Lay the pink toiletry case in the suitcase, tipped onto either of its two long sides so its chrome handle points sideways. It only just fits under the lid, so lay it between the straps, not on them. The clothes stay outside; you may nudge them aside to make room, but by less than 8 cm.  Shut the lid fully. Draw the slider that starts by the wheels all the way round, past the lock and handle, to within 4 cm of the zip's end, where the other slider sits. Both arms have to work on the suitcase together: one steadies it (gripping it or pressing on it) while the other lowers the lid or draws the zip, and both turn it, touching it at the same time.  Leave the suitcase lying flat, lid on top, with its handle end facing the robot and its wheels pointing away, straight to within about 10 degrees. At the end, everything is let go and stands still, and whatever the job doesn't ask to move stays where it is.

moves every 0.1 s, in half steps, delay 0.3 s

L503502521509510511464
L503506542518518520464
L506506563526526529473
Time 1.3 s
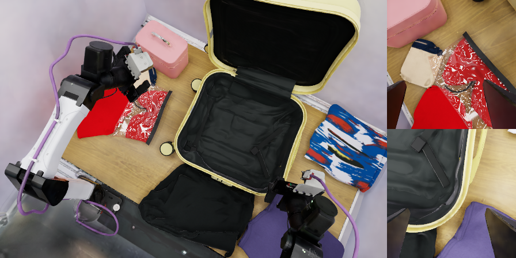C576 R574710256511566575597509478087 L458695342557566549551519416086

L507502572533532534500
L506494575539536535500
L506490575542536536500
L506488575542538536500
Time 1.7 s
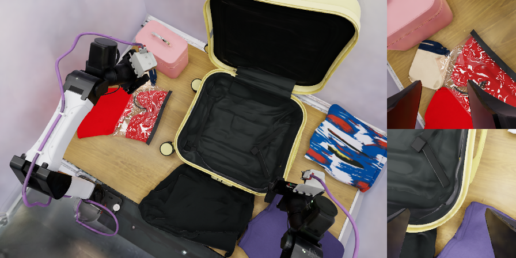C576 R574710256511566575597509478087 L459698349554569549541528414051

L508488578542538536500
L512486581542538536500
L512486581543538538500
L512488581542536536500
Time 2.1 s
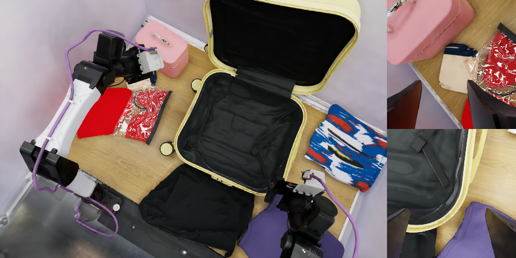C576 R574710256511566575597509478087 L459700359551570550520546414051

L514492580542536536500
L517496582540534533500
L522498586537532532500
L523500584535528528500
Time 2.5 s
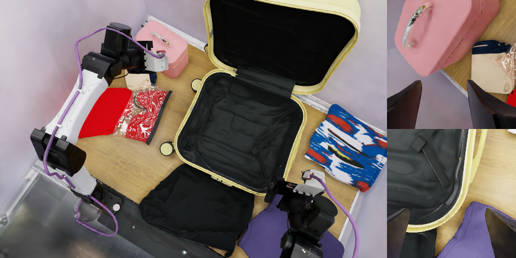C576 R574710256511566575597509478087 L460703369547571552497560420051

L523500577531524526500
L522498561526520522500
L517486546521514513500
L518482538519512510500
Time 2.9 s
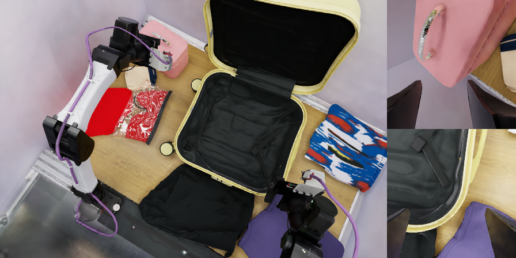C576 R574710256511566575597509478087 L462707380544572554477567429051

L515482533518510508500
L516484535518510508500
L515490533516508507500
L515490530513508506500
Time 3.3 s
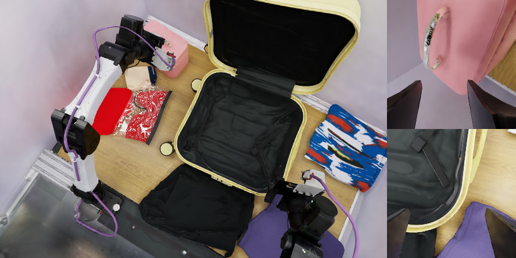C576 R574710256511566575597509478087 L464708385542572555469569434051

L515488530515508505500
L514486529515508505500
L514486524512506505500
L512484521511506503500
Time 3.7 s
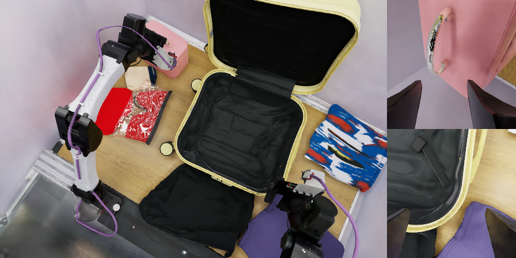C576 R574710256511566575597509478087 L465710388541572556464569438051

L512482516510504501500
L508482509509502499500
L508482509506502499500
L508482509506502499500
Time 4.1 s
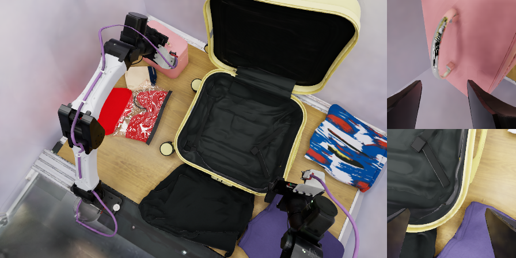C576 R574710256511566575597509478087 L465711390541572557461570440051

L509484508506502499500
L508486507506502499500
L506494503
L505494504
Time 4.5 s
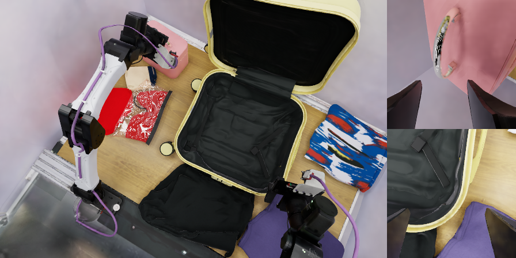C576 R574710256511566575597509478087 L466709391541571558461571441051

L500496504
hold
hold
hold
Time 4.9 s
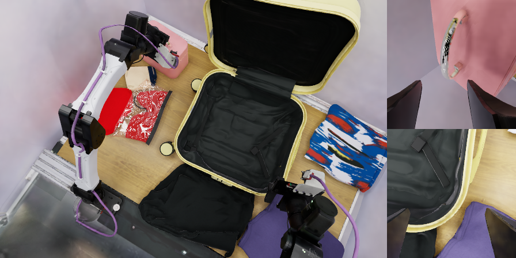C576 R574710256511566575597509478087 L467708391541570559461572443051

hold
L504510507500500500484
L511520515500500500484
L516526521500500500488
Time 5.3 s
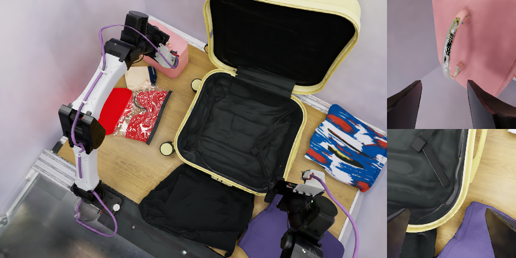C576 R574710256511566575597509478087 L467708391542569559461572443051

L516528521
L516520516
L512508509
L511500507
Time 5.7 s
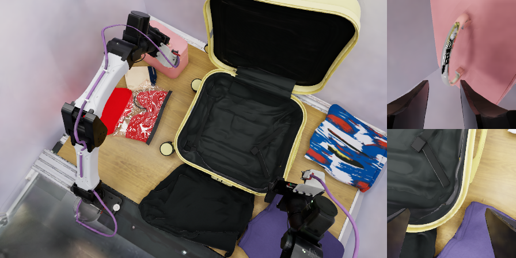C576 R574710256511566575597509478087 L468712394541570559460572443035

L511500507
L512506509
L513512511
L511514507
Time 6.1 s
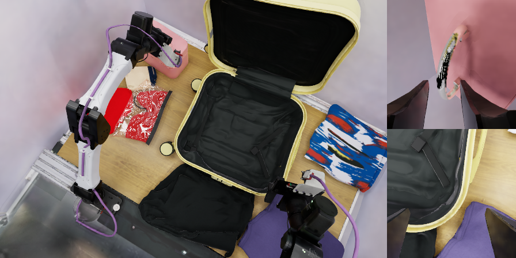C576 R574710256511566575597509478087 L469714395541569559460572443035

L509508504497498499465
L505500501499498498465
L503496498499498498478
L501498495498500501494
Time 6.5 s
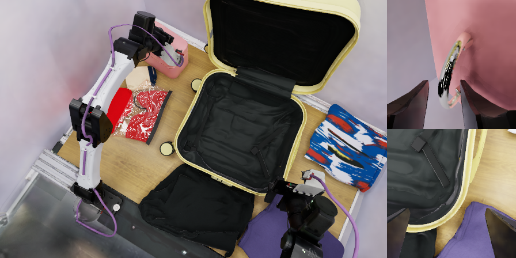C576 R574710256511566575597509478087 L471716397541570559460572443023

L501498495498500501494
L501498495498500501494
L500498496
L501498495
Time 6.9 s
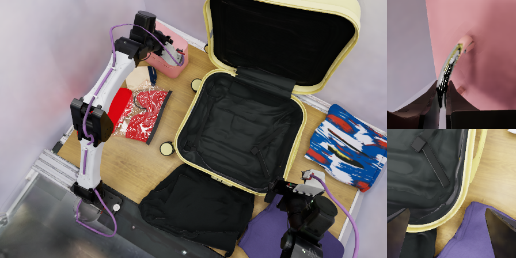C576 R574710256511566575597509478087 L471716397542569559461572443007

L501498497
hold
hold
L499472494509500495494
L498446489516500488494
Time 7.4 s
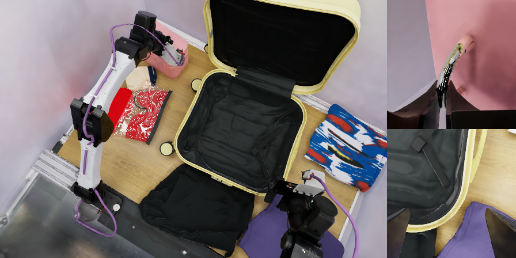C576 R574710256511566575597509478087 L471716397541570558460571442007

L499422478523500484494
L498396469530500480494
L504370463538500474494
L510344462548500468494
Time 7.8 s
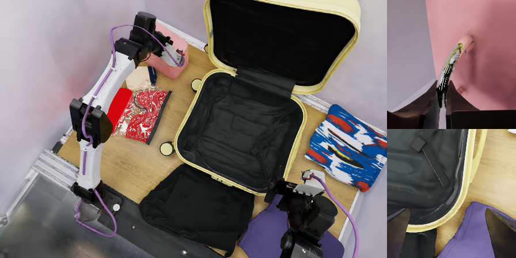C576 R574710256511566575597509478087 L470716395542569559461572443007

L510344481547498469494
L512350500544498472494
L512334497551498468494
L510332478556498465494
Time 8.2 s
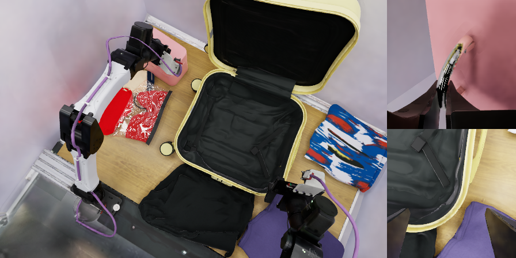C576 R574710256511566575597509478087 L470713386544566561464575445007

L506348474551498468494
L509350488547498473494
L508356509543498475494
L503352494549496472494
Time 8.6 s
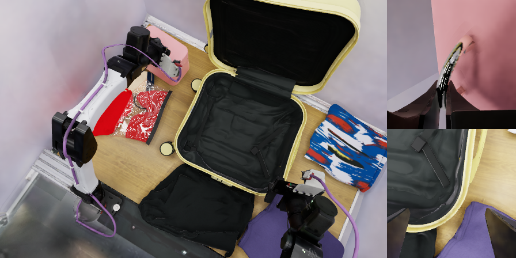C576 R574710256511566575597509478087 L471707382548557567469582452007

L501340469554496466494
L498342469553496467494
L502342480549498469494
L503350501544498472494
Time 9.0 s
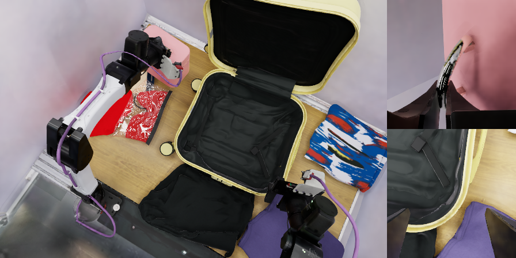C576 R574710256511566575597509478087 L472702380549550571473587458007

L495376507537496476494
L493396504532496479494
L491400505531496482494
L493404504529498483494
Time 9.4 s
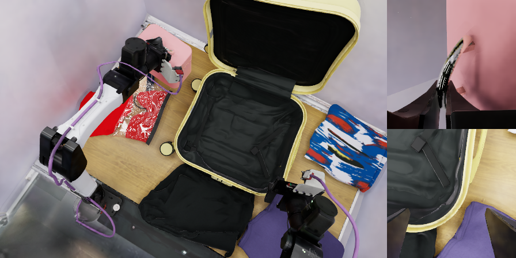C576 R574710256511566575597509478087 L474694377553541574478591466007

L498414504526500485494
L500434507521500488494
L501464509514500492494
L502488511507500496494
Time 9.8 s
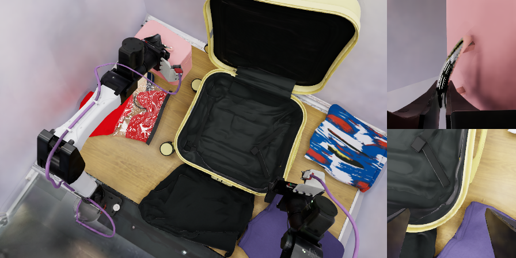C576 R574710256511566575597509478087 L474686376554533577482594472007

L501502509
L500508507
L499512505
L500514504
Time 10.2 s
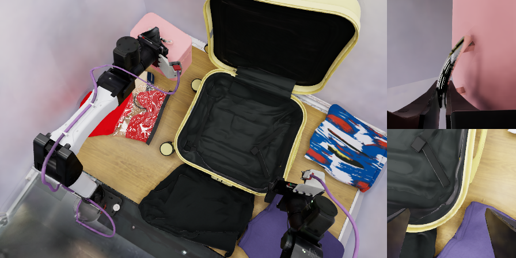C576 R574710256511566575597509478087 L474680377555526579486597478007

L502514503
L504514502
L504514502
L504514502
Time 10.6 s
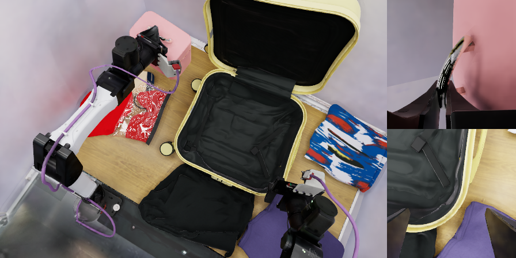C576 R574710256511566575597509478087 L473680377555525580486597479007

L504514502
L503512501
L503508501
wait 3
L527498482503498498494
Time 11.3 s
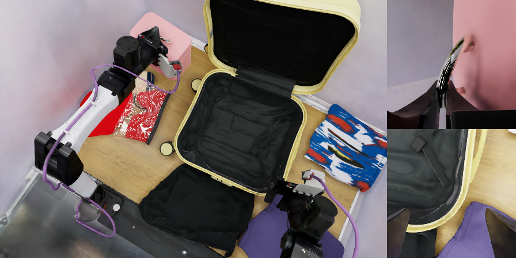C576 R574710256511566575597509478087 L474681378554526580486597478007

L550494467507498496494
L557494463509496495494
L571486455512496493494
L570472453515494489494
L549466465516490488494
R519478510509502495473 L551466464516488488494
R539458519516504491473 L554470462516488488494
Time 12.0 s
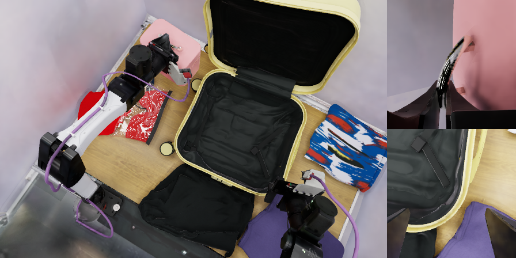C576 R574710256511566575597509478087 L485684371556525579486597480007

R543450523518504487480 L547474466515488489494
R553430536525504483500 L555482464515488489494
R556416546530502480500 L561488462513488490494
R554414545530502480500 L554488469513486490494
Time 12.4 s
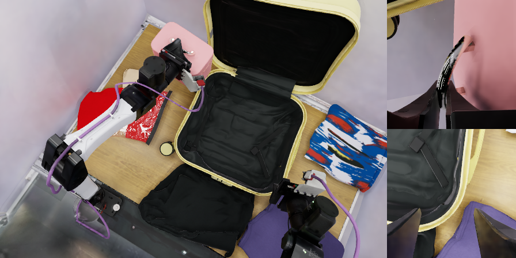C576 R576710256513565575597509476060 L494680365556517581490598486007

R555416547532502479500 L561488465513486490494
R550418547532500479500 L563478466514486488494
R548422546532498479500 L560464468515486487494
R545422550531498478485 L567454464517488486494
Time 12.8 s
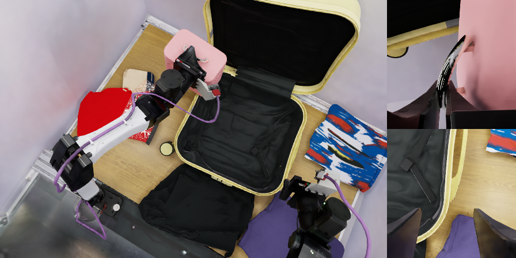C576 R583703260519557580596506473060 L505683358555514582490599489007

R542424552533498477485 L569458463515488487494
R538424554533496477489 L567458464515486487494
R538426554534496476500 L570460465515486487494
R536428555535496477500 L571462464515486487494
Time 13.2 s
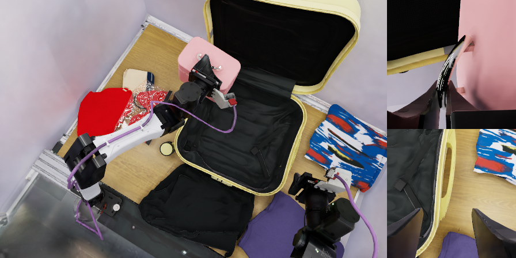C576 R589698264524549584596503472046 L517684353553510584493599493007

R534430554535496477500 L565464465515486489494
R533432557537496476500 L568466466515486489494
R535436561537496476500 L569468467516488491494
R527444551532496479500 L551466476514488492494
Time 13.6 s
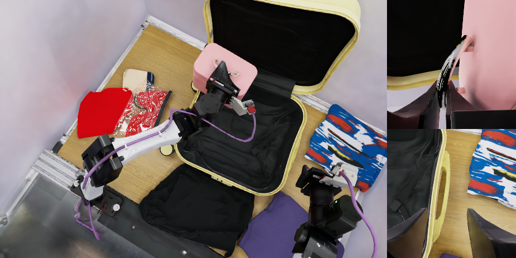C576 R593694270526538589596499472046 L530683347551504586497600497007

R528448553532496479500 L547470482512490493494
R527446556535496477500 L546472487510490494494
R530442564539496475500 L549468497510490494494
R531442565541496474500 L550476503510492497494
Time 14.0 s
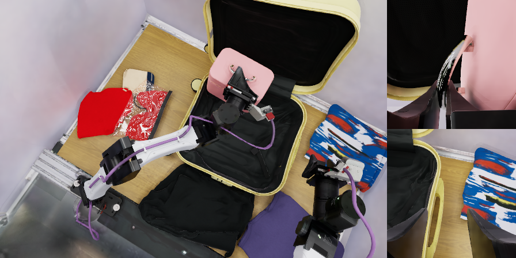C576 R598690277528525593596495472046 L542684343549499587500600502007

R531440565541496474500 L547486505507494500494
R528432565542496473500 L548492507505496504494
R516432548536496479500 L529518486492494514494
R506432531529496483500 L511540466480492521494
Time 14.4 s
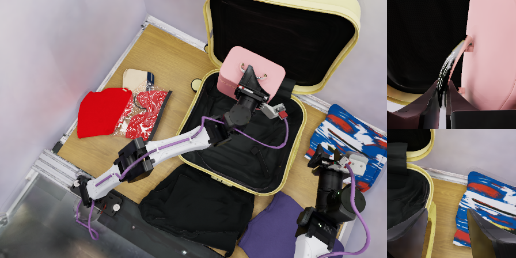C576 R603688286530511595595491471046 L549681345545491589507600507007

R497426518524496486500 L496546449469494522494
R494428513523496487500 L482540441465490523494
R493438511517496490500 L472544435463492519494
R490446510517496493500 L466548437464494518494
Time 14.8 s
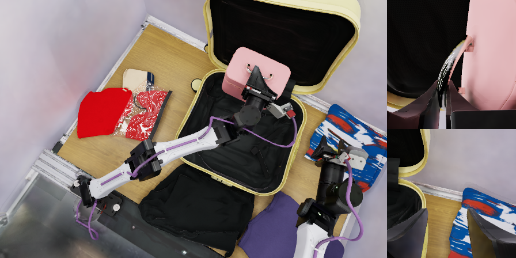C576 R607687290530502595595488470046 L553685343543495590502600504007

R492454509513496495500 L461558437467496519494
R491470505510496497500 L462564439469496518494
R497486502 L464570442471498517494
L467574447472498519494
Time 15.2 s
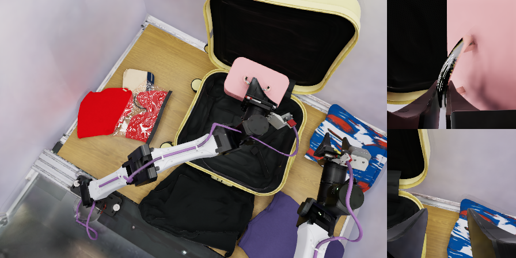C576 R606681292529495596595486471046 L551690335541510591496600491007

L469578453472498519494
R501504497 L472584459473500520494
R502504499 L472590463474500522494
R502504499 L474594467474502522494
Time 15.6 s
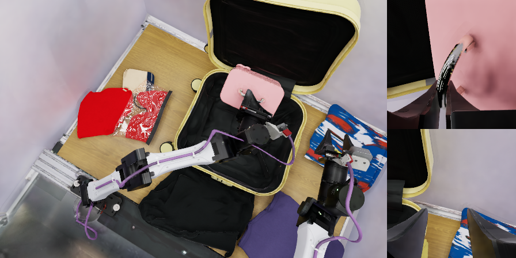C576 R605679292528492596595486471046 L548696328539520590495598481007

R502504499 L473594458475502521494
R502504499 L469590453475502521494
R502504499 L466588448475502521494
R502504499 L461576444477502520494
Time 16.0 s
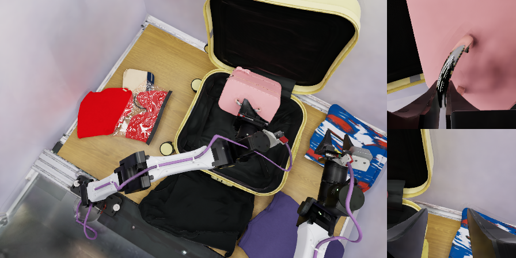C576 R605679292528492596595486471046 L547704323538528588491596474007

R502504499 L461556449481500515494
R502504499 L459542457485498511494
R502504499 L460534463486498512494
R501504497 L460536467488498516494
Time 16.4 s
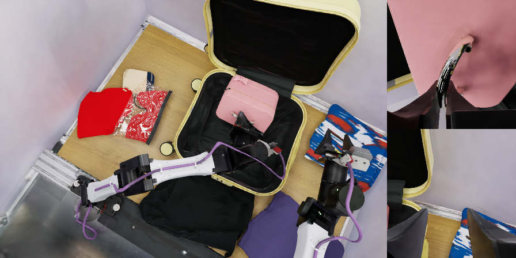C576 R605679292528492596595486471046 L545718316539539584485592464008

R502504499 L462530471490498515494
R502504499 L464528474492498514494
R502504499 L466524478494498513494
R502504499 L469516483495496512494
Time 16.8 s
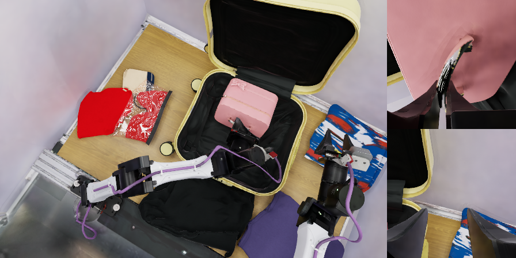C576 R605679292528492596595486471046 L543724313538543582484590460008

R502504499 L470512485497496511494
L470514485497496511494
L469518483495496512494
L469520483495496512494
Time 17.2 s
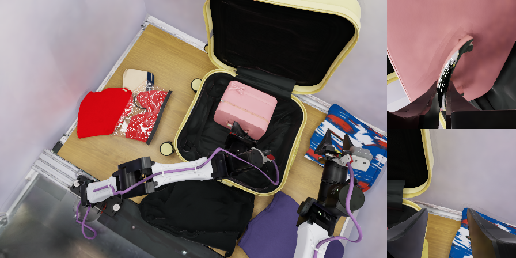C576 R605679292528492596595486471046 L542727312538545581483589458008

L470518485495496512494
L470518485495498512494
L470516487495498512494
L470516487495498512494
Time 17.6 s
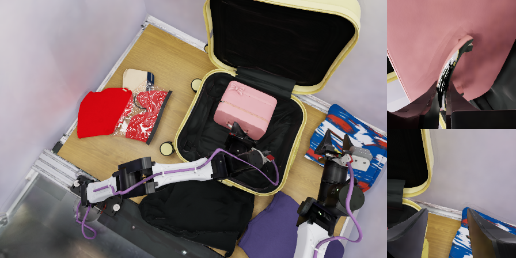C576 R605679292528492596595486472046 L542728311538545581484589458008

L472512488495498512494
L472510488495498512494
L473508490495498512494
L474506492495496512494
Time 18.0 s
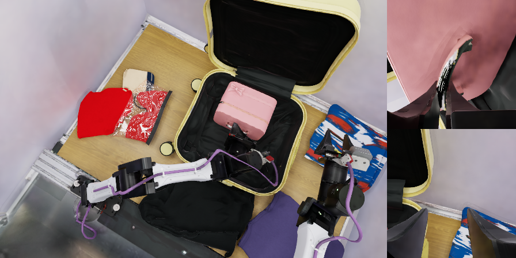C576 R605679292528492596595486472046 L542729311538545581484589458008

L480504493497498511494
L486504496499498510494
L490502499501498509494
L494502501502500508494
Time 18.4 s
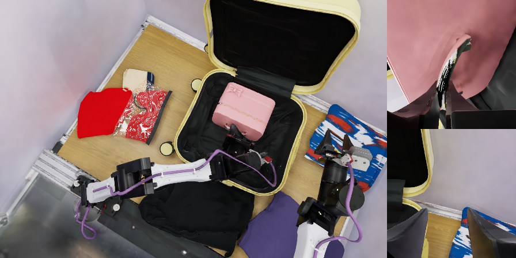C576 R605679292528492596595486472046 L540730310536547580483588456008

L497498502503500505494
L498496504
L500496504
L500496504
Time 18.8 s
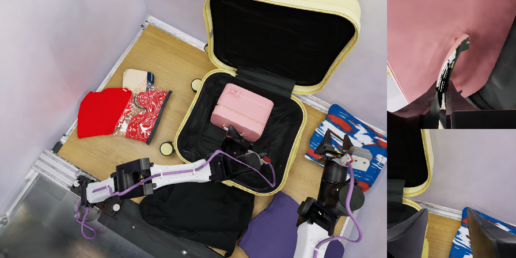C576 R605679292528492596595486472046 L538730309535549580481587455008

L500496504
L500496504
L499496503
L499496503
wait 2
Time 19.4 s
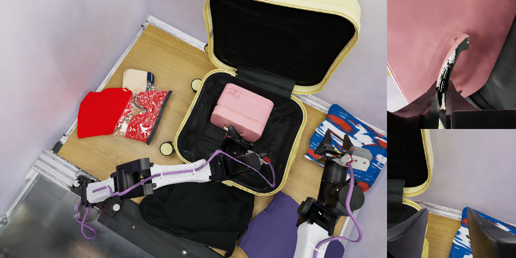C576 R605679292528492596595486472046 L538730309535549580480587455007

hold
hold
R498500529502502499500 L501502502502498499514
R499500558503502498500 L501506502
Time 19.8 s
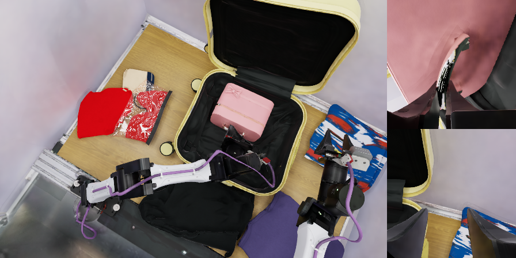C576 R605679292528492596595486472046 L538730309535549580479587456007

R500498567505504497500 L501508502
R498492584510504497500 L504510500498500497510
R501482585513506495500 L508514498495502496508
R504466576517508493500 L509514495494502494506
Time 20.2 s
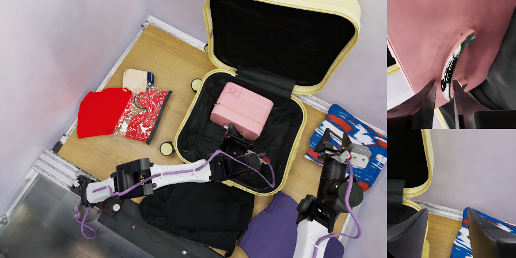C576 R605682298527494596595487472046 L537729310533547582478588458020

R504464579518508492500 L510516494494502494500
R503468581518508492500 L510516494494502494500
R502466572517508493500 L510516497494502494500
R502470580517508493500 L503506485494502494500
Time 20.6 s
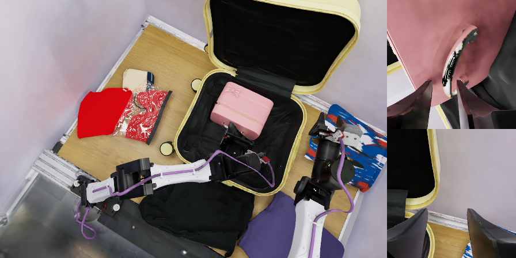C576 R605684309529492596595487471046 L537729310533547582478588458028

R500474581517508493500 L498498473494504494500
R503470570516506491500 L496496470495504496500
R502476572514506492500 L489480465498506497500
R502478575512506493500 L483460463501508495500
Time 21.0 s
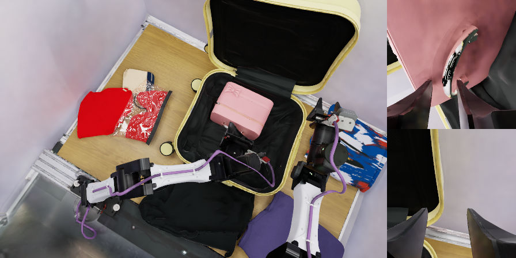C576 R605682322531487594594487468046 L537729310533547582479588458028

R506468579514508492500 L472438468505510493500
R504478576509506495500 L471420473507512489500
R506490563502506496500 L470406480514516488500
R512494553501506497500 L471400486516520488500
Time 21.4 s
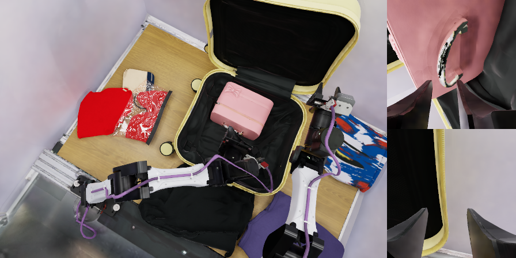C576 R606679333532479592593487465046 L535727305535547581478588458028

R511498535499506498500 L481426490514518492500
R509500532 L487426494516520491500
R506502534 L490426494516522491500
R505496532 L489442493515520494500
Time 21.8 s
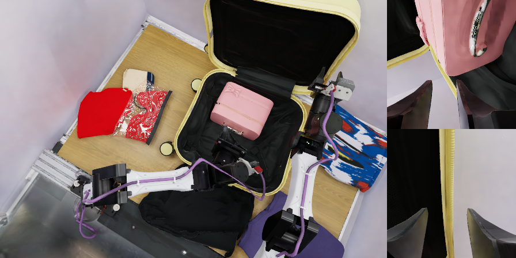C576 R608677342533475591592487463046 L529712303543540581481592465028

R502500524499504498460 L486426496516522491500
R500500500500500500460 L500500500500500500500
R500500500500500500465 L500500500500500500500
R507500489506504499484 L506518499
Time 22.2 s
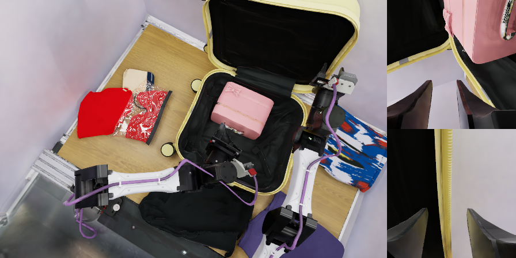C576 R607677344532478592593487465035 L527702302550532580483595473028

R503498494504502500494 L502520499
R503500494504502500494 L500518500
R501500495502502503495 L502518499
R501500495 L500518500
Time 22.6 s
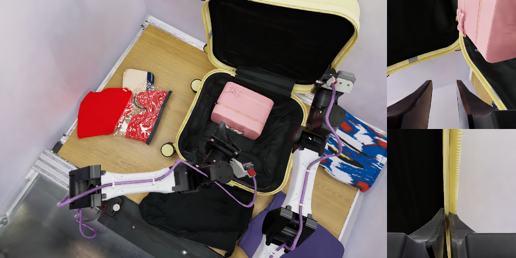C576 R607678344531478593593485466006 L526700302551530580485595474028

R501500495 L502518499
R501500495 L500518500
R500500496 L500518500
L500516500
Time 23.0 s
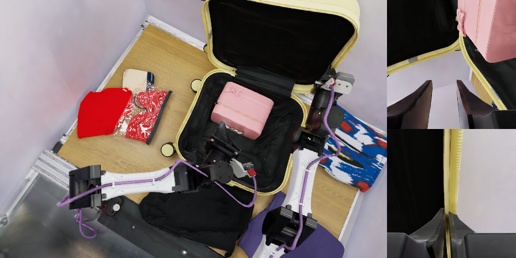C576 R607678344531477592593485466006 L526700302551530580485595474028

L500514500
R502500496 L500508500
hold
hold
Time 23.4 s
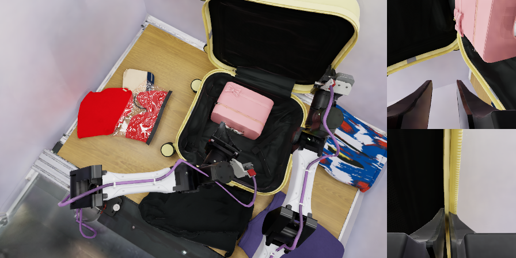C576 R607678344531476592593485465006 L527701302551531580483595474028

hold
hold
hold
hold
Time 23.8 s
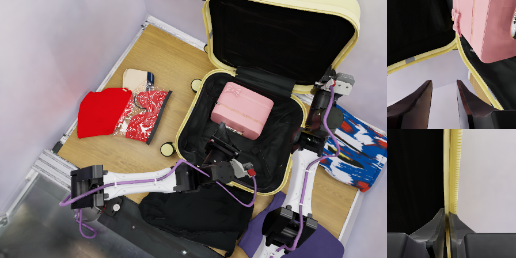C576 R607678344531477592593486465006 L527702302550532580483595473028

hold
hold
R501500497502504499495 L498470504507506496473
R499500494504508500495 L493440508513512490473
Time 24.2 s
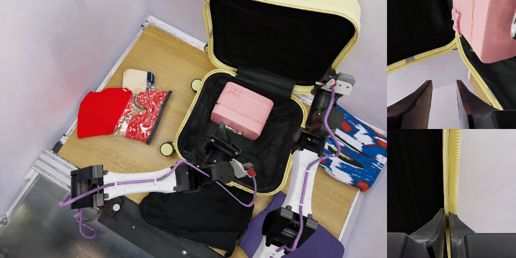C576 R607678344532478592593486465006 L527702302550532580483595473028

R498500489506510499495 L493424511516516488482
R495500484508508498495 L492392514520522482500
R493500481510506497495 L493364520521524476500
R491500484509504495495 L495368519521524476500
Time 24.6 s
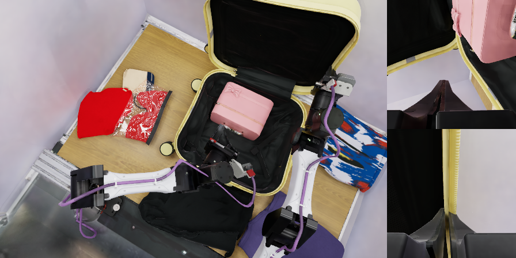C576 R607678343533478592592487463006 L526702302552531580480595476000

R488500479510502497495 L496372521522524478500
R486502476511502496495 L499380522523526480500
R484502477510500497495 L499398519521524484500
R484504477510498497495 L499396526521524481500
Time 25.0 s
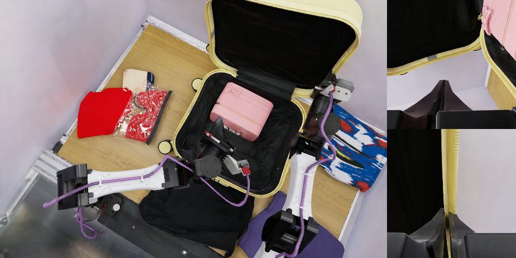C576 R607677339536475590591488461006 L524687306559519578488598485000

R482508476511498496495 L500390532523524480500
R482508480509496495495 L501400530521522481500
R481512474510496497495 L500392537520522479500
R479516471510496497495 L503380537523522475500
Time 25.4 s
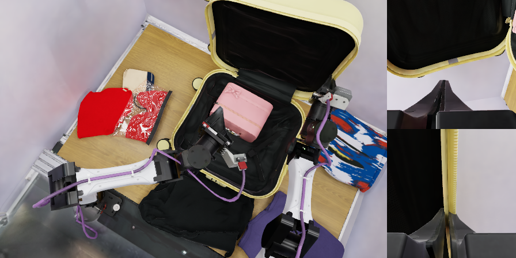C576 R606677334537471588590488458006 L524677310566511574491599493000

R480516473508494498495 L505378532520522475500
R479522471510494497495 L503390517518518476500
R478528469510494497494 L505416497515516482500
R475534461512492497494 L506436487513514486500
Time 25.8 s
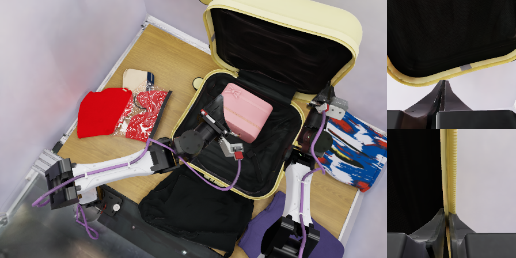C576 R604677329537465586590489457006 L523671319570505571495600498000

R477538460511492498494 L503440489511510487500
R483536475507494500494 L501442490511508487500
R485538481504492500494 L499442491511508487500
R486540487503492501494 L498446492509506488500
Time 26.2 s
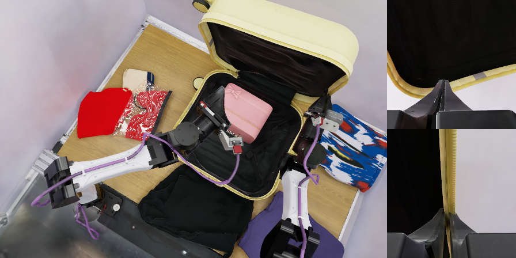C576 R601678322535458584590490457006 L524667319572502569497600500000

R488542486501494502494 L496454493507504489500
R490542490499494503494 L494466497505502493500
R491542496498494504494 L493482500
R492542498497494502494
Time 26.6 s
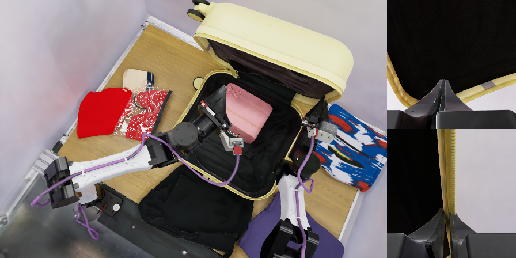C576 R599679318534453581590491457006 L525663318574497567501600503000

R494544497498494504494 L500510504
R494546497498494504494 L500512504
R494546497496494505494 L502512503
R497544502493494504494 L502512503
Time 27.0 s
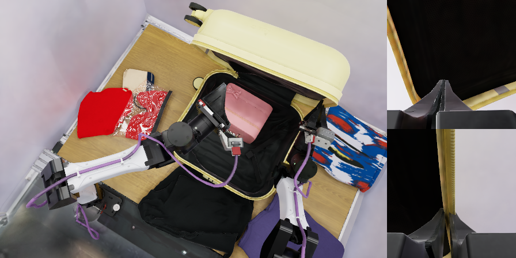C576 R598680315534451580590491457006 L524659318575493566504600505000

R500542507491494505494 L501512502
R500540512491494505494 L501512502
R500540512491494505494 L501512502
R500540512491494505494 L501512502
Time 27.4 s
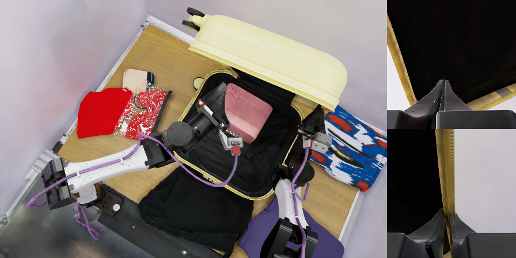C576 R598681314533449579590492457007 L524659318575493566504600505000

R500540512491494505494 L501512502
R500540512491494505494 L501510502
R500538512491494505494 L501510502
R502538511491494505494 L501508502
R502534511491496505494 L501506502
R502534511491498505494 L501506502
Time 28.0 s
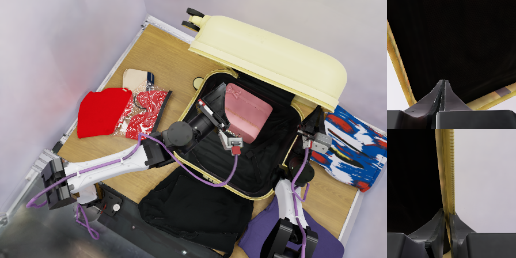C576 R597681313533449579590492457007 L524659318575494566503600505000

R503532510492498502494 L501506502
R503532510492500502494 L501506502
R502532511492500502493 L501506502
R503530510490500503493 L501504502
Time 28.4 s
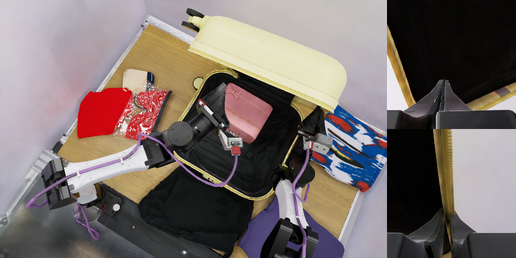C576 R597681313532449580591492459007 L524659318575494566503600505000

R503528510490500503493 L503504501
R502528511490500503493 L503506501
R503528510490502503493 L503504501
R503528510490502503493 L502504499
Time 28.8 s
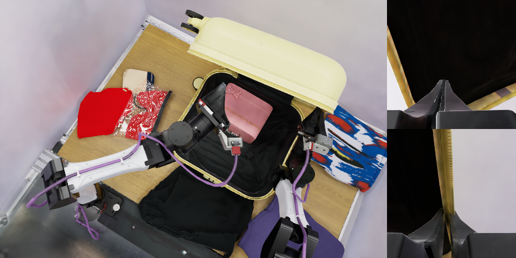C576 R597681313531448579591493459007 L524659318575494566503600505000

R503528510490502503493
R503528510490502503493
R502528511490500503493
R502528511490500503493
R502528511490500503493
R502528511490500503493 L499488510
R502528511490502503493 L499476522499504498500
R503528510490502503493 L496464533
R503528510490502503493 L498448536501506495500
R502528511490500503523 L500444532500510493500
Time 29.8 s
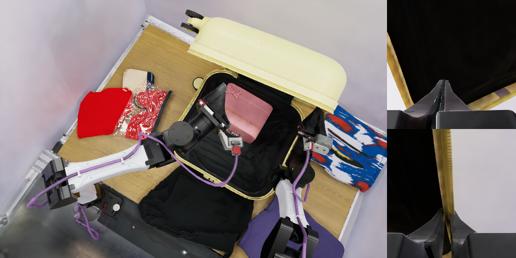C576 R597681313531448579591493459007 L524660319574496567502600504000

R502528511490500503523 L506446527499512494500
R502528511489502502521 L509464516498512497500
R496466493505506485500 L509478504498510497500
R485404470523504475500 L510492494497508499500
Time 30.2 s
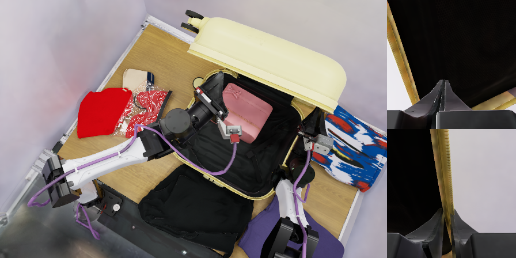C576 R598690316534457584592497461027 L522653326574493567504600506000

R478388455531502473500 L509494492497508499500
R479396443529500479500 L508492493498506497500
R482396437531498482500 L508490493498506497500
R490390434531494489514 L504488495500504496500
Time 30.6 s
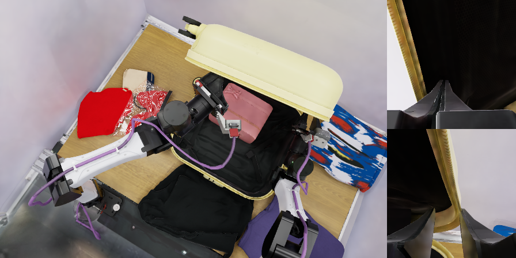C576 R600703316537470588592498460029 L522652328575494566504600505000

R496388433530490496514 L502488496
R507392432529486506511 L501488497
R513398435526482513500 L501490497
R513412439520478519500 L499492498
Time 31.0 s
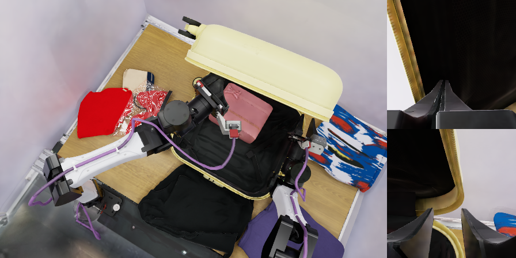C576 R598705310536474590593501463042 L523652327577494564504600504000

R509426444516476523500 L499496498
R506434446514474524500
R502438448512472525500
R500444452512472525500 L495502491
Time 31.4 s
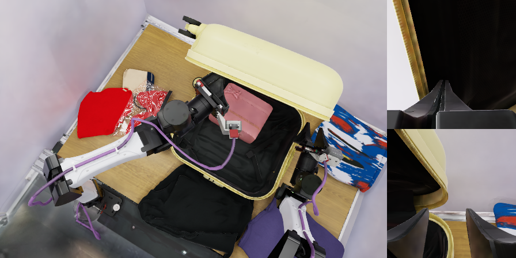C576 R603703301534479592594516469043 L523651327577493564505600504000

R496446454510470525500 L493506483
R490452459510472525500 L485516470
R483456463510472525500 L476526458
R478462466509472523500 L469528446
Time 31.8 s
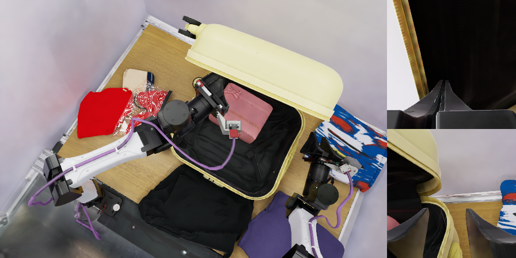C576 R606706294529490595590537476043 L523651327577493564505600504000

R477466467507474524500 L463514443
R478468469507474524500 L457506449503496494500
R478468469506476522500 L457506453501494495500
R479468471508476521500 L458508455501494495500
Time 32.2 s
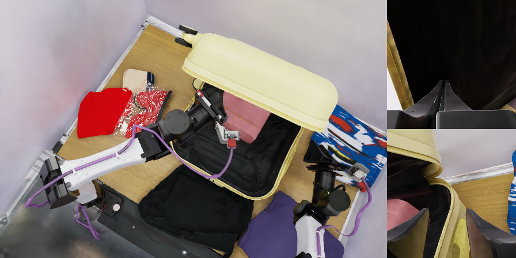C576 R605711289521501598581556483043 L523659320579497562502600502000

R480470473508476521500 L459508457501492495500
R482474473508476521500 L459512457500492496500
R483478475508476521500 L459514457500494496500
R483486475505474520500 L460514458500494496500
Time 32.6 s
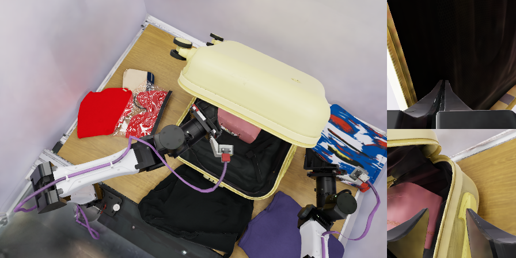C576 R603717285511511599567573485043 L520664312579500561499600501000

R484494477503474521500 L460514458500494493500
R487504477502474524500 L462512462500494493500
R489506481502474524500 L462510462502492492500
R490502483503474521500 L463510464501494490500
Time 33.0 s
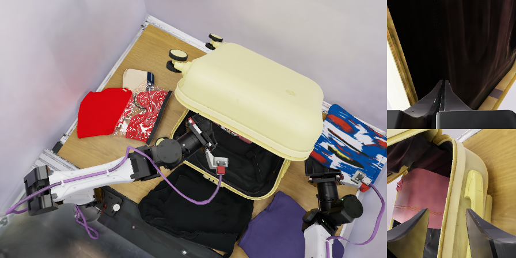C576 R600720280500516599551585486043 L517671305579505561495600499000

R489498485505474520500 L464510465501494490500
R487492489507474517500 L464504470500494488500
R485496490507476517500 L467498475500492488500
R484496493508478514500 L471482486504492486500
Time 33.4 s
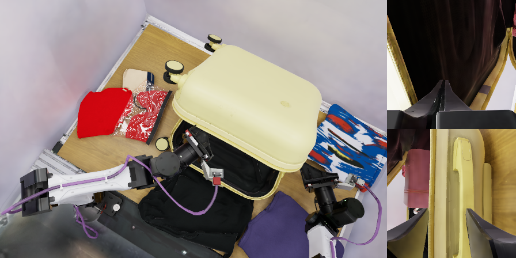C576 R597729275487522597529594482043 L515679299579509561491600497000

R485494495509480508500 L475470496504492484500
R490486499511482503500 L476460502504494484500
R499476503515486494500 L477458504504494484500
R503474505517486490500 L477460504504494484500
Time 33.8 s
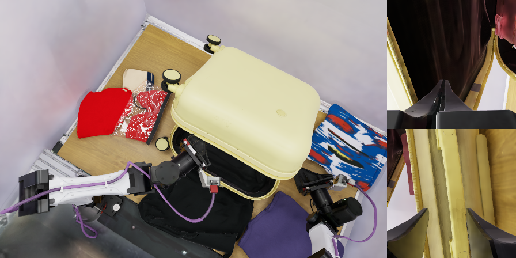C576 R593735273475524594511597478043 L513684295578511561489599496000

R506474506518488487500 L478460501504494484500
R506476506518488487500 L479462503505494485500
R506478506516488488500 L486472504503496489500
R506478506516488488500 L493486504501496495500
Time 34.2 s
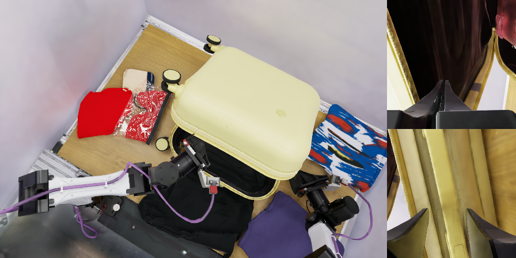C576 R590737271470525592503597475043 L512683295578509562492600496000

R506478506516488488500
R508474507519490485500 L502504499
R512470509521492481500 L503506501
R515466510522492478500 L503506501
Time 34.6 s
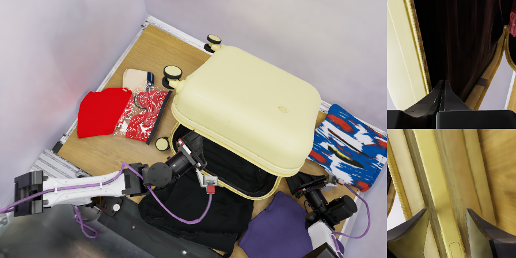C576 R589739271466525591498596473043 L511678295577504563498600497000

R515466510521492476500 L503506501
R516466512523492475500 L503506501
R516466512523492475500 L503506501
R516468512523494475500 L503506501
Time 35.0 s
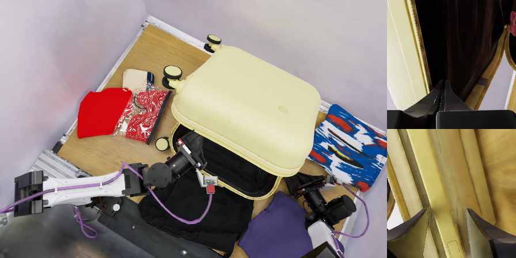C576 R588740270465525590496596472043 L510678295577503564498600497000

R514476508519496477500 L502506499
R510486506513498483500 L502506499
R506490503509498488500 L502506499
R505494504505500493500 L503506501
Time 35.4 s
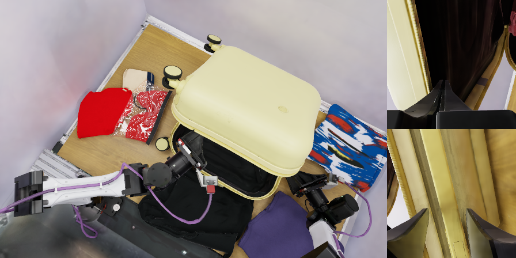C576 R589737271464521591501597478043 L510678295577503564498600497000

L503506501
L503504501
L502504499
L502504499
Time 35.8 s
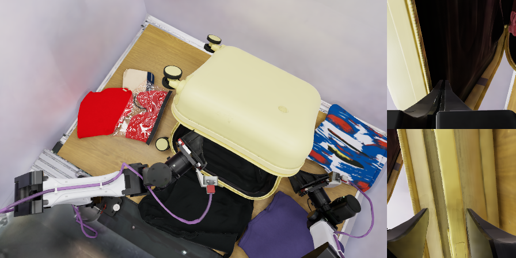C576 R590735272464519591507598482043 L510678295577503564498600497000

L502504499
R495508512 L502504499
R491514524495502503500 L502504499
R486518536495502503500 L501508495
R485522546493502504500 L499512491
R482520549493502504500 L496524486499502503500
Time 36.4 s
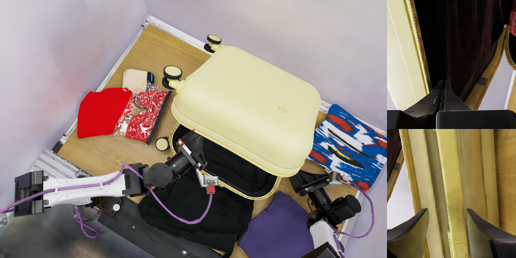C576 R590735272464519592508598483043 L511679295577504564498600497000

R486518552492502502500 L493534483499500505500
R493512536494504501460 L491538480
R498508524495504503460 L490532478
R495508512496504505468 L489530481497500499500
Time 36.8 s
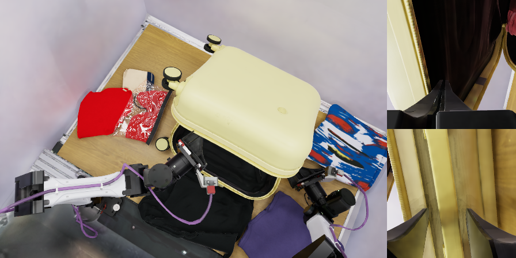C576 R587738278463520590507598481043 L510682294577506564495600497000

R494506510493504508477 L488526484
R493506511493504508477 L489530481495498496500
R493506511493504508477 L489536476495500496500
R494506510493504508490 L489542476493498495500
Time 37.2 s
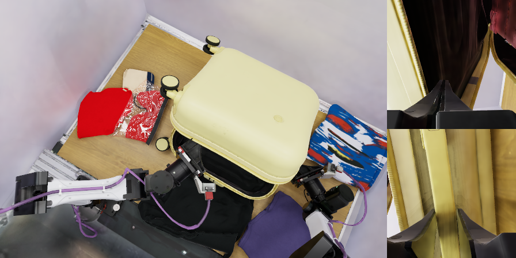C576 R588739279464520591510598482023 L509688290577510563490599497000

R493504508493504508490 L489546476493498495500
R492504507493502508490 L489552476492496493500
R492504507492502507490 L489558476492496493500
R493504504493502508490 L490562475492496493500
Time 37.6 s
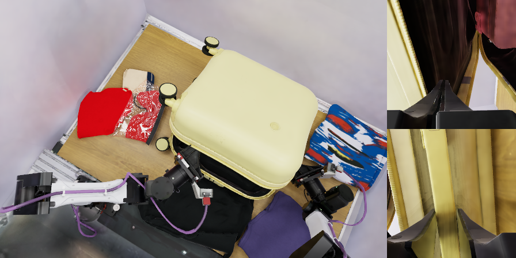C576 R588739280464520591509598482023 L508696286577514563486599495000

R496504500493502508490 L493560476492498493500
R496504498493500508490 L495552480492498491500
R498504497493500508490 L495544484493496488500
R497504495495500507490 L497536488492496486500
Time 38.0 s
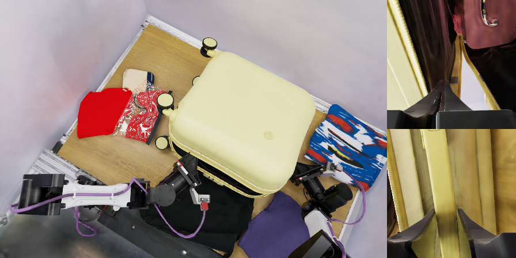C576 R588739281464520591510598482023 L506709282576519563481598493000

R498504497495500507490 L499534491492496486500
R498504497496500505490 L499526494494496485500
R498504497496500505490 L500520496494496485500
R498504497496500505490 L499510498494496485500
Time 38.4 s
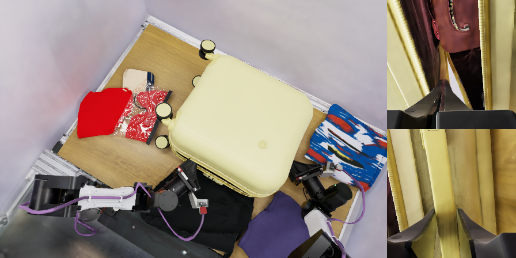C576 R588739281464521591509598481023 L506720279575523562477597491000

R498504497 L500500500494494482500
R498502497 L501498502495496484500
R498502497 L500506500496496486500
R498502497 L491508492496498489500
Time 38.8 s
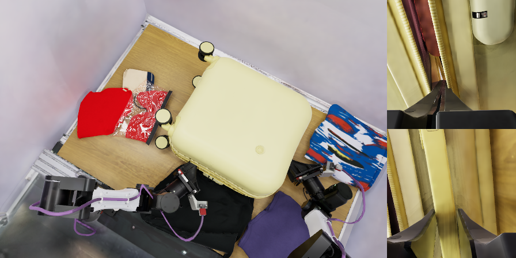C576 R588739281464521591508598481024 L506725278575524561477597489000

R498502497 L484508479498500492500
R498502497 L479510480
R498502497 L475508480
R498502497 L475508484
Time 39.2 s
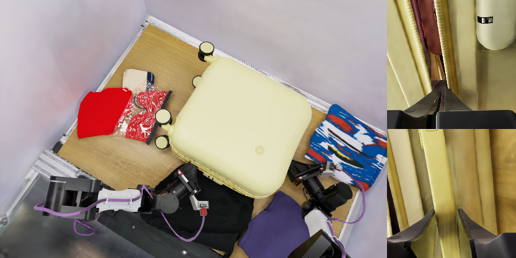C576 R588739281464521591508598480024 L506725277575520562483598489000

R498502497 L473508485
R498502497 L471506486
R498502497 L471506489
R498502497 L471506489
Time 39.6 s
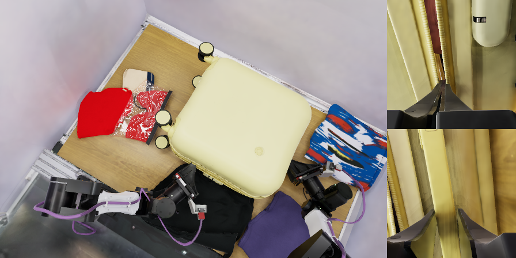C576 R588739281464521591507598480024 L504725274576519562485598489000

R498502497 L473506493
R498502497 L476506498498496504500
R498502497 L479506503498496504500
L481512504497496506500
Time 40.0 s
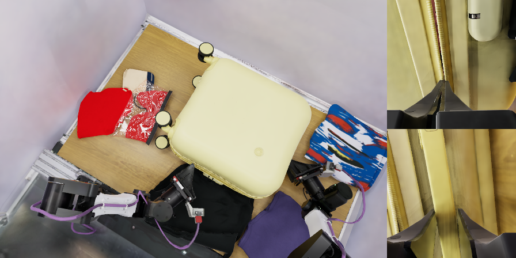C576 R587739281464521591507598480024 L503725271577518561485598489000

L483518503497498506500
L483520503497498506500
L485516502497498506500
L491512501
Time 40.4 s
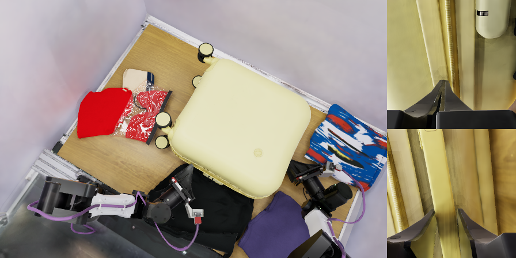C576 R587739281464522591507598480024 L502723272576518562486598489000

L497504499
hold
hold
hold
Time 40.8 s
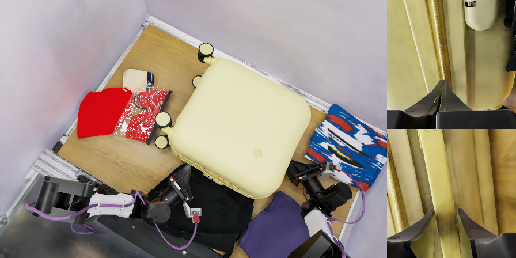C576 R587739281464522591507598479024 L500725272575520563484598487000

hold
L494474501487504494500
L484452505475506489500
L478430506463508484500
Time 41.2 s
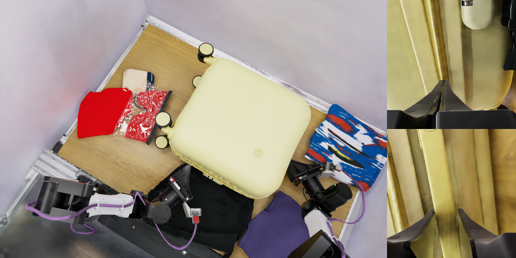C576 R587739281464522591507598479024 L500726272575521563483598487000

L476428507456512484500
L479446508454512492500
L483460503454516496500
L484464500452518497500
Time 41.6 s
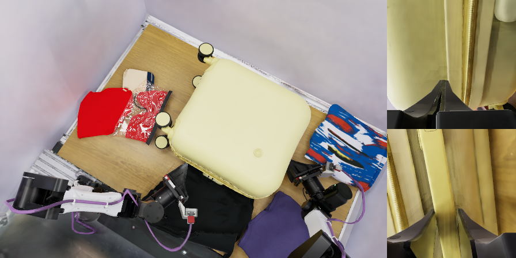C576 R587739281464522591507598479024 L496713273578520559495597475000

L481464499452518497500
L479464500451518496500
L479462500451520496500
L476472502449520495500
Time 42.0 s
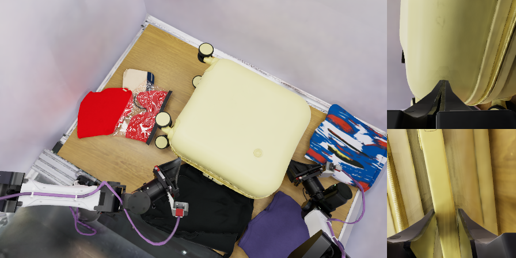C576 R587739281464522591507598479024 L492703275582525551501589455000

L474478503449520495500
L472486504449522495500
L471488503449524492500
L471490505448524491500
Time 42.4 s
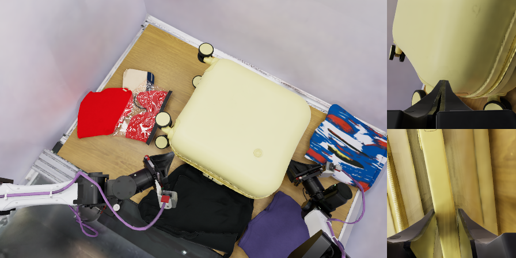C576 R587739281464522591507598479024 L486696279585529543505577437000

L471486503449526488500
L474482499449528488500
L477480497450530485500
L479482496449532483500
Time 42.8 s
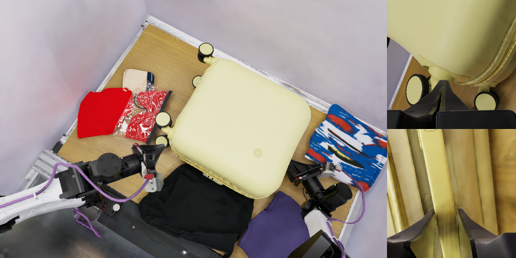C576 R587739281464522591507598479024 L478694286587534535508561421000

L479488496450532481500
L481500499450532481540
L482510501450532481540
L484514505453530479540
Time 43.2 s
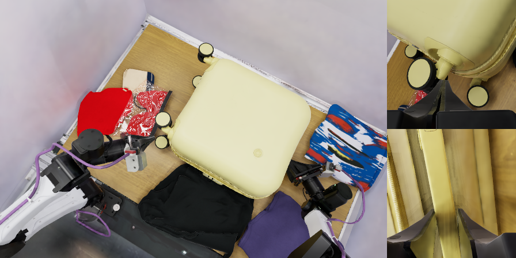C576 R587739281464522591507598479024 L471691291591533526511542410000

L488510503459528477513
L492506498466526478509
L498498489477524481500
L500494488483520482500
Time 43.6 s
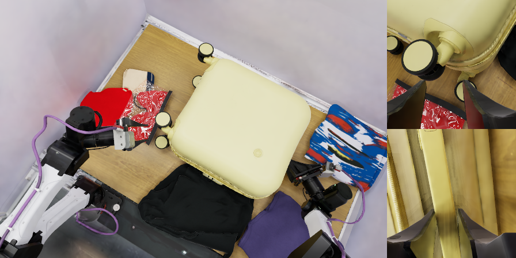C576 R587739281464522591507598479024 L466696297594532515509520402047

L499496494485518486500
L497502499485516486500
L495506503484514488500
L496502500489514488500
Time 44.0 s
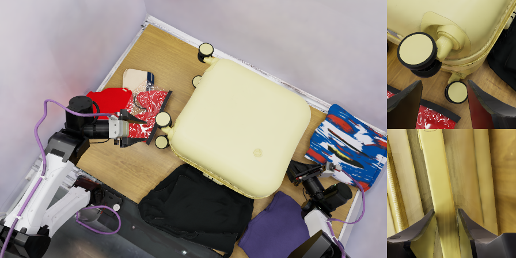C576 R587739281464522591507598479024 L465697297596528508505509401050

L496498500490512487500
L494498501490512487500
L496498500491512489500
L498496497494512490500
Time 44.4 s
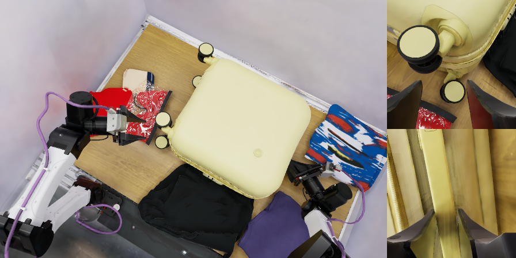C576 R587739281464522591507598479024 L463700299596526505505502400050

L502490492497512490500
L502486492499512491500
L503486494499510491500
L503486494499510491500
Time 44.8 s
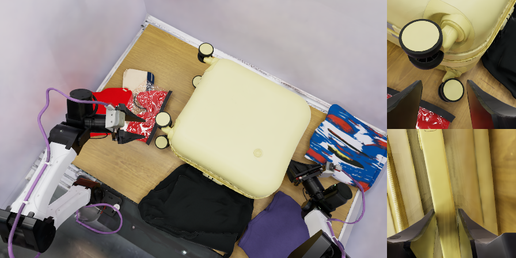C576 R587739281464522591507598479024 L463701300597525503504498400050

L501488495500508493500
L501490495500506493500
L502492496500504496500
L501496497
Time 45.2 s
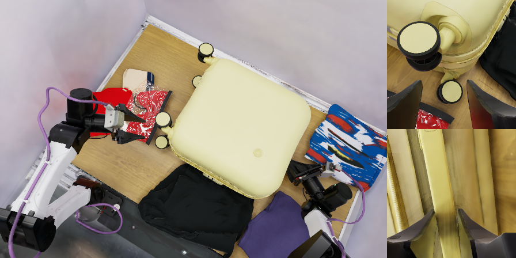C576 R587739281464522591507598479024 L463701300597523501501498400050

hold
hold
hold
hold
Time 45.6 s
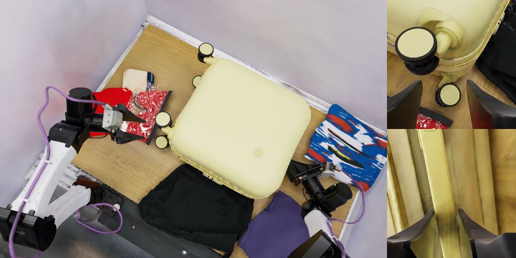C576 R587739281464522591507598479024 L463699299598521499499498400050

L503504501488492495500
L507504500475484489500
L509508499464478482500
L511508496458474478500
L513498502458472476500
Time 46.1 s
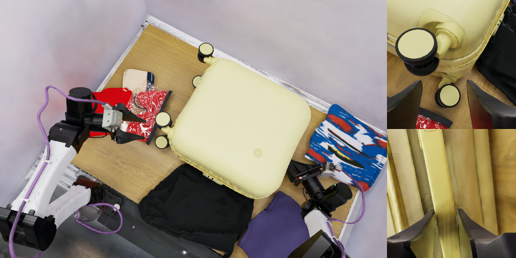C576 R587739281464522591507598479024 L463700299598519500501494400050

L516492507458470476500
L515490510460468475500
L516488512460466475500
L515488510459466473500
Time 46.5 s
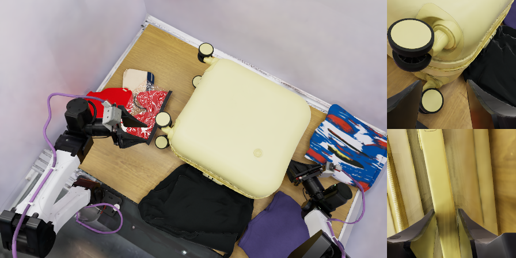C576 R587739281464522591507598479024 L464703297599511506509472405050

L515488510459464473500
L513490511459464473500
L512490509458462471500
L511490512458462471500
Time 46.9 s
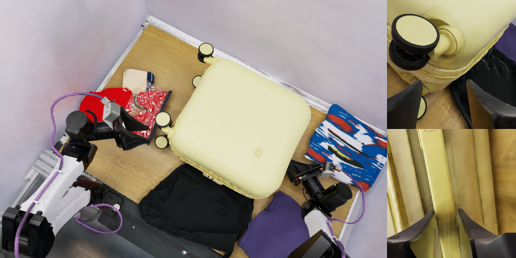C576 R587739281464522591507598479024 L466704297599504516516451414050

L510492513456460472500
L506494515456460472500
L505496516456458472500
L503500517455458470500
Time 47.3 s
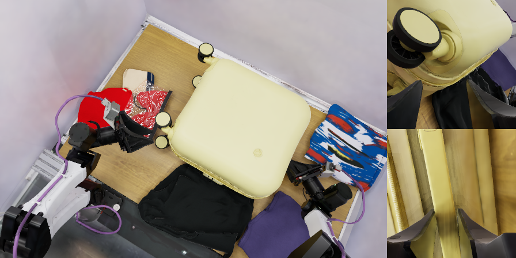C576 R587739281464522591507598479024 L468704296596500527520432429050

L503502517455458470500
L501502518455458470500
L499500519455456470500
L498500520455456470500
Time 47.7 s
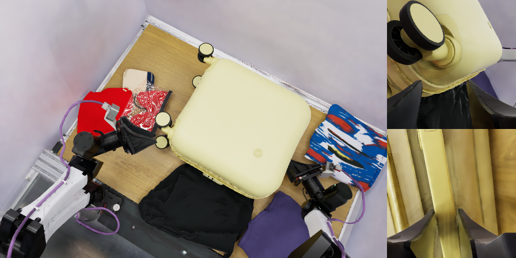C576 R587739281464522591507598479024 L470705295592498540521417448050

L496506521452456472500
L492516523448456474500
L491522524447454475500
L489524525447454475500
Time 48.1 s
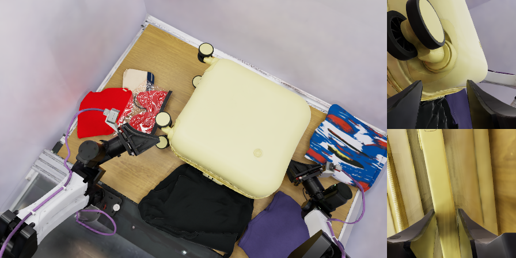C576 R587739281464522591507598479024 L473704294586496551515407468050

L488526523448454477500
L483524526462462483500
L480518525475468489500
L478512526487474494500
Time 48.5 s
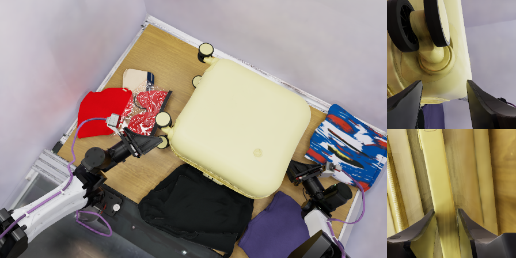C576 R587739281464522591507598479024 L475705294579502562508401492050

L481510520493480495500
L485506513497484495500
L486502512500488496500
L489502509500490496500
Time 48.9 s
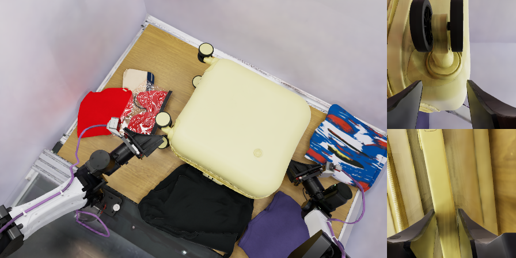C576 R587739281464522591507598479024 L474707295573506568506400503050

L491498505501494497500
L497494502
L500492500
hold
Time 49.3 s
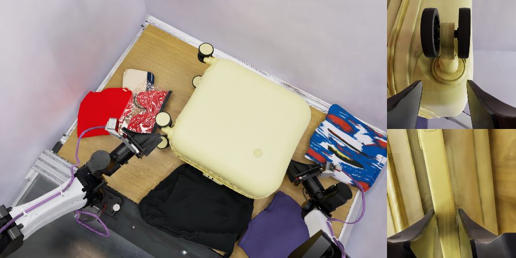C576 R587739281464522591507598479024 L473708297570507571505400505050

hold
hold
hold
hold
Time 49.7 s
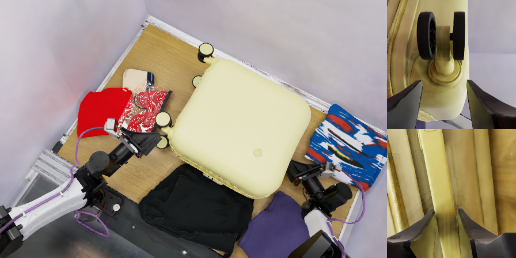C576 R587739281464522591507598479024 L472707297569505572503400504050

hold
L509502508500500500490
L519504517500500500490
L526504524500500500492
L527498526
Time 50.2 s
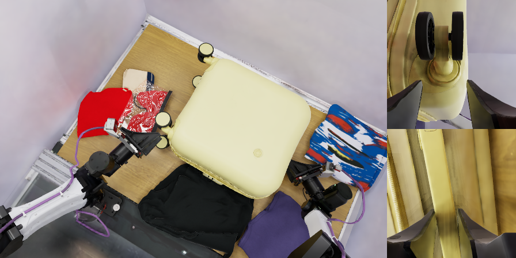C576 R587739281464522591507598479024 L472706297569504572503400503048

L523478524506500494500
L519460517510502490500
L519452517511502487500
L519452521510500490500
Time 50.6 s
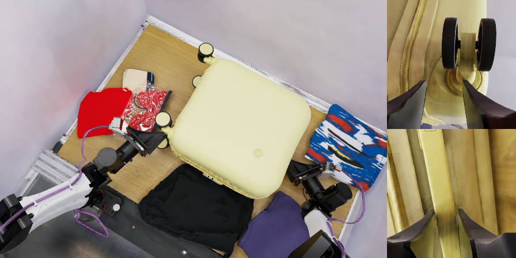C576 R587739281464522591507598479024 L475714300569512572509401508041

L520454523508500491500
L522454526508498491500
R504502502 L519458526508498491500
R504500502 L516458523508498491460
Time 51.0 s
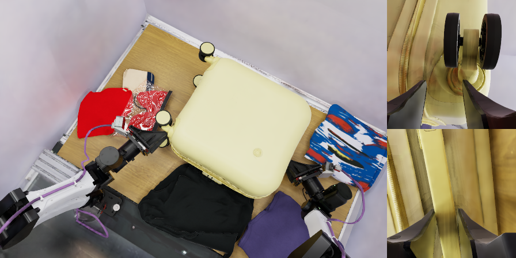C576 R587739281464522591506598479024 L477714300570510571508401507040

R505500504 L511458519507498492460
R505500504 L506462518508496493474
R505500504 L502472515504496495500
R505500504 L502476515504496495500
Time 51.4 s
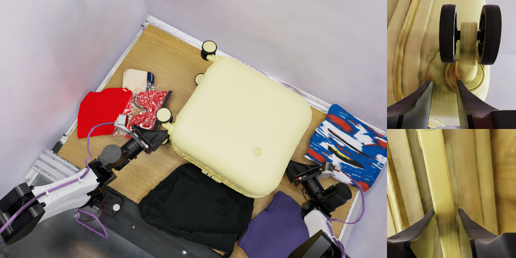C576 R587739281463522591506598479024 L479712301571508570506400506000

R505500504 L501478513
R505500504 L502482511
R504500502 L501482509
R504500502 L501484506
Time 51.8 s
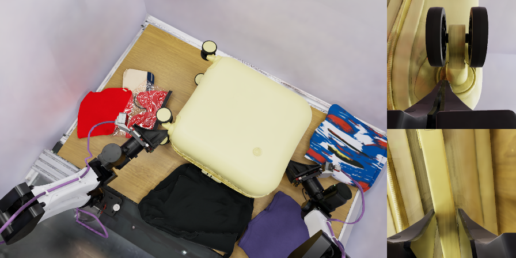C576 R587739281463522591506598479024 L480711302571507571505400505000

R504500502 L500486504
R504500502 L501486502
R504500502 L501486502
R504500502 L501486502
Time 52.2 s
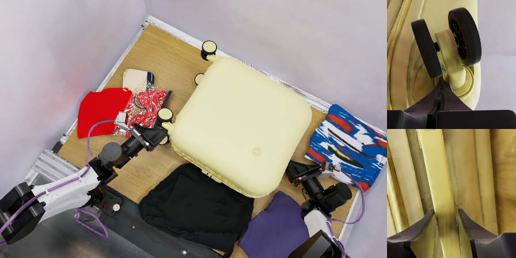C576 R587739281463522591506598479024 L480710303570507571505400505000

R504500502 L501486502
R504500502 L501486502
L501486502
R504500502 L501488502
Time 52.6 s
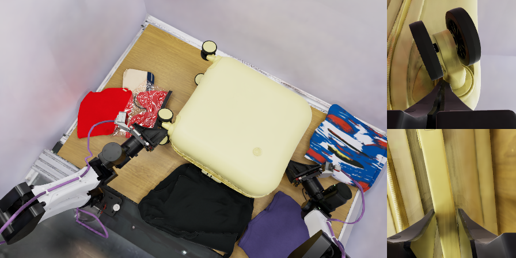C576 R587739281463522590506598479024 L480710303570507571505400505000

L501488502
L501488502
L501488502
L501488502
L500490500
L500492500
L500494500
L500494500
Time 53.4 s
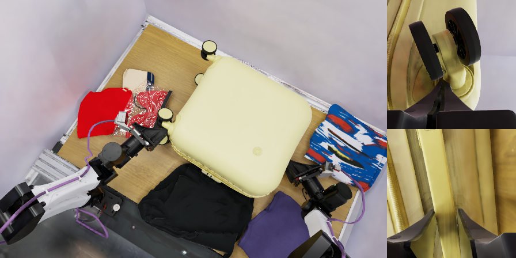C576 R587739281463522590506598479024 L480710303570507571505400505000

L500494500
L500494500
L500494500
L500494500
L500494500
L500496500
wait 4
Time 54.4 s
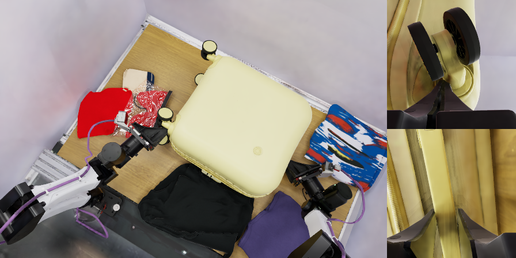C576 R587739281463521590506598479024 L480709303570505572504400504000

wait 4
L482502485
L466502473
L458504478498502501540
L457520490496502505540
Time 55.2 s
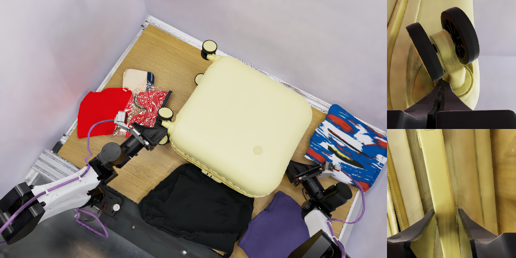C576 R587739281463521590506598479024 L480708304570505572503400503000

L467568503486502515540
L481616504475508528540
L487630498471512530540
L486628496471514530532
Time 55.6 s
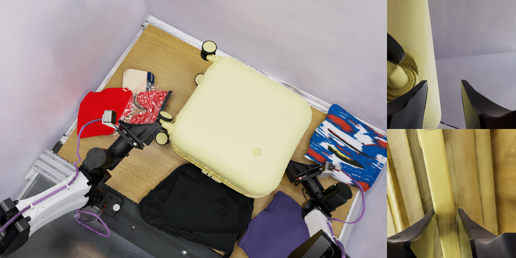C576 R587739281463521590506598479024 L472692304565485574489401489041

L486624492472514528510
L486620492471514526505
L506622499471514526500
L525620507468514525500
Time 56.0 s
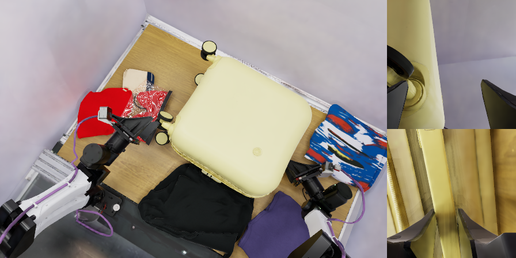C576 R587739281463521590506598479024 L469695308565486575491401489086

L542616513468514525500
L547606517470512524500
L548616519466512529500
L546624515464512530500
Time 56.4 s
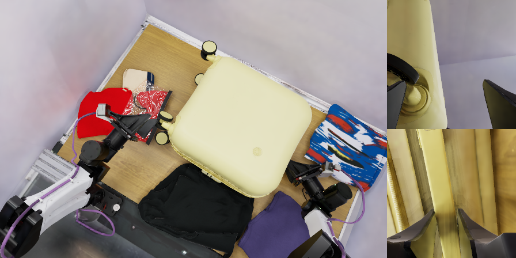C576 R587739281463521590506598479024 L469694311565483574490401487086

L541636507462512534500
L533644493458514536500
L525650483457514538500
L524654482454514540500
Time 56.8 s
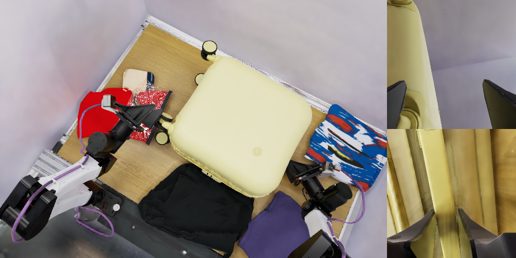C576 R587739281463521590506598479024 L473691318563478574486402483086

L523656480454514540500
L523654480454514540500
L523656480454514540500
L524654482454514540500
L524654482454514540500
L523654480454514540500
L523654480454514540500
L523654480454514540500
L523654480454514540500
L523654480454514540500
L500500500500500500500
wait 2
L504524502492500507500
L506546506484500512500
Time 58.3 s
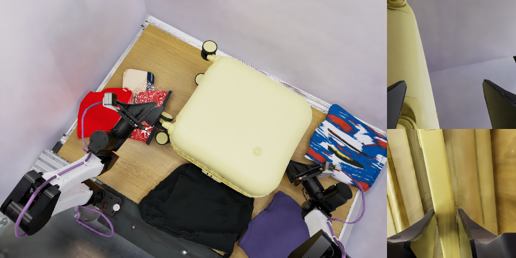C576 R587739281463521590506598479024 L473688317563473573483404479086

L507550508482500513500
L506550506482500513500
L506548506484500512500
L505542504485500511500
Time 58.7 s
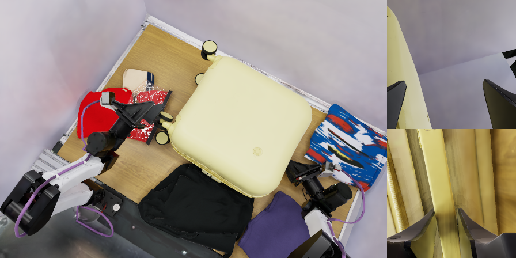C576 R587739281463521590506598479024 L473685317562469572481405476086

L502536503489500509500
L501528502492500507500
L500518500496500505500
L498506501
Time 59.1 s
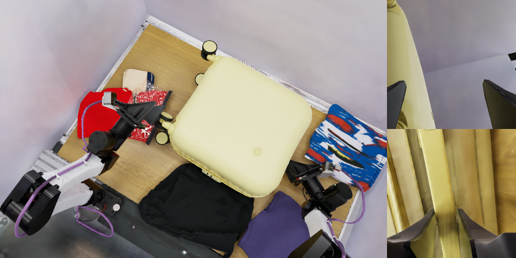C576 R587739281463521590506598479024 L474689318563475573484403481086

L498506501
L499506498500506516460
L500508496503514529460
L499502491505522541468
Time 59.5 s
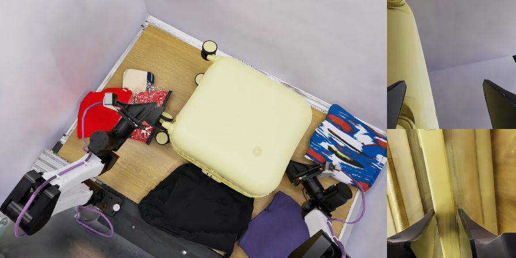C576 R587739281463521590506598479024 L474690318563476574485403482086

L499488491510526545500
L507484489512530549500
L510492485511532551500
L509502483508534553500
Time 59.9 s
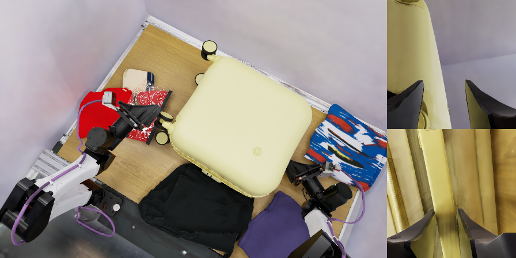C576 R587739281463521590506598479024 L472692318570488571499401484045

L506506483508534553500
L503502482509534552500
L501500481509532552500
L498498480511532551500
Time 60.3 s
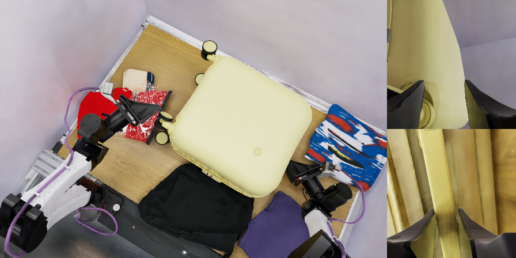C576 R587739281463521590506598479024 L473692317579504561520404480045

L497500483509532552500
L494506485508532551500
L492512486507530552500
L491514484509532548500
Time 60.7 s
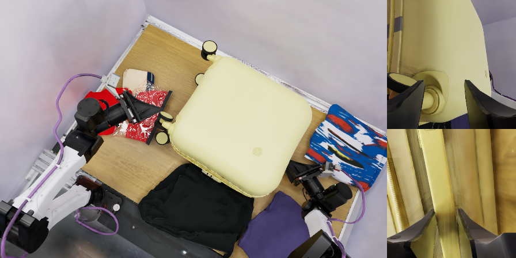C576 R587739281463521590506598479024 L474691315584521550539413471045

L491510484512534544500
L494508482518538536500
L498508480522542531500
L500508479527546523500
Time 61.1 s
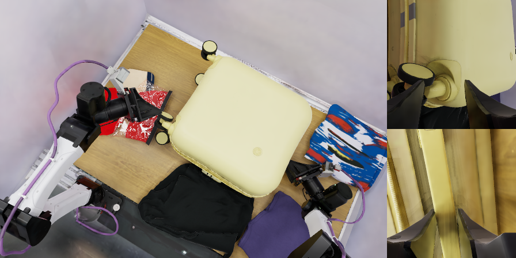C576 R587739281463521590506598479024 L473693314582540541555425463045

L502502483529550518500
L505498485532554512500
L506496487535556508500
L508494486536558507500
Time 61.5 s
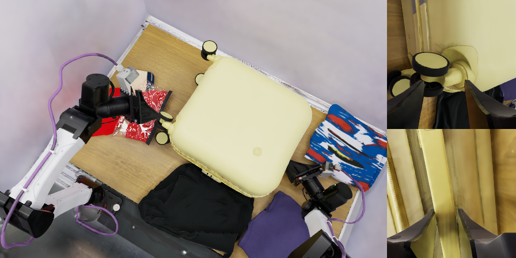C576 R587739281463521590506598479024 L471697312581551530558438448045

L508494486535558505500
L506492487535556505500
L506494487535556505500
L507496484534556503500
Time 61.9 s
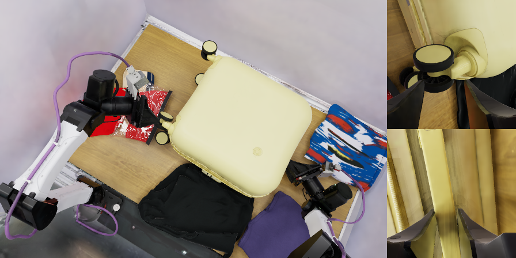C576 R587739281463521590506598479024 L472700311582554517548450428045

L508494486534558503500
L508496486533558504500
L509496483533558504500
L510498481532558503500
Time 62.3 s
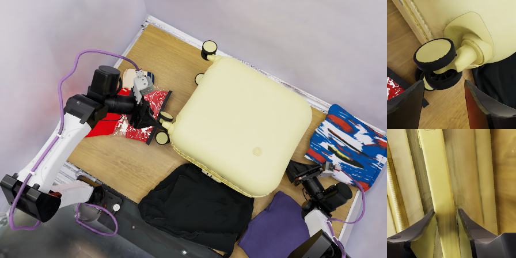C576 R587739281463521590506598479024 L471703310581558506532464412045

L509500479530556504500
L509494483521544500500
L510494485521542500500
L506496487522544501500
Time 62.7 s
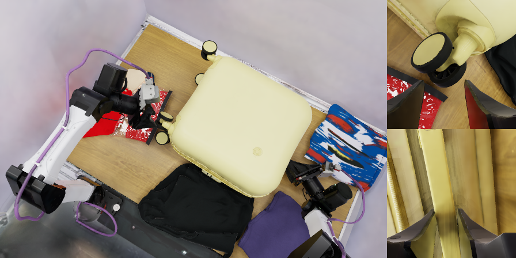C576 R587739281463521590506598479024 L471705309578563495510479403045

L508492491518534499500
L508490493512524497500
L504488495505512497500
L507486496502508496500
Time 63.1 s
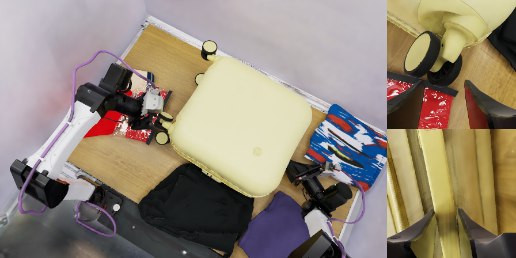C576 R587739281463521590506598479024 L471706307574566486492489401045

L508486498500504496500
L509486499500504496500
L509486499
L506490499
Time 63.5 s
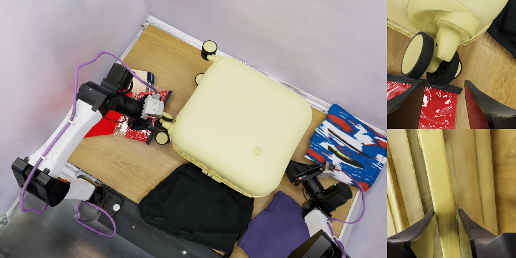C576 R587739281463521590506598479024 L471707306573567485488491401045

L505494497
L504496495
L503496498
L503496498
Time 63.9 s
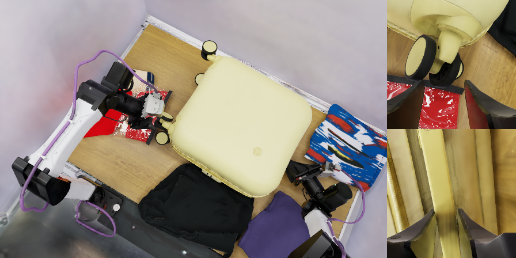C576 R587739281463521590506598480024 L471705307573567485487492401045

hold
hold
hold
hold
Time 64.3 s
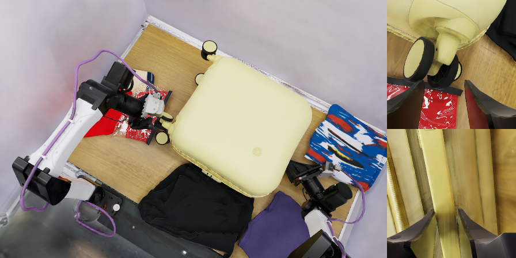C576 R587739281463521590506598480024 L472705306574565484486491401045

L511494498505500497500
L521488497508500493500
L532480495513500490500
L543474494518502487500
L541488495515502489500
L533508497509500492500
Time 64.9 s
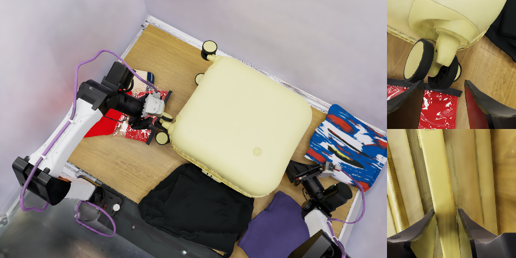C576 R587739281463521590506598480024 L473704306574565484486492401045

L518522503504496495500
L514526504503494498500
L509526504503494501500
L506518503503494501500
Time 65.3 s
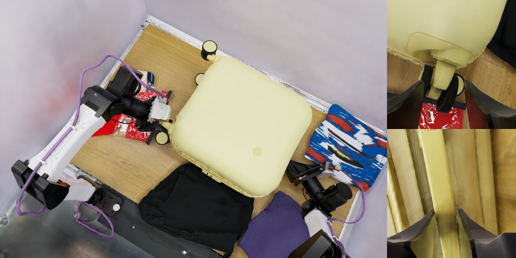C576 R587739281463521590506598480024 L479703305577562484482498402045

L502516503503494501500
L501520506504494502500
L503524505504494502500
L504524502502494503500
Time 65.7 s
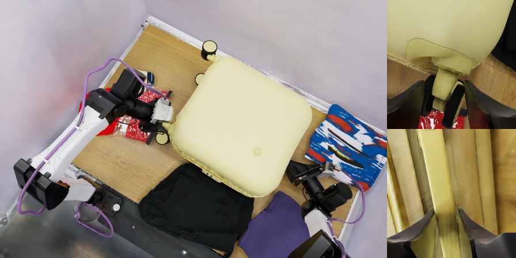C576 R587739281463521590506598480024 L481705304578561484482498402045

L499520503502494503460
L495518503501492506460
L492516502501492506468
L491518508501492506475
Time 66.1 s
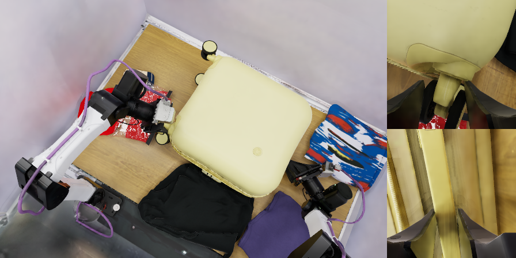C576 R587739281463521590506598480024 L483706305579560485481499402033

L491516508501492506475
L492518507501492506476
L492516507501492506490
L492516507501492506490
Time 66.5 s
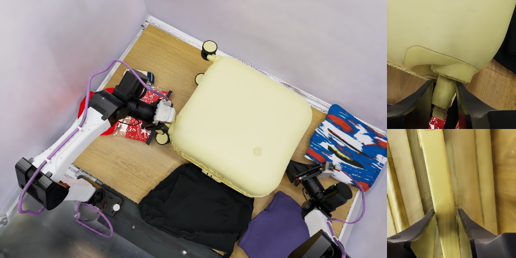C576 R587739281463521590506598480024 L483706304579560484481499402026

L492516507500492507490
L492516507498492508490
L493514504496494509490
L493514504496494509490
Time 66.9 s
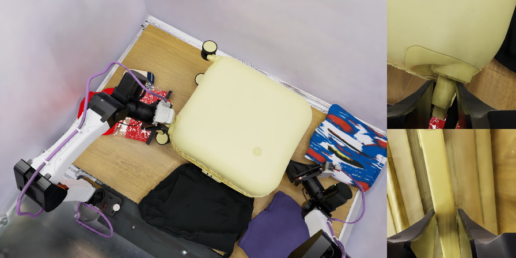C576 R587739281463521590506598480024 L483706304580559486481501402026

L493514504498494508490
L493514504498494508490
L493514504498494508490
L493514504498496508490
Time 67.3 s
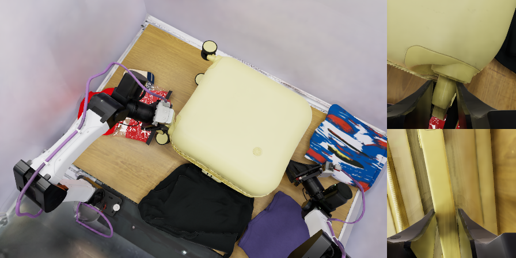C576 R587739281463521590506598480024 L483706304580559486482501402026

L493514504498496508490
L493514504498496508490
L493514504497496506490
R503502505 L492512493497492506490
R508504509 L490508483497490506490
R516504523500498500490 L493508467497484506490
R523504535499496503490 L496508454493480508490
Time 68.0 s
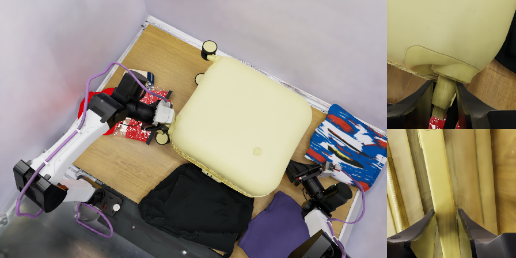C576 R587739281463521590506598480024 L483706304580559486482501402026

R527504547499494503490 L500508440491474508490
R527504551498492504490 L500508433489474509490
R524506553494492506490 L501510426486472508490
R523506556493492508490 L505510421483472507490
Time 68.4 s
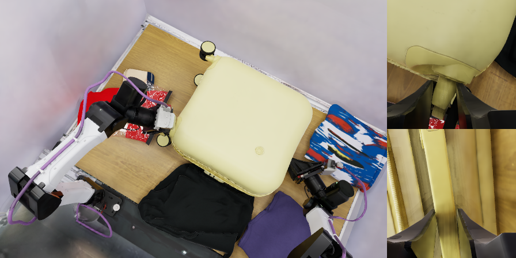C576 R590739285462520590510598482023 L485706301581559495490506401026

R521508557492494509490 L509510419482472506490
R519508556491494512490 L512510417482474506490
R515508558491494512490 L516510415482474506490
R513510559489494513490 L520510415481476504490
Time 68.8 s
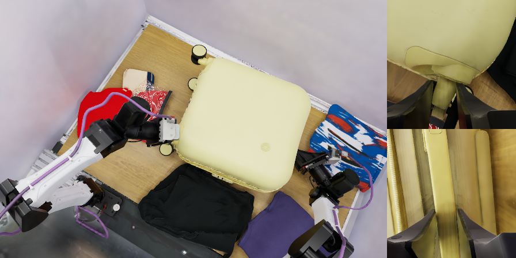C576 R594739293459519589513598485023 L487706293580559508505508400026

R508510558487494514490 L520512419482478506490
R504510551487496514490 L517512426482482506490
R499512535487498514490 L511514438484488505490
R495512528486498515490 L507514445484492505490
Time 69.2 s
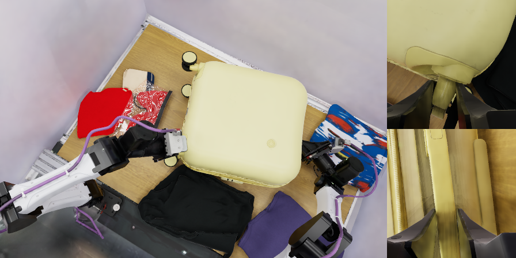C576 R598739302455519587515598487024 L492706285578559520520506402025

R496512525486500515490 L508514449484496505490
R496512525486500515490 L509514451484496505490
R497512523486500515490 L508514454484498505490
R496512521486502515490 L510514453484500505490
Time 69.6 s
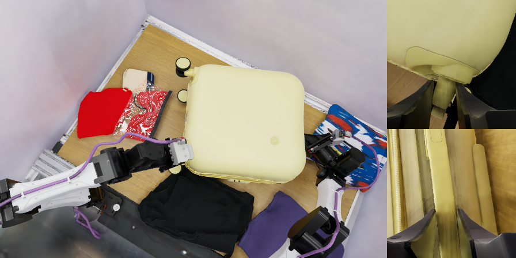C576 R599739307453519586516598487024 L494706280576559527529506404025

R496512521486502515490 L511514455484500505490
R496512521486502515490 L510514453484502505490
R496512521486502515490 L511514455482502506490
R495514515486502515490 L508514458482506506490
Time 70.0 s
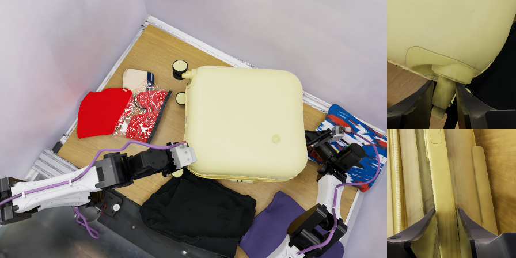C576 R599739310452519586516598488024 L496706278575559531534507406025

R496514509486504515490 L505514460482508506490
R494514506486504515490 L503514461482510506490
R494512506486504515490 L501514462483510507490
R494512506486504515490 L501514462483510507490
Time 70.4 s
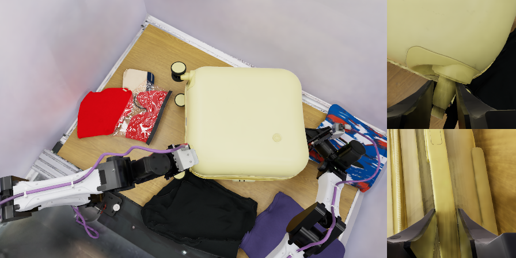C576 R599739311451518585516598488024 L497706277574558534537506407025

R494514506486504515490 L501514462483510507490
R494512506486504515490 L501514462483512507490
R495512503485504513490 L501514462483512507490
R495512503486504512490 L500514463483512507490
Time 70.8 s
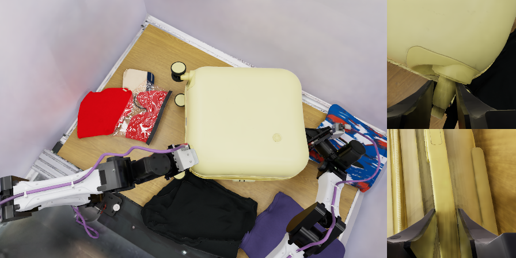C576 R599739312451518585515598488024 L497706277574558534538506408025

R494512501489502509490 L500514463485512506490
R494512501492502507490 L500514463485512506490
R496510500495500503490 L499514466487512505490
R496510500 L500512468489514504490
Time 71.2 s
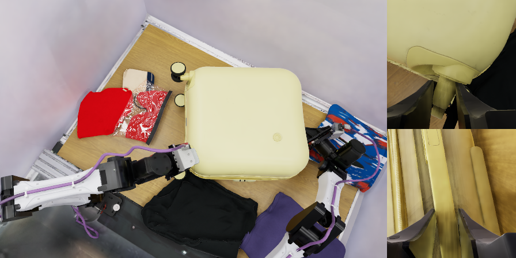C576 R599739312451520585511598484026 L497706277574559534538505408025

R496510500 L499512470491514505490
R497510499 L499512470491514505490
R497510499 L501512469491514505490
R497510499 L502512471490514503490
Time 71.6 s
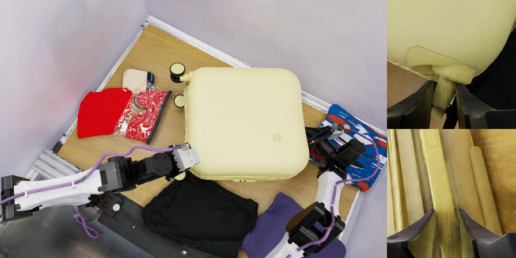C576 R599739312451520585509598482026 L497706276573559533539504408025

R497508499 L502512471490514503490
R497508499 L502512471490514503490
R497508499 L499512470491514505490
R497508499 L499512470491514505490
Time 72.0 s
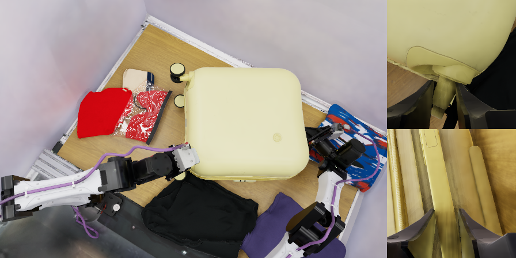C576 R599739312451520585509598482026 L497706276573559533539503408025

R497508499 L499512470491514505490
R497508499 L502512471491514505490
R497508499500500500524 L501506486497506502514
R497508499500500500524 L501500502502500499500
R497508499499500498522 L500500500502500499520
R496490498517492486500 L493502508504500502509
R497488495522488483500 L493502511506502503505
R497488495521488481500 L492502514509502504500
R497488495521488481500 L492500514509504504500
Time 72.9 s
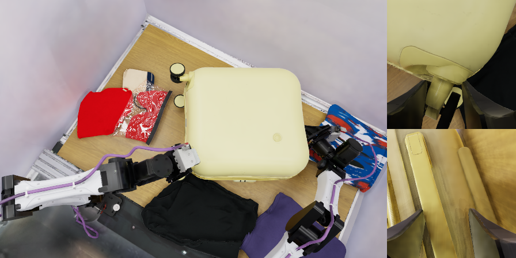C576 R599742313454525585500596472050 L498706274574559532540499408043

R497488495521488481500 L492500514509504504500
R505480481523488480500 L492502514509504504500
R513472467522488478500 L494500510509504504500
R518458455523488475500 L483484507506502503500
R523444443524486470500 L472468504
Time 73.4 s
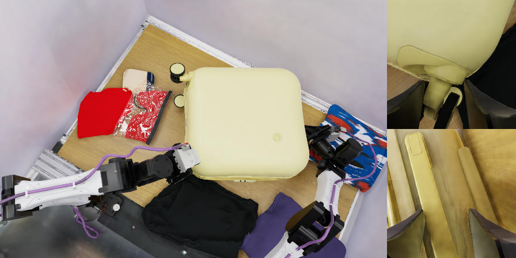C576 R599742313454525585500596471050 L498706274574560532540500408044

R521418437529482458510 L463454512500498496500
R522394434536478450510 L458438520494496490500
R523364436543476438507 L461434536487496482500
R525362451549474444500 L476440535490496483500
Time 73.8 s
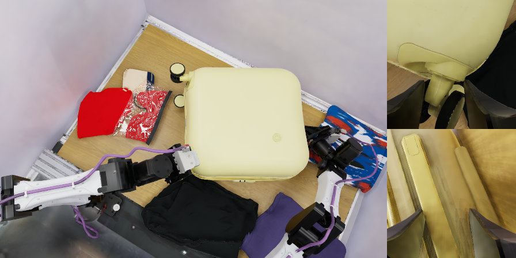C576 R599742311457532584500593464052 L495706274572561532538503408044

R523364468554474450500 L494446529497496483500
R521334476563470445500 L497438543500494479500
R522334485565470449500 L502440543504492479500
R521336488566470450500 L505440541506492478500
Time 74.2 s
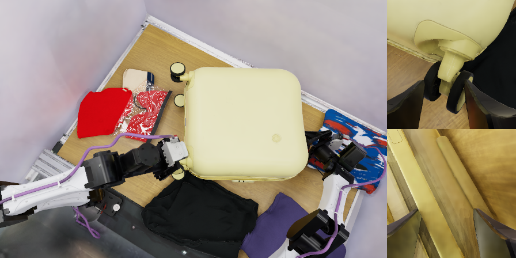C576 R599742304460545580508589455060 L489704276573563524538492408045

R524336498571470455500 L509440536512492481500
R525336504573472458500 L513440534515490482500
R526336506573472458500 L513440534515490482500
R526336506574472460500 L513442534517490481500
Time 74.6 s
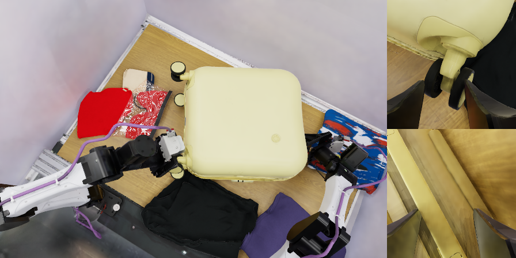C576 R599742301460549577513587452060 L488704277574564521537487408045

R523338508572472461500 L514444531515492482500
R511348512568472466500 L514452529513492483500
R495360515562470467500 L514462520507498484500
R483362510554468462500 L503474526492502482500
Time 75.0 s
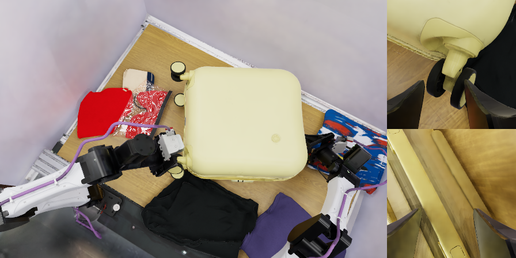C576 R602738300463548580517588455060 L487701279574562525540489409045

R478370501543470459500 L489478545479502480500
R478386499536474463500 L487480545474504478500
R474394494529476462500 L491476537469512474500
R475402493524478461500 L503480529465518472500
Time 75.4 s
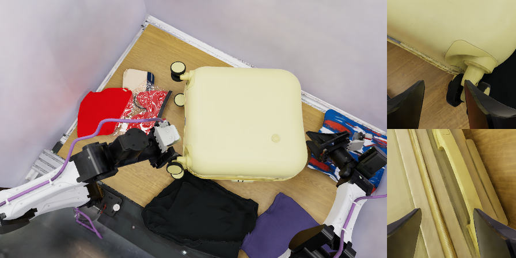C576 R606722300467541585535589471060 L486695289576555534547489413045

R475414493518480464500 L504486528464520474500
R468418497518480464500 L503486533462518474500
R460422498516478463500 L504482530460520470500
R454430501515478466500 L503480526461520469500
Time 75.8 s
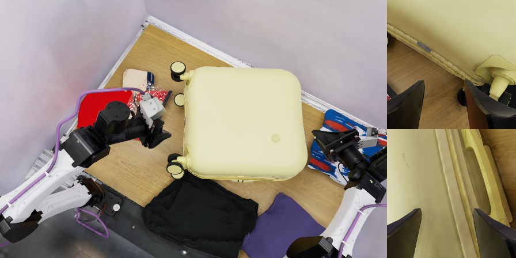C576 R606708298471541586551583478060 L481691303580549535551476417045

R444434507514476464500 L502480531459518466500
R435442507512476465500 L504480530457520465500
R434450510512476468500 L506478527459518468500
R425454513511474466500 L506480534458518467500
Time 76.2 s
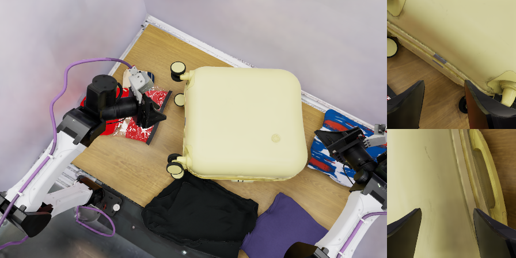C576 R603699296475546585565573480060 L477688314585544531548461422045

R417456516509474463500 L509484536456518468500
R425464518507474468500 L509488527459518468500
R416464518506474466500 L513498534455518470500
R413468520506474466500 L517502537453520470500
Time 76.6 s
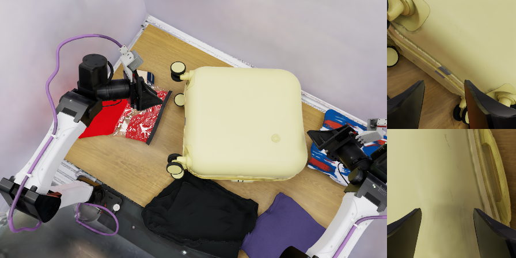C576 R594694295478552582577561482060 L475684325589536527543445428045

R427476517506478474500 L519500526459520473500
R419472519506476471500 L520508535456520475500
R415472521505476469500 L522514534453522474500
R428478523506478474500 L522508526459522477500
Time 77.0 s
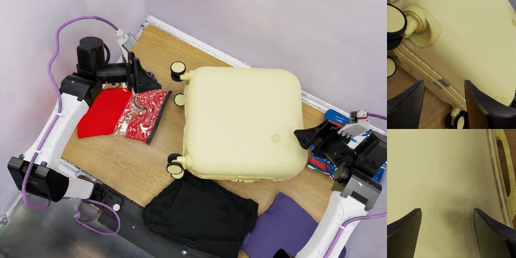C576 R583690295481559578587547486060 L475684337593529522537431437045

R417472525505476472500 L522518534455520478500
R415470524505476469500 L522522534450520478500
R429472525507480475500 L522514526458520478500
R420478525505478476500 L520520535453520479500
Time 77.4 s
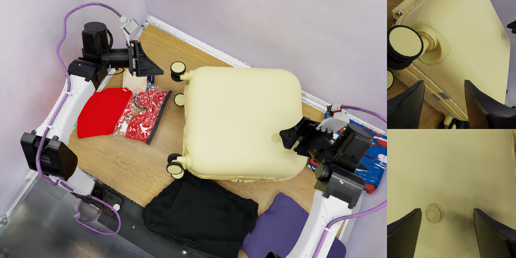C576 R572688294484566574594534490060 L476687347595525517530421447045

R418484526503478477500 L520524535450520478500
R430488527503482482500 L519516528456520479500
R417500532500480484500 L519524533453520479500
R413518534496482486500 L518528536449522479500
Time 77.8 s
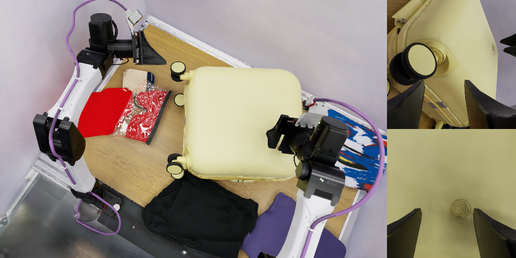C576 R563686294490570570598519495060 L479689358597519512523412458045

R429522536497484490500 L518520527457522481500
R421544543493484492500 L520536523456522484500
R417558548487486494500 L523546517454522485500
R428556548489488497500 L522536506462522487500
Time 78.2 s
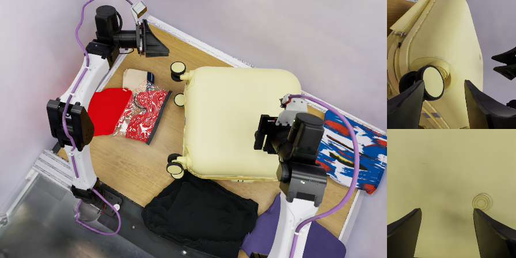C576 R552682293495573568600507500060 L481692369599512509514405471045

R414560547490486499500 L530556496465522488500
R409564543488488500500 L538572485464522490500
R422554540492490502500 L536562479472522491500
R437554543495492507500 L541578472474522494500
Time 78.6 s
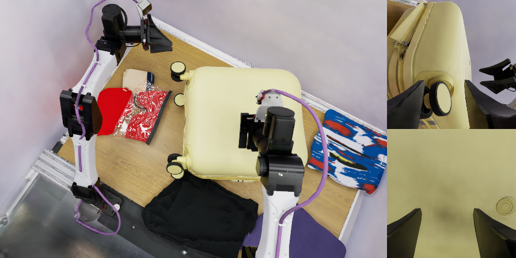C576 R543687294497578562600500504060 L483698375600506506507402484045

R457556538497494511500 L551586461475524496500
R473550537500496512500 L553586456477522497500
R474550538503496512500 L558598453476522498500
R474536543510496513500 L562610451475520501500
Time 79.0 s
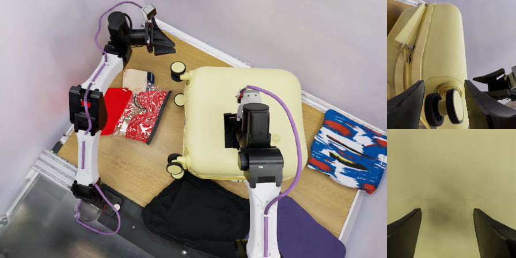C576 R537691294499581558600496507060 L486705377600502504502401489045

R472526544512496514500 L554600457476518502500
R472534544511494515500 L557592458477516504500
R474540543508494514500 L559580462479514503500
R474544543508494514500 L556570465480512502500
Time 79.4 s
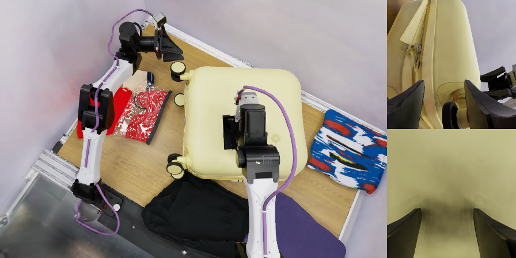C576 R537695294500583556600495507060 L494714374600499498499400492045

R474544543506494515500 L547558469481512504500
R474544543505494513500 L543546471484510505500
R474544543504494514500 L539534475486510504500
R473544541504494514500 L537532476488508503500
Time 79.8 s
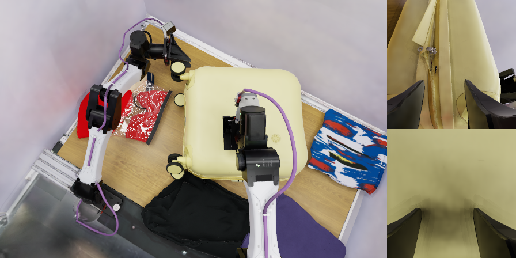C576 R537695294500582558600495507060 L500722371600499495499400496045

R473546541504494514500 L537536476486510504500
R475546540501494513500 L537544472484510505500
R476544539501494513500 L535544473482510506500
R475544537500496512500 L533542474482510506500
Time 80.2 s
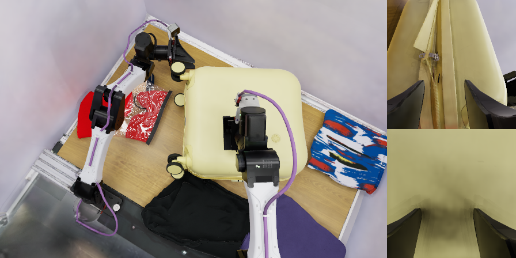C576 R537695294500581559600496507060 L503722371600498496498400495045

R476542535499496510500 L532540475482510506500
R482542522495496507500 L527538475483510507500
R488542511491496505500 L523538475483510507500
R491542505489498504500 L518538476483510507500
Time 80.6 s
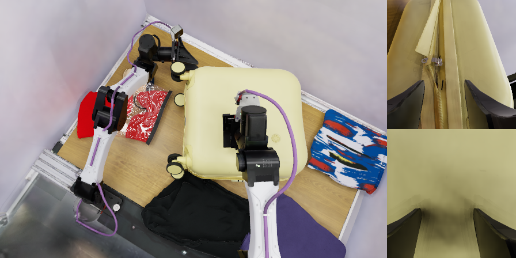C576 R536695297497578562600499507060 L506723370600498496498400494045

R489540497488496503500 L517538477483510507500
R488540491486496504500 L514538476483510507500
R490540490486498504500 L516538475483510507500
R491540489485498502500 L514536476485510506500
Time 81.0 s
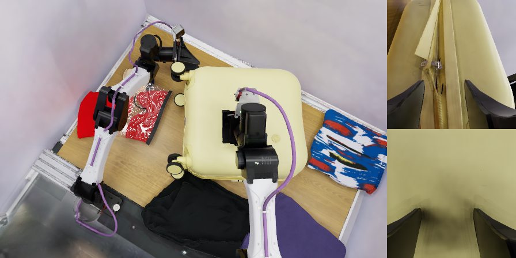C576 R535695300496576565600499507060 L507723370600498496498400495045

R491540489486498504500 L510530481489508504500
R491540489486498504500 L502522487492506502500
R493540488485498502500 L496508493496504500500
R491540489485498502500 L494500497
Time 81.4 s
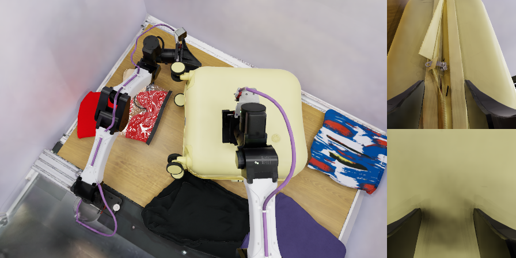C576 R535695300496576565600499507060 L510726368600500494500400500045

R491540489485498502500 L495498499
R493540488485498502500 L497498499
R494540490485498502500
R494540490485498502500
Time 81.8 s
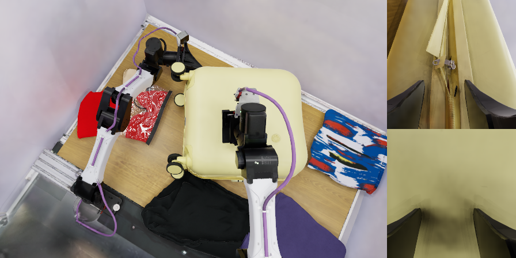C576 R535695300496576565600499507060 L510728367600500492500400502045

R500500500500500500500 L500500500500500500500
hold
hold
hold
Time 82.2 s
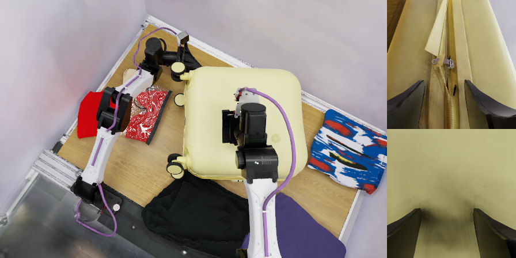C576 R535695300496576565600499507060 L510727367600500491500400502045

R499506498 L513502499
R499510498 L525504499
R500512496 L537506500
R499516494 L545504502
R499518494 L547498501
R499520494 L543492503
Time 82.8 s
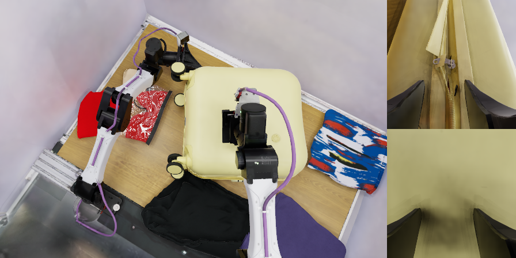C576 R535695300496575566600499507060 L511729367600500491500400503045

R498522492 L535488508
R499522491493498500500 L523488512502494499500
R499522491493498500500 L520490511502494499500
R499522491493498500500 L520492511502494499500
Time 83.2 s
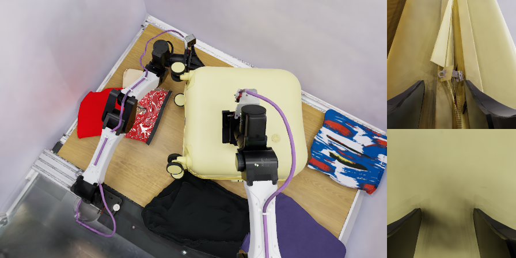C576 R535695301496574567600499507060 L517730365599500488500400503045

R499522491493498500500 L524492509500494500500
R499522491491498501500 L527490507
R499522491491498501500 L525490507
R499522491491498501500 L518490508
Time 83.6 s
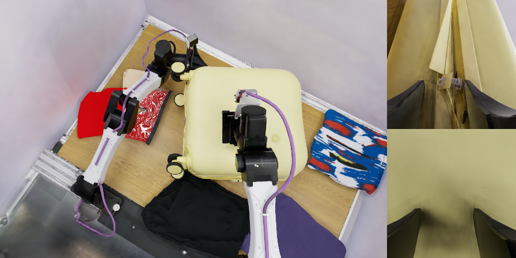C576 R535695301496573568600499507060 L519730365599500489500400503045

R499522491491498501500 L512490509
R499522491491498501500 L509490511
R499522491491498501500 L508490509
R499522491491498501500 L506490510
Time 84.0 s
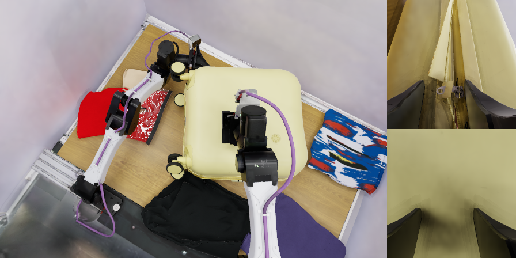C576 R535695301496573568600499507060 L521730364599500489500400503045

R499522491491498501500 L507490508
R499522491491498501500 L506492506
R499522491491498501500 L504496502
R499522491491498501500
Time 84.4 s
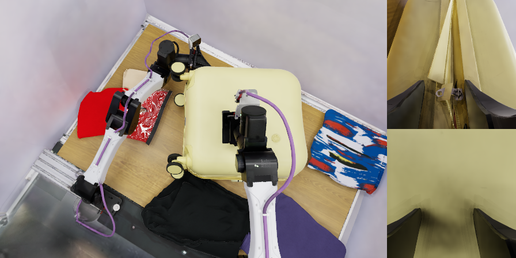C576 R535695301496573568600499507060 L521729365600500491500400504045

R499522491491498501500 L499504498
R499522491491498501500 L499504498
R499522491490498499500 L499504498
R499522491490498499500
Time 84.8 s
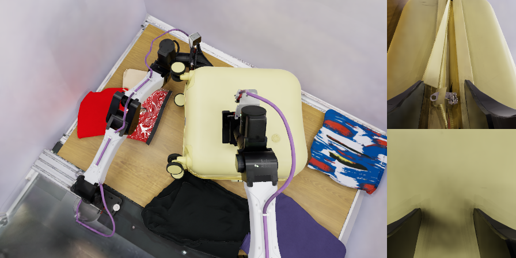C576 R535695301496573568600499507060 L522728366600500491500400503045

R499522491491498501500 L499504498
R499522491491498501500
R499522491491498501500
R499522491491498501500
R499522491490498499500 L499504494
R499522491491498501500 L497504490
R499522491491498501500 L496502486
R499522491491498501500 L496486486
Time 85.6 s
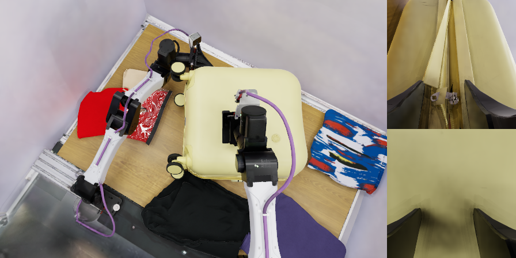C576 R535695301496573568600499507060 L522729366600500491500400503045

R499522491491498501500 L497480488
R499522491491498501500 L497474488
R499522491490498499500 L498472492
R499522491491498501500 L500468496
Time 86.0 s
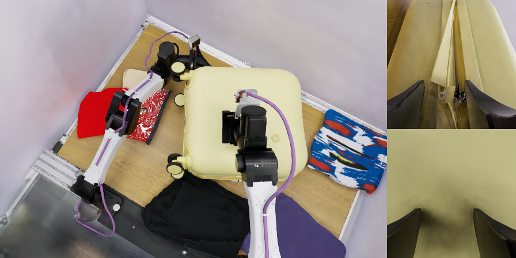C576 R535695301496573568600499507060 L522730366600500494500400503045

R499522491491498501500 L498466501501506502490
R499522491491498501500 L498466504503506501490
R499522491490498499500 L496468505503504501482
R499522491490498499500 L492478502502504499488
R499522491490498499500 L492486498500504500480
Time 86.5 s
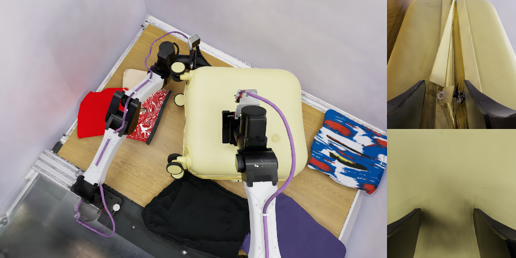C576 R535695301496573568600499507060 L522729366600500493501400503036

R499522491490498499500 L492482498502504499484
R499522491491498501500 L493482495502504499485
R499522491491498501500 L492482493502504499485
R499522491490500499500 L492482493
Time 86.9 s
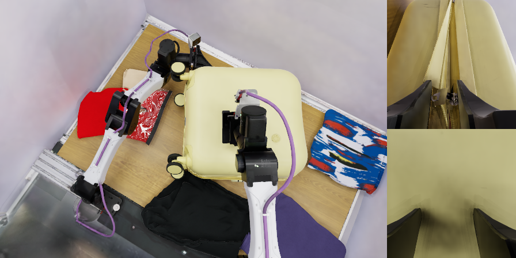C576 R535695301496573568600499507060 L522729366600501493501400503028

R499522491490498499500 L491482492
R499522491491498501500 L491482492
R499522491491498501500 L491482492
R499522491490498499500 L491482492500506500490
R499522491490498499500 L491482492498506501490
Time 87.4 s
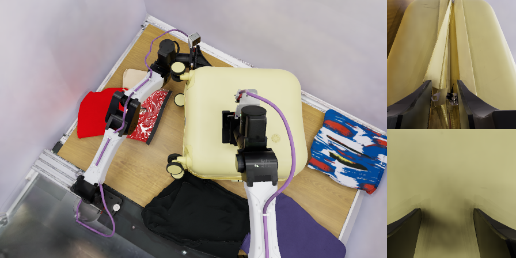C576 R535695301496573568600499507060 L522728366600500494500400502028

R499522491491498501500 L491484492498506501490
R499522491491498501500 L491484492500506500490
R499522491490498499500 L491484492500508500490
R499522491490498499500 L493484492500508500490
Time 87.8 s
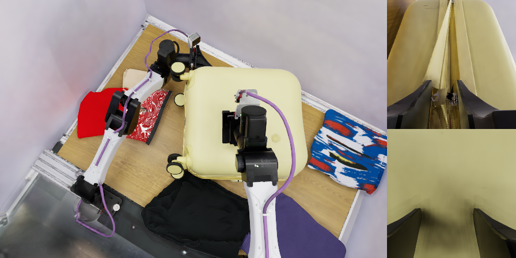C576 R535695301496573568600499507060 L522728366600500494501400502028

R499522491490498499500 L493484492502508499490
R499522491491500501500 L493484492502508499490
R499522491490498499500 L496484493503506498490
R499522491490498499500 L498484492503506498490
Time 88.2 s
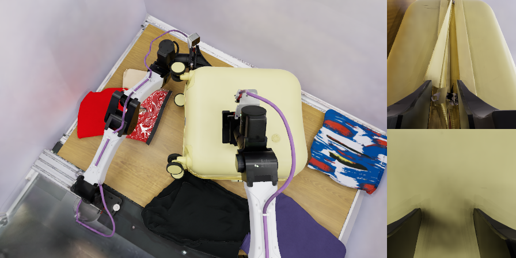C576 R535695301496573568600499507060 L522729366600501494501400504028

R499522491491498501500 L500484493503504498490
R499522491491500501500 L503484494
R499522491490498499500 L503484494
R499522491490498499500 L503484494
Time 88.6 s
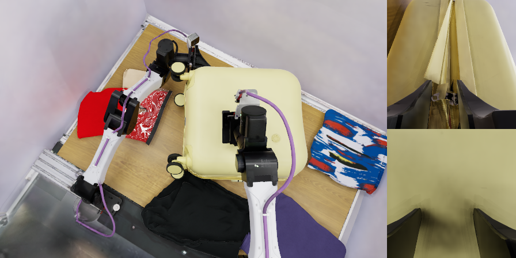C576 R535695301496573568600499507060 L521729366600501493502400504028

R499522491490498499500 L503486494
R499522491490498499500 L503486494
R499522491490498499500 L501486495
R499522491490498499500 L501486497
R499522491490498499500 L501486497
R499522491490498499500 L501486497
R499522491490498499500 L501486497
R499522491490500499500 L499486498
R499522491490500499500 L500486500
R499522491490500499500 L501486502
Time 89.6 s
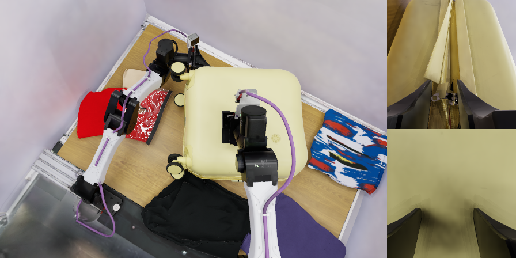C576 R535695301496573568600499507060 L520729366600502492502400504028

R499522491490500499500 L501486502
R499522491490500499500 L504488502
R499522491490500499500 L504488502
R499522491490500499500 L504490502503498498517
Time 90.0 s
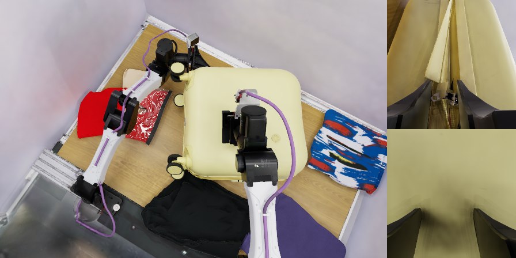C576 R535695301496573568600499507060 L520729366600502492502400504028

R499522491490500499500 L503492501503498498517
R499522491490500499500 L504494502503498498515
R499522491490500499500 L507510517501490497500
R499522491490500499500 L509510516501486497500
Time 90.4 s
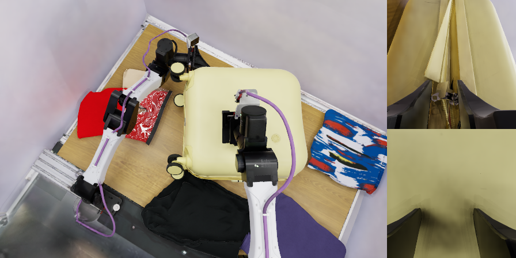C576 R535695301496573568600499507060 L519727364599501487501400503043

R499522491490500499500 L508510509501484497500
R501522490490500499500 L508510509501484497500
R499522491490500499500 L508510509500486500500
R499522491490500499500 L510502510502488499500
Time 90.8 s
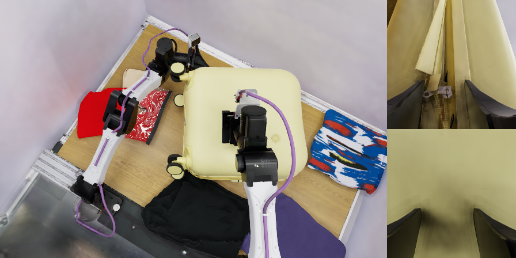C576 R535695301496573568600499507060 L519727363599501486501400503045

R499522491490500499500 L510494510502490499500
R499522491490500499500 L510496510502490499500
R499522491490500499500 L510496510502490499500
R499522491490500499500 L511494515502490499500
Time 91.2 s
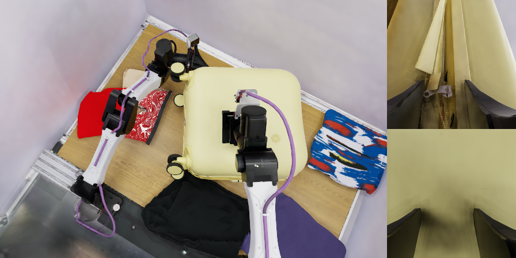C576 R535695301496573568600499507060 L519727363599501488501400504045

R499522491490500499500 L511492519502490499500
R499522491490500499500 L511490524502490499500
R499522491490500499500 L513486530502490499500
R499522491490500499500 L512486532502488499500
R499522491490500499500 L512484537502488496500
R499522491490500499500 L512486537504486495488
R499522491490500499500 L512488537506484494488
R499522491490500499500 L511486535506482494490
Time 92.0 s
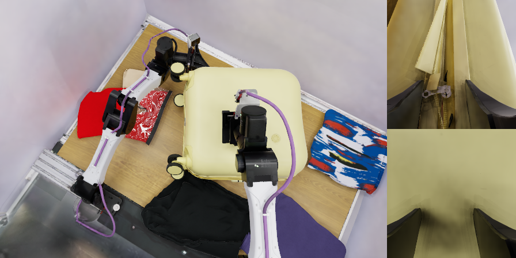C576 R535695301496573568600499507060 L519727363599502485503400505046

R501522490490500499500 L511480535508480493500
R499522491490500499500 L512480537508480493500
R499522491490500499500 L512480537508480493500
R499522491490500499500 L512480537508480493507
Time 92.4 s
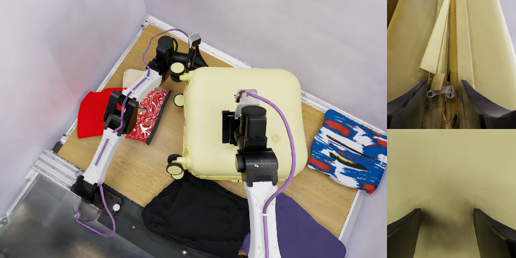C576 R535695301496573568600499507060 L519728363599503483504400506038

R499522491490500499500 L511480535508480493500
R499522491490500499500 L511480535506480494500
R498522489490500499500 L510480533506480494500
R498522489490500499500 L509480532506480494500
R500522488490498499500 L508480530506482494500
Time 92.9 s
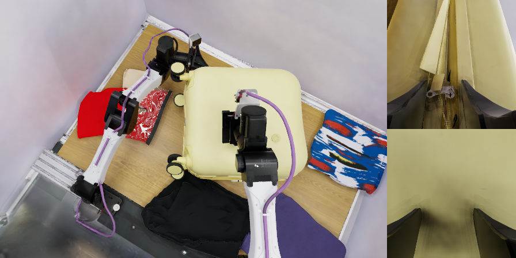C576 R535695301496573568600499507060 L519728363598502483503400506038

R500524488490498499500 L507482524505484497500
R499522487488498500500 L506484515503490498500
R497522488488498500500 L500508500
R497522488488498500500 L497554495484502512500
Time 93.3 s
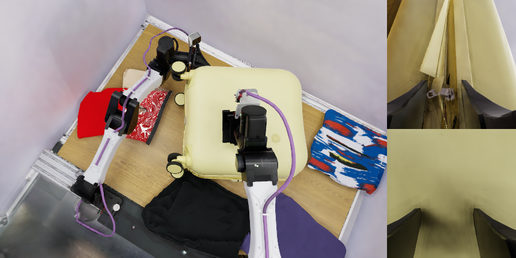C576 R535695301496573568600499507060 L521724367600499491500400503037

R499522487488498500500 L497560490482504513500
R499522487488498500500 L500500500500500500500
R499522487488498500500 L500500500
R496522486488498500500
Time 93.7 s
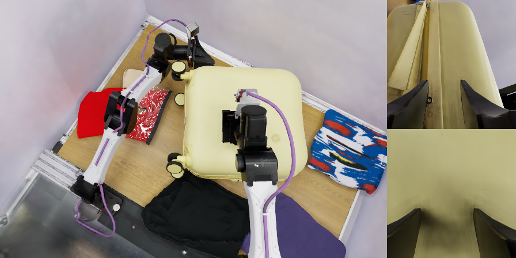C576 R535695301496573568600499507060 L521717369600496494495400495036

R496522486488498500500
R499522487488498500500 L500508496498502501490
R499522487488498500500 L500514493496504505490
R499522487488498500500 L498518489492504507491
R497522488488498500500 L502522483491508508500
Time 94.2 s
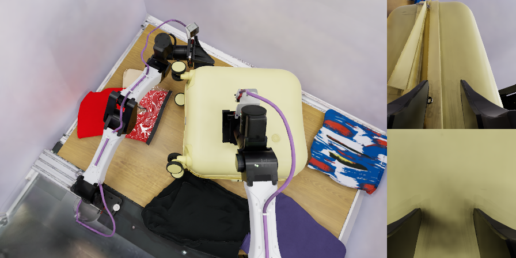C576 R535695301496573568600499507060 L521717369600496495495400495034

R497522488490498499500 L501524481489508509500
R499522487488498500500 L501528478489510509500
R499522487488498500500 L499534475485510511500
R499522487488498500500 L501534474485512511500
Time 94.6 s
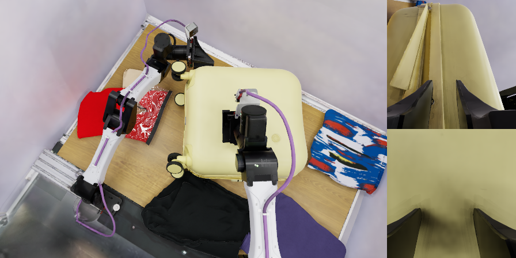C576 R535695301496573568600499507060 L520718369600496496496400496026

R497522488488498500500 L502534476487512510500
R496522486488498500500 L504532475489512509500
R499522487488498500500 L504532475489512509500
R499522487488498500500 L504532475489512509500
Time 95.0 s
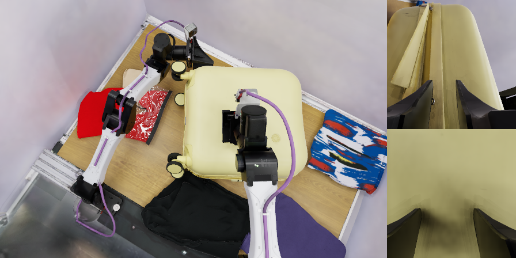C576 R535695301496573568600499507060 L520718369600497497497400497026

R499522487488498500500 L504532475489512509500
R497522488488498500500 L505530476489512509500
R496522486488498500500 L505530476491512508500
R496522486488498500500 L506528478492512507500
R499522487488498500500 L505522481493510504500
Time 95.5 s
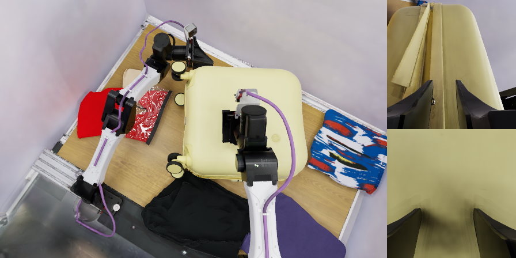C576 R535695301496573568600499507060 L520718369600498496498400499026

R499522487488498500500 L505518485497506502500
R499522487488498500500 L506514487498506501500
R496522486488498500500 L506512487
R496522486488498500500 L508506493
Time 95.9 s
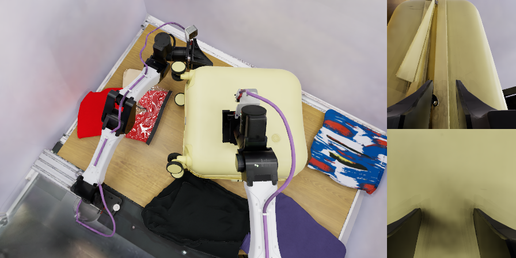C576 R535695301496573568600499507060 L519720368600500494500400501026

R499522487488498500500 L508506493
R499522487488498500500 L508506493
R499522487490498499500 L508506493
R499522487488498500500 L506506494
R499522487488498500500 L506504494
R497522488490498499500 L506504494
R497522488488498500500 L506504494
R499522487488498500500 L506504494
R499522487488498500500 L506504494
R499522487488498500500 L506504494
R499522487488498500500 L506504494
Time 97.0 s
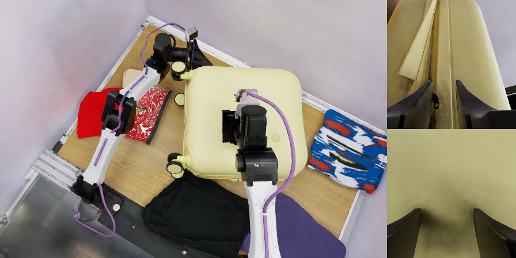C576 R535695301496573568600499507060 L519721367600500493500400502026

R497522488488498500500 L506504494
R497522488488498500500 L504512495500502500489
R498522485490498499500 L501518495500502500489
R499522487490498499500 L501520495500502500491
R499522487488498500500 L499518494
R497522488488498500500 L499524494
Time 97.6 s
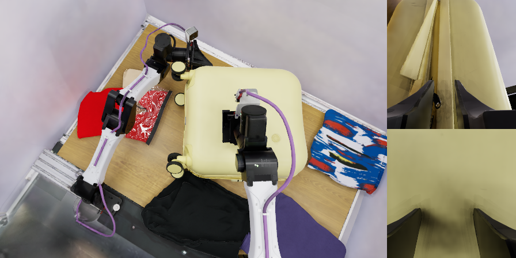C576 R535695301496573568600499507060 L519722367600500493501400502016

R499522487488498500500 L497530495
R498522485490498499500 L497530495
R497522488490498499500 L497530495
R499522487488498500500 L497530495
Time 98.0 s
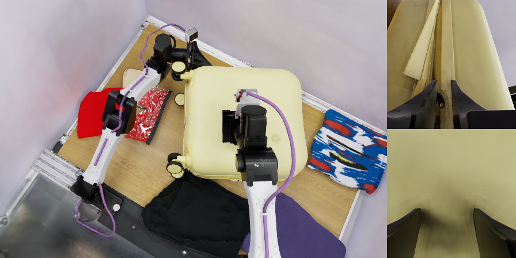C576 R535695301496573568600499507060 L519722367600500492500400501015

R499522487488498500500 L497530495494502501485
R499522487490498499500 L497530495494502501485
R499522487490498499500 L497524495494502501491
R499522487490498499500 L499522494495502503493
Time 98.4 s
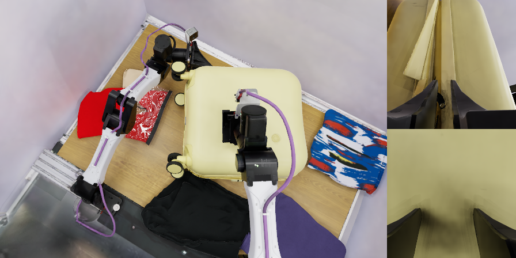C576 R535695301496573568600499507060 L519723367600499493499400500010

R499522487488498500500 L499522494493502504494
R499522487488498500500 L499522494493502504494
R497522488490498499500 L499522494492502502494
R497522488490498499500 L499522494492502502494
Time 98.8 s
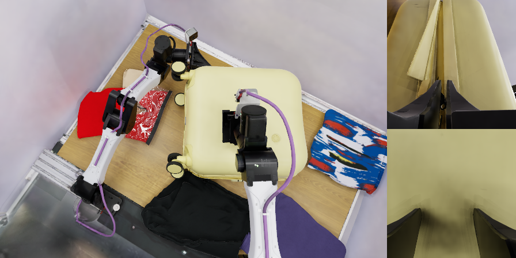C576 R535695301496573568600499507060 L519723368600499493499400499008

R499522487490498499500 L499522494493502504494
R499522487488498500500 L499522494493502504494
R499522487488498500500 L499522494493502504494
R497522488488498500500 L499522494492502502494
R497522488490498499500 L499522494492502502494
R499522487490498499500 L499522494493502504494
R499522487490498499500 L499522494493502504494
R499522487490498499500 L499522494491502505494
R497522488488498500500 L499522494490502503494
R497522488488498500500 L499522494490502503494
R499522487490498499500 L499522494491502505494
R499522487490498499500 L500524493493502504514
R497522488488498500500 L504524491491502505507
R497522488488498500500 L506524490490502503506
R497522488488498500500 L508524493490502503500
R499522487490498499500 L508522493493502504500
R497522488490498499500 L506522494493502504500
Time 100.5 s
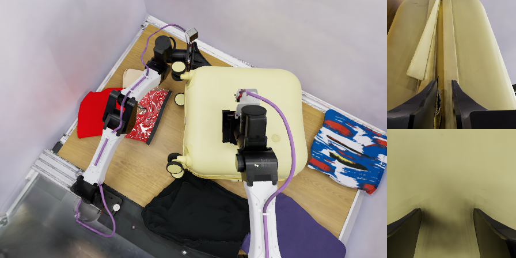C576 R535695301496573568600499507060 L519724367600499492499400499015

R497522488490498499500 L506522494493502504500
R499522487490498499500 L506522494493502504500
R499522487490498499500 L506522494493502504500
R499522487488498500500 L506522494493502504500
R499522487488498500500 L506520494493502504500
R499522487490498499500 L506520494493502504500
R499522487490498499500 L506522494493502504500
R497522488490498499500 L506522494493502504500
R499522487488498500500 L506522494493502504500
R499522487490498499500 L506522494493502504500
R499522487490498499500 L506522494493502504500
R499522487490498499500 L506522494493502504500
R499522487490498499500 L506522494493502504500
R497522488488498500500 L506522494493502504500
R499522487488498500500 L506522494493502504500
R499522487490498499500 L508524493493502504500
R499522487490498499500 L508530491493502504500
R499522487488498500500 L509532492493502504500
R499522487488498500500 L511534491493502504500
R496522486490498499500 L511534491493502504493
R497522488490498499500 L509534492493502504493
R499522487488498500500 L509532492493502504500
R499522487490498499500 L509524492495502503500
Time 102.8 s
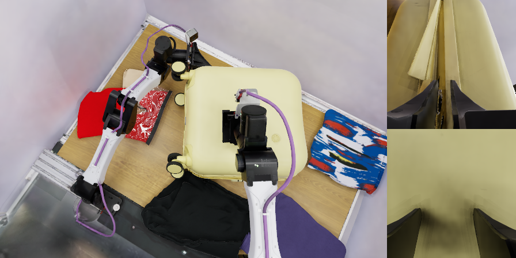C576 R535695301496573568600499507060 L519724367600499492499400500012

R499522487490498499500 L508524491495502503500
R499522487490498499500 L508524491
R499522487490498499500 L508524491495502503500
R499522487490498499500 L508524491495502503496
R499522487490498499500 L509524492495502503500
R499522487488498500500 L508522491495502503500
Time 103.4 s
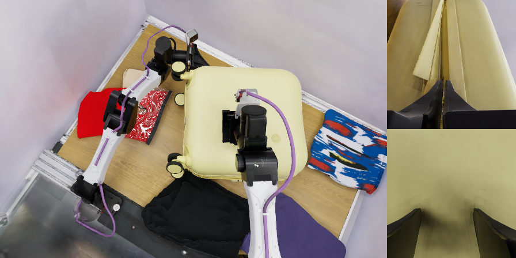C576 R535695301496573568600499507060 L519725367600499492499400500004

R498522485488498500500 L508522491
R497522488490498499500 L508524491
R499522487490498499500 L508522491
R497522488490498499500 L508522491
R499522487488498500500 L508522491
R497522488490498499500 L508522491
R499522487490498499500 L508522491
R499522487488498500500 L508522491
R499522487488498500500 L509524492
R497522488490498499500 L508522491
R497522488490498499500 L508522491
R499522487490498499500 L508522491
R499522487488498500500 L508522491495502503498
R499522487490498499500 L508524491
R499522487490498499500 L508522491
R499522487490498499500 L502524492493502504498
R497522488488498500500 L496524493490504506498
R497522488490498499500 L484524493490506506498
R499522487490498499500 L473524493490510506498
R499522487490498499500 L460526491490514506498
R499522487490498499500 L449526488490518506498
R499522487488498500500 L435526484490522506498
R499522487488498500500 L425526478491526505498
R499522487490498499500 L418526474491522505498
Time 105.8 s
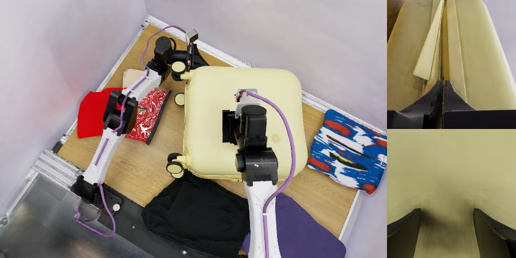C576 R535695301496573568600499507060 L519725367600499492499400501004

R499522487490500499500 L418526474492516507498
R499522487490500499500 L423526478492512507498
R501522486490500499500 L427526482497504506498
R501524486488500500500 L432524486498496504498
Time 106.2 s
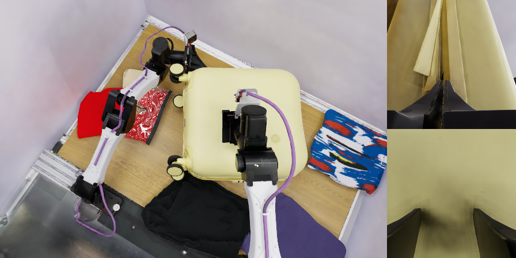C576 R535695301495573568600499507060 L515725365599499488499400503003

R501522486487500498500 L433524488496490505498
R500522484487500498500 L444524495498492504498
R502522483487500498500 L451524503498486504498
R502522483487500498500 L453524506498480504498
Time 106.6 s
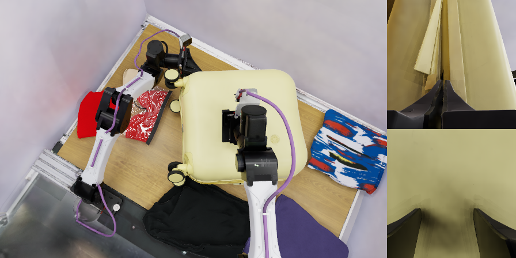C576 R535695302495572569600499508060 L510725361599500489500400504003

R502522483487500498500 L450524506496474505498
R502522483489500497500 L452526505497478506498
R503522485489500497500 L458524508499484505498
R503522485489500497500 L464524509499490505498
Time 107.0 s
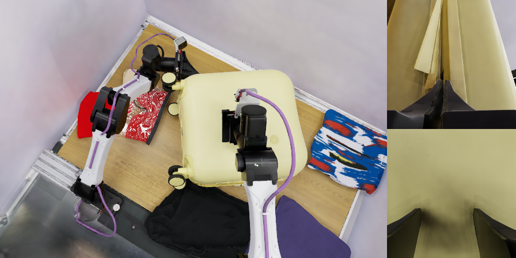C576 R535695302495573569600500508060 L508725359600499496500400504003

R503522485489500497500 L467524510499494505498
R502522483489500497500 L467524510499494505498
R503522485489500497500 L467526510496494505498
R503522485487500498500 L467526510496494505498
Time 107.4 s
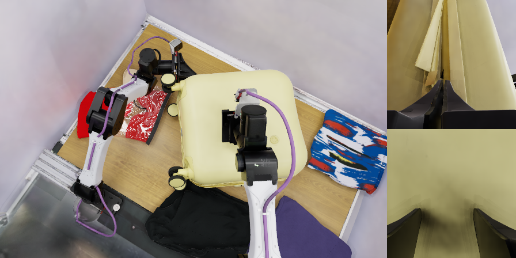C576 R535695302495573569600500508060 L506725359600499500499400503003

R503522485487500498500 L467524510496494505498
R502522483487500498500 L468524509496496505498
R502522483489500497500 L468526509496496505498
R502522483489500497500 L468526509494496506498
R502522483489500497500 L468526509494496506498
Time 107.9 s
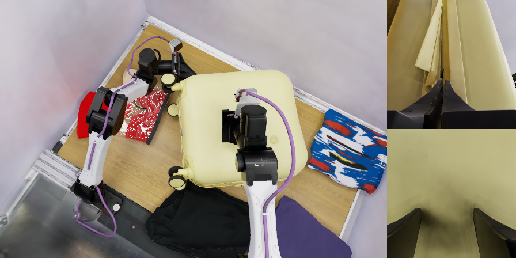C576 R535695302495573569600500508060 L506725359600499501499400503003

R503522485489500497500 L470524508494496506498
R503522485487500498500 L471524510494496506498
R503522485490500499500 L471524510494496506498
R502522483490500499500 L471524510496496505498
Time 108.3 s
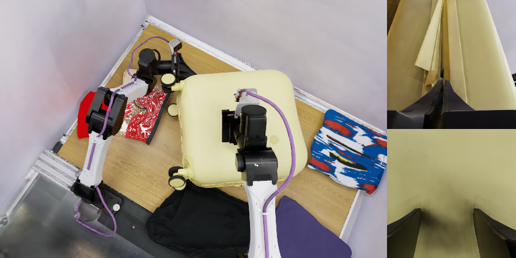C576 R535695302495573569600500508060 L506725359600499501499400503003

R502522483489500497500 L471524510496496505498
R503522485489500497500 L471524510496496505498
R503522485487500498500 L473524509494496506498
R502522483487500498500 L473524509494496506498
R502522483487500498500 L473524509494496506498
R502522483487500498500 L473524509494496506498
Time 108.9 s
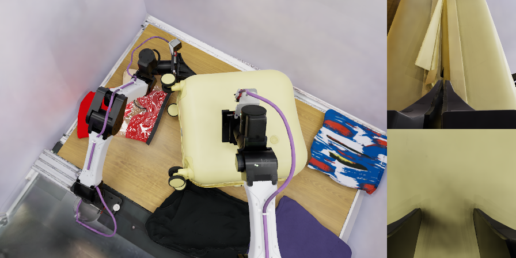C576 R535695302495572569600500508060 L506725359600499501499400502003

R503522485487500498500 L473524509494496506498
R489512497492496498516 L477524509494496506498
R476504511497494499516 L481524507494496506498
R460502530504492500512 L486524504494496506498
R451500542509490499500 L489524502494496506498
R438500549514488501500 L491524501494496506498
R432500551515488503500 L493522500494496506498
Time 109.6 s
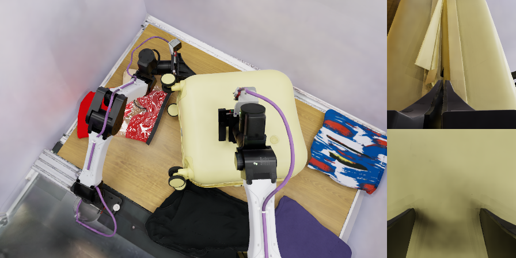C576 R534695304495572569600499508075 L506725359600499501499400502003

R437502543514488504500 L496522500494496506498
R446502534511490503500 L497522499494496506498
R460510519505492501500 L497522499494496506498
R470516504 L497522499494496506498
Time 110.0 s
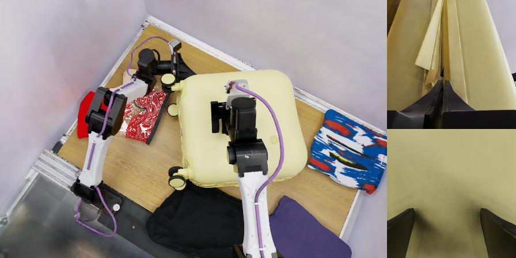C576 R527695312492566575599499512075 L506725359600499501499400502003

R478524494 L497522499494496506498
R482530489496496500500 L497524499494496506498
R483530482491496501500 L497522499494496506498
R485536478488496500500 L497522499494496506498
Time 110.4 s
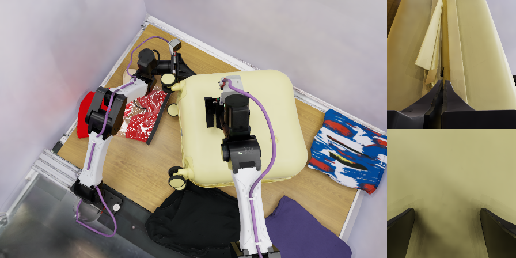C576 R524695316490561579599499514075 L506725359600499501499400502003

R485542478486496499500 L497522499494496506498
R484542477486496499500 L497522499494496506498
R484548477486496499500 L497522499494496506498
R484554477483496498500 L497522499494496506498
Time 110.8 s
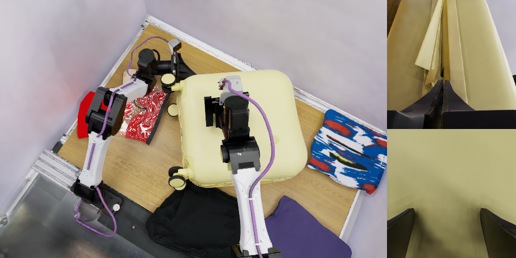C576 R524695317490558581599499514075 L506725359600499501499400502003

R484554477483496498500 L497522499494496506498
R484552477481496499500 L497522499494496506498
R486554476480496498500 L497522499494496506498
R486554476478496499500 L497522499494496506498
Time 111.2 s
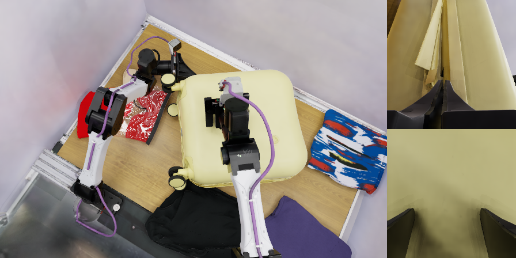C576 R524695317490557582599499514075 L506725359600499501499400502003

R485552474478496499500 L497522499494496506498
R485554474478496499500 L497522499494496506498
R485552474478496499500 L497522499494496506498
R485554474478496499500 L497522499494496506498
R485554474478496499500 L497522499494496506498
R485554474478496499500 L497522499494496506498
R485552474478496499500 L497522499494496506498
R485554474478496499500 L497522499494496506498
R485554474478496499500 L497522499494496506498
R485552474478496499500 L497522499494496506498
R500500500500500500500 L500500500500500500498
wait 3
R498504497
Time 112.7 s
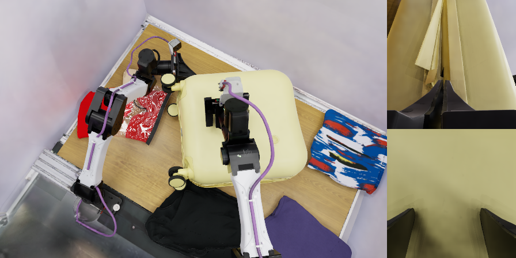C576 R524694317490556582599499513075 L506725359600499501499400501003

R498506497
R498512497
R500514496
R499518494
R501520490493500500500
R503522485492500498500
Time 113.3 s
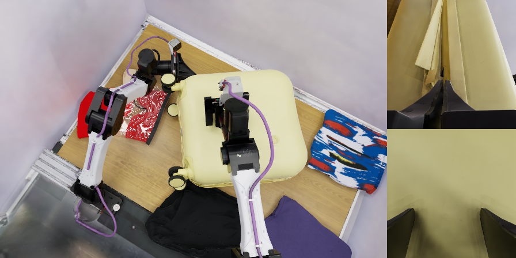C576 R524694319489554583599499513075 L506725359600499501499400501003

R504522486490500499500 L501502502
R506524490490500499500 L502500503
R509524495490500499500 L505500509
R509522499490498499500 L510500513
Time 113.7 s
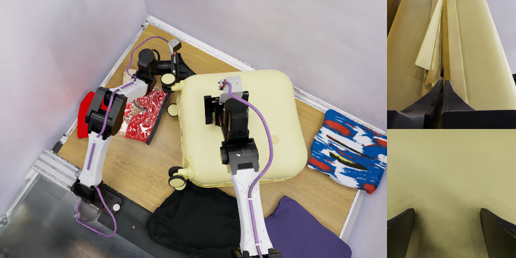C576 R524694319489552584599499513075 L506725359600499501499400501003

R509522504490498499500 L513500518
R512522509490498499500 L517500525
R510524501487498498500 L516500523
R512524497487498498500 L519500528500492500498
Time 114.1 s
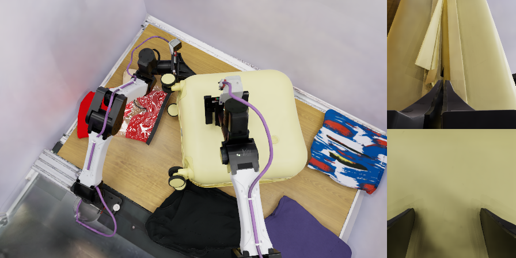C576 R524694321489552585599499513075 L506725359600499499499400502003

R513524495487498498500 L520500535500488500498
R512522493487500498500 L521500536500486500498
R514522496487500498500 L523500540499484498498
R517522497487500498500 L525500543499482498498
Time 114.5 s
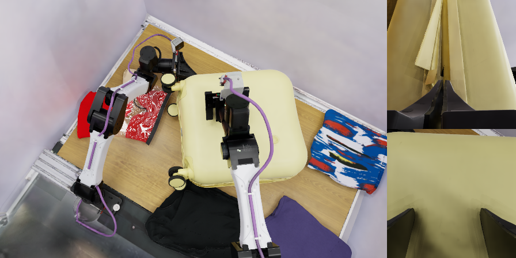C576 R524694323489551585599499514075 L506725359600500494500400502003

R515524494486500496500 L523500544501480497498
R514524488485500497500 L519500545499478498498
R512524484485500497500 L513502543497476499498
R512524484487500498500 L512502544497476499498
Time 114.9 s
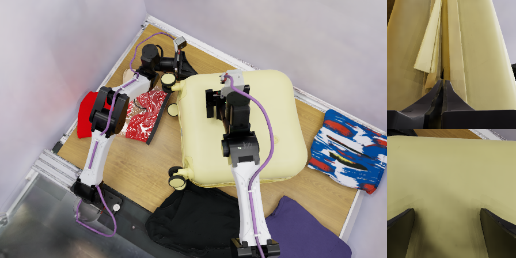C576 R525694325489551585599499514075 L508725359600500491500400501003

R512522484487500498500 L512500544497476499498
R512522484487500498500 L512500544497476499498
R512522484487500498500 L512500544497476499498
R512522484487500498500 L508500542499476498498
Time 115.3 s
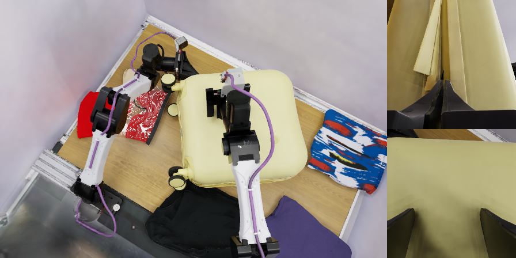C576 R525694326489551585599499514075 L509725359600500490500400501003

R512522484487500498500 L505500541499476498498
R512522484489500497500 L501500538499478498498
R510522485489502497500 L497500539499478498498
R510522485489502497500 L496500537499480498498
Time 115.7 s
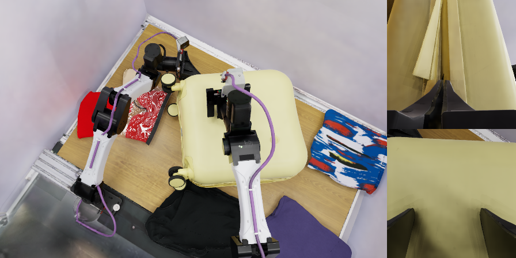C576 R525694325487551585599500515075 L510725359600500491500400501003

R510522485489502497500 L493500536499480498498
R508520486489502497500 L493500536500482500498
R507520484489502497500 L494500534502482499498
R507520484489502497500 L494500529502484499498
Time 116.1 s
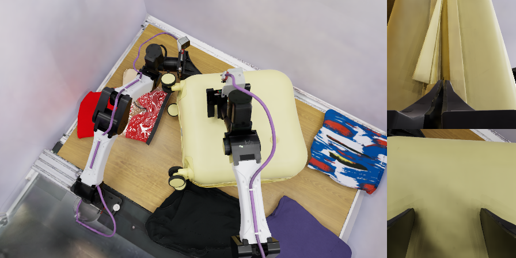C576 R525694325487552585599500515075 L511725360600500492500400502003

R507520484489502497500 L494500526502486499498
R507520484489502497500 L492500518502492499499
R507520484489502497500 L491500512
R508520486489502497500 L491500512
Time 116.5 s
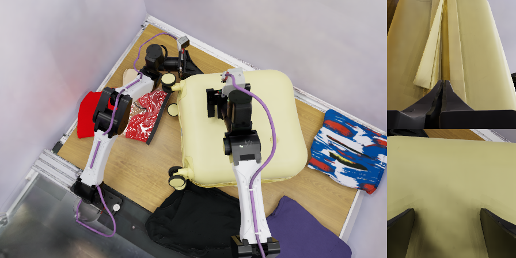C576 R525694325487552585599500516075 L512726361600499497500400503002

R508520486489502497500 L491500512
R507520484489502497500 L493498511
R508520486489502497500 L492500509
R507520484489502497500 L492500509
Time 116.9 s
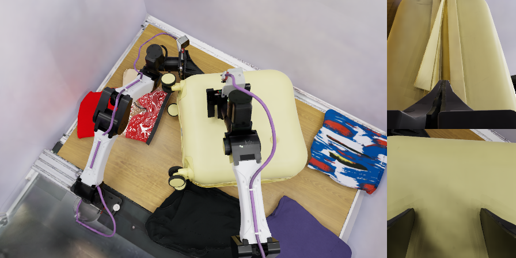C576 R525694325487552585599500516075 L512726362600499497499400502001

R508520486489502497500 L492498509
R507520484489502497500 L492500509
R508520486489502497500 L492500509
R508520486489502497500 L492500509
R508520486489502497500 L492500509
R508520486489502497500 L492500509
R500502477489502497511 L492500509
R491482468489502497511 L492500509
R482470457490498494508 L492500509
R472456456495494491500 L492500509
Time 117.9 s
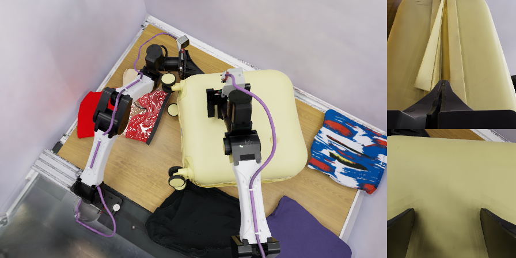C576 R525694325487552584599500516077 L512726362600499497499400502001

R462450450501486486500 L492500509
R453446442505478481500 L492500509
R443444429509466472500 L492500509
R436446421511456466500 L492500509
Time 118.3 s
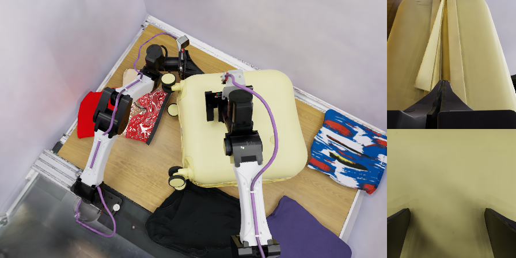C576 R526694321488558580599499516085 L512726362600499497499400502001

R434448422515450461500 L492500509
R435450427517448462500 L492500509
R438452429519446461500 L492500509
R437456430519446461500 L492500509
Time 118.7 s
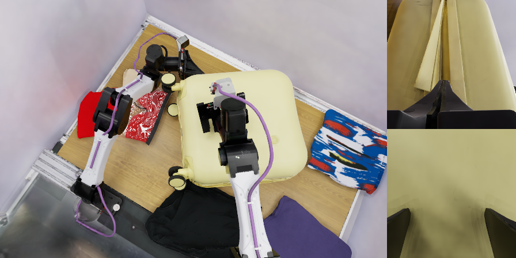C576 R520693311484562577595488529085 L512726362600499497499400502001

R435458431519444461500 L482502506500500500540
R434462430517444462500 L471504503501504502540
R436464429516444463500 L463504491499514503537
R437466428516444463500 L473504453501532502507
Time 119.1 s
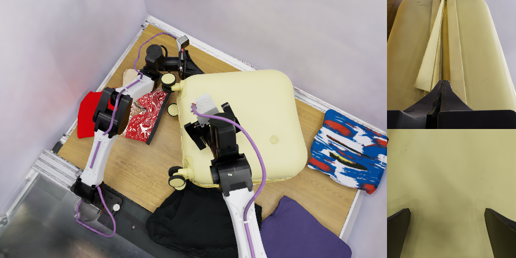C576 R514692300479563575583471548085 L512726363600499500499400502007

R448458430518446464500 L491504424499544503500
R455454429520448463500 L496506412499550503500
R458454427520450463500 L493506405499554503500
R458452427521450465500 L488508403499556503500
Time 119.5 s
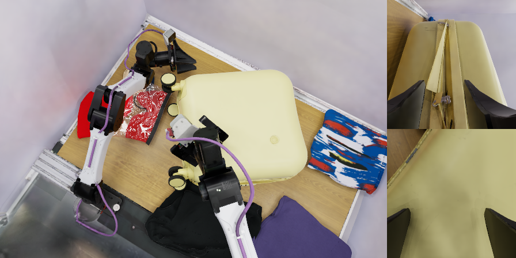C576 R505694290471568568562460567085 L503726374599499513499400501044

R459452429521452465500 L481510407499556503500
R461446432524452465500 L475512408498554504500
R451422447533452474500 L477514407496554505500
R445400456540452481500 L478512406496556505500
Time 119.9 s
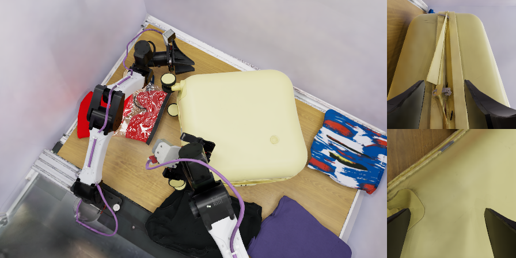C576 R500698277469577556535455582085 L501726371600499507499400500044

R445400460537456488500 L488508408496554505500
R449408467533460490500 L497506411498550504500
R457426477525470495500 L502506416498546504500
R459434489521478500500 L506506418498544504500
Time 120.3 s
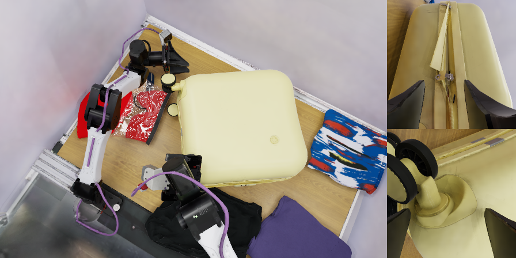C576 R495702266474585545506455589085 L496727370600499502499400500044

R462436501519486505500 L507506420498542504500
R461438516519490510500 L505506421498542504500
R457440522520494514500 L505504425498540504500
R458438524521496516500 L501500435497536502500
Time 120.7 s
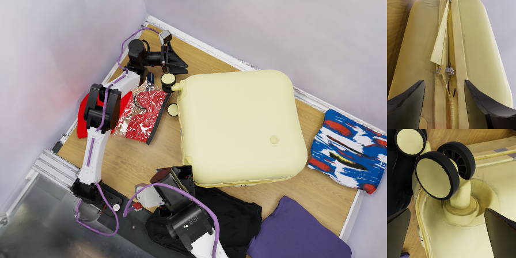C576 R494704258479591535490462592085 L495728369600500499500400500044

R456436528522496518500 L502496443498532501500
R454436529524496518500 L497494455500526500500
R453438527523498519500 L492494470500520500500
R453440527524498521500 L489494481500514500500
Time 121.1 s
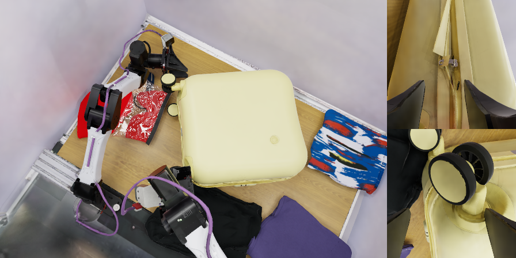C576 R494707256484595528488470595085 L497729364600500491500400502044

R453438527524498521500 L491496489500508500500
R453438527526498522500 L494496494
R453438527527498523500 L497496499
R452438525527498523500
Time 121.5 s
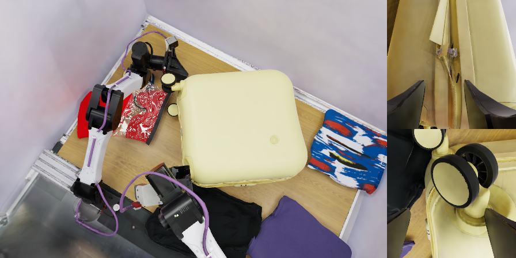C576 R494708257486596526487472595085 L496729360598500482501400502044

R452438525527498523500
R452438525527498523500 L502498503
R458440527527498523500 L502498503
R466444529525500523500 L502498503
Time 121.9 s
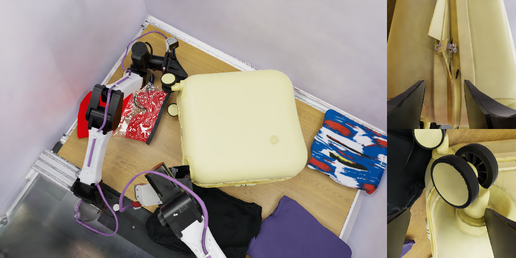C576 R494708256487596526487473595085 L496728359598500481501400502044

R478454529523500519500 L502498503
R482460524519500517500
R488472519514500513500
R492486514508500507500
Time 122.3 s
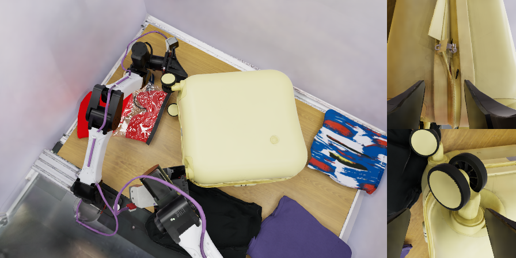C576 R490704257482593531487467594085 L496728359598500481501400502044

R496498509
R499504505
R501506502
R503508501
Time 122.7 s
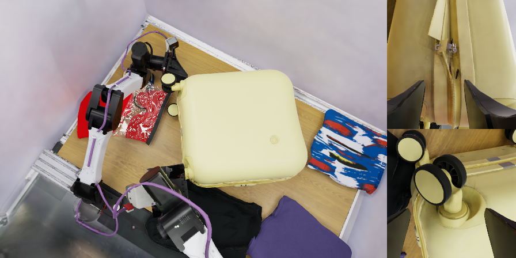C576 R488700259476590537489460591085 L496728359598500481501400502044

R503508501
R503508501
R502508499
R502508499
R500508500
R502506499
R502506499
R503522505489502493500
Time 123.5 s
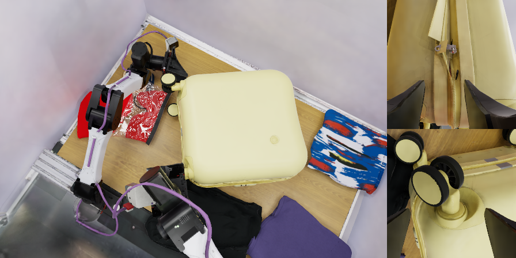C576 R488699260476590537490460591085 L496728359598500481501400502044

R505538509479504487500
R505550513471504482500
R510558506468506481500
R515552498472506484500
R514546492477504488500
R509538492484504493500 L517498497
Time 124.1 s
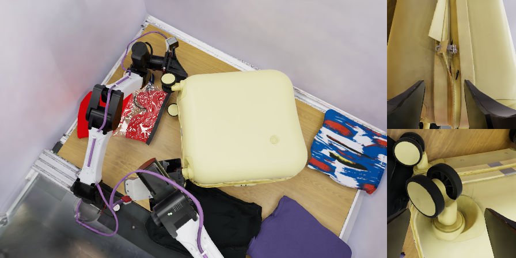C576 R487706264482594530489468594085 L496728359598500481501400502044

R506538494488502495500 L532498495
R502540496491502496500 L547498494
R502548499492502498500 L558496492
R501546502492502498475 L559494494
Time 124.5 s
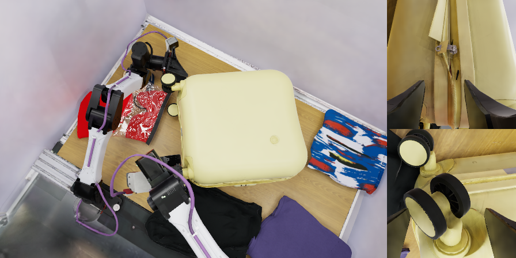C576 R488711264487596523488475596085 L497729360598500482501400503044

R500536504495502499475 L552496498
R501522506496502500481 L534504503501500502500
R502510515503502501495 L526510506
R501510518503502501495 L524514505
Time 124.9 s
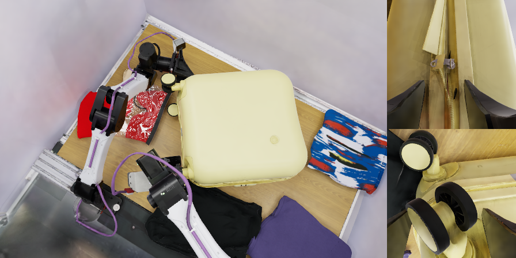C576 R488716263488598519488480597065 L505727357598500481501400502044

R500512521503502501495 L523516503
R500512523501502502460 L522518499
R501512525 L526518497
R499512526 L521520497
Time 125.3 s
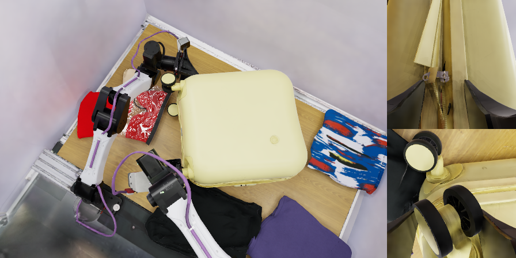C576 R488716263488598519488480597065 L508726357598501481501400501044

R499512531 L516520500
R499514535 L509520504
R499514535 L505520504
R498514533505502501490 L505520504
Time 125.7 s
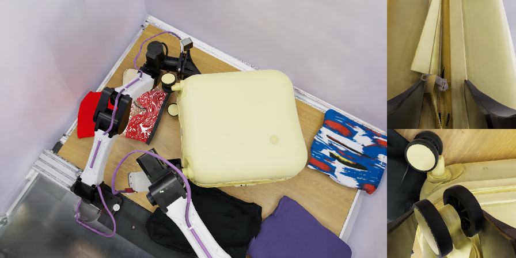C576 R488716263488598517488481598065 L511726356598501481501400502044

R500512532507502500490 L505520504
R500512532507502500490 L504522502
R500512532507502500490 L503522501
R500514532507502500490 L502516499
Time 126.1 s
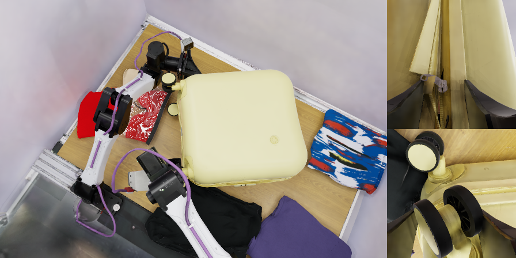C576 R487716263488598516488482598065 L511725357598501481501400501044

R499512531507502500490 L502506499
R500512528507502500490 L502496499
R499510526507500500490 L502494499
R500508523 L501496497
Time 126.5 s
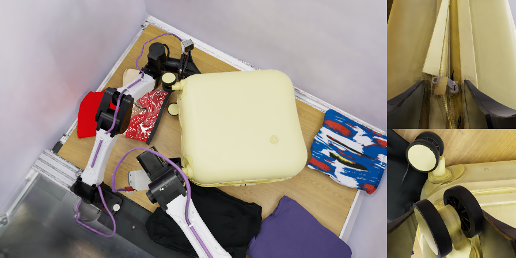C576 R487717264488598516489482598064 L511729357598501481502400503044

R500500516507500500460 L501496497
R502488492502496499460 L499496498
R501488490501496497460 L499496498
R502488492501496497460 L499496498
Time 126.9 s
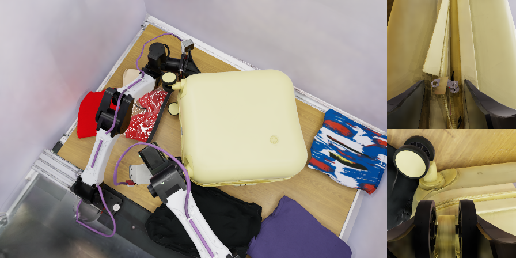C576 R487719268487597519491480598043 L512729357598501482502400503044

R502488492 L499496498
R501488490 L499496498
R501488490 L499496498
R502488492 L499496498
R502488492 L499496498
R502488492
R503494494 L499496498
R504500495
R505506497 L504494495
R506512499 L508494493
R506512499 L508490493
R505512497 L508488493
R502512496 L508484493
R502512496 L508482493
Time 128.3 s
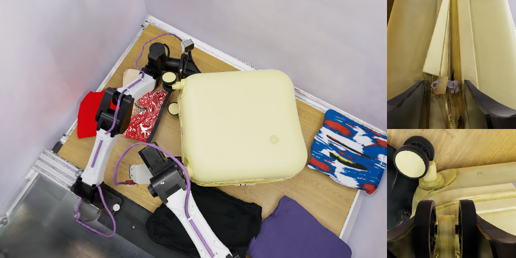C576 R487719268487597519491480598043 L512729357598501482502400503044

R502512496 L506480494
R505512497 L506480494
R504512495 L503478498
R502512496 L501478502
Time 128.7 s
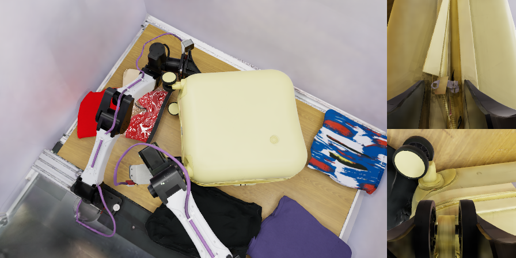C576 R487719268487597520491479597043 L512729357598501482502400503044

R501512495 L499476505
R501512495496496498490 L496476509
R501510495496496498490 L494480513500500500494
R501510495496496498490 L488488516498498501494
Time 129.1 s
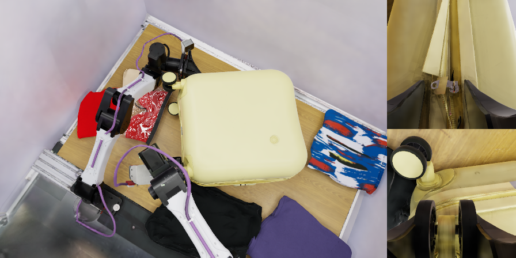C576 R487719269487597521491477597043 L512728357598501482502400502044

R501510495495496499490 L488492516497498502488
R503510494495496499490 L489488518500500500491
R501512495495496499490 L489486518499500498485
R501512495495498499490 L488480516501500497490
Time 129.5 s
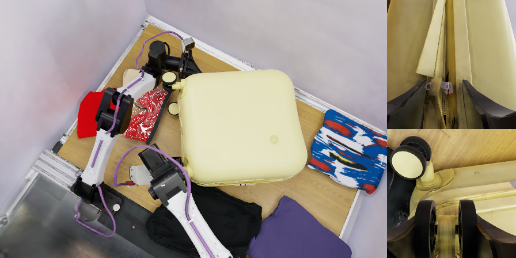C576 R487719269487597522491477597043 L512727357598502481502400502038

R503510494495496499490 L489480513501498497487
R503512494494496497490 L492478509501498497489
R501512495495496499490 L492478507501498497486
R501510495495496499490 L494478506501498497486
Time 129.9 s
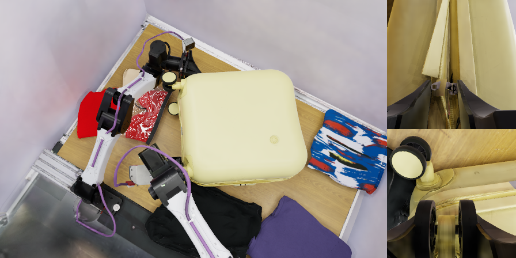C576 R487719269487597522491477597043 L512728358598502480502400502028

R503510494495498499490 L495480503501498497486
R501512495495496499490 L495480503
R501510495495496499490 L495480503
R501510495495498499490 L495480503
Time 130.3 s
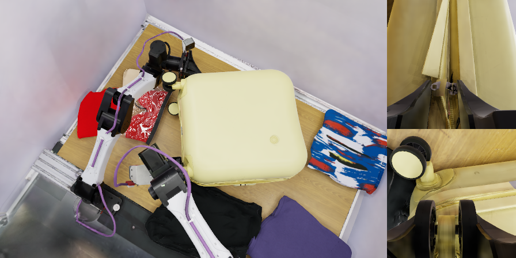C576 R487719269487597522491477597043 L512728358598502480502400502028

R501510495495498499490 L495480503
R501510495495498499490 L495480503
R503510494495498499490 L495480503
R501510495495498499490 L495480503
R501510495495498499490 L495480503
R501510495495498499490 L495480503
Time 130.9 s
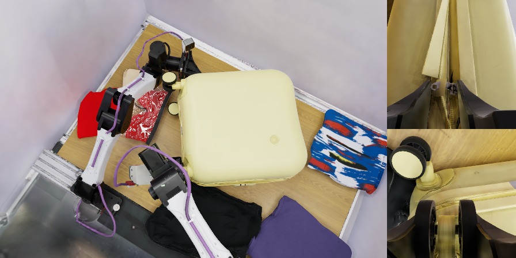C576 R487719269487597522491477597043 L512728358598501481502400503028

R503510494496498498490 L495482503
R503510494496498498490 L497482502
R503510494496498498490 L497482502
R501510495495498499490 L497482502
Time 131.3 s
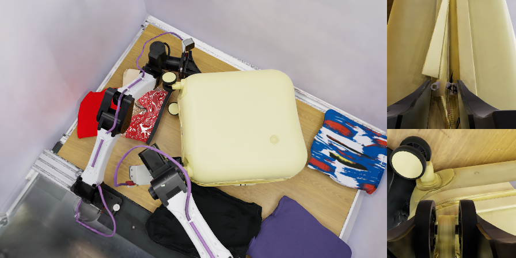C576 R487719269487597522491477597043 L512728358598501481502400504028

R501510495495498499490 L497482502
R501510495495498499490 L497482502
R503510494494498497490 L497482502
R503510494494498497490 L497484502
R503510494495498496490 L497484502
R501510495495498499490 L497484502
R501510495 L499484503
R501510495 L501484502
R502510496 L501484502
R502510496 L501484502
R502510496 L503486501
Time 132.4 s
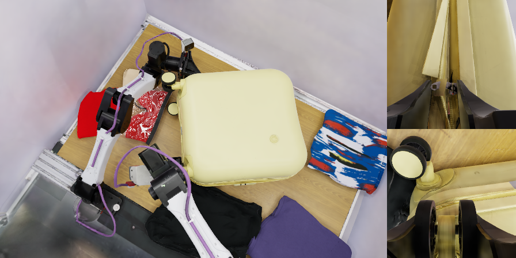C576 R487719268487597521490477597043 L511728358598501481502400504028

R502510496 L503486501
R502510496 L503486501
R502508496 L501486502
R502508496 L501486502
R502508496 L503486501
R502508496 L503486501
R502510496 L501486502
R502508496 L501486502
R502508496 L501488502
R502508496 L503490501
R502508499 L503494501
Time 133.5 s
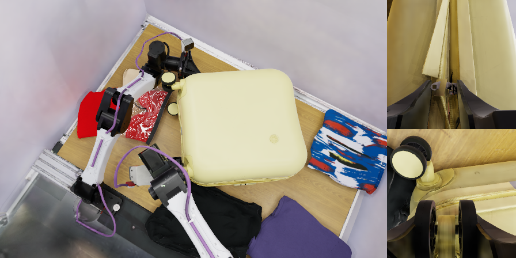C576 R487719268487597521490477597043 L511728358598501481502400504028

R502508496 L508516493
R499508503 L509536492495502503500
R499508503 L510536494495502503500
R499508503 L509536495495502503506
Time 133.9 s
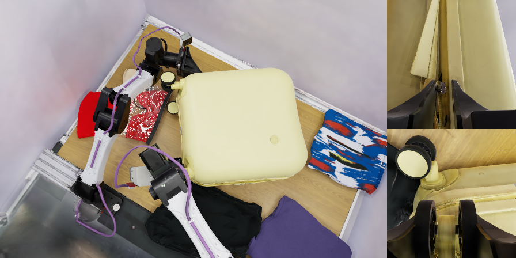C576 R487720267487597520489479597043 L510722359598500482500400500017

R499508503 L509538495495502503500
R499508503 L505542497495502503500
R499508503 L503544501495500503500
R499508503 L503548501495500503500
R499508503 L503552501495500503500
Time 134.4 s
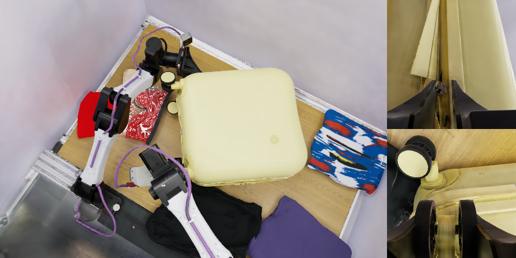C576 R487720267487597520489479597043 L510722359598500482500400500017

R499508503 L503556501495502503500
R499508503 L501558502493502504500
R499506503 L501562502493502504500
R501508502 L503560501493502504500
R500508500 L504558500495502503500
R502508499 L503554498495502503500
R501508497 L503552498495502503500
R501508497 L503552498495502503500
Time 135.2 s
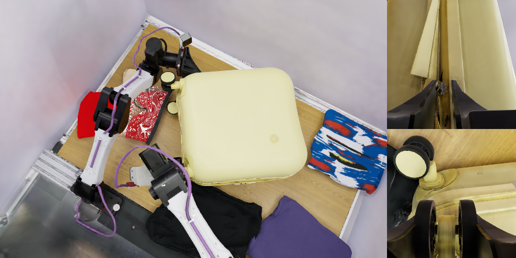C576 R487719268487597521489478597043 L510723360598500483500400500016

R501508497 L503552498495502503500
R501508495 L503548498495502503500
R501508490494502497490 L504540495495504503500
R503508489494502497490 L504536495493502504500
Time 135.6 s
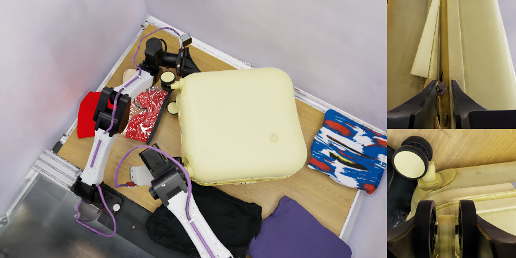C576 R487719269486597522489476597043 L510725360599501483501400500016

R503508489494502497490 L504536495491502505500
R503508489494502497490 L504534495491500505500
R503508489494502497490 L504534495491500505500
R503508489494502497490 L504534495490500503500
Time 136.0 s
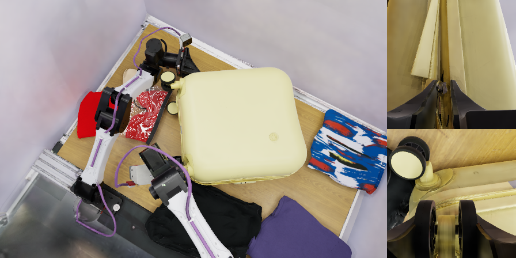C576 R487719269486597522489476597043 L510725360598500482499400498015

R503508489494502497490 L502532496490500503500
R503508489494502497490 L501530497490500503514
R503508489494502497490 L493526504491498505500
R503508489494502497490 L491522508493496504496
R503508489494502497490 L491516505495496503487
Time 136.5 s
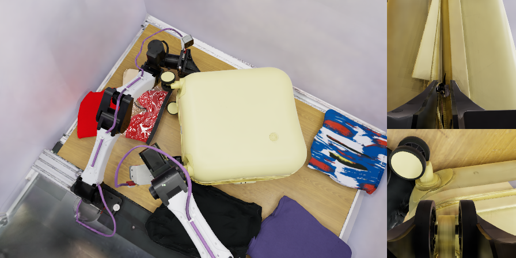C576 R487719269486597522489476597043 L511726359598500480500400499017

R503510489494502497490 L493512504495498503489
R503508489494502497490 L497518502495498503500
R503508489494502497490 L497520502493498504500
R503508489494502497490 L497520502495498503500
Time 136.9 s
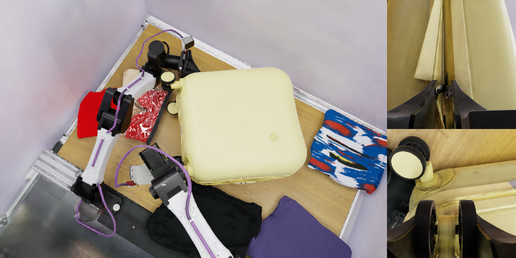C576 R487719269486597522489476597043 L511727359598500480499400499016

R503508489494502497490 L497520502495498503500
R503508489494502497490 L496520500495498503500
R503508489494502497490 L496518500495498503500
R503508489494502497490 L496518500495500503500
R503508489494502497490 L496518500495500503500
R503508489494502497490 L496518500495500503500
R503508489494502497490 L497516502495498503500
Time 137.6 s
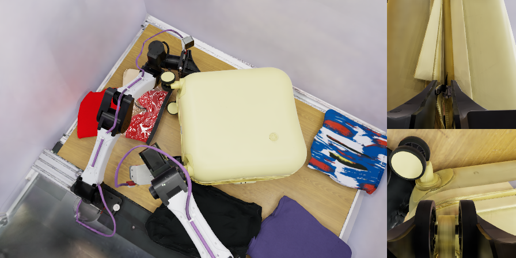C576 R487719269486597522489476597043 L511727359598500481500400500016

R503508489494502497490 L496514505495498503500
R503508489494502497490 L496512505495500503500
R503508489494502497490 L494510506495500503500
R503508489494502497490 L494510506
R503508489494502497490 L494508506
R503508489494502497490 L496508505
R503508489494502497490 L496508505
R501508490494502497490 L496508505
R503508489494502497490 L496508505
R503508489494502497490 L496508505
R503508489494502497490 L496508505
R503508489494502497490 L496508505
R503508489494502497490 L494508506
R503508489494502497490 L496508505
R503508489494502497490 L496508505
R503508489494502497490 L494508506
R503508489494502497490 L496506505497498502504
R503508489494502497490 L496502505
R503508489494502497490 L496500505
R503508489494502497490 L498494504
R503508489494502497490 L496492505
R503508489494502497490 L497492506
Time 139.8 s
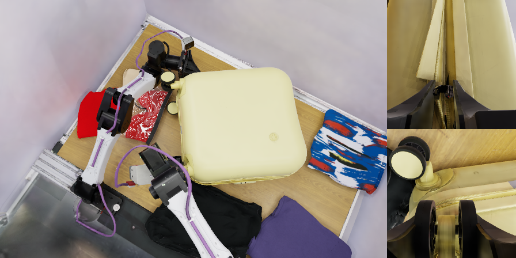C576 R487719269486597522489476597043 L511727359598500481501400502020

R503508489494502497490 L497490506
R503508489494502497490 L496490509
R503508489494502497490 L495490507501500502489
R503508489494502497490 L496490509501500502489
R503508489494502497490 L495492507503500501491
R503508489494502497490 L495498507
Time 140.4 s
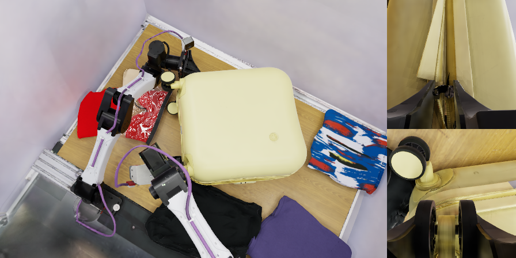C576 R487719269486597522489476597043 L511727359598501480501400502018

R503508489494502497490 L495498507
R503508489494502497490 L495498507
R503508489494502497490 L495498507
R503508489495502499490 L495498507
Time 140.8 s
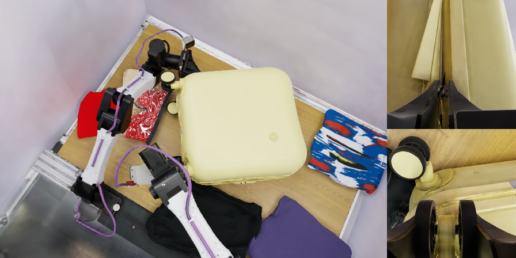C576 R487719269486597522489476597043 L511726359598501479501400502010

R503508489494502497490 L495498507
R503508489494502497490 L495498507
R503508489494502497490 L495498507
R503508489494502497490 L495498507
R503508489494502497490 L495498507
R503508489495502499490 L495498507
R503508489494502497490 L495498507
R503508489494502497490 L495498507
R503508489494502497490 L495498507
R503508489495502499490 L495498507
R501508490495502499490 L495498507
R503508489494502497490 L495498507
R503508489494502497490 L495498507
R503508489494502497490 L494498510
R503508489494502497490 L495496512
R503508489494502497490 L495496512
R503508489494502497490 L495498512
R503508489494502497490 L495498512
R503508489494502497490 L495498512
R503508489494502497490 L495498512502496499491
R503508489494502497490 L495498512502496499491
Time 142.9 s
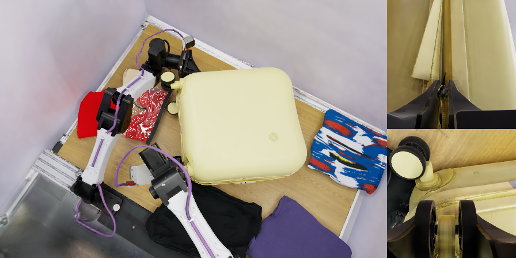C576 R487719269486597522489476597043 L511726359598501479502400502010

R503508489494502497490 L495498512502496499491
R503508489494502497490 L495498512
R503508489494502497490 L495498512
R503508489494502497490 L495498512500494500491
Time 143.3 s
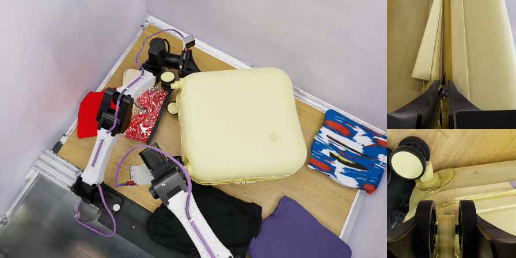C576 R487719269486597522489476597043 L511726359598501478502400502010

R503508489494502497490 L495498512500494500491
R501508490494502497490 L495498512
R503508489494502497490 L497498511
R503508489495502499490 L497498511
R503508489494502497490 L496498509
R503508489494502497490 L496498509
R503508489494502497490 L496498509
R503508489494502497490 L496498509
R503508489494502497490 L496498509
R503508489494502497490 L496498509
R503508489494502497490 L496498509
R503508489494502497490 L496498509
R503510494496502498490 L492498507500486500491
R505512497 L487498505500476500491
R506512499497504499490 L480498505500472500492
R508512498497506499490 L475498505500474500491
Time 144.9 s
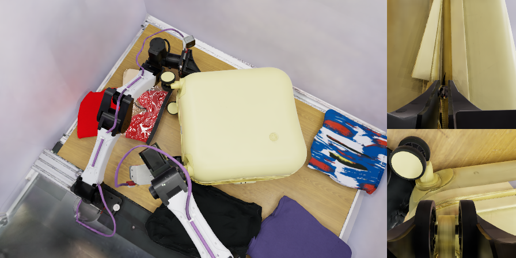C576 R487719269486597522489476597043 L511726359598501478502400502010

R509512499497510499490 L473498502500482500491
R512512500497512499490 L470498501500486500491
R513512502497516499490 L467498498498490501491
R513512502497518499490 L461498497498492501491
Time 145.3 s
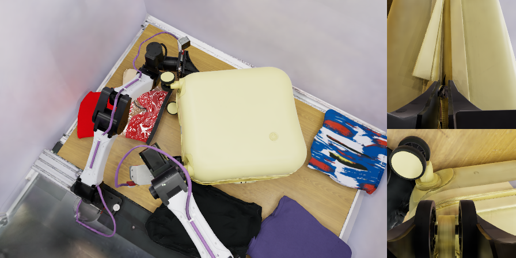C576 R487720269487597522488476596043 L510726359600501492501400501010

R513512502497518499490 L465500495
R514512501496522500490 L464500493
R515512503497526502490 L463500489
R518512503497528502490 L462500487
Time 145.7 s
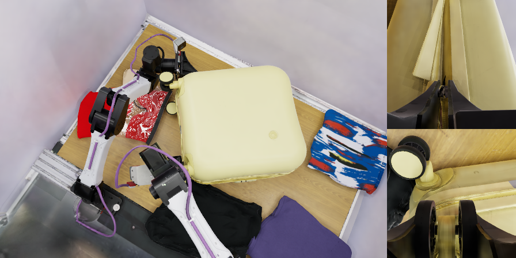C576 R487720269487597522487476596043 L508726360600501499501400500010

R518512503497530502490 L460500486497506502492
R518512503497530502490 L459500485497508502492
R518512503497532502490 L459500482497510502492
R518512503497532502490 L462500483497510502492
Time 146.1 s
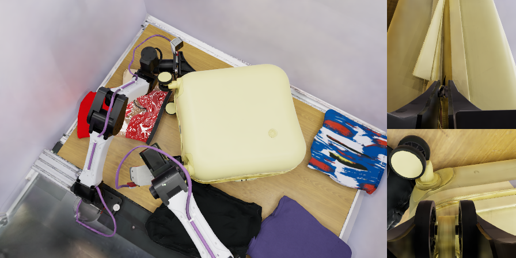C576 R487720270487597522485476596043 L507726360600501502501400500010

R518512503497532502490 L467498482497510502492
R518512503497534502490 L468498481497510502492
R518512503497534502490 L468500481497510502492
R518512503497534502490 L468498481497512502492
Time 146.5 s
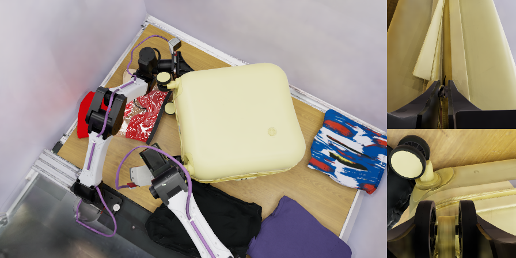C576 R487720270487597522484476596043 L506726361600500503500400500010

R518512503497534502490 L468500481497512502492
R518512503497534502490 L468498481497512502491
R518512503497534502490 L468498481497512502491
R518512503497534502490 L468498481497512502491
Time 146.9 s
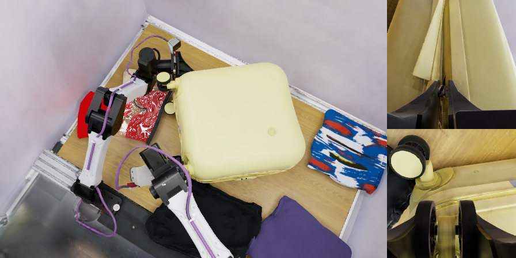C576 R487719270487597522484476596043 L506726361600500504500400500010

R518512503497534502490 L468498481497512502492
R518512503497534502490 L470500480497512502491
R518512503497534502490 L470500480497512502492
R518512503497534502490 L470498480497512502492
R518512503497534502490 L468498481497512502491
R518512503497534502490 L468498481497512502491
R511512498497534499490 L481498490497510502491
R504512495499532498490 L490500499497506502491
R505512497497534499490 L502498499497510502492
R507512496497534499490 L512500497497514502491
R507512496497536499490 L526500497497518502491
R506512494497536499490 L538500494497518502492
R508514491496536500490 L545500490497518502492
R510514485493534500490 L553500483496518500492
R510514478491534501490 L556500477496518500492
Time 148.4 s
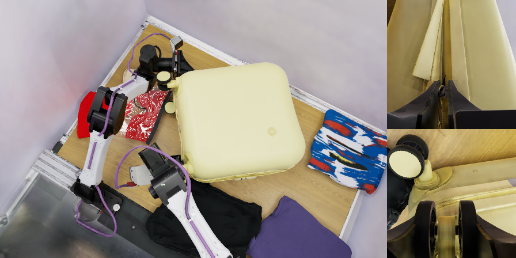C576 R487719271488596524486474595043 L507726362600501496501400500010

R511514475488532500490 L557500474496518500492
R511514471487530501490 L555500471497516502492
R512514468485528502490 L553500467497516502492
R511514466485526502490 L552500466497514502492
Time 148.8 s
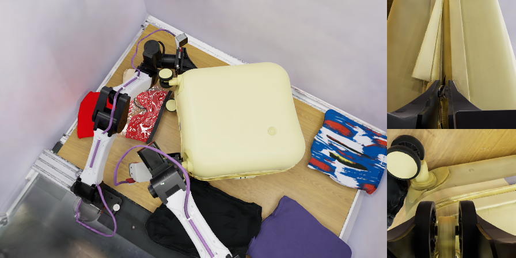C576 R487719274488595528488470595043 L509726363600500490500400500010

R512514465484520500490 L543500466497512502492
R511514463484516500490 L533500469497510502492
R511514463484516500490 L533500469497510502492
R511514463484514500490 L532500468497510502492
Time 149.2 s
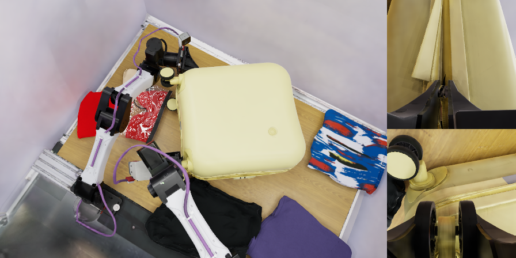C576 R487719274489595529489469595043 L510726363599501487501400500010

R511514463484510500490 L528500468497510502492
R511514463484510500490 L528500468497510502492
R511514463484510500490 L528500468497510502492
R511514463484510500490 L528500468497510502492
R511514463484510500490 L528500468497510502492
R511514463484510500490 L528500468497510502492
R513514462484510500490 L528500468497510502492
R511514463484510500490 L522500474497508502492
R511514463484510500490 L520498475498508501492
R511514463484510500490 L520498475498508501492
R511514463484510500490 L520498475498508501492
R511514463484510500490 L520498475498508501492
R511514463484510500490 L520498475498508501492
R511514463484510500490 L520498475498508501492
R511514463484510500490 L520498475498508501492
R511514463484510500490 L520498475498508501492
R511514463484510500490 L520498475498508501492
R511514463484510500490 L520498475498508501492
R509512472487508501490 L512498484498506501492
R507514480490506499490 L504498491
R508514482490506499490 L503498494
R506512487493504500490 L499498498498504501492
R504512491495502499490 L494498501
R502512496 L491500505
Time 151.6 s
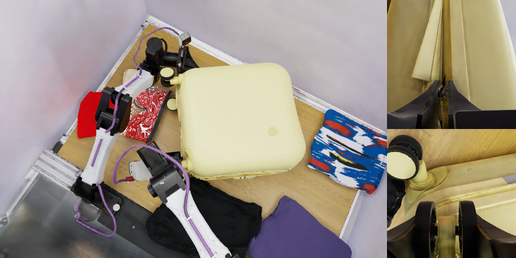C576 R487719274489595529489469595043 L510726363599501487501400500010

R503512498497500499490 L489498509
R502512496 L493500504497502499514
R502514496 L493500504497502499506
R502514496 L493500504497500499505
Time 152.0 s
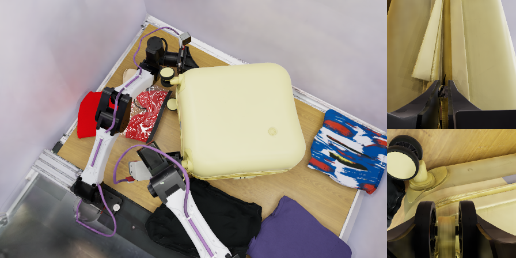C576 R487719274489595529489469595043 L510726363599502486502400500010

R502514496 L492494498
R502514496 L491492496502506496500
R501514495 L491492496502506496500
R502514496 L491492496503506498500
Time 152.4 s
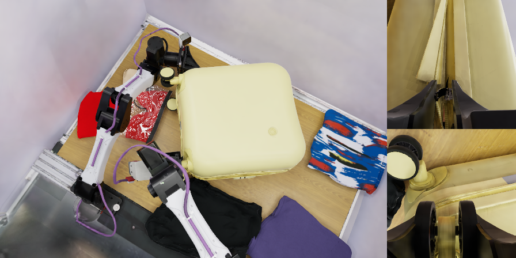C576 R487719274489595529489470595043 L511727364599502488503400503017

R502514496 L492492498505506497500
R501514495 L492492498505504497500
R502514496 L493492500505504497500
R502514496 L492494502
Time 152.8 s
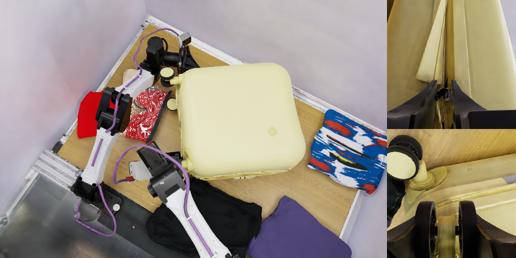C576 R487719274489595529489469595043 L511727364599502487502400504016

R502514496 L493494504
R502514496 L494494506
R501514495 L496494505
R502514496 L499494505
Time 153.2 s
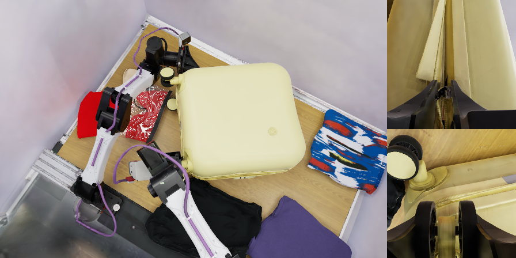C576 R487719274489595529489469595043 L510727365599501486501400502016

R502514496 L503492501
R501514495 L503492498
R502514496 L507490496500502500493
R502514496 L506488494500502500493
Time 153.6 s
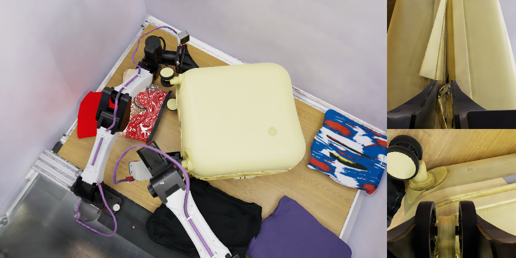C576 R487719274489595529489469595043 L508727366599501487501400502016

R502514496 L506486494500502500495
R502514496 L508490493
R502514496 L508490493
R502514496 L506490494
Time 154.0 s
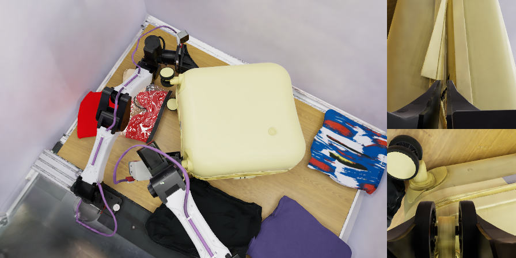C576 R487719274489595529489469595043 L508727367599501487501400502008

R502514496 L504490495
R502514496 L502492496
R502514496 L502492499
R502514496 L502492499
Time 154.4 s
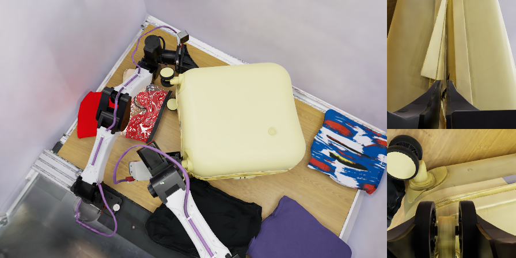C576 R487719274489595529489469595043 L508727367599501487501400503008

R502514496 L502492499
R502514496 L502492499
R502514496 L502492499
R502514496 L502492499
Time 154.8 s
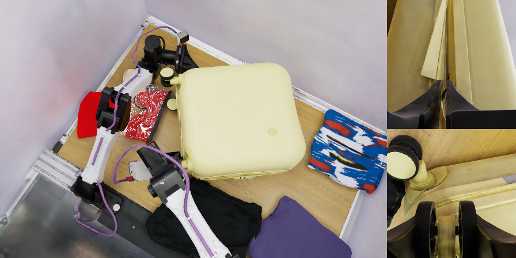C576 R487719274489595529489469595043 L508727367599501487501400503008

R502514496 L502492499
R502514496 L502492499
R502514496 L502492499
R502514496 L502492499
R502514496 L502492499
R502514496 L502492499
R502514496 L502492499
R502514496 L502492499
R502514496 L502494499
R502514496 L502494499
R502514496 L502494499
R502514496 L500496500
R502514496 L498496501
R502514496 L497498502
R501514495 L495498503
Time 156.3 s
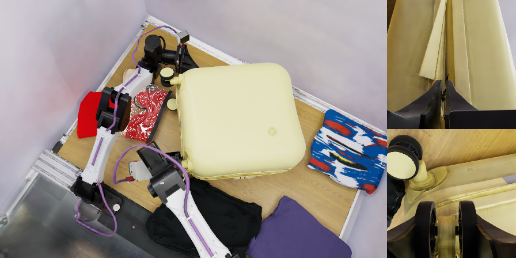C576 R487719274489595529489469595043 L509727366599501486501400503007

R502514496 L495498503
R502514496 L495500503
R502514496 L497500502
R502514496
R502514496
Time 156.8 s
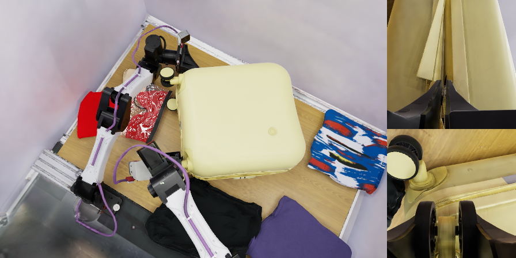C576 R487719274489595529489469595043 L509726366599501486501400502007

R502514496 L499500498
R502514496 L501500497
R502514496 L501500495
R502514496 L501500495
R502514496 L501502495
R502514496 L501500495
R501514495 L501500495
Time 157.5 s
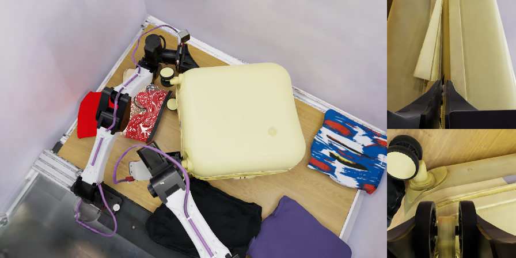C576 R487719274489595529489469595043 L509726366599501486501400502007

R502514496 L500500496
R502514496 L500500496500500500494
R502514496 L500502496500500500494
R502514496 L500498496
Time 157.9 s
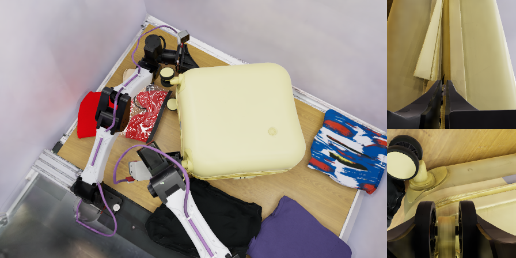C576 R487719274489595529489469595043 L509726366599501487501400503007

R502514496 L500498496
R502514496 L501498495
R502514496 L501498495
R502514496 L501498495
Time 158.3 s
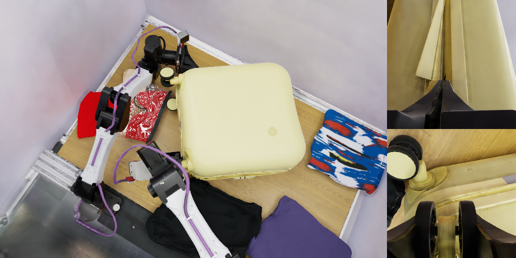C576 R487719274489595529489469595043 L509726366599501488502400503002

R502514496 L501498497
R502514496 L501498497
R502514496 L501498497
R502514496 L501498497
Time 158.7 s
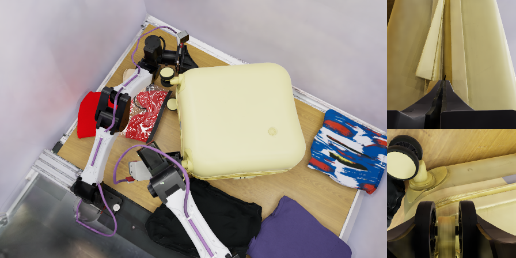C576 R487719274489595529489469595043 L509726366599501488501400502002

R502514496 L501498497
R502514496 L501498497
R502514496 L501498497
R502514496 L501498497
R502514496 L501498497
R502514496
R502514496
R502514496 L501498497
R505514497497504499490 L492500502502498499499
R508516498497506499490 L485502506500492500499
R509516499497510499490 L478502506500488500499
R511516498497514499490 L471502505500486500499
R514516501497518499490 L465502504502486499499
R519514501497524499490 L464500502503488498499
R520514502497526499490 L465500499504492500499
R523514503497530499490 L465500499504494500499
R523516503497530499490 L469502499
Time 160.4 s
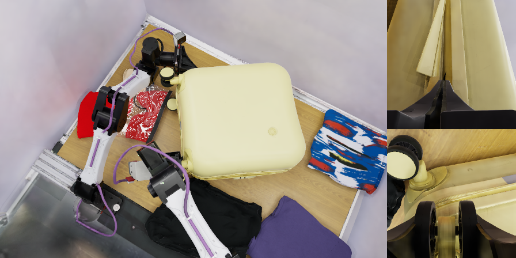C576 R487719274489595529489469595043 L507726366600501494502400504002

R525514504497534499490 L470500496
R528514505497538499490 L470500496
R528514505497538499490 L472500495
R528514505499538498490 L472500495
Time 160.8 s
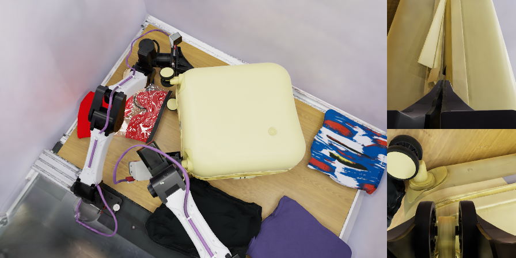C576 R487719274489595529489470595043 L504726365600502496502400504002

R528514505499538498490 L474500494
R528514505500538500490 L476500495
R528514505500538500490 L479500496
R528514505500538500490 L479500496
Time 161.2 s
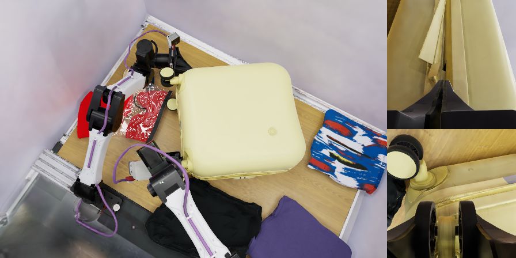C576 R487719274489595529489470595043 L502726365600502497502400504002

R528514505500538500490 L479500496
R528514505500538500490 L479500496
R528514505500538500490 L482500497
R528516505500538500490 L489500497
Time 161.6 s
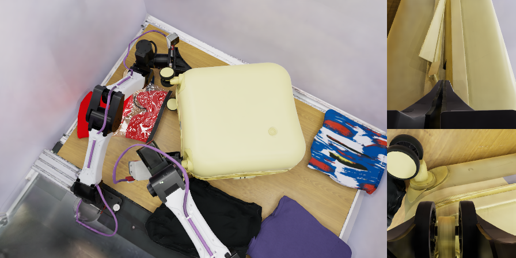C576 R487719274490595529489470595043 L502726365600502498502400504002

R528514505500538500490 L493502500
R528514505500538500490
R528514505500538500490
R528514505500538500490
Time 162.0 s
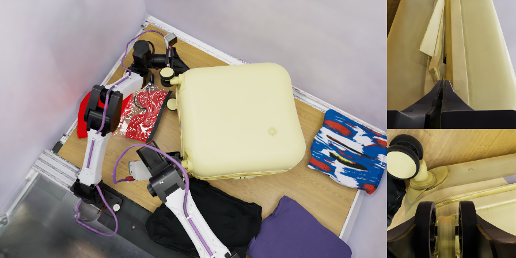C576 R487719274490595529489470595043 L500726364600501497501400502002

R528514505500538500490
R528514505500538500490
R528514505500538500490
R528516505500538500490
R526514506500534500490 L491502496497496499499
R524514505500532500490 L482504492497494499499
R524514505500530500490 L470504485497488499499
R522514506500528500490 L466504481498486501499
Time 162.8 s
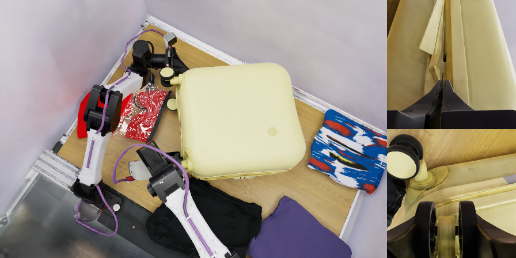C576 R487719274490595529489470595043 L499726364600501496501400501002

R521514504500526500490 L463504475498478501499
R519514505500524500490 L466504473500470500499
R517516506500522500490 L470504471502464499499
R517514506500520500490 L473504469503462498499
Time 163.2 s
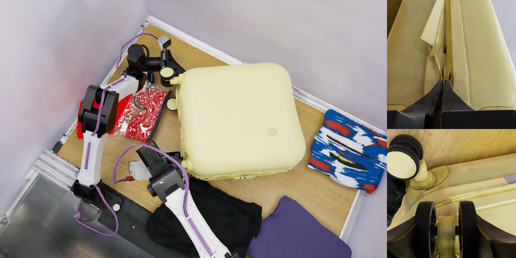C576 R487719274490595529489470595043 L494726362600502504501400503002

R515514505498518501490 L476502475504456500499
R513514506498516501490 L478502474506450499499
R513514506500514500490 L482502473504448500499
R511514507498512501490 L484502472506446499499
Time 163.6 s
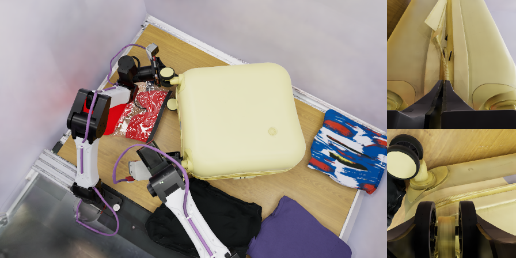C576 R487719274490595529489470595043 L487726357597503524502400504002

R508514507498508501490 L490502475506444499499
R508516507498506501490 L493502476508442498499
R508514507498508501490 L496502472507442500499
R508516507498508501490 L496502470505444501499
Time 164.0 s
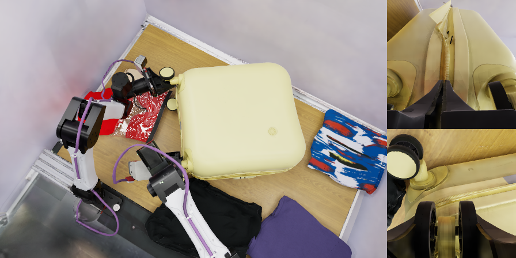C576 R487719274490595529489470595043 L483726351589504546502400505002

R508514507498508501490 L501504465504446502499
R508514507498508501490 L505504460504450502499
R508514507498508501490 L509504456502460503499
R508516507498508501490 L513504446500470504499
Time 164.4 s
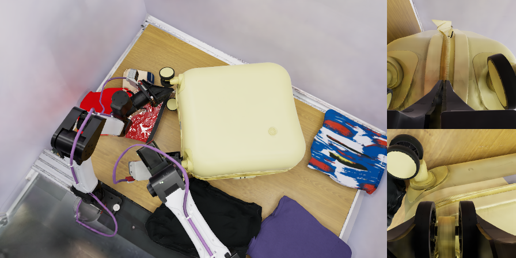C576 R487719274490595529489470595043 L480726345574505567502400505002

R508514507498508501490 L519506436499484505499
R508514507498508501490 L521506428497494506499
R508516507498508501490 L523508424497502506499
R508514507498508501490 L523508427497504506499
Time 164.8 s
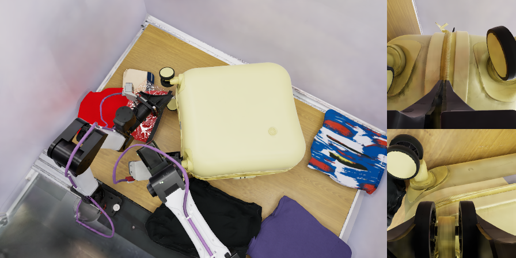C576 R487719274490595529489470595043 L480726338561507579503400507002

R508514507498508501490 L522508441497504506499
R508514507498508501490 L519508450498504504499
R508514507498508501490 L519508457498506504499
R508514507498508501490 L518508459499506503499
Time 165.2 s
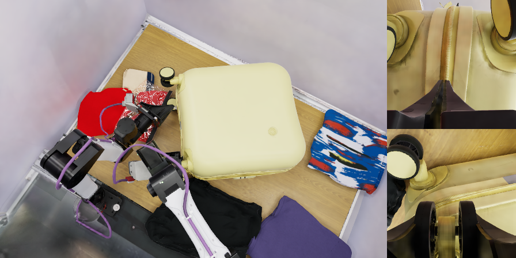C576 R487719274490595529489470595043 L481726328561511578506401509002

R508516507498508501490 L517508462
R508514507498508501490 L515508470
R508514507498508501490 L516508472
R508514507498508501490 L515508473500504500499
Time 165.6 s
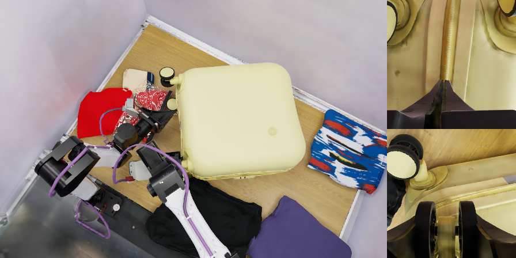C576 R487719274490595529489470595043 L482726323563512577508401510002

R508514507498508501490 L515508470
R508514507498508501490 L515508470500506500499
R508514507498508501490 L514508476
R508514507498508501490 L515508482
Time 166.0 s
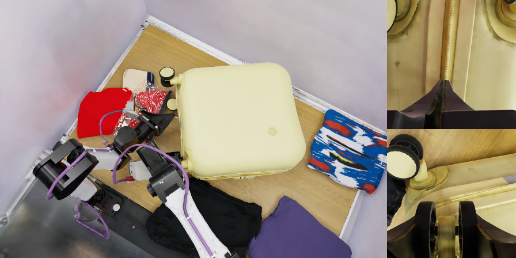C576 R487719274490595529489470595043 L482726321563513576508401510002

R508514507498508501490 L514508485
R508514507498508501490 L513508486
R508516507498508501490 L513508486
R508514507498508501490 L513508486
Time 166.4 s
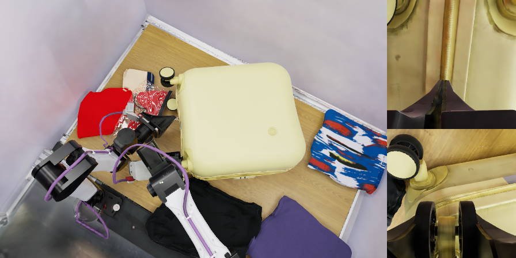C576 R487719274490595529489470595043 L482726319564513576508401510002

R508514507498508501490 L514508488
R508514507498508501490 L513508490
R508514507498508501490 L512508493
R508514507498508501490 L512508493
R508514507498508501490 L512508493
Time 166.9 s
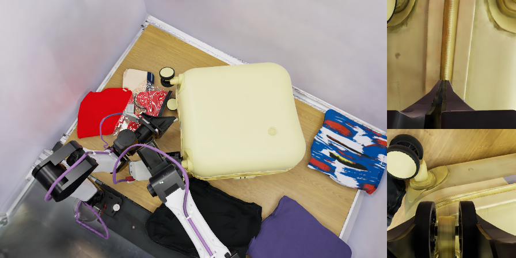C576 R487719274490595529489470595043 L483726318563512577508401509002

R508514507498508501490 L512508493
R508514507498508501490 L512508493
R508514507498508501490 L512508493
R508514507498508501490 L512508493
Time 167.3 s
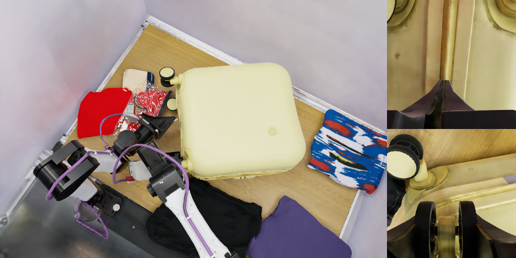C576 R487719274490595529489470595043 L483726318563511577507401509002

R508516507498508501490 L512508493
R508514507498508501490 L512508493
R506512503498506501519 L503506494497504502499
R505510501497504499519 L495504496
R504508500497502499518 L497504495497506502499
R498488497501500502500 L497504495497506502499
R496444489507500508500 L498504497
R496422481508502509500 L496504498
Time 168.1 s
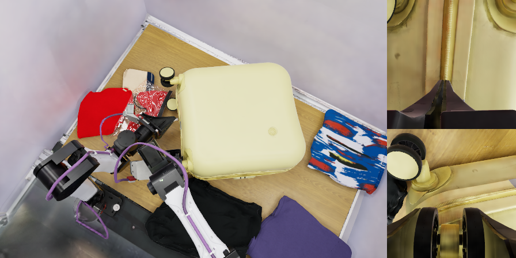C576 R488724274494597525488475596061 L483726318563512577508401509002

R500500500500500500500 L500500500500500500499
R500500500500500500500
R498502504
R496496500
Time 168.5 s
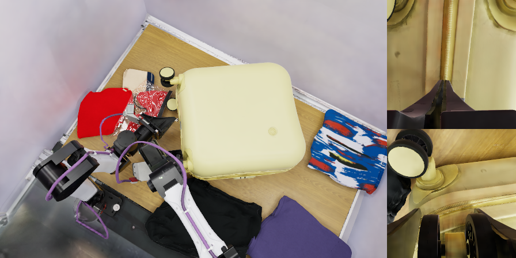C576 R489724273496597522485477596061 L483726318564512576508401509002

R496496500502504503500
R496496500502504503500
R490476499506508510505
R486458499512510516505
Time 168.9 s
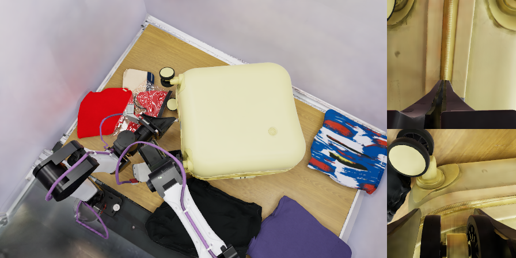C576 R489725273497597522483478596061 L483726318564512576508401509002

R484436496515512519500
R485414495519512521500
R489390488521510525500
R493368483525510527500
R497352479532506532500
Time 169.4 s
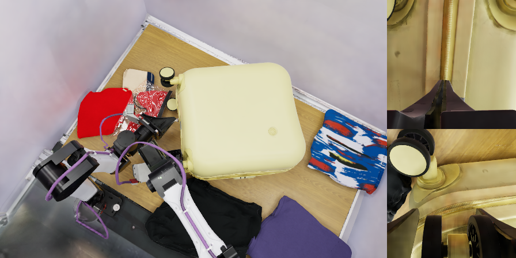C576 R489725273497598522484478596065 L483726318564512576508401509002

R498346473537504536500
R502358471537506541500
R504376475537508544500
R510396478533518546500
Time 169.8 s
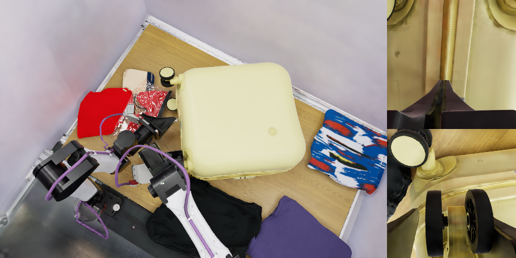C576 R491715270492596528486471595066 L483726318564512576508401509002

R515406482530526548500
R522412494526538550500
R528414500523546552500
R531418501521552553500
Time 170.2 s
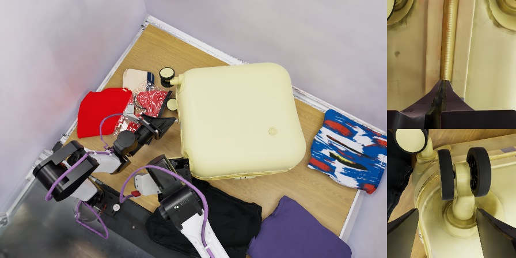C576 R495707265484591537492461592066 L483726318564512576508401509002

R547422498518560547500
R563422498516566544500
R560428496514564545500
R549432493513562546500
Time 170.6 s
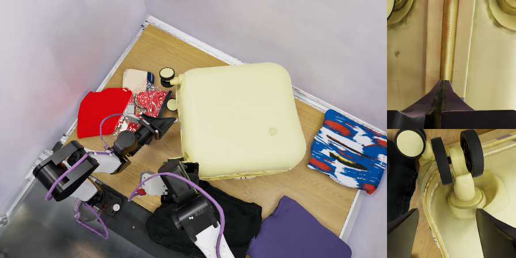C576 R499703264476587543515459590066 L483726318564512576508401509002

R544432493514560548500
R542428492516558548500
R539426491516558548500
R536424491519556549500
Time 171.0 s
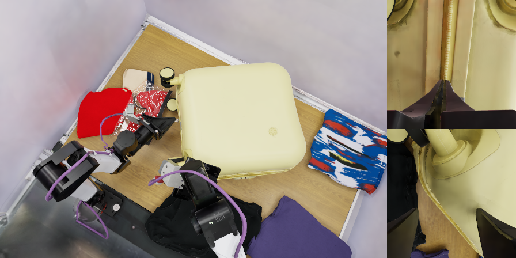C576 R510701263481585548545464582066 L483726318564512576508401509002

R534424494519556549500
R537428492519556549500
R538430494519554549500
R541434495519552549500
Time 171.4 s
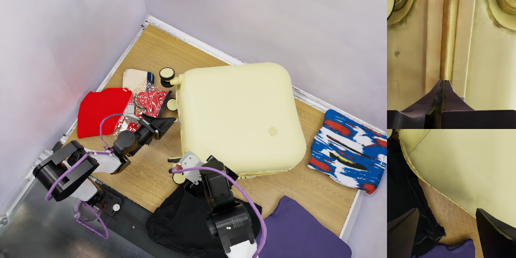C576 R519698261484583553569472566066 L483726318564512576508401509002

R544436496519550549500
R551440501520548551500
R557446506523546552500
R562450511525540552500
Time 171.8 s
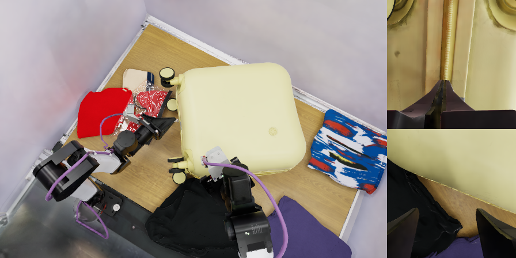C576 R529697260486582556588484545066 L483726318564512576508401509002

R562452515527536551500
R536446518530524540500
R535444521532522539500
R539446524532520539500
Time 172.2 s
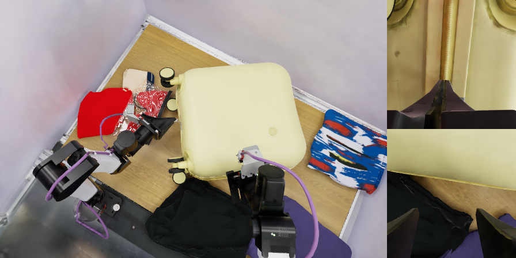C576 R544699259486580558598501522066 L483726318564512576508401509002

R534446522532518535500
R548452523532522535500
R548458528530520536500
R537460527528516532500
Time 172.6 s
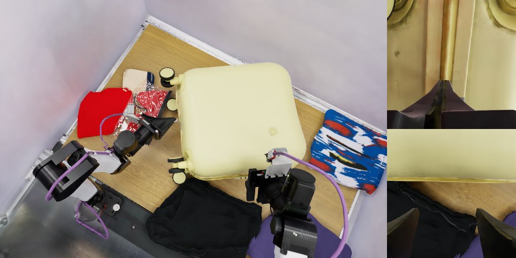C576 R554700260483576563598516507066 L483726318564512576508401509002

R552460530526520533500
R552462530526520533500
R539456528526516529500
R553456527526520529500
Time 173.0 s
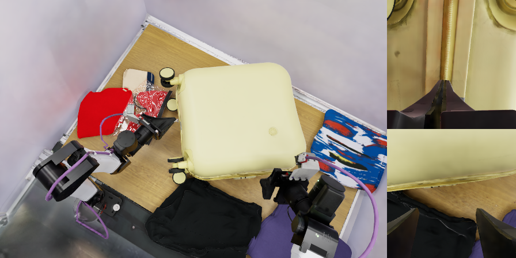C576 R564702260482572567596529495066 L483726318564512576508401509002

R556454530527520531500
R546450531527516526500
R557450532528520528500
R564442535529522527500
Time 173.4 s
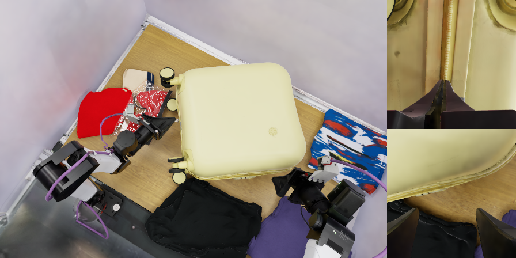C576 R573705261479568570589543485066 L483726318564512576508401509002

R555430535531518521500
R566432538531520521500
R569436539530522524500
R556434537529518518500
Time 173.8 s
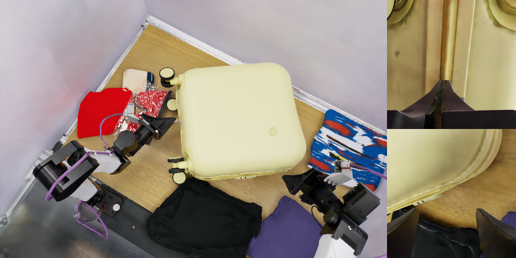C576 R584709262478565573578556473066 L483726318564512576508401509002

R560444544528518521500
R561448555528518525500
R547440554529512518500
R542450566530510520500
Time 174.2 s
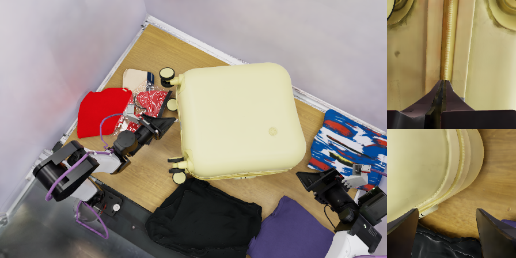C576 R594712264479561577566566465066 L483726318564512576508401509002

R536454571530510520500
R534446575531508517500
R530456584531506517500
R524456590532504519500
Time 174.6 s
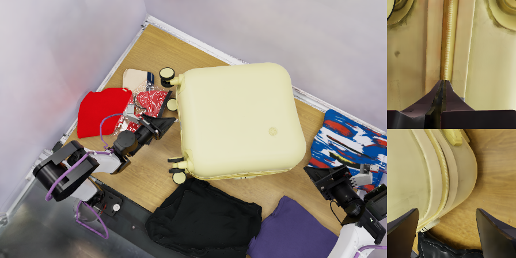C576 R600717270478556580554575462066 L483726318564512576508401509002

R523456595533502518500
R516458604533498518500
R512460609533498520500
R511456607533498518500
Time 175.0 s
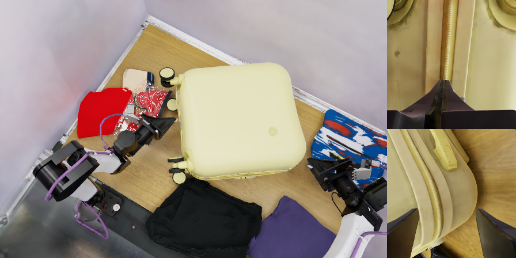C576 R605724278476551583541583461066 L483726318564512576508401509002

R506458603533498520500
R502458600534496522500
R501450590533496518500
R492450583533494518500
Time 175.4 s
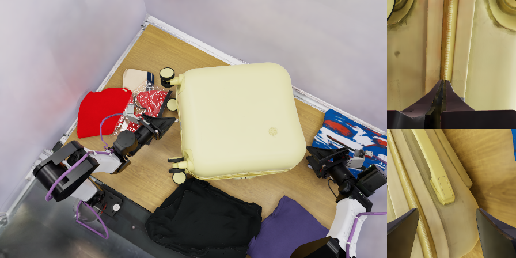C576 R607734290471544585528589463066 L483726318564512576508401509002

R485446573531494514500
R483442567532494512500
R486430556529494506500
R486428547528494505500
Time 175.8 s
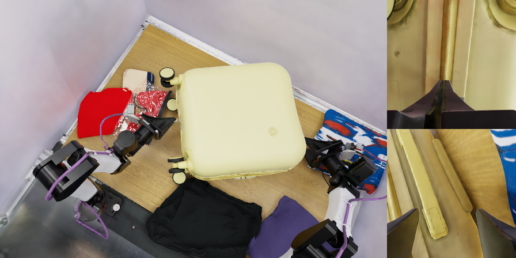C576 R607742299468537587515593466066 L483726318564512576508401509002

R483438542524492505500
R480446537524492505500
R478452534521492504500
R476456530517492506500
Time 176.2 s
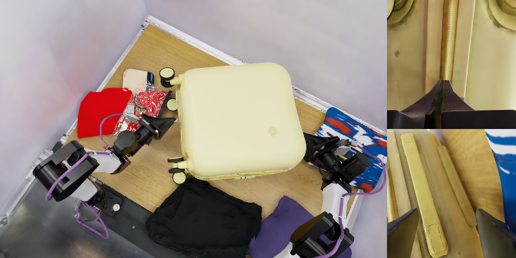C576 R606743303467531589510595471066 L483726318564512576508401509002

R475462528516492507500
R473468525512492509500
R470474524510492510500
R471474521508492509500
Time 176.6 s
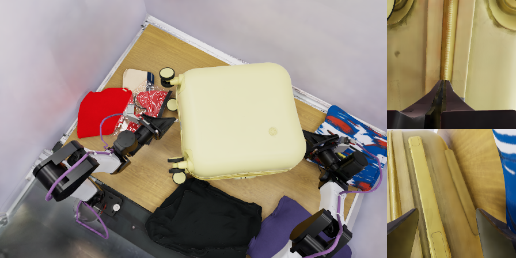C576 R605742306466526591509597476066 L483726318564512576508401509002

R471476517507492508500
R471476514504492507500
R473476513504492507500
R472476512504492507500
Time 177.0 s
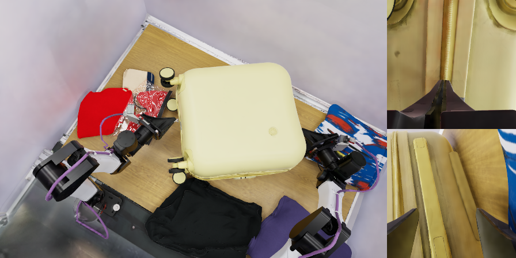C576 R605742307466522591508597479066 L483726318564512576508401509002

R472476512504492507500
R474478511503492505500
R481482507502492503500
R492484502
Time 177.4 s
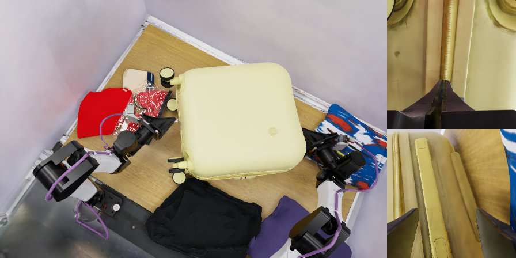C576 R604741308466522591507598479066 L483726318564512576508401509002

R503486498
R509488499
R512488500
R512488500
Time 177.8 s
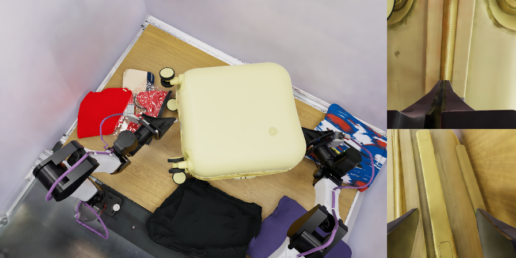C576 R600740309461521590505598480066 L483726318564512576508401509002

R512488500
R512490500
R510490501
R508492502
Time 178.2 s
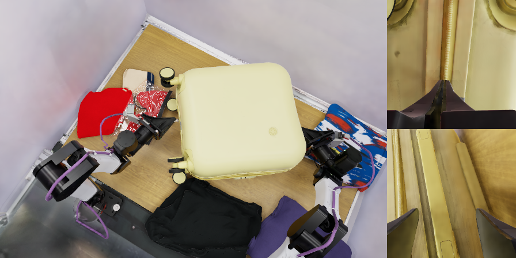C576 R600740309461521590504598479066 L483726318564512576508401509002

R505492501
R505494501
R504494502
R504494502
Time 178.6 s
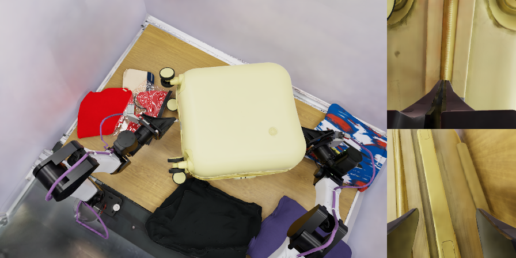C576 R600740309461521590504598479066 L483726318564512576508401509002

R503494501
R503496501
R503496501
R503496501
R503496501
R503496501
R503496501
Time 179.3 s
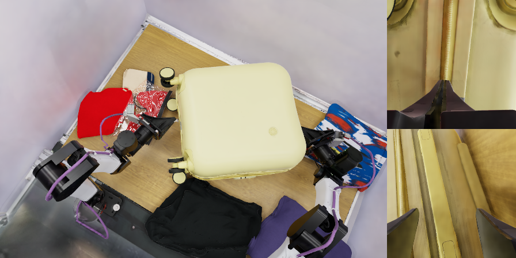C576 R600740309461521590504598479066 L483726318564512576508401509002

hold
hold
hold
hold
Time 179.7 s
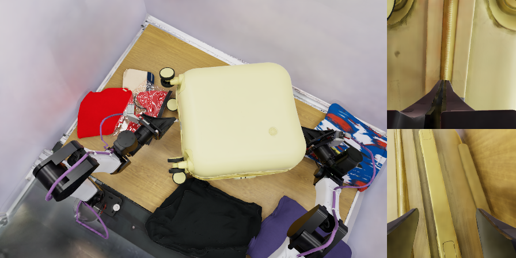C576 R600739309461520590505598480066 L483726318564512576508401509002

hold
hold
hold
hold
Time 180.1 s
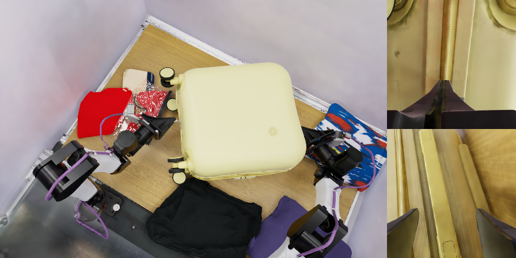C576 R601739309461520590505598480066 L483726318564512576508401509002

hold
hold
hold
hold
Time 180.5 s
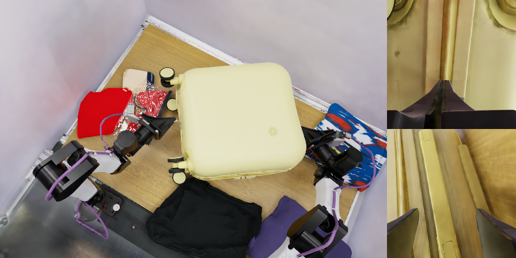C576 R601739309461520590505598480066 L483726318564512576508401509002

R494496513500500500480
R486494529499500498480
R481492539498498497485
R477494548
R467510547493496500500
R461530541489496504500
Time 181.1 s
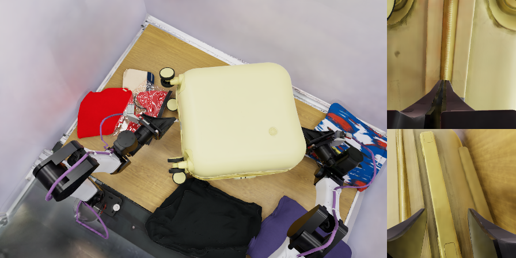C576 R602737311463520591508598481047 L483726318564512576508401509002

R462548534486498508500
R466558529484498509500
R474556519487500510460
R476546514487498510460
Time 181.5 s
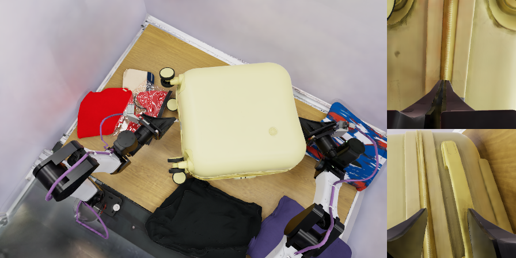C576 R599732318463519591512598484047 L483726318564512576508401509002

R474540508490496510465
R473536506490494510494
R472534507490494510500
R472534507490494510500
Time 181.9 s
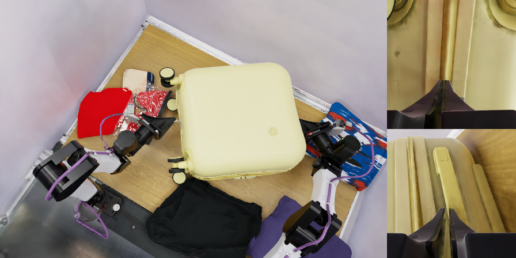C576 R599735320465521591512598482001 L483726318564512576508401509002

R472534504490494510500
R475528501492494509500
R474528499492494509500
R476528498492494507500
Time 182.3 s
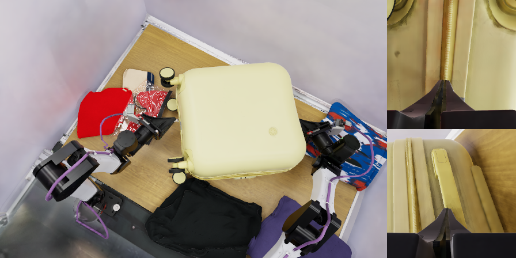C576 R599736320465521591512598482000 L483726318564512576508401509002

R476526498492494507500
R477526497494494506500 L500504488
R477526497494494506500 L502508476497500502499
R477524497494494506500 L504508459
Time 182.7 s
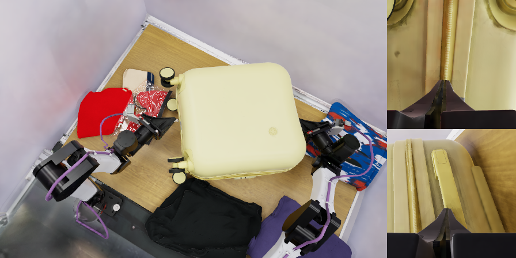C576 R599736321465521591510598481000 L483726318564512576508401509002

R477524497493494504500 L505508444
R477524497493494504500 L506508427494504501499
R479524496495494503500 L508508410492510502499
R481522495495494503500 L512510401492514502499
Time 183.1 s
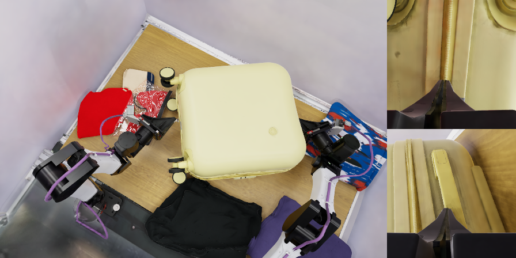C576 R599736321465521591510598481000 L483726317560512579508401509002

R484500496501494502500 L517510398492516502499
R488484495506494499500 L522510397491518501499
R491480496506494499500 L525510395491520501499
R494476497508494498500 L525510395490522499499
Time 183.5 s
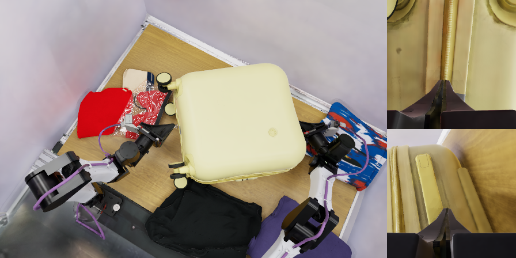C576 R597742321464525590507597475000 L482726310555514582510401510002

R497470499509494495500 L524510398492522498499
R497470499509494495500 L525510400494516494499
R500470500510496497500 L524510401498510492499
R500470500508496498500 L521510405499506491499
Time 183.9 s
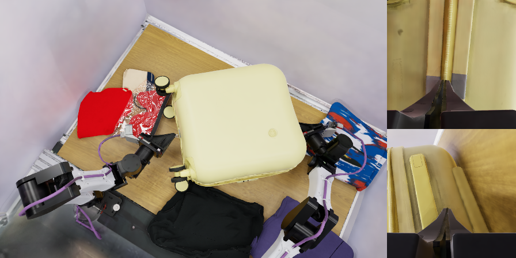C576 R596743320464526589506596474000 L483726300554515583512401511002

R500470500508496498500 L519510413501504490499
R500472500508496498500 L519510420501502490499
R500472500508496498500 L517510426501500490499
R500472500508496498500 L516508428500498493499
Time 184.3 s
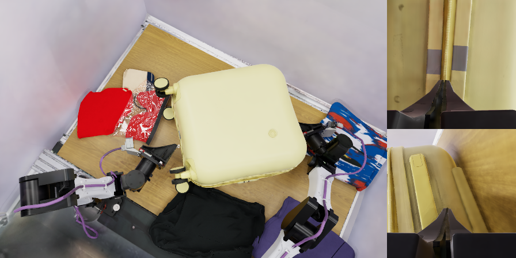C576 R596743320463526589507596475000 L484726290549512586510401508002

R500472500508498498500 L515508434501494495499
R500472500508498498500 L518508439
R500474500506498499500 L520508442501504497499
R500474500506498499500 L526508446501510497499
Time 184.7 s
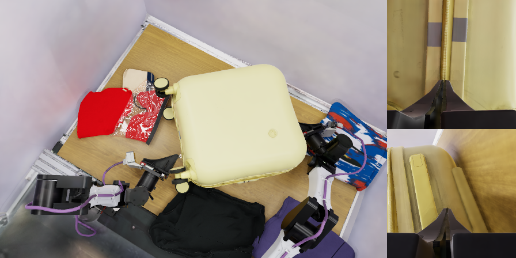C576 R596743320463526589507596475000 L486726281544508589505400506002

R500474500506498499500 L533508444501514497499
R500476500506498499500 L540508445498518497499
R500476500 L545508442497524499499
R500478500 L546508448496526500499
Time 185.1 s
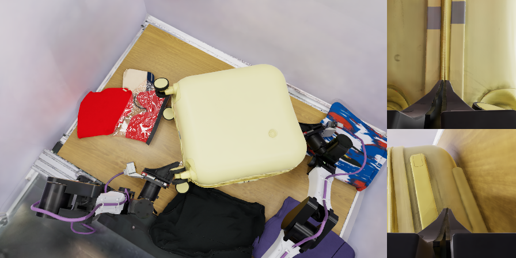C576 R596743320463525589508597476000 L486726276539504592504400503002

R500478500 L552508447496530500499
R498480501 L557508446493532500499
R498482501 L561508446493534500499
R497484502 L563508445493536500499
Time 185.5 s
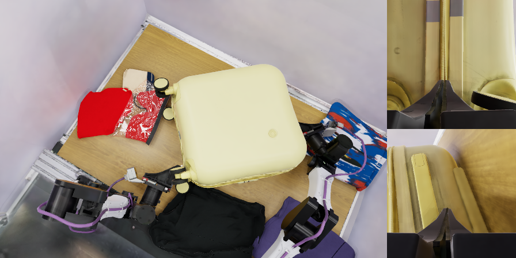C576 R597742320463524590508597477000 L487726274537503593504400502002

R494486501 L565508444493538500499
R492486502 L568508442493538500499
R492486502 L568508442492540498499
R490488503 L570508441492540498499
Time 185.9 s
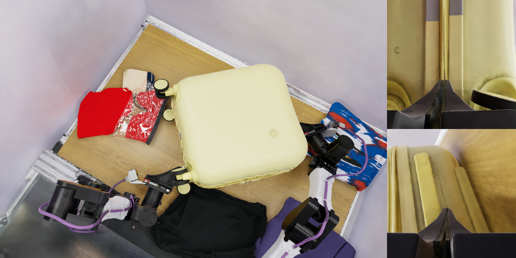C576 R597742320463524590508597478000 L488726273537502593504400501002

R490490503 L570508441493542500499
R488490503 L569508444491542501499
R486500504 L565508444491542501499
R486524504491498505500 L561508446492542502499
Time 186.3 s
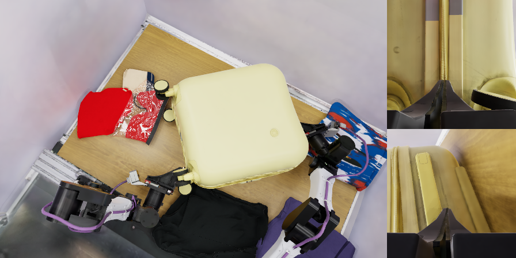C576 R598740320464523590509597479000 L489726272536502593503400501002

R486542504488500507500 L560508447492542502499
R518556508485514502500 L554508450492540502499
R530560504483516503500 L554508450493540500499
R530560504483516503500 L554508450493540500499
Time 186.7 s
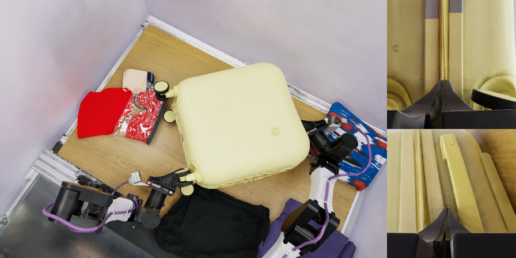C576 R592732320456517588510598486000 L490726271537502593503400501002

R530558504485516502500 L554508450493540500499
R530558504487516501500 L554508450491538501499
R528554505488516500500 L553508451491538501499
R527550503492514498500 L553508451491538501499
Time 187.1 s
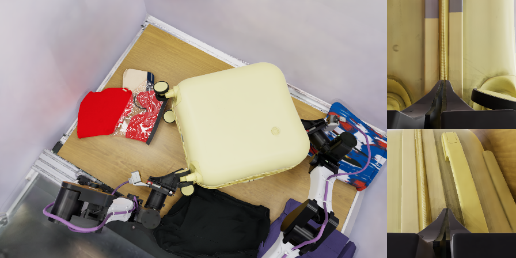C576 R592732320456519588509598484000 L490726271537502593503400501002

R527548503492514498500 L551508452492538502499
R524548502492514498500 L551508452492538502499
R522546501492512498500 L551508452494538501499
R522546501492512498500 L549508453494538501499
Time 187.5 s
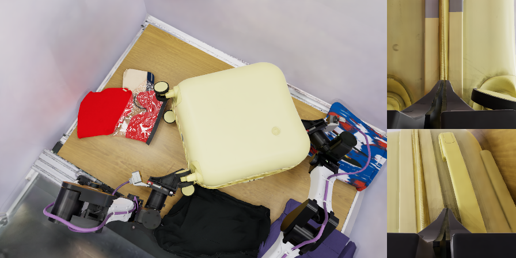C576 R593733320456519588508598483000 L491726271537502593503400501002

R522546501492512498500 L549508453494538501499
R522546501492512498500 L549508453493538500499
R521546500492512498500 L549508453493538500499
R521546500492512498500 L549508453493538500499
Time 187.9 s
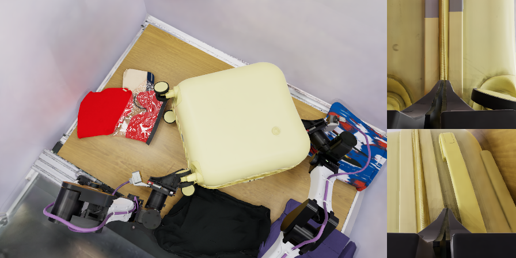C576 R593733320456519588508598483000 L491726271538502593503400501002

R521546500492512498500 L549508453493538500499
R521546500490512499500 L549508453493538500499
R521546500492512498500 L549508453493538500499
R521546500492512498500 L549508453493538500499
R521546500492512498500 L549508453493538500499
R500500500500500500500 L500500500500500500499
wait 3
R513502499 L502500499500502500514
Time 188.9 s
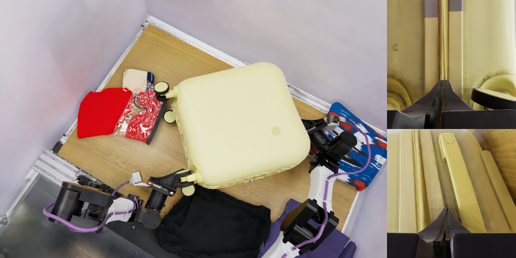C576 R593733320456519588508598483000 L491726271538502593504400501002

R521502497 L502500499500502500508
R528502496 L502500499499502498507
R535502493 L501508497500504504500
R539506491501504497540 L496508489499512503500
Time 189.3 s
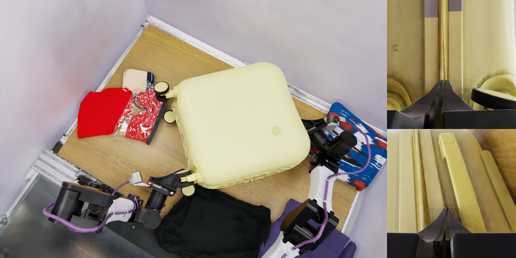C576 R593733320455519587508598483000 L491724271537502593501400501012

R539508491501506497540 L490508478498522504500
R538518490500506496536 L484508468496530505500
R528548484493506500507 L479506459496536505500
R523550484492506502500 L475506457496536509500
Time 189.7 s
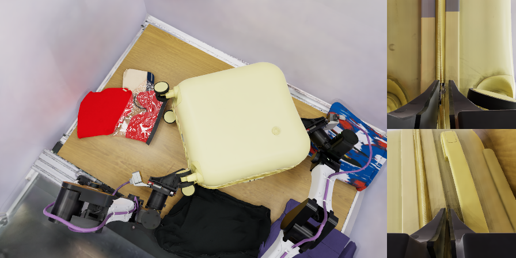C576 R594729321454517587509599486035 L491725270539502592502400501011

R518552487490504503500 L475516457498534517500
R518556487490504503500 L479518456502534524500
R520562486490504503500 L485520453505534529500
R522566485490506503500 L492520454508532534500
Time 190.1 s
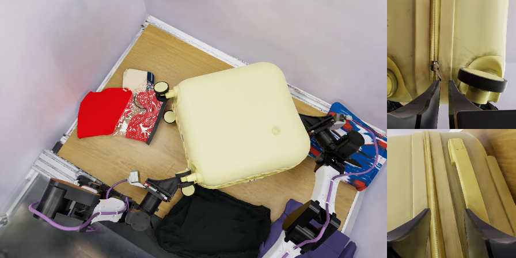C576 R597730320455517588510599486039 L490722263556504583500400505010

R524572486488508503500 L496520456514530540500
R523570487488508503500 L501526462522528550500
R521572488486508504500 L510528464528526557500
R521570488486508504500 L512530465535526561500
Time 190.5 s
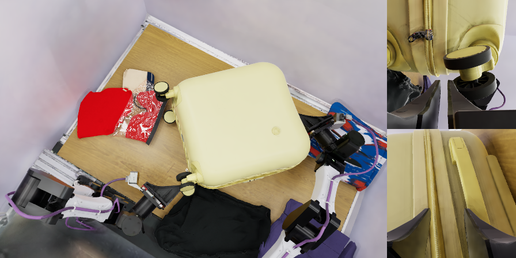C576 R597729320454516587510599488039 L490719255570508571507400505009

R520570486486508504500 L512530465539528563500
R520570486486508504500 L512532468540528565500
R520570486486508504500 L508538470543528567500
R520570486486510504500 L511538475543526567500
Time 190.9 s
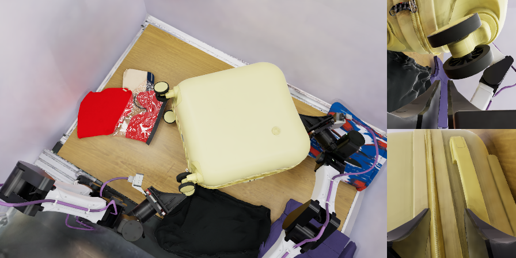C576 R597729320453515587510599488039 L495716248577515562522402496009

R521572488486510504500 L510542481546524568500
R521570488486510504500 L515544489548520567500
R520570486486508504500 L520550495551518568500
R522570485486508504500 L525550507552514567500
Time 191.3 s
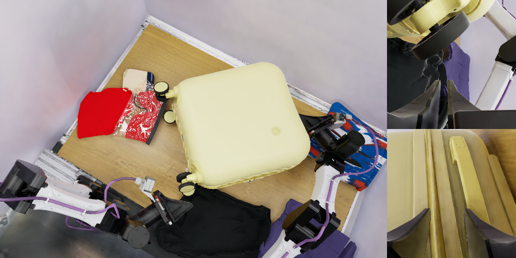C576 R597729320453515587510599488039 L500713241582523553538410479009

R520570486486508504500 L528546516553510564500
R520572486486510504500 L529540522552508562500
R521572488486510504500 L530538524552508562500
R521572488486510504500 L529536527553508560500
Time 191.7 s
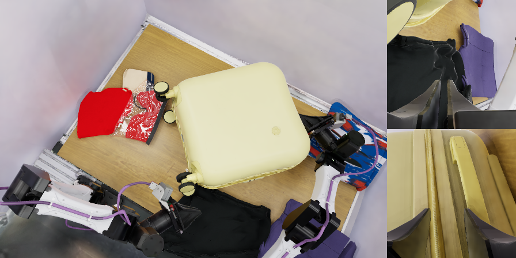C576 R597729320453515587510599488039 L508713238581531550553425461009

R520570486486510504500 L528536528553508560500
R520570486486508504500 L524536534553506560500
R520570486486508504500 L523532540550504559500
R520570486486508504500 L520530551548500555500
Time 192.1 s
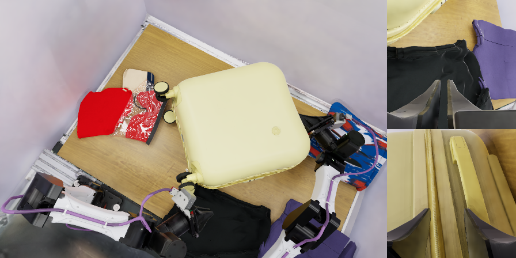C576 R597729320453515587510599488039 L518712237577537552563445446009

R520570486486510504500 L518530559544498553500
R521572488486510504500 L512530565542496549500
R521572488486510504500 L506528566538496545500
R520570486486508504500 L498526561535496540500
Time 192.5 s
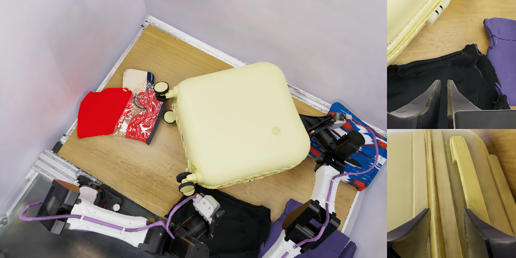C576 R597729320453515587510599488039 L527711239572541556569465436009

R520570486486508504500 L487526549528496532500
R522570485486510504500 L486526543524494530500
R520570486486510504500 L485526541522494526500
R520572486486510504500 L488522544521492525500
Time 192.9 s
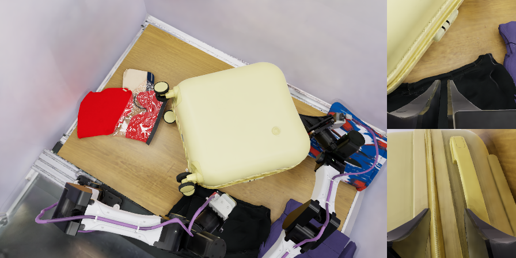C576 R597729320453515587510599488039 L531711245568542560572480433009

R520570486486508504500 L488522546521492525500
R520570486486508504500 L489522545521492525500
R520570486486508504500 L488522544520492523500
R520572486486510504500 L486524540520492523500
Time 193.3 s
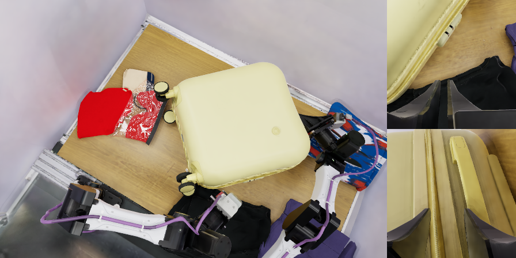C576 R597729320453515587510599488039 L533711247566543562572486432009

R521572488486510504500 L482524536517492522500
R521572488486510504500 L480522533515492519500
R520570486486508504500 L476522530514492517500
R520570486486508504500 L476522530514492517500
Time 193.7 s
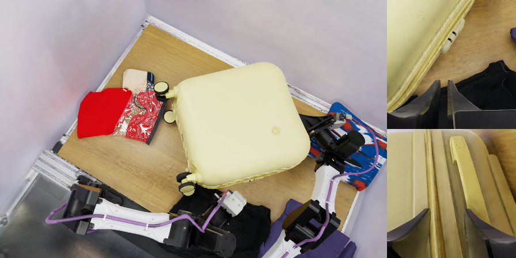C576 R597729320453515587510599488039 L535711249565543563572490432009

R520570486486508504500 L476522530514490517500
R521570488486510504500 L476522530514490517500
R521570488486510504500 L477520527512492514500
R523572487486510504500 L484514521510494510500
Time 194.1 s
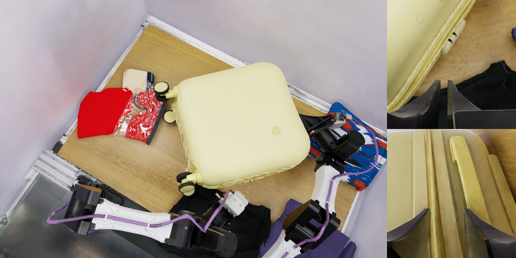C576 R597729320453515587510599488039 L535711249564543563573492432009

R520570486486510504500 L489506513506496506500
R520570486486508504500 L491506505
R520570486486508504500 L496506500
R520570486486508504500 L499506498
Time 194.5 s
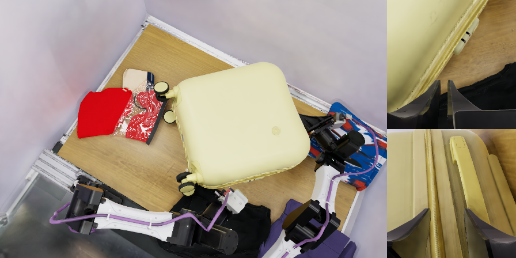C576 R597729320453515587510599488039 L532713252560543567575500434009

R520570486486510504500 L501504497
R521570488486510504500 L501504497
R521572488486510504500 L501504497
R520570486486510504500 L501504497
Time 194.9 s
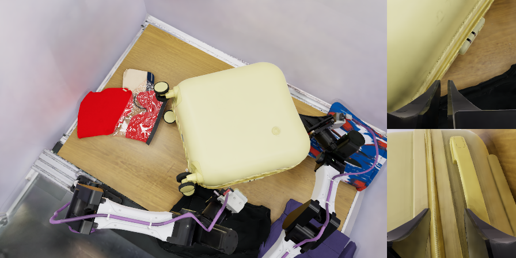C576 R597729320453515587510599488039 L532714253559544568575502434009

R520570486486508504500
R520572486486508504500
R520570486486510504500
R521570488486510504500
R521570488486510504500
R522570485486508504500
R500500500500500500500 L500500500500500500500
hold
R503502501
R504504500
R504504500
R519504501
R532502503
R540506502
R547508498497506499500
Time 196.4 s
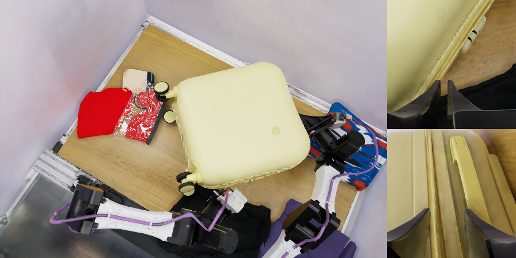C576 R597729320453515587510599488040 L531714253558544568575502434009

R544516496496508500500
R547524494494512501500
R545532495493514500500
R545538495491516501500
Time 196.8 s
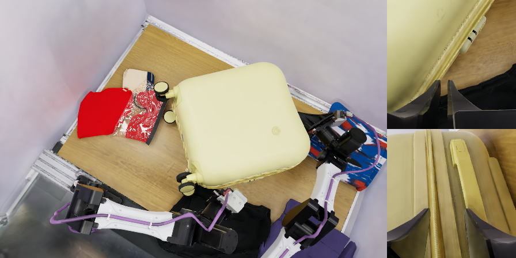C576 R598729322450515585509599488040 L531714253558544568575502434009

R543540494491518501500
R535512496498514497500
R528484500505512493500
R527476503507512492500
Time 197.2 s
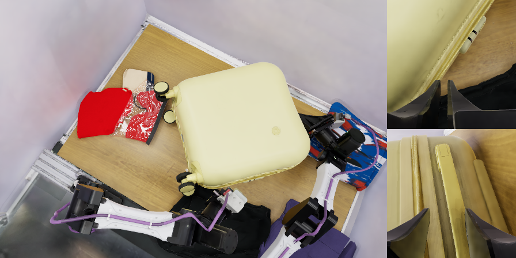C576 R600739322453520586505598481041 L531714253558544568575502434009

R524480502505512493500
R524474502508510493500
R526466501509508492500
R525462499509508492500
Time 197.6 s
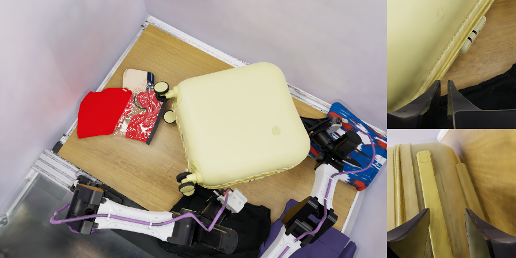C576 R601743321456522587504597477041 L531714253558544568575502434009

R525462499509506492500
R523462500509506492500
R523462500509506492500
R520462502509506492500
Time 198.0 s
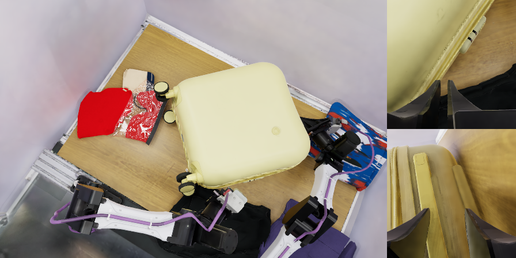C576 R601743322456523587505597477041 L531714253558544568575502434009

R519464501509504495500
R516464500507504496500
R512464500505502497500
R505468501
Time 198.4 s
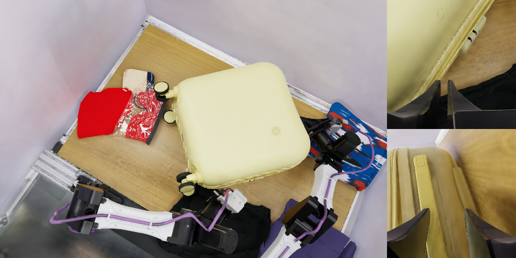C576 R602743322458522588506597478041 L531714253558544568575502434009

R499472503
R495478503
R492490502
R494498501
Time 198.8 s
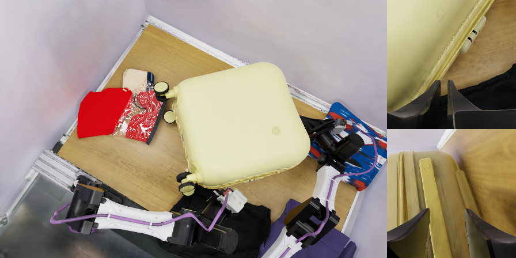C576 R605740321460521589507598480041 L531714253558544568575502434009

R496500500
hold
hold
hold
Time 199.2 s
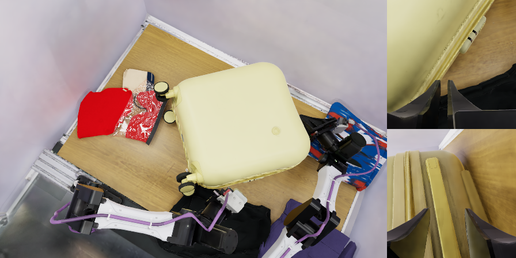C576 R605739322460521589507598480041 L531714253558544568575502434009

R489502485505496504500
R480502473510492506500
R471502461513490506500
R467496463516488504500
R479486475516490500500
R482482480515492498500 L499500503
R483484482513494499500 L499500505
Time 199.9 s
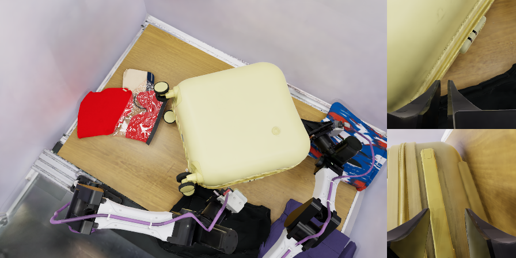C576 R601741318457518588503598482041 L531714253558544568575502434009

R483490482509494499500 L499500505
R482492485507496500500 L499500505
R481496488506496499500 L498498508
R480498489 L498498508
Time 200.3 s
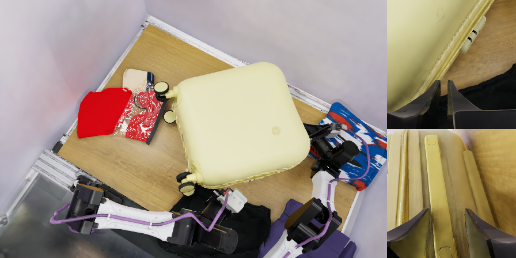C576 R598740315455513588503599487041 L531714253558544568575502434009

R486498492 L499498510
R492498493 L499494510
R493498495502498499460 L499492510
R493500495502498499460 L497492511
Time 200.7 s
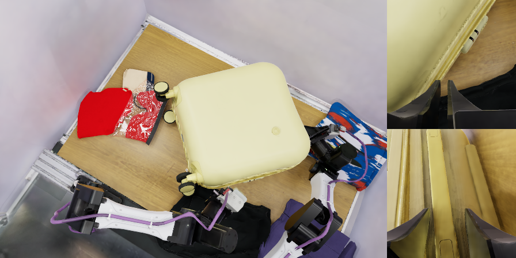C576 R597739314454512588503599488041 L531715254558544569576502435009

R493502495502498499471 L496490509499500498500
R494504497500498500478 L498488508
R494504497498498501478 L499486505
R494506497498498501478 L499484505
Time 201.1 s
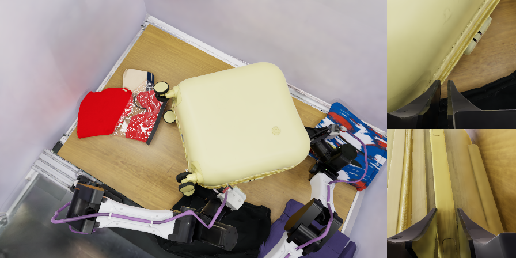C576 R597738314455511588504599490023 L531716255557544569576503435009

R494506497 L499484503
R494504497 L499486503
R494506497 L498486501
R495504499 L498486501
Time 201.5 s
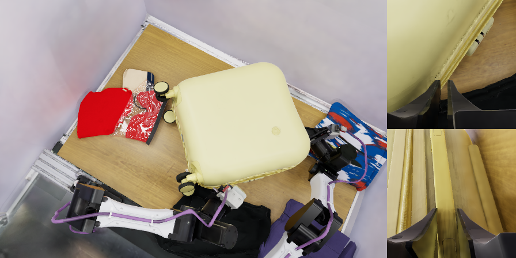C576 R597738314455511589504599490023 L531716256557544570577503436009

R495504499 L498484501
R495504499 L498484501
R496504498 L500484500
R495504499 L500490500
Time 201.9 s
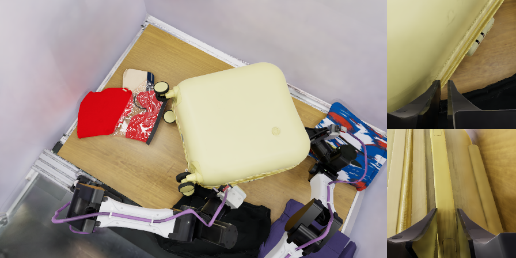C576 R597738314455511589505599490023 L531716256557544569576503436009

R496504498
R496504498
R496504498
R496504498
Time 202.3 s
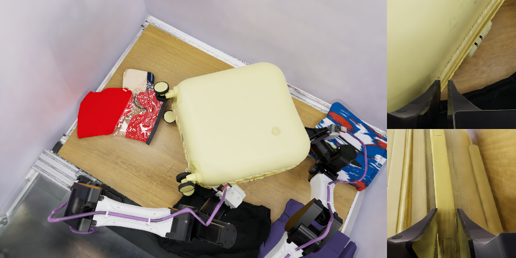C576 R597738314455511589505599490023 L531714256558544569576501435009

R496504498
R496504498
R496504498
R496504498
R500504479 L484504509500502500500
R503504461497502502490 L466504517
R506504446 L453500527500506500500
R511504438497504502490 L449486539
R514502444497504499490 L451486547504500500500
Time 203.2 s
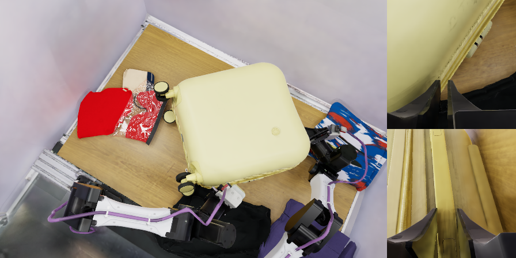C576 R597738312455511589505599490023 L529716256559545567575501434009

R510502446 L453486555508496502500
R513502446499506498490 L455488563511494503500
R513502446499508498490 L455488570513490502500
R515502445499508498490 L454488577515488503500
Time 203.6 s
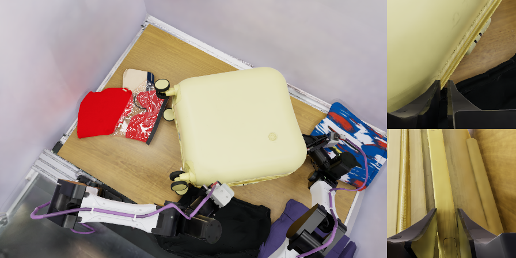C576 R595738305456514589505599487024 L523716254566547559569496427009

R517502449499508498490 L454488584517484502500
R518502451499510498490 L452488590517484502500
R518500451499510498490 L452488592517482502500
R517500449499512498490 L455488595517482502500
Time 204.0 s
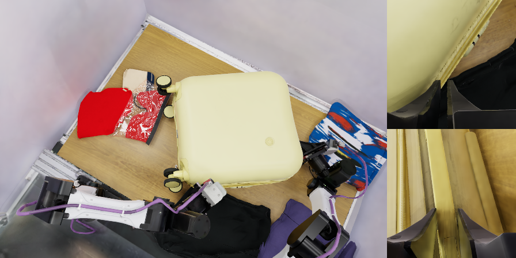C576 R593738298457516589505599485024 L519716255569548554564494423009

R516500452499512498490 L458486596519480501500
R514500453501512497490 L461486596519480501500
R516500456501512497490 L462486594518482499500
R516500456500514496490 L464484590518484499500
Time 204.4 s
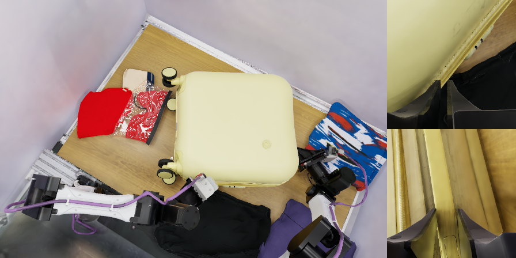C576 R591738291459517589505598483024 L513716259571549551561494421009

R516500456500514496490 L466484589515484498500
R514500457500516496490 L469484587515484498500
R514500460500516496490 L473482585514486496500
R519500473501514495490 L482482573514486496500
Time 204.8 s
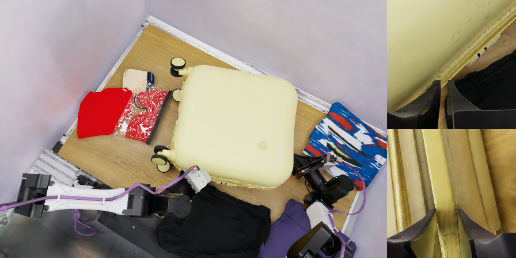C576 R588738285460519590504598482024 L508716265571549551560496420009

R519500477501512495490 L485482566513486495500
R520498482501512495490 L489482562513486495500
R518498478501514495490 L489482562512488493500
R520498482501512495490 L492482558512486493500
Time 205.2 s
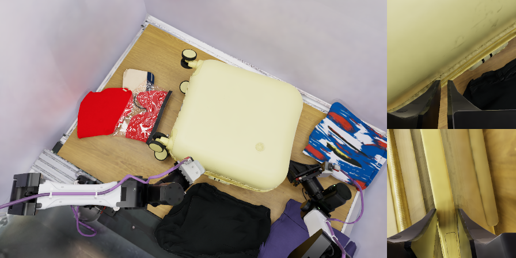C576 R586738280462520590504598480024 L505716270570549551560498420009

R521498484501512495490 L493482560512486493500
R522498485502512496490 L495482556512486493500
R518498483501512497490 L494482557512486493500
R517498481501512497490 L492480558512486493500
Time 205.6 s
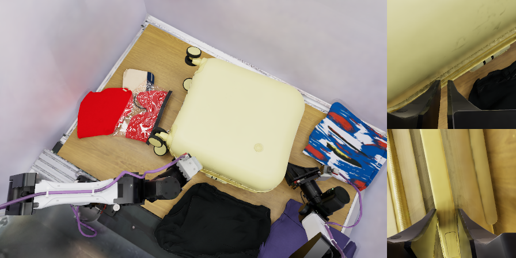C576 R585738278464521591505598479024 L503716273571549550559498419009

R520498486501512497490 L494480554512486493500
R523498491501510497490 L498480549512486493500
R525498495501510497490 L502480543512486493500
R527498498502510499490 L502480540509486492500
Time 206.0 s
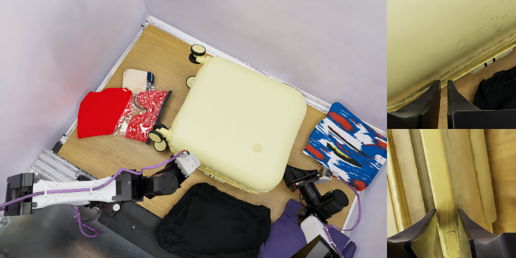C576 R583738275465522591505598479024 L501716275571549550558498419009

R527498498502510499490 L502480540509486492500
R527498498502510499490 L502480540509486492500
R527498498502510496490 L502480540509486492500
R525498499502508496490 L502480540511484491500
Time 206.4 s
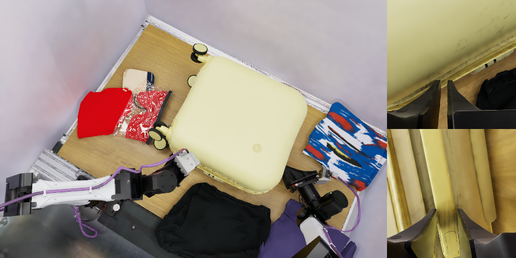C576 R583738275465522591505598479024 L501716275572549550558498419009

R523498500501508497490 L504480539511484491500
R523498500501508497490 L502482536510486494500
R522498501501508497490 L501482534510486494500
R522498501501508497490 L501482534510486494500
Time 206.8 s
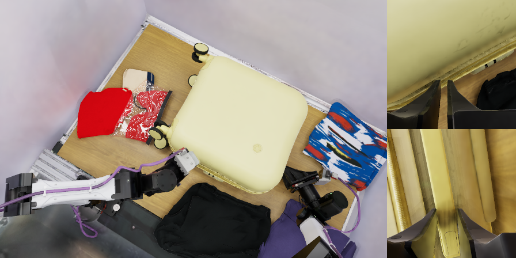C576 R583738275466521591505598479023 L501716276572548550558498419009

R520498502501508497490 L501484530509486495500
R516498504501506497490 L500486523507488496500
R510498506 L499492514506492499500
R504498507 L500496507503494501500
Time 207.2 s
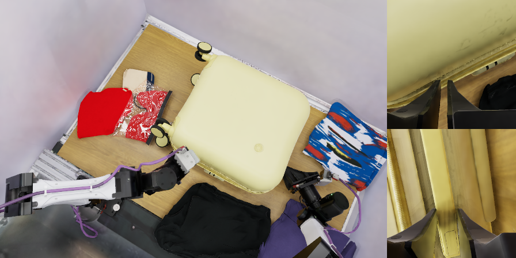C576 R585738274467521592505598479023 L502715278572546553560498420009

R502498508
R501498506
R501498506
R501498506
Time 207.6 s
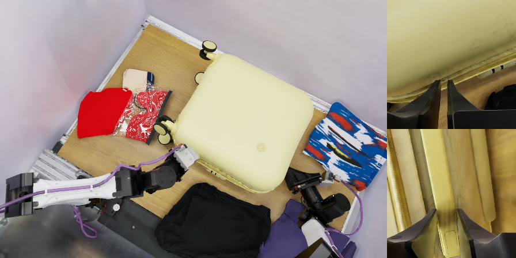C576 R586738274469521592505598479023 L502714280570544556563499422009

R501500506
R500498504 L500498496
R500498504 L500498496
R500500504 L500498496
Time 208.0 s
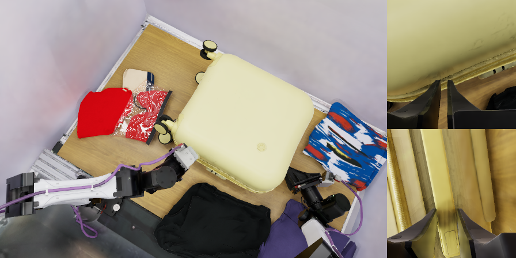C576 R586738274469522593505598479023 L502714281570544557563500423009

R500498504 L500500496
R500498504 L501500495
R500498504 L501500495
R499498503 L501500495
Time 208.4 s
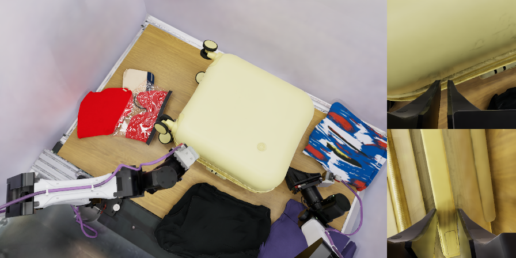C576 R586738274469522593505598479023 L502714281569544558564501423009

R499498503 L501500495
R499498503 L503500494
R486498492499504498490 L496500509499508498500
R473498481499508498490 L489500525499510498500
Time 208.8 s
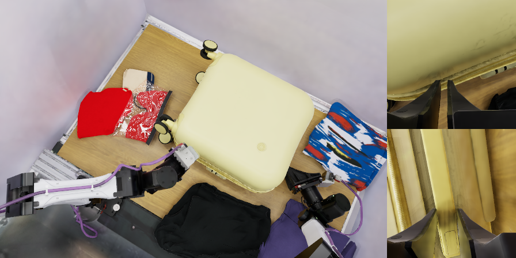C576 R586738274469522593505598479023 L501714281569544558564501423009

R464500470496510498490 L485500534499514498500
R456500460493510500490 L482502541500516500500
R453500455491508501490 L481504539502518499500
R450500453492506502490 L486504531502522499500
R447500452492504502490 L488506528503524498500
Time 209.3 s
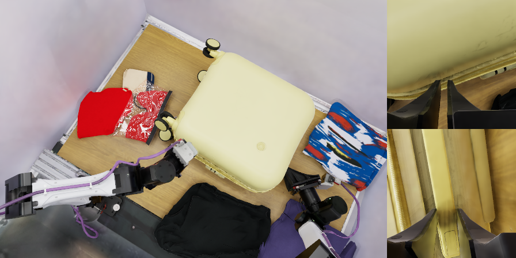C576 R585738273476523594506597478023 L500713286570545556563499422009

R443500452492502502490 L493506525503526498500
R441500453492500502490 L497506523502526496500
R439500454492500502490 L499504522502528496500
R437500455493498504490 L502502520501528495500
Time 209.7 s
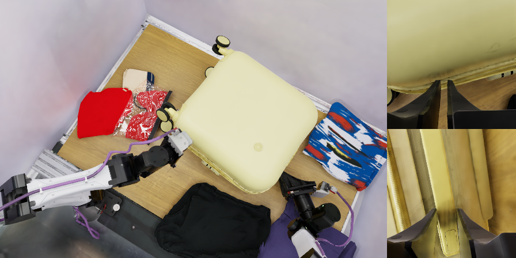C576 R581738268483527595505596473023 L496714292571546553560500420009

R436500456493498504490 L507502519503530494500
R432502458493498504490 L510500517503530494500
R430502459493498504490 L514500517502532492500
R429502460494498506490 L519498517502532492500
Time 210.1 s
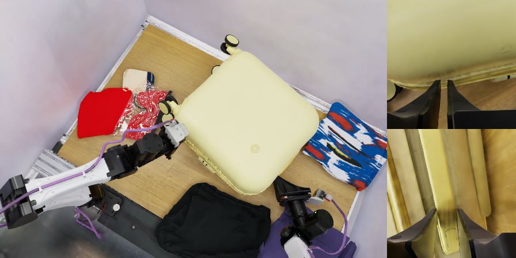C576 R576738264489531595505595470023 L494714298573547550556500417009

R431502461492498507490 L523496517502532492500
R429502465492496507490 L530490515503534489500
R427502466493496508490 L537482511504538486500
R436502472496492509490 L539478500504534486500
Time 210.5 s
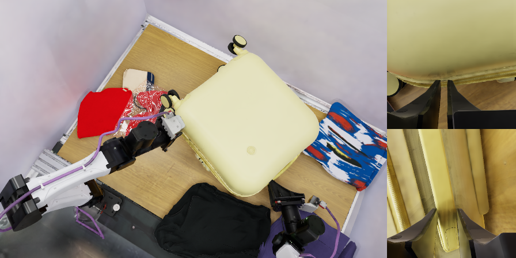C576 R572738260495534594505594466023 L491716304573549547554501416009

R437502474496492509490 L540478498504534486500
R438502476496490509490 L541476495504534486500
R435502475496490509490 L539476496503534485500
R439502478498488508490 L539476491503532485500
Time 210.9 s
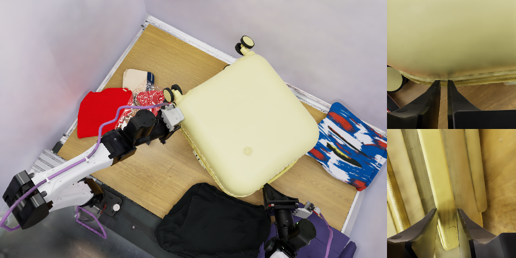C576 R568738257500537593503593463023 L490717309575550543550501413009

R442502480498488508490 L539476487503530485500
R443502482499488510490 L540478486503530485500
R441502481498488508490 L541478488503530485500
R438502480501488509490 L542476489503532485500
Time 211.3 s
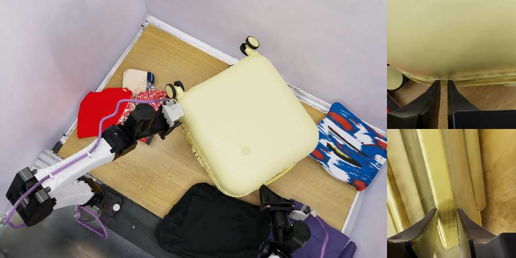C576 R565738256502539592502592461023 L490717312576550541547501412009

R441502481501486509490 L541478488503532485500
R447502484501486509490 L542478480502530483500
R453502486502484508490 L541478474502528483500
R455502487502484508490 L540478473502528483500
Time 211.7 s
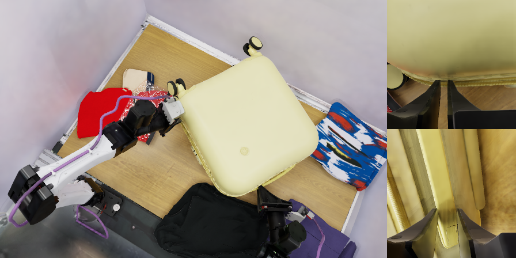C576 R562738255505541591501591459023 L491717314577550539545501411009

R455502487502482508490 L540478473502528483500
R455502487502482508490 L540478473501528486500
R458502487502482508490 L539478471501526486500
R460502491501484506490 L534478471501524486500
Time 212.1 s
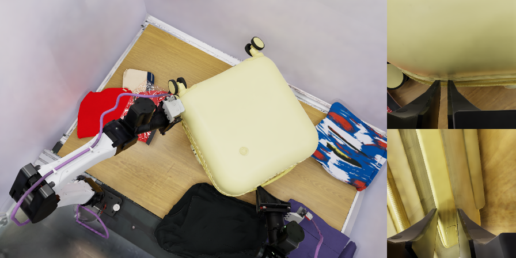C576 R562738254505541591501591459023 L491717315578550539544501410009

R464502493501484506490 L531478470499522487500
R467502496500484504490 L529478470497522488500
R472502495500484504490 L528480468496520486500
R477502497500486504490 L525482472497518488500
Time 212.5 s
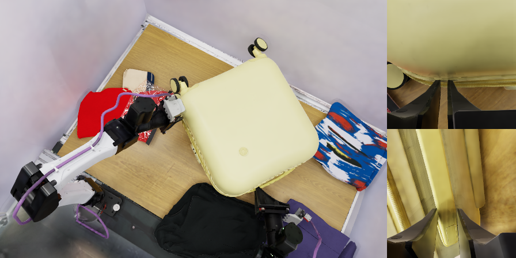C576 R560738253504541591500591459023 L492717316579548538542503409009

R482502497499488503490 L522484474497516490500
R487502498501492502490 L520486475497514490500
R493502500 L517488477496512493500
L516490479496512493500
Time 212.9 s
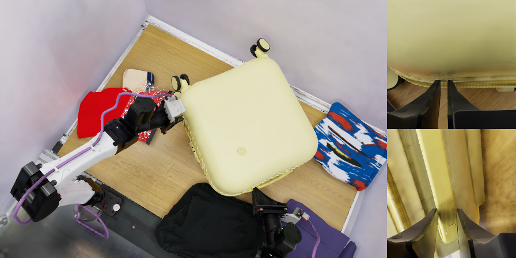C576 R558738253500540592500592460022 L493716315581546536540502408009

L514492480497510495500
L511492482497508495500
R505502501 L508494486498506497500
R505502501 L506496490
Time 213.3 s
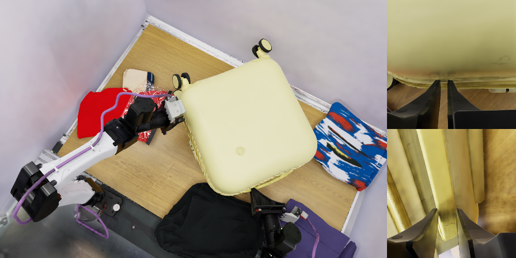C576 R556738253497540592501592460022 L494715314583545533537500407009

R507502500 L503496494
R507502500 L503498494
R507502500 L501498495
R507502500 L501498495
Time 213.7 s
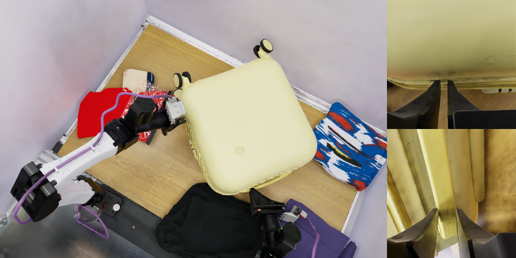C576 R556738253495539592501592461022 L495714313584544531535500406009

R507502500 L501498495
R507502500 L501498495
R507502500 L500498496
R507502500 L500498496
R507500500 L500498496
R507502500
R507502500
R507500500
R507500500
R505502501 L487498494
R505500501 L475498489497500499500
R505500501 L463500491494500497500
R505500501 L450504494488500495500
R505500501497504499514 L438522513480494498500
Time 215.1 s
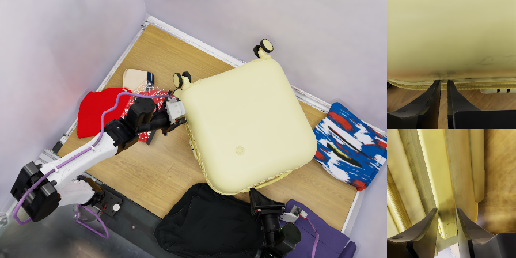C576 R556738253496539592501592461022 L495714312585544530534499406009

R505500501497504499511 L426546529469488502500
R505502501497504499510 L423564539456484504500
R509504499 L426572540446486503500
R511506503500502496500 L431578544438488501500
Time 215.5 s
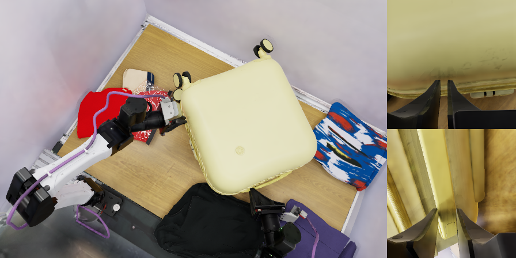C576 R555737253495539592499592461032 L494706311591533524527495404009

R508504507503502494500 L435574547435488499500
R506504510506500494500 L438558549437488495500
R505502513509500495500 L442544547439488491500
R503500512510500497500 L445538548438488489500
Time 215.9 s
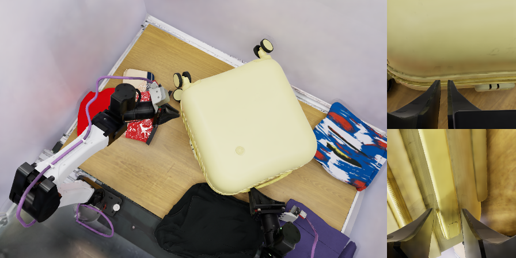C576 R555737253496539592499592461033 L488710318593531519527475407009

R501498513511500496500 L445542548437488490500
R500496512511500496500 L449542548432490491500
R500500512511500496500 L451542547432490491500
R499496510510500497500 L457542546431492492500
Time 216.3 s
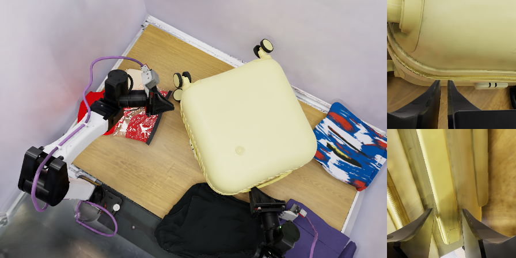C576 R556737255496536593499593464032 L483711326596525512523453415009

R498494508509498495500 L461542545430492494500
R497492506506498494500 L467540547428494495500
R497492506506498494500 L471540549425494497500
R497492506506498494500 L472542548423496498500
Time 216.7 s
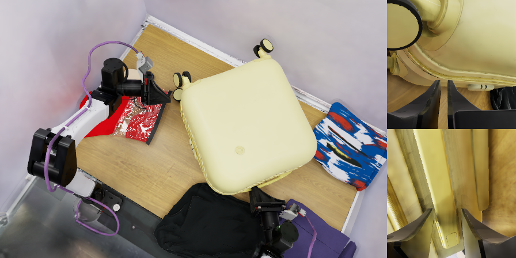C576 R556739256497535594498594465032 L481712333598518505516433427009

R497492506506498494500 L473542550421496499500
R497492506506498494500 L473542550421496499500
R499492505505498497500 L473540550421494499500
R499492505505498497500 L473536537435490503500
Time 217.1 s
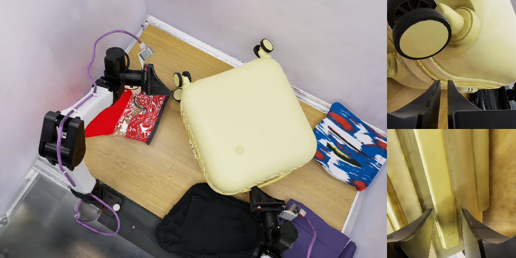C576 R556738256498534594498594466032 L481713339599512495507417445009

R499494503 L474532538439490503500
R499494503 L473528541442490503500
R499494503 L475528549445490501500
R499494503 L474534543450486506500
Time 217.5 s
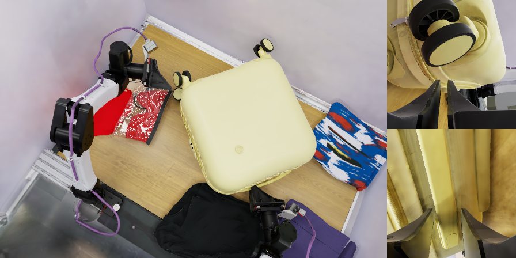C576 R556738256498533594499594467032 L482715343599507487502406465009

R499494503 L473532541453484506500
R499494503 L476526542456484504500
R499494503 L477524548456484504500
R499494503 L476532551454482504500
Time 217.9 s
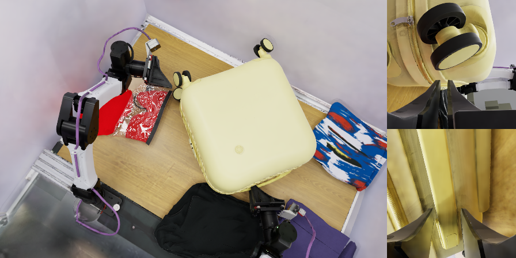C576 R556738256498533594500594467032 L482716345598503482499402479009

R499496503 L477530552451482503500
R501496502 L477524548458480503500
L478516545465478504500
L477512541471476503500
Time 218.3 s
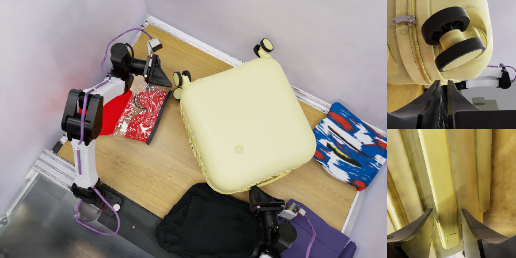C576 R556738256498532595500595468032 L482717347598501479498401488009

L477512543474476503500
L478512545474474503500
L479516547474474503500
L482516545474476503500
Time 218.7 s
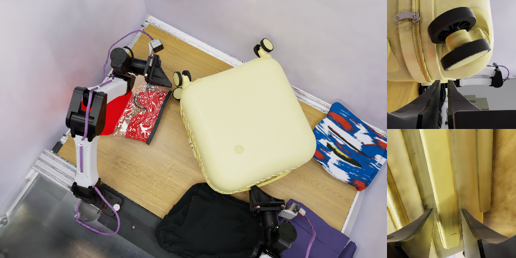C576 R556738256498532595500595468032 L482717347597501477498400491009

L492516535476480502500
L503516521479486503500
L509514511480490502500
L507516505483494503500
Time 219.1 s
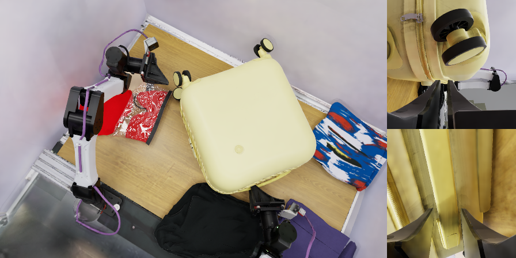C576 R556738256498532595500595468032 L478717351599500484499400494009

L506512499488498503500
L505508497492502502500
L502504496
L500502496
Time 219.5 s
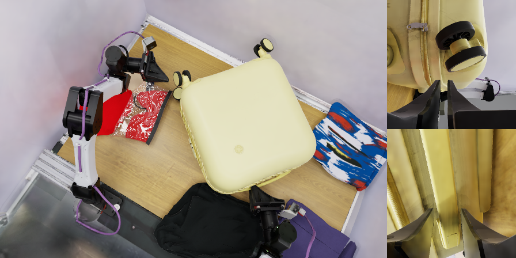C576 R556738256497532595500595468032 L478718353599500489500400501009

L500500496
L500500496
L500500496
hold
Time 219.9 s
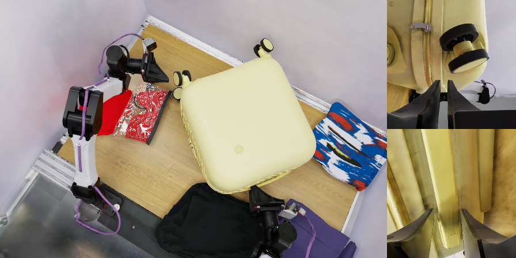C576 R556738257497532595500595468032 L478719353599500490501400504009

R500502500498500501468 L504494495
R500502500498500501468 L508490493
R500498500500500500478 L515488494
R500496500501500502478 L519486493503502498500
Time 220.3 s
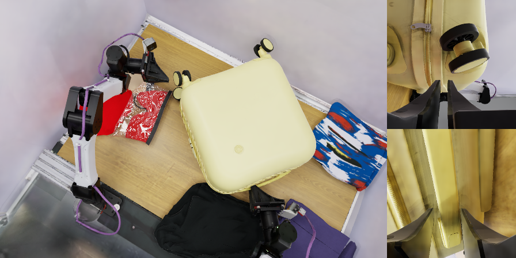C576 R555738256497532595500595468023 L478719353599500490501400503009

R500496500501500502478 L527484498
L532482503
L536484510
L540484516
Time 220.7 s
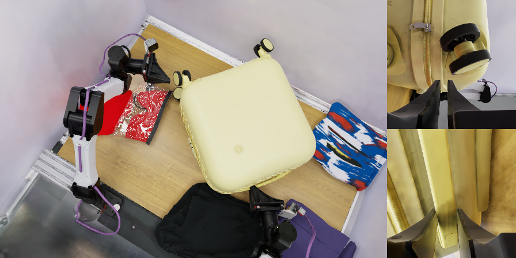C576 R555738256497533594501595467023 L480719352599500488501400503009

L542490522
L543496523
L547498526
L547498526
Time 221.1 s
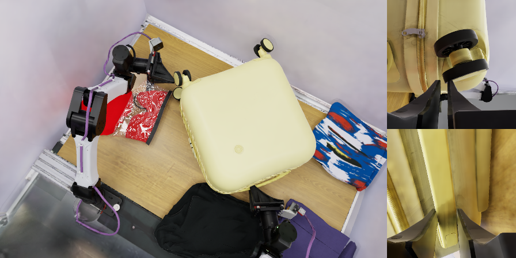C576 R555738256497533594501595467023 L485717352599500486500400501009

L544494525500494500500
L542492524502494499500
L536492523502494499500
L535492521502494499500
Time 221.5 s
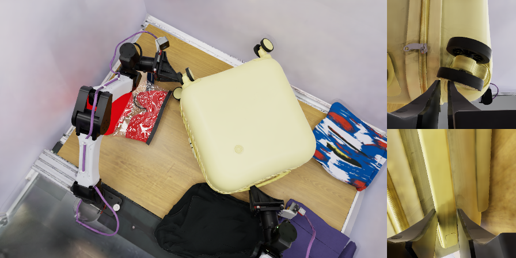C576 R555738256497533594501595467023 L491719354599500485501400502009

L523502519502494499505
L513510518502494499505
L507516517502494499500
L504520514503494498500
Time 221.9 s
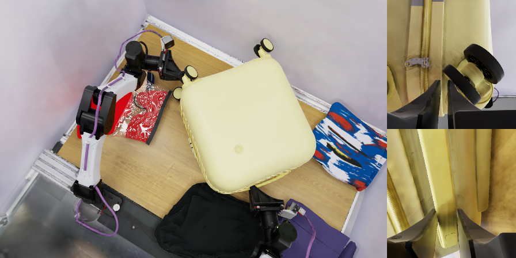C576 R555738256497533594501595467023 L495720355599501485501400502010

L505518513505496497524
L507514512508496498524
L511512512508496498518
L513504511508496498500
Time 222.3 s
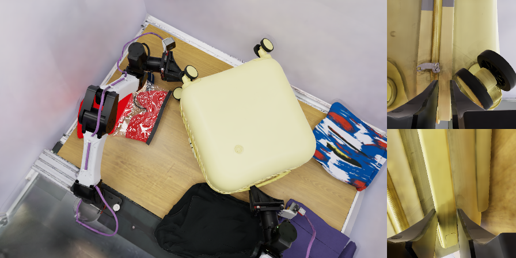C576 R555738256497533594501595467023 L495724356599501486502400505020

L515502510508498498500
L517502509508498498500
L517504509507498496500
L517506509505498497500
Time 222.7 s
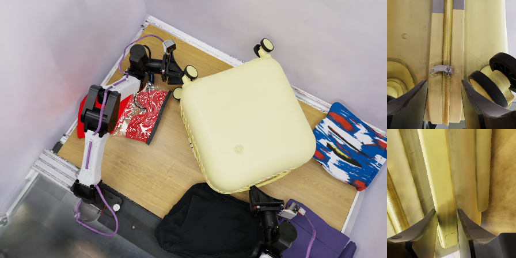C576 R555738256497533594501595467023 L496727357599501487502400504038

L514500508505498497500
L509492508505498497500
L508484509507498496500
L506484510507496496500
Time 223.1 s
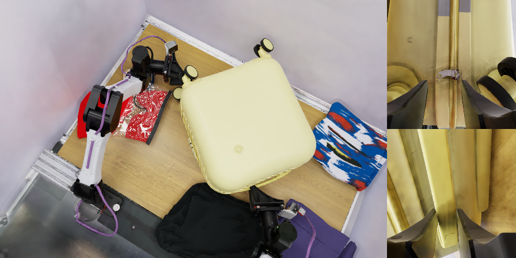C576 R555738256497533594501595467023 L497730357599501487502400504038

L505484509507496496500
L505486509505498497500
L506488506
L505490504
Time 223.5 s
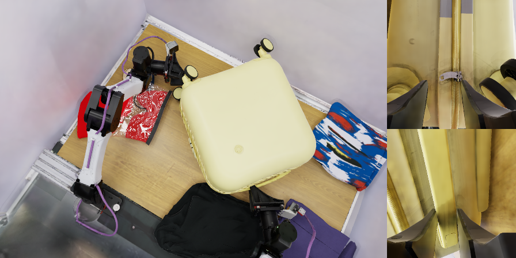C576 R555738256497533594501595467023 L498730357599501487501400503038

L503496501
hold
hold
hold
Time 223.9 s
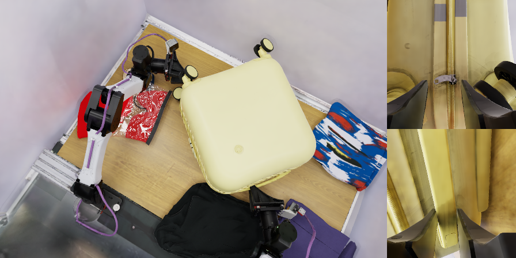C576 R555738256497533594501595467023 L498728358599500488500400501038

hold
L506502490
L511502480
L515502473
L514502469
L509490476
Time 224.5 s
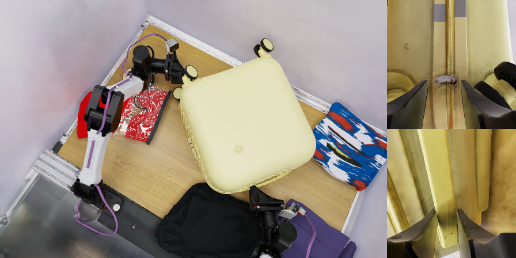C576 R555738256497533594501595467023 L499728358599500488500400501038

L505480485
L503472489508500498500
L500468488508500498500
L500464488508502498500
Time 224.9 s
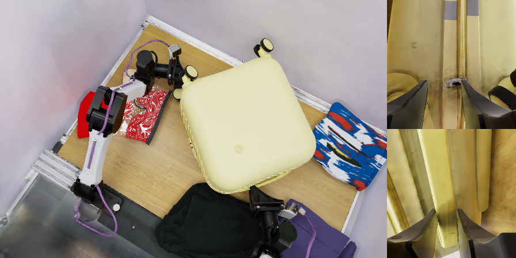C576 R555738256496533594501595467023 L501732355599501489501400505038

L501462486508502498500
L500456488510502497495
L498456492510502497495
L494456494510502497495
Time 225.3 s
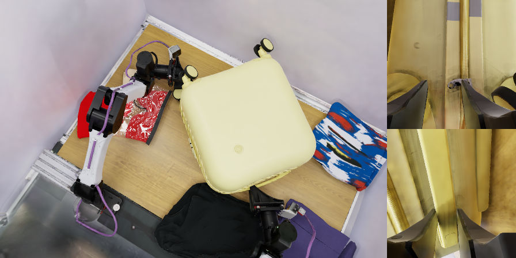C576 R555738256496533594501595467023 L501733355599501489502400505038

L489456497510502497500
L487454501510502497500
L484452505510502497500
L482452506510504497500
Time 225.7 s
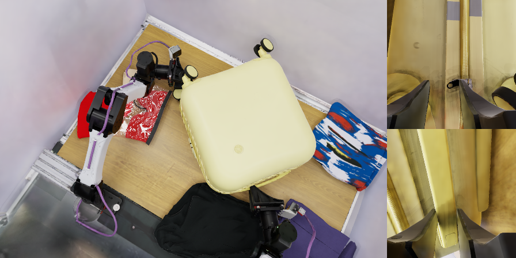C576 R555738256496533594501595467023 L501733354599501489502400505033

L481450507510504497500
L477450509510504497492
L475452510508502498492
L477454509506502499489
L481454507506504499494
L485452502506504499492
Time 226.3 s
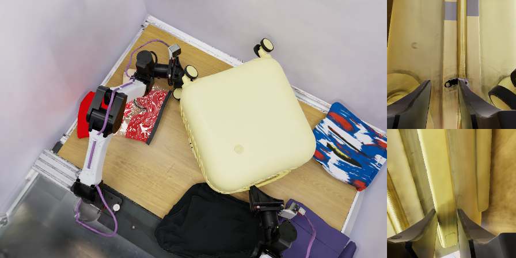C576 R555738256496533594501595467023 L501732355599501489501400504026

L488452500508504498495
L489456497506504499494
L491456496506504499500
L491456496506504499500
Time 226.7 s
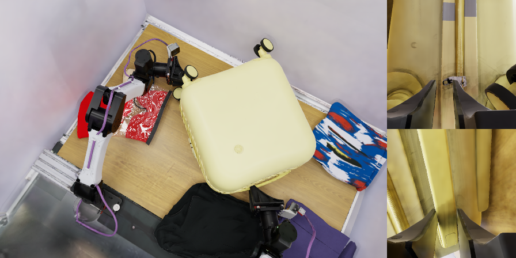C576 R555738256496533594501595467023 L500731356599501489501400504017

L491456496506504499500
L491456496508504498500
L491454496508504498500
L492458498508502498500
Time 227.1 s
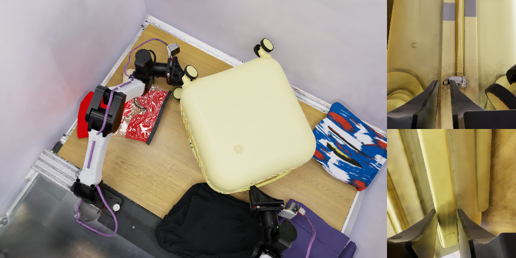C576 R555738256496532594501595468023 L500731356599501489501400505014

L493468500506502499500
L494488501
L496508500
L498516501
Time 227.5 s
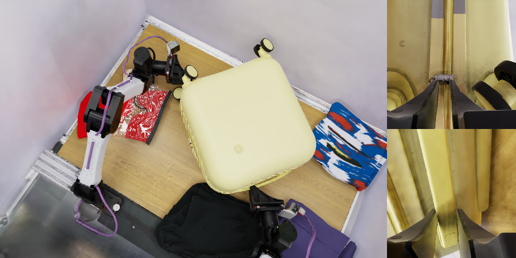C576 R555738256496532594501595468023 L499725355599500487500400501014

L500516500
L500514500
L500514500
L500514500
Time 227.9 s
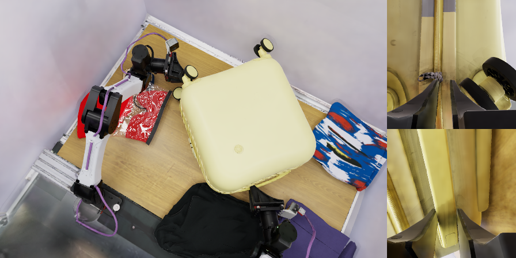C576 R555738256496532594501595468023 L499724356599500487500400500014

L500512500
L500512500
L500512500
L494512501498498501523
L489514502497498502523
L485516502498498501517
L484510505
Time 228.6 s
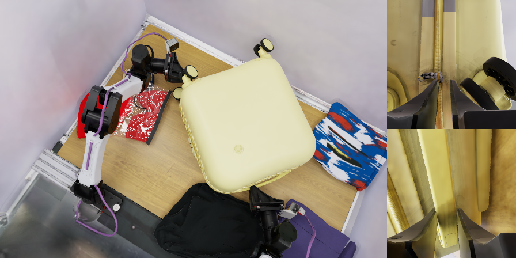C576 R555738256496532595501595468023 L499724356599500487500400500019

L486512504
L488516500
L494522497
L495528496
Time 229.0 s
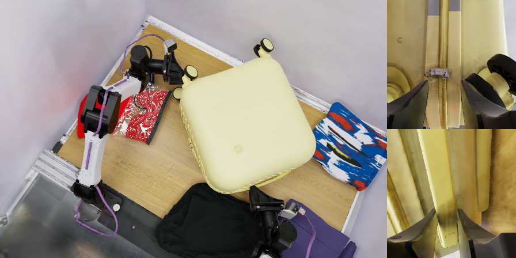C576 R555738256496532595500595468023 L497726356599501489501400501036

L498526497
L498518497
L498510497
L498506497
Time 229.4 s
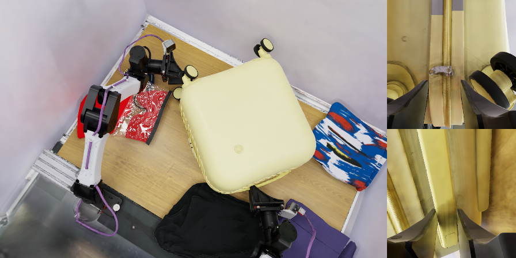C576 R555738256496532595500595468023 L496728357599501489501400502036

L498506497
L498506497
L498506497
L499506498
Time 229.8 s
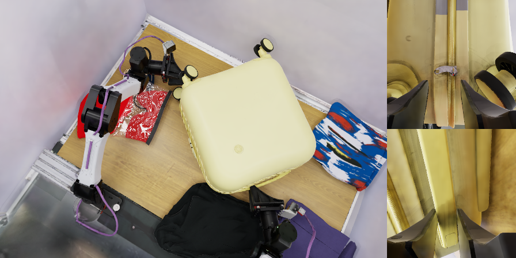C576 R555738256496532595500595468023 L496728356599501489501400502036

L499506498
hold
hold
hold
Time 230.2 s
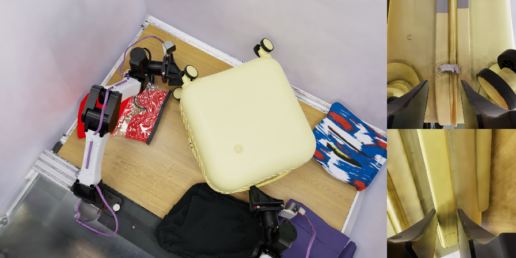C576 R555738256496532595500595468023 L496729356599500488501400500036

hold
L509498499
L516498495
L524498493
L530496492
L528496493
L532496491
L533496493
L534496494
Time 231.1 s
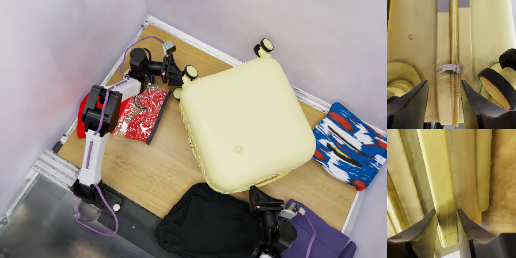C576 R555738256496532595500595468023 L496729355599500488500400500036

L533494497
L527494498
L522496501
L518496503
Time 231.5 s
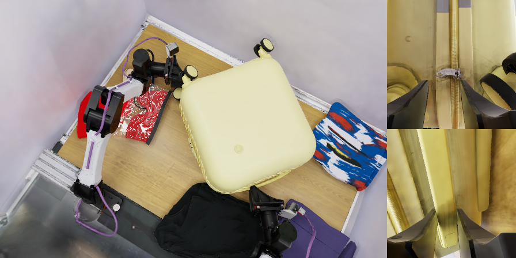C576 R555738256496532595500595468023 L499729354599500487500400500036

L515496503
L515496503
L515496503
L514494501
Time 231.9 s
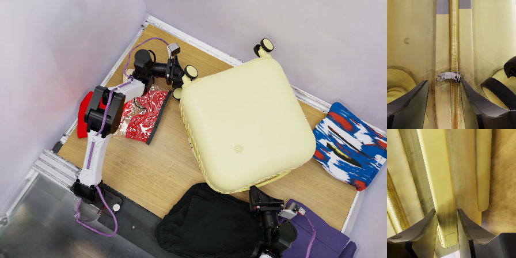C576 R555738256496532595500595468023 L500729354599500487500400500036

L513494502
L513494502
L513494502
L510496501
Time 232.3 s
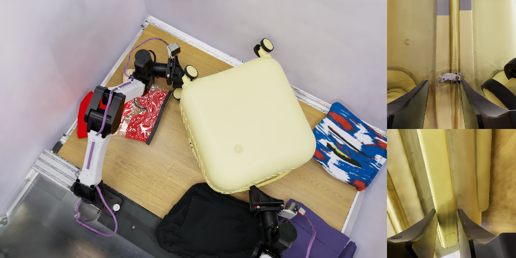C576 R555738256496532595500595468023 L500729354599500487501400501036

L503496498
L495498499
L492498498
L492498498
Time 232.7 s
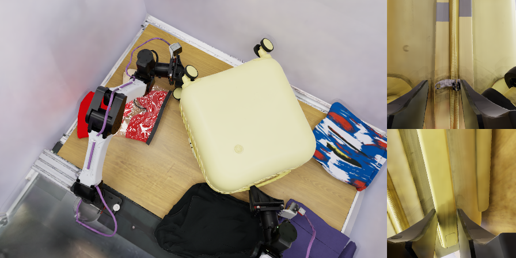C576 R555738256496532595500595468023 L503729354599501489501400501036

L493498500
L493498500
L495498499
L496498498
L498498497
L498498497
L498492497
L498486497
L498484497500504500494
L498484497500504500494
L496484498500504500494
L496486500
L492486502
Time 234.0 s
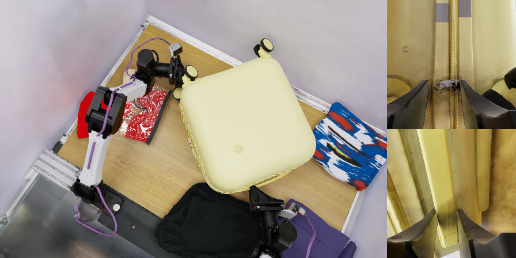C576 R555738256496532595500595468023 L503729354599501489501400501032

L491486505
L491486508497502499495
L488484511499500498495
L487484514499498498492
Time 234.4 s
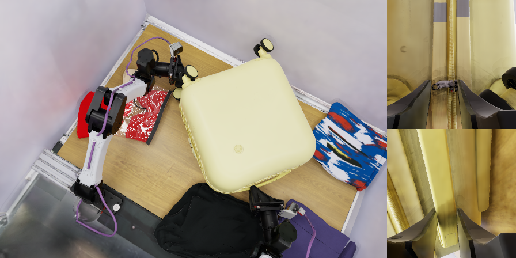C576 R555738256496532595500595468023 L503728354599501488501400501030

L487484517500498500492
L485482518500498500488
L484480521500498500489
L482480522501498497485
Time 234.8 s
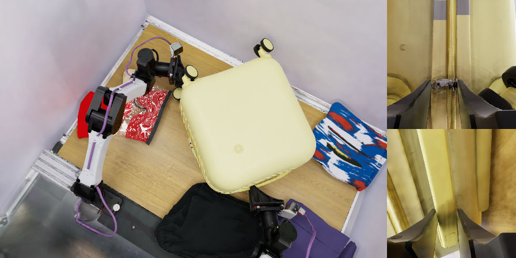C576 R555738256496532595500595468023 L503728354599501487501400501029

L482480522501498497486
L483480523503496498485
L482480522
L482480522503496498490
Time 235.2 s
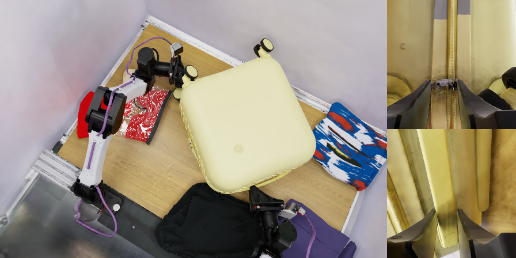C576 R555738256496532595500595468023 L503728354599501486502400502029

L482480524503494498490
L482480522503494498490
L485480522503494498490
L487480521503492498490
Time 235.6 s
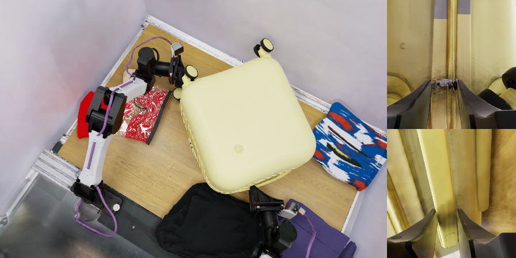C576 R555738256496532595500595468023 L502728354599501485502400503029

L490480522503492498490
L491482521503492498490
L493484520503492498490
R502504499 L495484519503492498490
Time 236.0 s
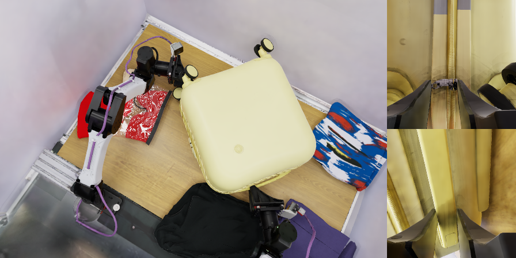C576 R555738256496532595500595468023 L501728354599501483502400503029

R503504498 L494486517503492498490
R503504498 L494486517503492498490
R503504498 L494486517503492498490
R502504499 L494486517503492498490
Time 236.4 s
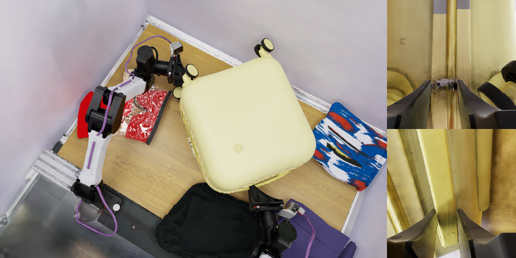C576 R555738256495532595499595468023 L501728354599501483502400503029

R502504499 L494486517503492498490
R502504499 L494486517503492498490
R503504498 L494486517503492498490
R502504499 L494486517503492498490
R502504499 L494486517503492498490
R502504499 L494486517503492498490
R502504499 L505490504503492498490
R502504499 L510494494503492498490
R502504499 L515496489503492498490
R502504499 L515498489503492498514
R502504499 L515494489502492496505
L516492491501494497500
L523502473500502500495
R502504499 L536512454497510502500
L542516448495514503500
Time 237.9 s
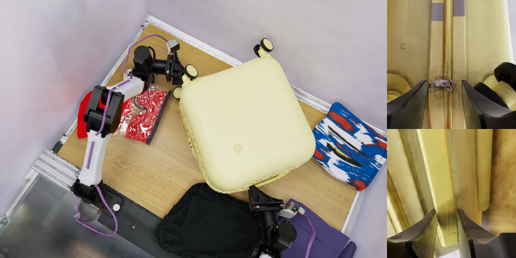C576 R555738256495532595500595468023 L498726359600500492500400500034

L535516452497512502500
L528514461498510504500
L512510477499506503500
L498498492
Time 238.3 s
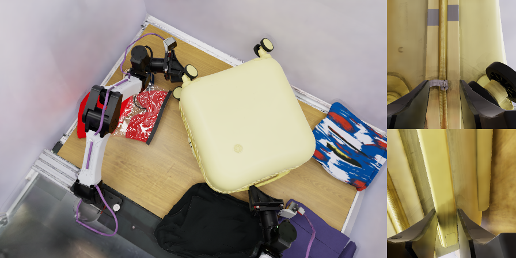C576 R555738256495532595500595468023 L500726357600499491500400501034

L495492499
L494494501
L494498501
L493500504
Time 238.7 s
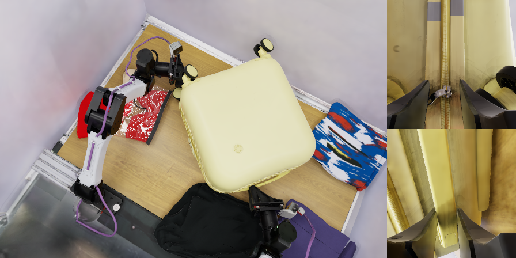C576 R555738256496532595501595468023 L503726354599500489500400500034

L491500505
L491498508
L492498509
L490496510
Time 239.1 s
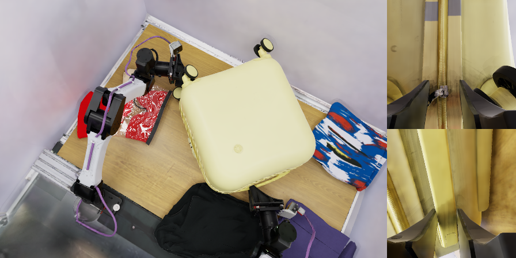C576 R555738256496532595501595468023 L503726354599500489500400501034

L489494513
L487492517
L486492520
L484492521
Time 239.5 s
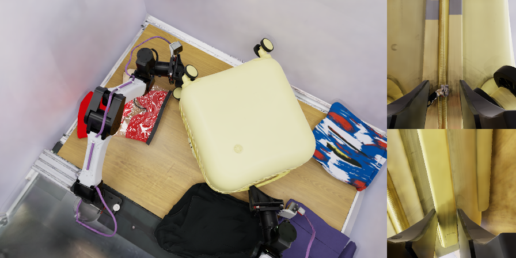C576 R555738256496532595501595468023 L503726354599500488501400502034

L485492522
L486494520
L488496519
L488498516
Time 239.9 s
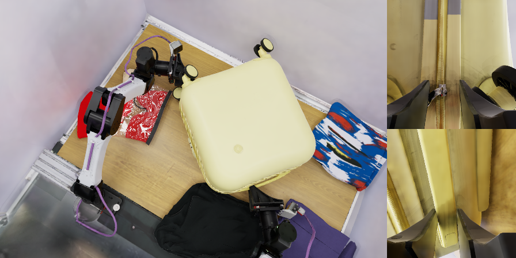C576 R555738256496532595501595468023 L502725354599501488501400502033

L490498515
L490498515
L490500515
L493506508
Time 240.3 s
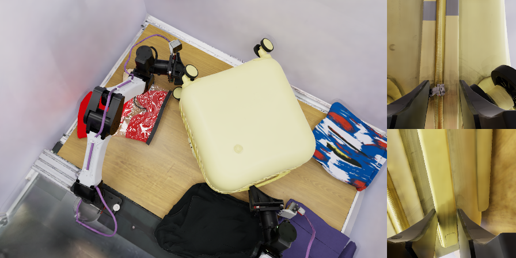C576 R555738256496532595501595468023 L502724355599501488501400501033

L498514504
L501518497494500501500
L502518496494502501500
L503518498494500501500
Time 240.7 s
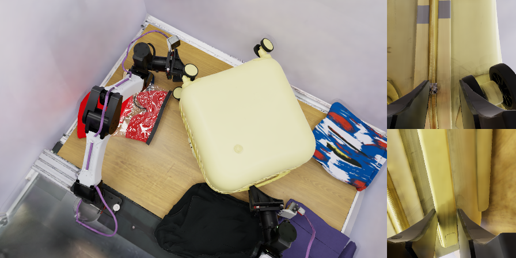C576 R555738256496532595501595468023 L500722357599500488500400498033

L503518498
L503510498
L503502498
hold
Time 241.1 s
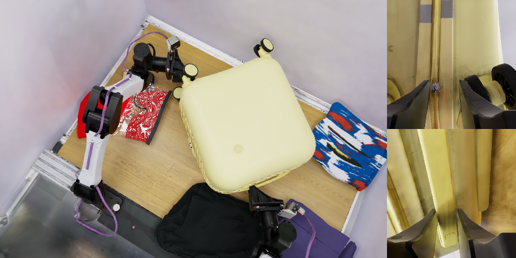C576 R555738256496532595501595468023 L500724357599500488501400502033

hold
hold
hold
hold
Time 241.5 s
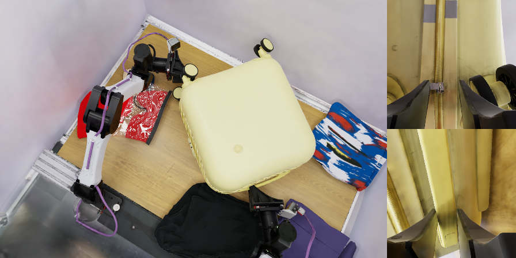C576 R555738256496532595501595468023 L500724357599500488500400502033

L502508499490500503500
L503514501480500505500
L504520500471502505500
L505528501463502508500
L505532501459502510500
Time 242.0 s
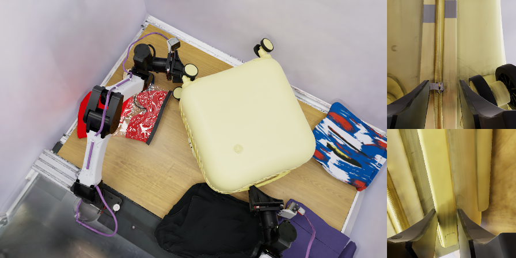C576 R555738256496532595501595468023 L500724357599500488500400502033

L508528502461502509500
L510516501466502508500
L512514500469502506500
L511512496473502506500
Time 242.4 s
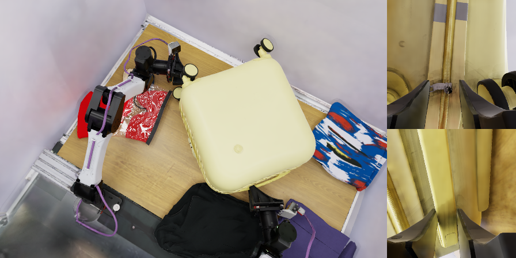C576 R555738256496532595501595468023 L500729357599502488504402519033

L510510494478502506500
L511508491484502505500
L510508490486500504500
L509508488490500503500
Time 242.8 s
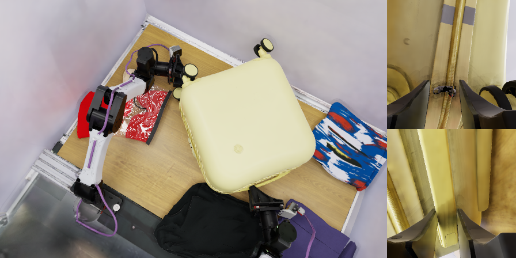C576 R555738256496532595501595468023 L501730357599502487506405529033

L507508484490500503500
L505504488494500501500
L505498493
L502492496
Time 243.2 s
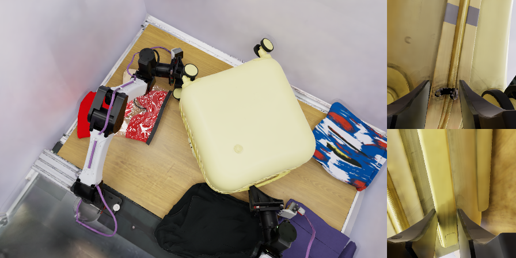C576 R555738256496532595501595468023 L502731355599503486507406533033

L503492498
L502494496
L502494496
L502494496
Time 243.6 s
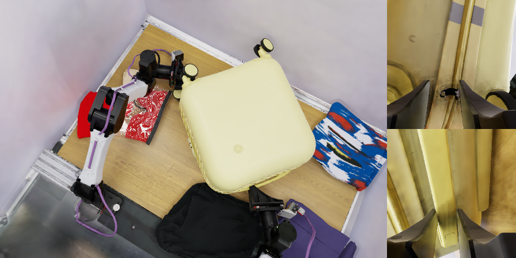C576 R555738256496532595501595468023 L503732354599503486507407535033

L502492499
L502490499
L500490500
L500490500
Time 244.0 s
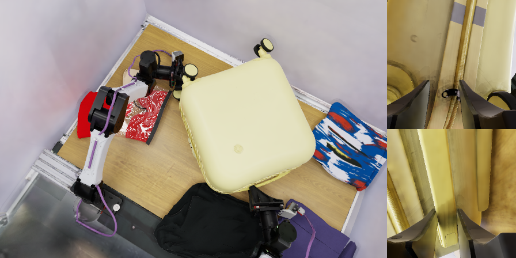C576 R555738256496532595501595468023 L503732354599503486508407536033

L500490500
L500490500
L497490502
L492490502502498496500
L489486504502498496495
L487484505502498496495
L489480504502500496494
L492478502
L490476503
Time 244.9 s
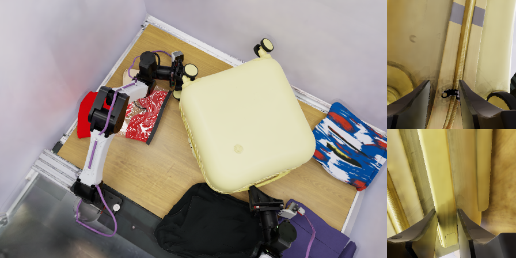C576 R555738256496532595501595468023 L503732354599502487507407536029

L489474504508502498500
L487474505512502497495
L485480506515502498495
L483482507521502497492
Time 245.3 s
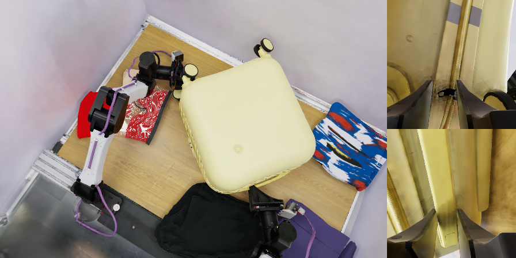C576 R555738256496532595501595468023 L503730354599501488506407536027

L482480508528502496500
L483480507532502495495
L483482507536504495500
L485482506541504495500
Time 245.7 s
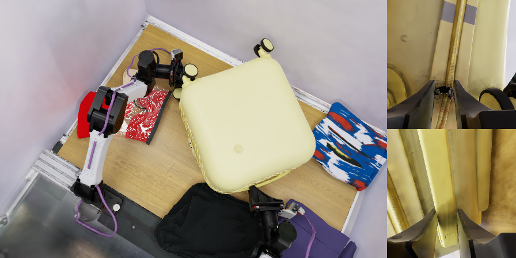C576 R555738256496532595501595468023 L502729355599501488505405531019

L485482506541504495500
L487482505539504496500
L489484504536504495500
L491484505529504497500
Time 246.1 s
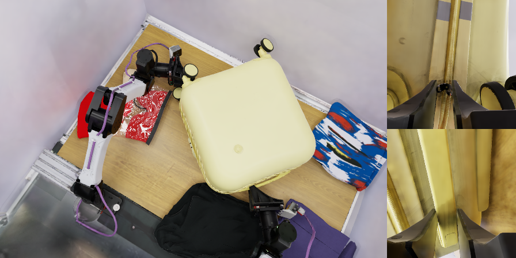C576 R555738256496532595501595468023 L501728355599501489503402517017

L491486505520504498500
L493488504513504499500
L492488502509504499500
L493488504508504498500
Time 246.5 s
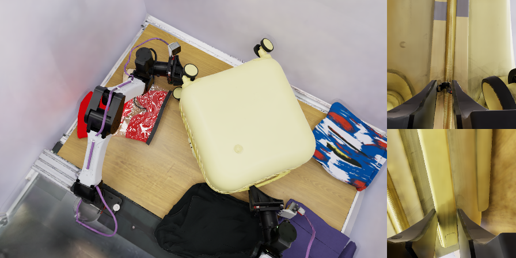C576 R555738256496532595501595468023 L501728355599501489502400506017

L493486504506504499500
L492486502506504499500
L493492504
L495496503
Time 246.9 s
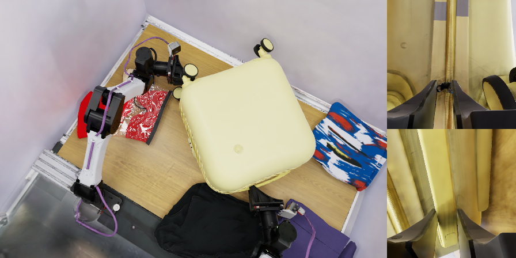C576 R555738256496532595501595468023 L501727355599501488502400503017

L498498504
hold
hold
hold
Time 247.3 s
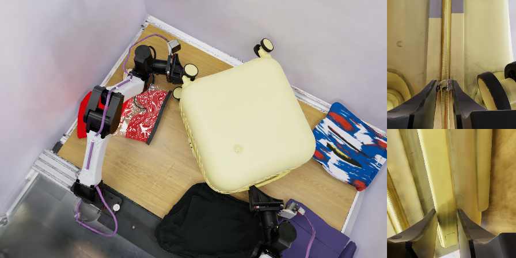C576 R555738256496532595501595468023 L500726355599501486501400501017

hold
L498500504500498500494
L499500505500498500494
L497500506500498500494
L499500505
L499500505
hold
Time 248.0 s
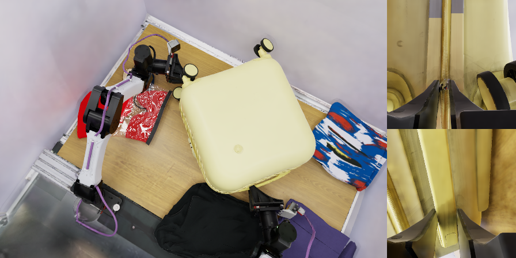C576 R555738256496532595501595468023 L500726356599501487501400501011

hold
hold
hold
L501502502500500500491
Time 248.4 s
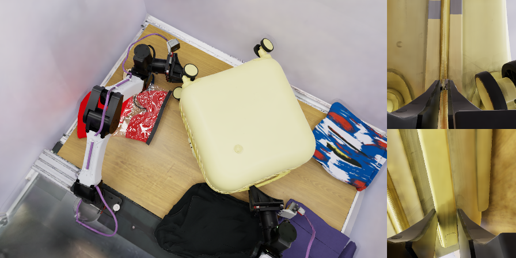C576 R555738256496532595501595468023 L500726356599501487501400501009

L501502502500500500491
hold
hold
hold
hold
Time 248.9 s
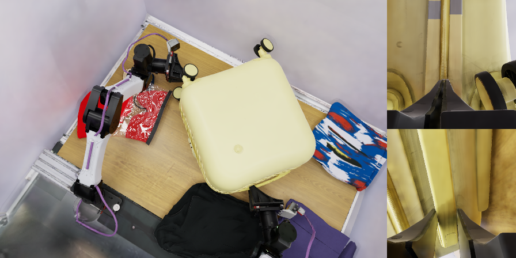C576 R555738256496532595501595468023 L500726356599501487501400501002

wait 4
L495504499499496498499
L488506495499492498499
L480508493499486498499
L472508488497484499499
L466508485498480501499
L462508483498484504499
L465508483499486503499
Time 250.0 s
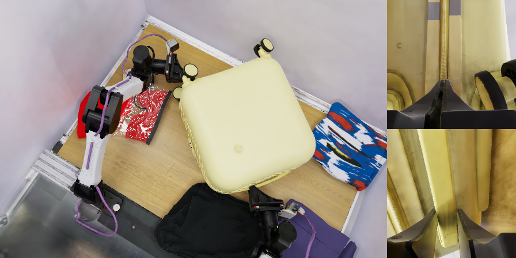C576 R555738256496532595501595468023 L499726356600500492500400500002

L468506484502488503499
L469506483502488503499
L468508481502488503499
L469506479502490503499
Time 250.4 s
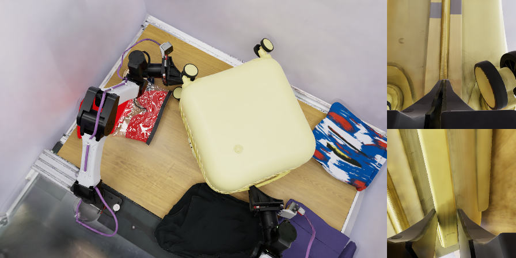C576 R555738256496532595501595468023 L496726355600501500501400503002

L471506482502492503499
L477506483504496502499
L480506486
L484508488
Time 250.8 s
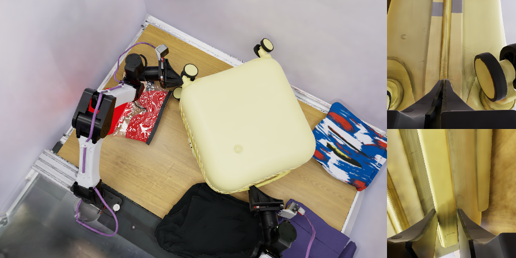C576 R555738256496532595501595468023 L494726353600503506503400503002

L484508488
L484508488
L484508488
L489506493
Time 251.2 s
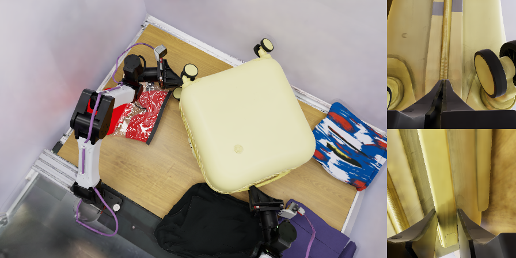C576 R555738256496532595501595468023 L493726353600503507503400502002

L493506495
L495506496
L496506498
L497506499
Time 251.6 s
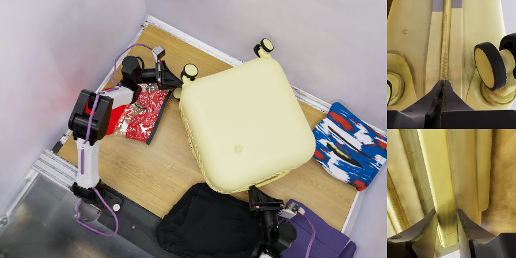C576 R555738256496532595501595468023 L492726352600503507503400501002

L497506499
L498506501
L498506501
L500506500
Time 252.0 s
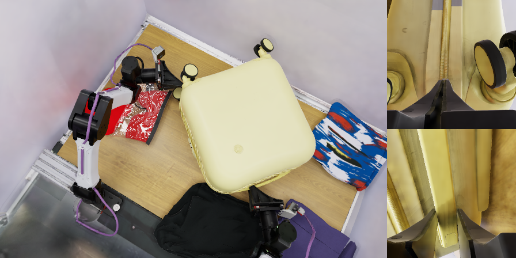C576 R555738256496532595501595468023 L492726352600503507503400500002

L500506500
L498506501
L498506501
L500506500
L500506500
L490506490498492504499
L479504480496486505499
L472506468497480506499
L472506463500476507499
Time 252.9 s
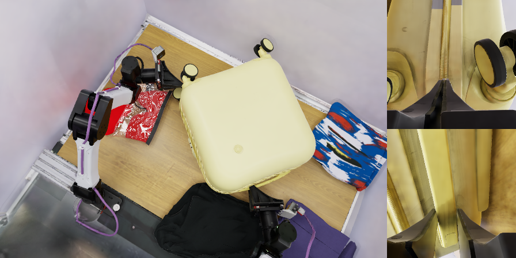C576 R555738256496532595501595468023 L491726351600503506503400501002

L477504460503474505499
L481504455505472504499
L487504450505472501499
L492504447505470501499
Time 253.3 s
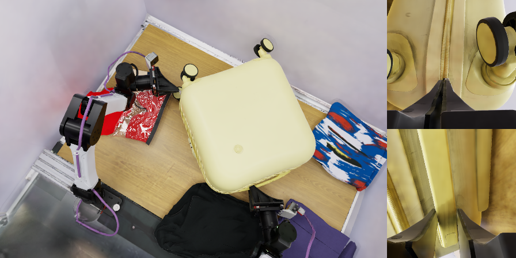C576 R555738256496532595501595468023 L486726345598507516506400505002

L503504441503470501499
L513506435501472502499
L525506430499474503499
L534506423497476502499
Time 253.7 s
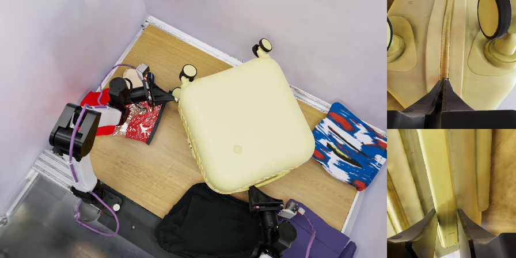C576 R555738256495532594501595468023 L482726336595508531507400503002

L538506418495480503499
L547506409495486503499
L551506401494490501499
L555506395494494501499
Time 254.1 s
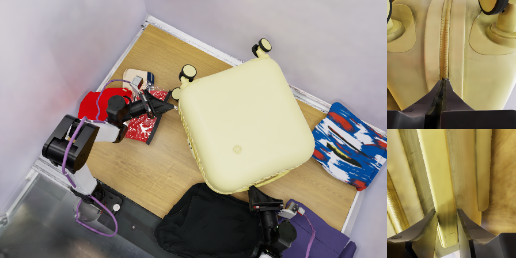C576 R555738256495532594501595468023 L482726328588509546508400503002

L555506392492494502499
L557506391492496502499
L556506389492496502499
L557506386492496502499
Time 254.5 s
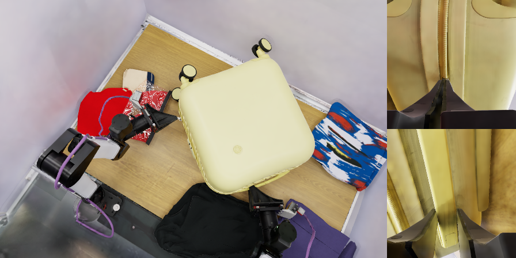C576 R555738256495533594501595467023 L486726316583510554510401504002

L558506384491496501499
L557506382491496501499
L557506382491496501499
L555506383491496501499
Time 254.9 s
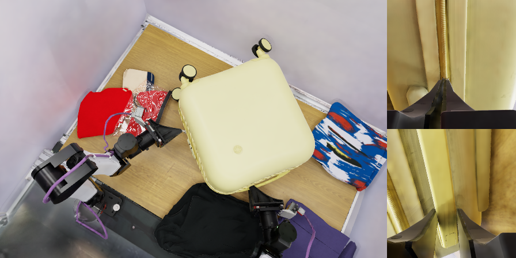C576 R555738256496533594500595467023 L490725303578512562511401505002

R496498500 L551506385493496500499
R494498501 L549504389492496498499
R494498501 L540504410492500498499
R494498501 L537504421494500497499
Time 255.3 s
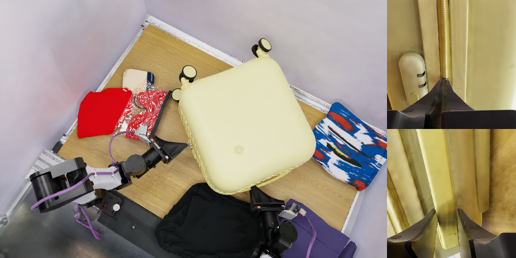C576 R556738256498533595500595467023 L495725290572512568511401506002

R494498501 L532504428494502497499
R496498500 L533504430495502496499
R496498500 L531504434496504498499
R496498500 L530504439496504498499
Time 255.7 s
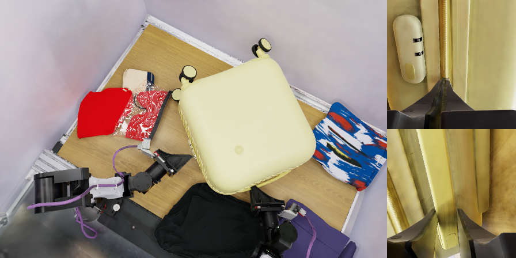C576 R556738256498533595500595467023 L498726282569512572511401507002

R496498500 L529504442496506498499
R496498500 L527504443496506498499
R496498500 L528502445495506496499
R496498500 L527502443496506498499
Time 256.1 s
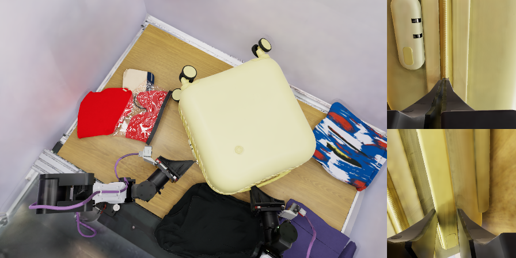C576 R556738256498533595500595467023 L500726278566512574510401507002

R496498500 L528502445496506498499
R496498500 L527502450496508498499
R496498500 L523502457495510496499
R496498500 L523502459495510496499
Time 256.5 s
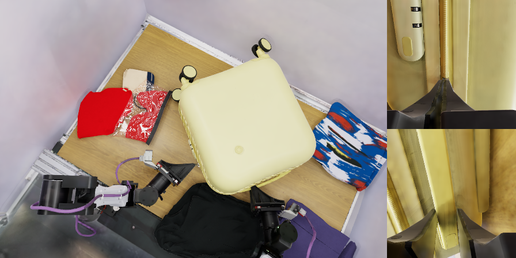C576 R556738256498533595500595467023 L501726275565512575510401507002

R496498500 L523502459495512496499
R496498500 L523502459496512498499
R496498500 L520502463496512498499
R496498500 L516502472497510499499
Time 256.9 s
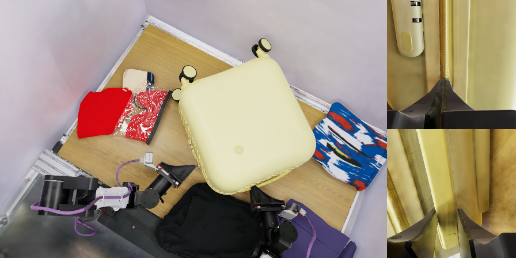C576 R556738256498533595500595467023 L501726274564511576509401507002

L512502484497506499499
L509500492
L505502497
L504502500
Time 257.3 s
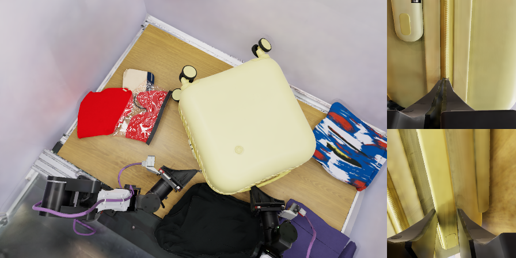C576 R556738256498533594500594467023 L503726270567512573508401508002

L504500500
L504500500
L504500500
L504500500
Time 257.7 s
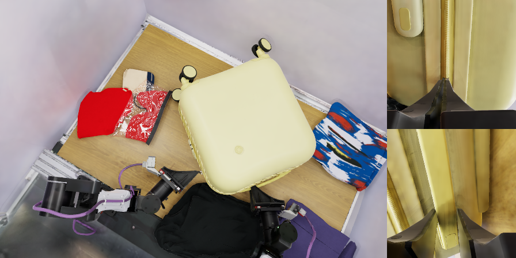C576 R556738256498533594500594467023 L503726269567512573508401509002

L504500500
L504500500
L504500500
L504500500
L503502489
L500502477503500501499
L505502465504498500499
L506502462504492500499
L507502464505488497499
L508502465505486497499
L509502467505482497499
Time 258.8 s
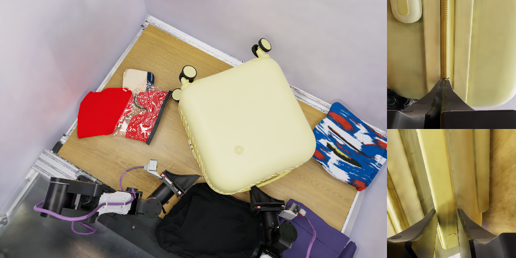C576 R556738256498533594500594467023 L505726264569511572508401508002

L512502468505480497499
L515500470506478499499
L517500469506480499499
L518500476506482499499
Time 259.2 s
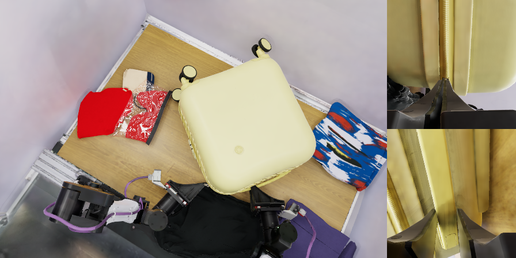C576 R556738256498533594500594467023 L510726257565508575505400506002

L517500481505484497499
L511500487505488497499
L508500491504490500499
L506498494504492500499
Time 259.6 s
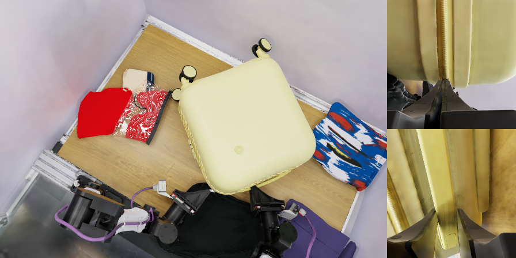C576 R556738256498533594500594467023 L515726252560505580503400504002

L508498493505494501499
L504498495505494501499
L505498497505494501499
L505498497505494501499
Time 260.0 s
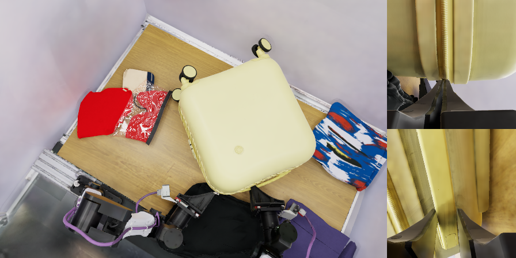C576 R556738256498533594500594467023 L517726251557504582502400504002

L505498497505494501499
L502498499504496502499
L496498500
L494498501
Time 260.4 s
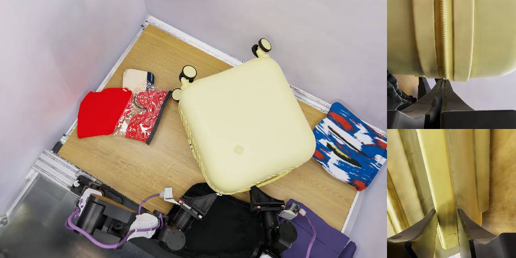C576 R556738256498533594500594467023 L520726250556503583501400502002

L494498501
L494498501
L494498501
L494498501
L494498501
L494498501
L494498501
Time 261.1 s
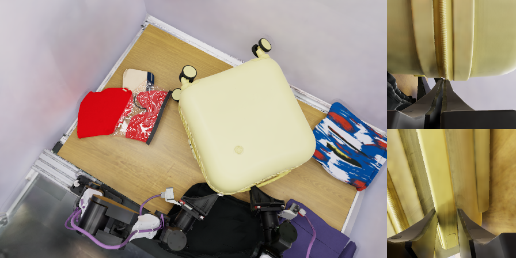C576 R556738256498533594500594467023 L520726250556502583501400502002

L494498501
L497498502
L497498502
hold
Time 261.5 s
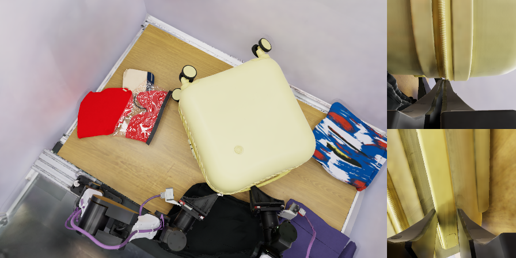C576 R556738256497533594500594467023 L520726250555502583502400501002

hold
hold
hold
hold
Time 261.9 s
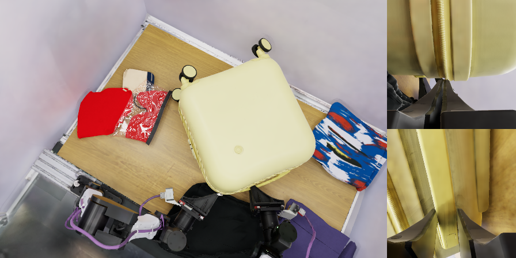C576 R556738256497533594500594467023 L520726250555502583503400501002

L495502499499498498521
L495504496499498498521
L483504491497504499518
L471498505496504498500
L462492518496504500500
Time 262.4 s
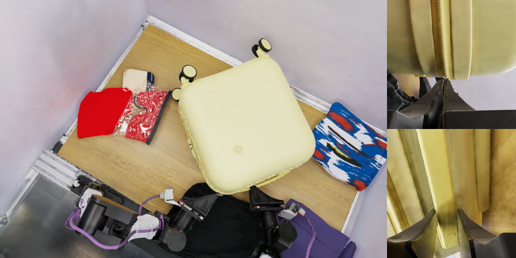C576 R555738256497533594500594467023 L519726247558503582504400500021

R504500500 L461476520496506500500
R504500500 L465464527498508504500
R504500500 L465464536502510511500
R504500500 L467462547507512519500
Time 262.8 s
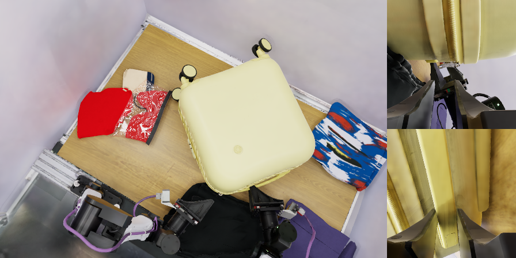C576 R555738256496533594500595467023 L515727245564505577510401499022

R504500500 L468462553512514528500
R504500500 L468462565517514534500
R504500500 L469466566520516539500
R504500500 L467476563523518544500
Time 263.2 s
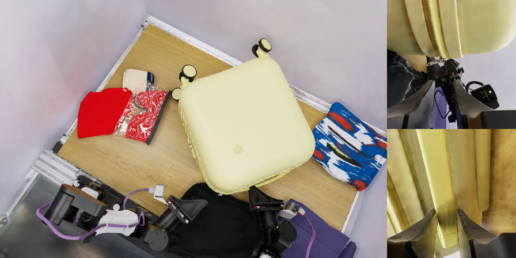C576 R555738256496533594500595467023 L509721247572509569516401496022

L468482560525520548500
R503500501501502497514 L467488558524522551500
R503500501501502497513 L468488557525522552500
R503500501501502497513 L476480555526522550500
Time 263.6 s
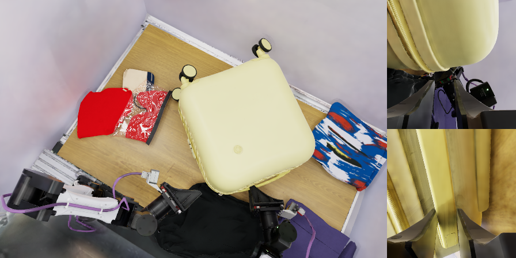C576 R555738256496533594500595467023 L504711254578514561529405486022

R506510499496504498500 L486466552526522545500
R501510490494510497500 L497460550528524544500
R496508481489516497500 L502460552527524542500
R488504475486524496500 L511456551530524540500
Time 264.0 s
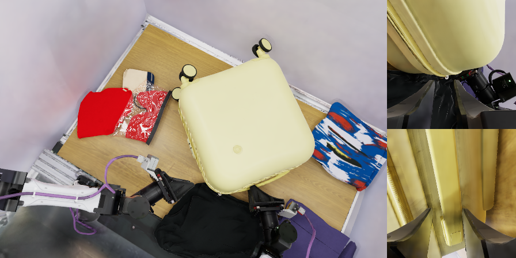C576 R554737256494530595500595470035 L499708261581526553547417470022

R482502469486530496500 L517454550531526538500
R477500467486536496500 L524454551531526538500
R482502469485542497500 L526454554533526537500
R486498471485552497500 L528452557533524534500
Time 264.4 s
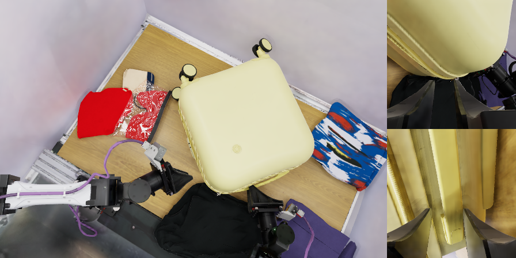C576 R552735255499532595501595468037 L499702266581537546557432454022

R500500500500500500500 L500500500500500500500
R500500500500500500500 L500500500500500500500
R517528497492494498500 L494506501495494496500
R503538494486500496500 L513468527501490490500
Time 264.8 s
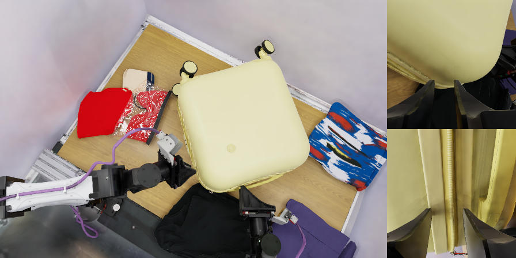C576 R541720254503519598501598481037 L502697270580546539559449438022

R495536491488500495500 L520460539503484485500
R505552493479506496500 L520462539503484485500
R509562492476508498500 L520462539503484485500
R509568492473508497500 L520464539503484485500
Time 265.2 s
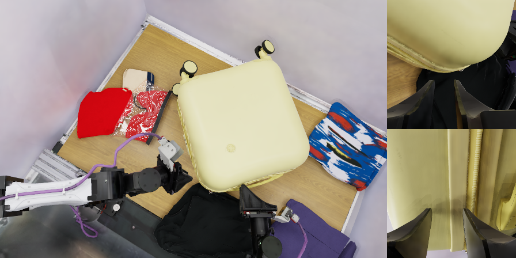C576 R543716255498512599502599488037 L499703264580550533558449437022

R512568493474510499500 L520464535501486486500
R511566491474508499500 L517468525502490487500
R509558492477508500500 L512476516501492490500
R506544490482504501500 L505488509501494495500
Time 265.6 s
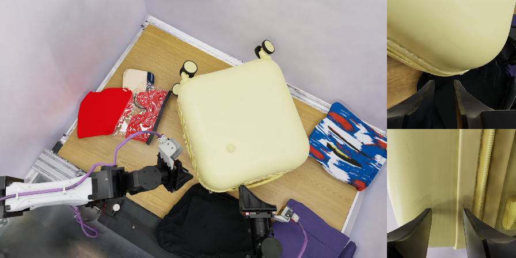C576 R543717255498512599503599488037 L500701267580548536559448438022

R502532492488502503500 L502498503
R498522492492500502500
R499514494 L499504498
R498506497 L498504497
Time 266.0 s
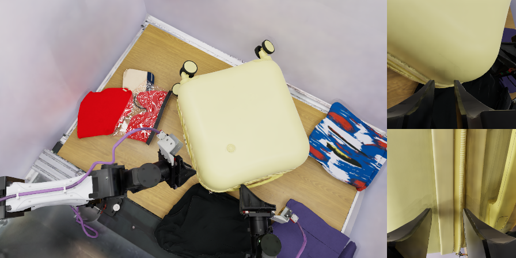C576 R544722255501521598503598479037 L502698269581544539559446440022

L500504496
R500496500 L500502496
R500494500 L500504496
R493496495498508501500 L504488507509510511500
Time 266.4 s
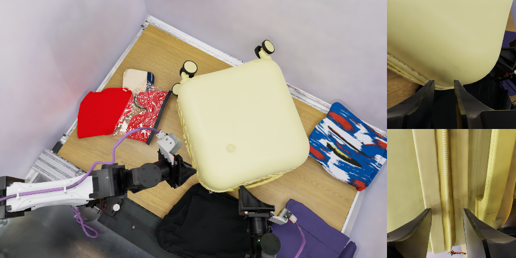C576 R544725254501523597503597477037 L502698270580544540559446440022

R487496489494518501500 L510472517516516521500
R478498482494526501500 L517460525524524530500
R479502480492534502500 L513466530529530539500
R486518480490542503500 L511486531530534545500
R489528481489548504500 L509502532530536548500
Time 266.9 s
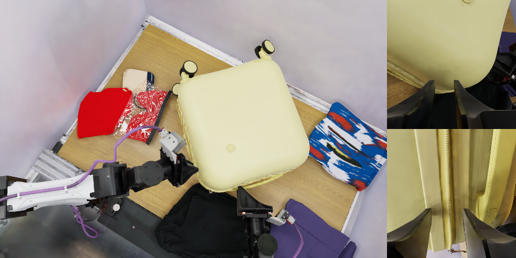C576 R540722253503522598504597478037 L505692272580544540559451436022

R492528482495554503500 L516516535528536549500
R494520482503556501500 L522522538527536547500
R498512485510558501500 L532528544525536543500
R501500490517558502500 L537532548524536542500
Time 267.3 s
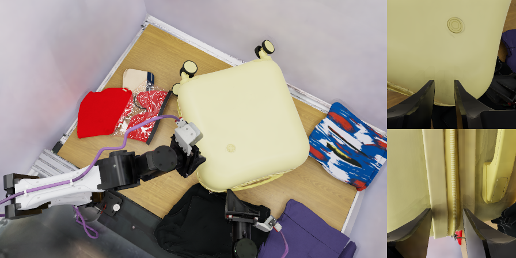C576 R531724250512525596503597475037 L510685279577551538557470424022

R506484494526554506500 L537534548519536537500
R506468499532546512500 L531532542517534534500
R506454506537540516500 L523530533514530529500
R507452508532530516500 L509522516509524523500
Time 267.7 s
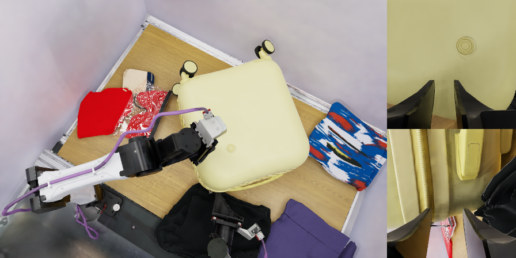C576 R524732247529526592506595471037 L519687288573559535551489415022

R496456509531524517500 L498518504505518516500
R487458510531520517500 L488512495500512512500
R478466510528516516500 L485510495500510507500
R483468510524514514500 L488508495499508505500
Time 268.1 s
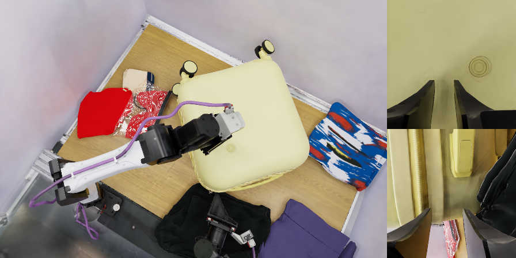C576 R524731247540518590502598480037 L524689292570563533543499410022

R487464510523514517500 L491506496499506505500
R486464508523512517500 L491506496498504504500
R482472508522510515500 L492504498
R479480508519510512500 L496502498
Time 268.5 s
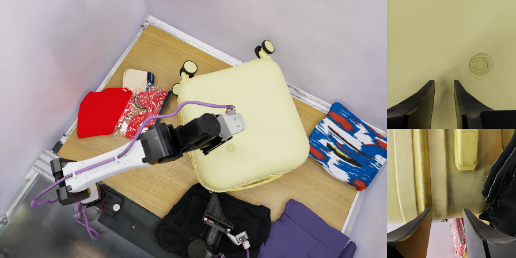C576 R522730247543512589500599487037 L523690292570565531541500409022

R479480508519508512500
R480476509516504512500
R480476509513500511500
R480478509509498508500
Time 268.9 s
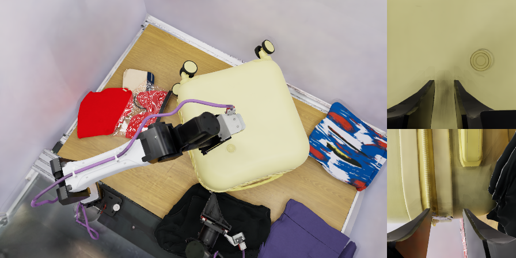C576 R521730247548507588497600493037 L522691292569566530539500408022

R480480509507498508500
R485488506
R487492505
R490494503
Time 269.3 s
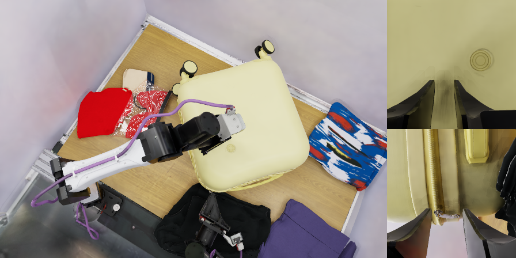C576 R519728248548505588493600498037 L522691292569566530539500408022

R495496503
L499496498
L500494500
L500494500
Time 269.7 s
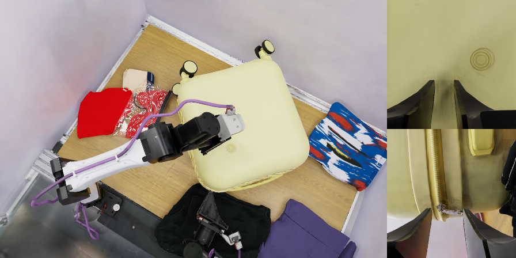C576 R518727248547505588493600498037 L522692292569567529539500408022

L500494500
L500496500
hold
hold
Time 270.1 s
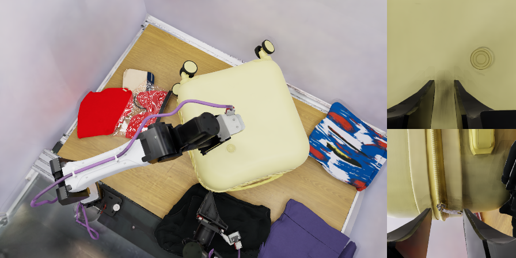C576 R518727248547505588494600498037 L522691292569566529539500408022

hold
hold
hold
R500502500 L503508501
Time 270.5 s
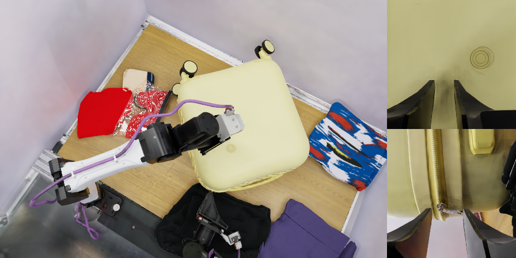C576 R518727248547505588493600498037 L522691292569566529539500408022

R500508500 L503514501
R499508503 L503516501
R500506504 L503514501
R501506506 L504508502
R504506507 L505504501
R501506506 L505506501
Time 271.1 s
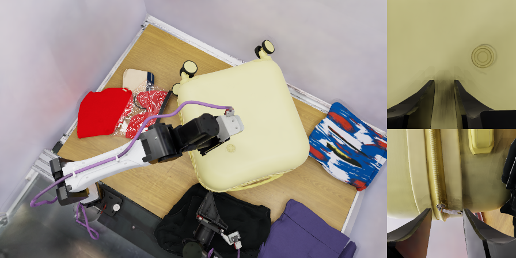C576 R517727249547505588492600499037 L521694292568567529539500408022

R501506506 L505510501
R499506505 L504514502
R498506504 L503516501
R498506504 L503516501
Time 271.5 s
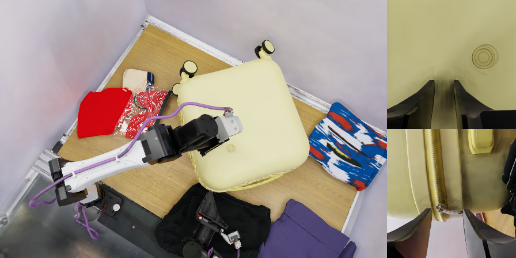C576 R518727249548505588491600499037 L522694292569566530539500408022

R498506504 L500516500
R498506504 L500516500
R499506503 L500516500
R498504501 L499516498
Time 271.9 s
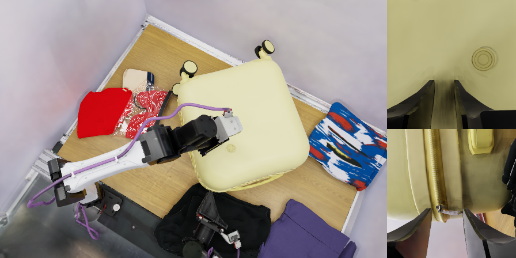C576 R518727249548505588491600500037 L522694292570564530539500408022

R500504500 L499516498
R499504498 L499516498
R501504497 L498516501
R501504497 L497516499499500505500
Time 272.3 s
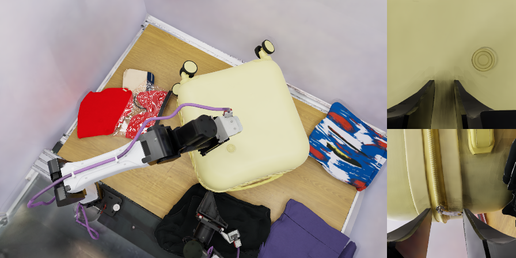C576 R518727250547505588491600500037 L522694292571564530539500408022

R501504497 L497514499
R501504497 L499514498
R502504499 L497514499
L497514499
L497514499
L497514499
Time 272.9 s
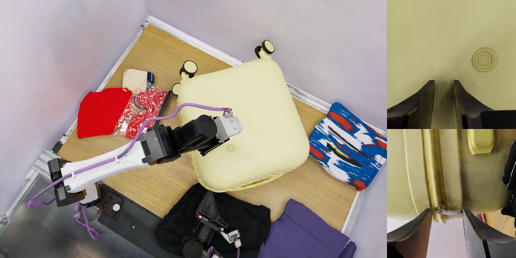C576 R518727250547505588491600499037 L522694292571564530539500408022

L497514499
L497514499
L497514499
L497512499
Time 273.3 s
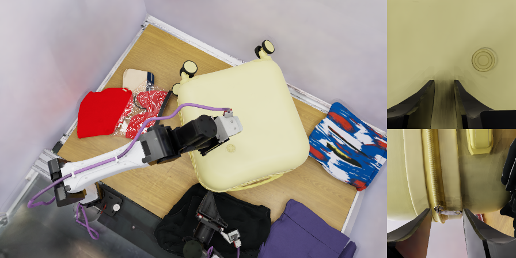C576 R518728250547505588492600499037 L522694292571564530539500408022

L498512501
L497512499
L497512499
L497512499
L497512499
L497512499
L497512499
R499494498 L497512499
R499490498 L497512499
R499488498 L497512499
R502486496 L497512499
R503490494 L497512499
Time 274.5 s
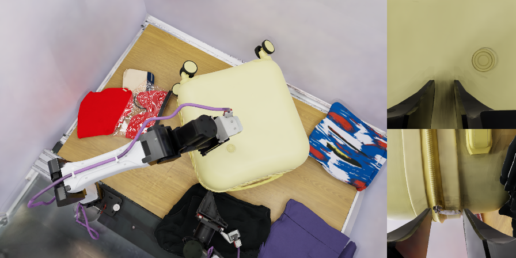C576 R518728249547505588493600498037 L522694292571564530539500408022

R504490491 L497512499
R503488489504502502493 L497512499
R502488487505502504493 L497512499
R502486487505502504491 L499512498
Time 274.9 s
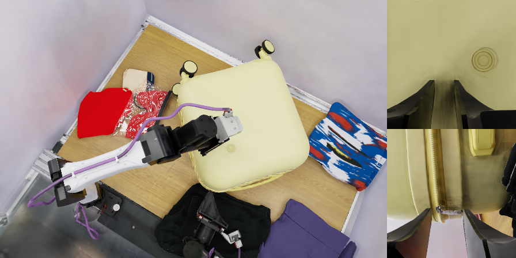C576 R518727249547506588494600497037 L522694292571564530539500408022

R504480486505504504495 L497512499
R505480488504504502491 L497512499
R506478487505504501493 L497512499
R507478492506506503490 L497512499
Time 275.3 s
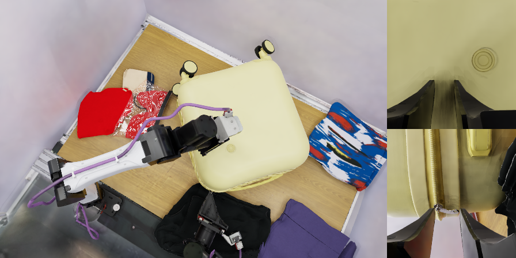C576 R518728247546506589497600495027 L522694292571564530539500408022

R508476493507508505494 L497512499
R504476495507506505494 L497512499
R504478495506506503500 L497512499
R502486496 L497512499
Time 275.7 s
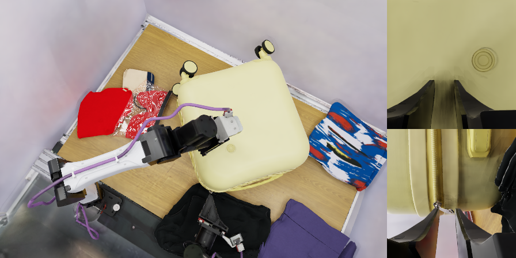C576 R518728246545506589500600493017 L522694292571564530539500408022

R501488497 L497512499
R501488497504504502500 L497512499
R501488497505502504500 L497512499
R499488498505502504500 L497512499
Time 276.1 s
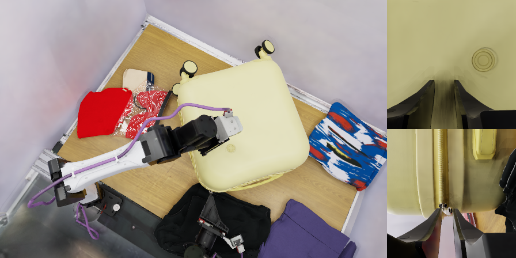C576 R519726246546505588501600494015 L522694292571564530539500408022

R500490500 L499512498
R500494500 L499512498
R498496501 L497512499
L498512501
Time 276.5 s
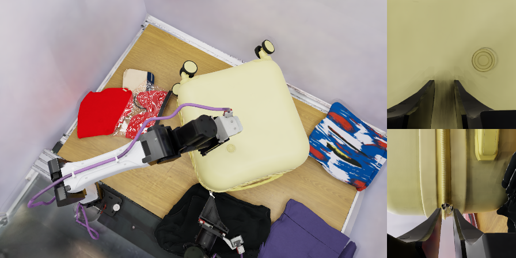C576 R519725245547505588500600495015 L522694292571564530539500408022

L498512501
L497512499
L499512498
L497512499
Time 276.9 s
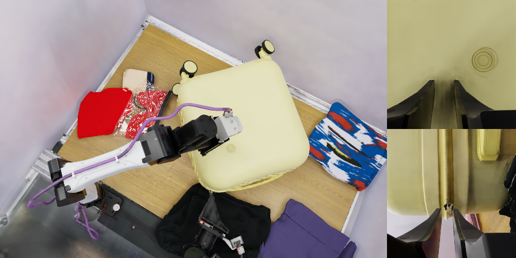C576 R519725245548504588499600496015 L522695292571564530539500408022

R503500505 L497512499
R507500508 L497512499
R507500508 L499512498
R504502507 L497512499
R503506505 L497512499
R502506503 L497512499
R502506503 L497512499
R502506503 L497512499
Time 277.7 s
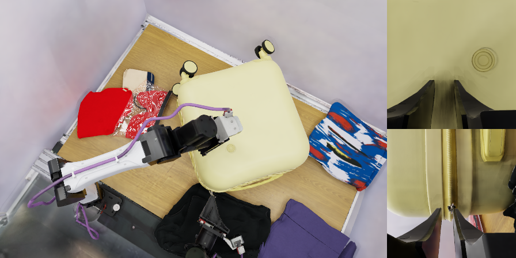C576 R519724246548504588498600497015 L522695292571564530539500408022

R502506503 L497512499
R501506502 L499512498
R500506500 L497512499
R500506500 L497512499
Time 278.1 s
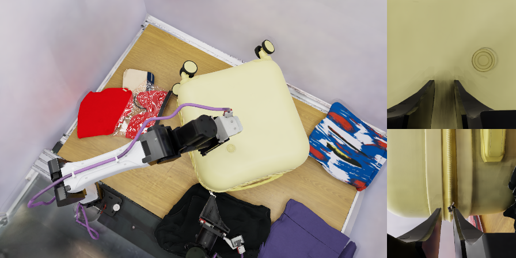C576 R520724246548504588498600497015 L522695292571564530539500408022

R502504499 L497512499
R502504499 L497512499
R503502498 L497512499
R503502498 L497512499
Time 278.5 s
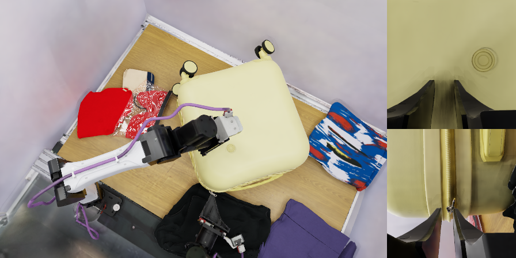C576 R519724246547504588498600496015 L522695292571564530539500408022

L497512499
L497512499
L497512499
L497512499
L497512499
L497512499
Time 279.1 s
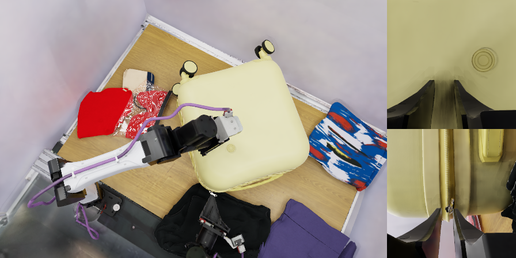C576 R520725246547504588499600496015 L522694292571564530539500408022

L499512498
L497512499
L497512499
L497512499
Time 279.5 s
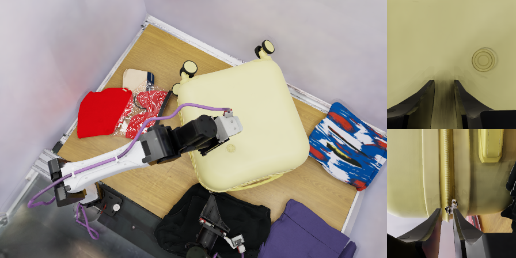C576 R520725246547504588499600496015 L522694292571564530539500408022

L497512499
L497512499
L497512499
L497512499
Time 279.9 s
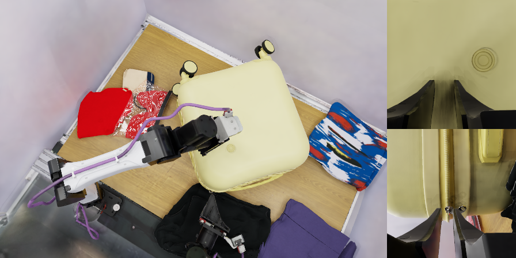C576 R520725246547504588499600496015 L522694292571564530539500408022

L497512499
L497512499
L499512498
L499512498
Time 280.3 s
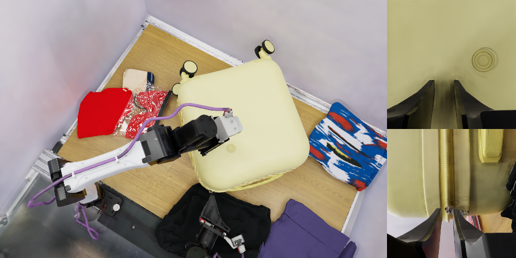C576 R520725246547504588499600496015 L522694292571564530539500408022

L497512499
L498512501
L498512501
L497512499
L499512498
L499512498
L497512499
R496498498499500498505 L497512499
R492496493500500496505 L497512499
R490500494499500494514 L497512499
R488502495497500490511 L497512499
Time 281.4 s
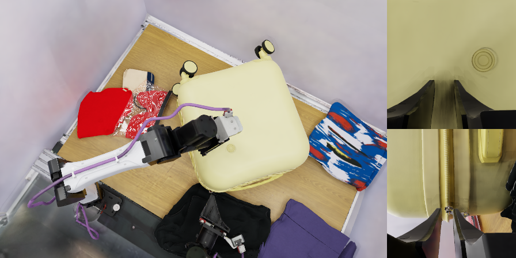C576 R520725246547504588499600496015 L522695292571564530539500408022

R487508498497502490514 L497512499
R488512500498502492507 L497512499
R489510502499502494505 L497512499
R490506506 L497512499
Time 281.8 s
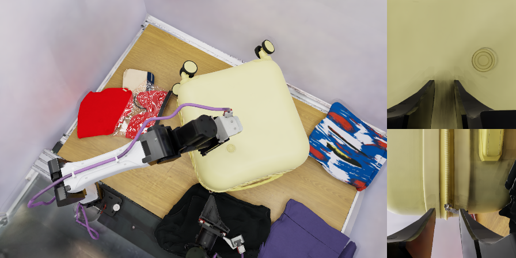C576 R519725246546504588503600494030 L522695292571564530539500408022

R490500510 L497512499
R490498510505502504500 L497512499
R489496513505502504500 L497512499
R489490513506502506500 L497512499
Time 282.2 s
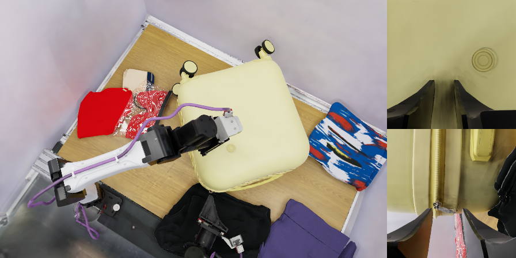C576 R518728246547504588507599491035 L522695292571564530539500408022

R488492511506502506500 L497512499
R492494509503502505500 L497512499
R493494508 L497512499
R492494507 L497512499
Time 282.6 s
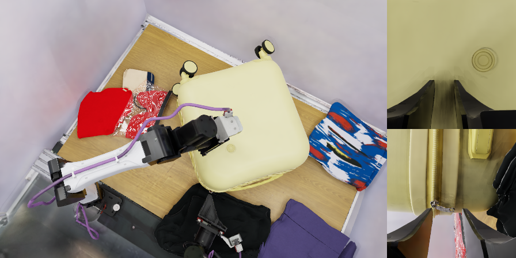C576 R518729246547504588507599492035 L522695292571564530539500408022

R492492507506500506500 L497512499
R494492506506500506500 L497512499
R498496504 L497512499
R498496501 L497512499
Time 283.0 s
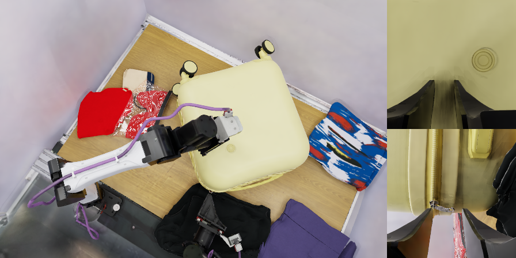C576 R517728247547504588507599492035 L522695292571564530539500408022

L497512499
L497512499
L497512499
L497512499
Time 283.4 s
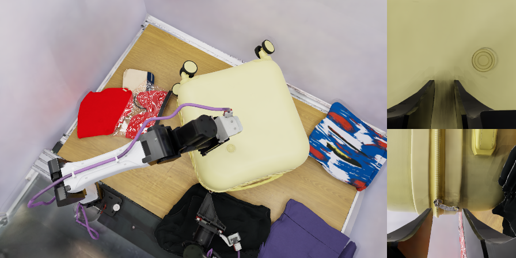C576 R517728247547503588504600494035 L522695292571564530539500408022

L497512499
L497512499
L499512498
L499512498
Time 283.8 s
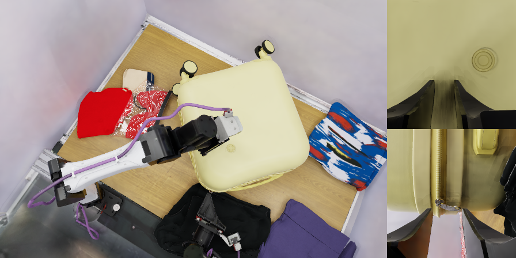C576 R517727247547503588504600494035 L522695292571564530539500408022

R500502500497500499507 L497512499
R501504502497500499507 L497512499
R503502505496500500505 L497512499
R502498511 L497512499
R502496515 L497512499
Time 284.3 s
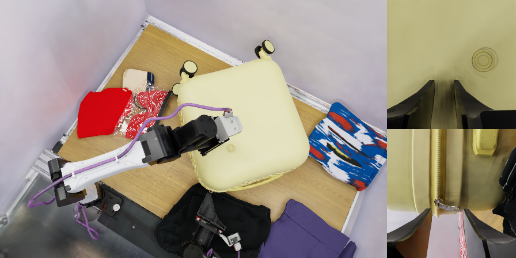C576 R517728247547504588507599492041 L522695292571564530539500408022

R501498518 L497512499
R500500512 L497512499
R498500508 L497512499
R496502505 L497512499
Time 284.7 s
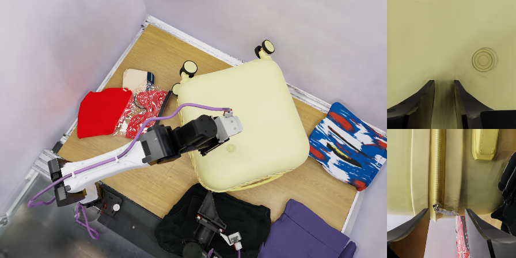C576 R518728249548505588506599491041 L522695292571564530539500408022

R496502505 L497512499
R498500504 L497512499
R498500504 L497512499
L497512499
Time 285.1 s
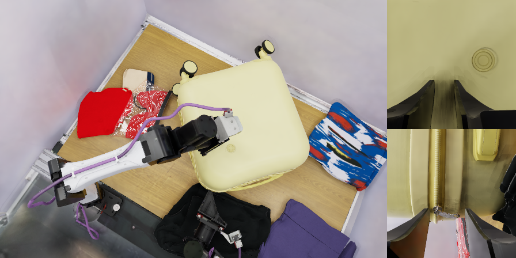C576 R518728249548505588506599491041 L522694292571564530539500408022

L497512499
L497512499
L497512499
L497512499
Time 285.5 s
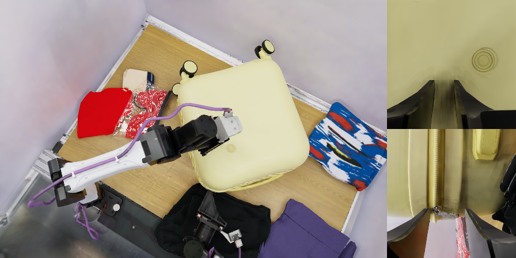C576 R518728250547505588505599491041 L522694292571564530539500408022

L497512499
L497512499
R499494498 L497512499
R499488498 L497512499
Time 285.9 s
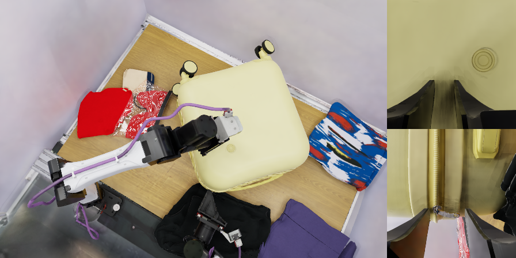C576 R518728250547505588505600492041 L522694292571564530539500408022

R501484497500502500495 L499512498
R501480497503502501495 L497512499
R500484496501502502494 L497512499
R501490495 L497512499
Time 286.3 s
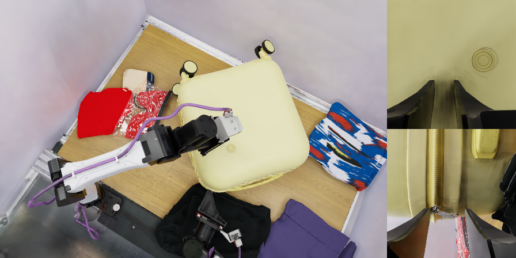C576 R517727250547506588505599491040 L522694292571564530539500408022

R502488492 L497512499
R501488490 L497512499
R499486487504502502495 L497512499
R498486485505502504495 L497512499
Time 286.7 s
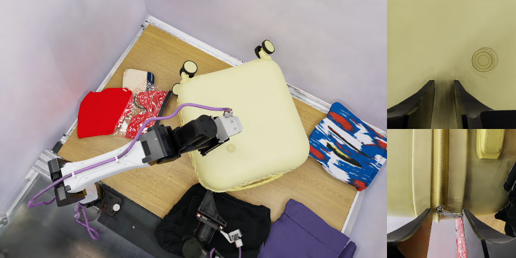C576 R518727250547506588506599490035 L522694292571564530539500408022

R498486485506502503492 L497512499
R502484483506504503494 L497512499
R504484484507504505491 L497512499
R506482483508506509493 L497512499
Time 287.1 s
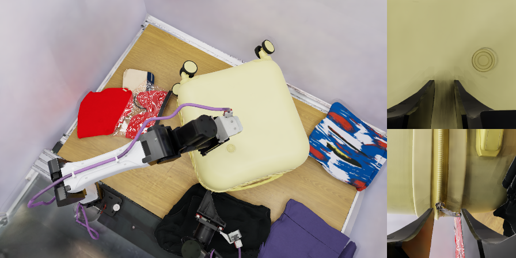C576 R517727249546507589507599489030 L522694292571564530539500408022

R506484483509506511491 L497512499
R506484483509504511494 L497512499
R508492486507504508492 L499512498
R508498491506504506495 L499512498
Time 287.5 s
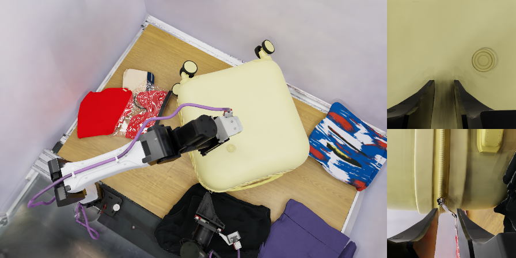C576 R516726248546506589505599491020 L522694292571564530539500408022

R508500491505504504500 L499512498
R508500491504504502500 L497512499
R510500490 L497512499
R510498490 L497512499
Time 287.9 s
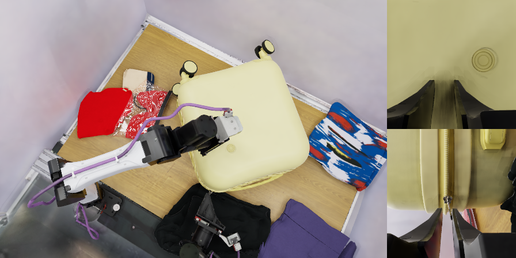C576 R516725248546506589501600493013 L522694292571564530539500408022

R509498488 L497512499
R508500491 L497512499
R505500493 L497512499
R502498496 L497512499
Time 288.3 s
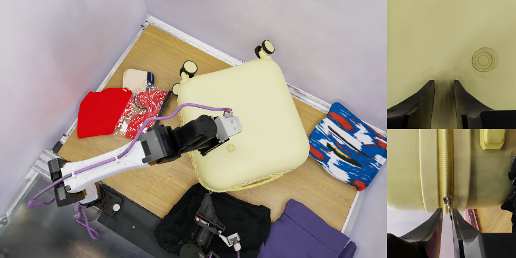C576 R516725247547505588500600494013 L522694292571564530539500408022

L497512499
L497512499
L497512499
L497512499
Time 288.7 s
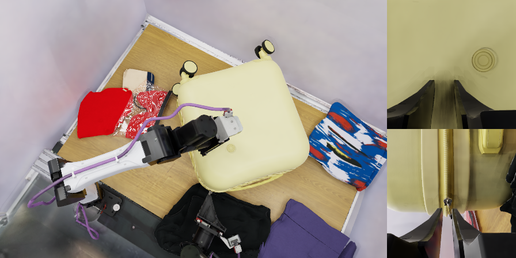C576 R517725246548505588500600495013 L522694292571564530539500408022

L497512499
R502500499499500503500 L497512499
R504500500500500504500 L497512499
R504502500502500503494 L497512499
R503506501500500500494 L497512499
R500508500499498498489 L498512501
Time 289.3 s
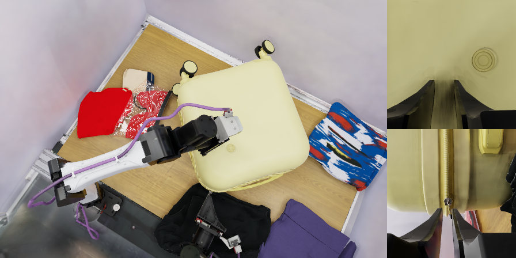C576 R517724246548505588499600495013 L522694292571564530539500408022

R499502503500498500495 L497512499
L497512499
L497512499
L497512499
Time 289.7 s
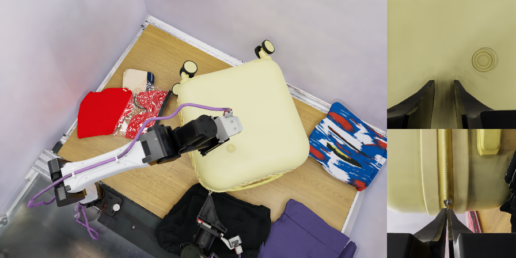C576 R518725246547505588499600495002 L522694292571564530539500408022

L497512499
L497512499
L497512499
L497512499
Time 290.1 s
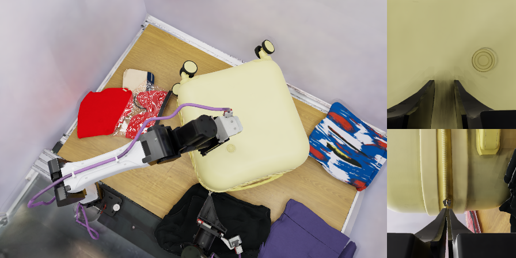C576 R518725246547505588499600495002 L522695292571564530539500408022

L497512499
L497512499
L497512499
L499512498
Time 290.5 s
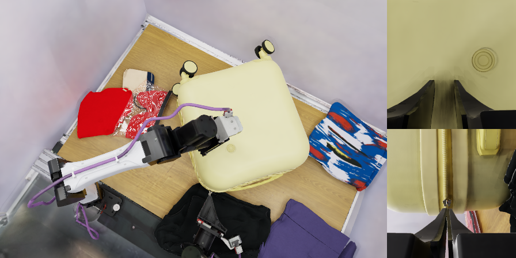C576 R518725246547505588499600495002 L522694292571564530539500408022

L497512499
L497512499
L497512499
L497512499
L497512499
L497512499
L499512498
R503498501497498499498 L499512498
R506496499493496500498 L497512499
R513496499487494498498 L497512499
R520496498485492497498 L497512499
R526498497484492500498 L497512499
R532498495484492505498 L497512499
R541498495484494505498 L497512499
R548498495484494505498 L497512499
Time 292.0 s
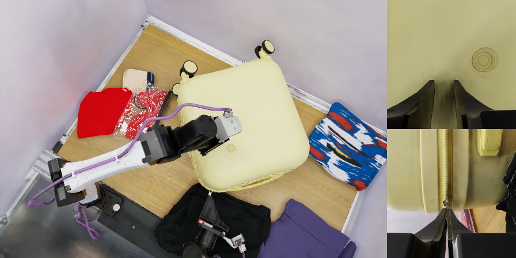C576 R518725246541511591502599487002 L522694292571564530539500408022

R555498496485496506498 L497512499
R562498499487494505498 L496512498
R564498502487494505498 L495510499
R563498505489492504498 L493510500
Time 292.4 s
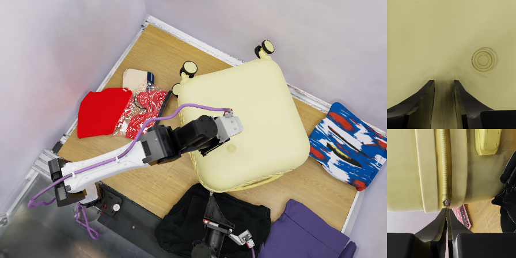C576 R520725246529522593499597478002 L523694292571564530539500408022

R561498509490488503498 L489510497497500506500
R557498511494484501498 L486510496497500506500
R555498512495482499498 L484510496496500509500
R551498512496478498498 L484510496496500509500
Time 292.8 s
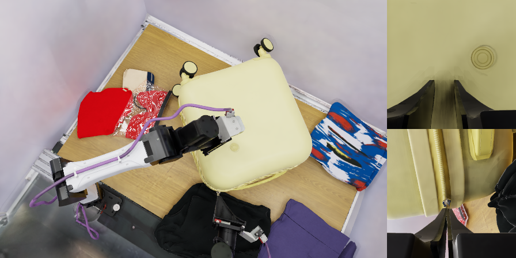C576 R527724246518530594495595470002 L524694293572562531539500408022

R544496512500476496498 L484510493495502507500
R535492512503476494498 L485510495497502506500
R525492511505478493498 L488510495497500506500
R519492510504480491498 L488510495497500506500
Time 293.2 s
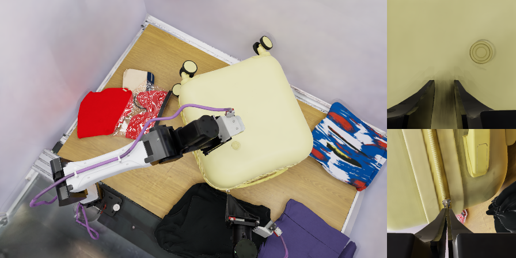C576 R536725248509533594493594468002 L524694293572563531540500408022

R519492510504484491498 L488510495497500506500
R522492510503488489498 L488510495497500506500
R525494511503492489498 L488510495497500506500
R527494510503492489498 L488510495497500506500
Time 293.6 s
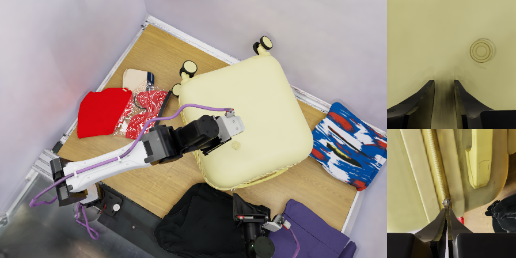C576 R539725249497532595495595468002 L524694293571563531540500408022

R526494508503496489498 L488510495497500506500
R523494508503500489498 L488510495497500506500
R520494507503504489498 L488508495497500506500
R520494507503508489498 L488510495497500506500
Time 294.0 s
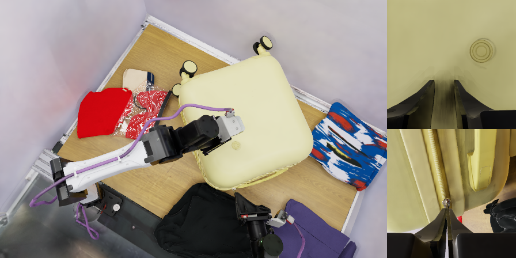C576 R540725250490531594497595468002 L524694293571563531540500408022

R520494507501508490498 L488510495497500506500
R520494507502508492498 L488510495497500506500
R520494507502508492498 L488508495497500506500
R519494505501508495498 L488510495497500506500
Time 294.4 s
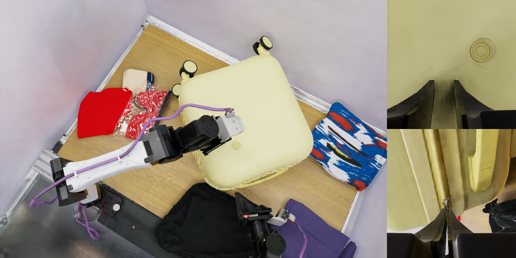C576 R540725250489531594499595469002 L524694293571563531540500408022

R517496506501508495498 L488508495497500506500
R516496504501508497498 L488508495497500506500
R514496504501508497498 L488510495497500506500
R511496503502506499498 L489510497497500506500
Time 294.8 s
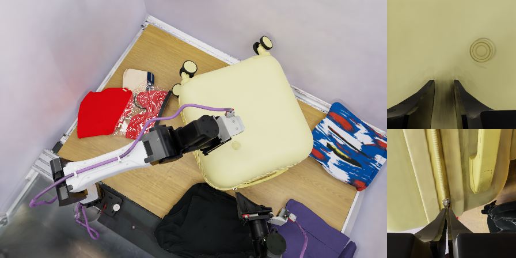C576 R541725250490531595501595469002 L524694293571563531540500408022

R506496503 L489510497497500506500
R503496501 L489508497
L489508497
L489508497
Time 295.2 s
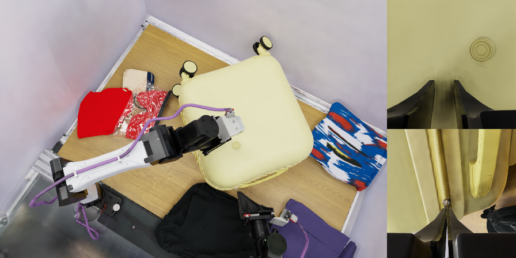C576 R543725250493531595502595469002 L524694292571563531539500408022

L489510497
L491510496
L490512499
L492516498
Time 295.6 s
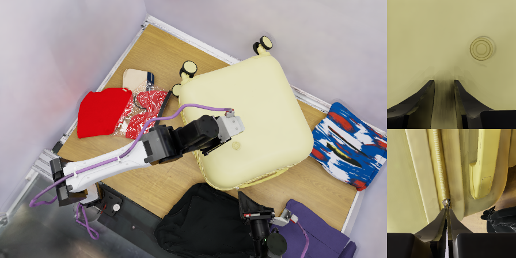C576 R543725251493531595502595469002 L524694292571563531539500408022

R506498503503496501498 L492520498
R515498505503492501498 L492522498
R528496512503484501498 L490522499
R533496518504476500498 L488522500
R540496521508468498498 L488522500499500505500
R545496522511462496498 L488522500499498505500
R550494522513462495498 L487522501499498505500
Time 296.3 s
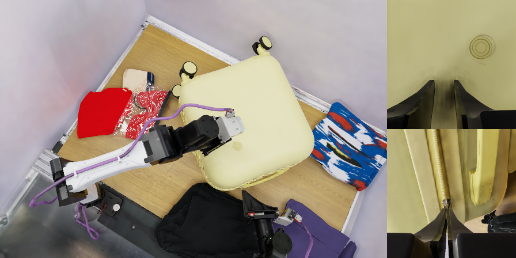C576 R549725252492531595499595469002 L524694292572563529538499408022

R555494524515462494498 L487522501498498508500
R561494522518464494498 L487524501498498508500
R567494524518466494498 L487522501498498508500
R571494524519470496498 L487522501498498508500
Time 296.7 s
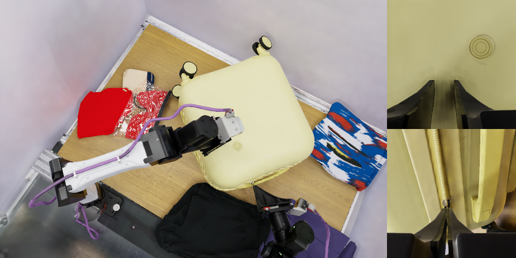C576 R559725257480528594500596471002 L524694292573562529538499408022

R574492524518474494498 L487522501498498508500
R576492523517478497498 L487522501498498508500
R577492522515480498498 L487522501498498508500
R551492512512484500498 L487524501498498508500
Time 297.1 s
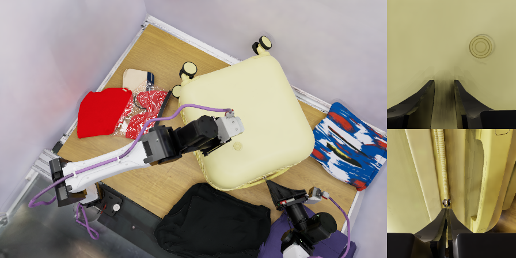C576 R571725262469522592503597478002 L524694292573562529538499408022

R544494509510484501498 L487524501498498508500
R536494507509484504498 L485524502498498508500
R536494507508482507498 L487522501498498508500
R529494506507482508498 L485522502498498508500
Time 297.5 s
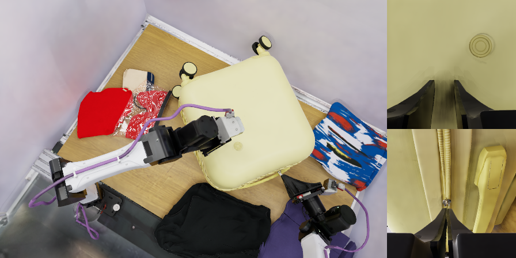C576 R582725266466518592506598483002 L524694292573562529538499408022

R520494502507484508498 L485522502498498508500
R510496501505484509498 L485522502498498508500
R503496498505482509498 L485522502499498510500
R495496496505482509498 L485522502499498510500
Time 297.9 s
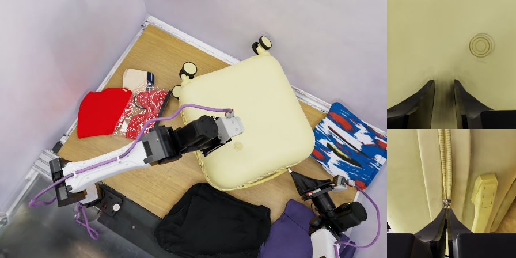C576 R591725269465516592507599485002 L524694292573562529538499408022

R493496495503482510498 L485522502498498508500
R490496494504482511498 L485522502498498508500
R491496496504480511498 L487522501498498508500
R487496494504480511498 L485522502498498508500
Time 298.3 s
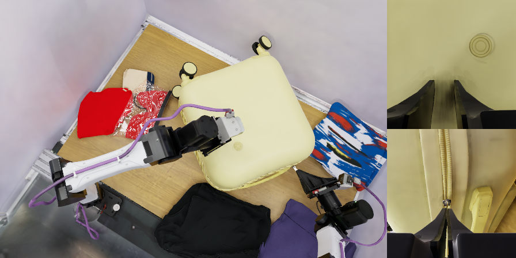C576 R595725270465515593508599486002 L524694292573562529538499408022

R482496492504482511498 L485522502498496508500
R476496491504482511498 L485524502498498508500
R473496490504482511498 L485524502499498510500
R473496490504482511498 L485522502498498508500
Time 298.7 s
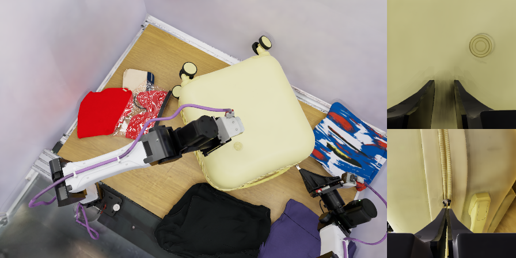C576 R597725271465515592508599487002 L524694292573562529538499408022

R473496490504482511498 L485522502498498508500
R473496490504482511498 L485522502498498508500
R473496490502484511498 L485522502498498508500
R473496490502484511498 L485522502499496510500
R473496490501486509498 L485522502499496510500
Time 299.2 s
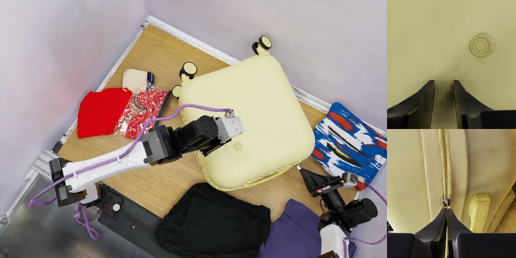C576 R597725271464514592507599488002 L524694292573562529538499408022

R475496489501486509498 L485524502499498510500
R475496489502488508498 L485522502498498508500
R475496489503488505498 L485522502498498508500
R478496490503488505498 L487522501498498508500
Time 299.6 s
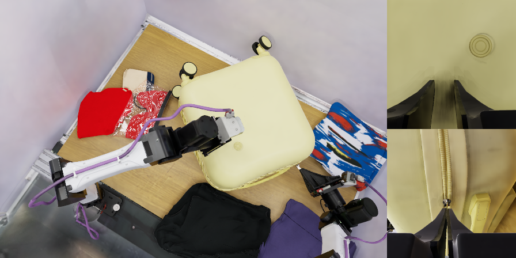C576 R597725271463514592506599487002 L524694292573562529538499408022

R479496491503490505498 L487524501498498508500
R484496493503492505498 L488522503498498508500
R490496494502496503498 L488524503498498508500
R493496495 L488522503498498508500
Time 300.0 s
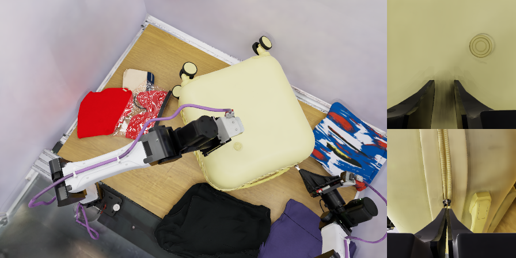C576 R596725270460513591505599488002 L524694292573562529538499407022

R495496496 L488522503498498508500
R497496499 L489522504500498507500
R500496500 L489522504500496507500
R501496502 L490522503500496507500
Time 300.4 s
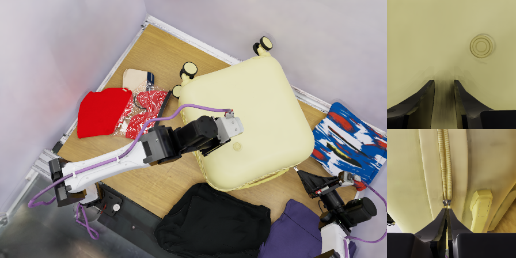C576 R595725269458512590504599489002 L524694291573562529538499407022

R503496501 L490522503498498508500
R503496501 L490522503498498508500
R503496501 L490522503498498508500
R502496503 L490522503500498507500
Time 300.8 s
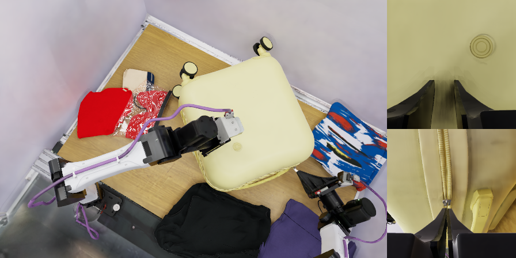C576 R594725269458511590503599489002 L524694291572562529538499407022

R501496502 L490522503500498507500
R503496501 L490522503498498508500
R504496500 L494524501495496515500
R505496501 L497524502492496523500
R508496502502500499498 L497524502489496529500
R509496504 L497526502487496533500
R517496506502498499498 L497526502489496525500
R525496511504496500498 L496524500493496516500
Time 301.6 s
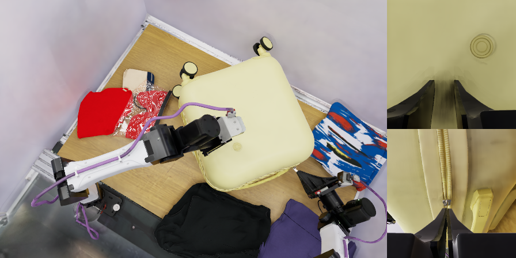C576 R594725269458511590503599489002 L524695292568568528538499408022

R533496518504494500498 L494524501496496509500
R542496522508494498498 L495522503497496506500
R554494529508498498498 L496522500497496506500
R562494536508502493498 L496522500497496506500
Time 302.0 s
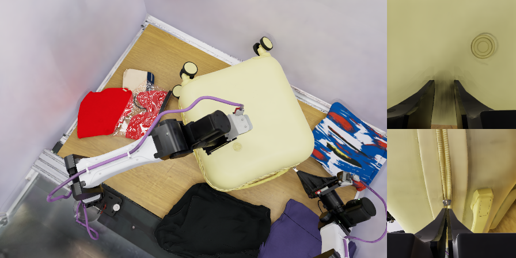C576 R594726269455510589501599489002 L524695292563573526538500408022

R567494544507506492498 L496522500497496506500
R571492551506508490498 L496522500497496506500
R570492554505510488498 L496522500497496506500
R565492557505512488498 L494524501495496507500
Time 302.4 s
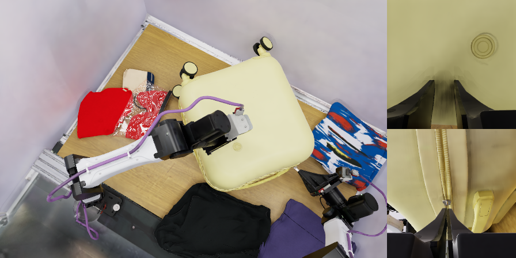C576 R597726271448504585496600493002 L524695292563573526538500408022

R557492550502514487498 L494522501495498507500
R550492550502514487498 L493522500498498508500
R550492550502516487498 L494522501498496508500
R548492551501516490498 L494522501498496508500
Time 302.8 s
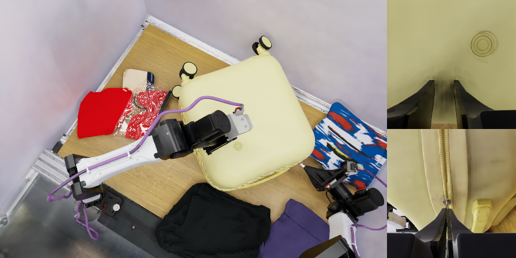C576 R602726274445502584496600495002 L524695292563573526539500408022

R545494550501516490498 L494522501498498508500
R542492552500516488498 L493522500495498507500
R541492555502516487498 L493522500495498507500
R540492558500518488498 L493522500498498508500
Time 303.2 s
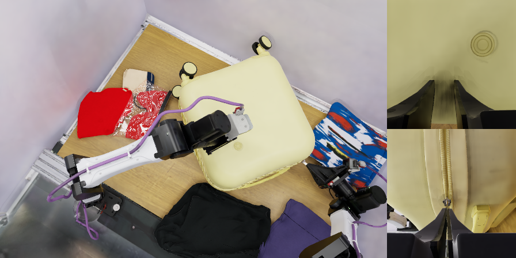C576 R604726276444501583496600496002 L524695292563573526539500408022

R537494552500518488498 L493522500498496508500
R534494547500520488498 L491524501496496509500
R532494544500520488498 L491522501496498509500
R532494544500520488498 L493522500496498509500
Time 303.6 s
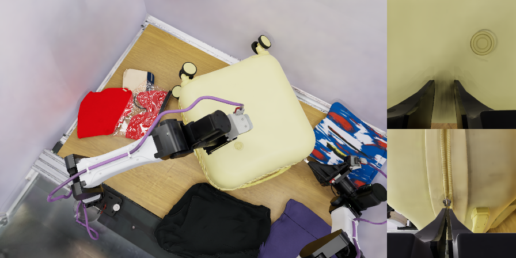C576 R605726278443501582496600496002 L524695292563573526539500408022

R532494544500520488498 L493522500496498509500
R531494542500520488498 L491522501498498508500
R530494540498520489498 L491522501498498508500
R527494535499520491498 L490524499496498509500
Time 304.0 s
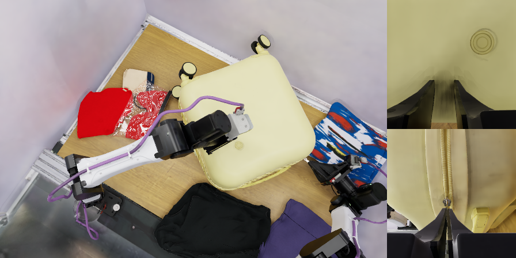C576 R605726278443501582496600496002 L525695292563573526539500408022

R524496525499516494498 L490524499496498509500
R519496517500514496498 L490524499496498509500
R515496510500510496498 L489524497496498509500
R512496505500506496498 L489524497496498509500
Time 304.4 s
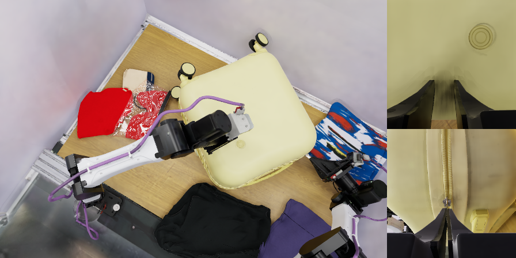C576 R607726282447503584499600496002 L525695292563573527539500408022

R509496499 L489524497496498509500
R508496498 L489524497496498509500
R507498496 L489524497496498509500
R503498498 L489524497496498509500
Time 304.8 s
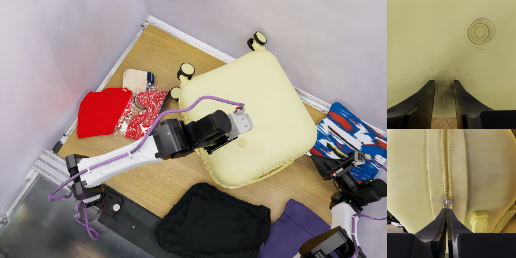C576 R608726284449504586499600495002 L525695292563573527539500408022

L489524497496498509500
L489522497496498509500
L489522497496498509500
L489522497496498509500
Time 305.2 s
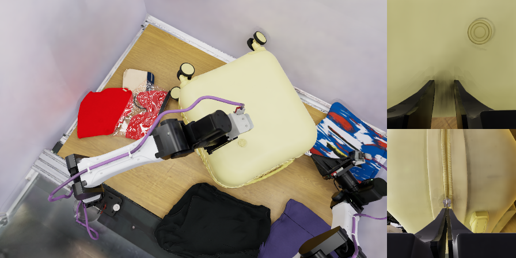C576 R608726284449504586500600496002 L525695292563573527539500408022

L489522497496498509500
L489524497496498509500
L489522497496498509500
L489524497496498509500
L489524497496498509500
L489522497496498509500
L488500479506502503500
L487478461516506500500
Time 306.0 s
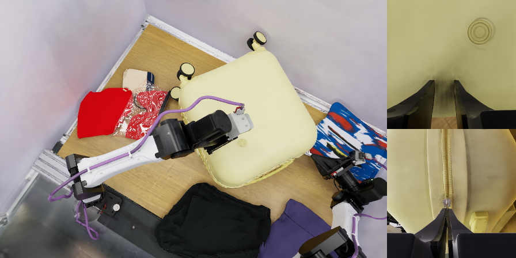C576 R608726284449504586501600496002 L525695292563573527539500408022

L483464438529510497516
L480452417537514497516
L490444407545518490512
L512426417553518476500
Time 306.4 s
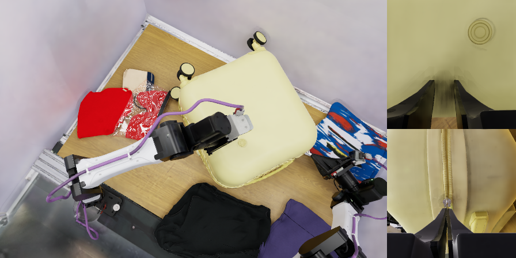C576 R608726284449504586501600496002 L523695290561573530539505408026

L527408455546510464500
L541384463551508452500
L555370459552508442500
L556374473545506442500
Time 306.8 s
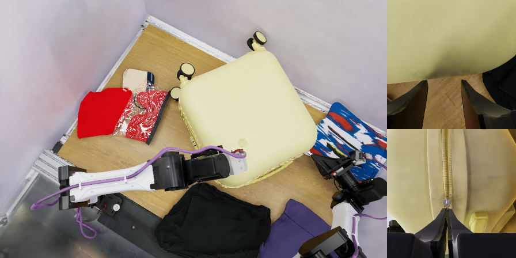C576 R608726284449504586501600496002 L515705271551580532521524405037

L563390457544508445500
L570402457544504445500
L575418454549502449500
L583432443550502450500
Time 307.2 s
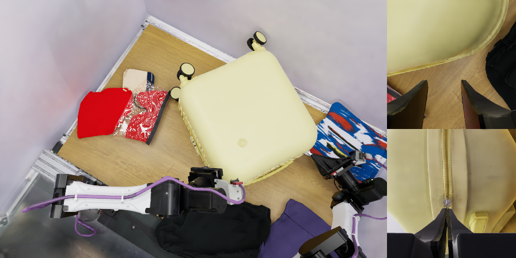C576 R608726284449504586501600496002 L515705262555573541512542410037

L579430461537500451500
L580446470536496454500
L581450467535496457500
L576440472529494454500
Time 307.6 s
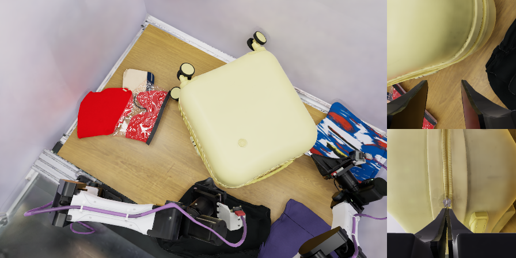C576 R608726284449504586501600496002 L519708253558562552504561421037

L583454464529496458500
L587458463529496458500
L582446474522494455500
L592448479522494455500
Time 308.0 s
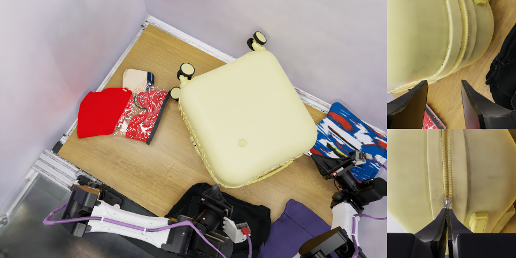C576 R608726284450504586501600496002 L524715250558555560499575433037

L601440483521494453500
L604430484519494450500
L607442489519494452500
L606450496520494454500
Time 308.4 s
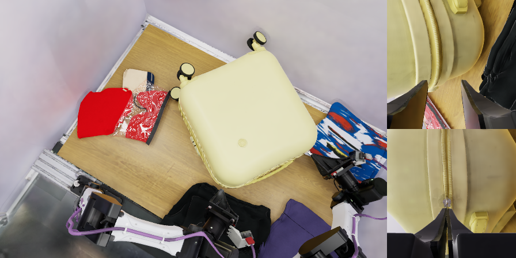C576 R608726284450504586501600496002 L529724248556547568493584447037

L607444498517492453500
L609448502517492453500
L608448512517490453500
L598438518514490453500
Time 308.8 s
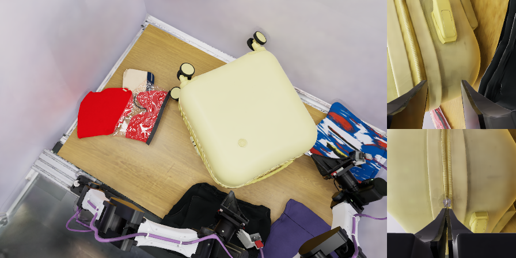C576 R608726284450504586501600496002 L539733247557539573489591459037

L588434521510490450500
L579428517508492449500
L577420513506492446500
L568414509501492446500
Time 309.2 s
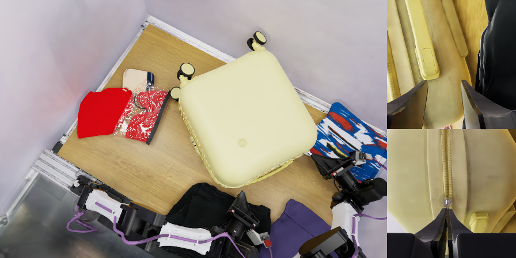C576 R608726284450504586501600496002 L548742250556533576486594470037

L561414509499492445500
L554410510496492445500
L552414509494492446500
L549420509493494448500
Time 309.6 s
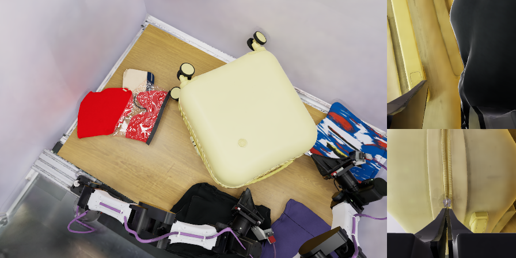C576 R608726284450504586501600496002 L554745252556528578486596476037

L547424510493494448500
L546428508492494449500
L545432511493494451500
L542432508491496452500
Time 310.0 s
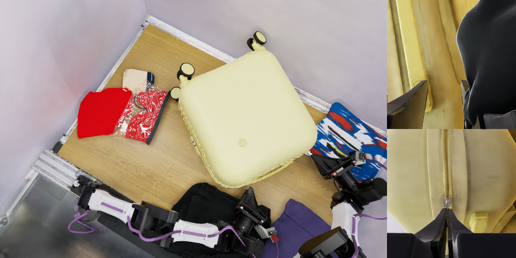C576 R608726284450504586501600496002 L556745253557524579488597479037

L538434506489496453500
L535434505489496453500
L533434504487496454500
L533432504487496454500
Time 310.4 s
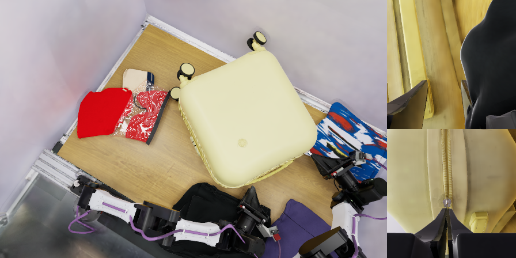C576 R608726284450504586501600496002 L558745254557522579490598480037

L533432504488496456500
L532434503488498456500
L527440498490498459500
L521450492492500466500
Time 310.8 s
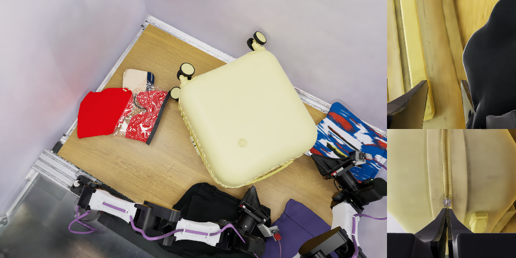C576 R608726284450504586501600496002 L559744254556521580492598480037

L516456488493500472500
L513462490494500478500
L508470491496500481500
L505478493497500488500
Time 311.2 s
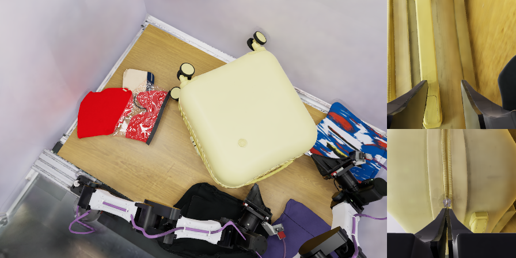C576 R608726284450504586501600496002 L561740255558517580503597477037

L501482495498500492500
L499488498
L497490499
L497490502
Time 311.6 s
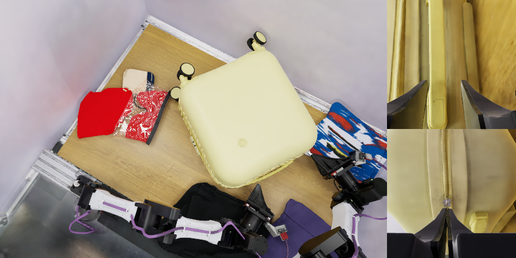C576 R608726284450504586501600496002 L562738255559515580509596475037

L497490502
L498490501
L497492499
L497494499
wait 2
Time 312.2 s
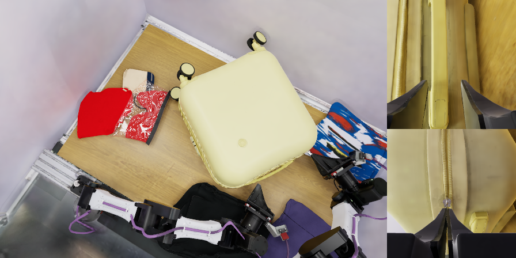C576 R608726284450504586501600496002 L562737255559514580510596475037

L498506501
L498508501
L498508501
L497506499
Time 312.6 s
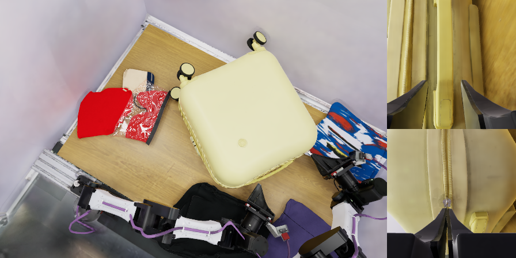C576 R608726284450504586501600496002 L562736255558514580511596475037

L498506501
L498506501
L500504500
L500504500
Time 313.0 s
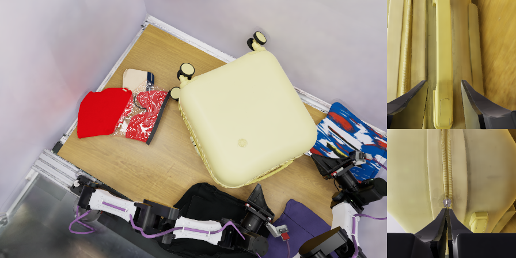C576 R608726284450504586501600496002 L562737255558515580510596475038

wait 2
L497504506503500501500
L496506514505500501500
L494506517505500501500
L498498517507502500496
L501492518506502499500
L503486521505500497500
L505482520504500495500
L506482522501500495500
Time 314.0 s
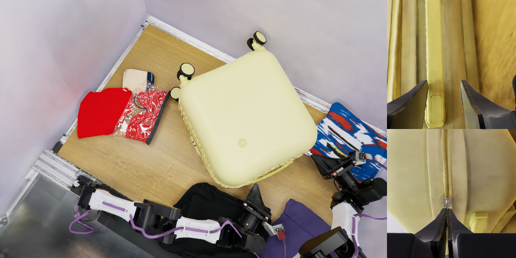C576 R608726284450504586501600496002 L560740256558514580506597478035

L505486520501500495488
L504486519500500496488
L504488519500498496491
L506488518
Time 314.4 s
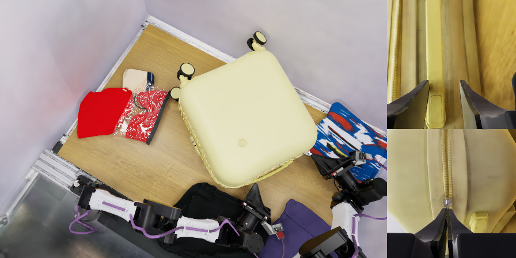C576 R608726284450504586501600496002 L560739256559513580506598480031

L506488518
L506488518
L505488516500498496478
L502490515501498497478
L501490513501498497486
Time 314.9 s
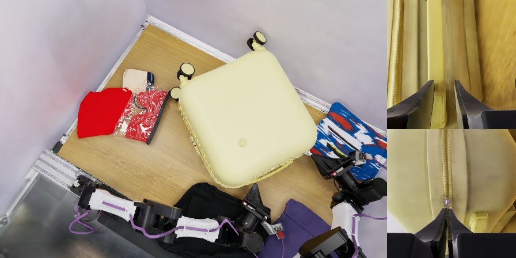C576 R608726284450504586501600496002 L560739257559513579506598480023

L498494508
L498496508
L497496506
L497498506
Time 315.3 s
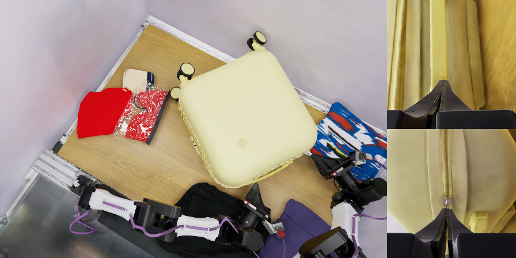C576 R608726284450504586501600496002 L561738258560512579507598479000

L497498506
L497498506
L497498506
L497498506
L497498506
L497498506
L497498506
L497498506
L497498506
L497498506
L497498506
L496498505
L496498505
L496498505
L498496501503498501534
L498494497506498503534
L498494497506496503530
L499496498505498501500
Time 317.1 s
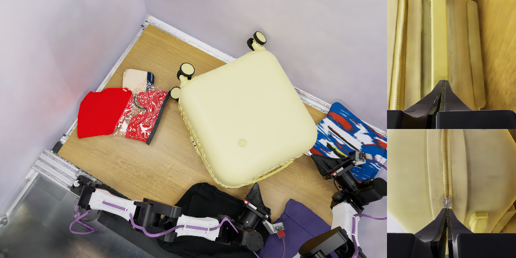C576 R608726284449504586501600496002 L561738257560512579507598480004

L510502473500510500500
R504500500 L508506477500510500500
R505500501 L508508477499510498500
R505500501 L506510483498510501500
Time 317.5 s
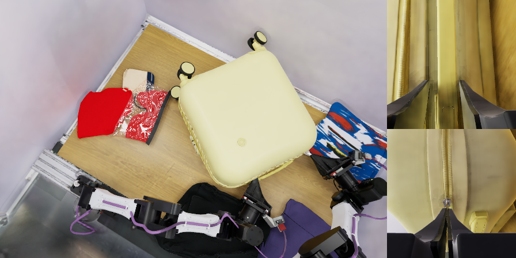C576 R608726284448504585501600496002 L560736262555510583507598484034

R505502501 L505512488498510501500
R505500501 L506512490498510501500
R505500501 L505512493498508501500
R505500501 L505512497498508501500
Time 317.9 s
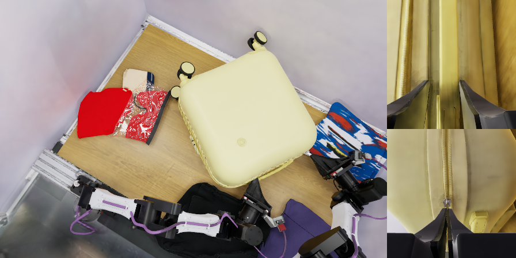C576 R608726284448504585501600496002 L560736262556509582507598484034

R505500501 L504512495497508499500
R503500501 L504512495497506499500
R504500500 L504512495498506501500
R503500501 L504512495
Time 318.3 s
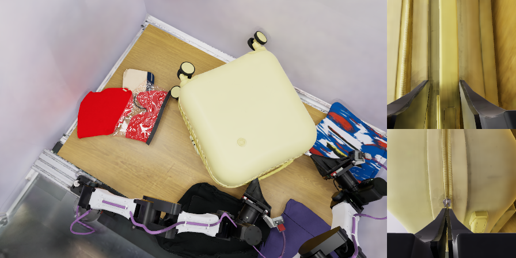C576 R608726284448504585501600496002 L560736262557509582507599484034

R503500501 L504512495
L504512495
L504512495
L504512495
L504512495
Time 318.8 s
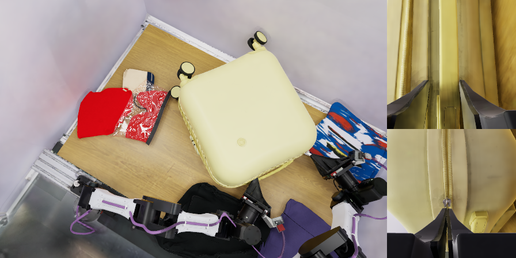C576 R608726284448504585501600496002 L560736262557509581507598484034

L502510496
L502510496
L500510496
L500508496
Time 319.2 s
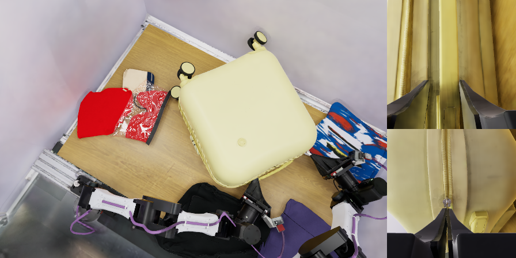C576 R608726284449504586501600496002 L560736262558509581507598484034

L500508496
L500506496
L500506496
L500506496
L500506496
L500506496
L500506496
L501506497
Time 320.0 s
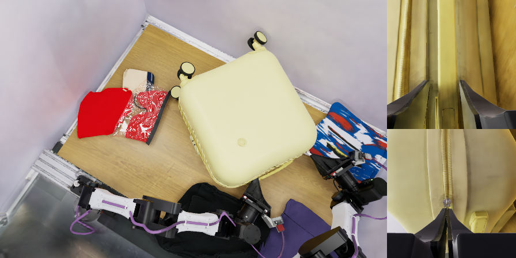C576 R608726284449504586501600496002 L560737262559510580507598483034

L501504497
L501504497
L501504497
L501504497
L501504497501500502488
L501504497500500500488
L501504497500500500469
L502500496499500498476
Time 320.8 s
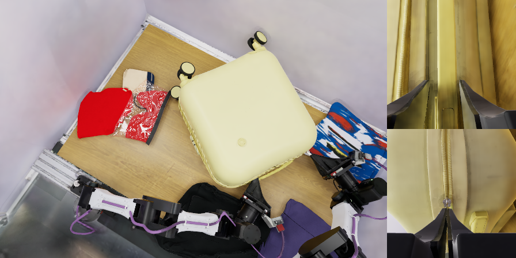C576 R608726284449504586501600496002 L560737262559510580507598483032

L502498496501500497480
L502498496501500497480
R506498506 L502498496501500497480
R510500513 L502498496
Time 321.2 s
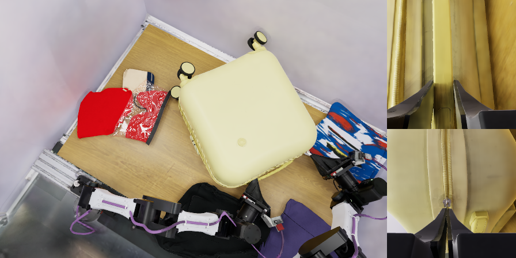C576 R608726284449504586501600496002 L560738263558511580505598483021

R516500523501498502498 L502498496
R521498532 L502498496
R525498543503496501498
R526504550 L498504497
R524508553500496500498 L497508495
R520510555500496500498 L497510495
R516510548 L497510495
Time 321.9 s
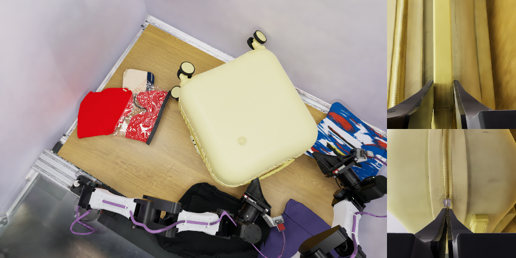C576 R610724287447503585500600497002 L561736263558510581506598484021

R513512546 L496510493
R508512546 L496510493
R509512548498502504498 L496510493
R506512547 L497510495
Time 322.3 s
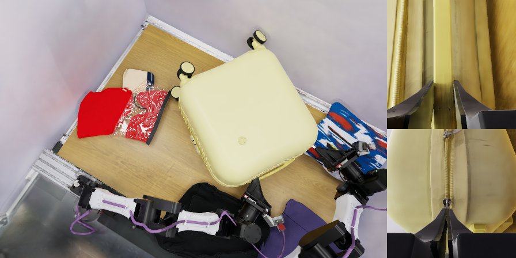C576 R612724290444502583502600498002 L561736263558509581507598484021

R505512548 L495510496
R503510549498502501498 L496510498
R501510555 L496510500
R501510550 L496510500
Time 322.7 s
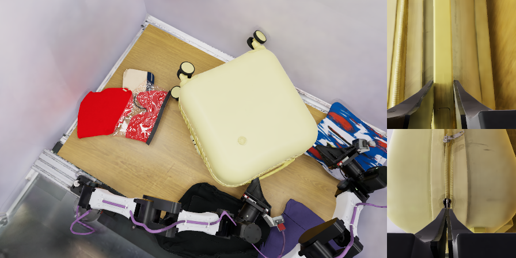C576 R612724292443501582500600498002 L561736263558509581507598484021

R498510545497504502498 L496510500
R498512540495506503498 L496508500
R497510539495506503498 L497508502
R497510539495506503498 L497508502
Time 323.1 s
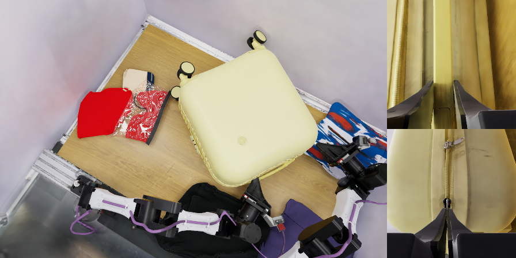C576 R613724294441501581501600500002 L561736263558509581507598484021

R497510539497506502498 L497508502
R499510535497506502498 L496508500
R502510527497508502498 L496508500
R499508519497506502498 L497508499
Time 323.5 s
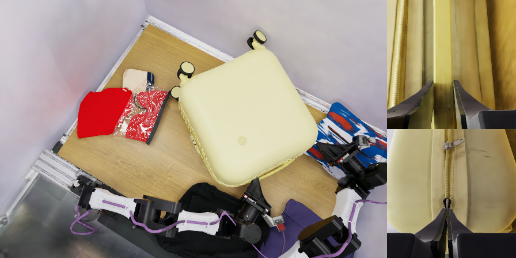C576 R613724295441501581501600499002 L561736263558509581507598484021

R498506513 L498504501
R499506505 L498504501
R499504503
R497504499
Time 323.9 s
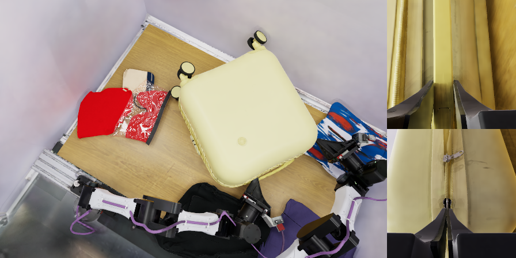C576 R613725298444502583500600497002 L560737263559510580506599484021

hold
hold
hold
hold
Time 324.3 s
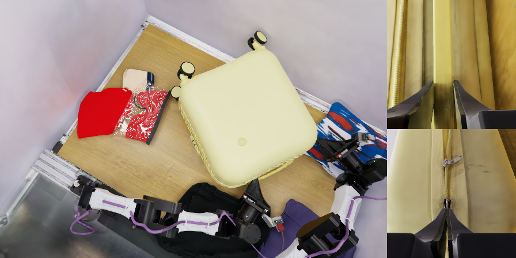C576 R613725299445502583499600497002 L560737263559510580506598484021

hold
hold
hold
hold
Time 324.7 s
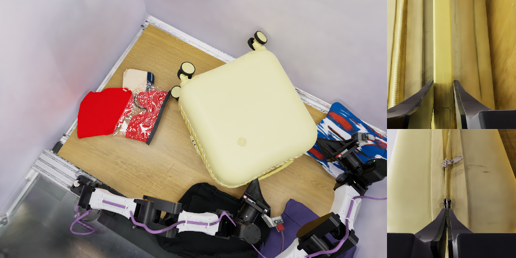C576 R613726299445502583499600497002 L560738263559510580506598483021

R499498505
R500498512
R497496523
R495496531
R490496536
R489496537
R487496533
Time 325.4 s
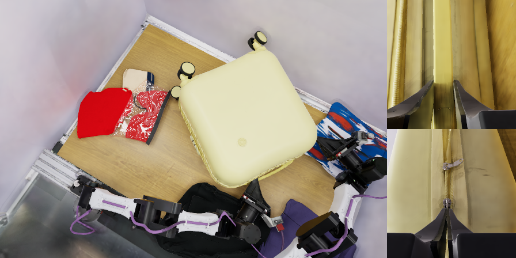C576 R613726301444502583501600498002 L560738263559510580506598483021

R486496531
R485498530
R485498530
R486498524
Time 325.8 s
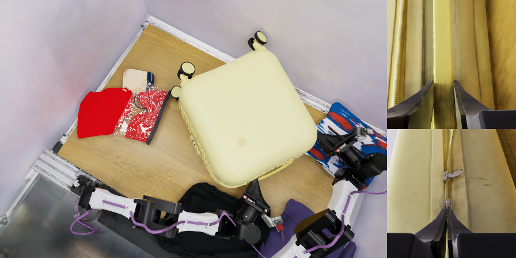C576 R613726304444502583501600498002 L560738263559510580506598483021

R486498524
R484496525
R485498522
R486498520
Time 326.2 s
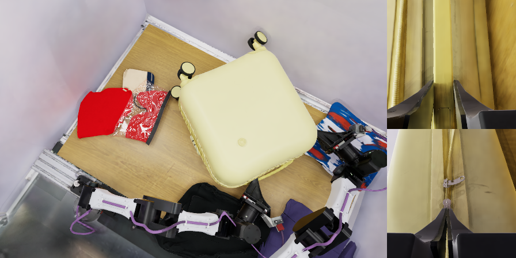C576 R612726306444502583501600498002 L560738263559510580506598483021

R487498514
R491498512
R490498510
R492498509
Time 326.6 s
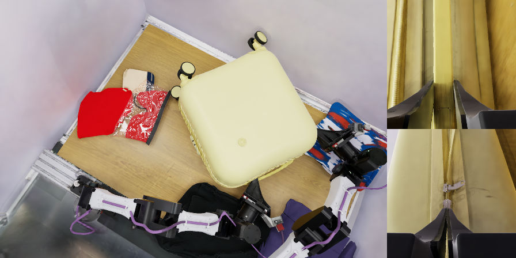C576 R611726308444502583501600498002 L560738263559510580506598483021

R492498507
R495498503
R496498500
R496498498
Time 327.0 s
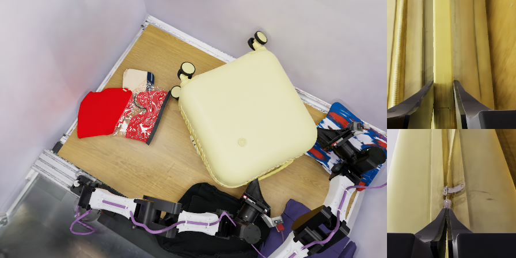C576 R611726309445503583500600497002 L560738263559510580506598483021

R496498498
R496498498
R496498498
R496498498
hold
R501496497502498499514 L500496500500500500516
R502494496502498499510 L500496500500500500516
R501494497502498499509 L501496502500500500515
R500514493 L507496505505504509500
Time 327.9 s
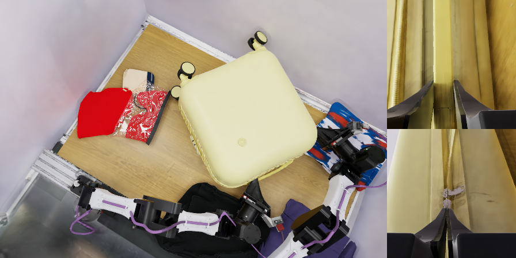C576 R611726309445503583499600496003 L560738263558510580506598483022

R517532481494500506500 L515496494506508515500
R534534471494500506500 L520494482506508515500
R540522470490504503500 L517488469505508513500
R540518470488506503500 L517482458505508513500
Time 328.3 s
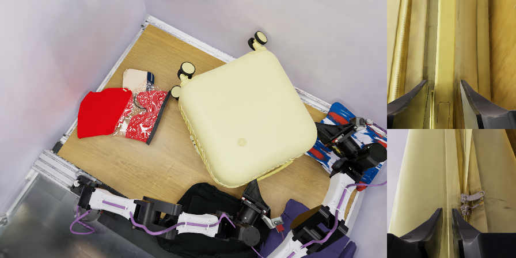C576 R610720311444501583502600500012 L559737261557509582513597481036

R521520481482510506500 L503470450504512514500
R499510494481510507500 L491460445501516513500
R484502500486508504500 L474454439497522511500
R479510500488506503500 L457436442492524507500
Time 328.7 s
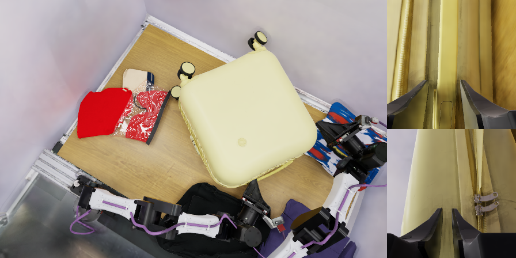C576 R612716310444501583503600500012 L558736261554508584512598483036

R485538497487504505500 L447418445485526497500
R496564493484504509500 L445414449479528491500
R509578488483504510500 L439426454474530487500
R514574485483504510500 L438444457470532485500
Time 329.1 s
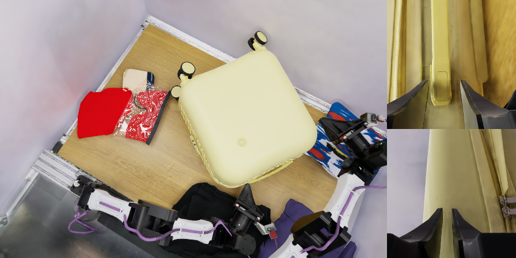C576 R608706312446502584506600502012 L550735255557512582506598481036

R514568485486504508500 L438452469467530482500
R514568485486504508500 L440456472462530478500
R513562486488504507500 L442456480458528476500
R510546490490502503500 L444458484456528475500
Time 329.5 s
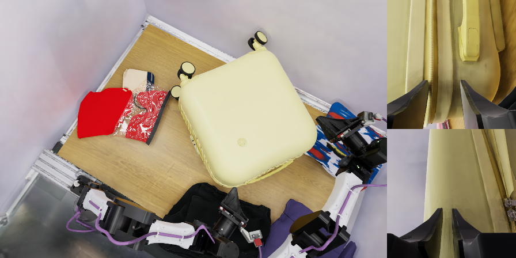C576 R608707313447503585505600500012 L537727252563516576511595471036

R511528491494502501500 L449460495455526473500
R509514495 L451466503453526474500
R503508498 L454472513452526477500
R498504501 L456476523452524477500
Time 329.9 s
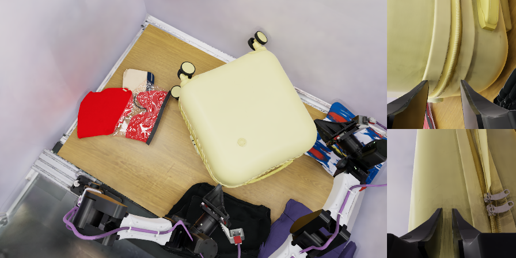C576 R608714311447506585502600494012 L524721254569519570523586454036

R497502502 L458478531452524477500
R497502502 L458482531451524480500
L462488534452526481500
L463490535455528482500
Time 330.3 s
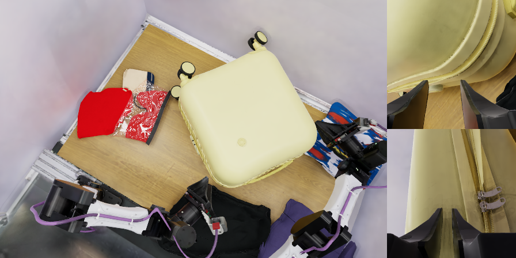C576 R609715311448507585502600494012 L514716261573521564535570437036

L478500517465528488500
L482506517467530491500
L486508520468532493500
L481510527468530493500
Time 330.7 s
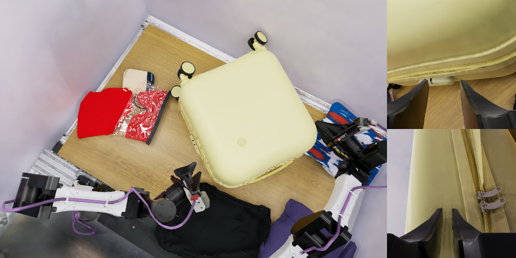C576 R609715311448507585502600494012 L504712273576523561545550426036

L478504534469528490500
L485502527468532488500
L486508529469534490500
L489508534469534490500
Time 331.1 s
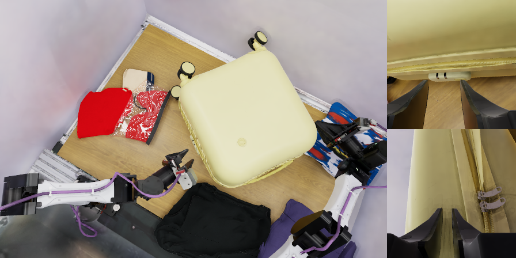C576 R609715311448507585502600494012 L499712284578525558548536420036

L493508532470536487500
L501504518472538488500
L510500510475538489500
L520498502480540489500
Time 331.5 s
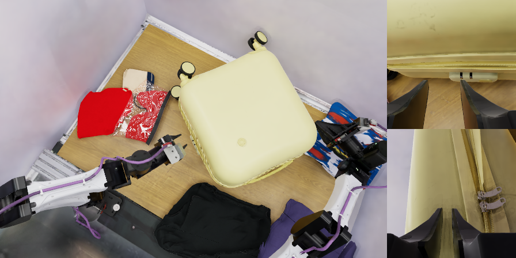C576 R609715311448507585502600494012 L492713297579527555551521417036

L527490503482538489500
L531474498490534487500
L536460495496532486500
L536458491499532487500
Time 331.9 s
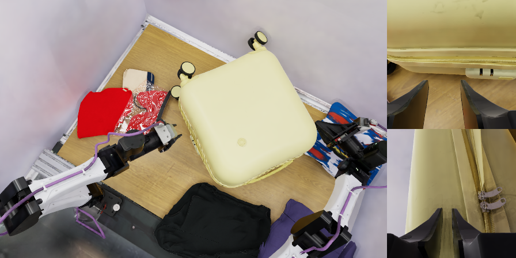C576 R609715311448506585502600494012 L489718305581532549549508413036

L534460494500528488500
L532462495500526488500
L531462494500526488500
L531464494501526490500
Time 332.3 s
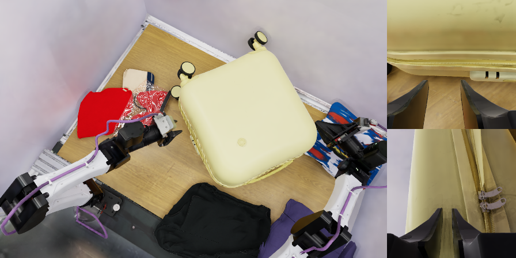C576 R609715311448506585502600494012 L490718309583532545547502412036

L530462496503526489500
L529464490503526489500
L528464484504524491500
L527464480506524490500
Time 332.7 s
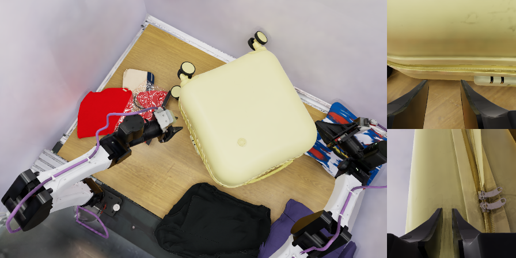C576 R609715311448506585502600494012 L490717311584532544546499411036

L529462479507524492500
L527464480507524492500
L527464480507524492500
L523470480506522494500
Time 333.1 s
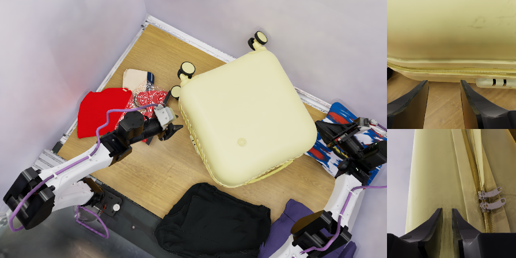C576 R609715311448506585502600494012 L490717312584532543546498411036

L517482481504518495500
L511494482503514498500
L506500487502510499500
L502502492
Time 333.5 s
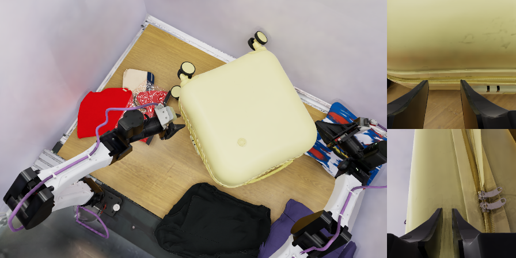C576 R609715311448506585502600494012 L493713311588528539541498409036

L501502495
L499504498
L497504499
L498504501
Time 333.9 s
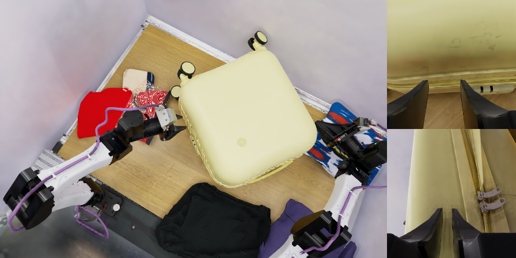C576 R609715311448506585502600494012 L494712310590527535536499407036

L498504501
L498504501
L497504499
L498504501
L498504501
L498504501
R490500494 L508504507
R478500490 L517504513
R475498480 L511504519499500503500
R473474474 L502494524500502500500
R472436468512502489500 L493480527503506498500
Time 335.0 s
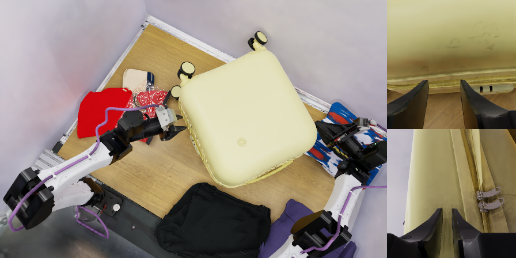C576 R609719310448507585500600492012 L494713310590527534536499407036

R463432459514498488500 L486478529504510495500
R450434453514494488500 L481486532503514498500
R439434450515490489500 L481490527502518499500
R428438447513486490500 L483488526502522499500
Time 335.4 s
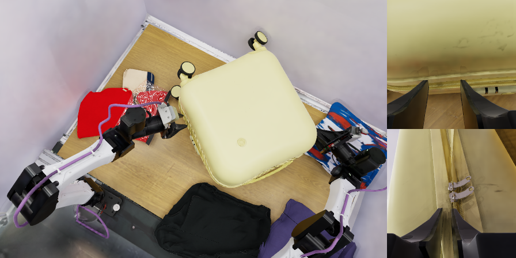C576 R608724305453509588497599488011 L494714313590528534536499407036

R421442446513484490500 L482488524500524500500
R421444446513484490500 L482492522500524500500
R421448446513484490500 L482498522498524501500
R422450448513484490500 L486500520497524502500
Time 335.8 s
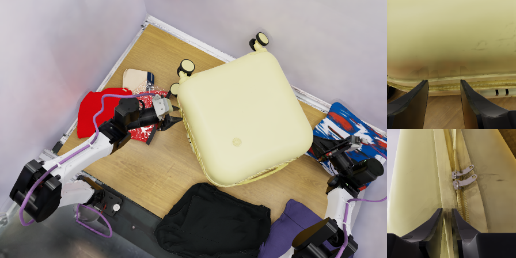C576 R604722298455510589497599488011 L490713319592526530531500405036

R425452451514484492500 L490500522497524502500
R438454464514484492500 L494498510497520502500
R443454466512484493500 L499498510496520500500
R446456466510484494500 L504496507497520499500
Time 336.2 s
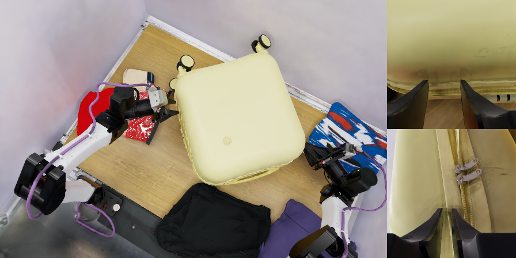C576 R597720291456509589498599489011 L487713325594526524524500403036

R445458465509484495500 L503496510497518499500
R446458466507484496500 L508494509499518498500
R451460471509484495500 L510492506499516498500
R454462471509484495500 L511492507499516498500
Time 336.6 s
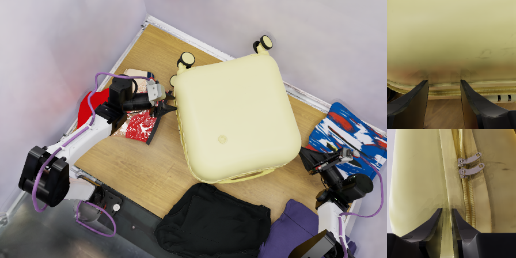C576 R594720287456508589499600490011 L486714329594527519520499402036

R456464472509484495500 L512492505499516498500
R457464474509486495500 L514490508500516500500
R461464476509488492500 L516490507502516499500
R466464481509488492500 L515490503502514499500
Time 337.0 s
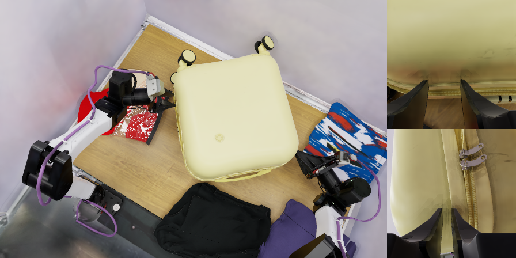C576 R591719284455508589498599490011 L486714331595527516517498401036

R470462487509488492500 L514492496502512496500
R474464492509490492500 L512490493502512496500
R477464492509490492500 L512492493501510497500
R477464492509492492500 L512490493501510497500
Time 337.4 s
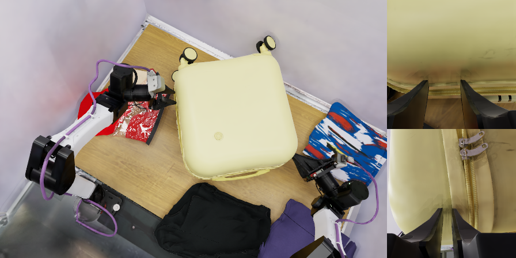C576 R589719282453508588498599490011 L486714333595528513515498401036

R477466492509492492500 L512490493501510497500
R478468494509492492500 L512492493501510497500
R482474497508492493500 L511490491502508496500
R488488503504496495500 L510492490502508496500
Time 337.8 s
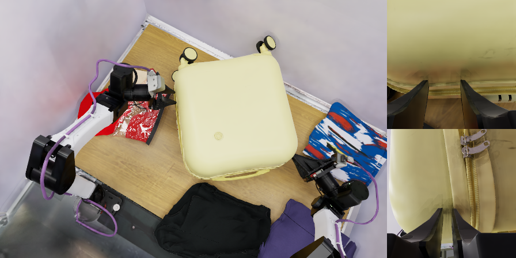C576 R588718282453507588499600491011 L486714333595528513514498401036

R493500504 L510492490501508497500
R494504506 L510492490501508497500
R496504505 L510492490501508497500
R496504505 L510492490501506497500
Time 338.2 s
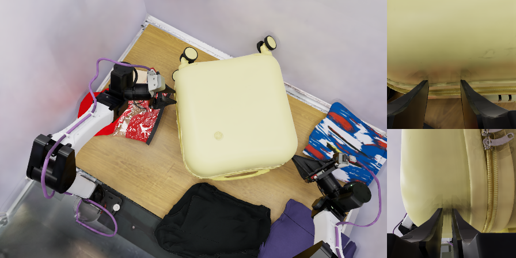C576 R587714281450506587502600495011 L486714333595528512513498401036

R496504505 L510492490501506497500
R496504505 L510492490501506497500
R498504504 L510492490501506497500
R498504504 L510492490501506497500
R498504504 L510492490501506497500
R498504504 L510492490501506497500
R498504504 L510492490501506497500
R498504504 L510492490501506497500
R498504504 L510492490501506497500
R512504514498498501500 L510492490501506497500
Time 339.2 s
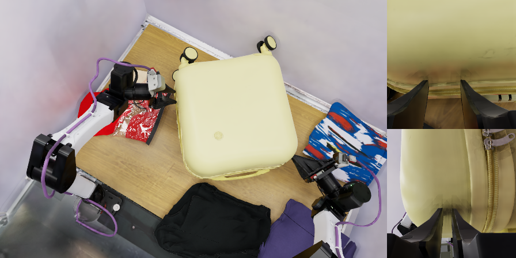C576 R586714281450505587503600495012 L486714333595528512513498401036

R526504522498496501500 L510492490501506497500
R536504551498494501500 L510492490501506497500
R544506576497494502500 L510492490501506497500
R539514577496496505500 L510492490501506497500
R520524583491496508500 L510492490501506497500
R512530581490496510500 L510492490501506497500
R510530566488498511500 L510492490501506497500
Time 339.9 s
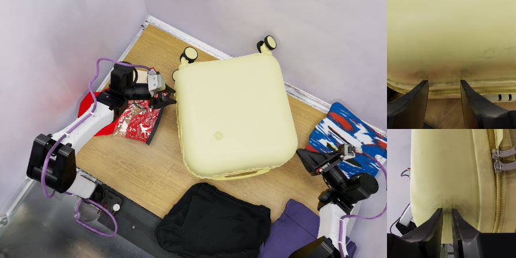C576 R590711290446505584507600499012 L486714334595528512513498401036

R499530551486498512500 L510492490501506497500
R493530532486498515500 L510492490501506497500
R488528516486496515500 L510492494501506497500
R482528508487496514500 L511492498
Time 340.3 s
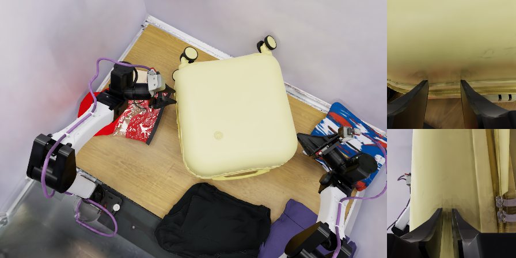C576 R590711301444505583509600500012 L486714334595528512513498401036

R480528493487496514500 L512492505501508497500
R477528481487496514500 L516492512501510497500
R472528463489494513500 L517492518501512497500
R465518447491492512500 L519494521501514497500
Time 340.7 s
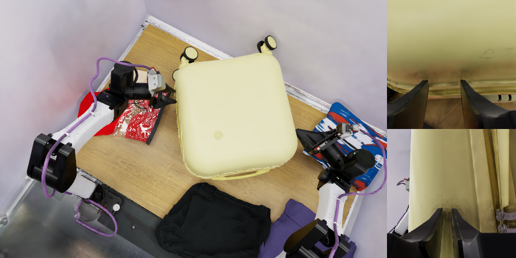C576 R590711303446506584509600499012 L486714334595528512513498401036

R459510436494488513500 L519494521501516497500
R456508431494486513500 L519494521499516498500
R451506431494484513500 L518494520499516498500
R448506430494482513500 L519496517497516499500
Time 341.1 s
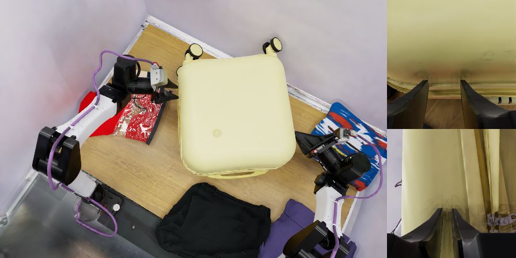C576 R589714299451507587508600496012 L489713339596527508508499400036

R447506431495482512500 L520496514496516500500
R446504430497480511500 L521498509495518499500
R446504430497480511500 L522498506493518500500
R446502430497482511500 L523498500492520498500
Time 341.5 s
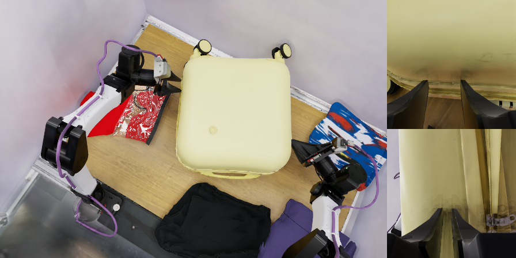C576 R585714292452508587507600495012 L491713346596527503503502400036

R444502431497482511500 L524500498488520500500
R444502431499482510500 L527502494488520500500
R447500436499482510500 L528502493487520501500
R450500441499484510500 L528504488487520501500
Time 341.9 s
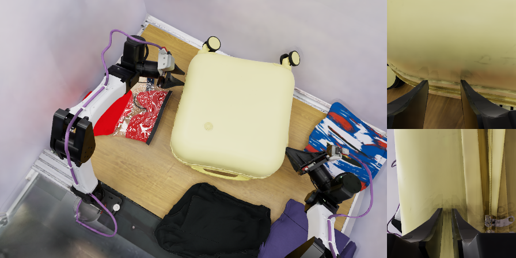C576 R580714285452508588506600494012 L495713352596527499498504400036

R460498451499484510500 L524504482485516502500
R464498458498484508500 L522506478485516502500
R468496465498486508500 L522508474485514502500
R468496465498486508500 L524508477485514502500
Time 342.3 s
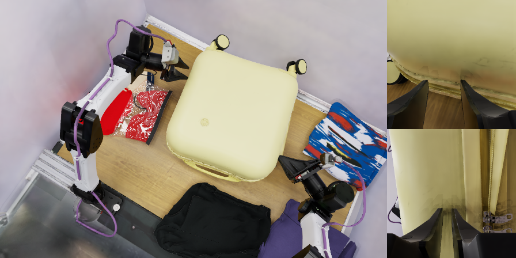C576 R574715279451508587506600494012 L498712357596527494492505400036

R472498468498488508500 L522508474485512502500
R474498471500488507500 L521508472483512503500
R475498473500490507500 L522510471483512503500
R474498471500490507500 L523510473483512503500
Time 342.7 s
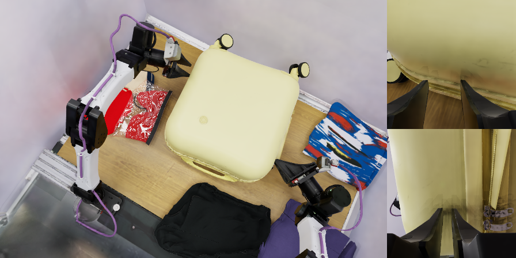C576 R571714277450508586505600494012 L500712359596526491489505401036

R475498473498490508500 L522510471483512503500
R481498479498490508500 L518510467483512503500
R487498482498490508500 L513510462483510503500
R491498484498492508500 L512512461483510503500
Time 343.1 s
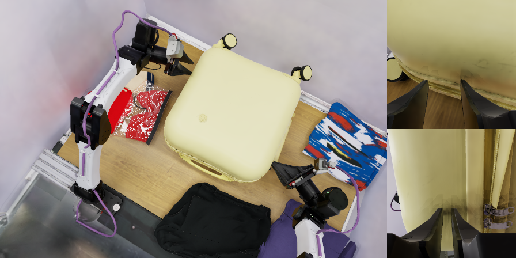C576 R569714275449507586506600495012 L502712361596526489488506401036

R491498484498492508500 L511510459483508503500
R491498484498492508500 L511510459483508503500
R491498484498492508500 L509512460483508503500
R492500486497492506500 L510512462483508503500
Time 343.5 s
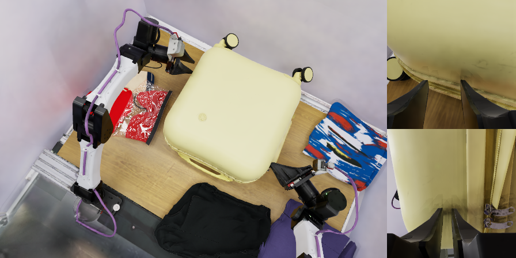C576 R568714274449507586506600495012 L502712361596526489487506401036

R493498488499492505500 L509512463483508503500
R495500487499492505500 L509512463483508503500
R495500487499492505500 L509512463483508503500
R496498489499492505500 L509510463483508503500
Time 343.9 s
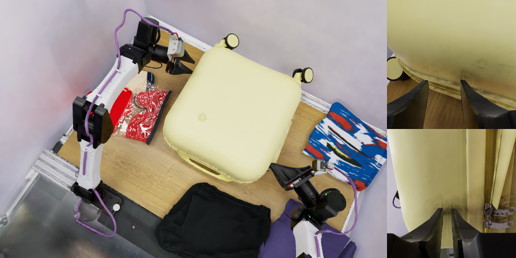C576 R568714274449507586505600495012 L502712361596526489486506401036

R496500489499494505500 L509512463481506504500
R496500489499494505500 L509512463481506504500
R496500489499494505500 L509512463481506504500
R497500490499494505500 L507512464481506504500
R497500490499494505500 L507512464481506504500
R497500490499494505500 L507512464481506504500
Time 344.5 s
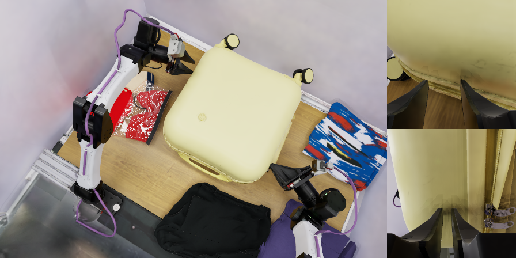C576 R567714274448507585505600495012 L502711361596526488486507401036

R497500490499494505500 L507512464481506504500
R497500490499494505500 L507512464481506504500
R497500490499494505500 L507512464481506504500
R497500490499494505500 L507512464481506504500
R507496475497492499500 L491506477481506504500
R519494461497492495500 L474500492481506504500
R521492449496490486500 L453490499482502506500
R526488446498492476500 L431482505484498505500
R534490451500498463500 L408472500487488505500
R533496449498502457500 L387470505492476509500
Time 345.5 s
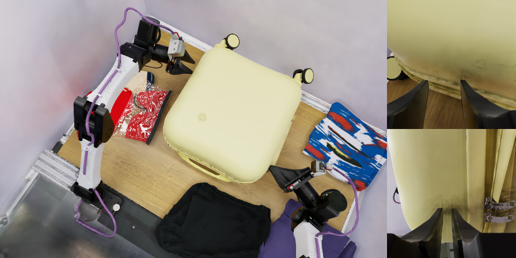C576 R565714270443508582506600494012 L502711361595527485484504401036

R524508445496502454500 L374466498495466515500
R514516444493502451500 L362446501503456517500
R518520455490506462500 L386446515508460514500
R522518458489506458500 L390452517512456516500
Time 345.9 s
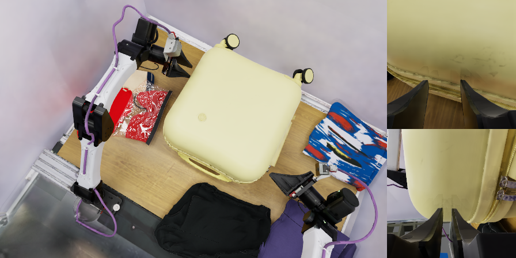C576 R565709264439515578523597500012 L496710355595526481482494402036

R523516457490506455500 L391470519509452520500
R528514465491508461500 L397498522503454521500
R522510462493504456500 L387486521504450523500
R519512461494502453500 L383474521509446523500
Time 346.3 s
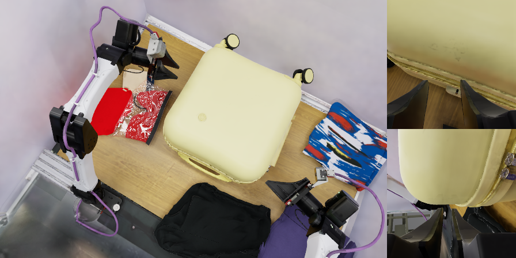C576 R562710259439525576538592501012 L487700349596527489490496401036

R523514468493504460500 L392486521504450523500
R512514465493500456538 L410492529505458520500
R500518463492494454538 L431500540505466516500
R483526459490488450528 L439522542500468516500
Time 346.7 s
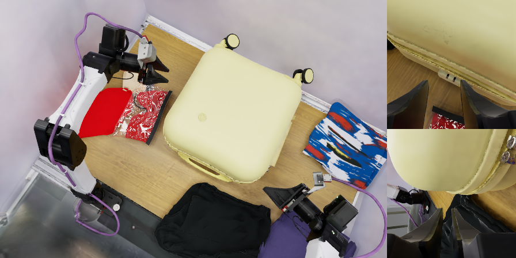C576 R560710254442534574553584503012 L478697345595531500501495400036

R474530455489486449500 L441524541499470514500
R471540450486484448500 L441522541500470516500
R471546450484484449500 L441522541502472515500
R472546451483484447500 L448516537503474512500
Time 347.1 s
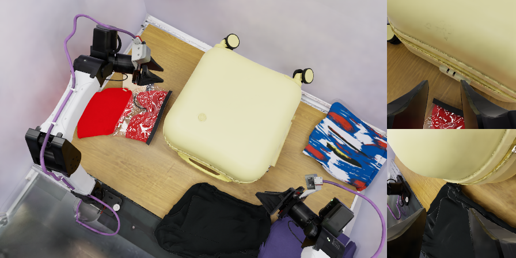C576 R553709250444543570569572511049 L477694345595532503504497400036

R475548452483486447500 L462512526502480511500
R476546454485486446500 L482504513502488508500
R478546455485488446500 L495496507506494506500
R481548460485488446500 L500496504
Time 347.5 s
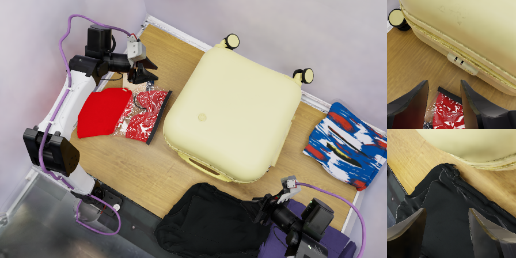C576 R542711244444556562580555522049 L470697349593536512514496401036

R484550465485488446500 L501496502
R487556470486486448500 L504498500
R489560476488486447500 L504498500
R489564481489486449500 L504498500
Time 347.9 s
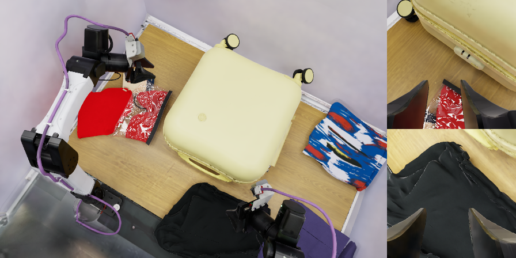C576 R530715237448567553585538536049 L469697350591539516518498402036

R490562490493484448500
R496556500495486452500
R502550511500492456500
R509544516500496461500
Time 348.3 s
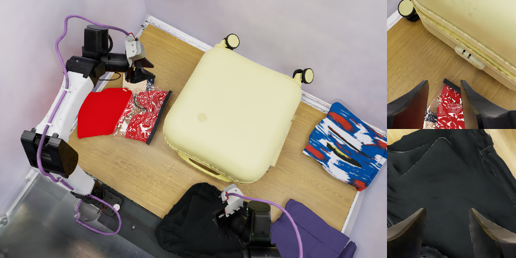C576 R520722230452579539582523552049 L469697350591539516518498402036

R521536520500506468500
R525530523500508472500
R525528523499510475500
R519528521500508477500
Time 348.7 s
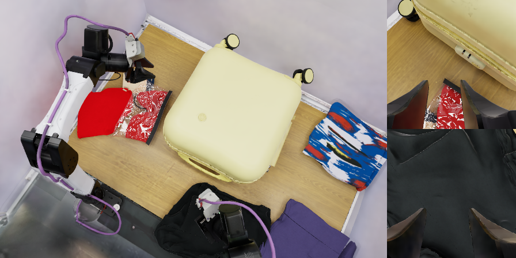C576 R514727228458585533576512564049 L469697350591539516518498402036

R518526520499508478500
R521526520500508479500
R522524522500510479500
R520522523501508478500
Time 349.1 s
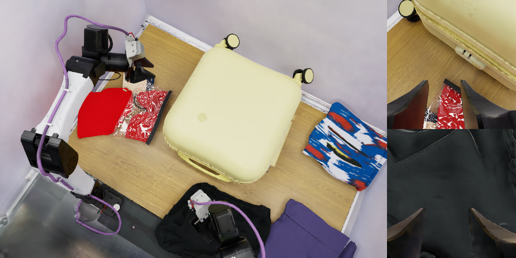C576 R512729227462587531573508568049 L469697350591539516518499402036

R522522522500510479500
R527518523502512483500
R531514526503516485500
R534510527504516486500
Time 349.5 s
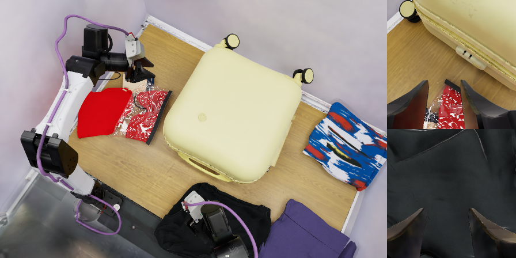C576 R510731227464589529570505571049 L469696350591538516517499402036

R533510525502516487500
R532510523502516487500
R532510523502516487500
R528510521500514488500
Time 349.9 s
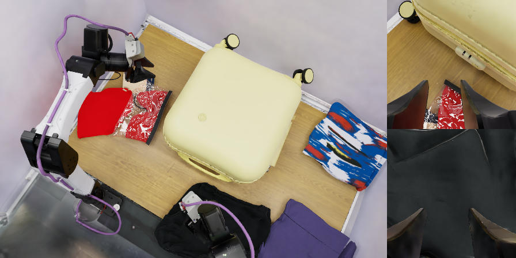C576 R510732227465589529570504572049 L469696350591538515517499401036

R523506517501512490500
R516502512501508495500
R507496508
R500494504
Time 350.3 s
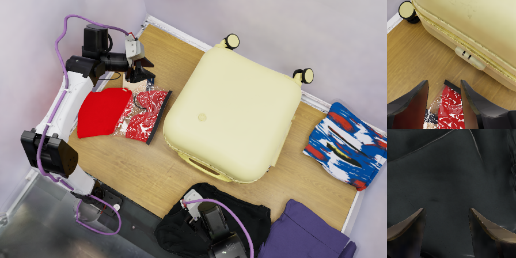C576 R513734229471591530573501568049 L469696350591538515517499401036

R497494502
R496494500
R496494500
R497494502
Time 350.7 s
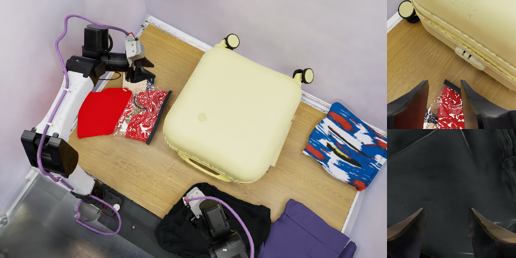C576 R514734230473591531574500567049 L469697350591538515517499401036

R497494502
R497494502
R497494502
R496496500
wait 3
R498520501
R497540502
R497554502
R498562497
R500558496
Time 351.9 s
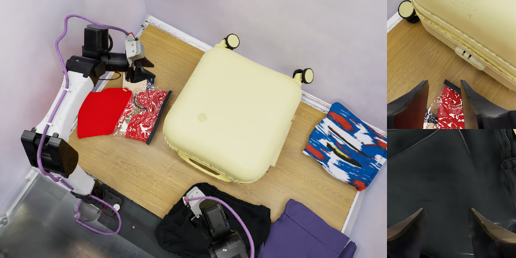C576 R513733231472590533574499567049 L469697350591538515517499401036

R499550498
R500546496
R500544493
R501542490
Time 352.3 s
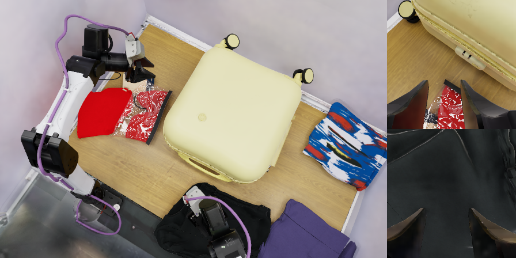C576 R513739232472590533574499567049 L469697350591538515517499401036

R501542490495500499500
R501542490495500499500
R503542489492500498500
R502536487492500498500
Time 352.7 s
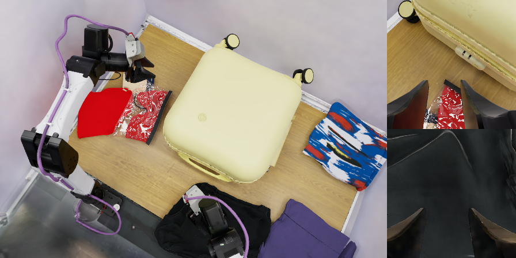C576 R512742232471589534574498567049 L469697350591538515517499401036

R504532486492500498500
R504528484495500499500
R504526484494500497500
R505526481492500498500
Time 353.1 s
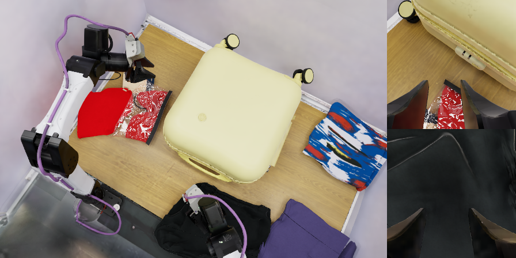C576 R512744233471589534574499567049 L469697350591538515517499401036

R504524484492500498500
R504522484494500497500
R503516489
R501506495
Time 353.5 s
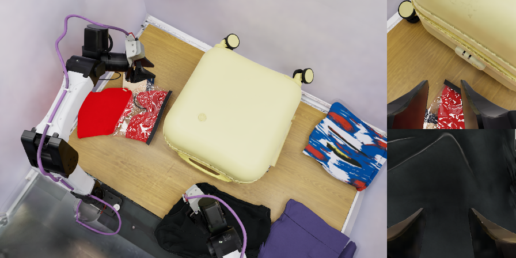C576 R512745232471590534575499567049 L469697350591538515517499401036

hold
hold
hold
R498508501
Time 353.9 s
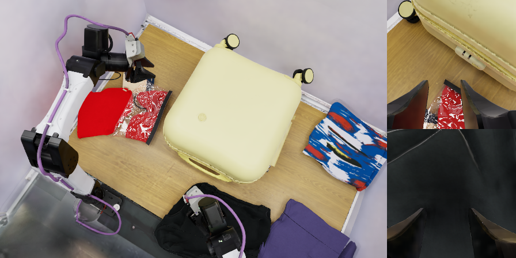C576 R513747231472591532575500567049 L469697350591538515517499401036

R498514501
R498522501
R498524501
R487516514
R479510524
R471508533
R463504540
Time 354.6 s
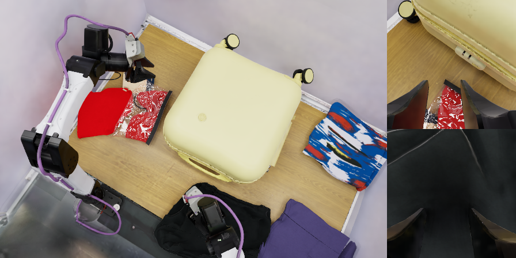C576 R512750231472591531574500567049 L469697350591538515517499401036

R459502545
R460500546
R465500543
R470502540
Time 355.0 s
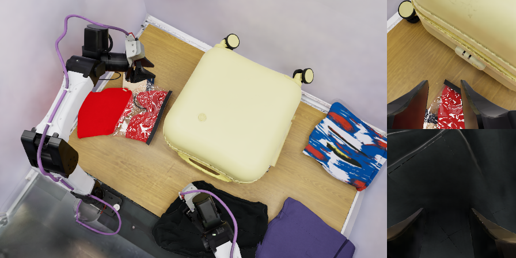C576 R508751234472591530574500567049 L469697350591538515517499401036

R476502535
R484502528
R486502524
R486502524
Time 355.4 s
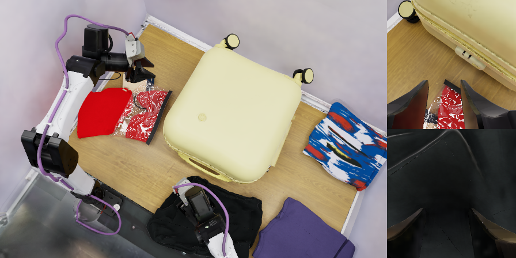C576 R503751238472591530574501567049 L469697350591538515517499401036

R484502528
R482502529
R484502528
R490502522
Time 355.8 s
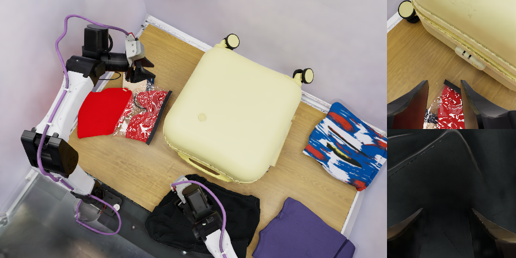C576 R502751240472591530574501567049 L469697350591538515517499401036

R494502517
R496502516
R497502515
R497502515
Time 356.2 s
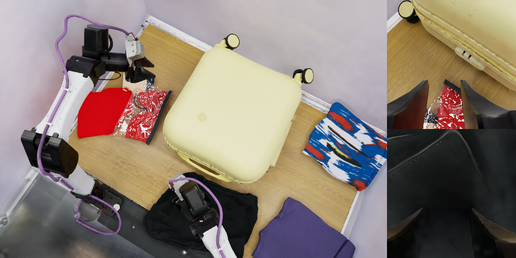C576 R500751242472591530574501567049 L469697350591538515517499401036

R497502515
R497502515
R497502515
R496502514
R497502515
R497502515
R497502515
R497502515
R506460506
R517420497
R531384489
R546356483504502500500
R560356477505506501500
R573372467502508499500
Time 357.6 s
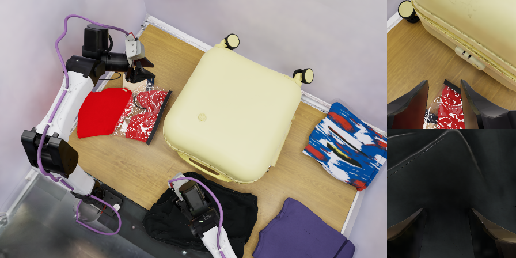C576 R501746241472591530574501567049 L469697350591538515517499401036

R581400456499514498537
R580414454499516498537
R580428459504524502527
R579432461507528505500
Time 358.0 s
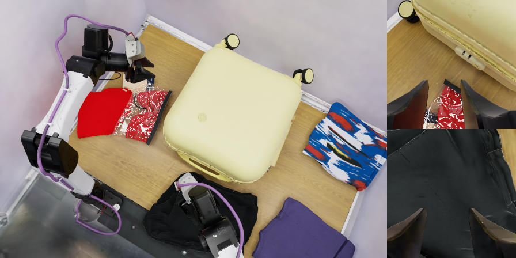C576 R508726240472589537579500562059 L469697350591538515517499401036

R573440467510532506500
R562450471510530506500
R551462473507526505500
R535476480502518503500
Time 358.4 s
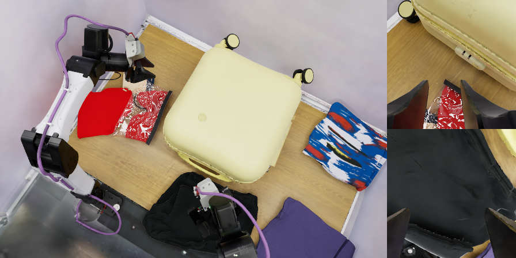C576 R520716236476586544586499550086 L469697350591538515517499401036

R531482482501516502500
R527484482501514502500
R528482484502516503500
R528480484504514502500
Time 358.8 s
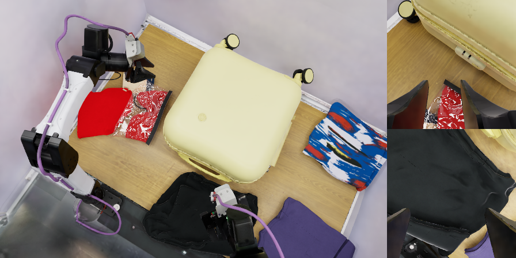C576 R526712233479584550591499541086 L469697350591538515517499401036

R524482486504514502500
R522484485504512502500
R522484485502512503500
R520484486502510503500
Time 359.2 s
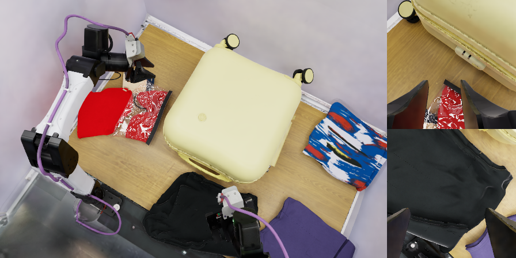C576 R529711232481583553594499535086 L469697350591538515517499401036

R514488488501508502500
R507490489
R504490491
R507492492
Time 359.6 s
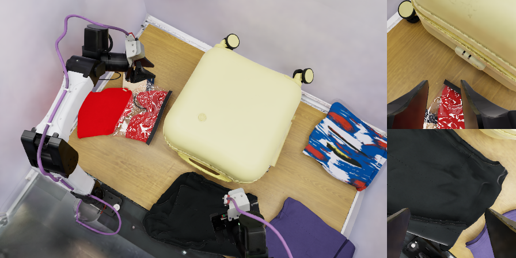C576 R532710232483582554595500530086 L469697350591538515517499401036

R505492493
R505492493
R504492495
R503494498
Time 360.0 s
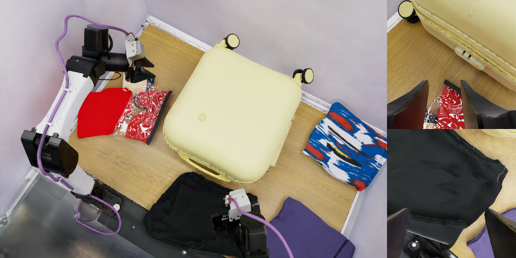C576 R532709231483582554596500530086 L469697350591538515517499401036

R501494502
R500494504
R499494505
R499494505
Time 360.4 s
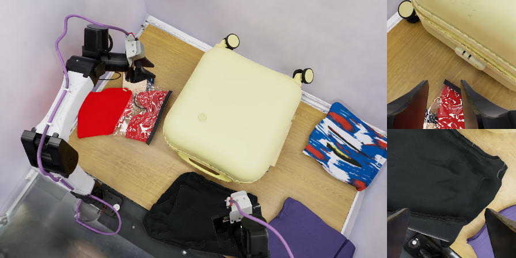C576 R532709230484582554596500529086 L469697350591538515517499401036

R499498503
hold
hold
hold
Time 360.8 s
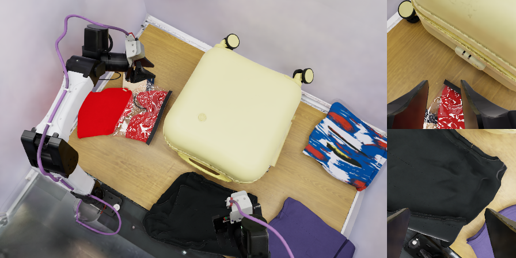C576 R532708230484582555596500529086 L469697350591538515517499401036

hold
hold
hold
hold
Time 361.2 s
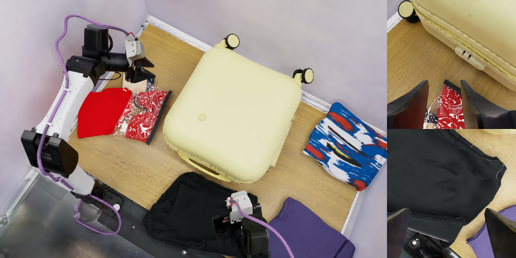C576 R532708230484582555596500529086 L469697350591538515517499401036

hold
hold
hold
hold
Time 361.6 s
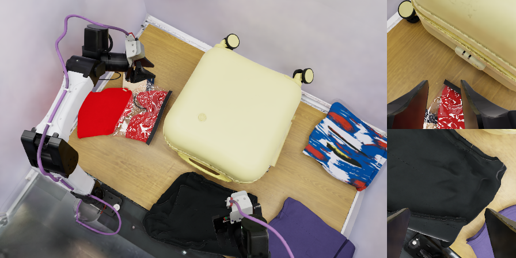C576 R532708230483582555596500529086 L469697350591538515517499401036

hold
hold
hold
hold
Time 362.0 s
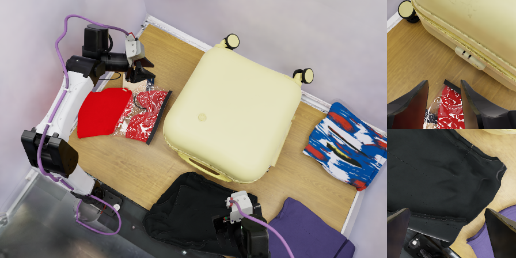C576 R532708230483582555596500529086 L469697350591538515517499401036

done
